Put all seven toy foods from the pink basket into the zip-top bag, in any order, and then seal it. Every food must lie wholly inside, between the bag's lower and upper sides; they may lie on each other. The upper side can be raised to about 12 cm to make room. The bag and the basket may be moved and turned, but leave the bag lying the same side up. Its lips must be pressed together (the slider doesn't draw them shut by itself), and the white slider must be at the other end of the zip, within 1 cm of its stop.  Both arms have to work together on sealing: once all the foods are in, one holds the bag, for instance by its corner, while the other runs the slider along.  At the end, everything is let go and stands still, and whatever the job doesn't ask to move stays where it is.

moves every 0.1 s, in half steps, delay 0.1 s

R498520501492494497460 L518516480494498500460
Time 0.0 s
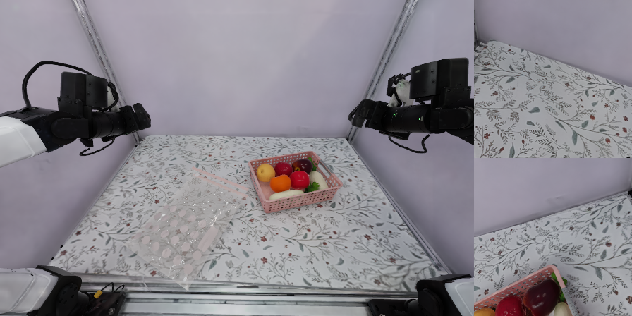C541 R591571365501550587596525485090 L421573376500545589596475513089

R494540502484490493460 L536532461487496499460
R493558505476486490470 L550546443480494499472
R494552502479486491494 L534536451483492501500
R494552500476484490500 L522536448483488501500
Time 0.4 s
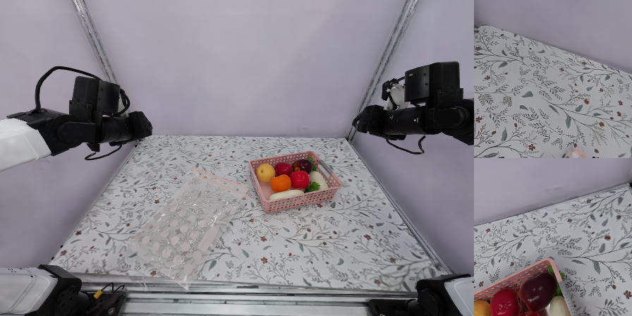C541 R591576366499556583597522486048 L428578371502551586596475512049

R495548498478484489500 L519536447483484501500
R492554501476480488500 L532542435478486500500
R494540500481484491500 L525534446483488501500
R494538502481484491500 L520536449483486501500
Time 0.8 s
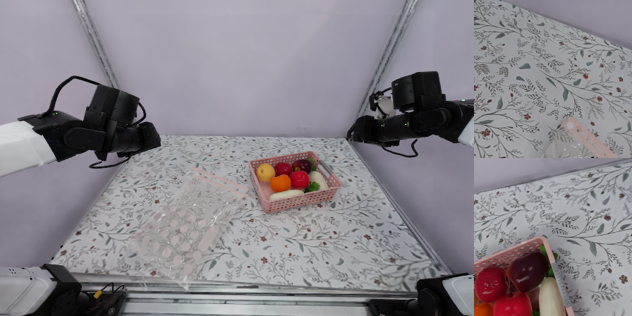C541 R590587366496567574598516491046 L436584361501560580596477516048

R493534503483482490500 L521538450482482503500
R492540506480480489500 L535544442479484502500
R494526507484484492500 L527532454484486502500
R494520507485484491500 L523524456486484502500
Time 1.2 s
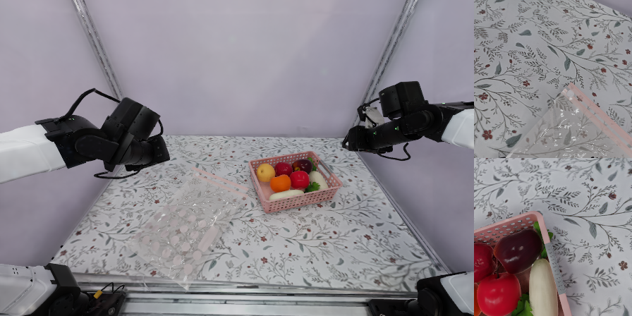C541 R589595365495575566599511496046 L441591354499568573596479521048

R492518508485482491500 L523518456487482501500
R491526510484480492500 L536524446486484502500
R493520509486484493500 L528520458487488501500
R494524507484484492500 L523524456488486503500
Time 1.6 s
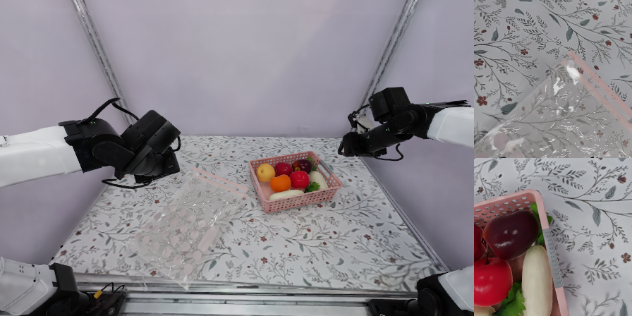C541 R589602366493582557600507502046 L448597346497575566595481526048

R494524507484482492500 L525522455487484501500
R493530509481480491500 L538526445484486502500
R492524508484484493500 L532520457488488503500
R493528505482484492500 L527524456486488502500
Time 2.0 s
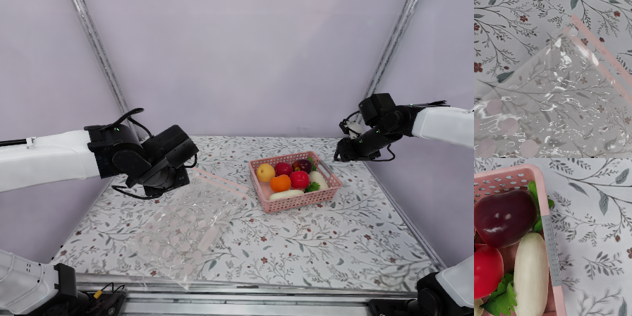C541 R588610366493588548600503508046 L454603339494580560594484530048

R492526506482482492500 L528526452483486501500
R490532508479480491500 L541530442480488499500
R492524506484484493500 L534524451483490501500
R494510500490488496500 L532528448483490501500
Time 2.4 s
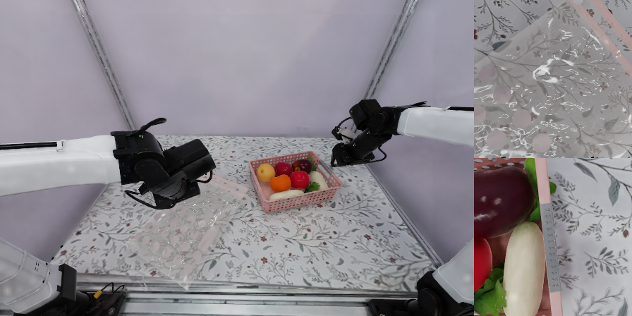C541 R588617367494592538599501514046 L460608332492584553593487535048

R494490500497492499500 L534530445481490501500
R493480505502494499500 L545534436478490500500
R493478505 L535528449481492501500
R494478507 L532528448481492501500
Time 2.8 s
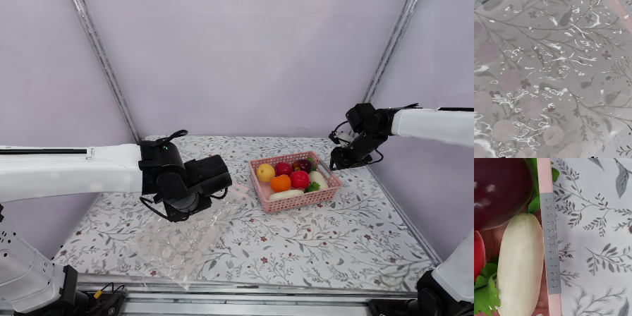C541 R588619367494594534599500517046 L467614325491589545592489538048

R493482505 L532528446479490502500
R494490502 L545534436477492501500
R495498498 L534528445481492501500
R497500497 L531532444480492504500
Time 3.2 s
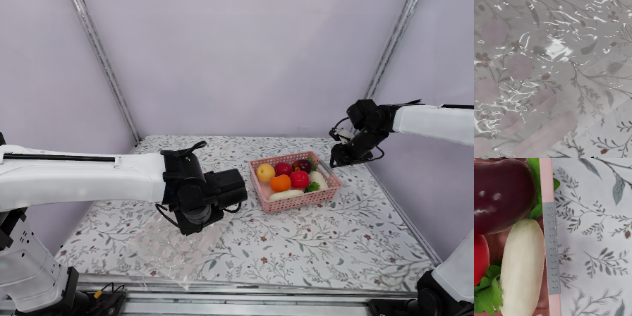C541 R588617368494593535598500518046 L474620317491593537591492542048

R496500500 L533530443479490502500
R496498500 L545534436477492503500
L534528445480494504500
L524536449483494505500
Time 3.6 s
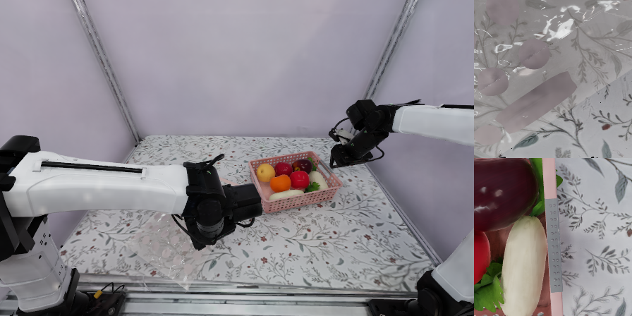C541 R587617367494594535598500519046 L481626310491596528589496545048

L519538457484494504500
L521540461486494503500
L522536465488496503500
L518532475494498500500
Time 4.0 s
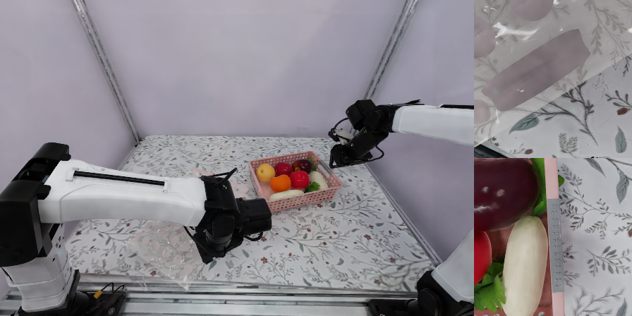C541 R587617367494594535598500519046 L484634303488597519588501547048

L513524484
L509522490
L501526491
L494530490499500507500
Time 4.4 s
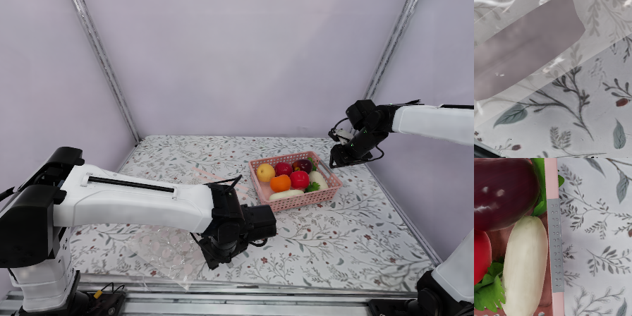C541 R587617367494594535598500519046 L487636303491598519588499547048

L491532489497502508500
L489530489497502508500
L488528487499502507500
L487522490499502507500
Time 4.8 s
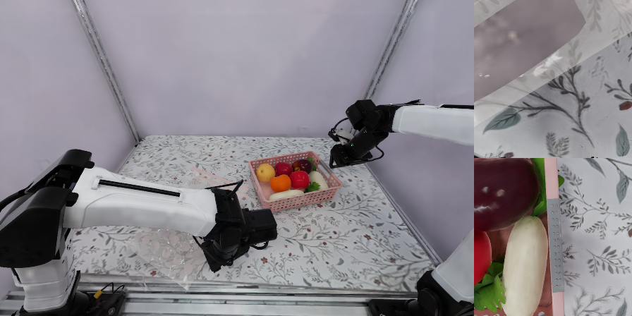C541 R587617367494594535598500519046 L488639302492598518588498548048

L487516490499502509500
L487512490499502509500
L485510491499502509500
L485508491499500509500
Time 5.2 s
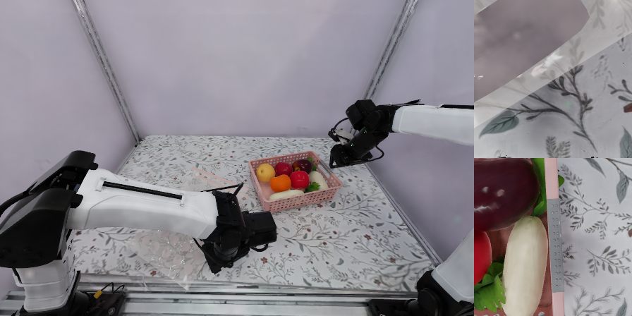C541 R587617367494594535598500519046 L488641302492598518588498547048

L486508493499500509500
L486508493499500509500
L485504495499500507500
L488500496
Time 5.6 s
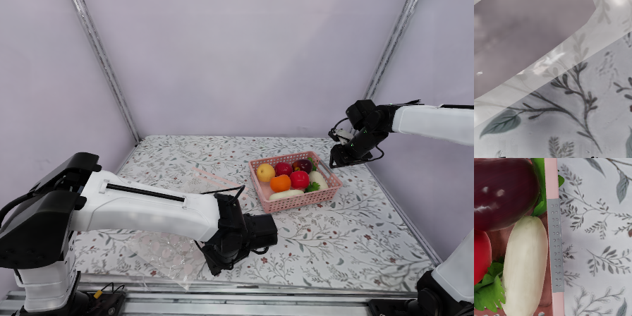C541 R587617367494594535598500519046 L488642301490598518588500547048

L491498499
L494498500
L496498502
hold
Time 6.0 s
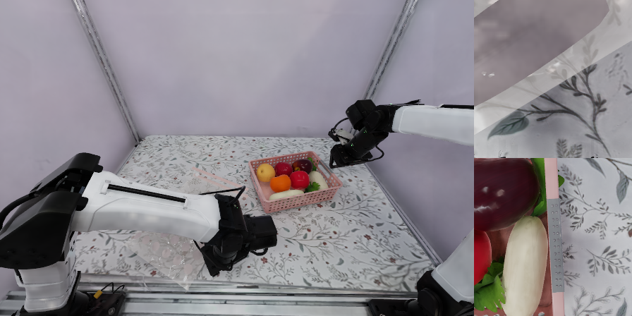C541 R587617367494594535598500519046 L487642301489598518588502547048

hold
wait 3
R499520509 L494498507500498500500
R498540516 L486500514500496500500
R497558523 L474502521502492499517
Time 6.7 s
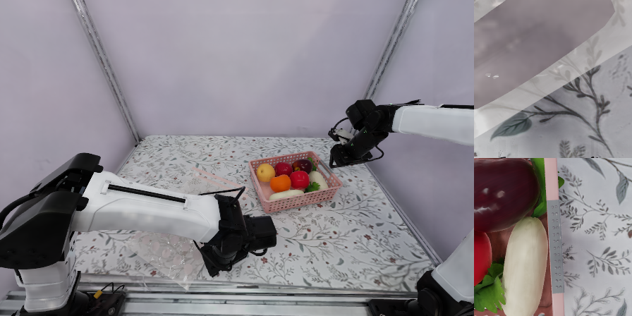C541 R587617368493593536598500519046 L486642301488598518588503547048

R497582523 L465500532501488497517
R495602519491500499500 L458494541501484493536
R495610515488500498500 L459486547504482488526
R497586508491500499460 L458484550505482487516
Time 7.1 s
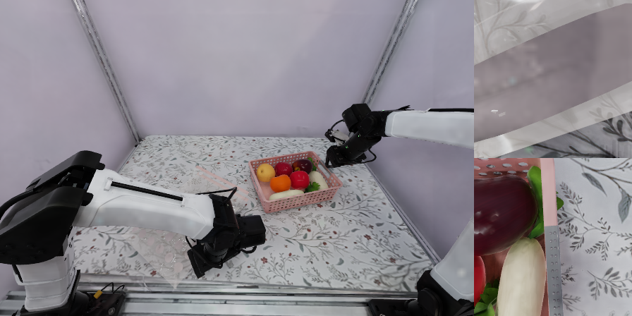C541 R587623373493592538598499519046 L477645303482597516585508552081

R496560502493500499460 L455486549505482487500
R498540494494500500471 L449488549504486488500
R499536492493500499493 L442490552504488490500
R499536492493500499493 L438488554504494490500
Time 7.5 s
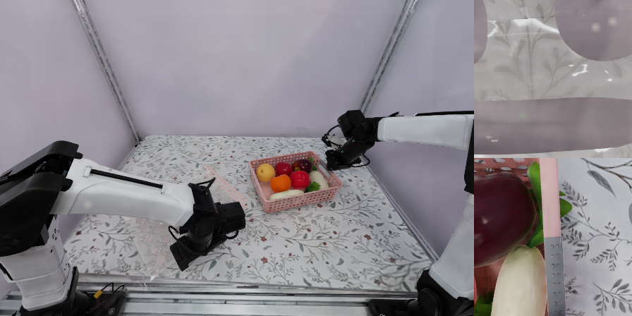C541 R586627374493592538598500519009 L467645309481597514579507560089

R501536493493500499493 L438488554504500490500
R501536493493500499493 L461490542506504489500
R505532481493502499493 L460490545507512491500
R511530469493504499493 L458492550507518491500
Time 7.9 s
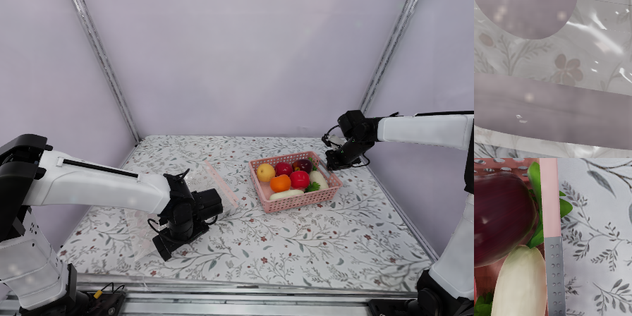C541 R586627374493592538598500519009 L455644315482598512577506564089

R511528469493504499493 L465492547506518493500
R522528448491506499493 L458490554506524493500
R532528426487508499493 L459490558508534492500
R530530427484508498493 L466494549508530492500
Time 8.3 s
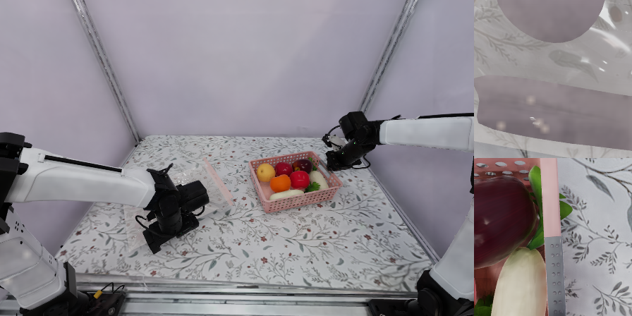C541 R586627374492590542598499519009 L447645319484598512580506559089

R538528413480510498492 L463492556508532494500
R547528405480512498492 L467492561508536494500
R555528386480514498492 L459494569508540494500
R559528376478514498492 L453494574508540492500
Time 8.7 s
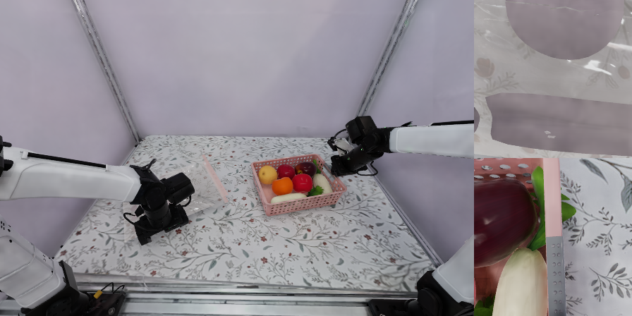C541 R590627365493589545599500515009 L437645326486598513587506549089

R557526377478514498492 L458492571508542492500
R554526380478512498492 L465492573508544492500
R546526392478510498492 L484492556508536492500
R539526402480508498492 L501492539508526492500
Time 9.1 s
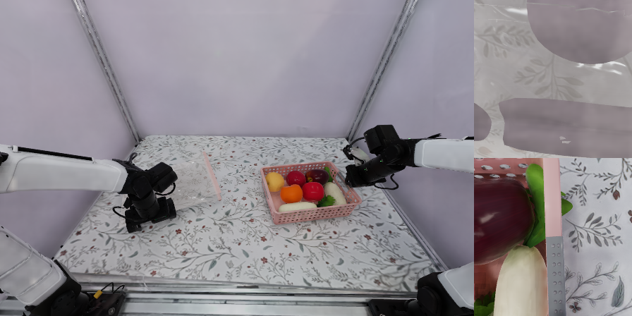C541 R596627355496589545600500509009 L429645333488598514592506538089

R532526415480506498492 L528476506511524500500
R527526419480504498492 L545462479514524507500
R522526433480502498492 L540462481516520507500
R518526443480502498492 L538466493519520516460
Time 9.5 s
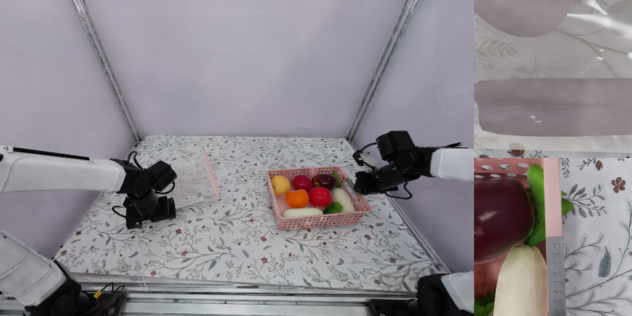C541 R600627348497589545600501506009 L432644332489598517596506526089

R512526450480500498492 L527474513521518524460
R511526452480500498537 L530480520524522533460
R511526452480500498537 L542478528526528537480
R511524454480500499531 L542478534530528537486
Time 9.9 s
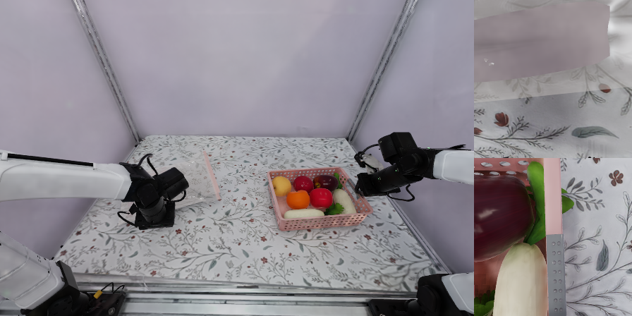C541 R600628346497591542600501506029 L436641329481595524598516514039

R510512472487500499500 L541476537530526537500
R506470489 L536474535529524533500
R499436498 L533474534528522532500
R498408505 L530474531527520528500
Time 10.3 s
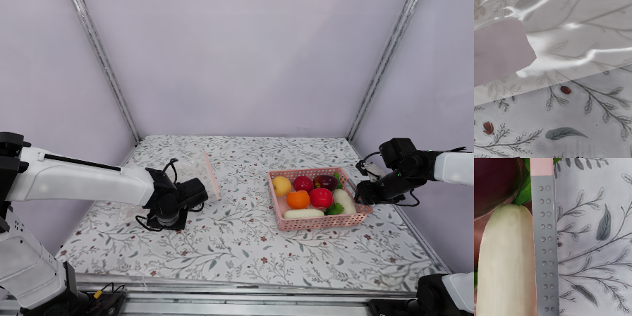C541 R601631339497594533600501506045 L442640331470588537595532501031

R475398513513486505540 L535474531527524530500
R450412505515474509540 L541474531527528534500
R428446493512462513528 L545474531529532538500
R410466492511454517500 L547472530529534540500
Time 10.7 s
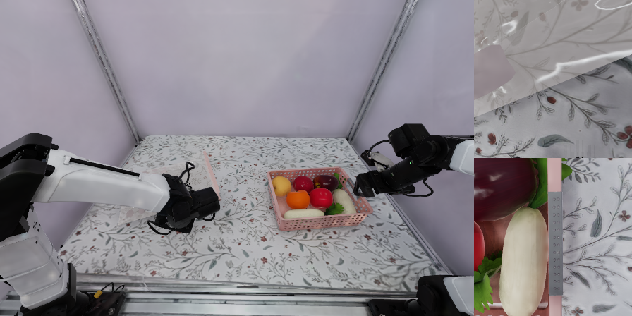C541 R600620339495593536599501510085 L446639332462579548589546494031

R401484495513450521500 L547470530529534540500
R401496495514450523500 L547468530530534542500
R400514494514448523500 L547468530530534542500
R399522496515448522500 L546468528530536542500
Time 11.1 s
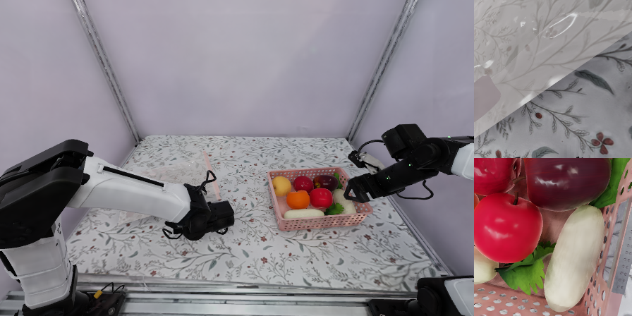C541 R588619336481592535595507532087 L452638334458567561577562486031

R422510506517462519500 L536470524524528531500
R446496516517476515500 L539468525524528531500
R469484524516486513500 L545468525526528532500
R475482523515492509500 L554470525529534538500
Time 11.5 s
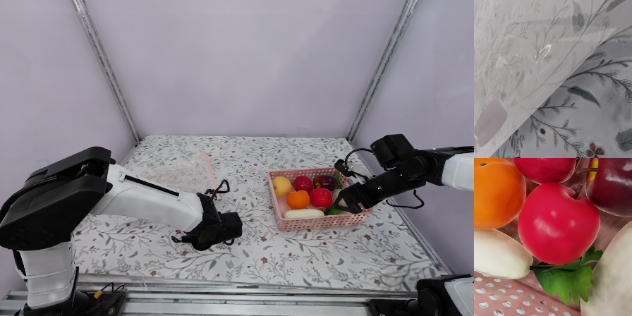C541 R580623333470590533588512547087 L456637336457555572565574482031

R477486518510492509500 L557472522528536541500
R480488515509494507500 L545472520524528531500
R481488512508496508500 L546470522524526527500
R487492510506496504500 L548470521524524522500
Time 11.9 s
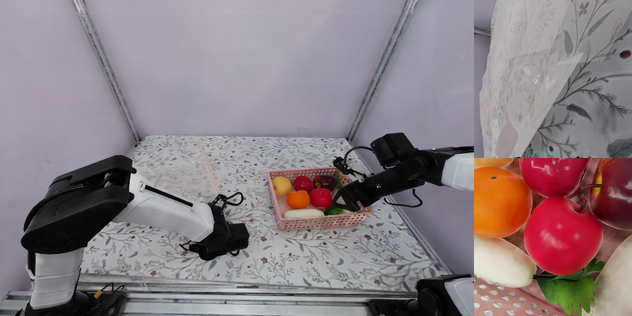C541 R578622335468588535586512549087 L461636337459542581547586479031

R493494505 L549474519523526523500
L545478516519520516500
L543478515518518512500
L540480514518518512500
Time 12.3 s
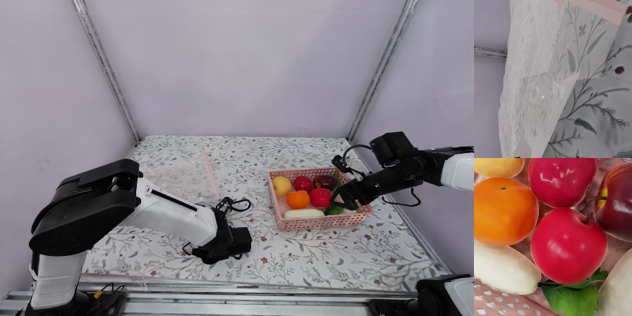C541 R577621336466587536585513551087 L464634338463534587536591480031

L542480513519518514500
L544482512519520516500
L537486511519518516500
L527488508515512511500
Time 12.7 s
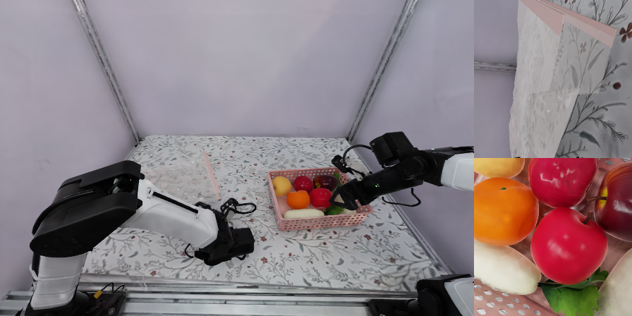C541 R577621336466587536585513551087 L467633339468528590529594481031

L520490507514508507500
L517490504512506504500
L517490504512506502500
L515490505511504500500
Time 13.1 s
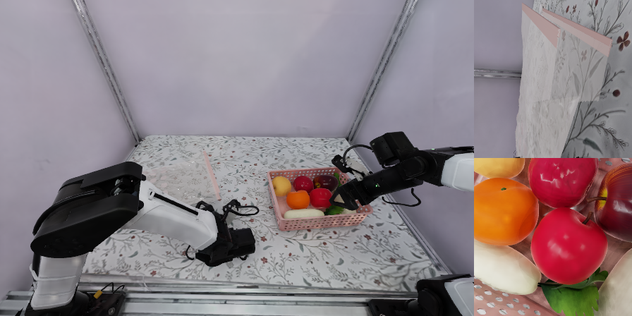C541 R577621336466586537585513551087 L469632340470525592525595482031

L512494502509504501500
L507496501506502500500
L504498500
hold
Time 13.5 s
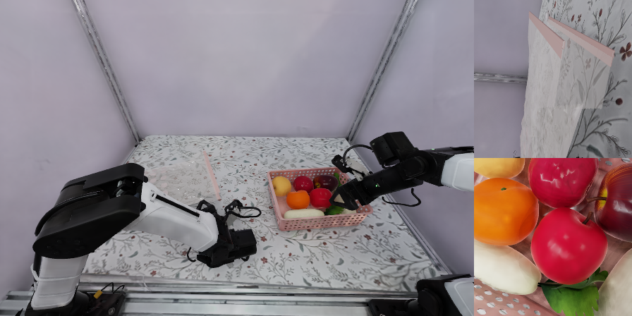C541 R577621336466586537585513551087 L470632340471521593524596485031

hold
hold
hold
R496518510494510492500 L498504520500496504500
R491534521489518483500 L500506541502494506500
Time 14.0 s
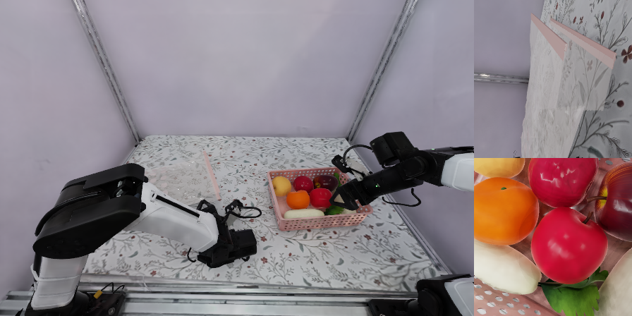C541 R577621336466587536585512551087 L471631340472521594524596486031

R487552531486522482500 L498508559503494507500
R490560545489526483500 L497506571505492507500
R495554556498524490500 L490502571505494502500
R494546559507518495500 L488504565
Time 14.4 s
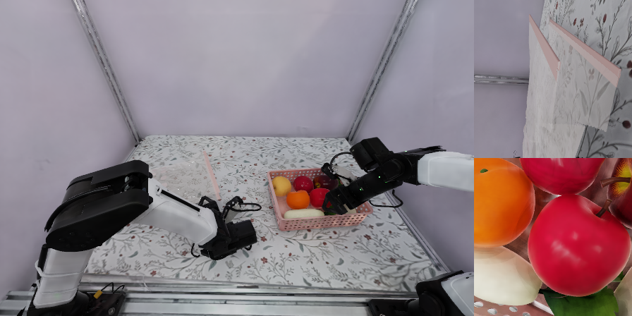C541 R574631336476593528589509545087 L470633348468518593520597488031

R491538558510514498500 L487504562
R491538551511510500500 L492496564
R490540543509508501500 L504480550503500492469
R491544536506508500500 L510470535502502490469
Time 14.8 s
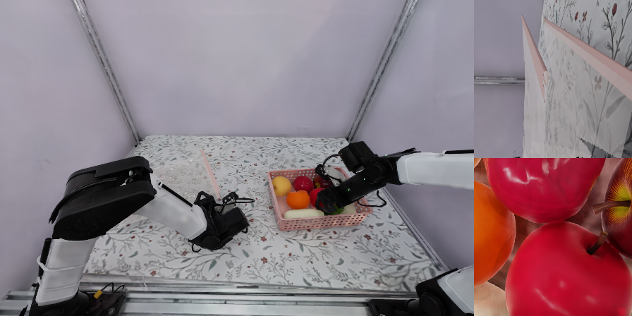C541 R572636342478593531590507543087 L466636354466517593516598488024

R495536524504506500463 L513464521501504491484
R499528513502506499463 L512464513500504489500
R505518507500506500476 L509460511499502487500
R506518504500506500480 L506454510499502487500
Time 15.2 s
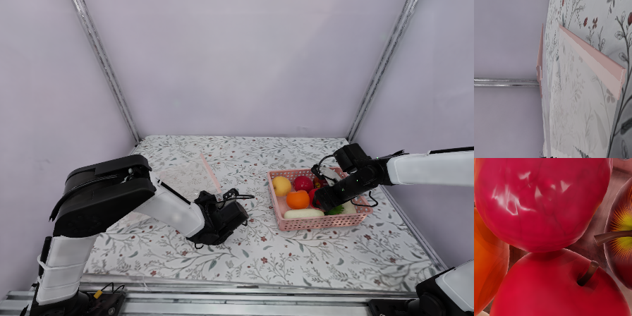C541 R571638345478592533590507543072 L467634356466515593514598489001

R505518502500506500480 L504454509503510475500
R506518504499506498480 L501454508506520463500
R505518502 L498456505510528450500
R504516500 L506452510513532443500
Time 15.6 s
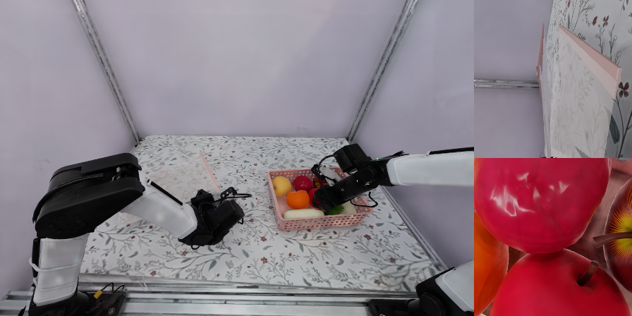C541 R571638345477591534590507542071 L464632355470516594518598489001

R506516498 L518444518515534436500
R506516493 L522440521515536431500
R506516493495502498490 L522438521514540429500
R507516491495502498490 L522440521512542430500
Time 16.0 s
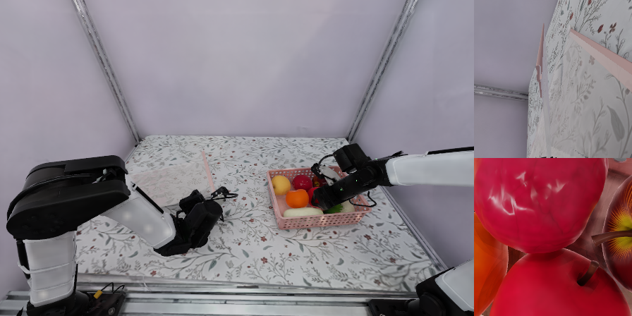C541 R571639346477591535591507541071 L461630354483517597535593489001

R507516491495502498490 L522442521510544431500
R507516491495502498490 L524442521510544429500
R507516491495502498490 L521442519508546430500
R507516491494502496490 L521442519505546429500
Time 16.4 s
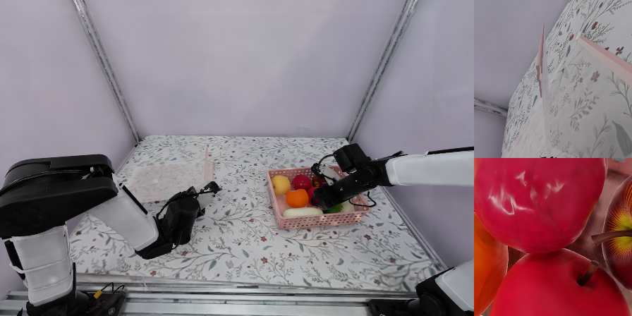C541 R571639347477591535591507541071 L458628356499518598553583485001

R507516491494502496490 L519444520503548429500
R507516491494502496490 L521444519503548428500
R507516491494502496490 L521446519501550428500
R507516491494502496490 L523446519500552431500
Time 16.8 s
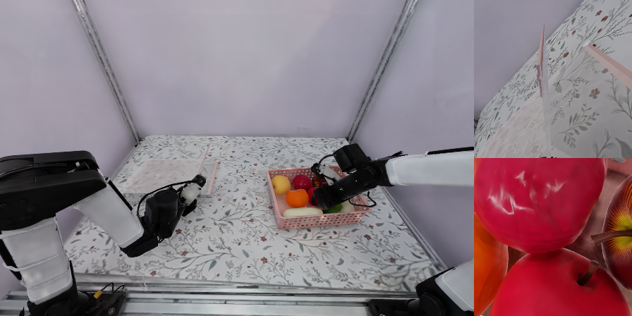C541 R571639347477591536591507541071 L454626360517518597572565475001

R506516489494500496490 L523446519498552432500
R507516491494500496490 L523446519497554434500
R507516491494500496490 L524448516494552438500
R506516489494500496490 L527450513494550444500
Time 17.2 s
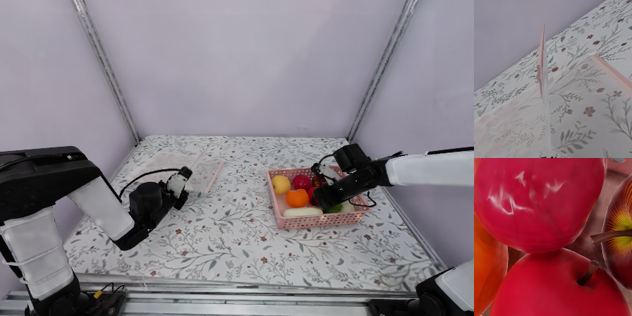C541 R571639347477591536591507541071 L451625365533518593582544462001

R507514491494500496490 L529452507497546451500
R507516491494500496490 L534452499502540462500
R506516489494500496490 L533452502503536466500
R507516491494500496490 L530454505504532468500
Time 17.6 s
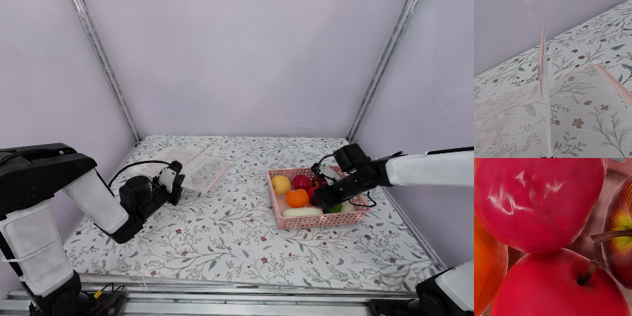C541 R571639347477591536591507541071 L451624366545517588583530452001

R506516489494500496490 L520454511503530466500
R506516489494500496490 L515452515503530466500
R506516489494500496490 L516452513505528470500
R506516489494500496490 L522452506507524475500
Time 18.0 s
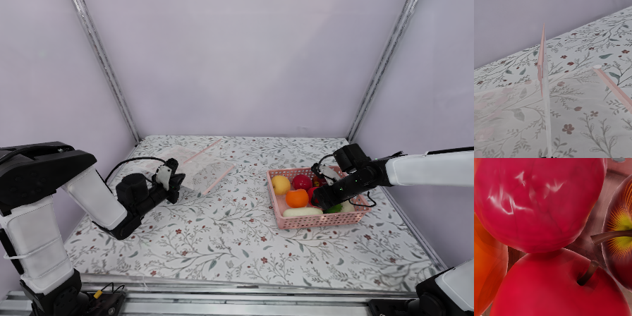C541 R571639347477591536591507541071 L450624368552516584582519446001

R507516491494500496490 L526458500508522482500
R507516491494500496490 L525462498509520485500
R507516491494500496490 L523464499510518487500
R506516489494500496490 L522466500508516488500
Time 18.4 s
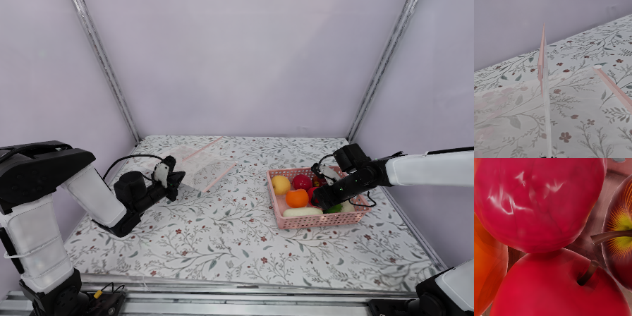C541 R571639347477591536591507541071 L451622369556513582581515443001

R506516489494500496490 L517468499509514490500
R506516489494500496490 L511472500508510492500
R506516489494500496490 L506478500507506495500
R507516491494500496490 L502486499506504498500
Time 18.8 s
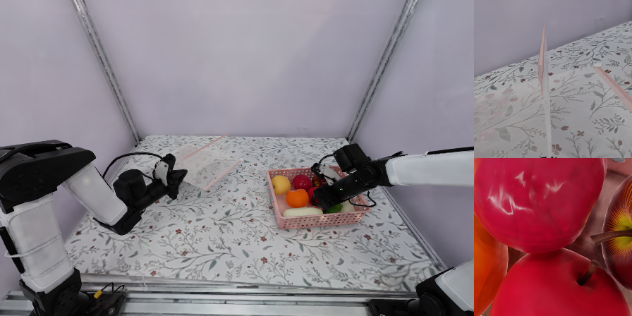C541 R571639347477591536591507541071 L453620369560510579578513439001

R506516489494500496490 L502490499
R506516489494500496490 L498494501
R506516489494500496490
R506516489494500496490
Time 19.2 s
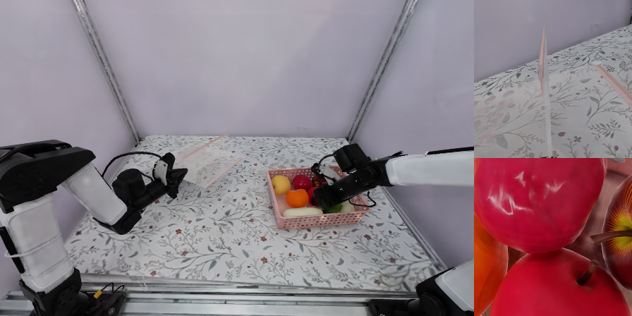C541 R571639347477591536591507541071 L453618369562508578577513438001

R506516489494500496490
R506486489
R504456490495500498490
R502426490497498499490
R501426493
R490406502510492504490
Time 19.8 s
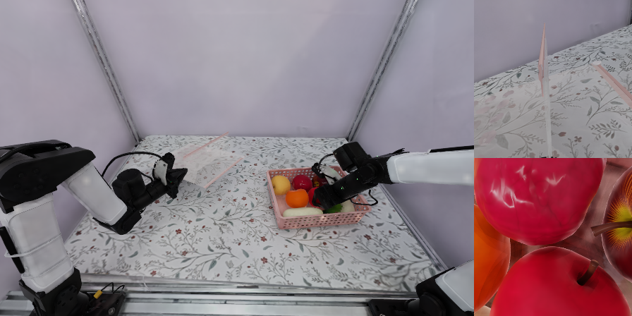C541 R571635346478592533591508541071 L453618369562508578577513438001

R478400505517488510490
R472398505521484513490
R451394512527478517490
R431398516528474521490
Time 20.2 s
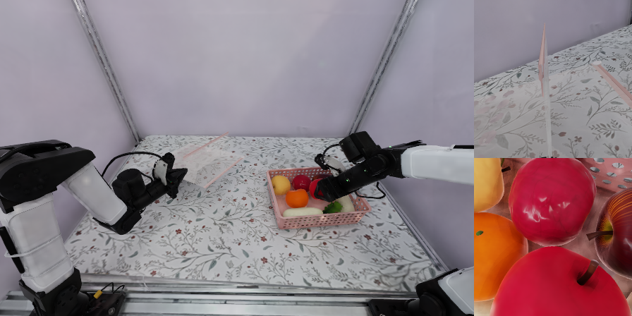C541 R570626346474589538590507543071 L453618369562508578577513438001

R424408516527474519490
R411418521527476519490
R405422531530478520490
R396422536533480521490
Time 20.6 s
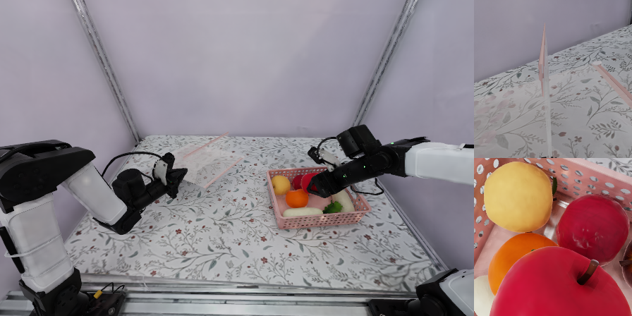C541 R559619347464583542584509554071 L453618369562508578577513438001

R421432535527488519490
R420442537523490519490
R416446539522492517490
R400444541523490519490
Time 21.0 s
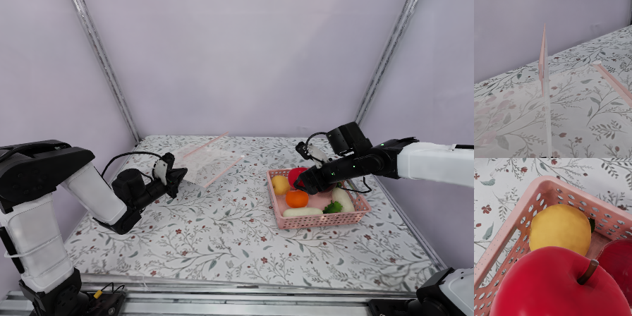C541 R549616349457578546580509560071 L453618369562507578577513438001

R420444537522492517490
R423442538524494516490
R420438542525494518490
R402438545527492519490
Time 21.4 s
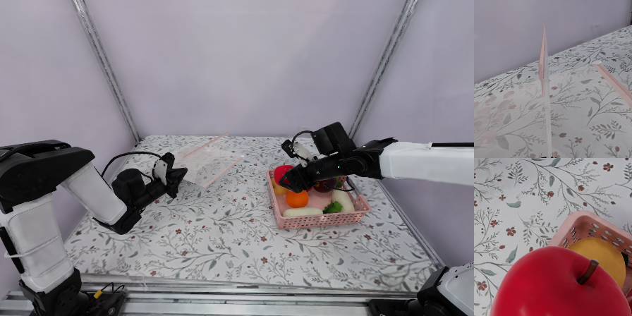C541 R538614351451573547576509564071 L453618369562507578577513438001

R420442537524494516490
R423440538524494516490
R419436540525494518490
R402432545527492519490
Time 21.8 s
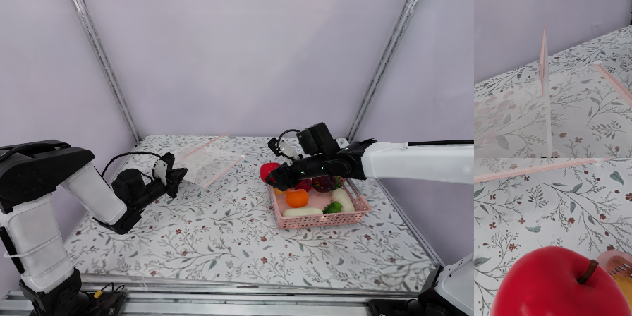C541 R526613354446569549573508568071 L453618369562507578577513438001

R419438535522494517490
R421440535522494517490
R419436535525494518490
R403432542528492521490
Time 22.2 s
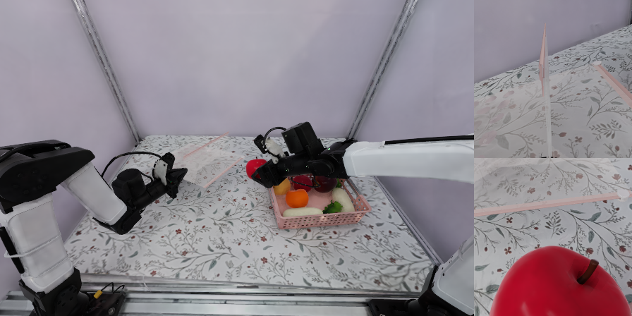C541 R515611357441563550569507572071 L453618369562508578577513438001

R419438534523492519490
R419436534523492519490
R417432534525492518490
R401428539528492521490
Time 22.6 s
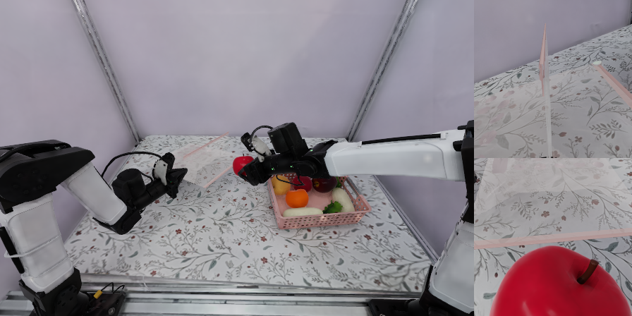C541 R504610360436558551566506575071 L453618369562508578577513438001

R421436528523492519490
R422446532521494515490
R424448540521494515490
R420446546521494515490
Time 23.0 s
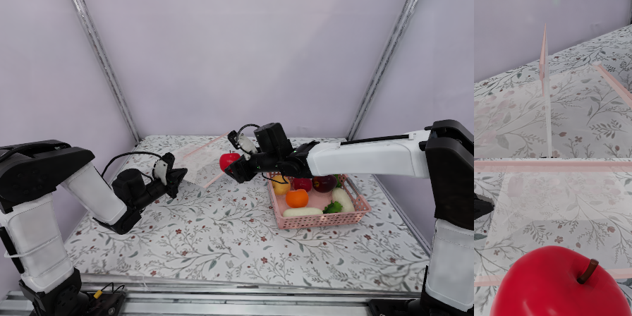C541 R493609364432552552563504578071 L453618369562508578577513438001

R416460548519496514490
R418470549515496511490
R439464540515498509490
R449476538512498508490
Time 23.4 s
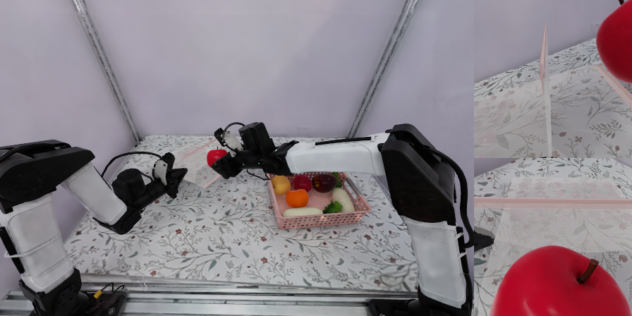C541 R482610370429548552561504579071 L453618369562508578577513438001

R455488534511500506490
R458498530511500506490
R464514523510500504490
R474518515509500505490
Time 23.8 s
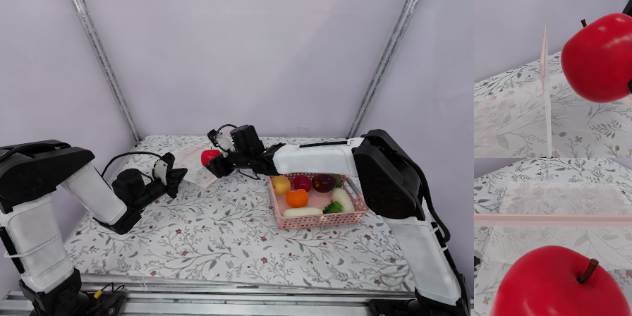C541 R476616374429548552561503579071 L453618369562508578577513438001

R476510516512498508490
R477502518513500510490 L502488499512500508500
R477500518513500510490 L503476501521502515500
R480498515512500508490 L503472501526504515500
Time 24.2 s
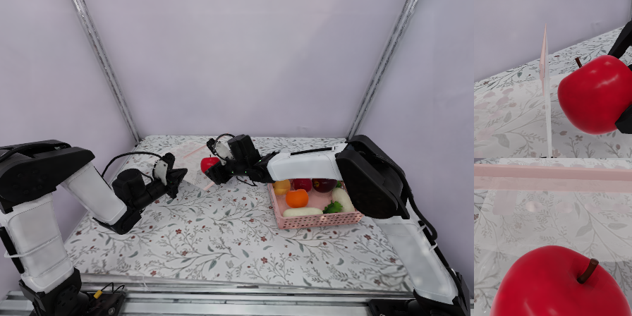C541 R475624375429547553561503579071 L453619369561508579577516438001

R485492511509498507490 L504462498531504517500
R486482508509498505490 L504456498535506516500
R488474507509498505490 L504450498537506517500
R489474505509498505490 L504452498531506511500
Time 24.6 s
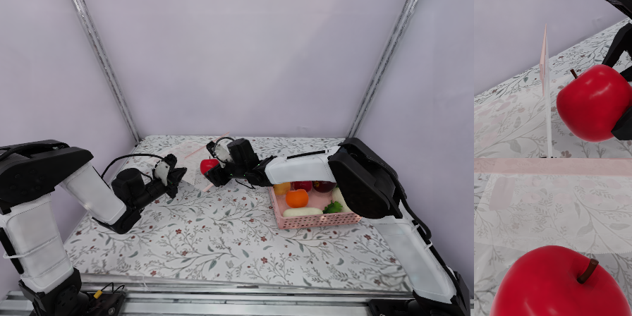C541 R474626376429546553561503579071 L453617369561507579575527439001

R489476505508498503490 L504452498531504511500
R491478504506498504490 L503450497532504510500
R493480503505500502490 L503452497532506510500
R493482503 L502452495533506512500
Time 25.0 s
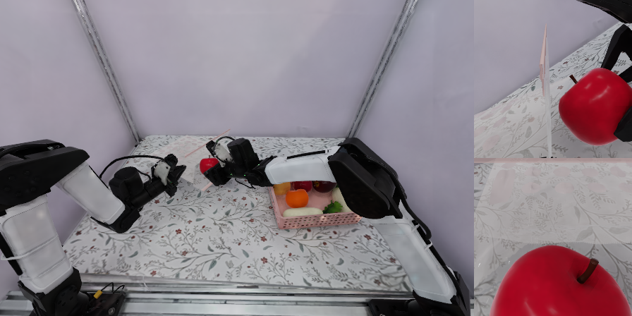C541 R474625376428545554561503579071 L453615369562504578572538441001

R493484503 L500456496529504507500
R494486502 L503460497524504505500
R498492501 L505466496518504501500
L505472496514504498500
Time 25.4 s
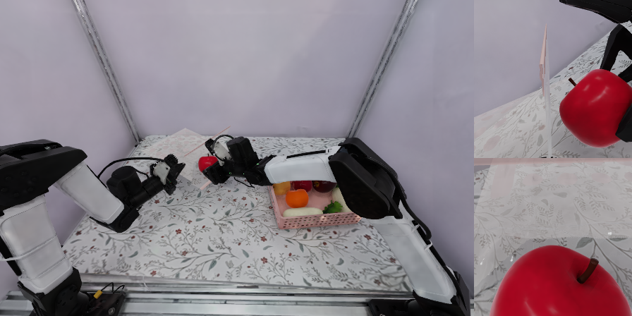C541 R473623377428543554561502579071 L452612369562501578569546444001

L505474496512504497500
L505474496512504497500
L505476496512504497500
L505478496509504496500
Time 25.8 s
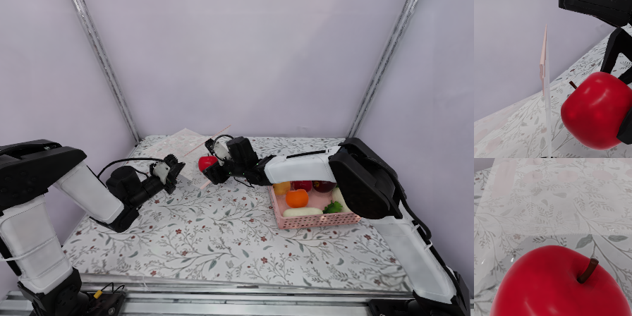C541 R473623377428543554561501579071 L453611369563500578569548445001

L503482497507504497500
L501484497507502497500
L502484499506500498500
L500484500506500498500
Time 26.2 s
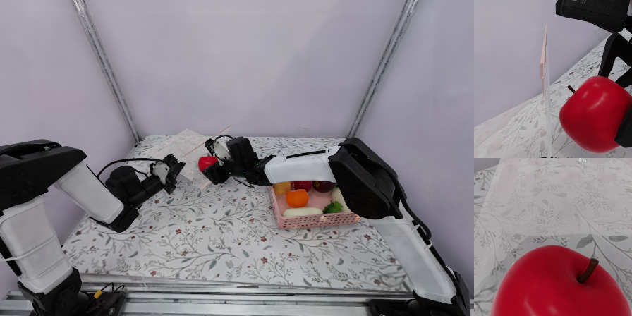C541 R472623377428543554561501579071 L453611368564499577568548444001

L500486500506500498500
L500486500
L500488500
L500488500
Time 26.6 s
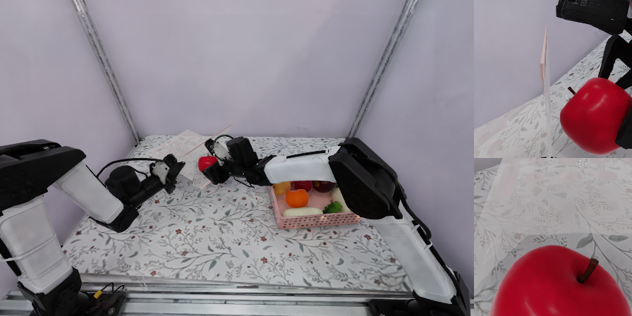C541 R472623377428543554561501579071 L453610368564498577568548444001

L500488500
L500488500
L500488500
L500490500
L500490500
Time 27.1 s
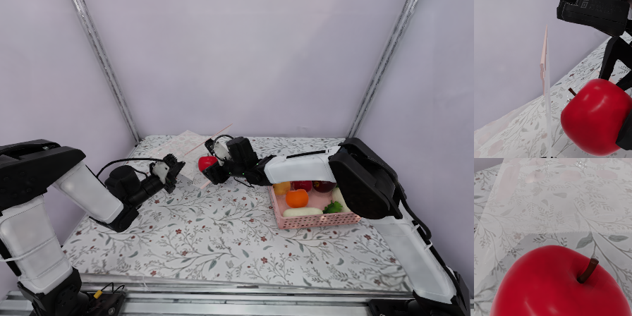C541 R472623377428543554561501579071 L453610368564498577568548445001

L500492500
L500492500
L500492500
L500492500
L500492500
R500500500500500500520 L500492500
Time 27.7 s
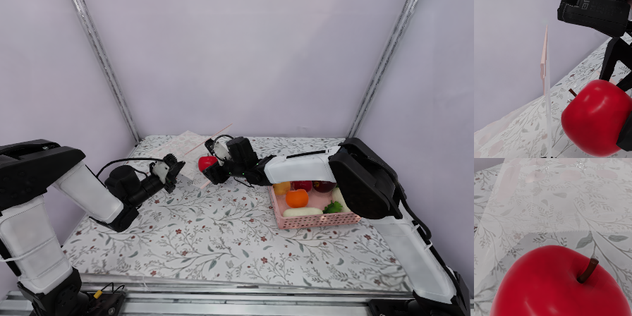C541 R472623377428543554561501579071 L453610369564498577568548445001

R500500500500500500520 L500492500
R500500500500500500518 L500492500
hold
hold
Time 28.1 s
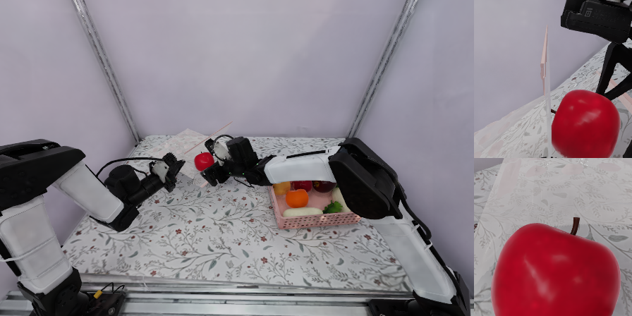C541 R472623377428543554561501579090 L453608369564496577568549446001

hold
R528470480 L499504498
R559442459
R577426446497502499500
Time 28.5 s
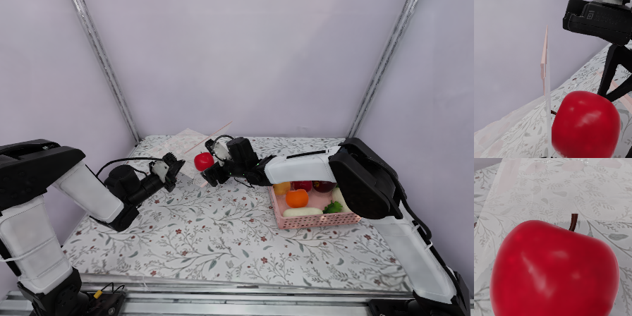C541 R474625375429545554561502579090 L453608369564496576568549445001

R580400452502504504500
R574400463502508504500
R557444476498508501500
R568482476489514494500
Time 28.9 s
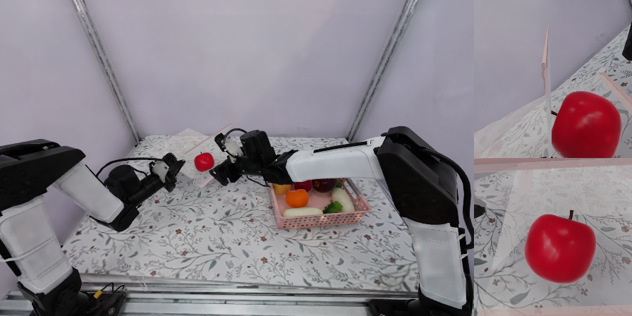C541 R483611366428543555561501579090 L453608369565496576568549445001

R581508475480522489500
R596520471476526484500
R605508472474532485500
R607498475475536487500
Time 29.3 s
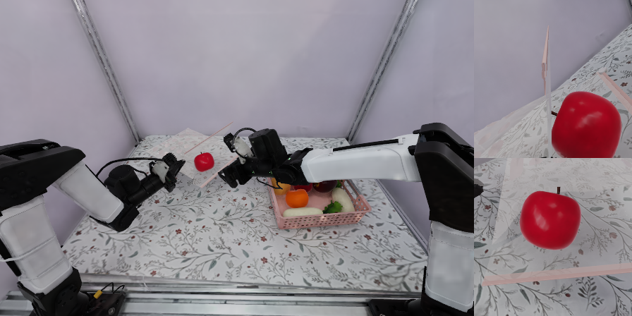C541 R492610361434550556566503575090 L453608369565496576568549445001

R599504479477534486500
R603516477474536485500
R609526475471538482500
R602530475473536481500
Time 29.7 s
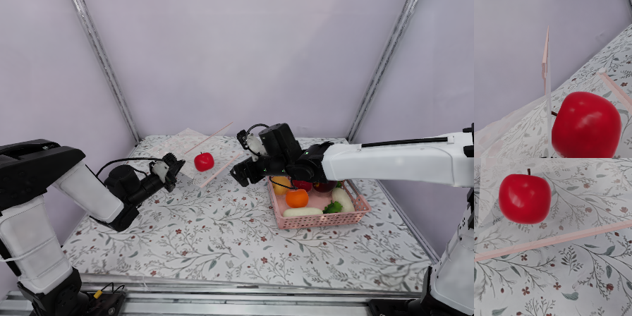C541 R503607357444558560576506565090 L453608369565496576568549445001

R608526473473536481500
R613524471473538481500
R607526471473536483500
R611526469473538481500
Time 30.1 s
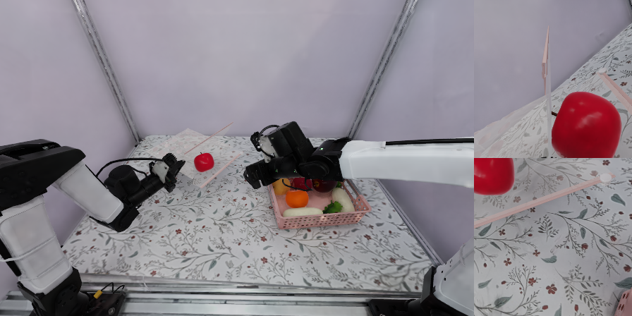C541 R515608353457567560584507553090 L453608368565496576568549445001

R614528466470538480500
R607532467472534479500
R612540462472534479500
R613546460473534481500
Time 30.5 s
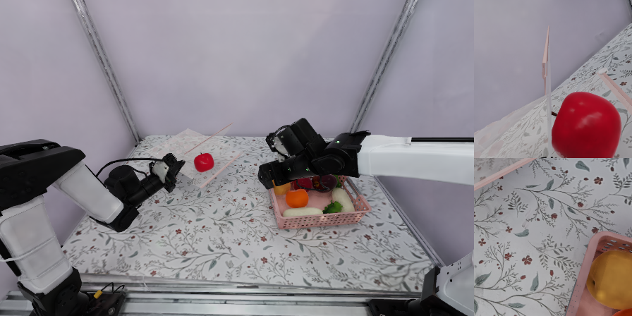C541 R526608350469575558591506540090 L453609368565496576568549445001

R612552458473534481500
R591542469480528482500
R578540474483522485500
R566540477487518488500
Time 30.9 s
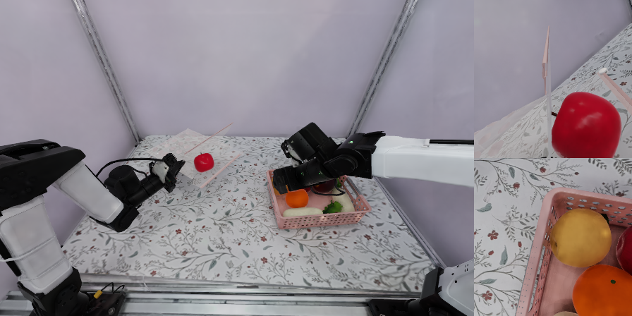C541 R538612345481582553596504528090 L453609368565496576568549445001

R566542477487518488500
R561538479489516489500
R553530482490514491500
R548528485492514490500
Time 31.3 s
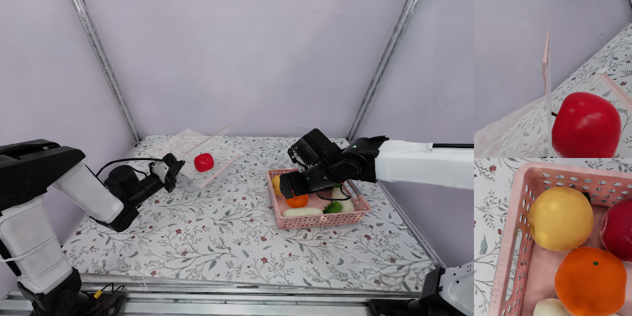C541 R543616343485585551597503524090 L453609368565496576568549445001

R545524488492512492500
R544524486492512490500
R546526485492512490500
R544524486492512492500
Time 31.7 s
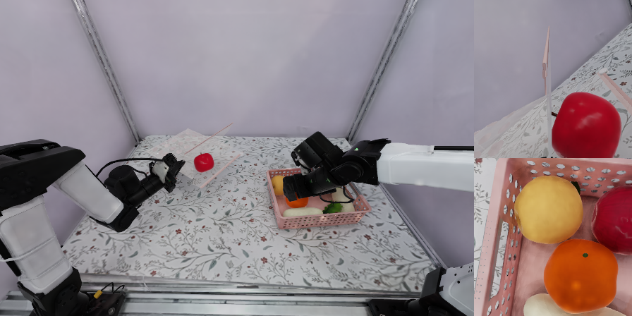C541 R546618342487586550598502522090 L453609368565496576568549445001

R540522488492510492500
R535516490494510492500
R529512492495508493500
R528512490495508493500
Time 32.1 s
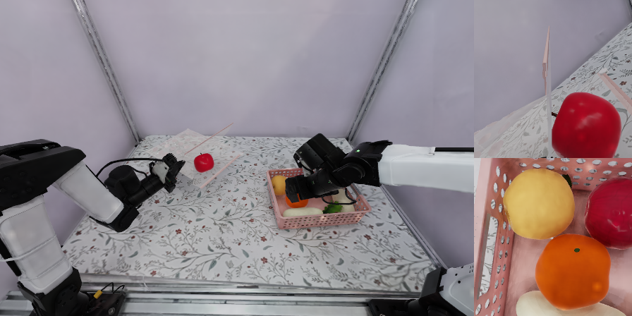C541 R548619341488586549598502520090 L453609368565496576568549445001

R528512490495508493500
R528512490495508493500
R525512492495506493500
R519510494496504495500
R509506496
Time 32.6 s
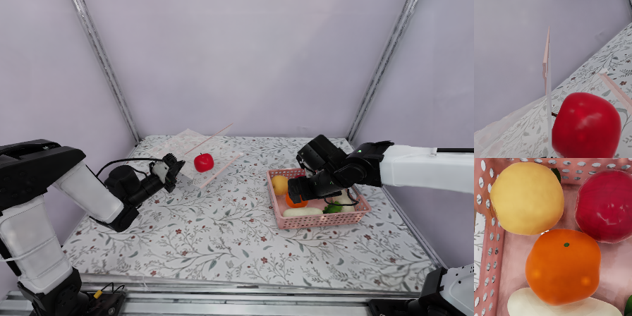C541 R550620340491587548598500517090 L453609368565496576568549445001

R504504498
hold
hold
hold
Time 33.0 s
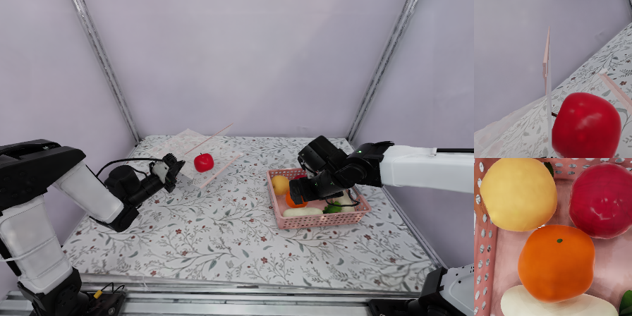C541 R551621340493588547599499517090 L453609368565496576568549445001

R497526508 L486482508496500491500
R495554515 L472466516490500480500
R493574525 L461454525485500474500
R486580534 L461444527483502470500
R481558534 L482454518486506477500
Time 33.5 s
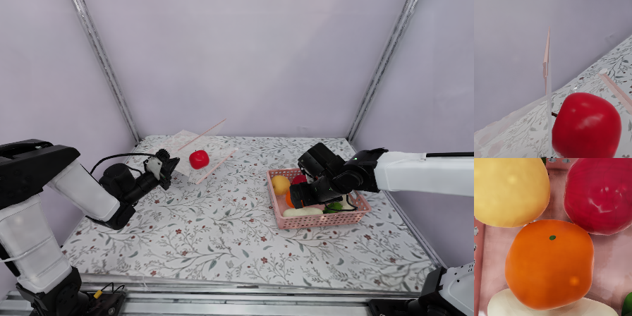C541 R553628340494589546599498515090 L447606371561493579574542447001

R479540533506496504500 L487470521481508480500
R478528531507496506500 L488488522473510483500
R479530528506494504500 L485494526469508483500
R486530519 L490502524471506488500
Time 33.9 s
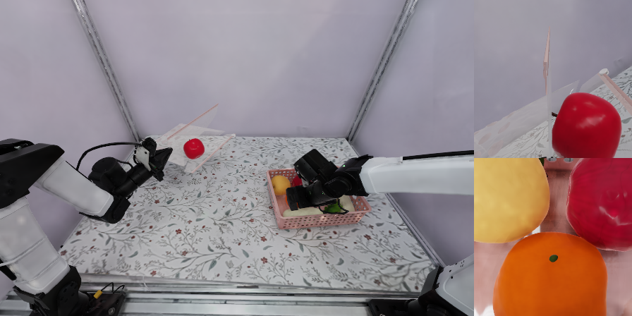C541 R552634343494588547599499514090 L443597373560485579578532447001

R487528516 L498514520468508491500
R487522516 L500528522465508495500
R487522516 L495532524464506496500
R488524513 L495528524465504495500
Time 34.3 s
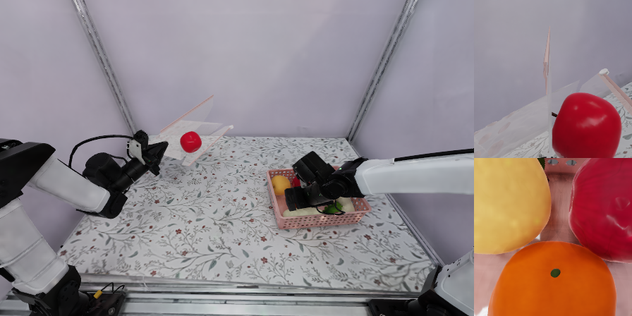C541 R551636345494587548599499514090 L440592375560481578580526445001

R488524513 L495528524465504495500
R489524511 L497528523465506495500
R489526511 L495530524466506497500
R490522508498496501461 L500532522467504498500
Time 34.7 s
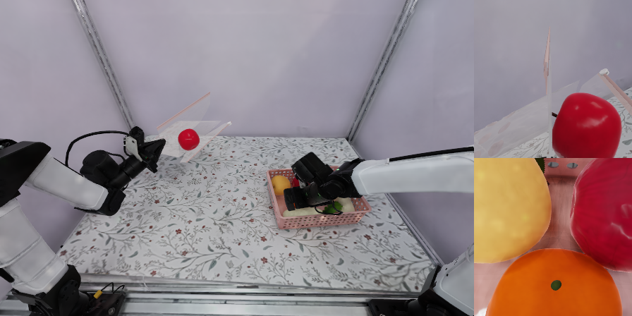C541 R551638346494587548599499514090 L438591376559480578581520444001

R490518506498494501461 L505534517470504501500
R490516506498494501474 L509536516471504503500
R490514506498494501477 L508536514471504503500
R489514505498494501477 L508536514472504505500
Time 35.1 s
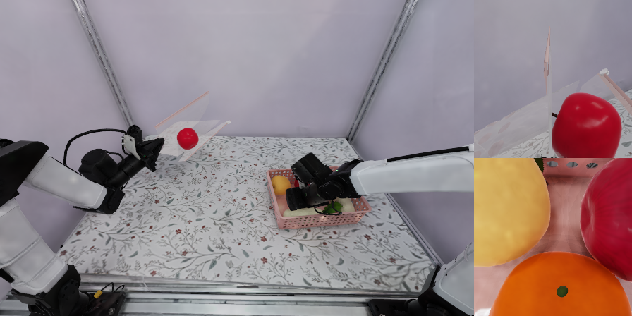C541 R551638346494587548599499514075 L437590377559481579581518444001

R489512505498496501477 L508536514472504505500
R491508504 L508538514474504504500
R492508501 L505548513472502505500
R493508499 L503560514469502504500
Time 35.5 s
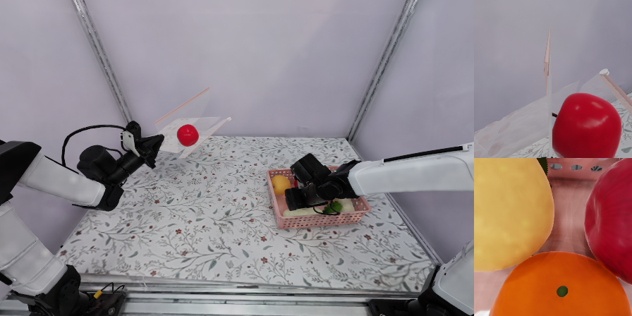C541 R551639347493587549599499516075 L438587377560479578580518443001

R497508497 L503562512469500504500
R497508497 L502554510474500504500
R497508497 L501544508478500505500
R498508496 L500534506484500502500
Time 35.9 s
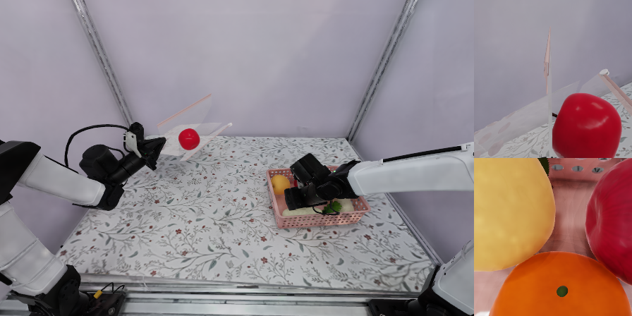C541 R550639348493587550599499516075 L438591378560486579580515441001

R498508494 L500522504490500502500
R498508494 L499512503
R498508494 L500504500
R498508494
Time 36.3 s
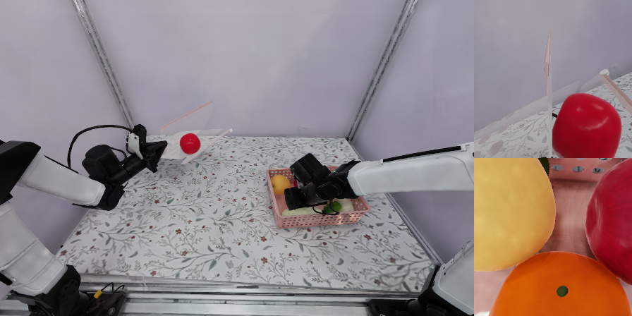C541 R550639348493586550599499516075 L439595378560491579580512441001

R498508494
R498508494
R498506494
R498478494497498499490 L512508493506500508500
R497448497498496501490 L526516485511502517500
R495418498 L538526478516502524500
R495422498 L534526477515502520500
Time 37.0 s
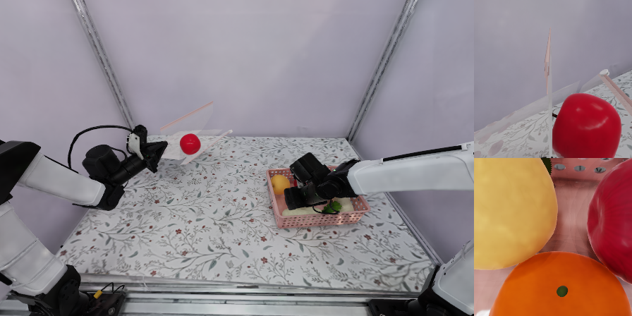C541 R550638347493587548599499517075 L439595378561491579579516440001

R488400507509490507490 L539538473514500524500
R481390512518482512490 L538550471514498529500
R477392514521478513490 L540550471515498531500
R461384527527472517490 L548558465517498536500
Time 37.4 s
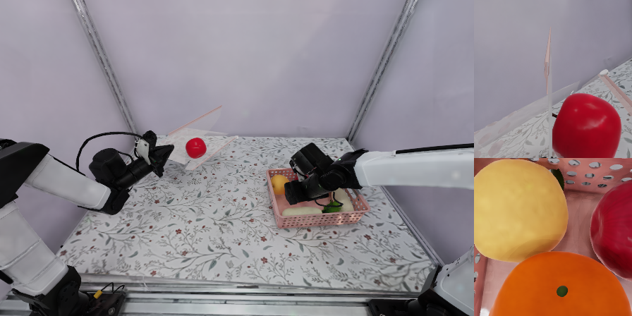C541 R549630348489587548598500522075 L446598375564492576575528440001

R450384536530468520490 L550562464520496539500
R455404532525472518490 L539554469518496534500
R441408541528472521490 L519540479512494523500
R430408551531472524490 L501522491508492514500
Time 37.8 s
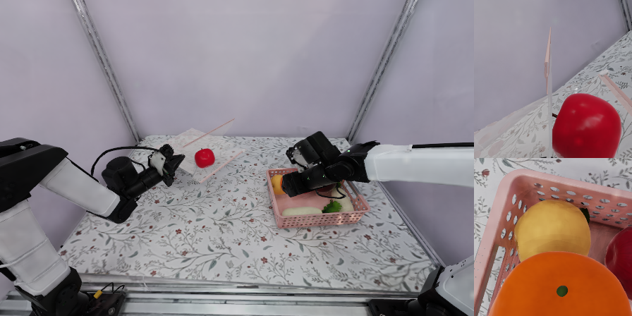C541 R544622351478583551594504534075 L454604370567497574568543440001

R425408555533472523490 L493512494506492508500
R416414563533472523490 L495514493504494505500
R412428564531472522490 L498514490
R409434563531472522490 L498514490
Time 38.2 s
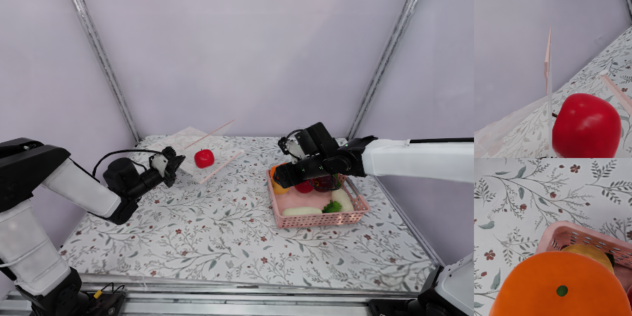C541 R534615358464575556588507547075 L453605370565496576568548444001

R406432565531470524490 L501516491
R403424564534470525490 L502510495
R401418565535470527490 L501504497
R399416565535470527490
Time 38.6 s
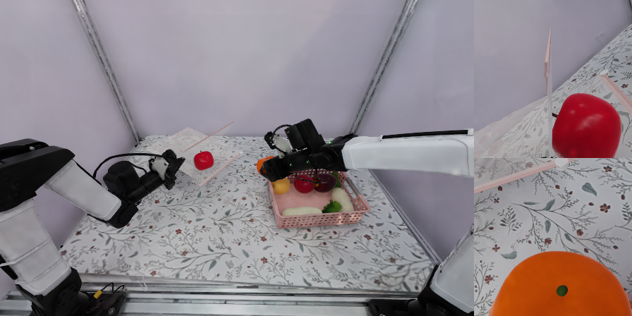C541 R524615365454569556582508557075 L453606369565497576568549445001

R401416565535470527490
R402416562534470525490
R403420559534470525490
R403422558531472524490
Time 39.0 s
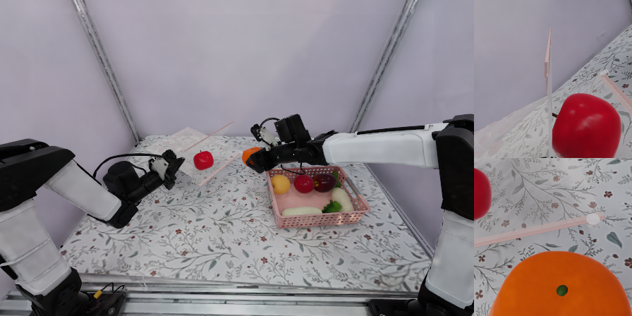C541 R512612374442559556573508568075 L453606369564497576568549445001

R407426553529474523490
R409438553525478520490
R411448552522482517490
R426450537519488514490
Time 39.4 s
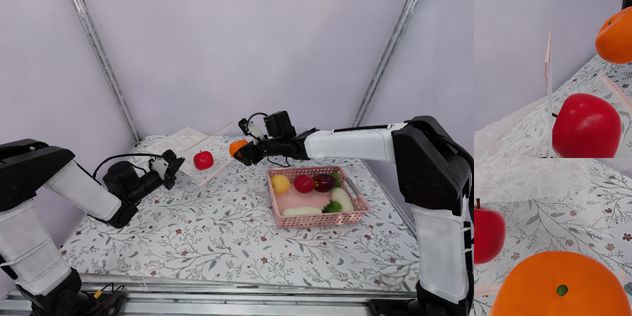C541 R501610384433551554565507575075 L453606369564497576568549445001

R427462532516490513490
R425472527513492510490
R429480521513494510490
R440498512510494509490
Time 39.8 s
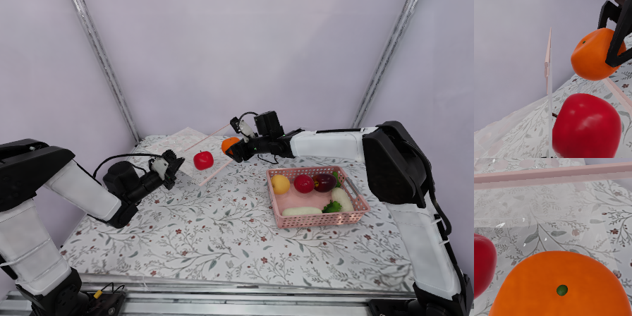C541 R493613391430547554563506577075 L453606369565497576568549445001

R460510497508496508490
R466506501510498509490
R468498502511498511490
R470496500511498511490
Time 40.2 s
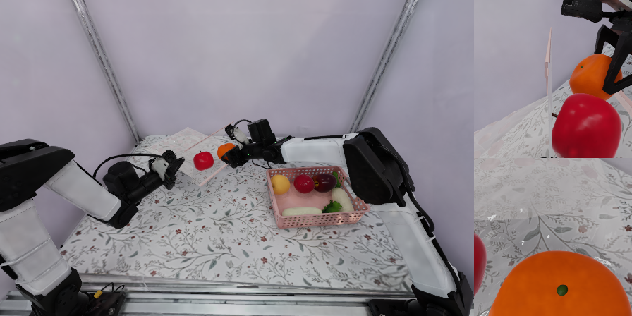C541 R489621392430548552562506578075 L453606369565497576568549445001

R472502496508498510490
R475498493508498508490
R478500489505498507490 L501496502
R479502487 L501496502
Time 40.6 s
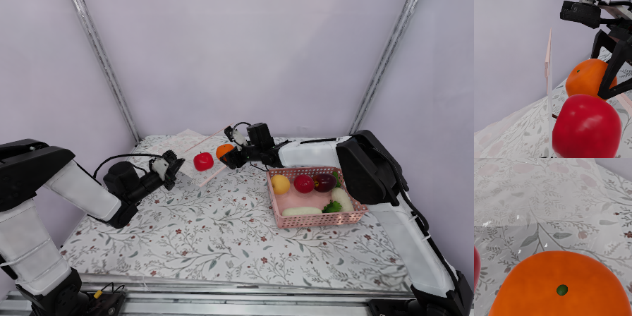C541 R488623394429545554562505578075 L453607369565498576567549444001

R479508487 L501496502
R479512487 L501496502
R481514486 L501494502
R481516484 L500494500
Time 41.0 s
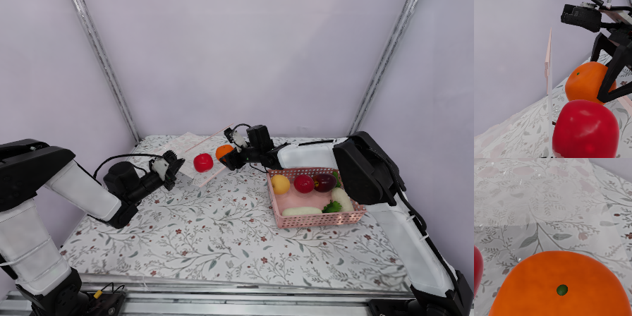C541 R487625394428543554562504578075 L453608369565498576567548444001

R482508483 L500492500
R482504483 L500492500
R484500483 L500492500
R485500485 L501492502
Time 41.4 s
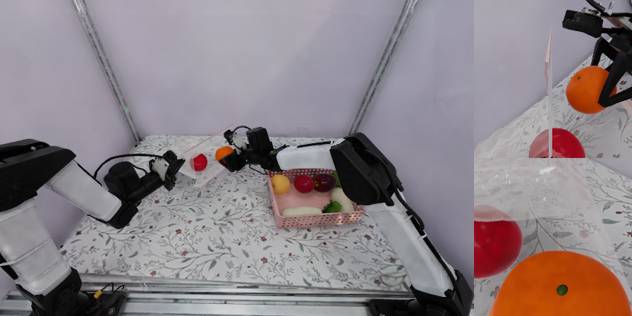C541 R487626394428543554562504578075 L453607369565498576567548444001

R485500485 L500492500
R485498485 L500494500
R485498485 L500494500
R489498489 L500494500
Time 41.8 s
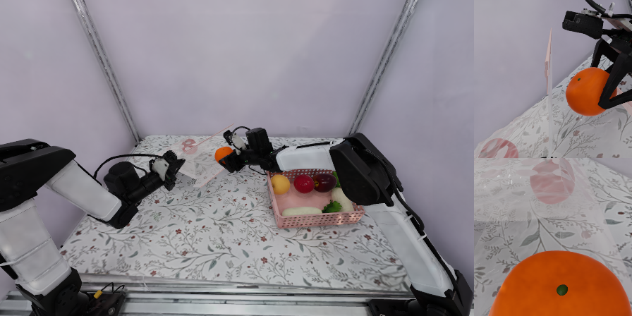C541 R486626393427543554561504579075 L453607369565498576567549444001

R495498493 L500494500
L499494503
R505498502 L499496503
R505496502 L499496503
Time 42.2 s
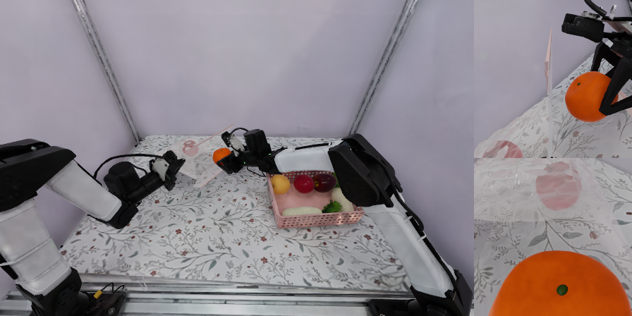C541 R485627392427542553561505579075 L453607369565498576567549444001

R503496503 L499496503
R503496503 L499496503
R503496503 L499496503
R503496503 L499496503
R503496503 L499496503
R503496503 L499496503
R503498503 L499496503
R503498501 L499496503
R503498501
R503498503
R503498501
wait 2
R502498499499500498516
R502498499499500498516
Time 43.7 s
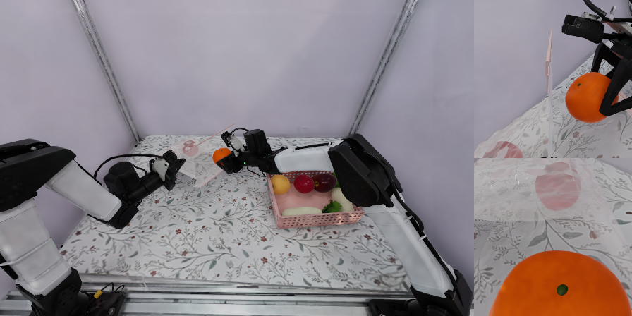C541 R485627392427542553561505579075 L454607369565498576567549444001

R500498500499500498515
R500494500
R500494500
R500494500
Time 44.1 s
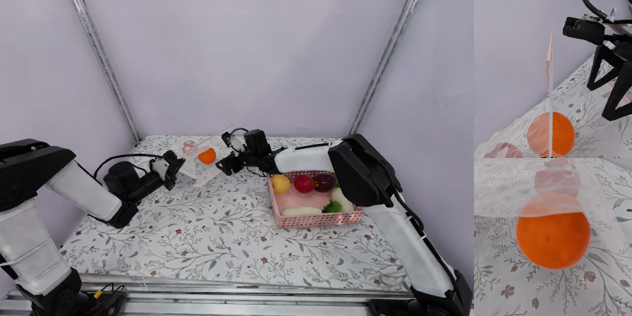C541 R485627392427543553561506579090 L454607369565497576567549444001

R498494501
R525460483
R551428466
R578404448501500497500
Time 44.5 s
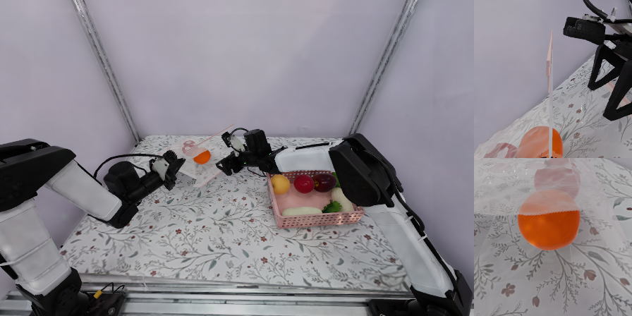C541 R486627390428545553561506579090 L454607369565497576567549444001

R590384446506502498500 L499504498
R590400456507504491500 L500514496494502502500
R586432462505506485500 L500522494491502504500
R576468469502506478500 L501524493491502504500
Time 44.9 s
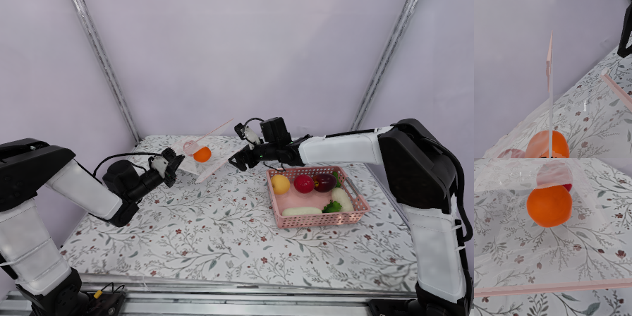C541 R501610381431549554563504577090 L454604370564493576568550447001

R580502469496510469500 L501524493491502504500
R587516470494512464500 L501522493491502504500
R577514477495512467500 L500522494491502504500
R582506479497512467500 L500522494491502504500
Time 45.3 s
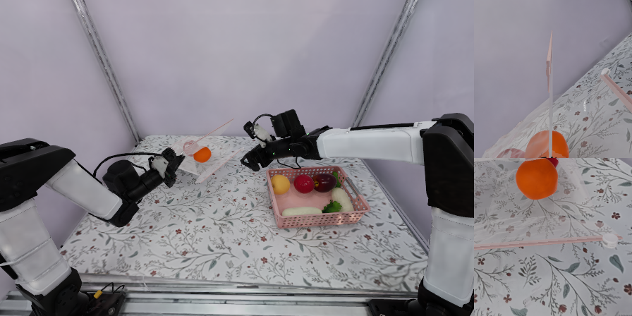C541 R511610376441560553566498575090 L454604370565494576568550446001

R586502478497514467500 L498516496493502503500
R576506479499512470500 L499508498
R584506478497512467500
R586508478496512465500
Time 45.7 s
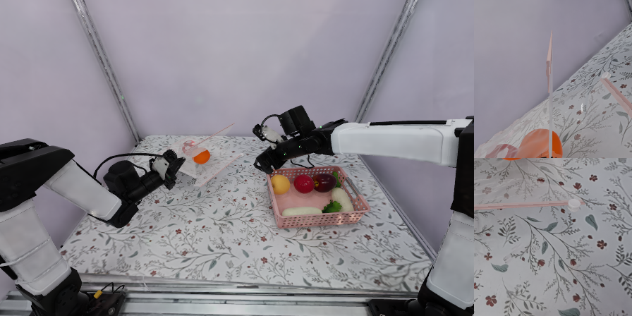C541 R523610371454571554569490572090 L454606369565497576567549444001

R577510481498512468500
R584510478497514467500
R587510475496514465500
R579510481497512467500
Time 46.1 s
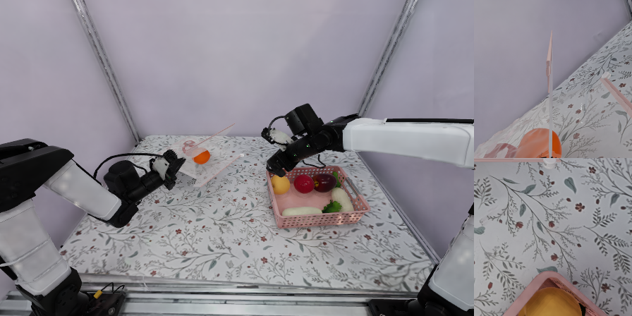C541 R534611367469579553570482569090 L454607369565498576567549444001

R584516478497512467500
R584526478497512467500
R586534478495512467500
R564524487499510477500
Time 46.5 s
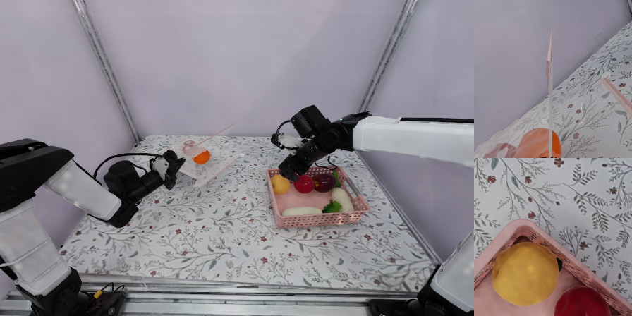C541 R545613363485585551570473566090 L454607369565498576567549444001

R552522494501508482500
R542522496503506486500
R540524497504506488500
R537522500504506490500
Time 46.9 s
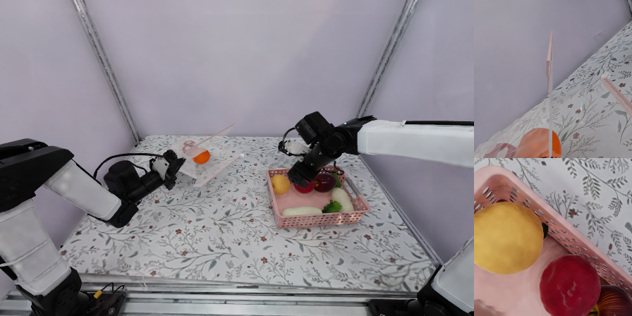C541 R553617359495587548569469565090 L454607369565498576567549444001

R529518503505504491500
R522512506508504494500
R519508509508504494500
R517508510509504496500
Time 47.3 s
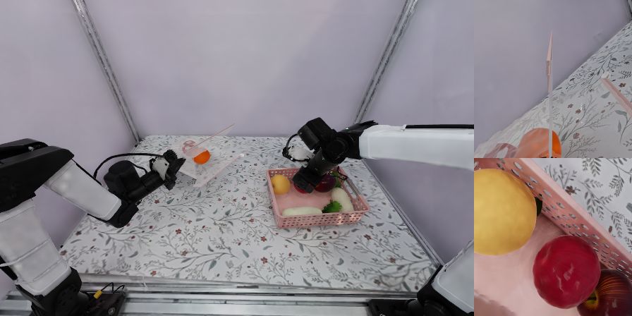C541 R557620357500589546568467565090 L454607369565498576567549444001

R515504515510504498500
R516506513510504498500
R511502515510502498500
R503498518511502500500
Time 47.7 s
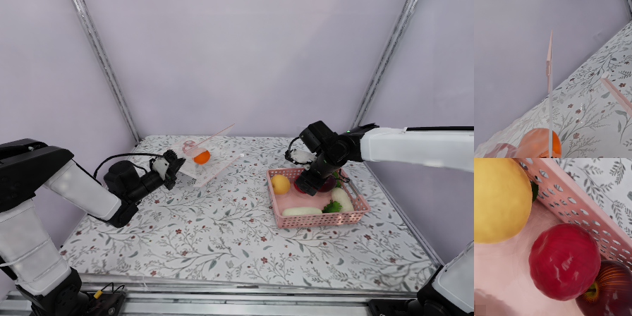C541 R560622356502589545568466564090 L454607369565498576567549444001

R499496520512502502500
R499496520512502502500
R499496520512502502500
R499496520512502502500
R499496518510502502500
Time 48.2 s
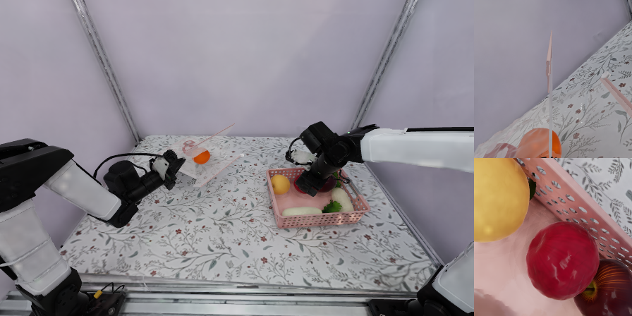C541 R560622356503589546568464564090 L454607369565498576567549444001

R498494516507502501500
R498496510
R498498505
hold
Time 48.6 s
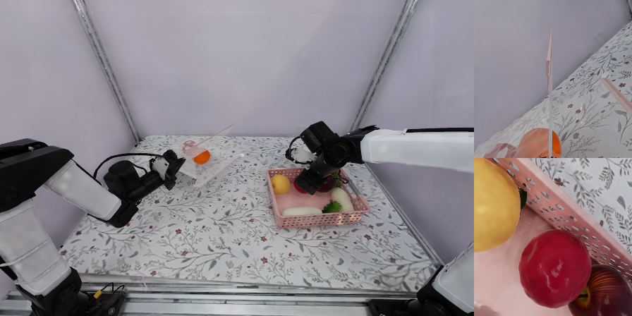C541 R560622358503587550569462562090 L454607369565498576567549444001

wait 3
R505528507
R510554513
R511554511
R510570513
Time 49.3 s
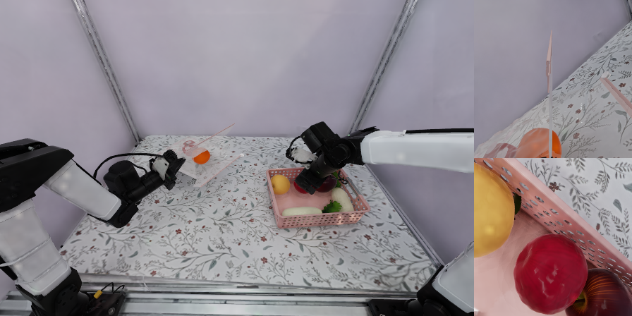C541 R561623359503586551570462561090 L454607369565498576567549444001

R504568516
R501564517
R502562514
R497554514
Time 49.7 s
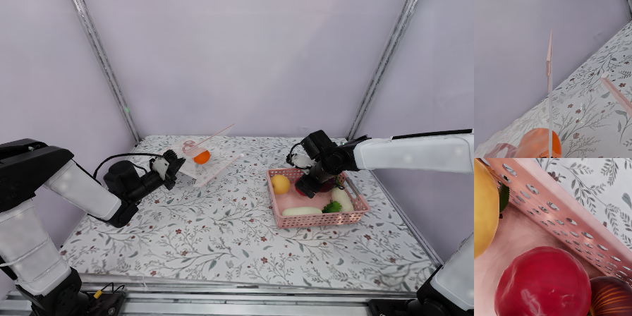C541 R563631361504586551570461560090 L454607369565498576567549444001

R495548513
R494542507496496502500
R495540504494496502500
R496540502494496502500
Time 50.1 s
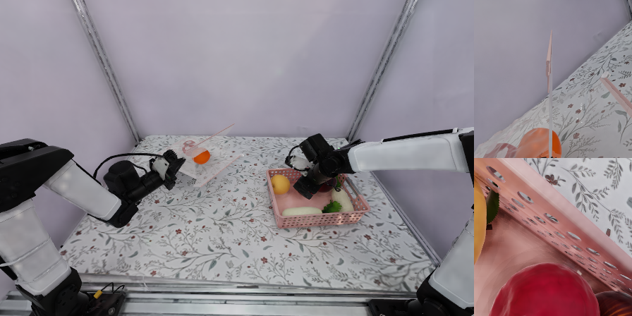C541 R563634364504585552569460560090 L454607369565498576567549444001

R497540503494496502500
R496544502492496501500
R496542502492496501500
R495538498492496501461
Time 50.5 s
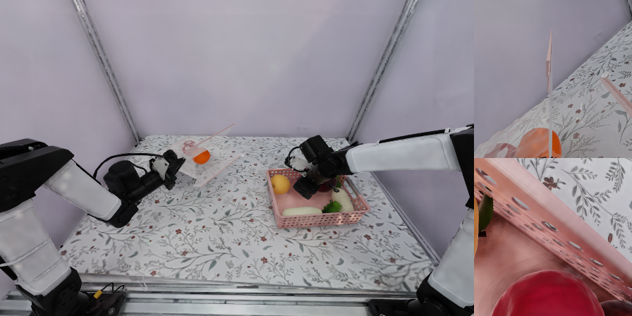C541 R563636365504585552569460560090 L454607369565498576567549444001

R495530498494496502461
R494524496494498502475
R496524495494498502481
R497524493494498500481
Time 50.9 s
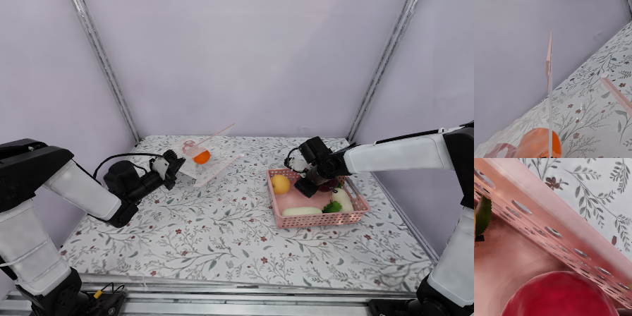C541 R563638366504585552569460560071 L454607369565498576567549444001

R497524493494498500481
R497524493494498500490
R497520493494498500490
R499518492494498500490
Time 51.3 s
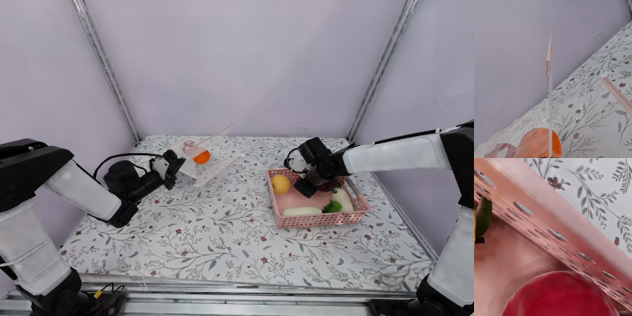C541 R563638366503585552569460560071 L454607369565498576567549444001

R501518491494498500490
R501516491494498500490
R501516491494498500490
R500516489494498500490
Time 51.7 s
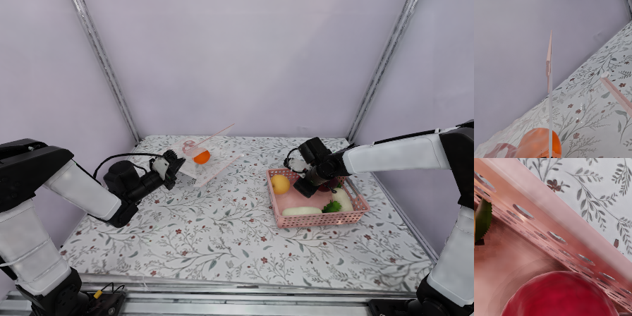C541 R563638366503585552569460560071 L454607369565498576567549444001

R500516489494498500490
R500488485494498500490 L505500513502500495500
R499458481494498502490 L511502526502500490500
R496428476495498504490 L516502539503500486500
R495426478495498504490 L515500537504500488500
R483402485501494513490 L512494523502500490500
R468382502510492524490 L506492510504500494500
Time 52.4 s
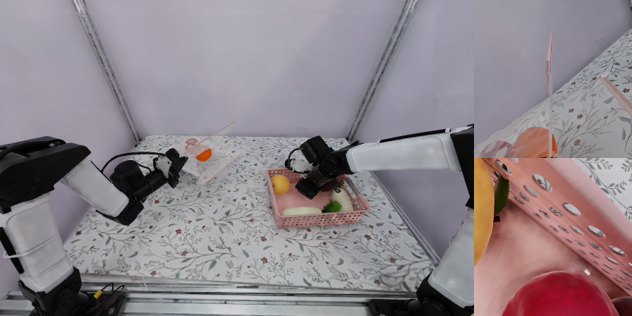C541 R563636363502588548568464563071 L455608373565495575569546444001

R462372507514490529490 L505492507
R444368512517488536490 L505494507
R434374514519486540490 L506496508
R432388513515488537490 L505496507
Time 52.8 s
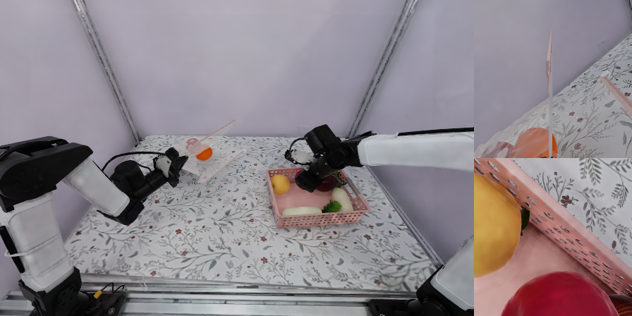C541 R557625363488586550569471566070 L455607373565493575570545444001

R420402511515488537490 L504496505
R407404517517490536490 L503496501
R392404516518490538490
R407412515517492532490
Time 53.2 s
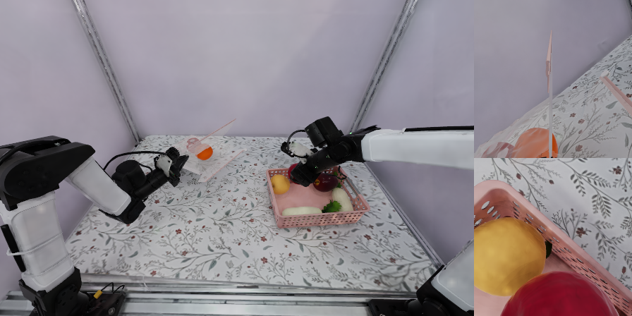C541 R548619363475583550569479569070 L456607374565493575570545444001

R404418520517492532490
R403428521516494533490
R390432522516494533490
R404434520514494529490
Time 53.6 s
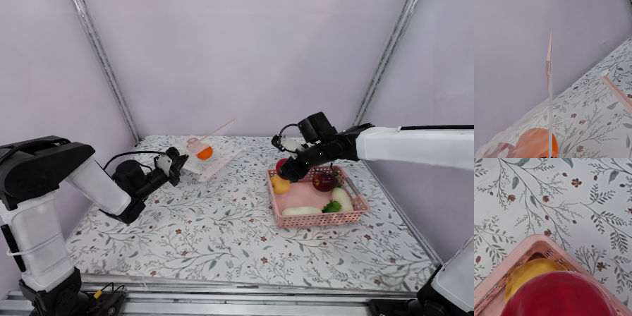C541 R539615364466578552569483571070 L456607374565492576570545444001

R403428521515494531490
R403424523516494533490
R389420524517494536490
R404426518517494532490
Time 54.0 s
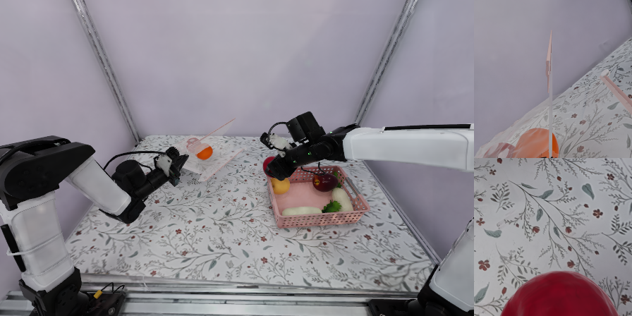C541 R527614366457574552568488573070 L455607374565492576570545445001

R400424515516492533490
R399420518516492534490
R385414521517492536490
R403418516516494533490
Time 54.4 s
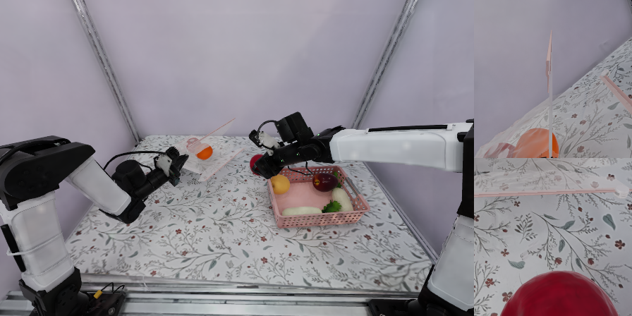C541 R516612367449568552566492575070 L455607374565492576570545445001

R401418513516492533490
R401416513516492534490
R387412519518492538490
R406418513516494533490
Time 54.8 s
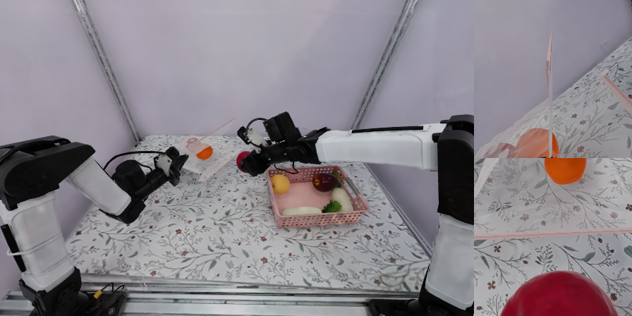C541 R504609369441562552564496577070 L455607374565492576570545445001

R403426516515494531490
R403430523514494529490
R404430529514496529490
R403444533513496525490
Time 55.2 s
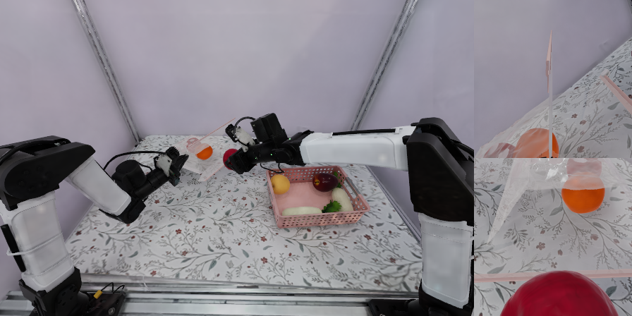C541 R491609373434554552562500578070 L455607374565492576570545445001

R407456536510496520490
R426448531509498518490
R437462526509498516490
R448476515507498512490
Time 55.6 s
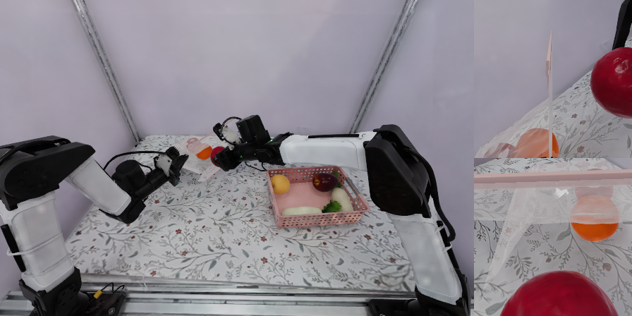C541 R482611378432552553562501579070 L455607374565492576570545445001

R451486512507498512490
R456498508507498512490
R465482499507498512490
R469480498507498512490 L500494500
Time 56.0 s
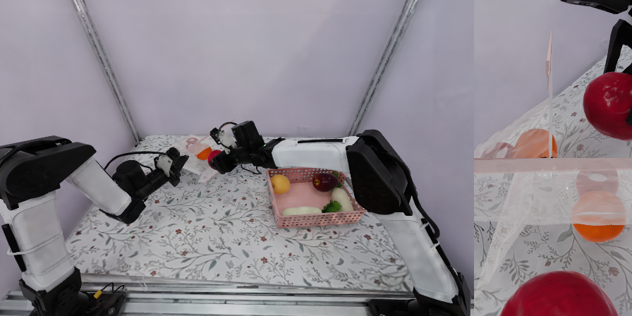C541 R479617381432551552561501579070 L455608374565493576570545445001

R472490496506498510490 L500494500
R472498496506498510490 L500494500
R475496493504498509490 L500494500
R478500489502498506490 L500494500
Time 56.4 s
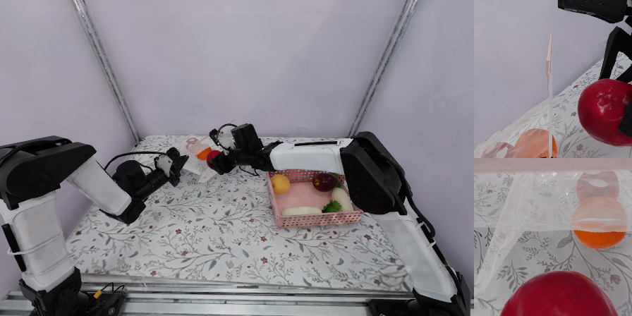C541 R478618382431548554561500579070 L456608374565493576570545445001

R479504487 L500494500
R479508487 L500494500
R481514486 L500494500
R483518485 L500494500
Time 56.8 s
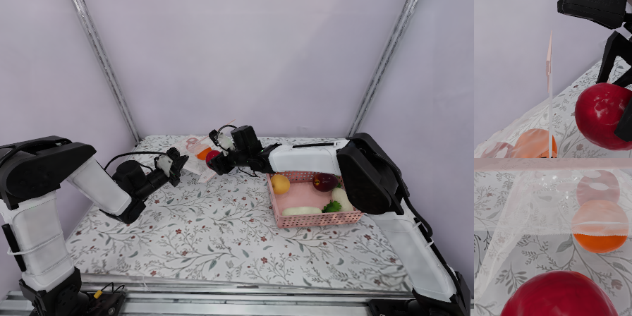C541 R477619383430546554561500579070 L456608374565493576570545445001

R485522485 L500494500
R485522485 L500494500
R486520482 L500494500
R488518481 L500494500
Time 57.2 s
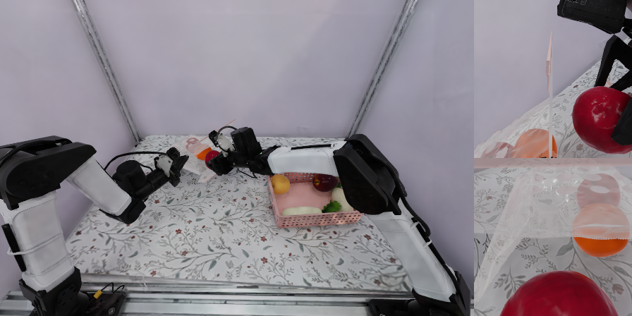C541 R476620383429544555561500579070 L456608374565493576570545445001

R490516480495500498490 L500494500
R490516480493500499490 L500494500
R490516480493500499490 L500494500
R490516480495500498490 L500494500
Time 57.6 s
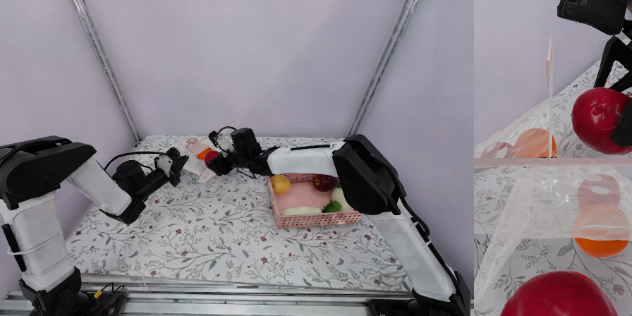C541 R476620383429544555561500579070 L456608374565493576570545444001

R491516484495498498490 L500494500
R495514487 L498494501
R500512494 L498490501
R503510497 L498490501
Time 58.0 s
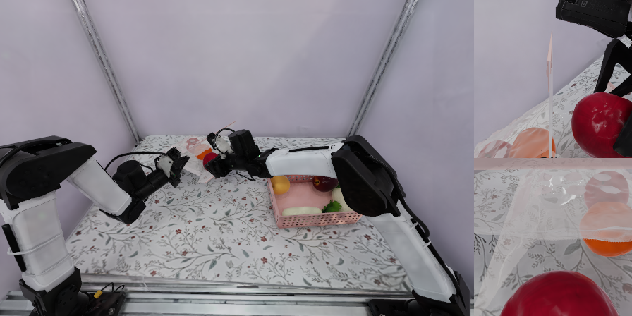C541 R474621381429544554561501579070 L456608374565494575569545444001

R504510498 L496490502
R504510498 L496490502
R504508498 L498490501
R504508498 L500490500
R504508498 L500490500
R504508498 L498490501
R504506498 L498488501
R502506499 L498488501
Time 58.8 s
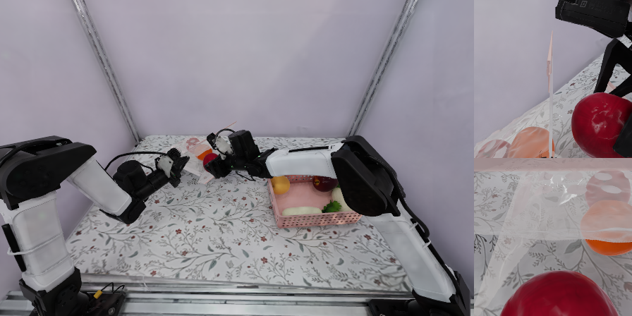C541 R474621381429545554561502579070 L456609374566495575569545443001

R502504499 L498488501
R503504501 L500486500
L497486499
L498486501
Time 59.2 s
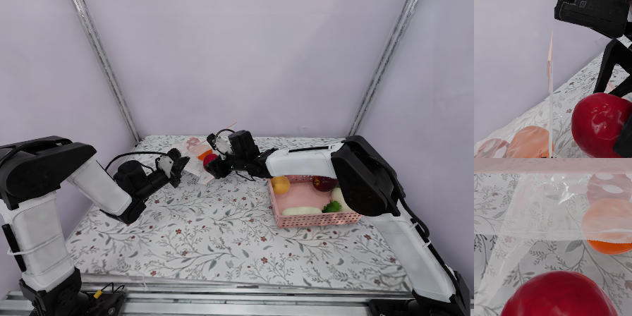C541 R474621381429545554561502579070 L456609374566495575569544443001

L498484501506500498500
L497484499506500498500
L497484499506500498500
L498484501506500498500
L498484501506500498500
R501500502500502500521 L498484501506500498500
R501500502500502500521 L498486501506500498500
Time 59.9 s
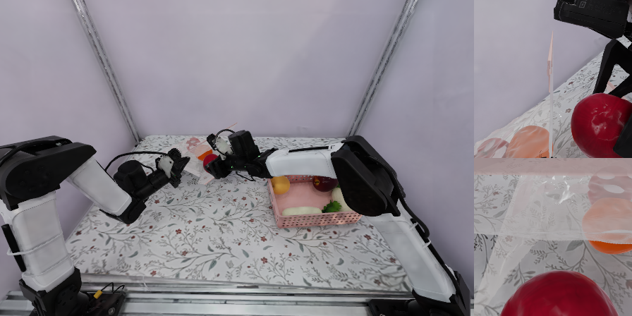C541 R474622381429545553561502580071 L456609374566495575569544442001

R501500502500502500518 L498486501506500498500
R497476508507502506500
R497470508509502505500 L498498496
R497472508509502505500 L498498496
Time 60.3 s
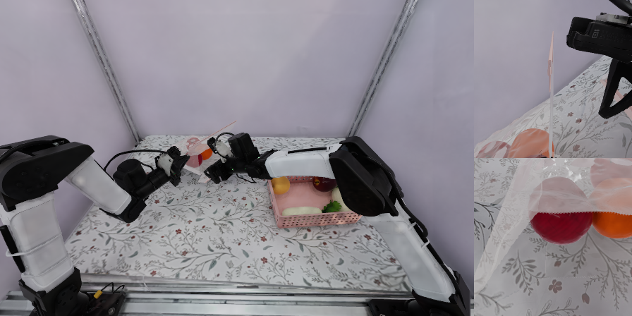C541 R475625380430549551561503579090 L456607374566494575570544443001

R513450495509502505500 L498498496
R532430483509500505500 L498498496
R548412469506500504500 L498498496
R541410474506500504500 L498496496
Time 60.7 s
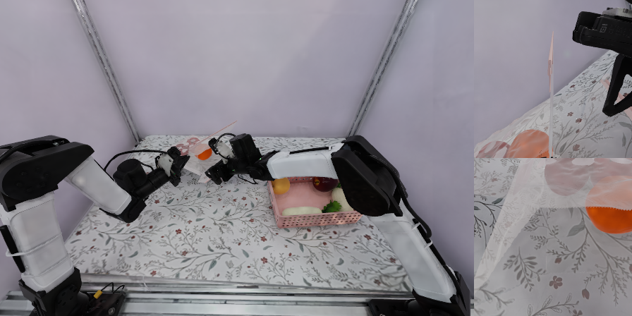C541 R477625377430550551561503579090 L456608374566494575569544443001

R545398479507502506500 L498496496
R553392480506502508500 L500500496
R567386474506502508500 L504506494
R553384487507502512500 L504508494
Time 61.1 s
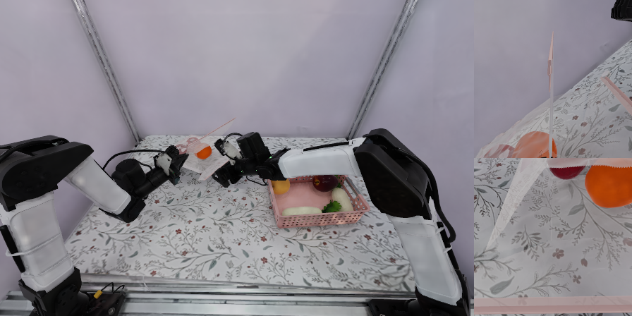C541 R485622371432555549561504579090 L455606375565492576570545445001

R558394493505502513500 L504510494
R565416495499504513500 L505510496
R583442487490504508500 L505510496
R568444491492504508500 L505510496
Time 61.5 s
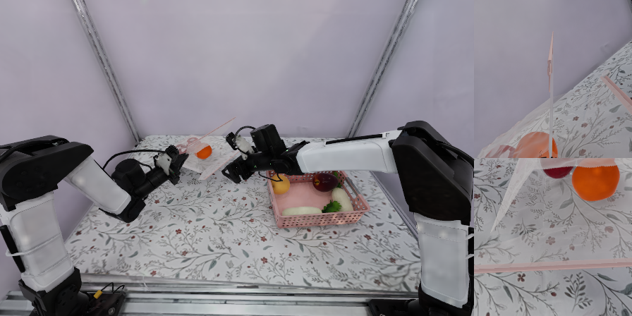C541 R495616368433556549562506578090 L455606375565491576570545445001

R565438495491504510500 L503510497
R565440490490504513500 L501510497
R580450484485504511500 L502510499
R565450489489504511500 L502510499
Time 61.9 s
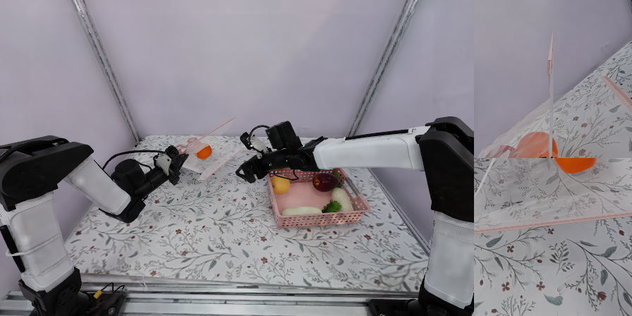C541 R507616367436561546565511575090 L455606374565491576570545445001

R566450492489504511500 L490498508491500495500
R565452489489504509500 L477488518487500488500
R577460483484504509500 L469478526482500482500
R562456487489502509500 L473478524482500483500
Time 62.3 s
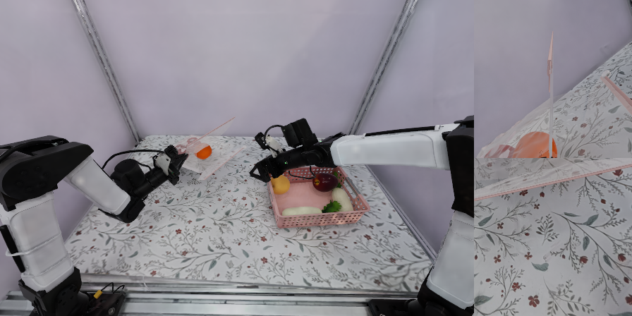C541 R519617365438566542567518572090 L455605375565491575571543444001

R565464489490502508500 L471474529480500482500
R563474485490502508500 L472476533476502479500
R570484480488500507500 L470478538472502479500
R557478485492500508500 L478490535472502484500
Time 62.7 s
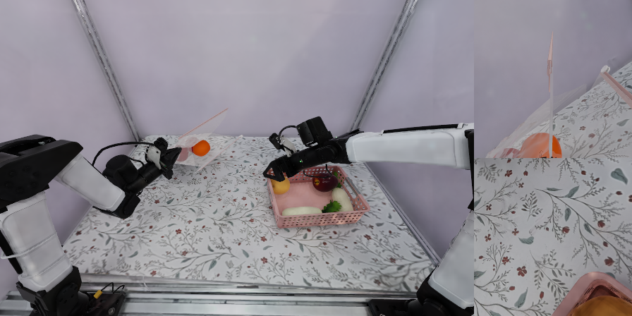C541 R530619363439570537570525566090 L449599377563485576576535445001

R544478492499498507500 L483500531468504485500
R532480493503496507500 L488510529465506488500
R525484492503494507500 L485514532466504490500
R522482495505496507500 L485514532466502492500
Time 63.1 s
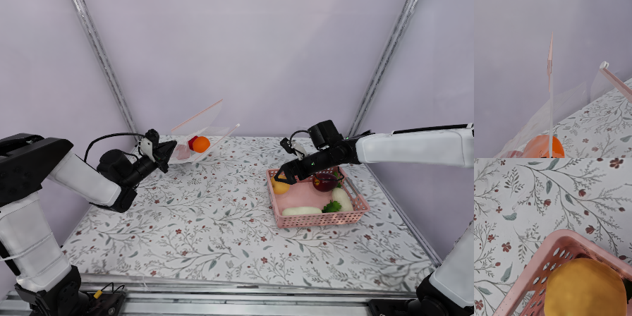C541 R539623361441573533572530563090 L446595380562482576578526443001

R518474501508496508500 L488518529467502494500
R514472503508498508500 L491520525467502494500
R510468502508496510500 L491522525470502495500
R509468505510498509500 L489520526470500495500
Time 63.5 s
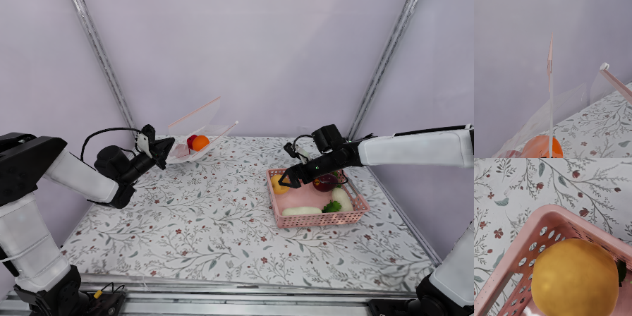C541 R542626360441575531572531562090 L445593381562482576578521441001

R509468505510498509500 L489520526472500496500
R509468507510498509500 L489520526472500496500
R505462511512496508500 L490522524473500498500
R501458513513496510500 L492522523474500500500
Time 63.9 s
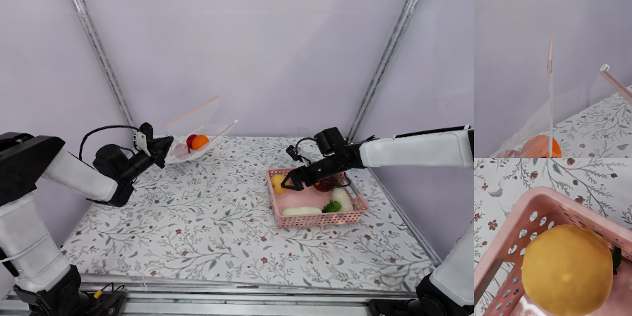C541 R545628359441575529573533561090 L444592382562482576578517440001

R496456512515496509500 L496524521474500500500
R494456511512496508500 L496524521475498502500
R494458511512498508500 L496524521475498502500
R494456511512498508500 L495524519475498502500
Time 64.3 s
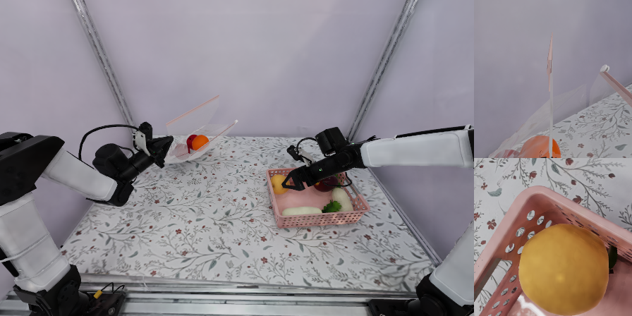C541 R545628359441575529572533561090 L443592382563482576578516439001

R494458511512498508500 L495526519477498501500
R496464512511498506500 L497534514477500503500
R496478510508498503500 L500542511477500503500
R498490510 L501546508478500505500
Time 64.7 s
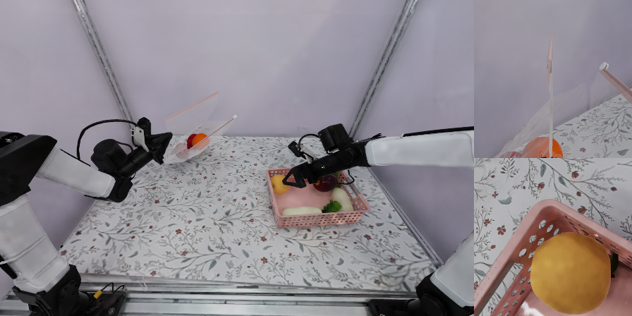C541 R545624359439572531571533563090 L443590384562483576578515439001

R497496508 L500542506480500504500
R497496508 L499536507484498504500
R497496508 L498526505488498503500
R497496508 L497518503493498503500
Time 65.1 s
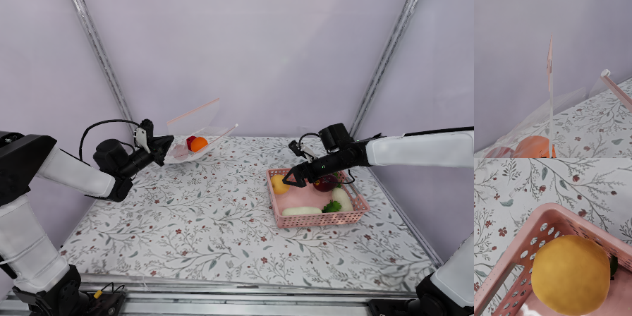C541 R545623360438572532570532564090 L443593384563489577578512438001

R498498505 L497512503
R500500504 L497510503
R500504500 L497510503
R500506500 L497508503
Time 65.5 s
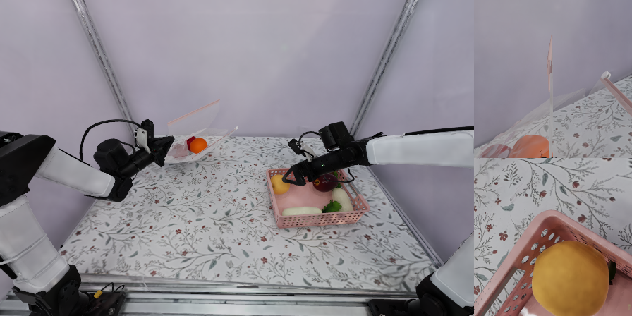C541 R544622361438571533570532564090 L443594384563490577578511438001

R500506500 L496508502
R500506500 L496508502
R502506499 L498506501
R502506499 L498504501
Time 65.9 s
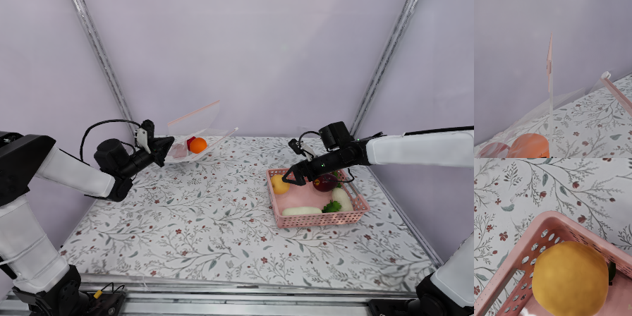C541 R544622361438571533570531564090 L443595384563491577578510438001

R502506499
R502506499
R500506500
R500504500
hold
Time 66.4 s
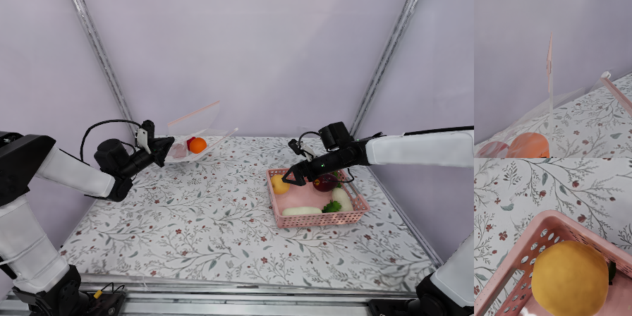C541 R544623361438571533570532564090 L443595384563491577578511438001

hold
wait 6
R496528502
R489552505
R491552504
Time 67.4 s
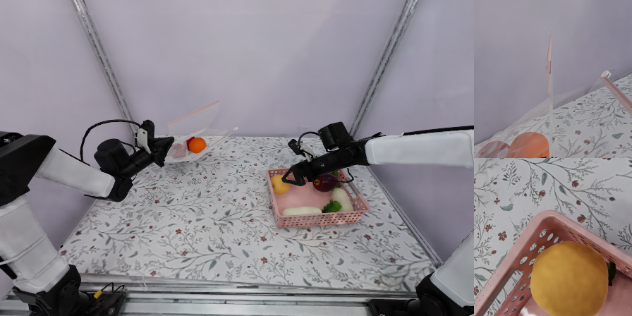C541 R544624362438571533570532564090 L443595384562491578578511439001

R486562503
R484560498
R481556497
R480556493
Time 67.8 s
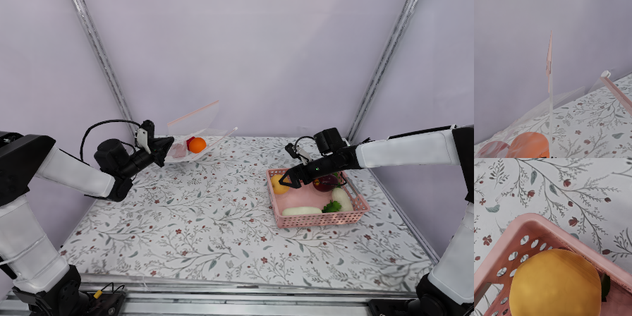C541 R543630364438571533570531564090 L443595385562491578578511439001

R480546493
R480538493
R484532492
R485530491
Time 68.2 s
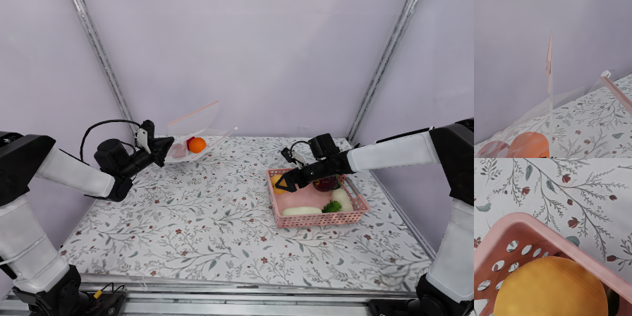C541 R541635365438571533570531564090 L443595385562491578578511439001

R485528491
R484528492
R484530492
R485526495
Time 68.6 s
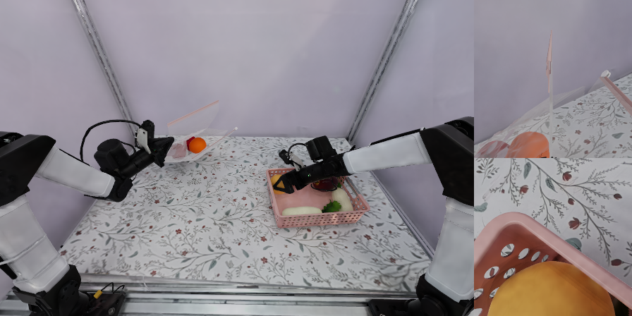C541 R539638365438572533570531564090 L443595384562491578578511439001

R490518496499502503461
R491512495501502502461
R491506495501502502475
R493508494500502500482
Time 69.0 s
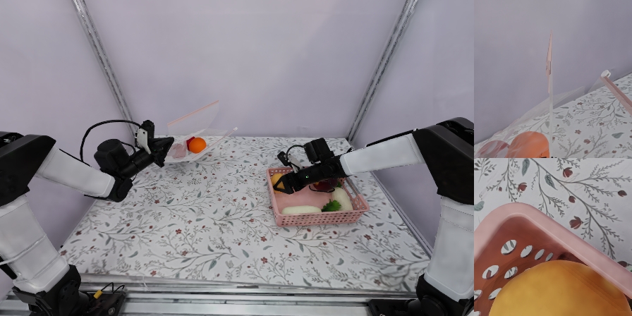C541 R538639365438572533570531564070 L443595384562491578578511439001

R492508492500502500482
R494508492500500500482
R497510493
R501508491
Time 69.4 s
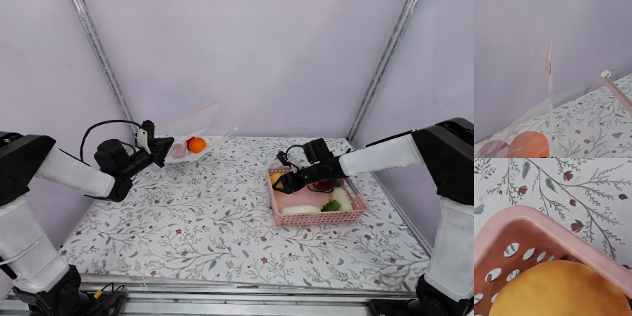C541 R538639366438571534571531564070 L443595384562491578578511439001

R501508491
R501506491
R499506492
R500506494
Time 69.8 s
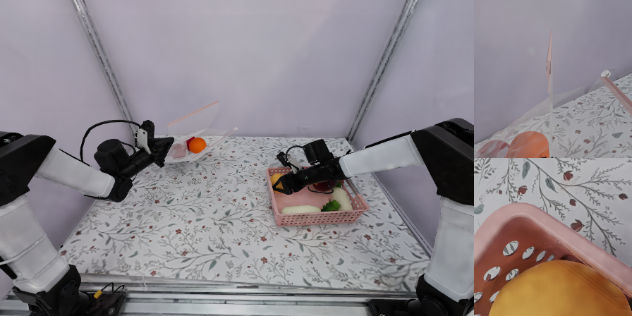C541 R538640366438571535571531564070 L443595384562491578578511439001

R500506494
R501506493
R502504495
R502504495
R501504493
R502504495
R502504495
R500504496
R500504496
R500504496
R500504496
R500504496
R500504496
R500504496
R500504496
R501502497
hold
R503472497 L511508491507500506500
R507442495501500502490 L524518484512500514500
R512414493 L535526475517500521500
R510412498 L531524481515500520500
R505388513518500506490 L537528478515500522500
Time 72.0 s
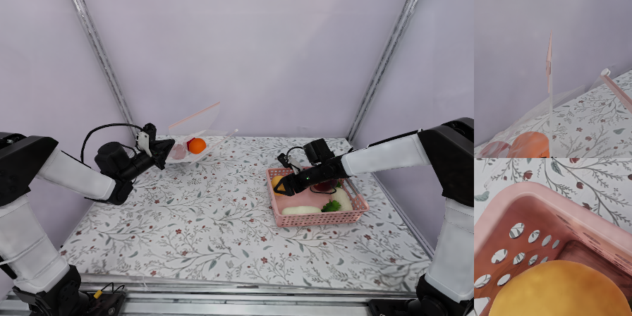C541 R539639361440574529571534562069 L444597382563491577577517439001

R496364532532498510490 L537530478518500523500
R493340540542496513490 L543536474521498526500
R490354545542498513490 L535530481517498521500
R491378547539498512490 L521518489512498514500
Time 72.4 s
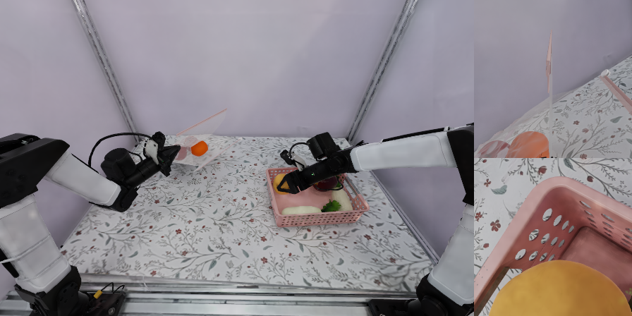C541 R540630358439574528570533563069 L450601378565493576574529440001

R471392545539498512490 L521516489515498515500
R448392543543496510490 L529524481519498520500
R427374548550494512490 L542538472521498524500
R437378552548498512490 L536532477517500519500
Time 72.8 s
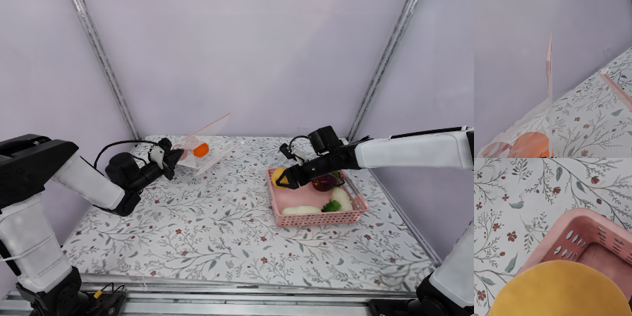C541 R536625358438572530568531567069 L452604376565493576572538442001

R432380561549502514490 L523516486512498513500
R427386565550504516490 L507500497509498507500
R410386565550504516490 L506496498508498503500
R422396562546504518490 L506498498505498502500
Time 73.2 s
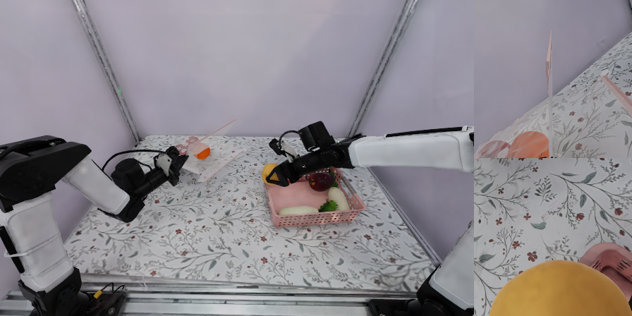C541 R526619359436569534564525572069 L455607374566494575569545443001

R425406564544506517490 L506498498
R425410565544510517490 L507500497
R411404567546508518490 L507502497
R424402562543508519490 L506504498
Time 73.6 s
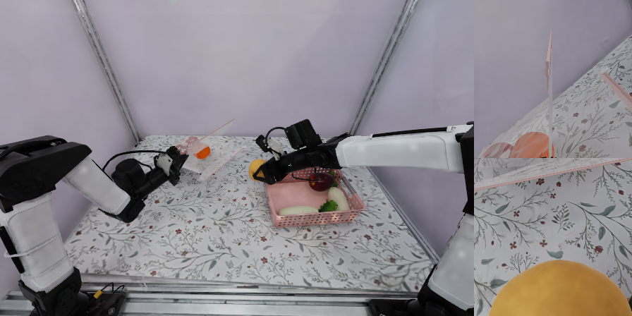C541 R515616361434565537562519576069 L456606374565493576569547445001

R422398562543508519490 L504504498
R423396564543510521490
R406392567546508522490
R424398557541508522490
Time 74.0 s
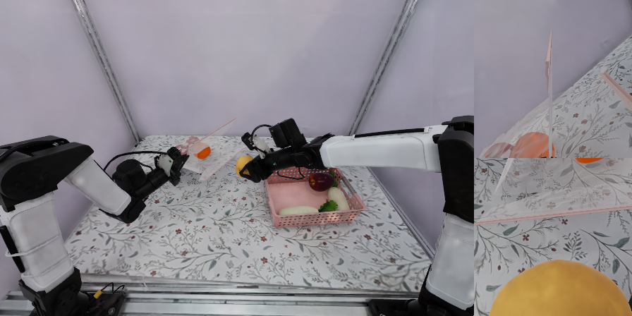C541 R504614363433562541560513579069 L456607374565493576569547446001

R423402560539508521490
R424406568537510522490
R420406574537510522490
R417422577534508520490
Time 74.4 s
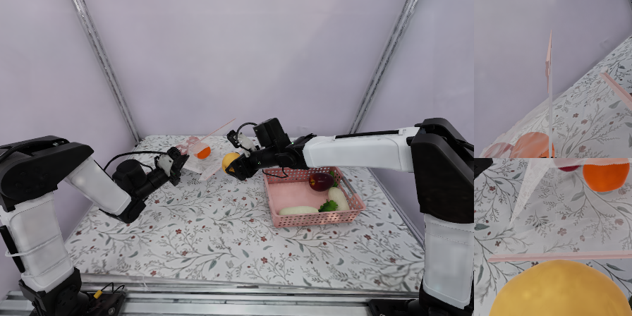C541 R493612366431558544558509581069 L456607374565493576569547446001

R421434580530508520490
R442430574528510521490
R451444570525510518490
R457454563524510516490
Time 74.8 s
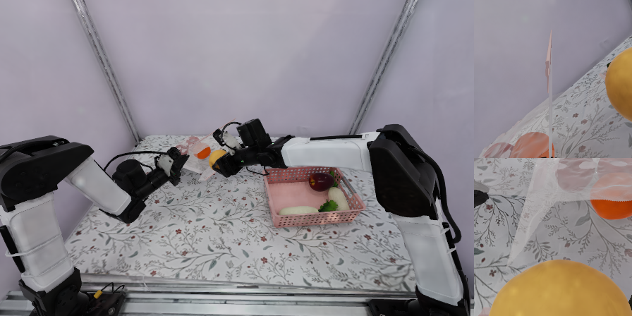C541 R482614372430555545558506582069 L456607374565493576569547446001

R457458559525510518490
R467474550523510519490
R479464539522508517490
R482458540523508519490 L498494501
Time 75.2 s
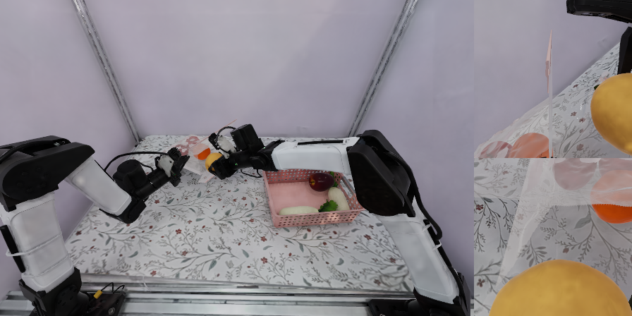C541 R478620375430555546558505581069 L456608374565494576569547445001

R486464538520510518490 L498492501
R486472538520510518490 L498494501
R488470535519510516490 L498494501
R491474532517510515490 L498492501
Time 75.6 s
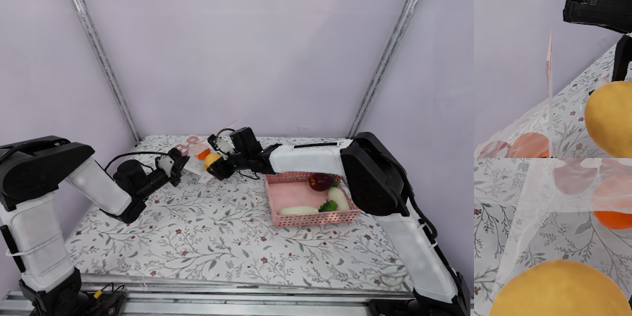C541 R476621377429552547558505582069 L456608374565494575568547445001

R494478528515510511490 L498494501
R494482528515508511490 L498494501
R494486528513508510490 L498494501
R496490528513508510490 L498494501
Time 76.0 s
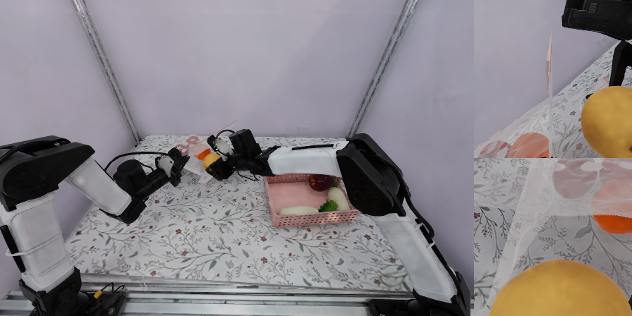C541 R475622377428550548558504581069 L456608374565494575568547444001

R497494525512508508490 L498494501
R499492524512508508490 L498494501
R501492523509508507490 L498494501
R502490521509508507490 L498494501
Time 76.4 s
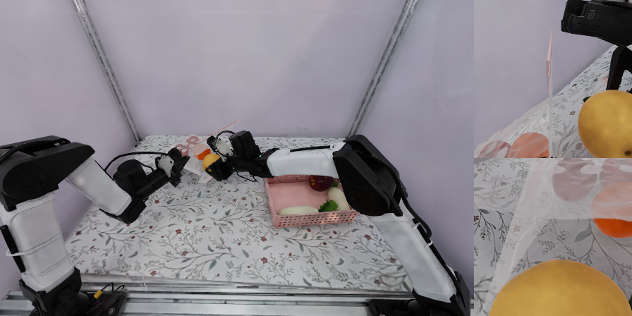C541 R475623378427548549558504582069 L456608374565494575568547444001

R502490521509508505490 L500494500
R504490520509508505490 L500494500
R504488520509508505490 L500494500
R504488520509508505490 L498494501
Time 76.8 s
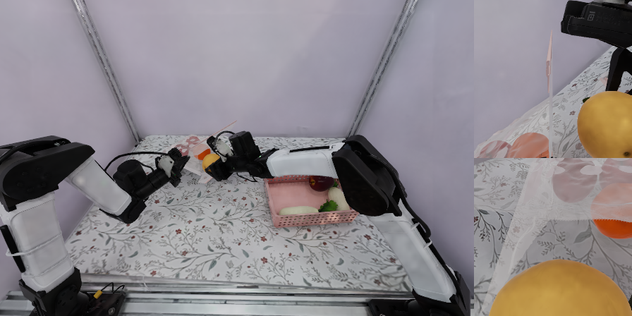C541 R474623378427548549558504581069 L456608374565494575568547444001

R503488518507508506490 L500494500
R503486514506506504490 L500494500
R502486510503504503490 L500494500
R500486506 L498494501
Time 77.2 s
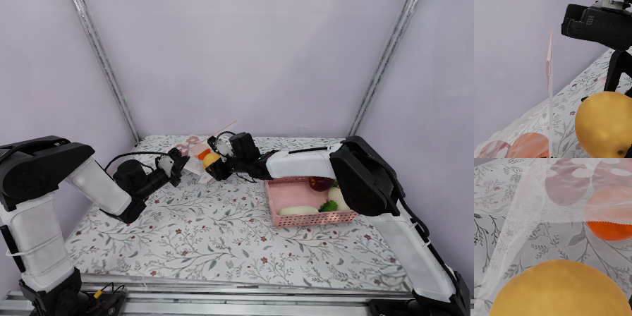C541 R475624380428546553560503580069 L456608374565494575568547444001

R500486504 L500496500
R500488504 L500496500
R499488503 L500496500
R499488503 L500496500
R499488503 L500496500
R499488503
R499488503
R499490503
R498490501
R498490501
R497490499
R498490501
R498490501
R498492501
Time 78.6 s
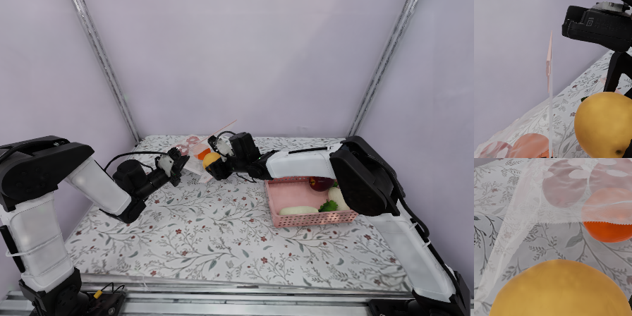C541 R475623380429545553561502579069 L456607374565494575569547445001

R498492501
R500494500
R500494500
R500496500
R500496500
R500496500500500500522
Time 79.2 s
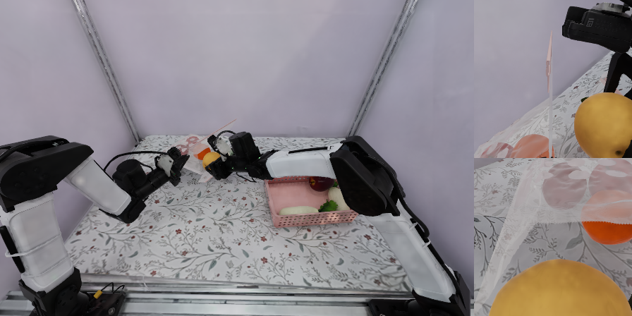C541 R475623381428545553561502579069 L456607374565493575569547445001

R500496500501500502522
R499496498501500502519
R500496500 L500506500
R500496500 L500506500
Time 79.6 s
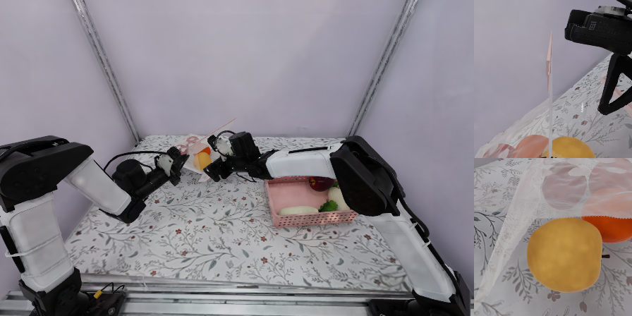C541 R475623380429546553561502579090 L456606374565492576569547446001

R500496500 L502508499
R518476486 L502508499
R536456472 L502508499
R553438461 L502506499
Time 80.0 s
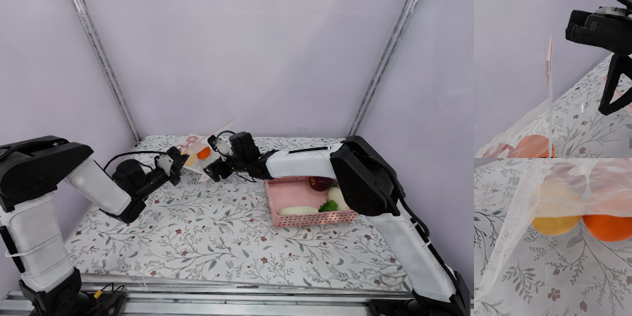C541 R476623380429546553561503579090 L456606374565492576569547446001

R542432470 L502506499
R546428475503502503500 L502506499
R558444474499504498500 L500506500
R576466464494504492500 L500506500
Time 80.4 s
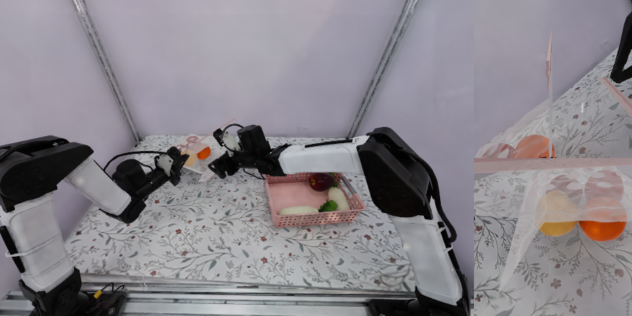C541 R482612375428544554561502579090 L456606374565492576569547446001

R562482472494504492500 L500506500
R570490480490508487500 L502506499
R579506482485514480500 L502506499
R593526479478516472500 L500506500
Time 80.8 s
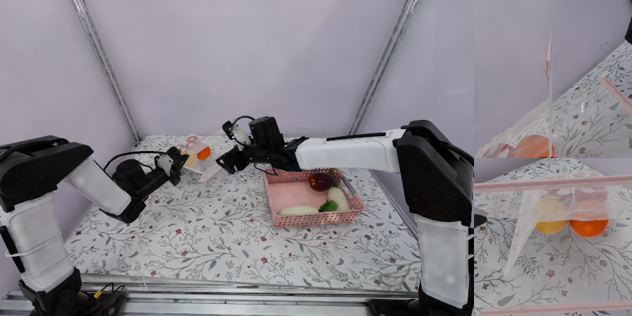C541 R491605371431546555563503577090 L456606374565492576569547446001

R606530480474520469500 L498506501
R612528484474524468500 L500506500
R603536483474522469500 L502506499
R607542482473524466500 L489494509493500494500
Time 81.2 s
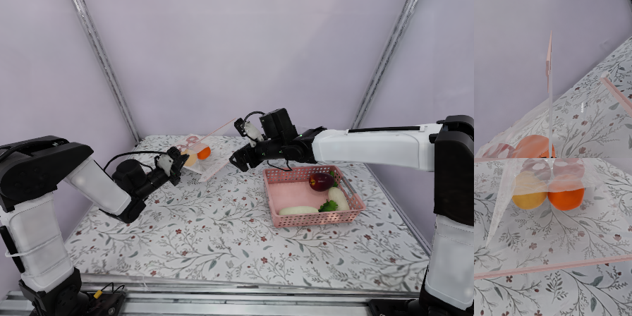C541 R502603371439556557569502572090 L456606374565492576569547446001

R610546478470524465500 L473484520488500486500
R604546479473522466500 L469476524486500482500
R608536479473524466500 L458464530486500476500
R611528480473524466500 L456458535484498472500
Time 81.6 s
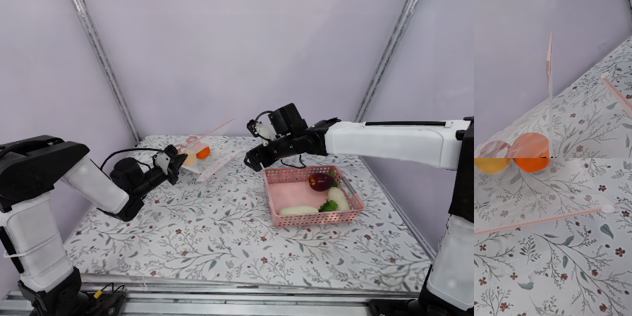C541 R517607369455570555577500564090 L453605376565493575571541442001

R602522480474522469500 L459460532485498474500
R605512483477524471500 L457460533482498473500
R606504484479524470500 L455460534481498471500
R597500484480522472500 L459464532482498473500
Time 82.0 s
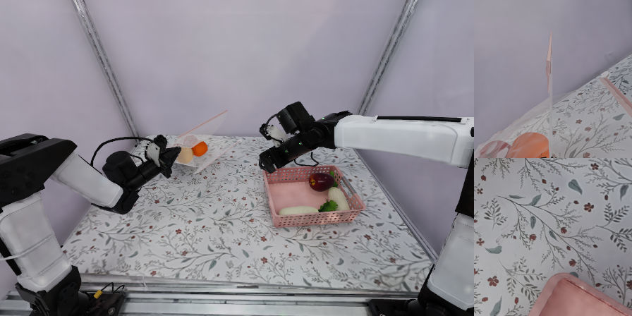C541 R529610368468580551582497556090 L448601379564491576575530441001

R602500484479522470500 L458464535481498471500
R606502480476524469500 L456464535479498470500
R599506479477522471500 L457466533482498473500
R606508478476522469500 L455466534481498471500
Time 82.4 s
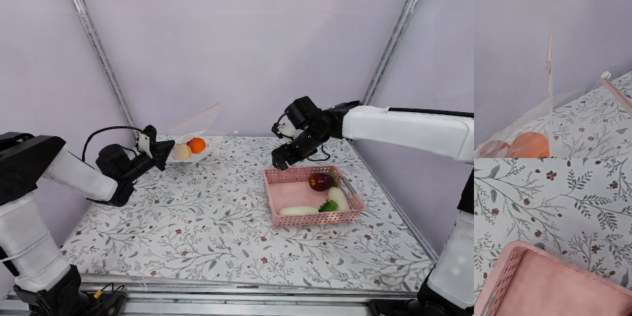C541 R541609368482587547587492548090 L443597384562489578578515440001

R609512475476522469500 L453466532479498470500
R602514475476522469500 L457468531481500471500
R605524476476520469500 L468472522486498477500
R603532477477520471500 L480484515489498485500
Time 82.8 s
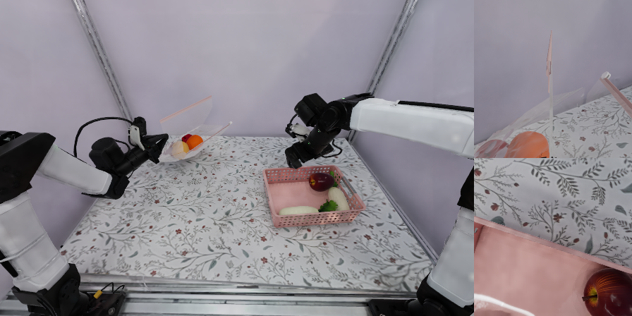C541 R554609366496591540591486540090 L437593388560488579580501440001

R601542478475518471500 L490492508492500490500
R583540476479514474500 L492492508494500492500
R572546475477510477500 L492492508495498493500
R562552472478506479500 L490492506495498493500
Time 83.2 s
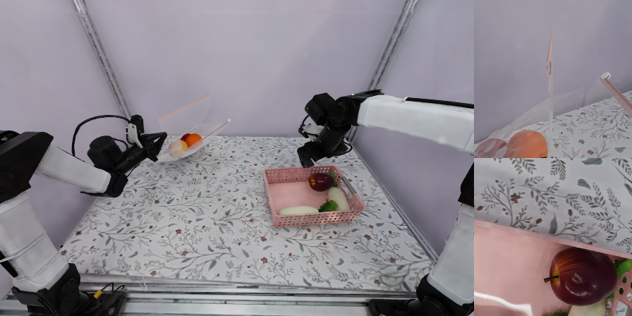C541 R566610367506593536593481532090 L436592388560488579580498440001

R559556471478504479500 L492492506496498495500
R559560469476504479500 L493494505
R553554472478504479500 L496496502
R545550473480502482500
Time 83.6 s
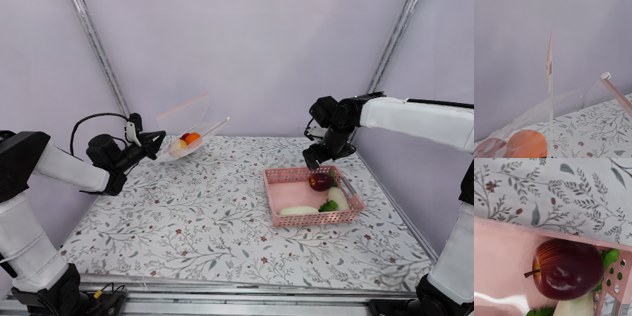C541 R572613366511594533594479529090 L435591389559488580580495440001

R541550472480500482500
R540552471480500482500
R539548475480500482500
R539548475480500482500
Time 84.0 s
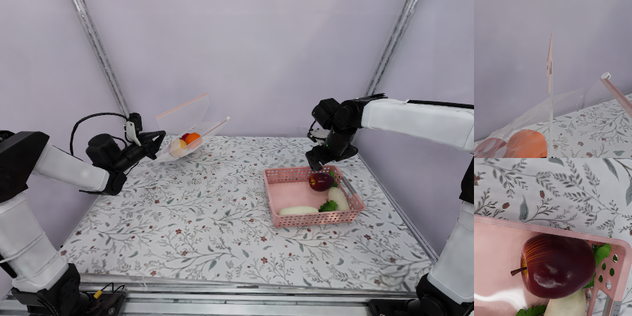C541 R575614365514594531593477527090 L435591389559488580580494440001

R534544477481500484500
R529544475481500486500
R524544475481498486500
R522544474481498486500
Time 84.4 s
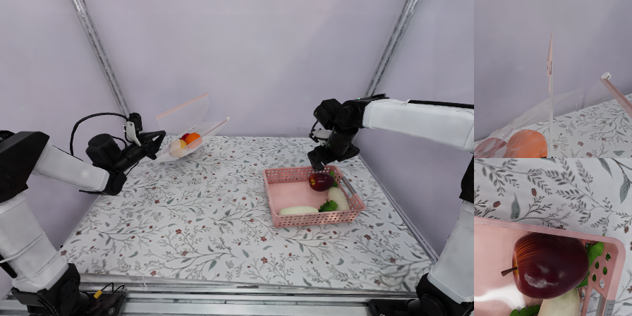C541 R577615365515594531594477526090 L435591389559488580580494440001

R522544474481498486500
R522544474481498486500
R519538477482498488500
R515524483488498492500
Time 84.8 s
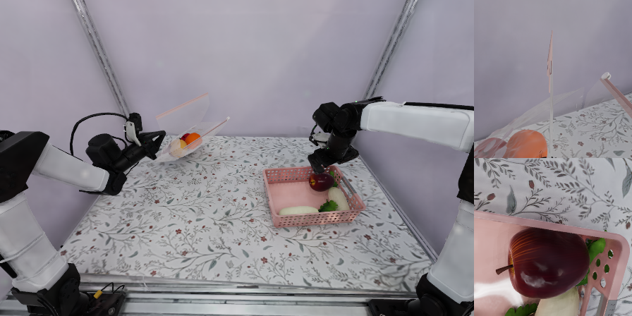C541 R578618364518595527593475528090 L435591389559488580580494440001

R509508490494500496500
R504498494
R501496497
R497494499
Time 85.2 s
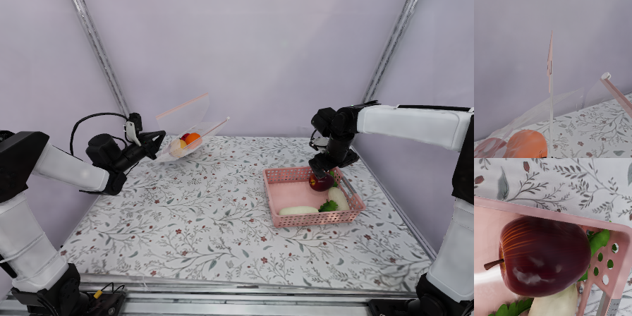C541 R579621363520595523592473529090 L435591389559488580580494440001

R498494501
R496494502
R496494502
R496494502
R496494502
R499494503
R499496503
R499496503
R499496503
R498496501
R498496501
R498496501
R499496503
R496518506497502508500
R493540509491502515500
R494558511489504515500
R493574514487502516500
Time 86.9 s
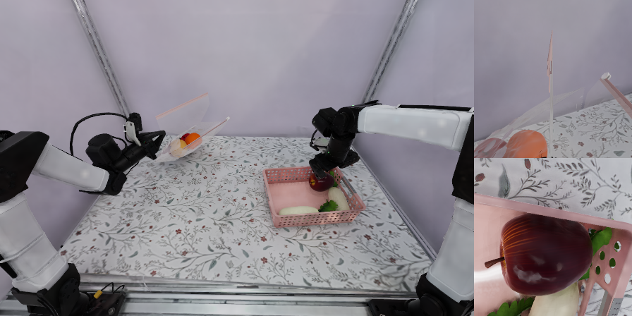C541 R580621362518596522593476529090 L435591389559488580580494440001

R493580514487500512500
R493580509490498508500
R494562507493498505500
R494554507495498504500
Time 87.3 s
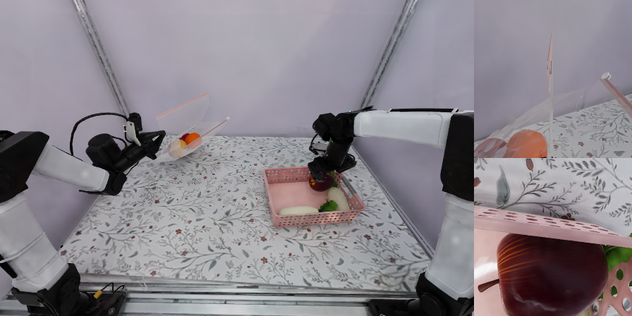C541 R580629364514597518594481527090 L435591389559488580580494440001

R495550509495498504500
R499554507494498502500
R499552503492498501500
R500550500494498500500
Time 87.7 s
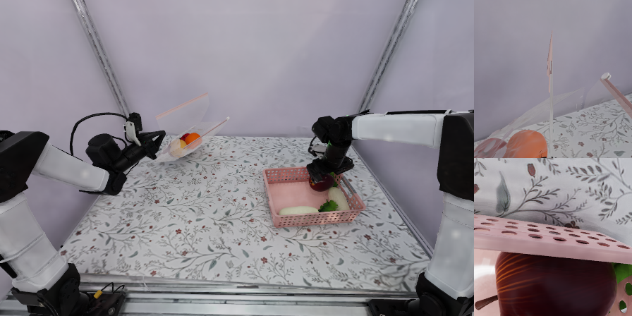C541 R580631365513597519595482527090 L435591389559488580580494441001

R500548500494496502500
R501550502494496502500
R501550502494496502500
R500546504494498500500
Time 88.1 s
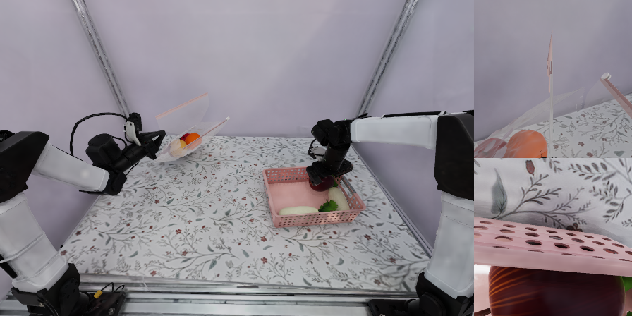C541 R580634365513597519594482527090 L435591389559488580580494441001

R498544501494498500466
R497538499492498501466
R497534499494498500475
R497534499494498500479
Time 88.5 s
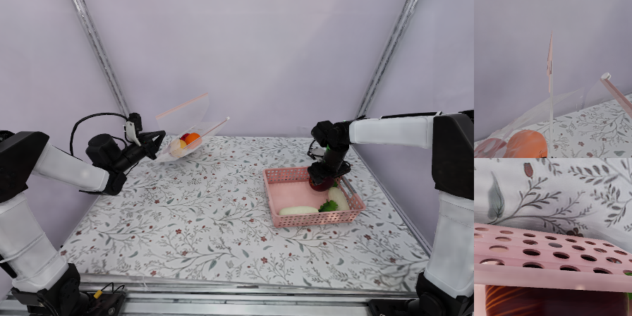C541 R580635366513597519595482527077 L435591389559488580580494441001

R497534499494498500479
R499532498494498500479
R499532498494498500490
R497532499494498500490
R497532499494498500490
R499532498494498500490
R499532498494498500490
R499532498494498500490
R497532499494498500490
R497532499494498500490
R494502496494496502490 L514510492506502508500
R489474494497496503490 L529518481511502517500
R484444492498494505490 L542526472517502525500
R484442493500496504490 L538522478516502524500
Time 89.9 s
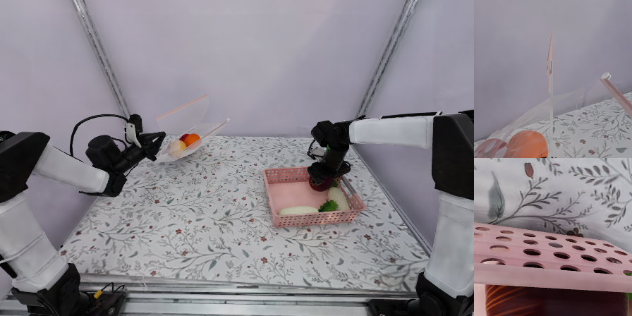C541 R580635366513597519594482528077 L435593388559489580580498441001

R476418499510490513490 L549526473520502528500
R468400500519482520490 L556530468524502533500
R466402501522482521490 L553528472524502531500
R458400504528478525500 L560536467527502534500
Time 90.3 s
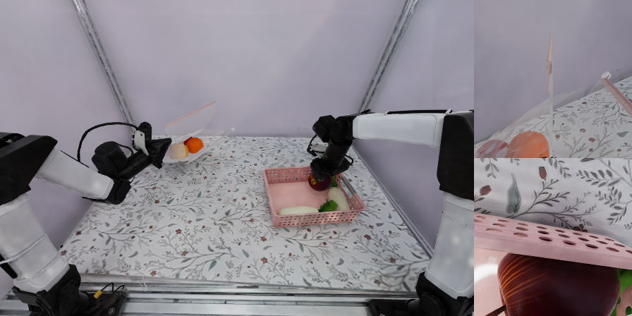C541 R578628366507598521594486531057 L442596383561491579579513440001

R453414502529476527500 L562542466529502538500
R457438500523478523500 L555542471524502533500
R500500500500500500500 L500500500500500500500
R500500500500500500500 L500500500500500500500
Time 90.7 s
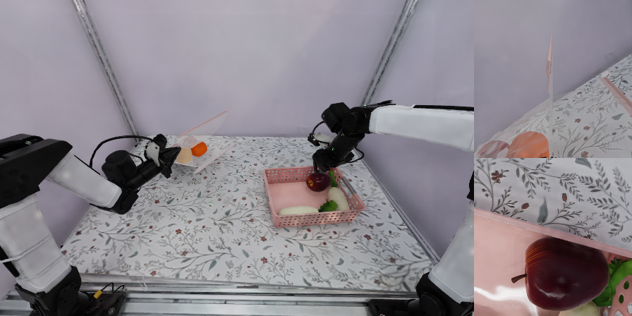C541 R574618366496595531593492537056 L450602378564493576574532441001

R502506499 L496496502
R499496498 L506500500
R499492498 L506504500
R499492498 L506504500
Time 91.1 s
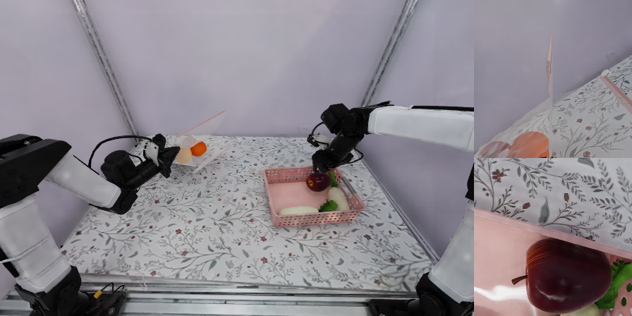C541 R574620366497595530593492537056 L448601378563492577575530442001

R506502493500504500534 L521512493503504507500
R514512486500508500534 L536520487508504514500
R519522479500512500522 L544528482513504521500
R521524478501514502500 L553538476516506524500
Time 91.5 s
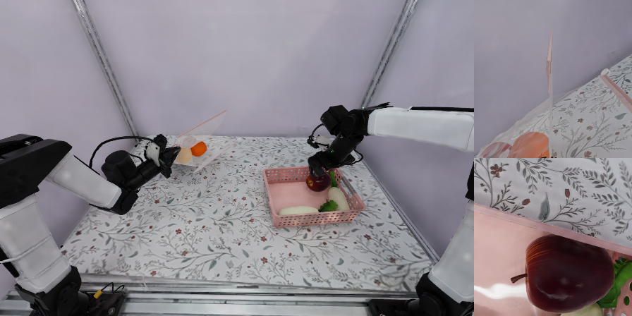C541 R575622364497596527593492537089 L450601378563492577575533442001

R520518496505514502500 L550544475518504527500
R515514511510512502500 L544546475520502527500
R507520523512508502500 L530532483515502520500
R502530525512506502500 L518520491512502513500
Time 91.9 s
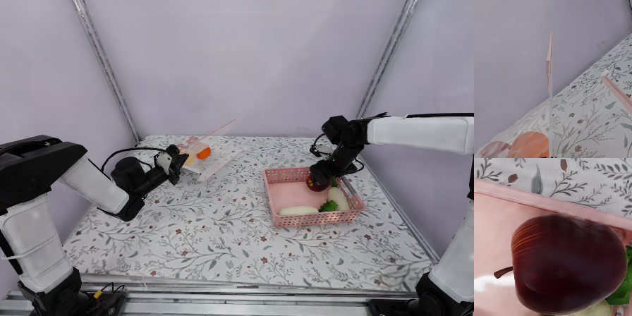C541 R577629361498597525594493533089 L456607374566495575569545443001

R503524523509506501500 L509508496507500506500
R503532523506506500500 L508506499505500502500
R504536520 L508510499
R505538517 L510512498
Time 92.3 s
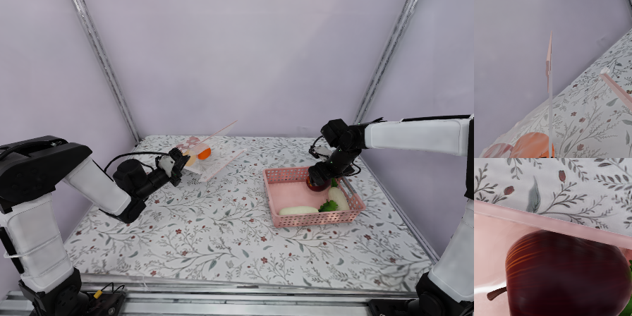C541 R577632363498596528594493532089 L457607374565494575568550445001

R505530513 L509512496
R505524513 L507506497
R505520511
R505524511
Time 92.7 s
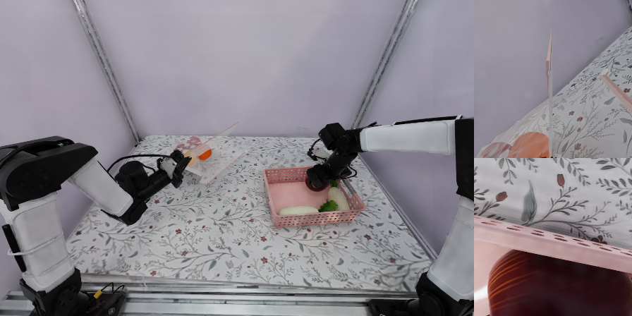C541 R577636365498596529595492532089 L458609373566494575567550445001

R504528509
R503530507
R505526507
R504518505
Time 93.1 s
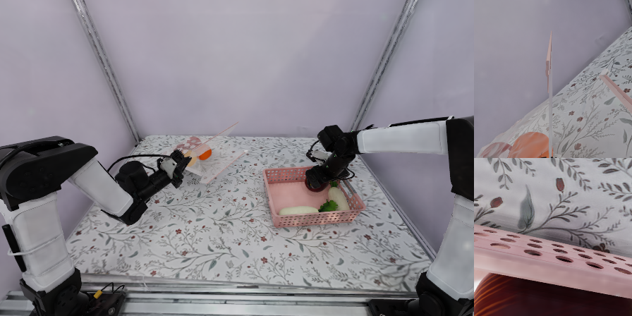C541 R577638366498596529595492531089 L458609373566494575567550445001

R504514505
R505512502
R505512502
R504512500
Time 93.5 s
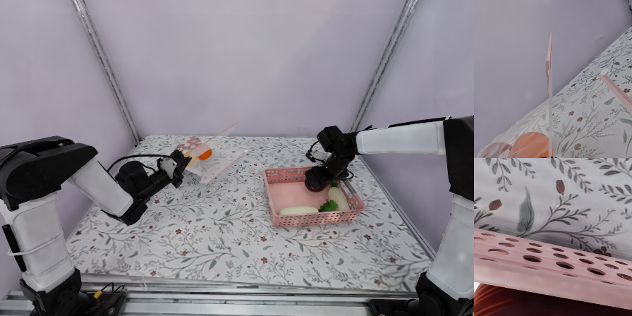C541 R577639366498596529595492531089 L458609373566494575567550445001

R504512500
R504510500
R504510500
R504508500
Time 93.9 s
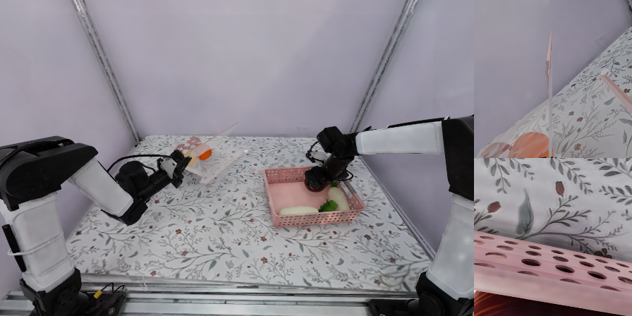C541 R577640367498596530595492531090 L458608373566494575567550445001

R506504498
R506502498
R505500496
R503498497
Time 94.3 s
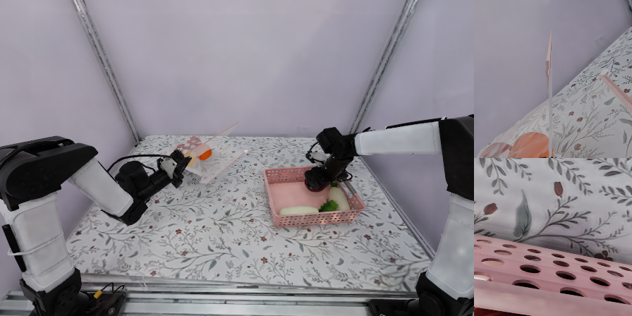C541 R577640367498596530595492530090 L458608373566494575567550445001

R503500497
hold
hold
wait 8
R499498498500498500474
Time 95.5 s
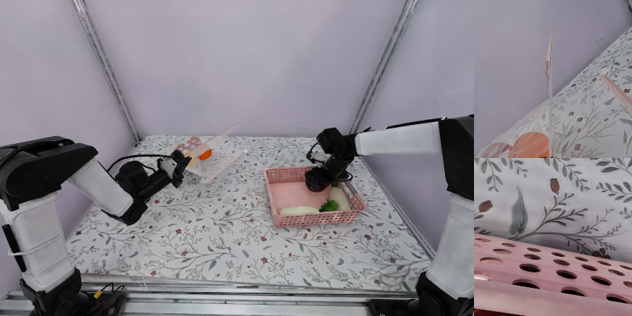C541 R577641367499596529595492530090 L458608373566494575567550445001

R498498501500498500474
R498498501500498500478
R498498501501498502479
R496496502501498502479
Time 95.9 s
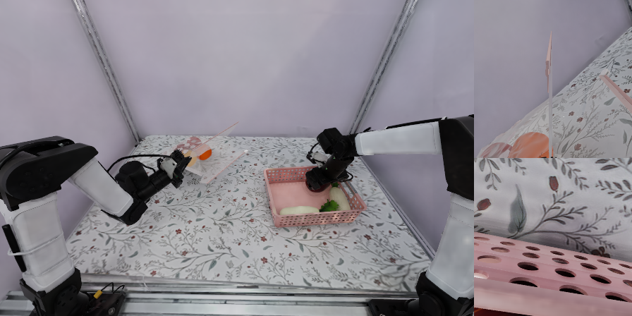C541 R578641366499596529595492530085 L458608373566494575567550445001

R496496502501498502479
R496498502
R496498502
R496498502
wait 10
R492450497503498501490
R486400493506496504490
R476366495516488513490
R470342506531480522490
R452354515538472530490
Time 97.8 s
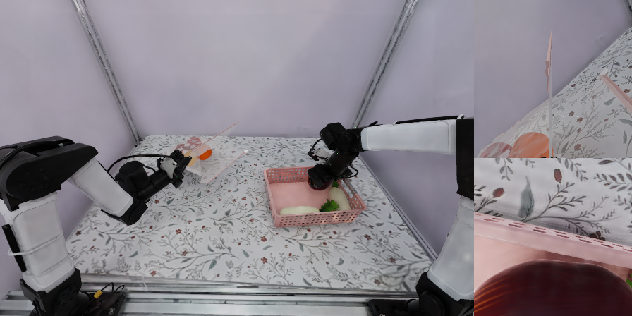C541 R577632364496596529595494532085 L458608373566494575567550445001

R440378516540468533490
R421418519534468529490
R409442525533472528490
R398454525532474526490
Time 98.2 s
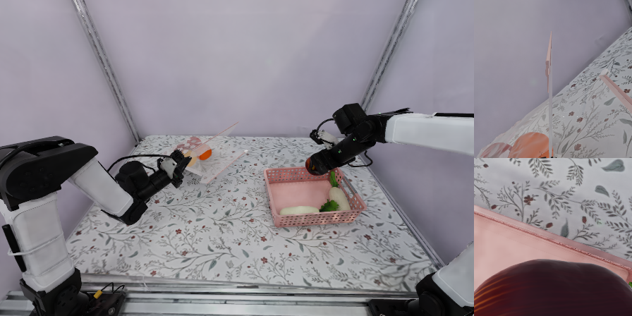C541 R570616366479588543590501543085 L458608373566494575567550445001

R414464518525480520490
R411460520525482520490
R409458525525484520490
R394458526528484521490
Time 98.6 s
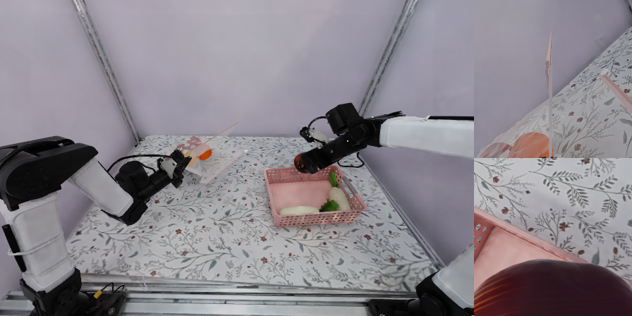C541 R559613367468583547585503552085 L458608373566494575567550445001

R406464524524486521490
R403468527524488521490
R403472532522490521490
R390474532524488522490
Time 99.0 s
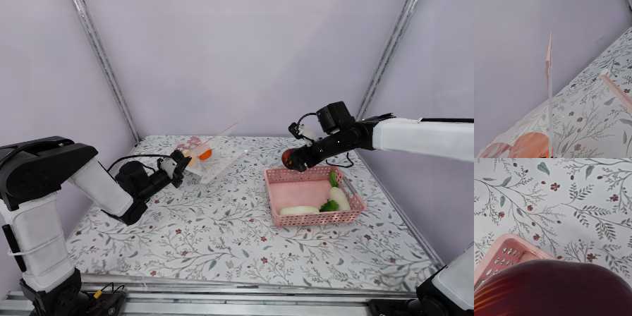C541 R547610368459576551581504559085 L458608373566494575567550445001

R404474529522488521490
R401462532525488524490
R398454536526488526490
R385450537529486527490
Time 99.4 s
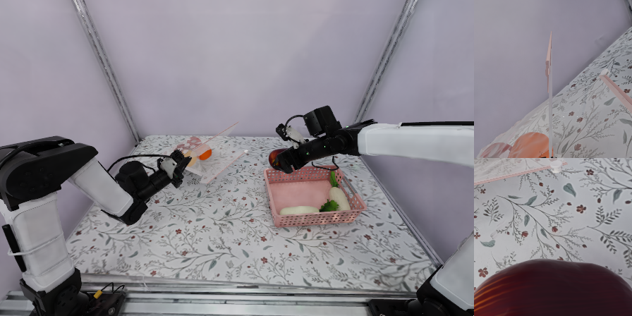C541 R536611369452571552576504564085 L458608373566494575567550445001

R395452533525488524490
R393444533528488525490
R391436534529488527490
R381434536530486531490
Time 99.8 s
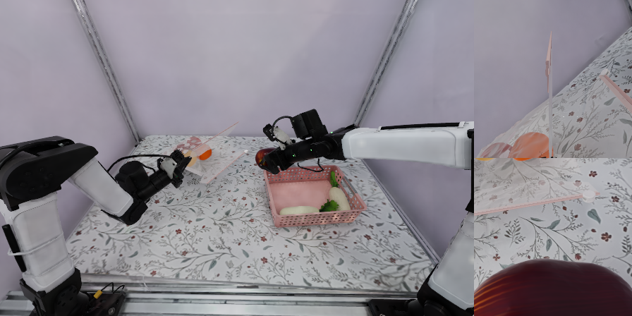C541 R524611371445565553572505569085 L458608373566494575567550445001

R396440530527488528490
R396444530527488528490
R392444532526488526490
R379440537527486530490
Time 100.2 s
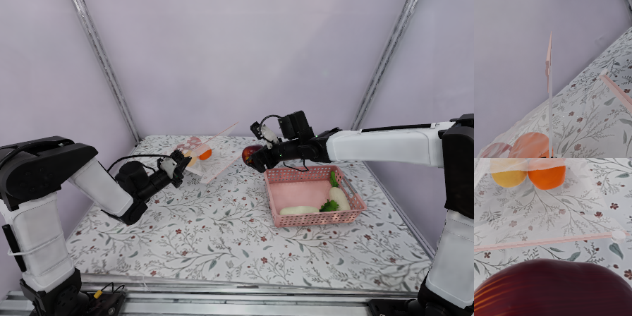C541 R512609374438557553567504574085 L458608373566494575567550445001

R401444528523488525490
R405454531521490524490
R408462538517494521490
R410462544517496521490
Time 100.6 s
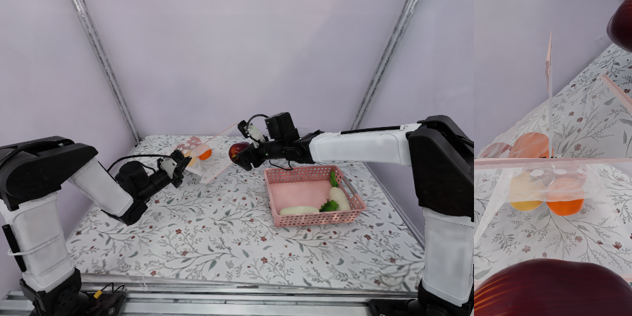C541 R501608377432550553563503578085 L458608373566494575567550445001

R408478544514496518490
R411490546512498514490
R422500543512500513490
R437516530509500511490
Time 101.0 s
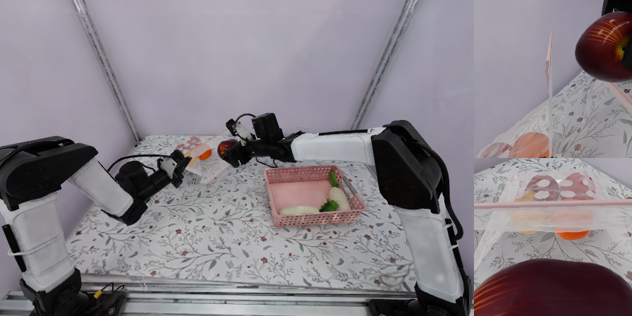C541 R490610384429546553561503579085 L458608373566494575567550445001

R459510515506502510490
R464504513509502511490
R465490514512502514490
R463486515513502516490
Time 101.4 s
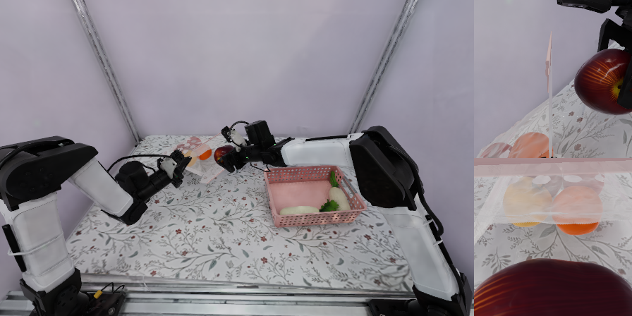C541 R487619386429549551560504580085 L458608373566494575567550445001

R465484514512502514490
R466486512512502514490
R468486511512502513490
R467482509512502513490
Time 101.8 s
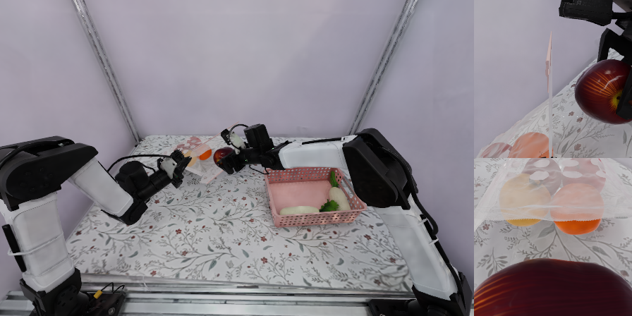C541 R486622387429547552560503580085 L458608373566494575567550445001

R467488509512502513490
R469492509509502511490
R469496509509502511490
R471494508508502510490
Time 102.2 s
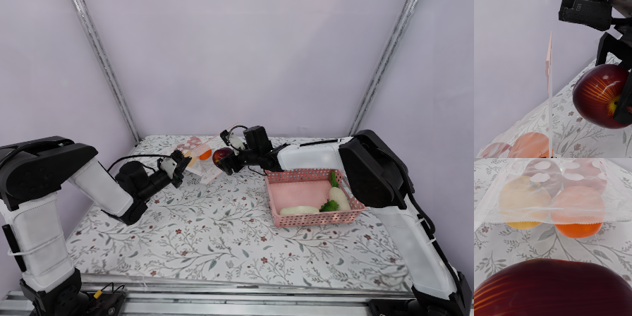C541 R485623387428546552560503580085 L458609373566494575567550445001

R473488507508502510490
R473482507508502510490
R474478506508502510490
R474478506508502510490
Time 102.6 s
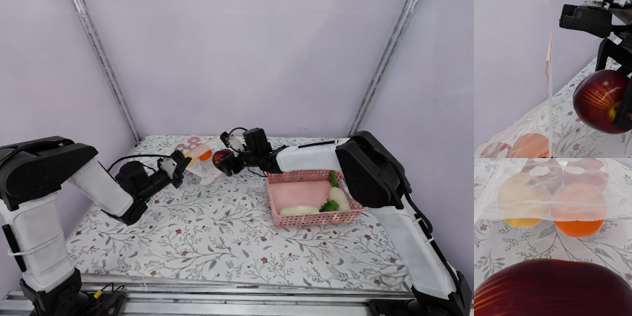C541 R485624387428546552560503580085 L458609373566494575566550445001

R474478506508502510490
R476478505508502510490
R483480505506502508490
R492480506505502507490
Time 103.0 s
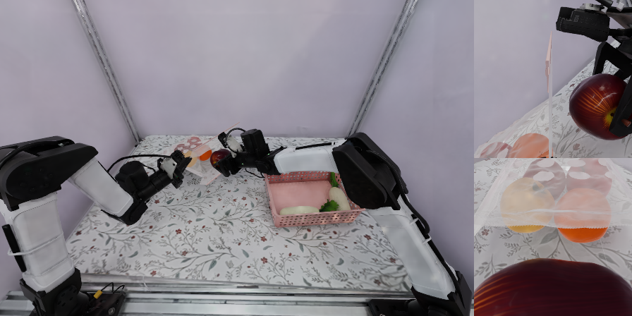C541 R482624387428544553560503580085 L458609373566494575566550445001

R499484507
R502492506
R503498503
R504500500
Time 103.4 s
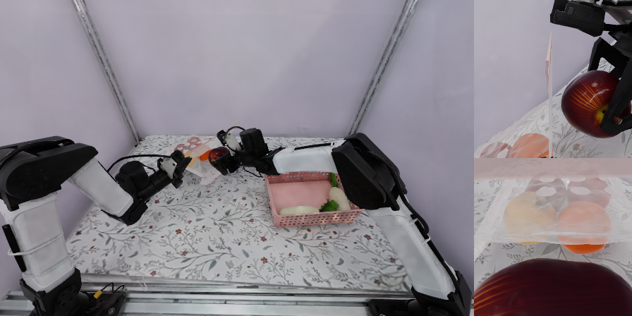C541 R481622388427541555561503579085 L458609373566494575566550445001

R504500500
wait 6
R503500501499500498514
R502500499499500498506
R502500499500498500505
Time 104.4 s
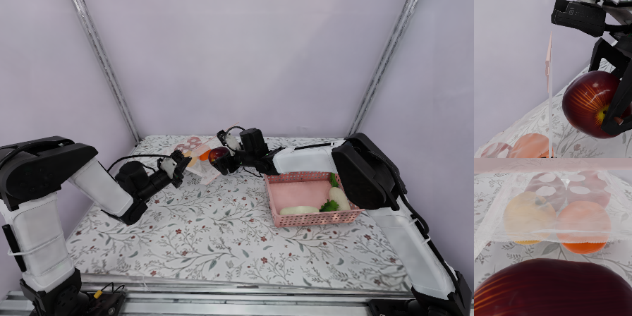C541 R481622388427541555561503579087 L458608373566494575567550445001

hold
hold
hold
R529474477
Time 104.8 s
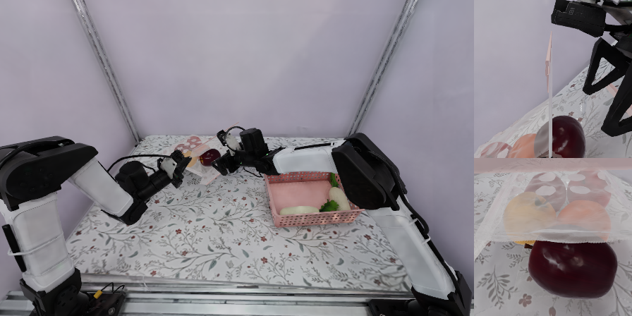C541 R481622388427541555561503579090 L458608373566494575567550445001

R559446454
R579434439499496498500
R581406445503494501500
R573402452503490503500
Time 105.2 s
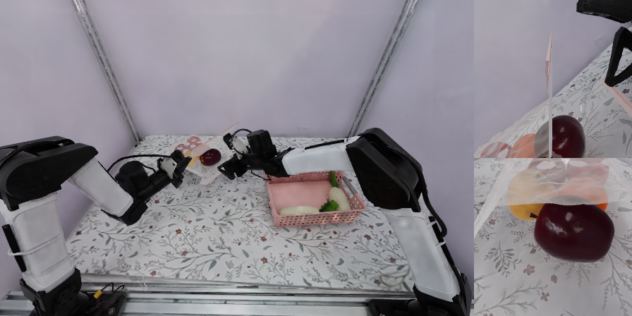C541 R489620382428545553561504579090 L458608373566494575567550445001

R552444463500490500500
R556490453490482491485
R562518446483474485485
R574530437479470481490
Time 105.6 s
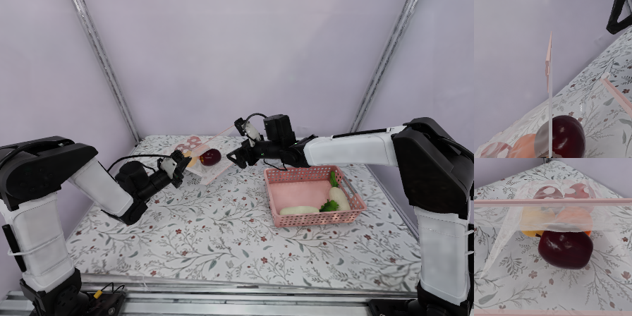C541 R498607378425541552558503581080 L458608373566494575567550445001

R584516435479466481500
R583504429479462481500
R570508428478464483500
R571518421475462482500
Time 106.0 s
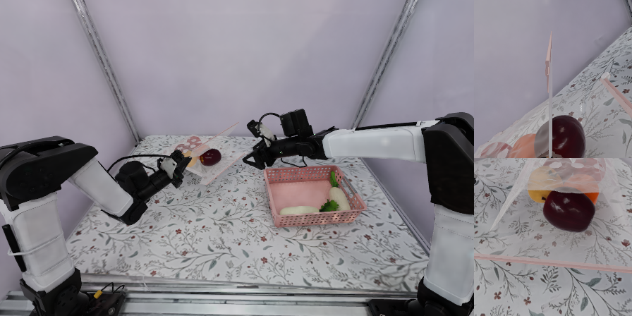C541 R510607373424551540549506587075 L458608373566494575567550445001

R572526416473460481500
R567524421473462483500
R572514423474460485500
R572498423477458486500
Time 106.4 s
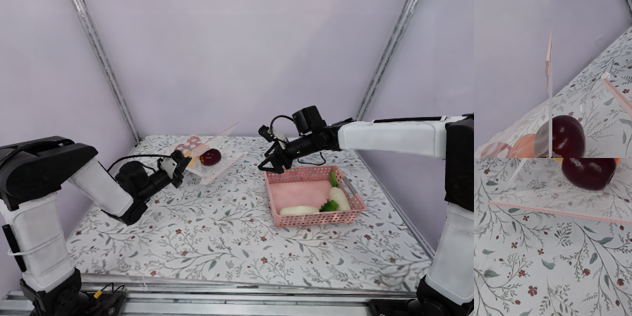C541 R521611366425562523538512592075 L458608373566494575567550445001

R563486428480460489500
R568488424478460489500
R573496416473458487500
R568502418472462490500
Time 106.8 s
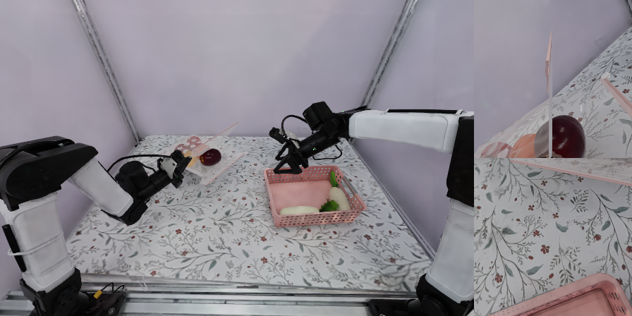C541 R532609361427568509525515596075 L458608373566494575567550445001

R570514417469462489500
R571534415468464490500
R571544415465464488500
R553536428469472493500
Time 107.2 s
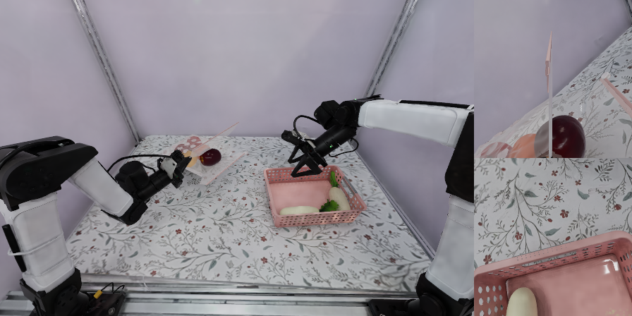C541 R543609354432573495512518598075 L458608373566494575567550445001

R541530438472476496500
R534526445477480497500
R531528450479484496500
R531530455479486496500
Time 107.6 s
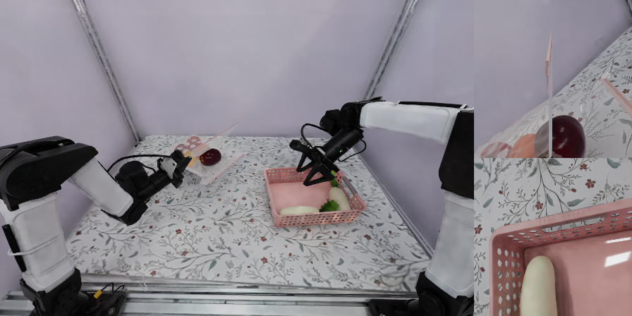C541 R549612349435575484503524597075 L458608373566494575567550445001

R530532457479490496500
R527534456476492495500
R525534455474492495500
R524536453474492495500
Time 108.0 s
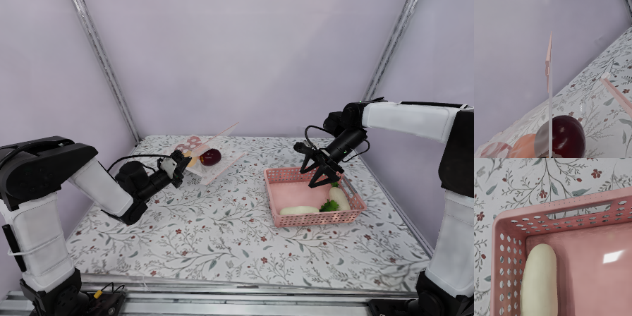C541 R553613348437575482499523597075 L458608373566494575567550445001

R523538451472494494500
R523536451472494494500
R518532454472496496500
R512528456472496496500
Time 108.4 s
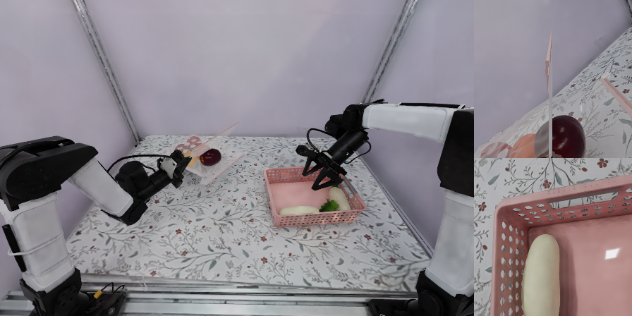C541 R555615347438576479497524597075 L458608373566494575567550445001

R510526457475498497500
R508524458475498497500
R507522460475498497500
R508520462475498497500
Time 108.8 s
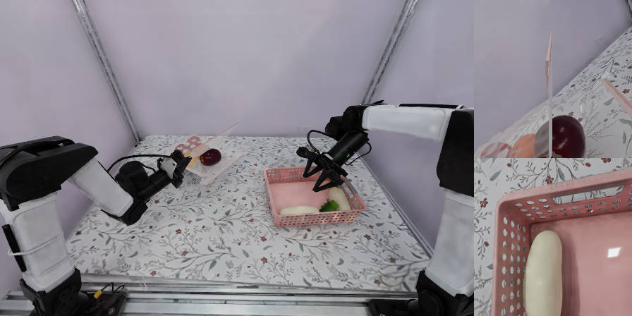C541 R555616346439576478497525597075 L458608373566494575567550445001

R505516465478500498500
R506512472482500499500
R503502481489500500500
R500496494
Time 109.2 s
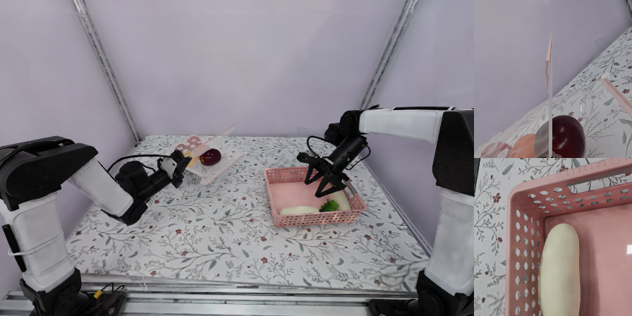C541 R556619342440575471496534594075 L458608373566494575567550445001

R497496499
R497498503
R496498506
R496498506
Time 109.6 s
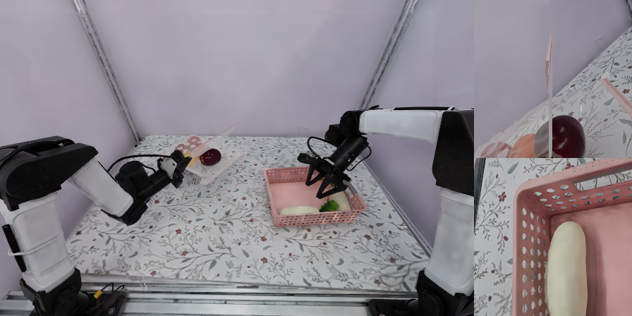C541 R557619341440574469496536593075 L458608373566494575567550445001

R496496506
R496496506
R498494505
R498494505
R498494505
R498496505
R498496505
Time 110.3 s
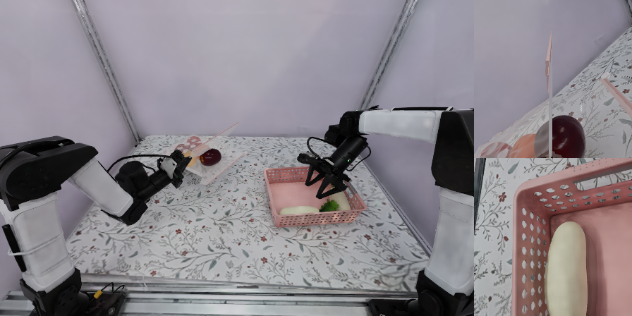C541 R557619341440574469496536593075 L458608373566494575567550445001

R498496505
R500496504
hold
hold
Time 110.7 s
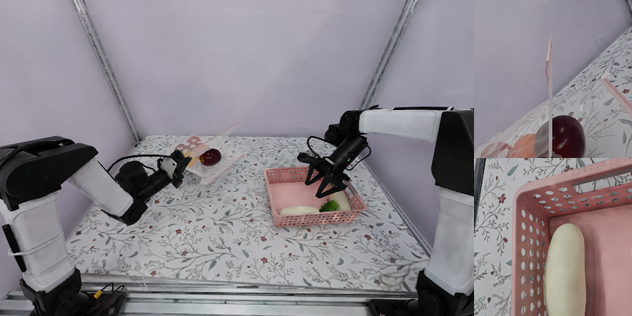C541 R556619341440574470496536593075 L458608373566494575567550445001

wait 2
R492526497502502499500 L481486512494500490500
R486554493502504499500 L463470522489500479500
R482578488500506500500 L448456530484500467500
R481588484497508499500 L435446536480498461500
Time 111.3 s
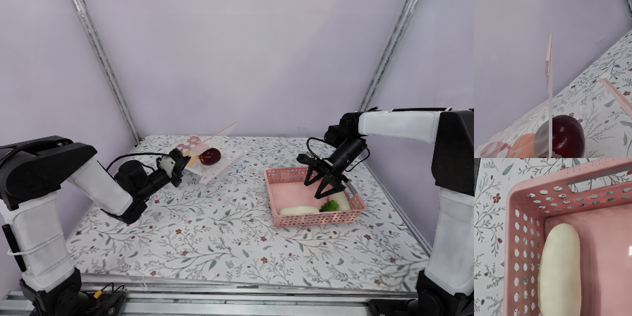C541 R556622341439574471497535594075 L456607374566493575569546444001

R475574491502506499500 L434442534477498455500
R472564494 L436444533475498454500
R474556494 L438450532474498452500
R478554489 L439454531472500453500
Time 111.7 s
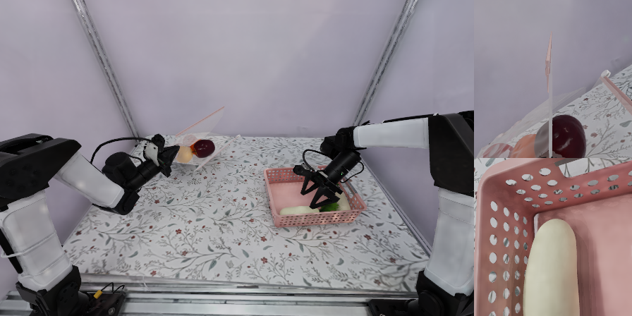C541 R554631340439574473499533594075 L447600380561487578578527444001

R484544487 L455466523478500463500
R494538496504494509500 L473478513484502476500
R503534507512486519500 L489488505490502487500
R510534513520482527500 L494490500492502492500
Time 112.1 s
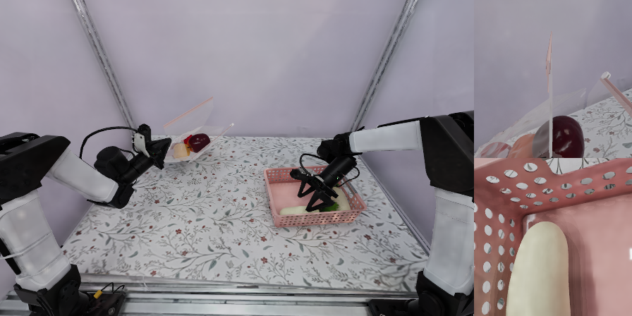C541 R553635341438574474498531595075 L440596384557484580582510443001

R513532516522480528500 L494490500496502495500
R513524516523482525500 L494490500496502495500
R509524511521484515500 L494490500496502495500
R511530511519484509500 L496490500496500495500
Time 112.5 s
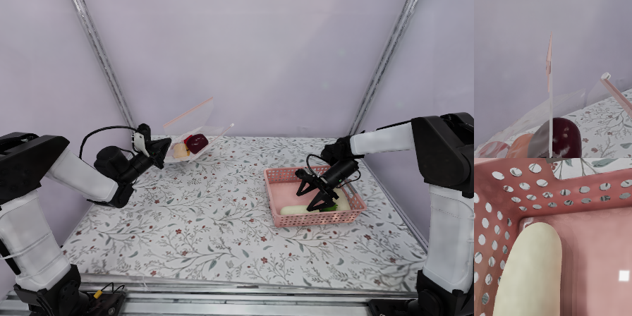C541 R553636343428565475488524596075 L440595384558484580582508443001

R515534515520484507500 L497494499
R518536518522484506500
R523538523526484505500
R523540523527484502500
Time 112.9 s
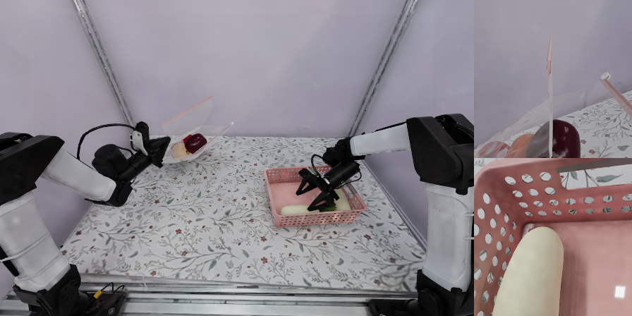C541 R553636343423558474482520596075 L440594384558484580582506443001

R520540522525486498500
R518542518523488493500
R517544515519490488500
R518544512518492486500
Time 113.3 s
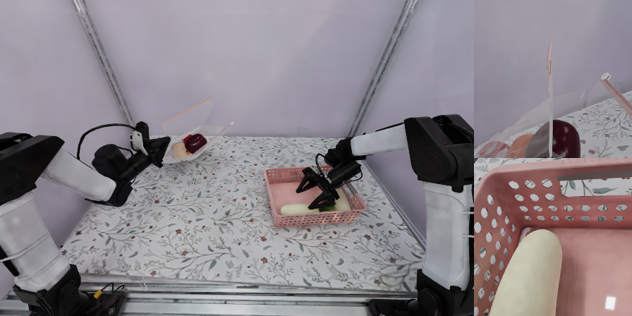C541 R554635345420554475479514597075 L440594384558484580582506442001

R518546512515492485500
R518546512515492485500
R518546512515492485500
R518546512515492485500
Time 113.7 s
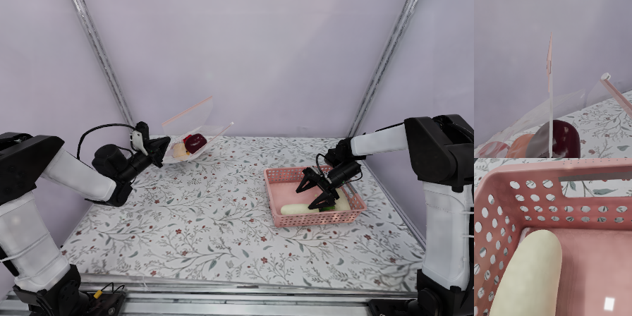C541 R554635345420554475478513597075 L440594384558484580582506442001

R523546497515494483500
R527546482515494483500
R530548473515494483500
R532546467515492483500
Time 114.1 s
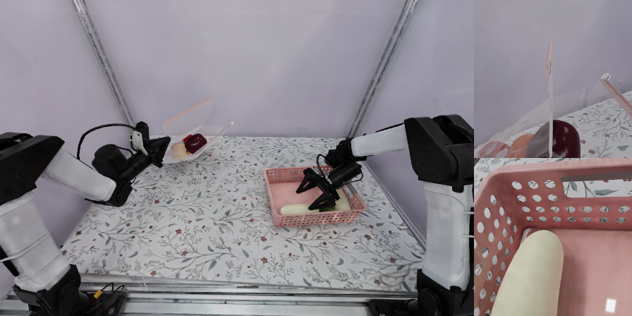C541 R554636343419553474479514597075 L440594384558484580582506442001

R529538477519492483500
R525532487519492483500
R521528489520492485500
R517516484514494488500
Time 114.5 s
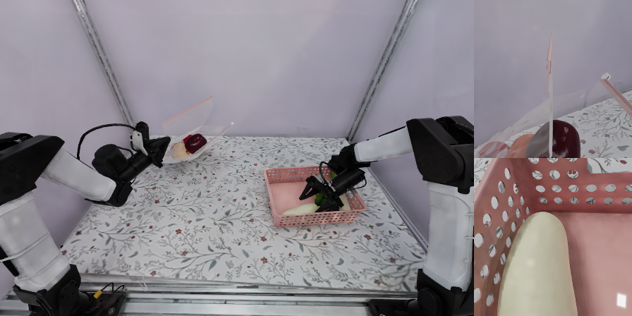C541 R556640340421557475477512597075 L440594384558484580582506442001

R516508476509496490500
R515504472507498491500
R515502472506498493500
R514502477506498493500
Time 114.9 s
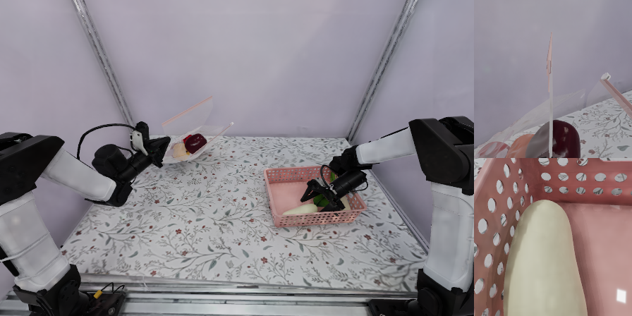C541 R558641338423559476476509597075 L440594384558484580582506442001

R511504480503498492500
R510504483503498492500
R508504484501498493460
R508502484501498493460
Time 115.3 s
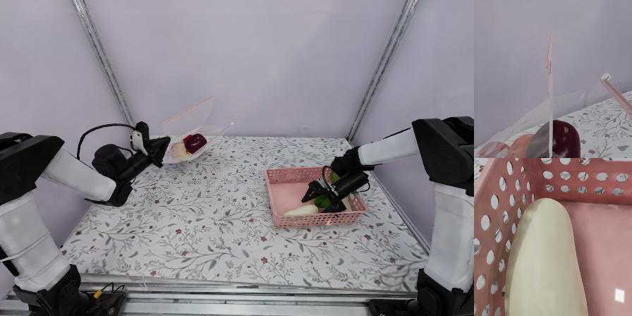C541 R558641338422559477477508597061 L440594384558484580582506442001

R508502484501498493466
R507502486501498493483
R505502491500498496484
R502504495498498496484
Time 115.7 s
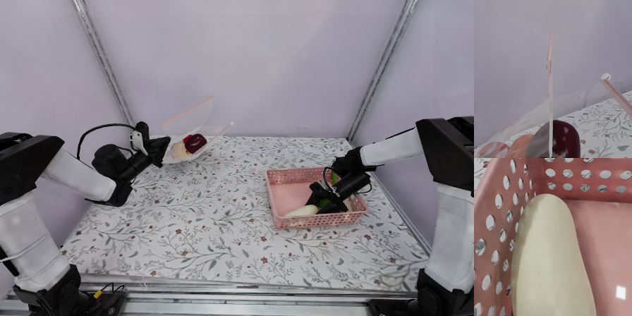C541 R559641336424561477476507597044 L440594384558484580582506442001

R501504497
R501502497
hold
hold
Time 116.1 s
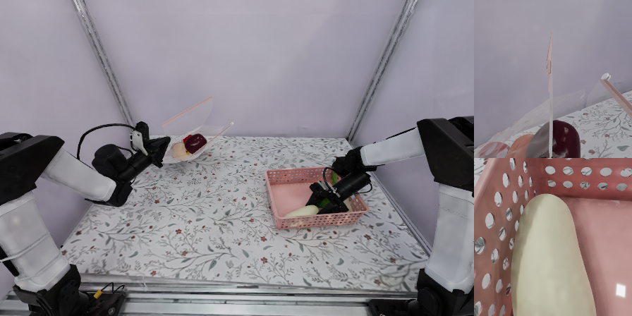C541 R559641336425561477476507597044 L440594384558484580582506442001

hold
R500476515 L516510491506502510500
R502452532500500500490 L532520483515504522500
R502444540 L535524481517504525500
R501428539513500499490 L547530476519506531500
R500418526518500497490 L552534474521506535500
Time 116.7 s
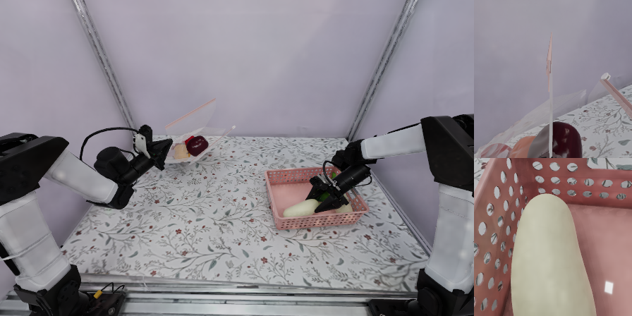C541 R559636340426563477475506597044 L443596382560484579580514442001

R501420517520500496490 L545532477517504532500
R499404518534498494490 L552536474520504537500
R498402516544498492490 L555540471521502541500
R494404511551498492490 L562546468523502545500
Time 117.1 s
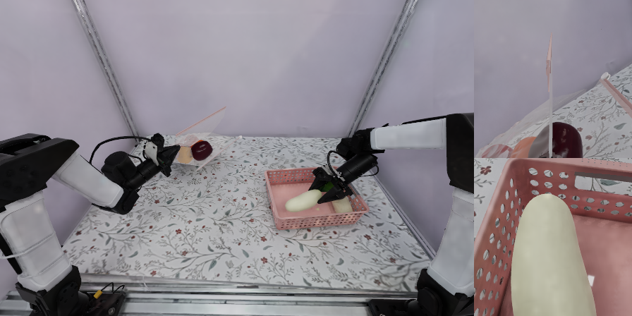C541 R561626342428568484474495596044 L449600378564487576575531442001

R486406508554496490490 L566552466524502547500
R467422514552496489490 L545542477516502534500
R452434524552496489490 L523528488512500523500
R432454541546498492490 L507514497507498512500
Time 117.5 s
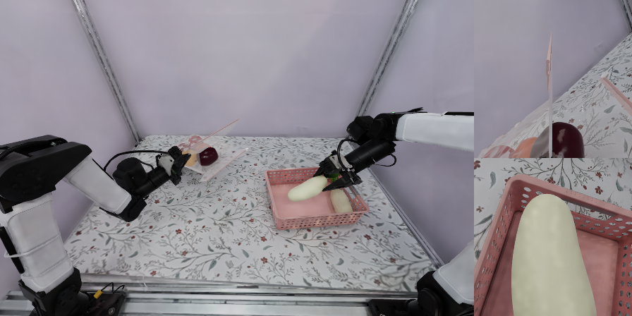C541 R559611342433574501469471591044 L458606373568492573566549444001

R421468554543500493490 L503510501503498507500
R417476560539502495490 L504514498
R412476569538504497490 L504516498
R408472577539506499490 L504514498
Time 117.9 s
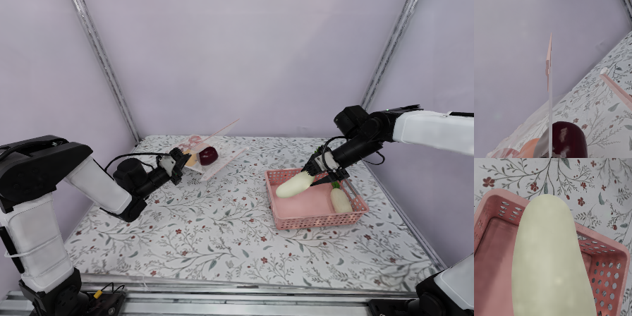C541 R549608344438578510462459583044 L458605373567492573565553446001

R402470584539506501490 L504514498
R420470578534506503490 L501510502
R420470578534506503490 L501508502
R415468578535506505490 L499506503
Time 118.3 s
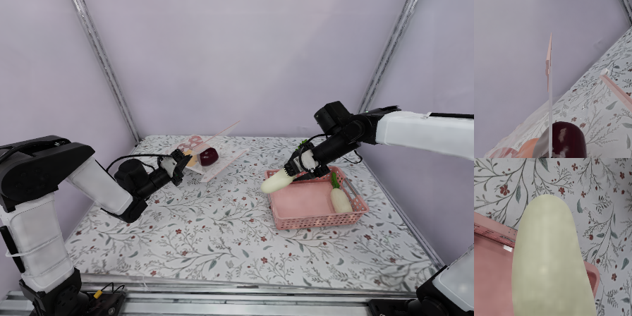C541 R538607350441578519459451577044 L459606373568493573564554446001

R400464582538504504490 L499506503
R412466571533502506490 L499506503
R412464571534502508490 L499506503
R411462573535504507490 L499506503
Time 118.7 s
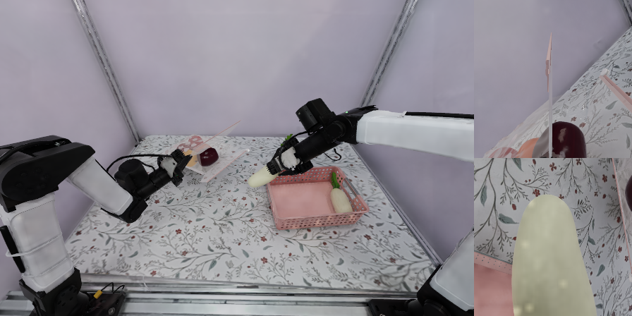C541 R528607356443578526456444570044 L459606373568493573564554446001

R398458577540502507490 L498504501
R406460565534502508490 L498504501
R407460564534502510490
R407460569536504509490
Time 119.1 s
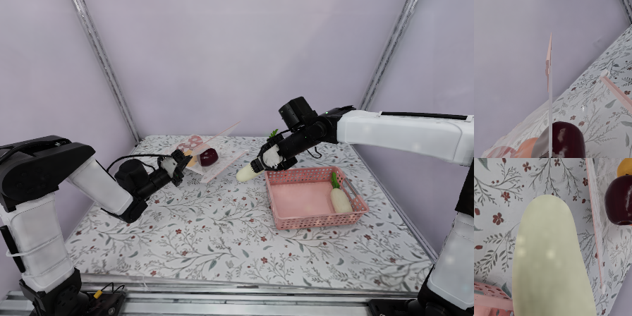C541 R518606362445576534453438563044 L459607373568493573564554446001

R395456576540502507490
R407458562536502509490
R406464560534500510490
R407470562534500510490
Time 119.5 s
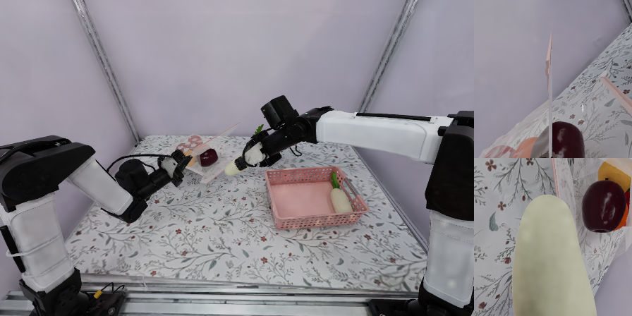C541 R507606368447574542450433555044 L459607373568494573564554445001

R399470570536500509490
R394486568534498510490
R395500561532498509490
R414494553526500511490
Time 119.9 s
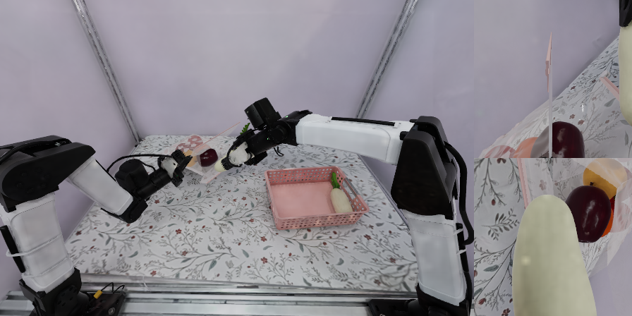C541 R497608374448571547448430549044 L459607373568494573564554445001

R416500552525500513490
R416502552525500513490
R423490545524500516490
R418496542525500518490
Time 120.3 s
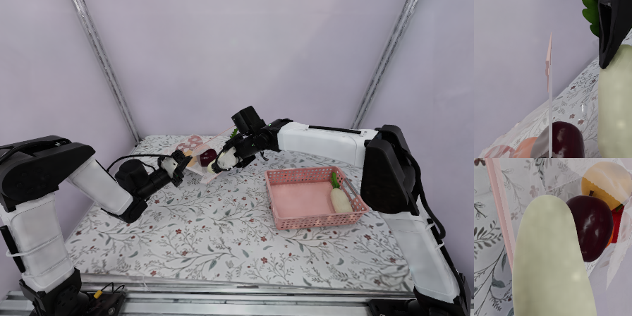C541 R489614380449570550447429545044 L459607373568494573564554445001

R418502538524500521490
R413496540526500526490 L502496499
R414500538527500530490 L503494501
R430486529525500529490 L501494502
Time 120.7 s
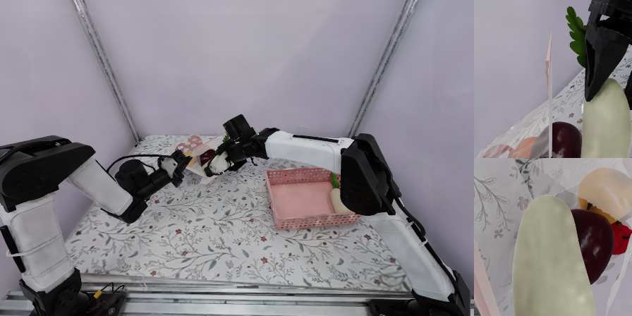C541 R482621383448567553447426542044 L459608373568495574564554445001

R433476526526500531490 L500494500
R435478520524500531490 L500494500
R434482519524500531490 L502494499
R442486517518500527490 L500494500
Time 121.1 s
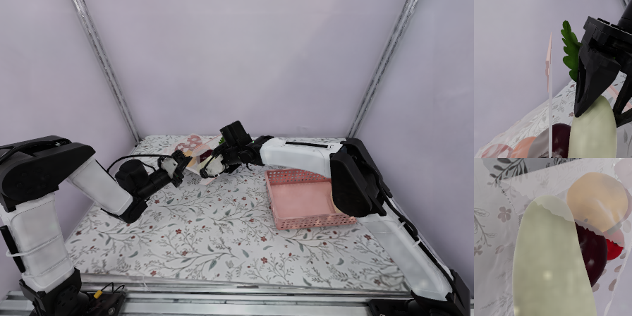C541 R477622386444560557452420536044 L459608373567495574564553445001

R448490515517502525490 L502494499
R451492514514502524490 L504494498
R451494512514502524490 L505494496
R451496512514502524490 L507494495
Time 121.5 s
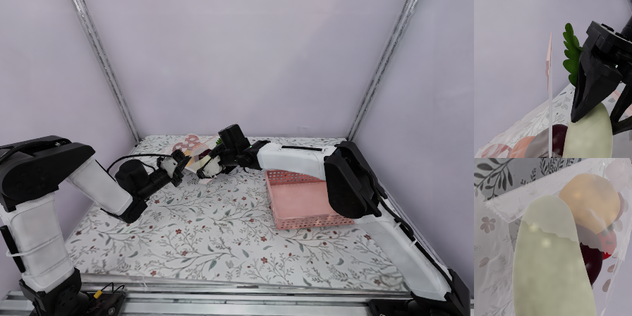C541 R474623387442555560455417532044 L457608374565495576566554447001

R451498512514502524490 L508494494502506499500
R453500511513502525490 L512492493501508497500
R456496509511502521490 L514492492501508497500
R463496509510502520490 L513490490503508497500
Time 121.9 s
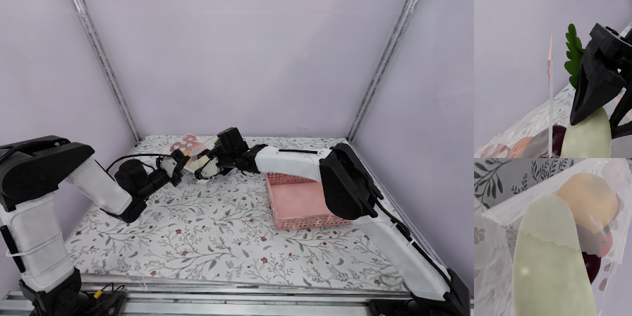C541 R471624388440551561458414530044 L456609375564496577566554448001

R466494507509502518490 L515490489503508497500
R468494507509502518490 L515490489503508497500
R468494507509502518490 L513490490503508497500
R468494507509502518490 L513490490503508497500
R468494507508502518490 L513490490503508497500
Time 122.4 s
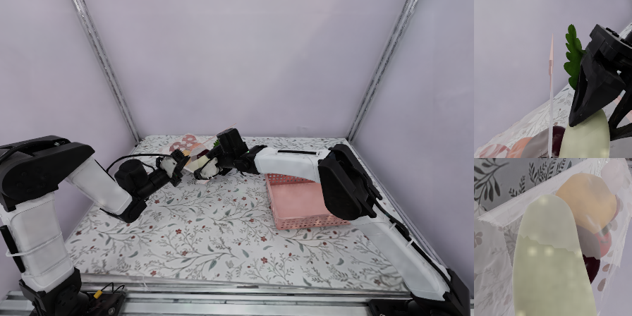C541 R471624388439551561459414530044 L456609375564496577566554448001

R473494507507502517490 L513490490503508497500
R477492507506502515490 L511488491503508497500
R477492507507502512490 L511488491503508497500
R477492507507502512490 L513488490503508497500
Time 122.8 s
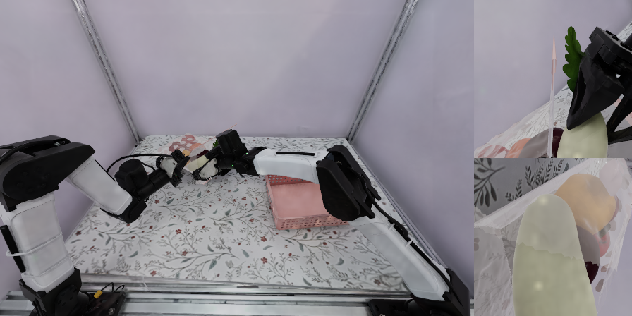C541 R470624388439549562460413529044 L456609375564496577566554448001

R484486498509504516490 L513488490503508497500
R492480486509508518490 L513488490503508497500
R495478478512510519490 L511488491503508497500
R499470472511514517490 L511488491503508497500
R488472481510510513490 L510488494503506497500
R476474490507506512490 L507488497
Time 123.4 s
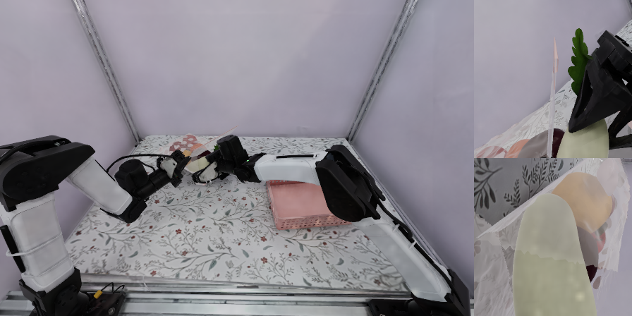C541 R471625386441544568465410528044 L458609374567496575564553445001

R471476499505502511490 L504488498
R471476499505500511490 L502490499
R467480503503498512490 L502490499
R467490505503498512490 L497492503
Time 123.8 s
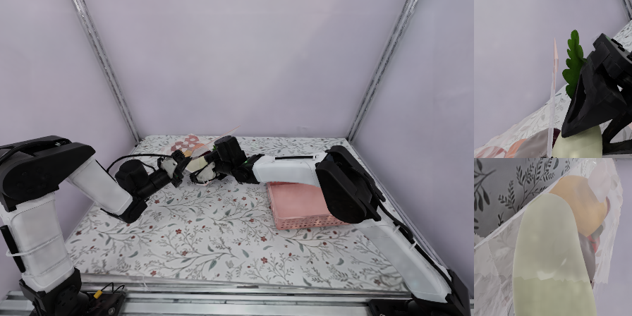C541 R469623385441543569466410527044 L459608373568495573564552444001

R468498507502500510490 L494492507504496500500
R469502509502500510490 L494492507504496500500
R473502507502500510490 L493494505504496500500
R476502504502500510490 L495494504
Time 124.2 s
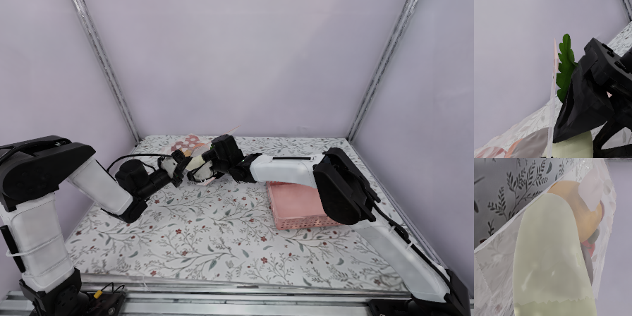C541 R467622387441542569467410527044 L458608374567495574565552445001

R481502501501500508490 L498494501
R483502501503500507490 L500494500
R483502501503500507490 L500494500
R482502499503498507490 L500496500
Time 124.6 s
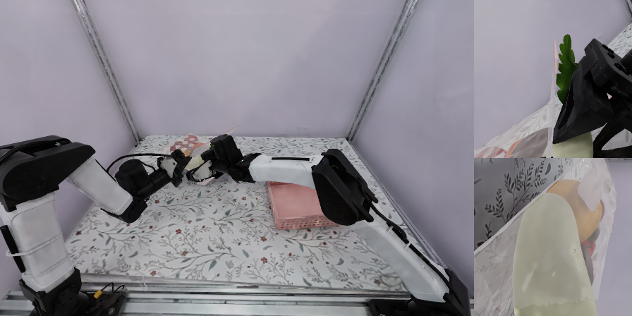C541 R466622387441542569467410527044 L458608374567495574565552445001

R483502501503498507490 L500494500
R483502501503498507490 L500494500
R482502499501498508490 L500494500
R483502501503498507514 L500494500
R483502501503498507514 L500496500
R483502501503498507512 L500494500
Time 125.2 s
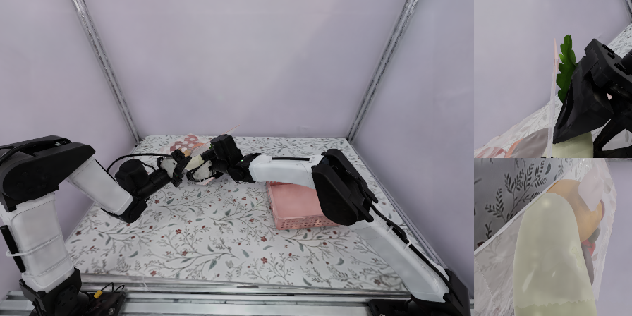C541 R467623387441543568467410528050 L459608373568494574565553445001

R481488501505498511500 L492502506
R483484501505498511500 L490500506500494500500
R485484500506498508500 L490500506
R503472481506498508500 L490500506
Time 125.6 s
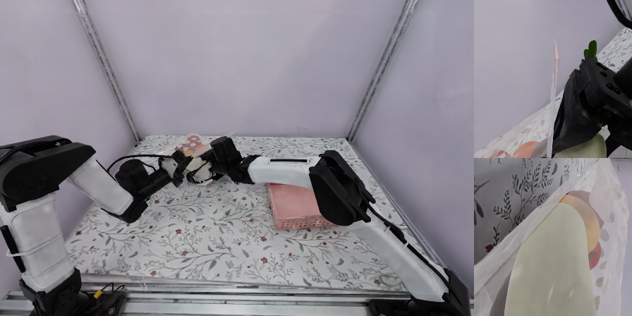C541 R466625387441543568467410529055 L460608373569494572563554444001

R523462460505498507500 L490500506499494498500
R540452440504498505500 L490500506
R554438426 L487498510498492496500
R551428425506496498500 L475498519498486496500
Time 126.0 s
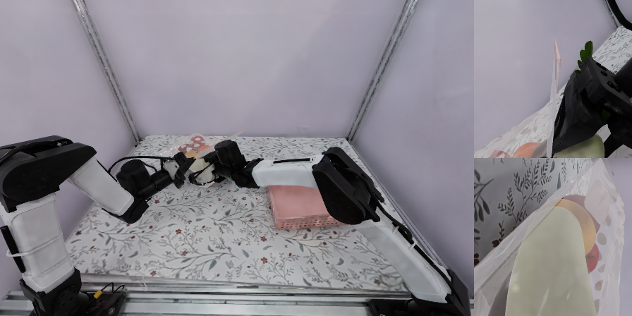C541 R470625384441541570472409529055 L463607370573494568559555441001

R553424424504500500500 L466502527497480499500
R562422429502506504500 L469506526499482503500
R574422439500514506500 L476510521498486505500
R565428464501516508500 L487512512498492505500
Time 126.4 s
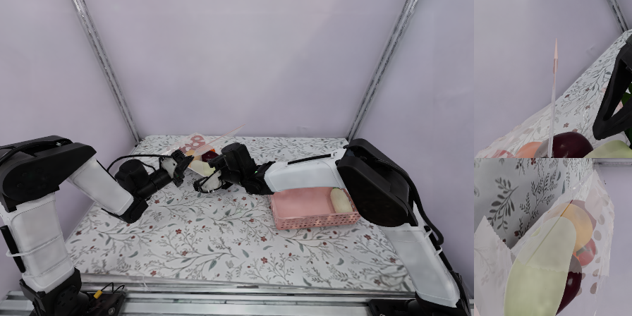C541 R476620371440542568469409529056 L460606372570492571564552443001

R573434472497528514519 L497512503498496505500
R583444475493538520519 L504514498496500506500
R597460473487550521512 L506516498496502506500
R600456476486554523500 L507516497496502506500
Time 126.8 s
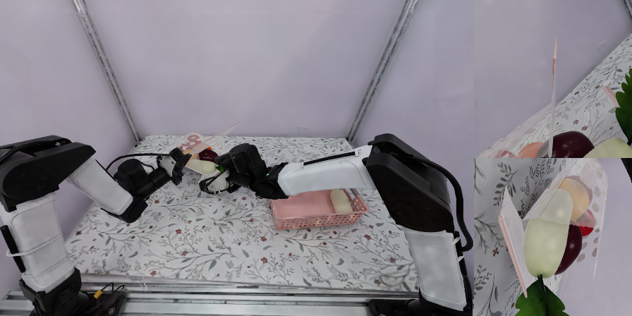C541 R485616366446542573475409534075 L458605373567491574566553447001

R599454483487558527500 L507516497494502507500
R605464483485560526500 L507516497493502505500
R609476481481562523500 L506516498493502503500
R612484478481562521500 L506514498493502503500
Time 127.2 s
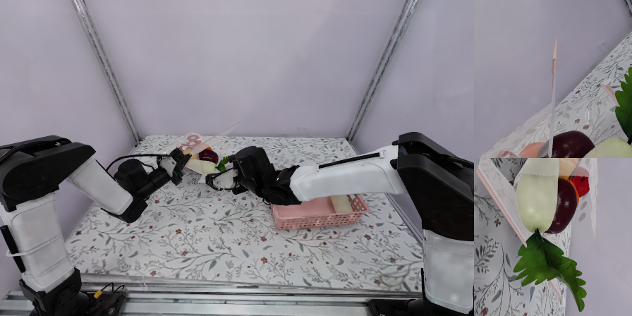C541 R494612363459541581495410543075 L458606373567491574565554447001

R613486475480562519500 L504512498494502502500
R618490471479562517500 L504508498
R618490471479562517500 L503506497
R621494469479562517500 L503506497
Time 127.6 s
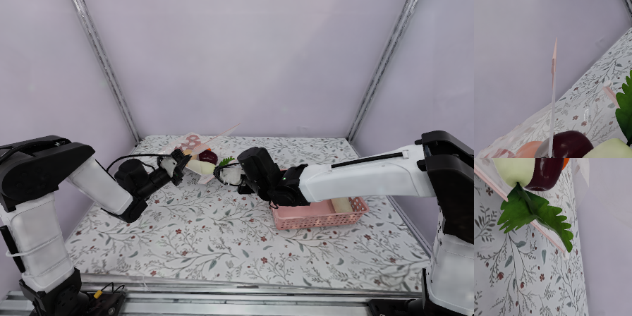C541 R504611361475545586516414549075 L458607374567493574565554446001

R623498467478562515500 L503504497
R624500466478562515500 L503504497
R626498463480562515500 L503502497
R624492464480562515500
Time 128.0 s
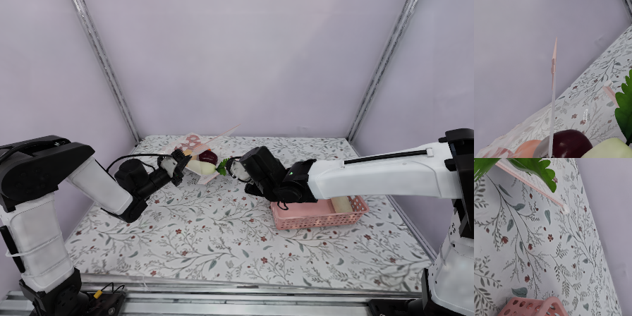C541 R516612358492552585537422551075 L458607374567494574565554446001

R624484466482562514500
R624476470483562516500
R625468472485564517500
R627466473485564517500
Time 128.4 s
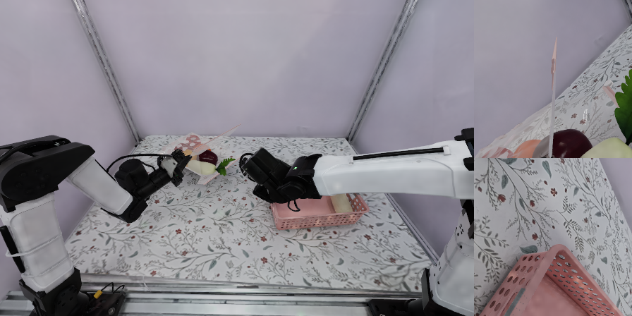C541 R526614353507561579555432548075 L458607374567494574565554446001

R629466473485566515500
R628470469485564515500
R626472463484562513500
R623476458482560514500
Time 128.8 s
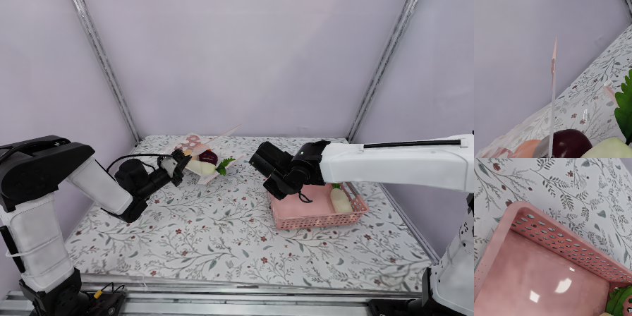C541 R540613351523569569575442533075 L458607374567494574565554446001

R621476457480560515500
R618476456481558517500
R622482454479558517500
R624490449479558517500
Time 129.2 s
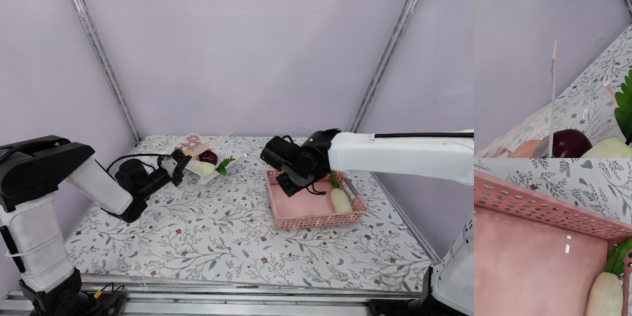C541 R550613349531575558585451518075 L458607374567494574565554446001

R625500446478554515500
R619512442479548511500
R611522439479542507500
R585518443480528499500
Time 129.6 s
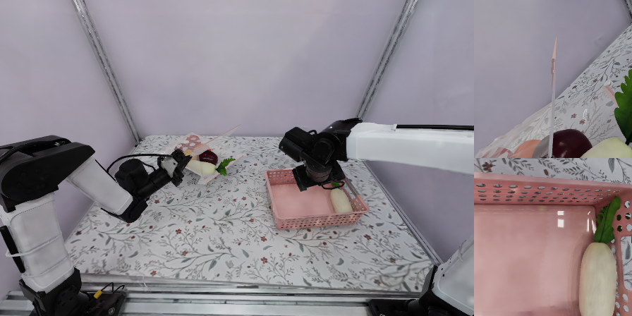C541 R562614347534582545593462499075 L459607373567494574565554446001

R574514448482524499500
R569508452484520498500
R573508451484520498500
R573506452486520497500
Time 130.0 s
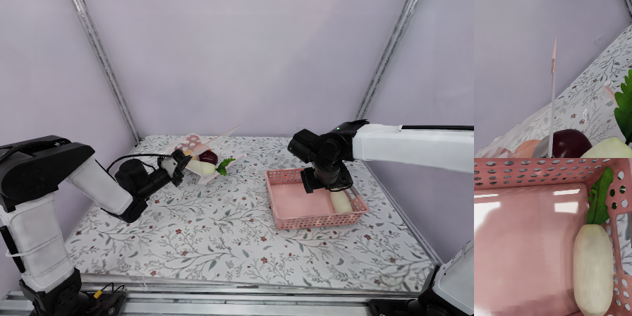C541 R568617344534586538594466492075 L459607373567494574564554446001

R565504454488518496500
R560504456488516496500
R558504457487514495500
R558502457487514495500
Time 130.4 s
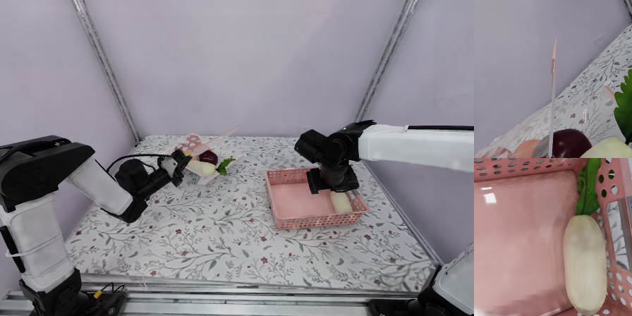C541 R572618343535587534594468487075 L459607373567494574564554446001

R558502457488514496500
R552498457490512496500
R546496459491508493500
R540494462491506493500
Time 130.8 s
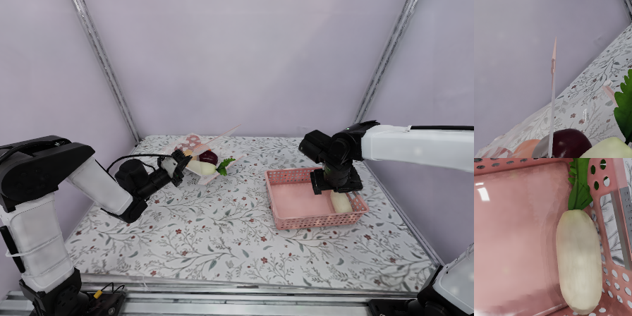C541 R574620342535588531594469484075 L459607373567494574564554446001

R539494462491506493500
R539494462491506493500
R539494462491506493500
R536494466492506492500
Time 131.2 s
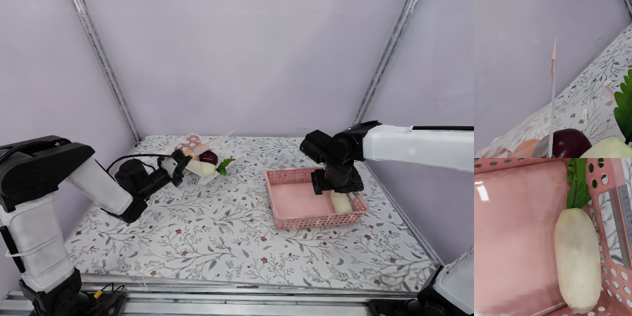C541 R575619342535589531594469483075 L459607373567494574564554446001

R528496473492504492500
R518500482493502494500
R511504489495500493500
R507502495
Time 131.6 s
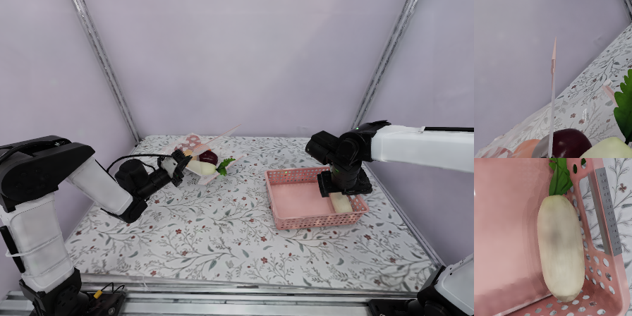C541 R579619338537589527593467483075 L459607373567494574564554446001

hold
hold
R500500504
R500500504
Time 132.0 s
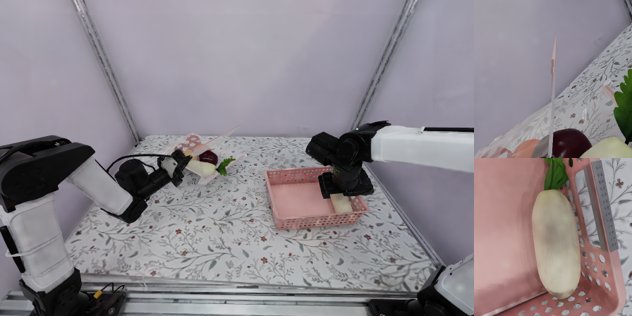C541 R579619337538589526592466483075 L459607373567494574564554446001

R500500504
R500500504
R500500504
hold
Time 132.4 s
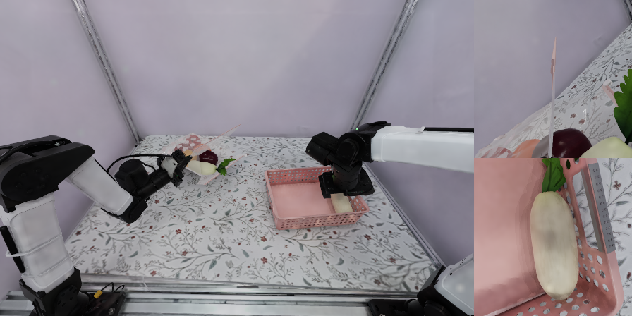C541 R580618337539588527592465483075 L459607373567494574564554446001

R497502503
R497502503
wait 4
R505528507501496502500
R513556510501490502500
R518578512498486501500
R519580516498484501500
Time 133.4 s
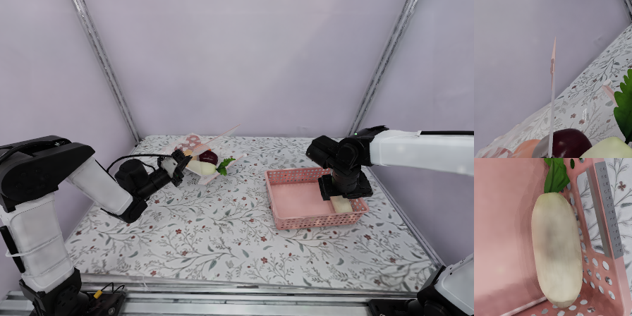C541 R581623337539588527592465483075 L459607373567494574564554446001

R506562526502486504500
R499552529504488505500
R495544526504492505500
R496542521502494506500
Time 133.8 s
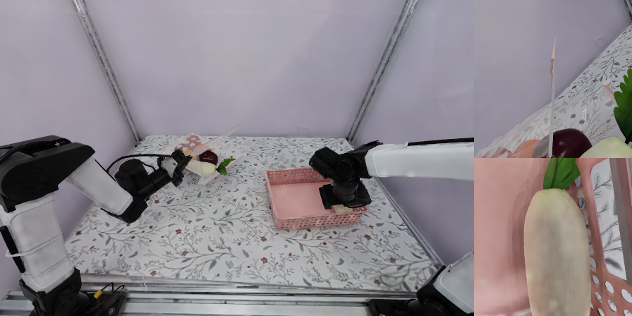C541 R584633339539588528592464487075 L459607373567494574564554446001

R485536517503494514500
R475530513504494520500
R466522507506494526500
R470514506503494523500
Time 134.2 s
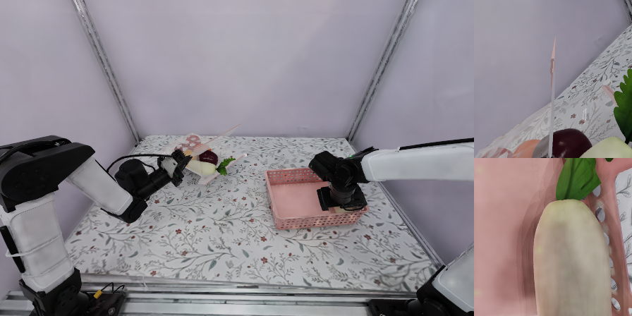C541 R584638341536589530593467487075 L459607373567494574565554446001

R469510504503494523500
R466508506504494524500
R460510503505494528500
R456510503505494533500
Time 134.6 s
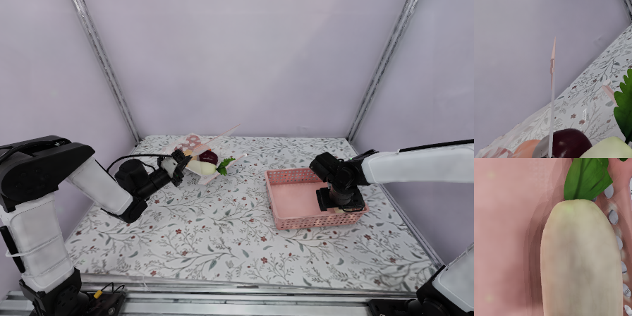C541 R583639341533589532594470486075 L459607373567494574565554446001

R450514504506492534500
R451514503503492533500
R455512501501492528460
R468500502501494519460
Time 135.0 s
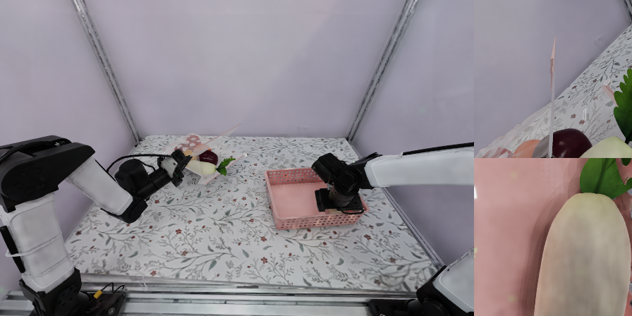C541 R581641342525591533597478486068 L459607373567494574565554446001

R475496502502494514468
R477496501501496513477
R478496500501496513477
R482496499500496511477
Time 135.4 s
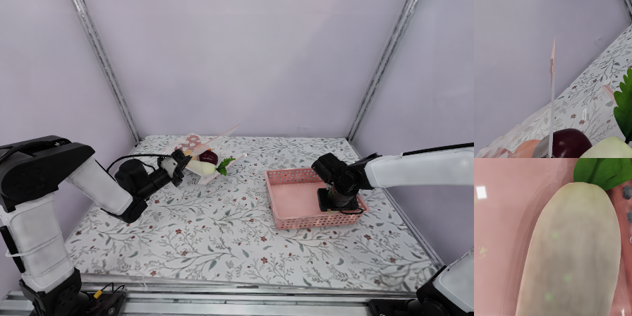C541 R579641342522591534597481487052 L459607373567494574565554446001

R485496500499496509490
R493498499
hold
hold
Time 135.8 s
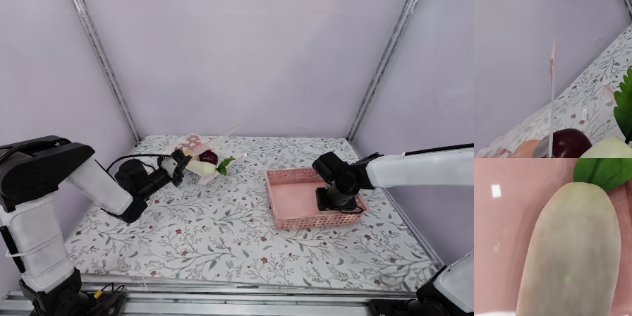C541 R577641342517593534598486488052 L459607373567494574565554446001

hold
R504500500
R504500500
R504500500
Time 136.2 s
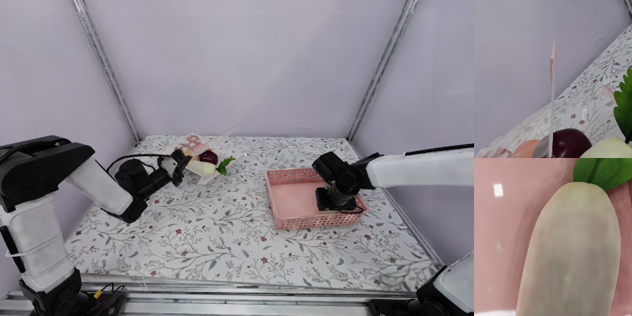C541 R577641342516593534598487488052 L459607373567494574565554446001

R504498500
R504498500
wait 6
R500492515501516497490
R495486530501532497490
R492482544500548500490
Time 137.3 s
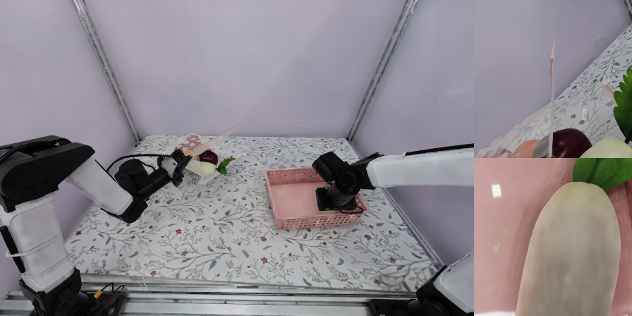C541 R577641342518592534598486487052 L459607373567494574565554446001

R486486555501556502490
R488496544500560500490
R493506531497562499490
R497512525497562497490
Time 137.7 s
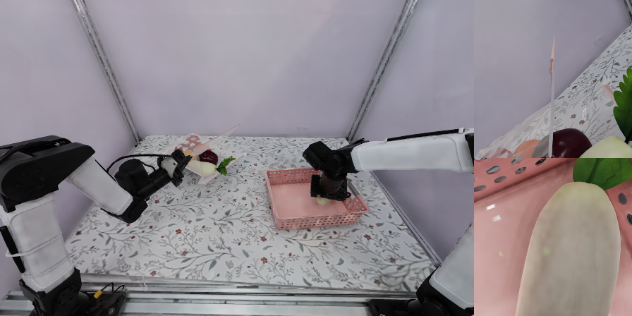C541 R575638351525592531592487464052 L459607373567494574565554446001

R495514524497562499490
R494514522497562499490
R496516521497562499490
R498512512497548497514
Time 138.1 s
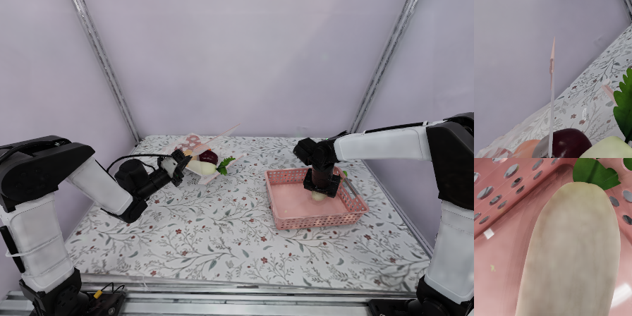C541 R574639356531592523579488441052 L459607373567494574565554446001

R503510501497532497512
R505508491496518495511
R506506493496512495500
R503506497497508497500
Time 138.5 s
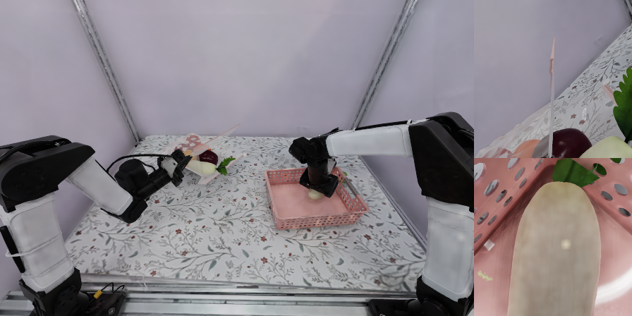C541 R574640357534592518570488430064 L459607373567494574565554446001

R502506499497506497500
R495506498510508487500
R490506496522510480500
R485506491534510473500
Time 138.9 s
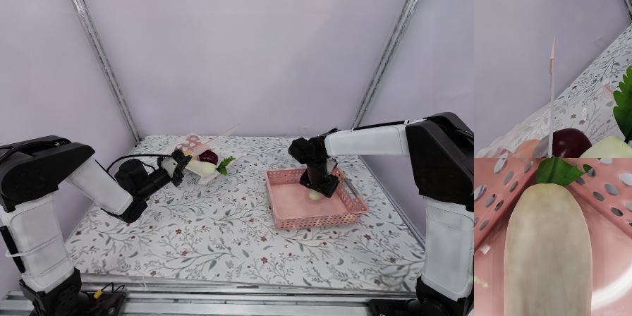C541 R574640357538591518567487427064 L459607373567494574565554446001

R481508486539510469500
R490510487541512468500
R493506494543514469500
R501508497538512476500
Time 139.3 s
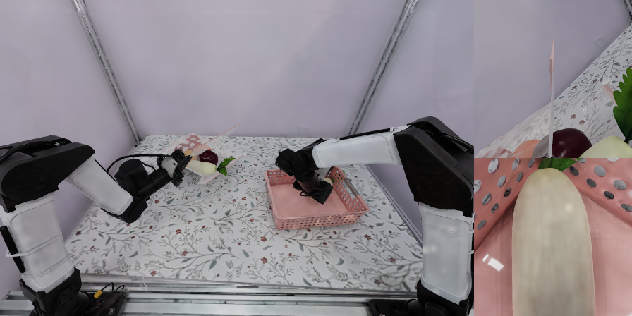C541 R570640355550581530563490423064 L459607373567494574565554446001

R502508495537512474500
R501506493537510474500
R501506491531508476500
R503504492521504483500
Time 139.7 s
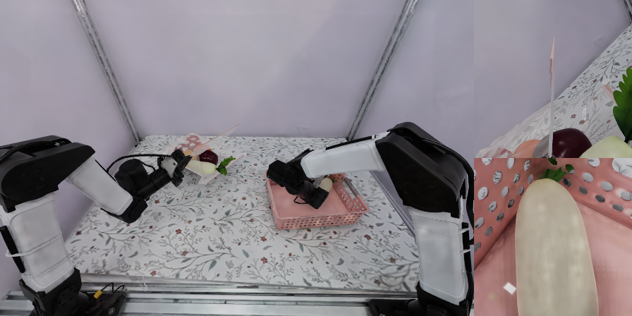C541 R569641355561569540558496419064 L459607373567494574565554446001

R508500494513504490500
R513498495508502492500
R510502494503500492500
R510504492500500494500
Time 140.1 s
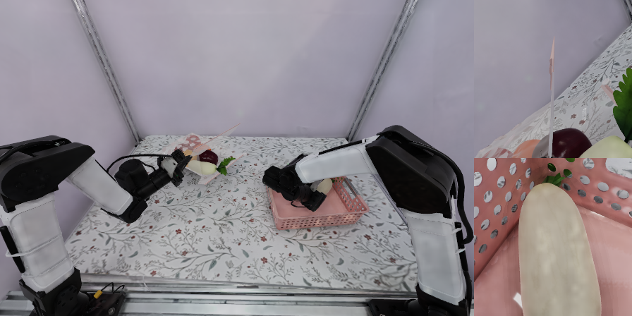C541 R568640355564563544556501417064 L459607373567494574565554446001

R507506491498498494500
R505506491
R503506492
hold
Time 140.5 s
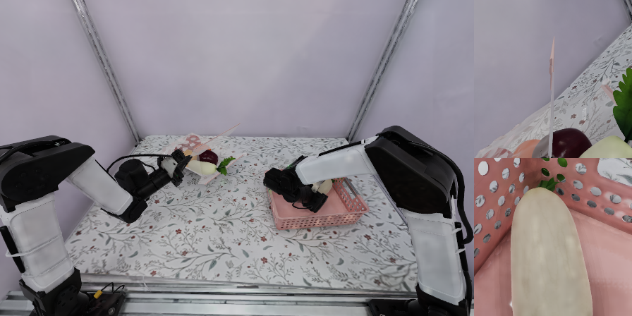C541 R570641354565562544556500417064 L459607373567494574565554446001

hold
hold
hold
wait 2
R498500501500500500463
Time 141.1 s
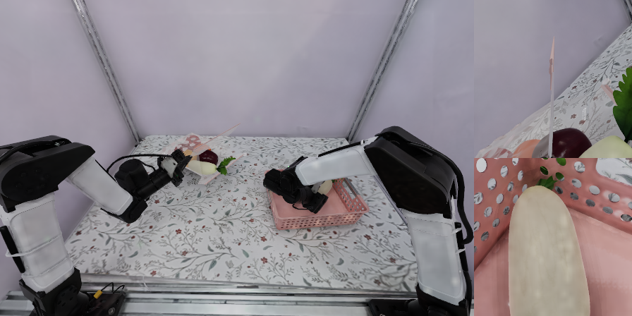C541 R569641353566562544556499417064 L459607373567494574565554446001

R498500501500500500463
R498500501500500500476
R498500501500500500486
R498500501500500500486
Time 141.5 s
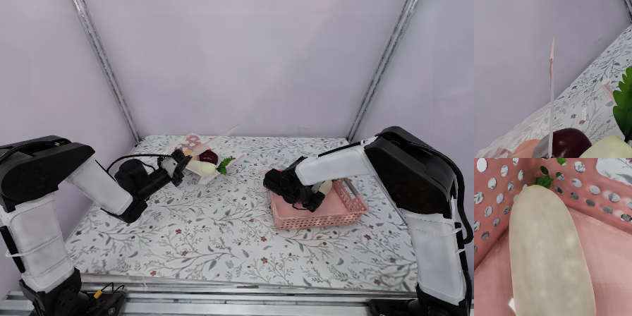C541 R569641353565562544556499417042 L459607373567494574565554446001

R499500503500500500486
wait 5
R488472492
R476446484
R473438481
R473420481501496513490
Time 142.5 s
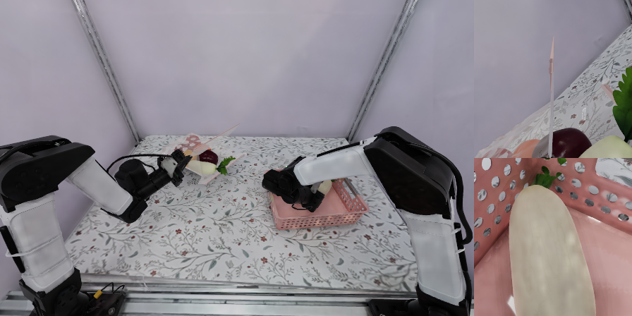C541 R568639353566561544557497418042 L459607373567494574565554446001

R483406479498492522490
R490408480499492524490
R491406484497484534490
R497422482489476537490
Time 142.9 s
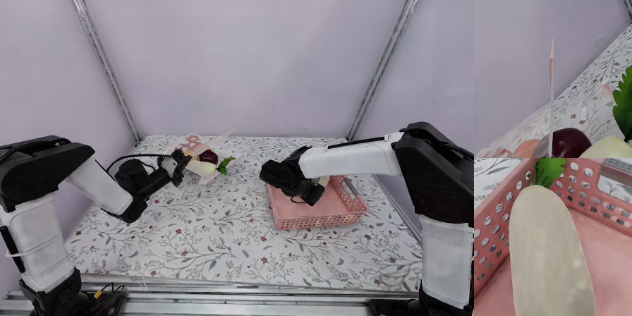C541 R563625352558565549561505421042 L459607373567494574565554446001

R498436484484470541490
R492436492485466547490
R484438504487466553490 L507502495
R473444507487464553490 L511500491
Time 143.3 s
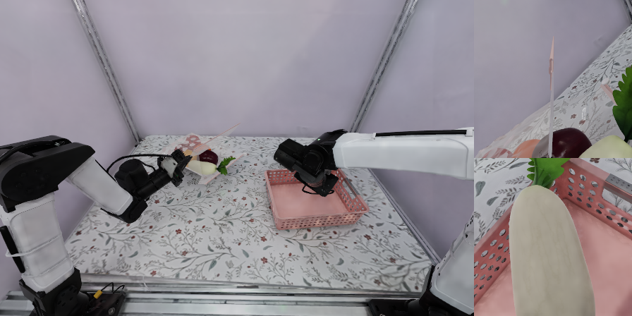C541 R564616350542575551569510428042 L459607373567494574565554446001

R455454512487460553490 L518502486
R440458516490460554490 L523500482
R417462530491460556490 L522500480
R398456542497460560490 L520500481
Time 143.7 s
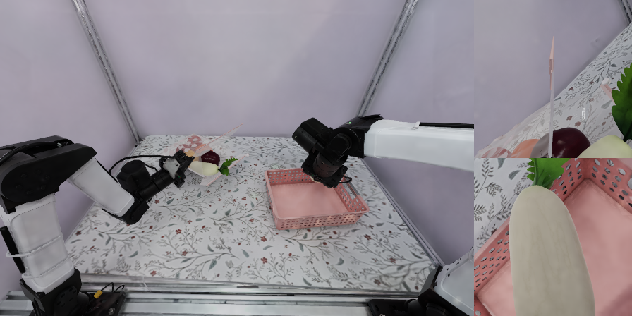C541 R562612350520586548576517437042 L461608372568494573564554445001

R409452542502470551490 L512498487
R404464546503472549490 L513496488
R402478547499472546490 L511494489
R403478549499474544490 L512494487
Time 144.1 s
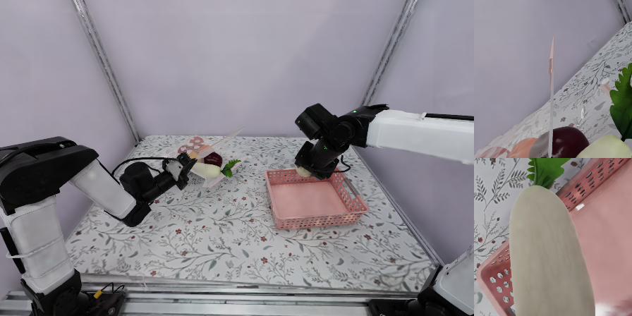C541 R551609354497589545579530447042 L464608370568495573564553445001

R397470555502474547490 L509494490
R394464557504474550490 L503494492
R399460555503474549490 L500494496
R397460555504474550490 L500494496
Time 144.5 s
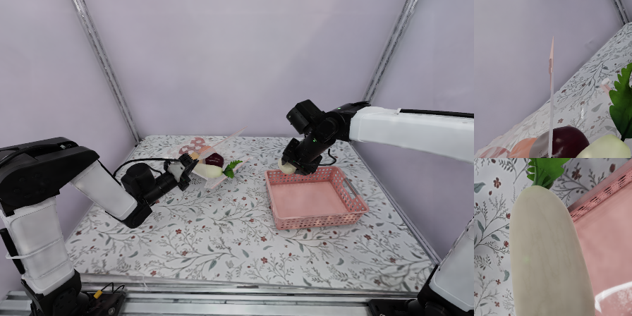C541 R540610359480589540579539453042 L465608369568495573564553444001

R395458556504472550490 L500494496
R400456552503474549490 L500494496
R397456555504474550490 L501496497
R395454556504472550490 L499496498
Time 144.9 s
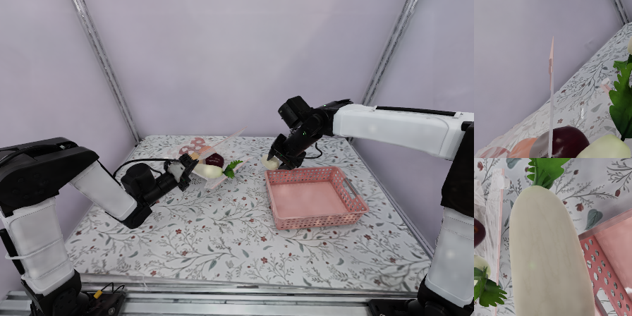C541 R528611366464587534577549459042 L465608368568495573564553444001

R400454552505474550490 L498496501
R402462556505474548490 L498496501
R404470555506476545490 L498496501
R414470555506478541490 L498496501
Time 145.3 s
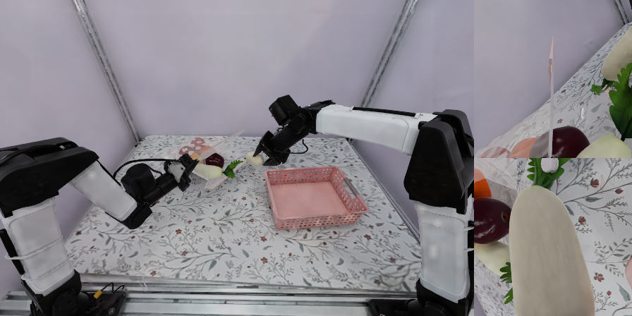C541 R516612372449581528573558463042 L465608368568495573564553445001

R420482557506482536490 L498496501
R421488556507484534490 L498496501
R437478546509486531490 L498496501
R437486547508488529490
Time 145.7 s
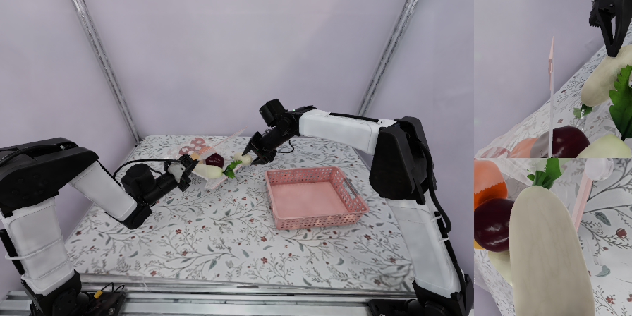C541 R507617379441577524569563466042 L465608368568495573564553445001

R436488550507488527490
R445476544509490527490 L499496503
R448484541509490527490
R453490532508492525490
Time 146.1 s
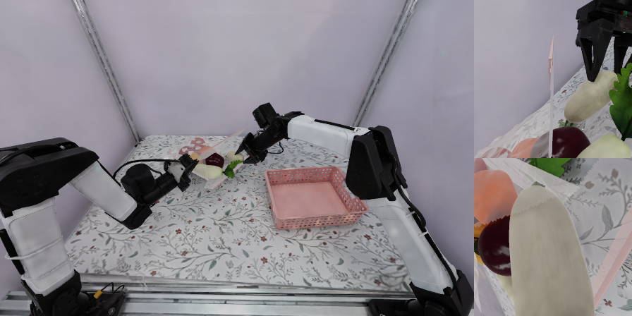C541 R500622386437574523567567468042 L465608368568495573564554445001

R450484542511494528490
R451490544514494529490
R464484532513496525490
R468484533512498523490
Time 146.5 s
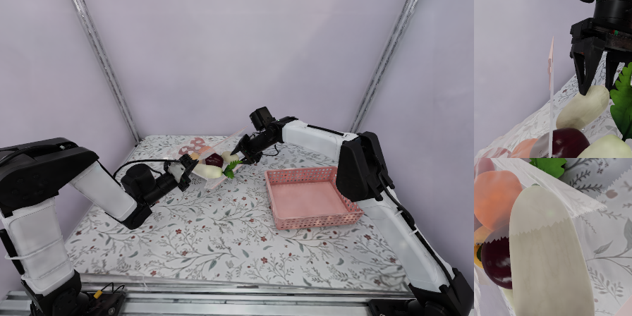C541 R496625390432569523564572472042 L465608368567495574564554445001

R471486534511500521490
R469488535511498521490
R474486530508500518490
R478488526507500517490
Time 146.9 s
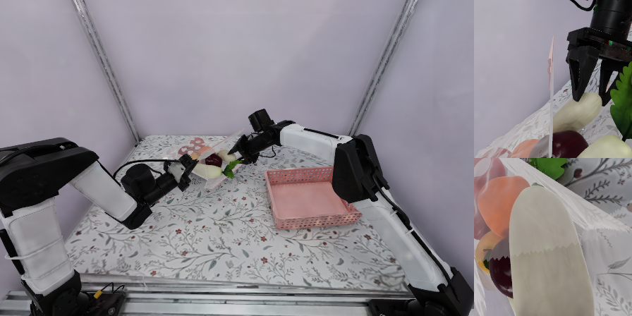C541 R493626393428565525560576475042 L465608368567495574564554446001

R482488525506500515490
R482492525507500517490
R481494527507500517490
R481496527506500515490
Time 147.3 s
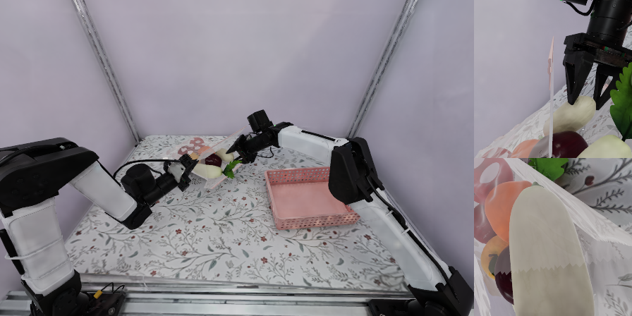C541 R491627395427563526558578476042 L465608368567495574564554446001

R486496523505500513490
R490494517503500512490
R494494511502502510490
R496494510502502510490
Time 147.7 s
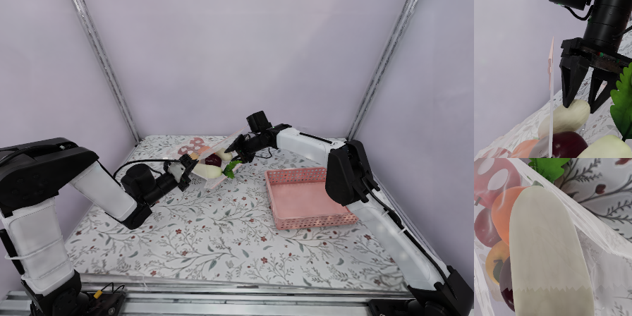C541 R489627397425560527556580478042 L465608368567495574564554446001

R496494510501502508490
R496494510501500508490
R497494508501500508490
R498494505500500506490
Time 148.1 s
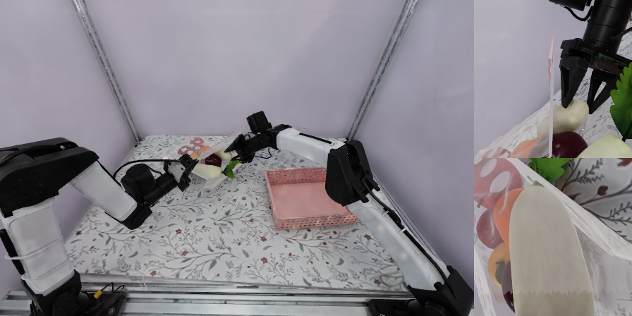C541 R489627397425559528555580478042 L465608368567495574564554446001

R500494504
R498496501
hold
R497496499
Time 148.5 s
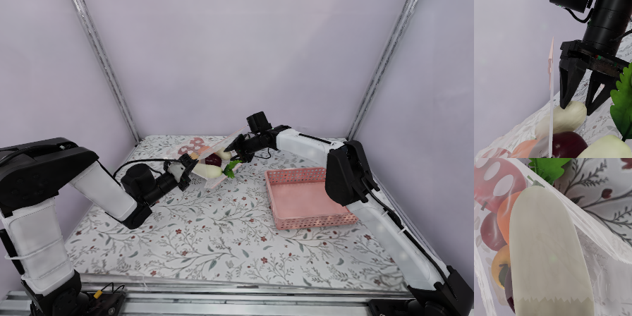C541 R489627398424558529554581477042 L465608369567494574564554446001

R499496498
R499496498
R498496496
R498496496
R498496496
R499496498
R498498496
R498498496
hold
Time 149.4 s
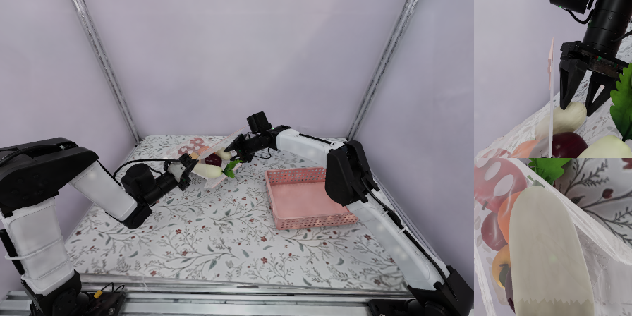C541 R489627398424558529553582478042 L465607369567494574564554446001

hold
R500498500500500500516
R500498500500500500516
R500498500500500500514
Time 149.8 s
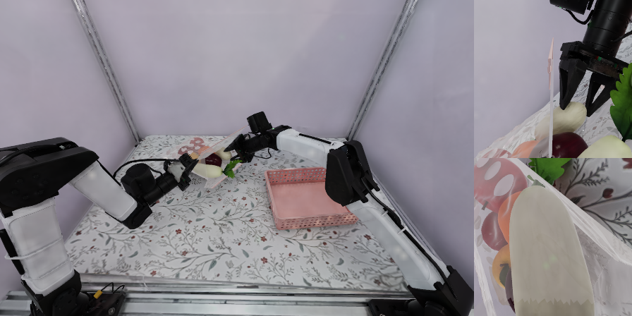C541 R488627398423558528553582478049 L465607368567494574564554446001

hold
hold
hold
R523482493
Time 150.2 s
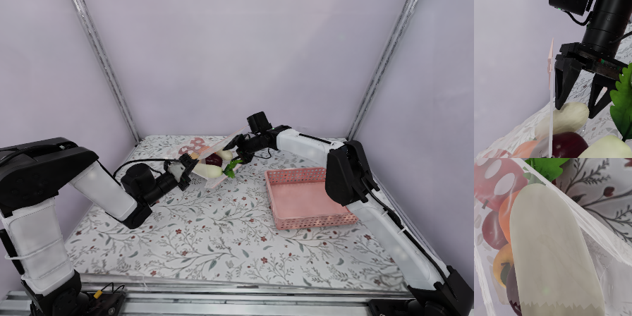C541 R488627398423557528553582478056 L465607368568494573564554445001

R546466485
R565448475
R577402481510500502500 L496498502
R575384488515500505500 L493494505
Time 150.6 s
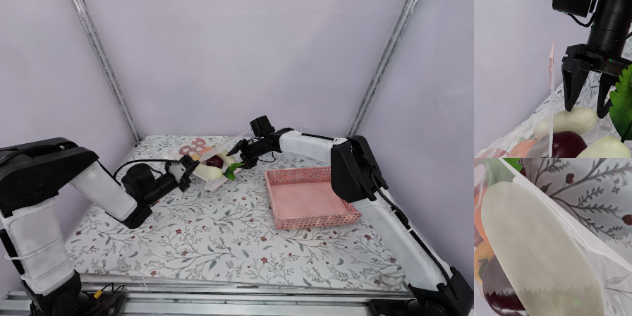C541 R494630393425562524555578472056 L466608368569496572562554443001

R571380488525492503500 L493496505
R569388483533484497500 L493500505
R549412482531482496500 L494504502
R537432485537478491484 L496506502
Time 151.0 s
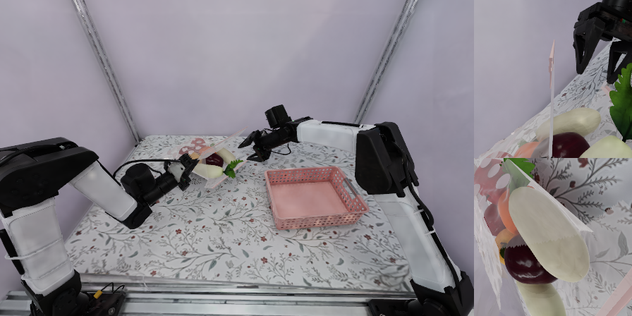C541 R506619392425560527556580478056 L466607368568493573564554445001

R529450486540474486484 L498508501
R524468486544470480490 L481496512492498492500
R521468489549466478500 L462484524487498484500
R522466495553466476500 L446474533481500475500
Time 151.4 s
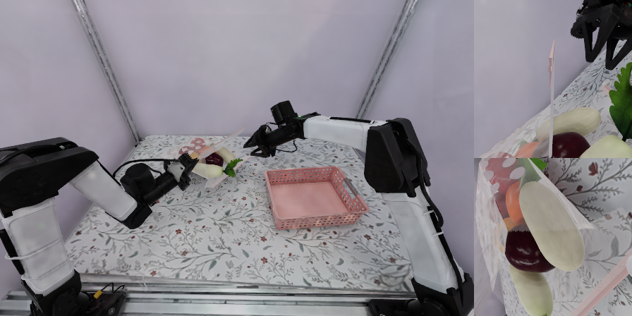C541 R509616391426561527563578496041 L465606368568492573565553445001

R523464497555468475500 L436468539480500472500
R522466502557468475500 L438476539476502469500
R521468504557470475500 L446486533473504470500
R520470507557470475500 L448494530470506469500
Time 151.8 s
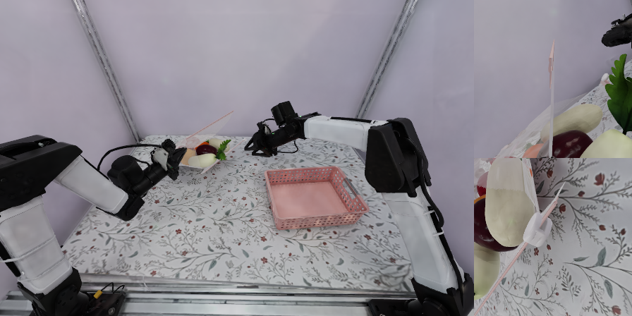C541 R510617391427563527568570523041 L454598375563485576574540447001

R520476507557470475500 L443494530469504467500
R517478510558470474500 L439496531468504465500
R514480514559470476500 L440498533468502465500
R509482522562470477500 L440500533466502464500
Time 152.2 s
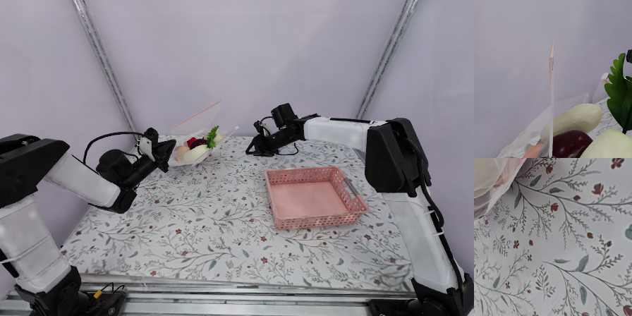C541 R512620391430565529570555546041 L445593380559481579581522445001

R504486526562470477500 L440502533466502464500
R503482523551478481500 L458506524472502475500
R500500526547478483500 L477510514481504484500
R500516526543480482500 L496512506486506493500
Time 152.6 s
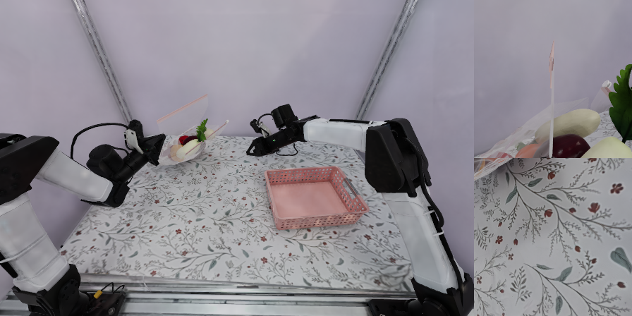C541 R512621394431565533566537565041 L436591384554480582584504446001

R500526526539482484500 L503516503488506496500
R499538524533484484500 L503516501488506496500
R499542520526488485500 L503516501488506496500
R499538518523490486500 L503516501490506498500
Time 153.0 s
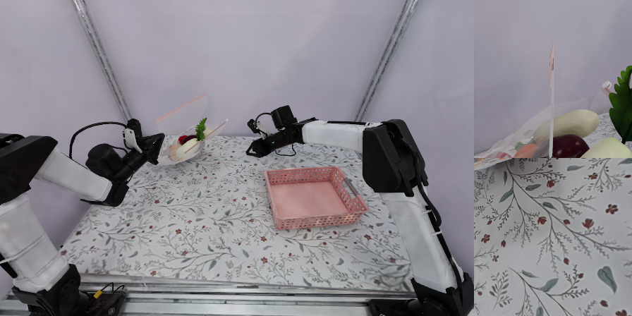C541 R512623397432563537562522576041 L435591384553481582584501446001

R498528516521492489500 L501516502491504499500
R496522517521492489500 L503516501493502499500
R495520515520492492500 L501514502
R495522515520492492500 L501514502
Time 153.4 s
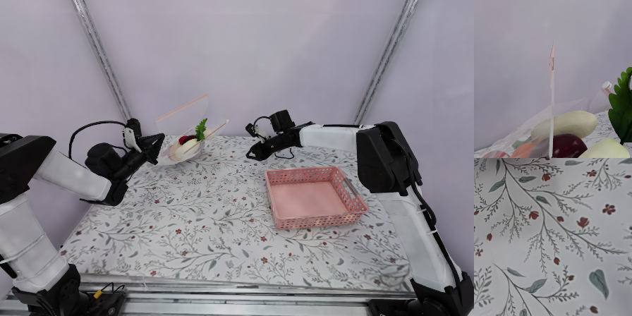C541 R512627398433564538559515580041 L435591384555481582583499444001

R495516513517494493500 L501514502
R496510510513496495500 L501514502
R497504508511498495500 L501514502
R497500508509500496500 L501512502
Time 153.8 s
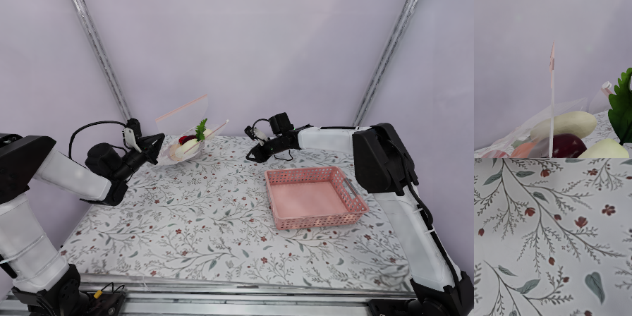C541 R511629399433564538556510582041 L435591384555481582583499444001

R497498508508500499500 L501512502
R496498506508502499500 L501512502
R496498506506500500500 L501512502
R496502502 L501512502
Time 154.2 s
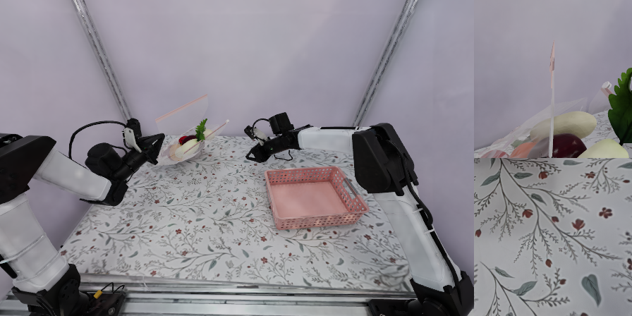C541 R512629400433563540557508582041 L436591384555482582583499444001

R497504497 L503512501
R498506494 L501510502
R498508494 L501510502
R498506494 L501510502
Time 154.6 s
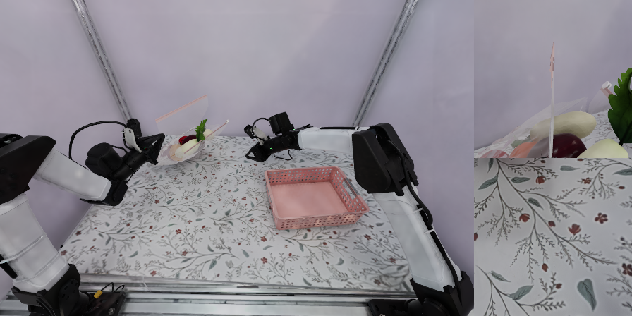C541 R511629401433562541557506582041 L436591384555482582583499444001

R498504496 L501510502
R501504497 L501508502
R501504497 L500508500
R501504497 L500506500
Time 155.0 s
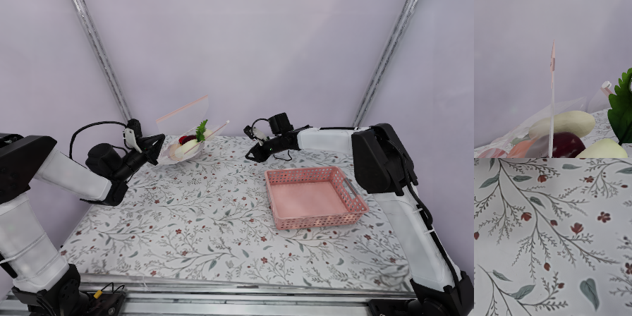C541 R511629400433562541556506582041 L436591384555482582583498444001

hold
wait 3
L508508494508500514500
L519512488518500527500
L527518482528500541500
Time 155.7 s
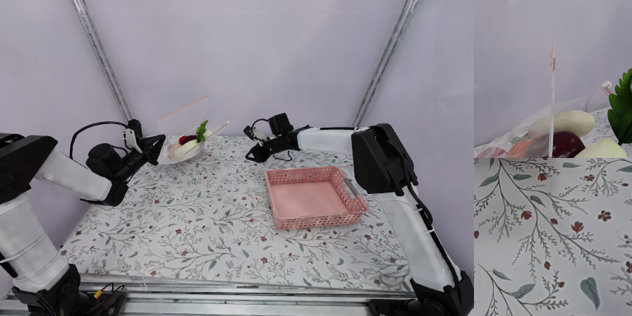C541 R511629400433562541556506582041 L436592384556483581583500444001

L531518476535500548500
L532512472541500552500
L530506473544500553500
L528500473548498554500
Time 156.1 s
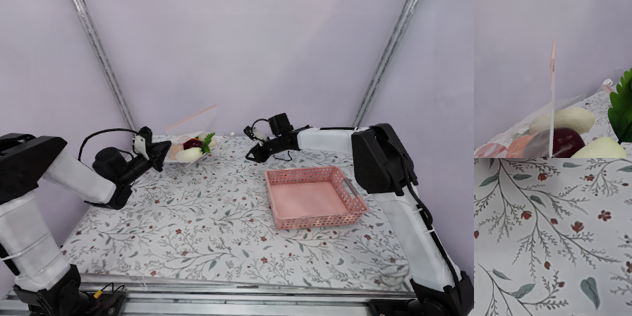C541 R511629400433562541556506582041 L441599382561489578578522442001

L528496473553500554500
L529492471555500555500
L531488470557502554500
L531484470559502554500
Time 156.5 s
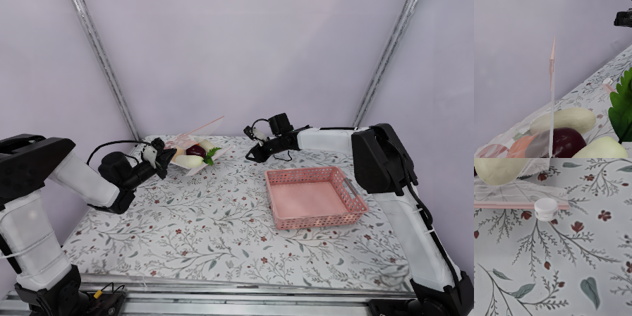C541 R511629400433562541556506582041 L445605379565495576569546445001

L532482472561504553500
L532484472562504555500
L532484472562504555500
L532484472561504553500
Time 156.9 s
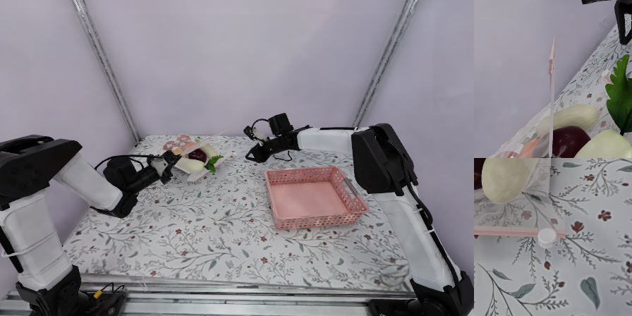C541 R511629400433562541556506582041 L449609376568499574556567450001

L532486474561506553500
L529486477561506553500
L529490477560506551500
L531496474558506552500
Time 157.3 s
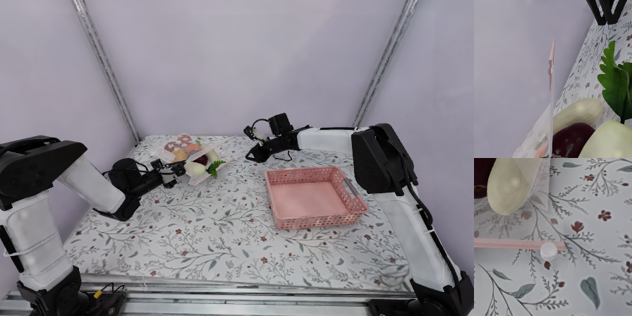C541 R511629400433562541556506582041 L452613374569503572536585462001

L532500474556508553500
L532504474554508553500
L532506474552510552500
L531512474550510553500
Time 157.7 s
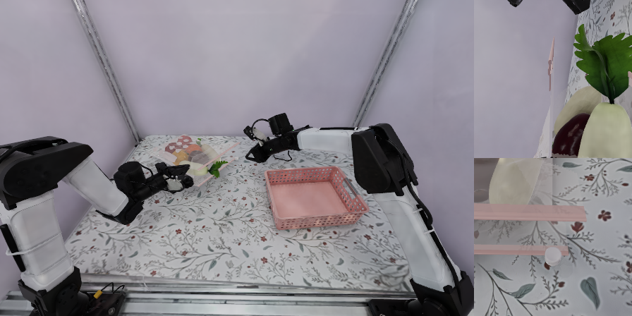C541 R511629400433562541556506582041 L455617372569507572513597478001

L531516474550510553500
L531520474548512554500
L531522474546512553500
L525510477536512539500
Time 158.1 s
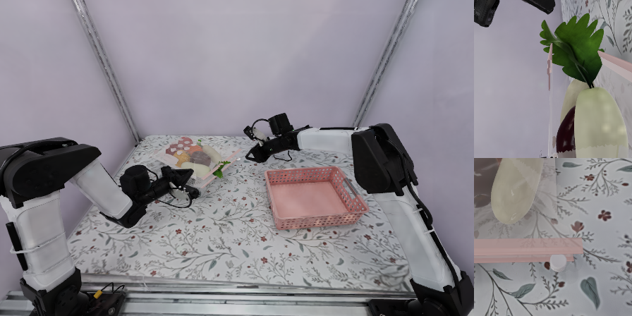C541 R511629400433563541556506582041 L458622370568512572488599494001

L523510477532512536500
L521512478529512533500
L521516478529512533500
L519510479523512525500
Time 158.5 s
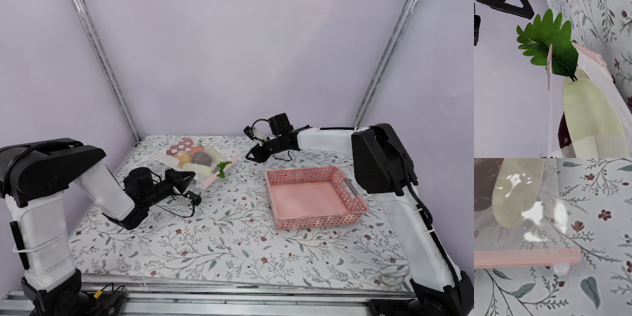C541 R511629400434563541556506582041 L459625370567515573471596506001

L515508483519512520500
L509506485516512517500
L506508489515510515500
L502508490515510515500
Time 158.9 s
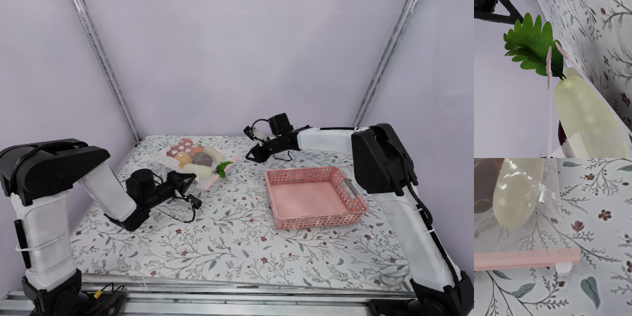C541 R511629400434563541556506582041 L459627370566517573463592513001

L501508491512510513500
L502504490508510510500
L504502490508510508500
L504500490507508506500
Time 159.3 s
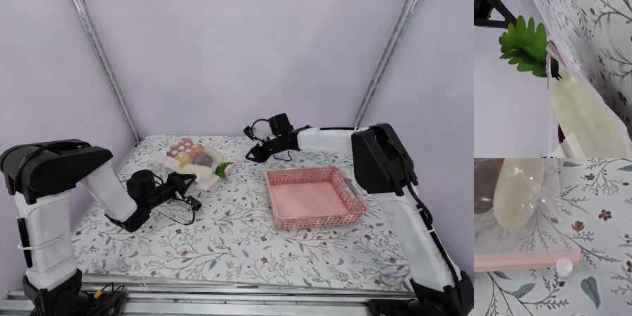C541 R511629400433563541556506582041 L459628369567517573459590516001

L505500491506508504500
L505500491504508505500
L505500491504508505500
L503498492504508505500
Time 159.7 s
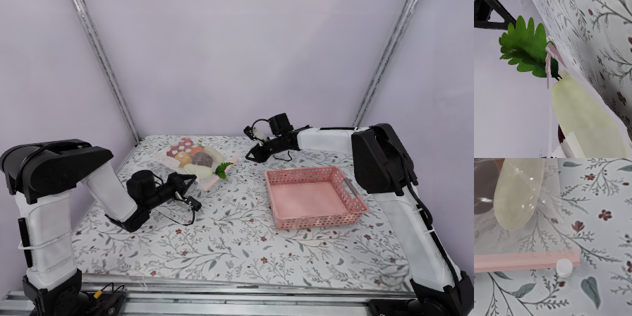C541 R511629400433563541556506582041 L459628369567517572458589517001

L503498492503508503500
L503498492503506501500
L506496493
L506496493
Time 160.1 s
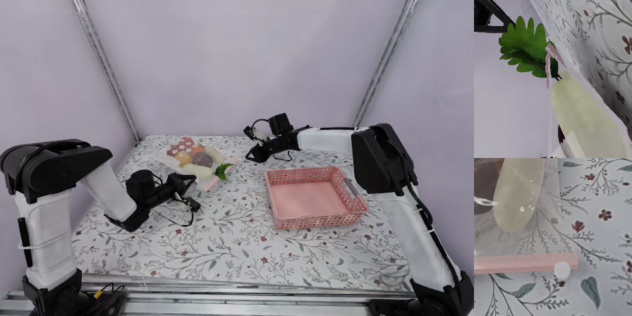C541 R511629400433563541556506582041 L459629369568518571457588519001

L504496494
L503496497
L501496497
L502494499
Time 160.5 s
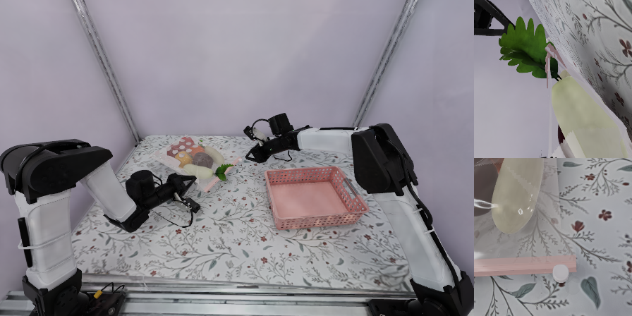C541 R511629400433563541556506582041 L459629369569518571457588519001

L500494500
L501496502
L501496502
L501494502
L501494502
L501494502
L501496502
L501496502
L501496502
L499496503
L501496502
L501496502
R492518506494500490500 L501494502
R482534509488498481500 L501492502504500498500
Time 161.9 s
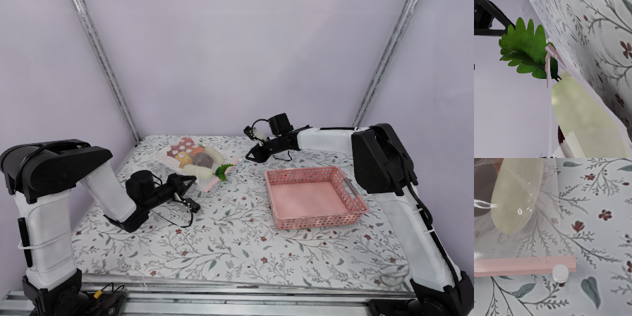C541 R511630400434563540556506582041 L459629368569518570457588519001

R479538513489498479500 L499492503
R480534508491498478500 L501490502
R490526502491498478500 L501488502506500498500
R494514507494500481500 L501488502506500498500
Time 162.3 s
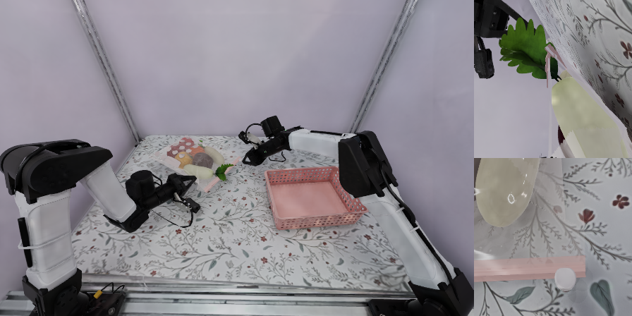C541 R508637401438571534555509583041 L459629368569518570458589519001

R498508510498500484500 L499486503507500497500
R502508506498500486500 L499486503507500497500
R503508503500500489500 L499486503507500497500
R502506504503500492500 L501486502507500497500
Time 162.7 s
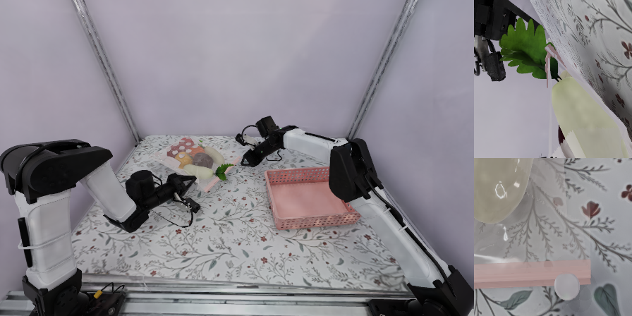C541 R506640402442575531555509583041 L459629368569518570458589519001

R502504504504500494500 L499488503507500497500
R499504507507500495500 L499488503507500497500
R499504507507500495500 L499490503506498498500
R499504507507502495500 L499492503
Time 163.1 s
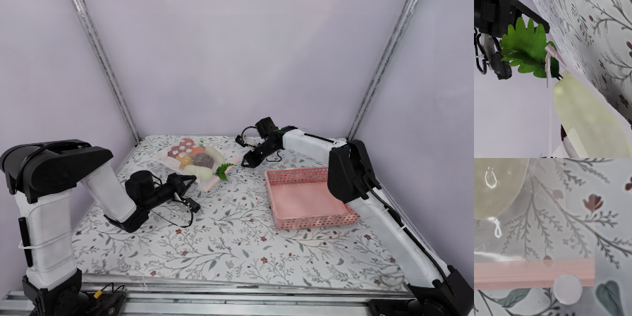C541 R507642401443576530555509583041 L460628368570516570459589520001

R499502507505502496500 L499492503
R499500509505502496500 L497494503
R499500509505500496500 L497496503
R499498509506502498500 L497496503
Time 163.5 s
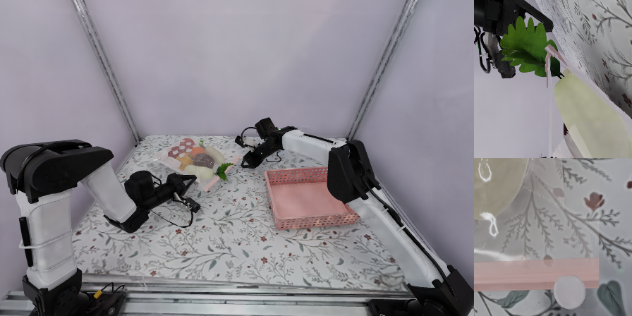C541 R507643401443577530555509583041 L460628368570515570459589521001

R499490509506500498500 L497496503
R497482508506500500500 L499496503
R497482508506500500500 L499496503
R498486505 L499496503
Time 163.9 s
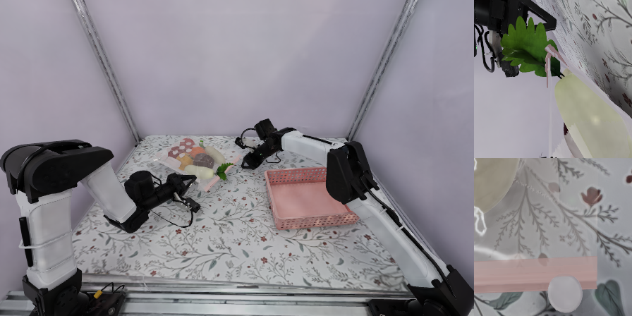C541 R507644402445578531555507583041 L460628368570515570459589521001

R499492503
R498492501
R498492501
R498492501
R498492501
R498492501
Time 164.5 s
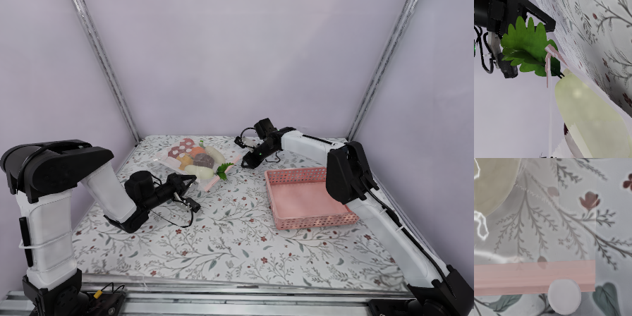C541 R507643402445577531556506583041 L460627368569515570459589521001

R498494501
R500494500
R500496500
R500496500
R500496500
R500496500
R500496500
R500496500
R500496500
R488496507506500508500
R476494516509500518500
R466494523514500524500
R456490525517500530500
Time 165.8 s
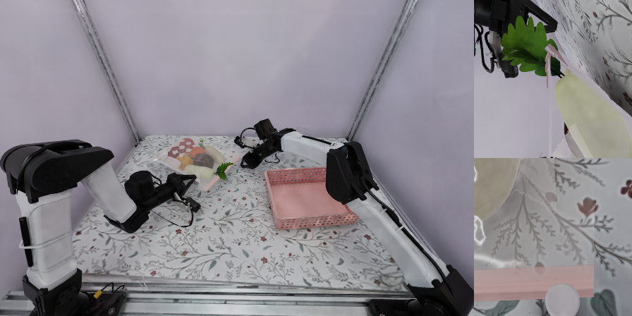C541 R506644403443575533555505583041 L459627368569515571459589521001

R454482510512500523500
R454478493505500513500
R455478471496500502500
R458484455491500493500
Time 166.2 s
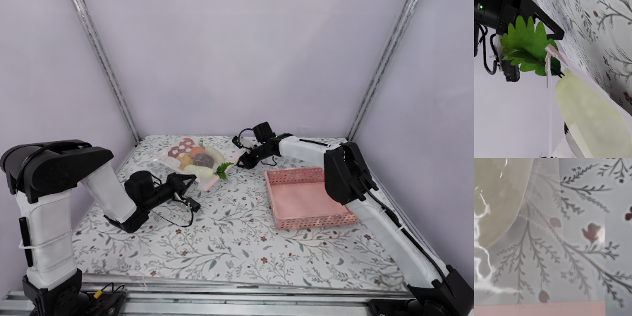C541 R501644404438569537555504583041 L459627368569515571459589521001

R458482446488500487500
R459480437487502484500
R454482426486502482483
R450486417483502481483 L501504497
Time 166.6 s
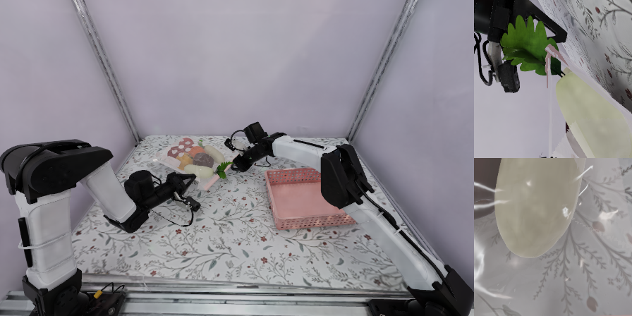C541 R495643397443575534555504584038 L459627369568514571459589521001

R448486411483502481489 L503506497
R445484408484500483500 L501504497
R457498427487502488500 L503506497
R455512428487502490500 L505508496
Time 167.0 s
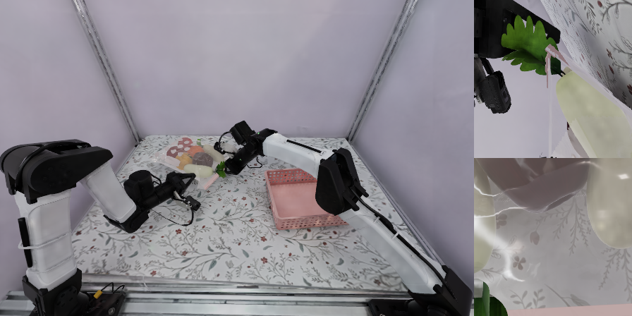C541 R486637384451582530554502584025 L459626369567514573459589521001

R454524426487502490500 L504510494496506502500
R468524438487504490500 L505506496
R464524433488504492500 L505506496
R458526431488504492500 L505506496
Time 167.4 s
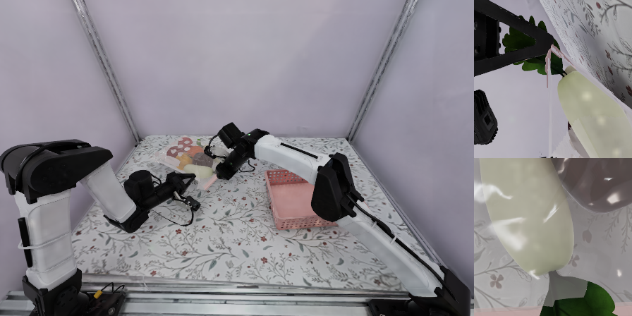C541 R481636376453584527554503584025 L459626369568514572459589521001

R462526440491504493500 L503506497
R461522438491502493500 L503506497
R464524444491502495500 L504504498
R468526455492502497500 L504504498
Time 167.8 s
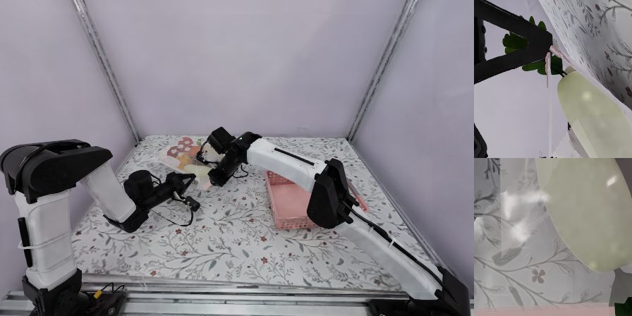C541 R475635366456586525554503584025 L459627369568514572459589521001

R471526460493504499500 L504504498
R473526466493502499500 L502504499
R475526471
R481526480
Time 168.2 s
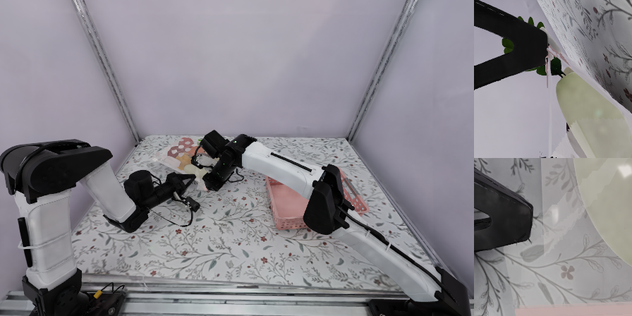C541 R473634362457587524554503584025 L459627369569515571459589521001

R482530483
R489534483494504496500
R491536482494504496500 L498498505
R491540482493504494500 L498498505
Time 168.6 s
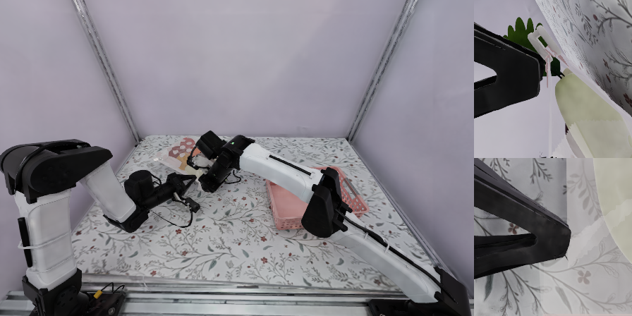C541 R469633359455586524553504585025 L460627368570515570459589521001

R494540485493504494500 L496498506
R499542492495506493500 L497498503
R504540498495506493500 L497498503
R507542501494506492500 L497498503
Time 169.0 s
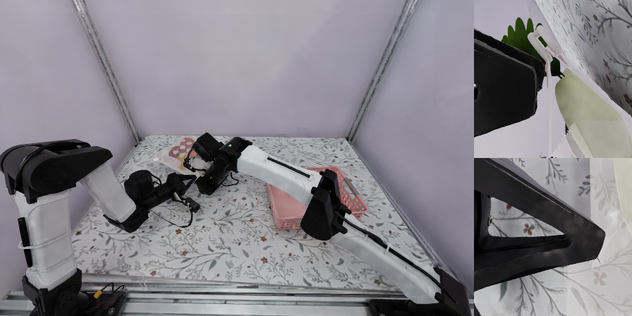C541 R467633356454586524553505585025 L460627368570515569459589521001

R507542501494506492500 L497498503
R508542503494506492500 L497498503
R508542503494506492500 L497498503
R507540501494504492500 L497498503
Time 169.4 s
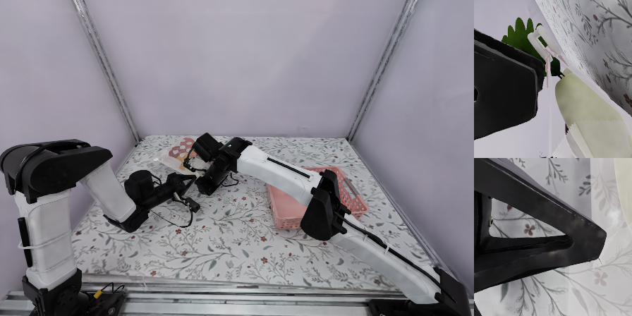C541 R467633356454586524553505584025 L460627368570515570459589521001

R507540501494504492500
R509536501494502492500
R509534501494502492500 L501494502
R509532501496502491500 L501494502
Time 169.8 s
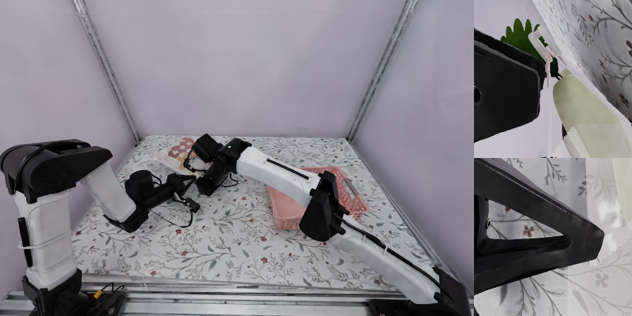C541 R467633357455586524554505584025 L459628368570517570459589520001

R509532501496502491500 L501492502
R509532501497500493500 L501492502
R509530501495500493500 L501492502
R509530501495500493500 L501492502
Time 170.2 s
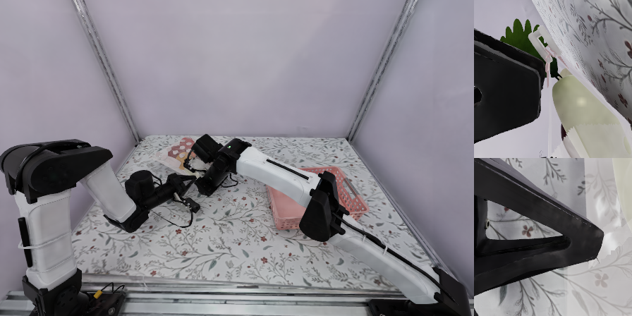C541 R467634357455586524555505584025 L459628368569517570458589520001

R509530501495500493500 L501492502
R509530501495500493500 L501492502
R509530501495500493500 L500492500
R509530501495500493500 L500492500
R509530501495500493500 L500492500
R509530501495500493500 L500492500
R506514500497500497500 L500492500
R504498498500500500500 L500492500
R506480500502500504500 L500492500
R508462499503500507500 L500492500
R526448500499500503500
R527456497
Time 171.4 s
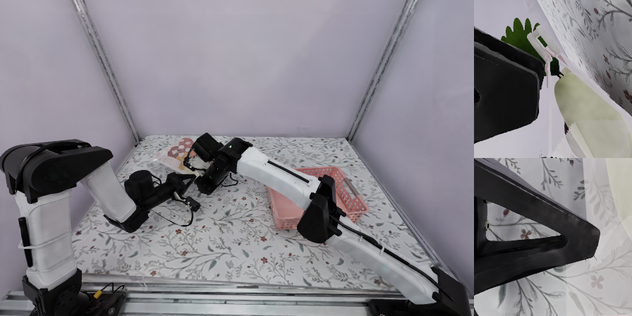C541 R467632357454585526555504583025 L459627369569514571460589521001

R525458498 L501506497
R513452501 L501506497
R507448506503498507500 L501508497
R501446508504498509500 L501510497
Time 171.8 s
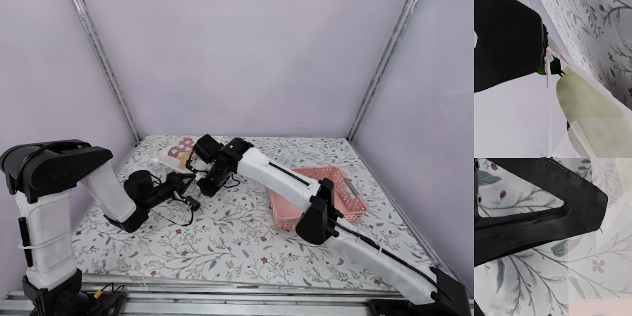C541 R470634355458588523555504583025 L459626369569513571460589522001

R499444509505498511500 L501510497
R498444510506498510500 L501510497
R498444510506498510500 L501510497
R495446509508500510500 L501510497
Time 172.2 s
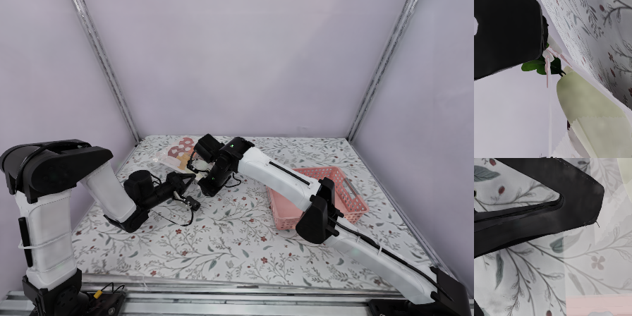C541 R471634356458588522555506583025 L459626369569513571460589522001

R494448507508500510500 L501508497
R493460503508498508500 L499508498
R491476499504498505500 L500506500
R493488499 L500506500
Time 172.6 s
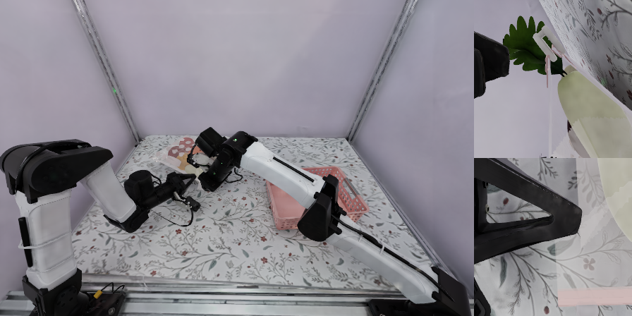C541 R471628357456586524555505583025 L459627369569514571460589522001

R493490499 L500504500
R494498500 L500504500
R496502500 L500504500
R496504502 L500504500
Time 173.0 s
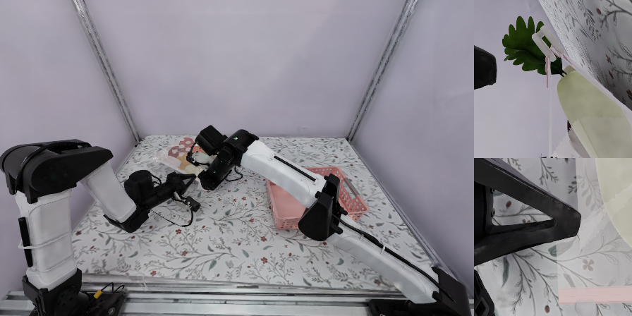C541 R471627357455586524555505583025 L459627369569514571460589522001

R496502502 L500504500
R496502502
R496504502
R498504501
R500506500
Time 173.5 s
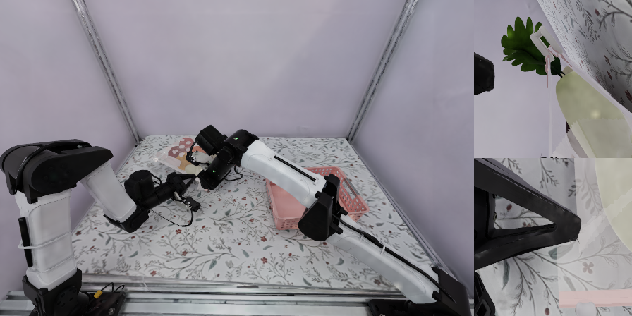C541 R470626357454585525555505583025 L459627369569515571459589521001

R502508499
R504508498
R504508498
R503508497
R503510497
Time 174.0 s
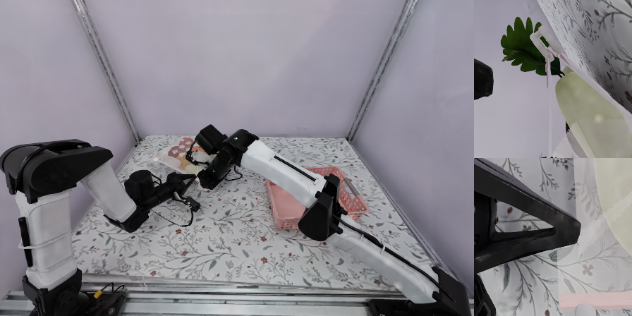C541 R470626357453585525555505584025 L459627369569515571459589521001

R503512497
R504514498
R504516498
R508500503499502498500 L497506499499498503500
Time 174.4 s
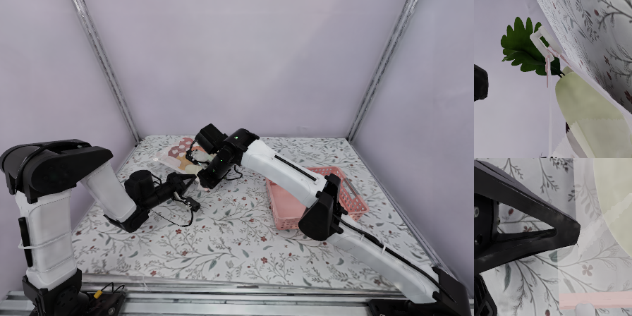C541 R470625357453585526555505584025 L459627369569515571459589521001

R510486509501504502500 L499508498
R514472514503504503500 L497512499497496503500
R516456517504504505500 L498516501495496504500
R518442523506506508500 L498520501494496500500
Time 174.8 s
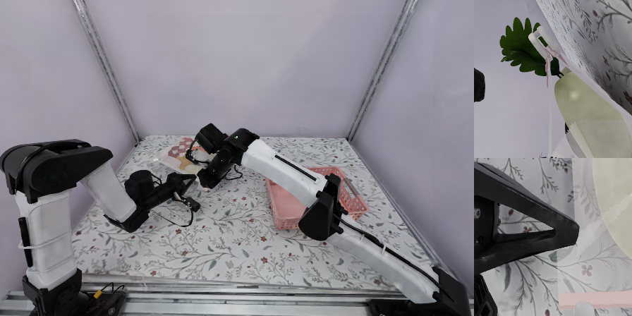C541 R470625358453584526555505583025 L459627369569515571459589521001

R520432527508506510500 L498526501493496499500
R517452519505506507500 L497530499493496499500
R510476509 L498534501491496499500
R506492504 L498534501492496501514
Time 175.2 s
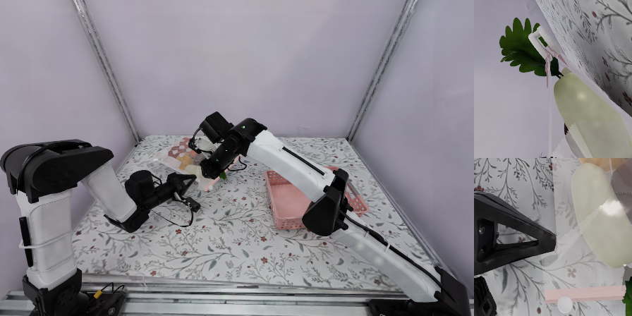C541 R472616361450581530557505582025 L460628369569515570459589521001

L498532501492496501505
L498528501492496501500
L498520501496496500500
L498516501496496500506
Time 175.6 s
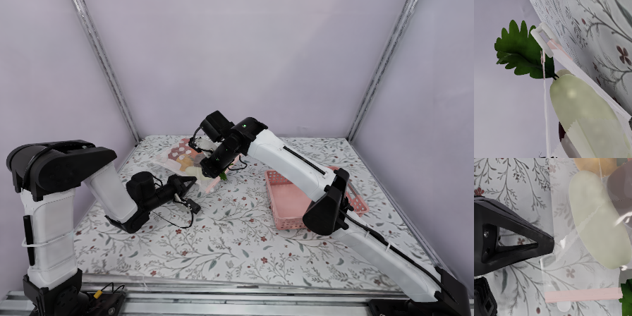C541 R472616361450581530557505582025 L459630368569517570459589519002

L499514503497496499506
L498512501497496499512
R501496502 L499504503499496498510
R501494502 L491498495497498499507
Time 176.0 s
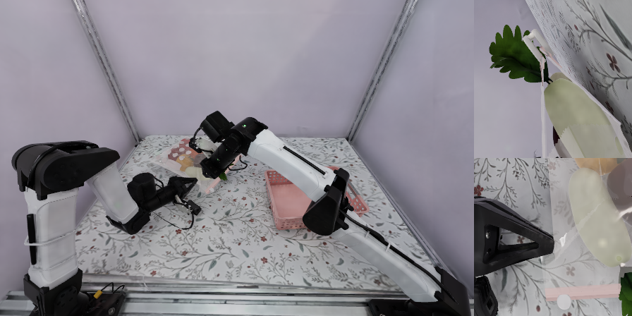C541 R473616361451582529557505582025 L460632368569519570458589517010

R499494503 L485490485498498501500
R499494503 L479490476
R497492503 L474490469497498503500
R495492504 L471488467495498504500
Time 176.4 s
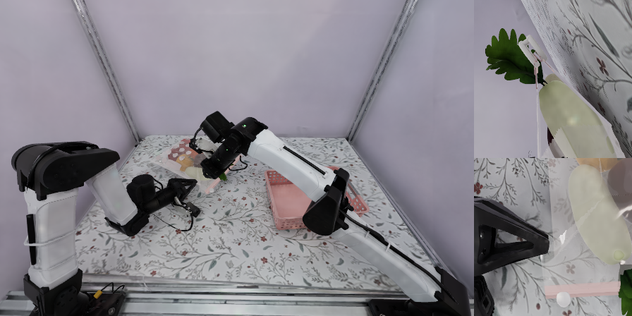C541 R473617361451582529557505582025 L459633366569521570458589515014

R495490504 L470484465495498504500
R495490504 L465480458495500504500
R495490504 L463480457496500506500
R495490504 L465484462496500506500
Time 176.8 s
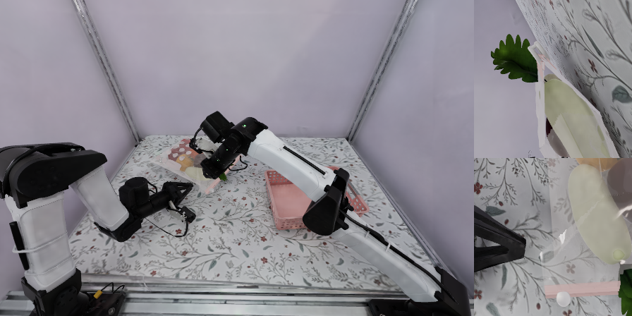C541 R473617361451582529557505582025 L456632360568524569456589512014

R495490504 L473480470496500506500
R495490504 L479480476496502506500
R497490503 L481482480496502506500
R497490503 L482486482496502506500
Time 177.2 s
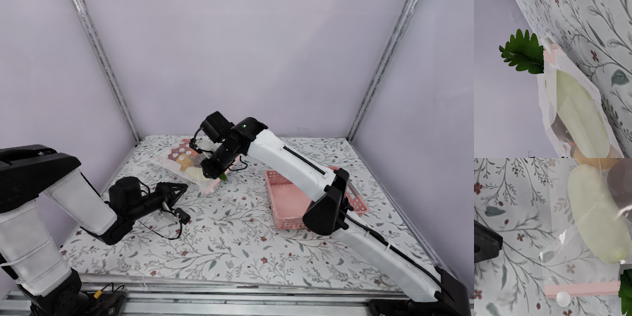C541 R473617361451582529557505582025 L453627357567525570456589510014

R495490504 L482494482494502507500
R495490504 L483498479494502507500
R495490504 L483496479494502507500
R496492502 L483496481496502506500
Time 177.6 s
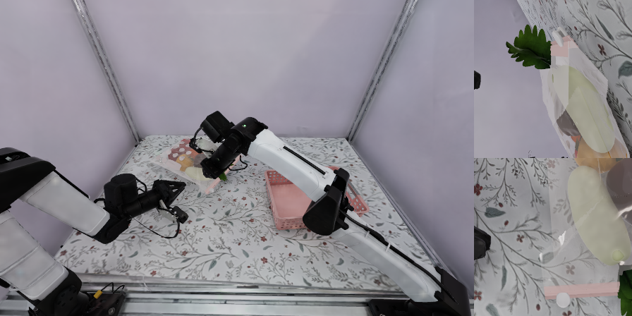C541 R473616361451582529557505582025 L452625356567527569455589509014

R498492501 L485500485496502506500
R498492501 L487506488498502505500
R498492501 L487510488
R498492501 L487508490
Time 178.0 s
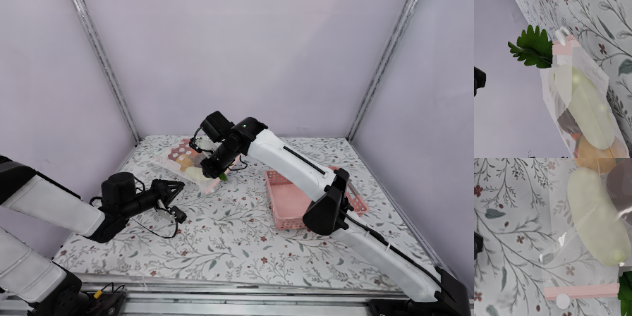C541 R473616361451582530557505582025 L452624355567529569454589507014

R498492501 L487506490
R498492501 L491502493
R498492501 L498496494
R498490501 L501494497
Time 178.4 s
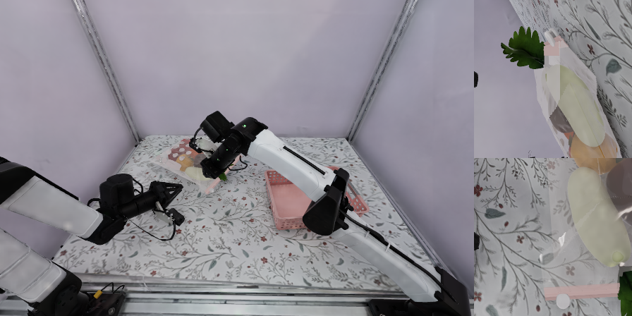C541 R473616361451582529557505582025 L450625354566530569453588507014

R498490501
R498488501
R498488501
R498488501
R498488501
R498488501
R498486501
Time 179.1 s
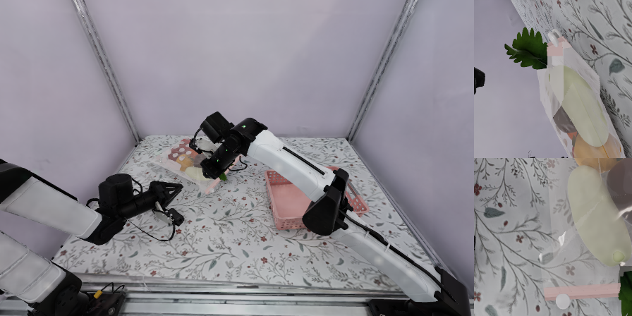C541 R473617361451582529557505582025 L450625353567530568453588508014

R498484501
R498484501
R498484501
R498486501
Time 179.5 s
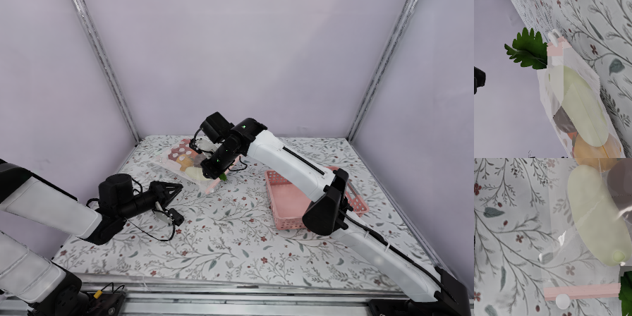C541 R473617361451582529557505582025 L450625353567530568453588508014

R498486501
R498484501
R498484501
R498486501
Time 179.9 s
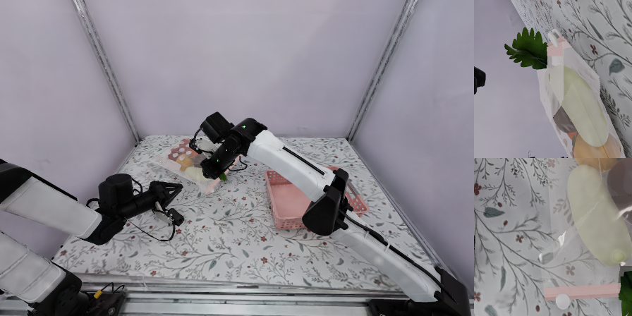C541 R473617361451582529557505582025 L450625353567530568453588508014

R498486501
R498486501
R498486501
R498484501
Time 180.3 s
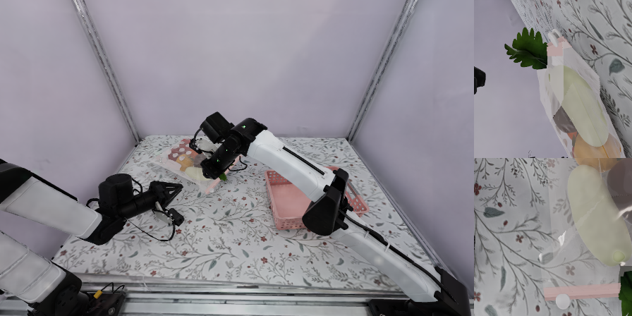C541 R473617361451582529557505582025 L450625353567530568453588508014

R498484501
R498484501
R498486501
R498486501
R498484501
R498484501
R498484501
R498484501
done
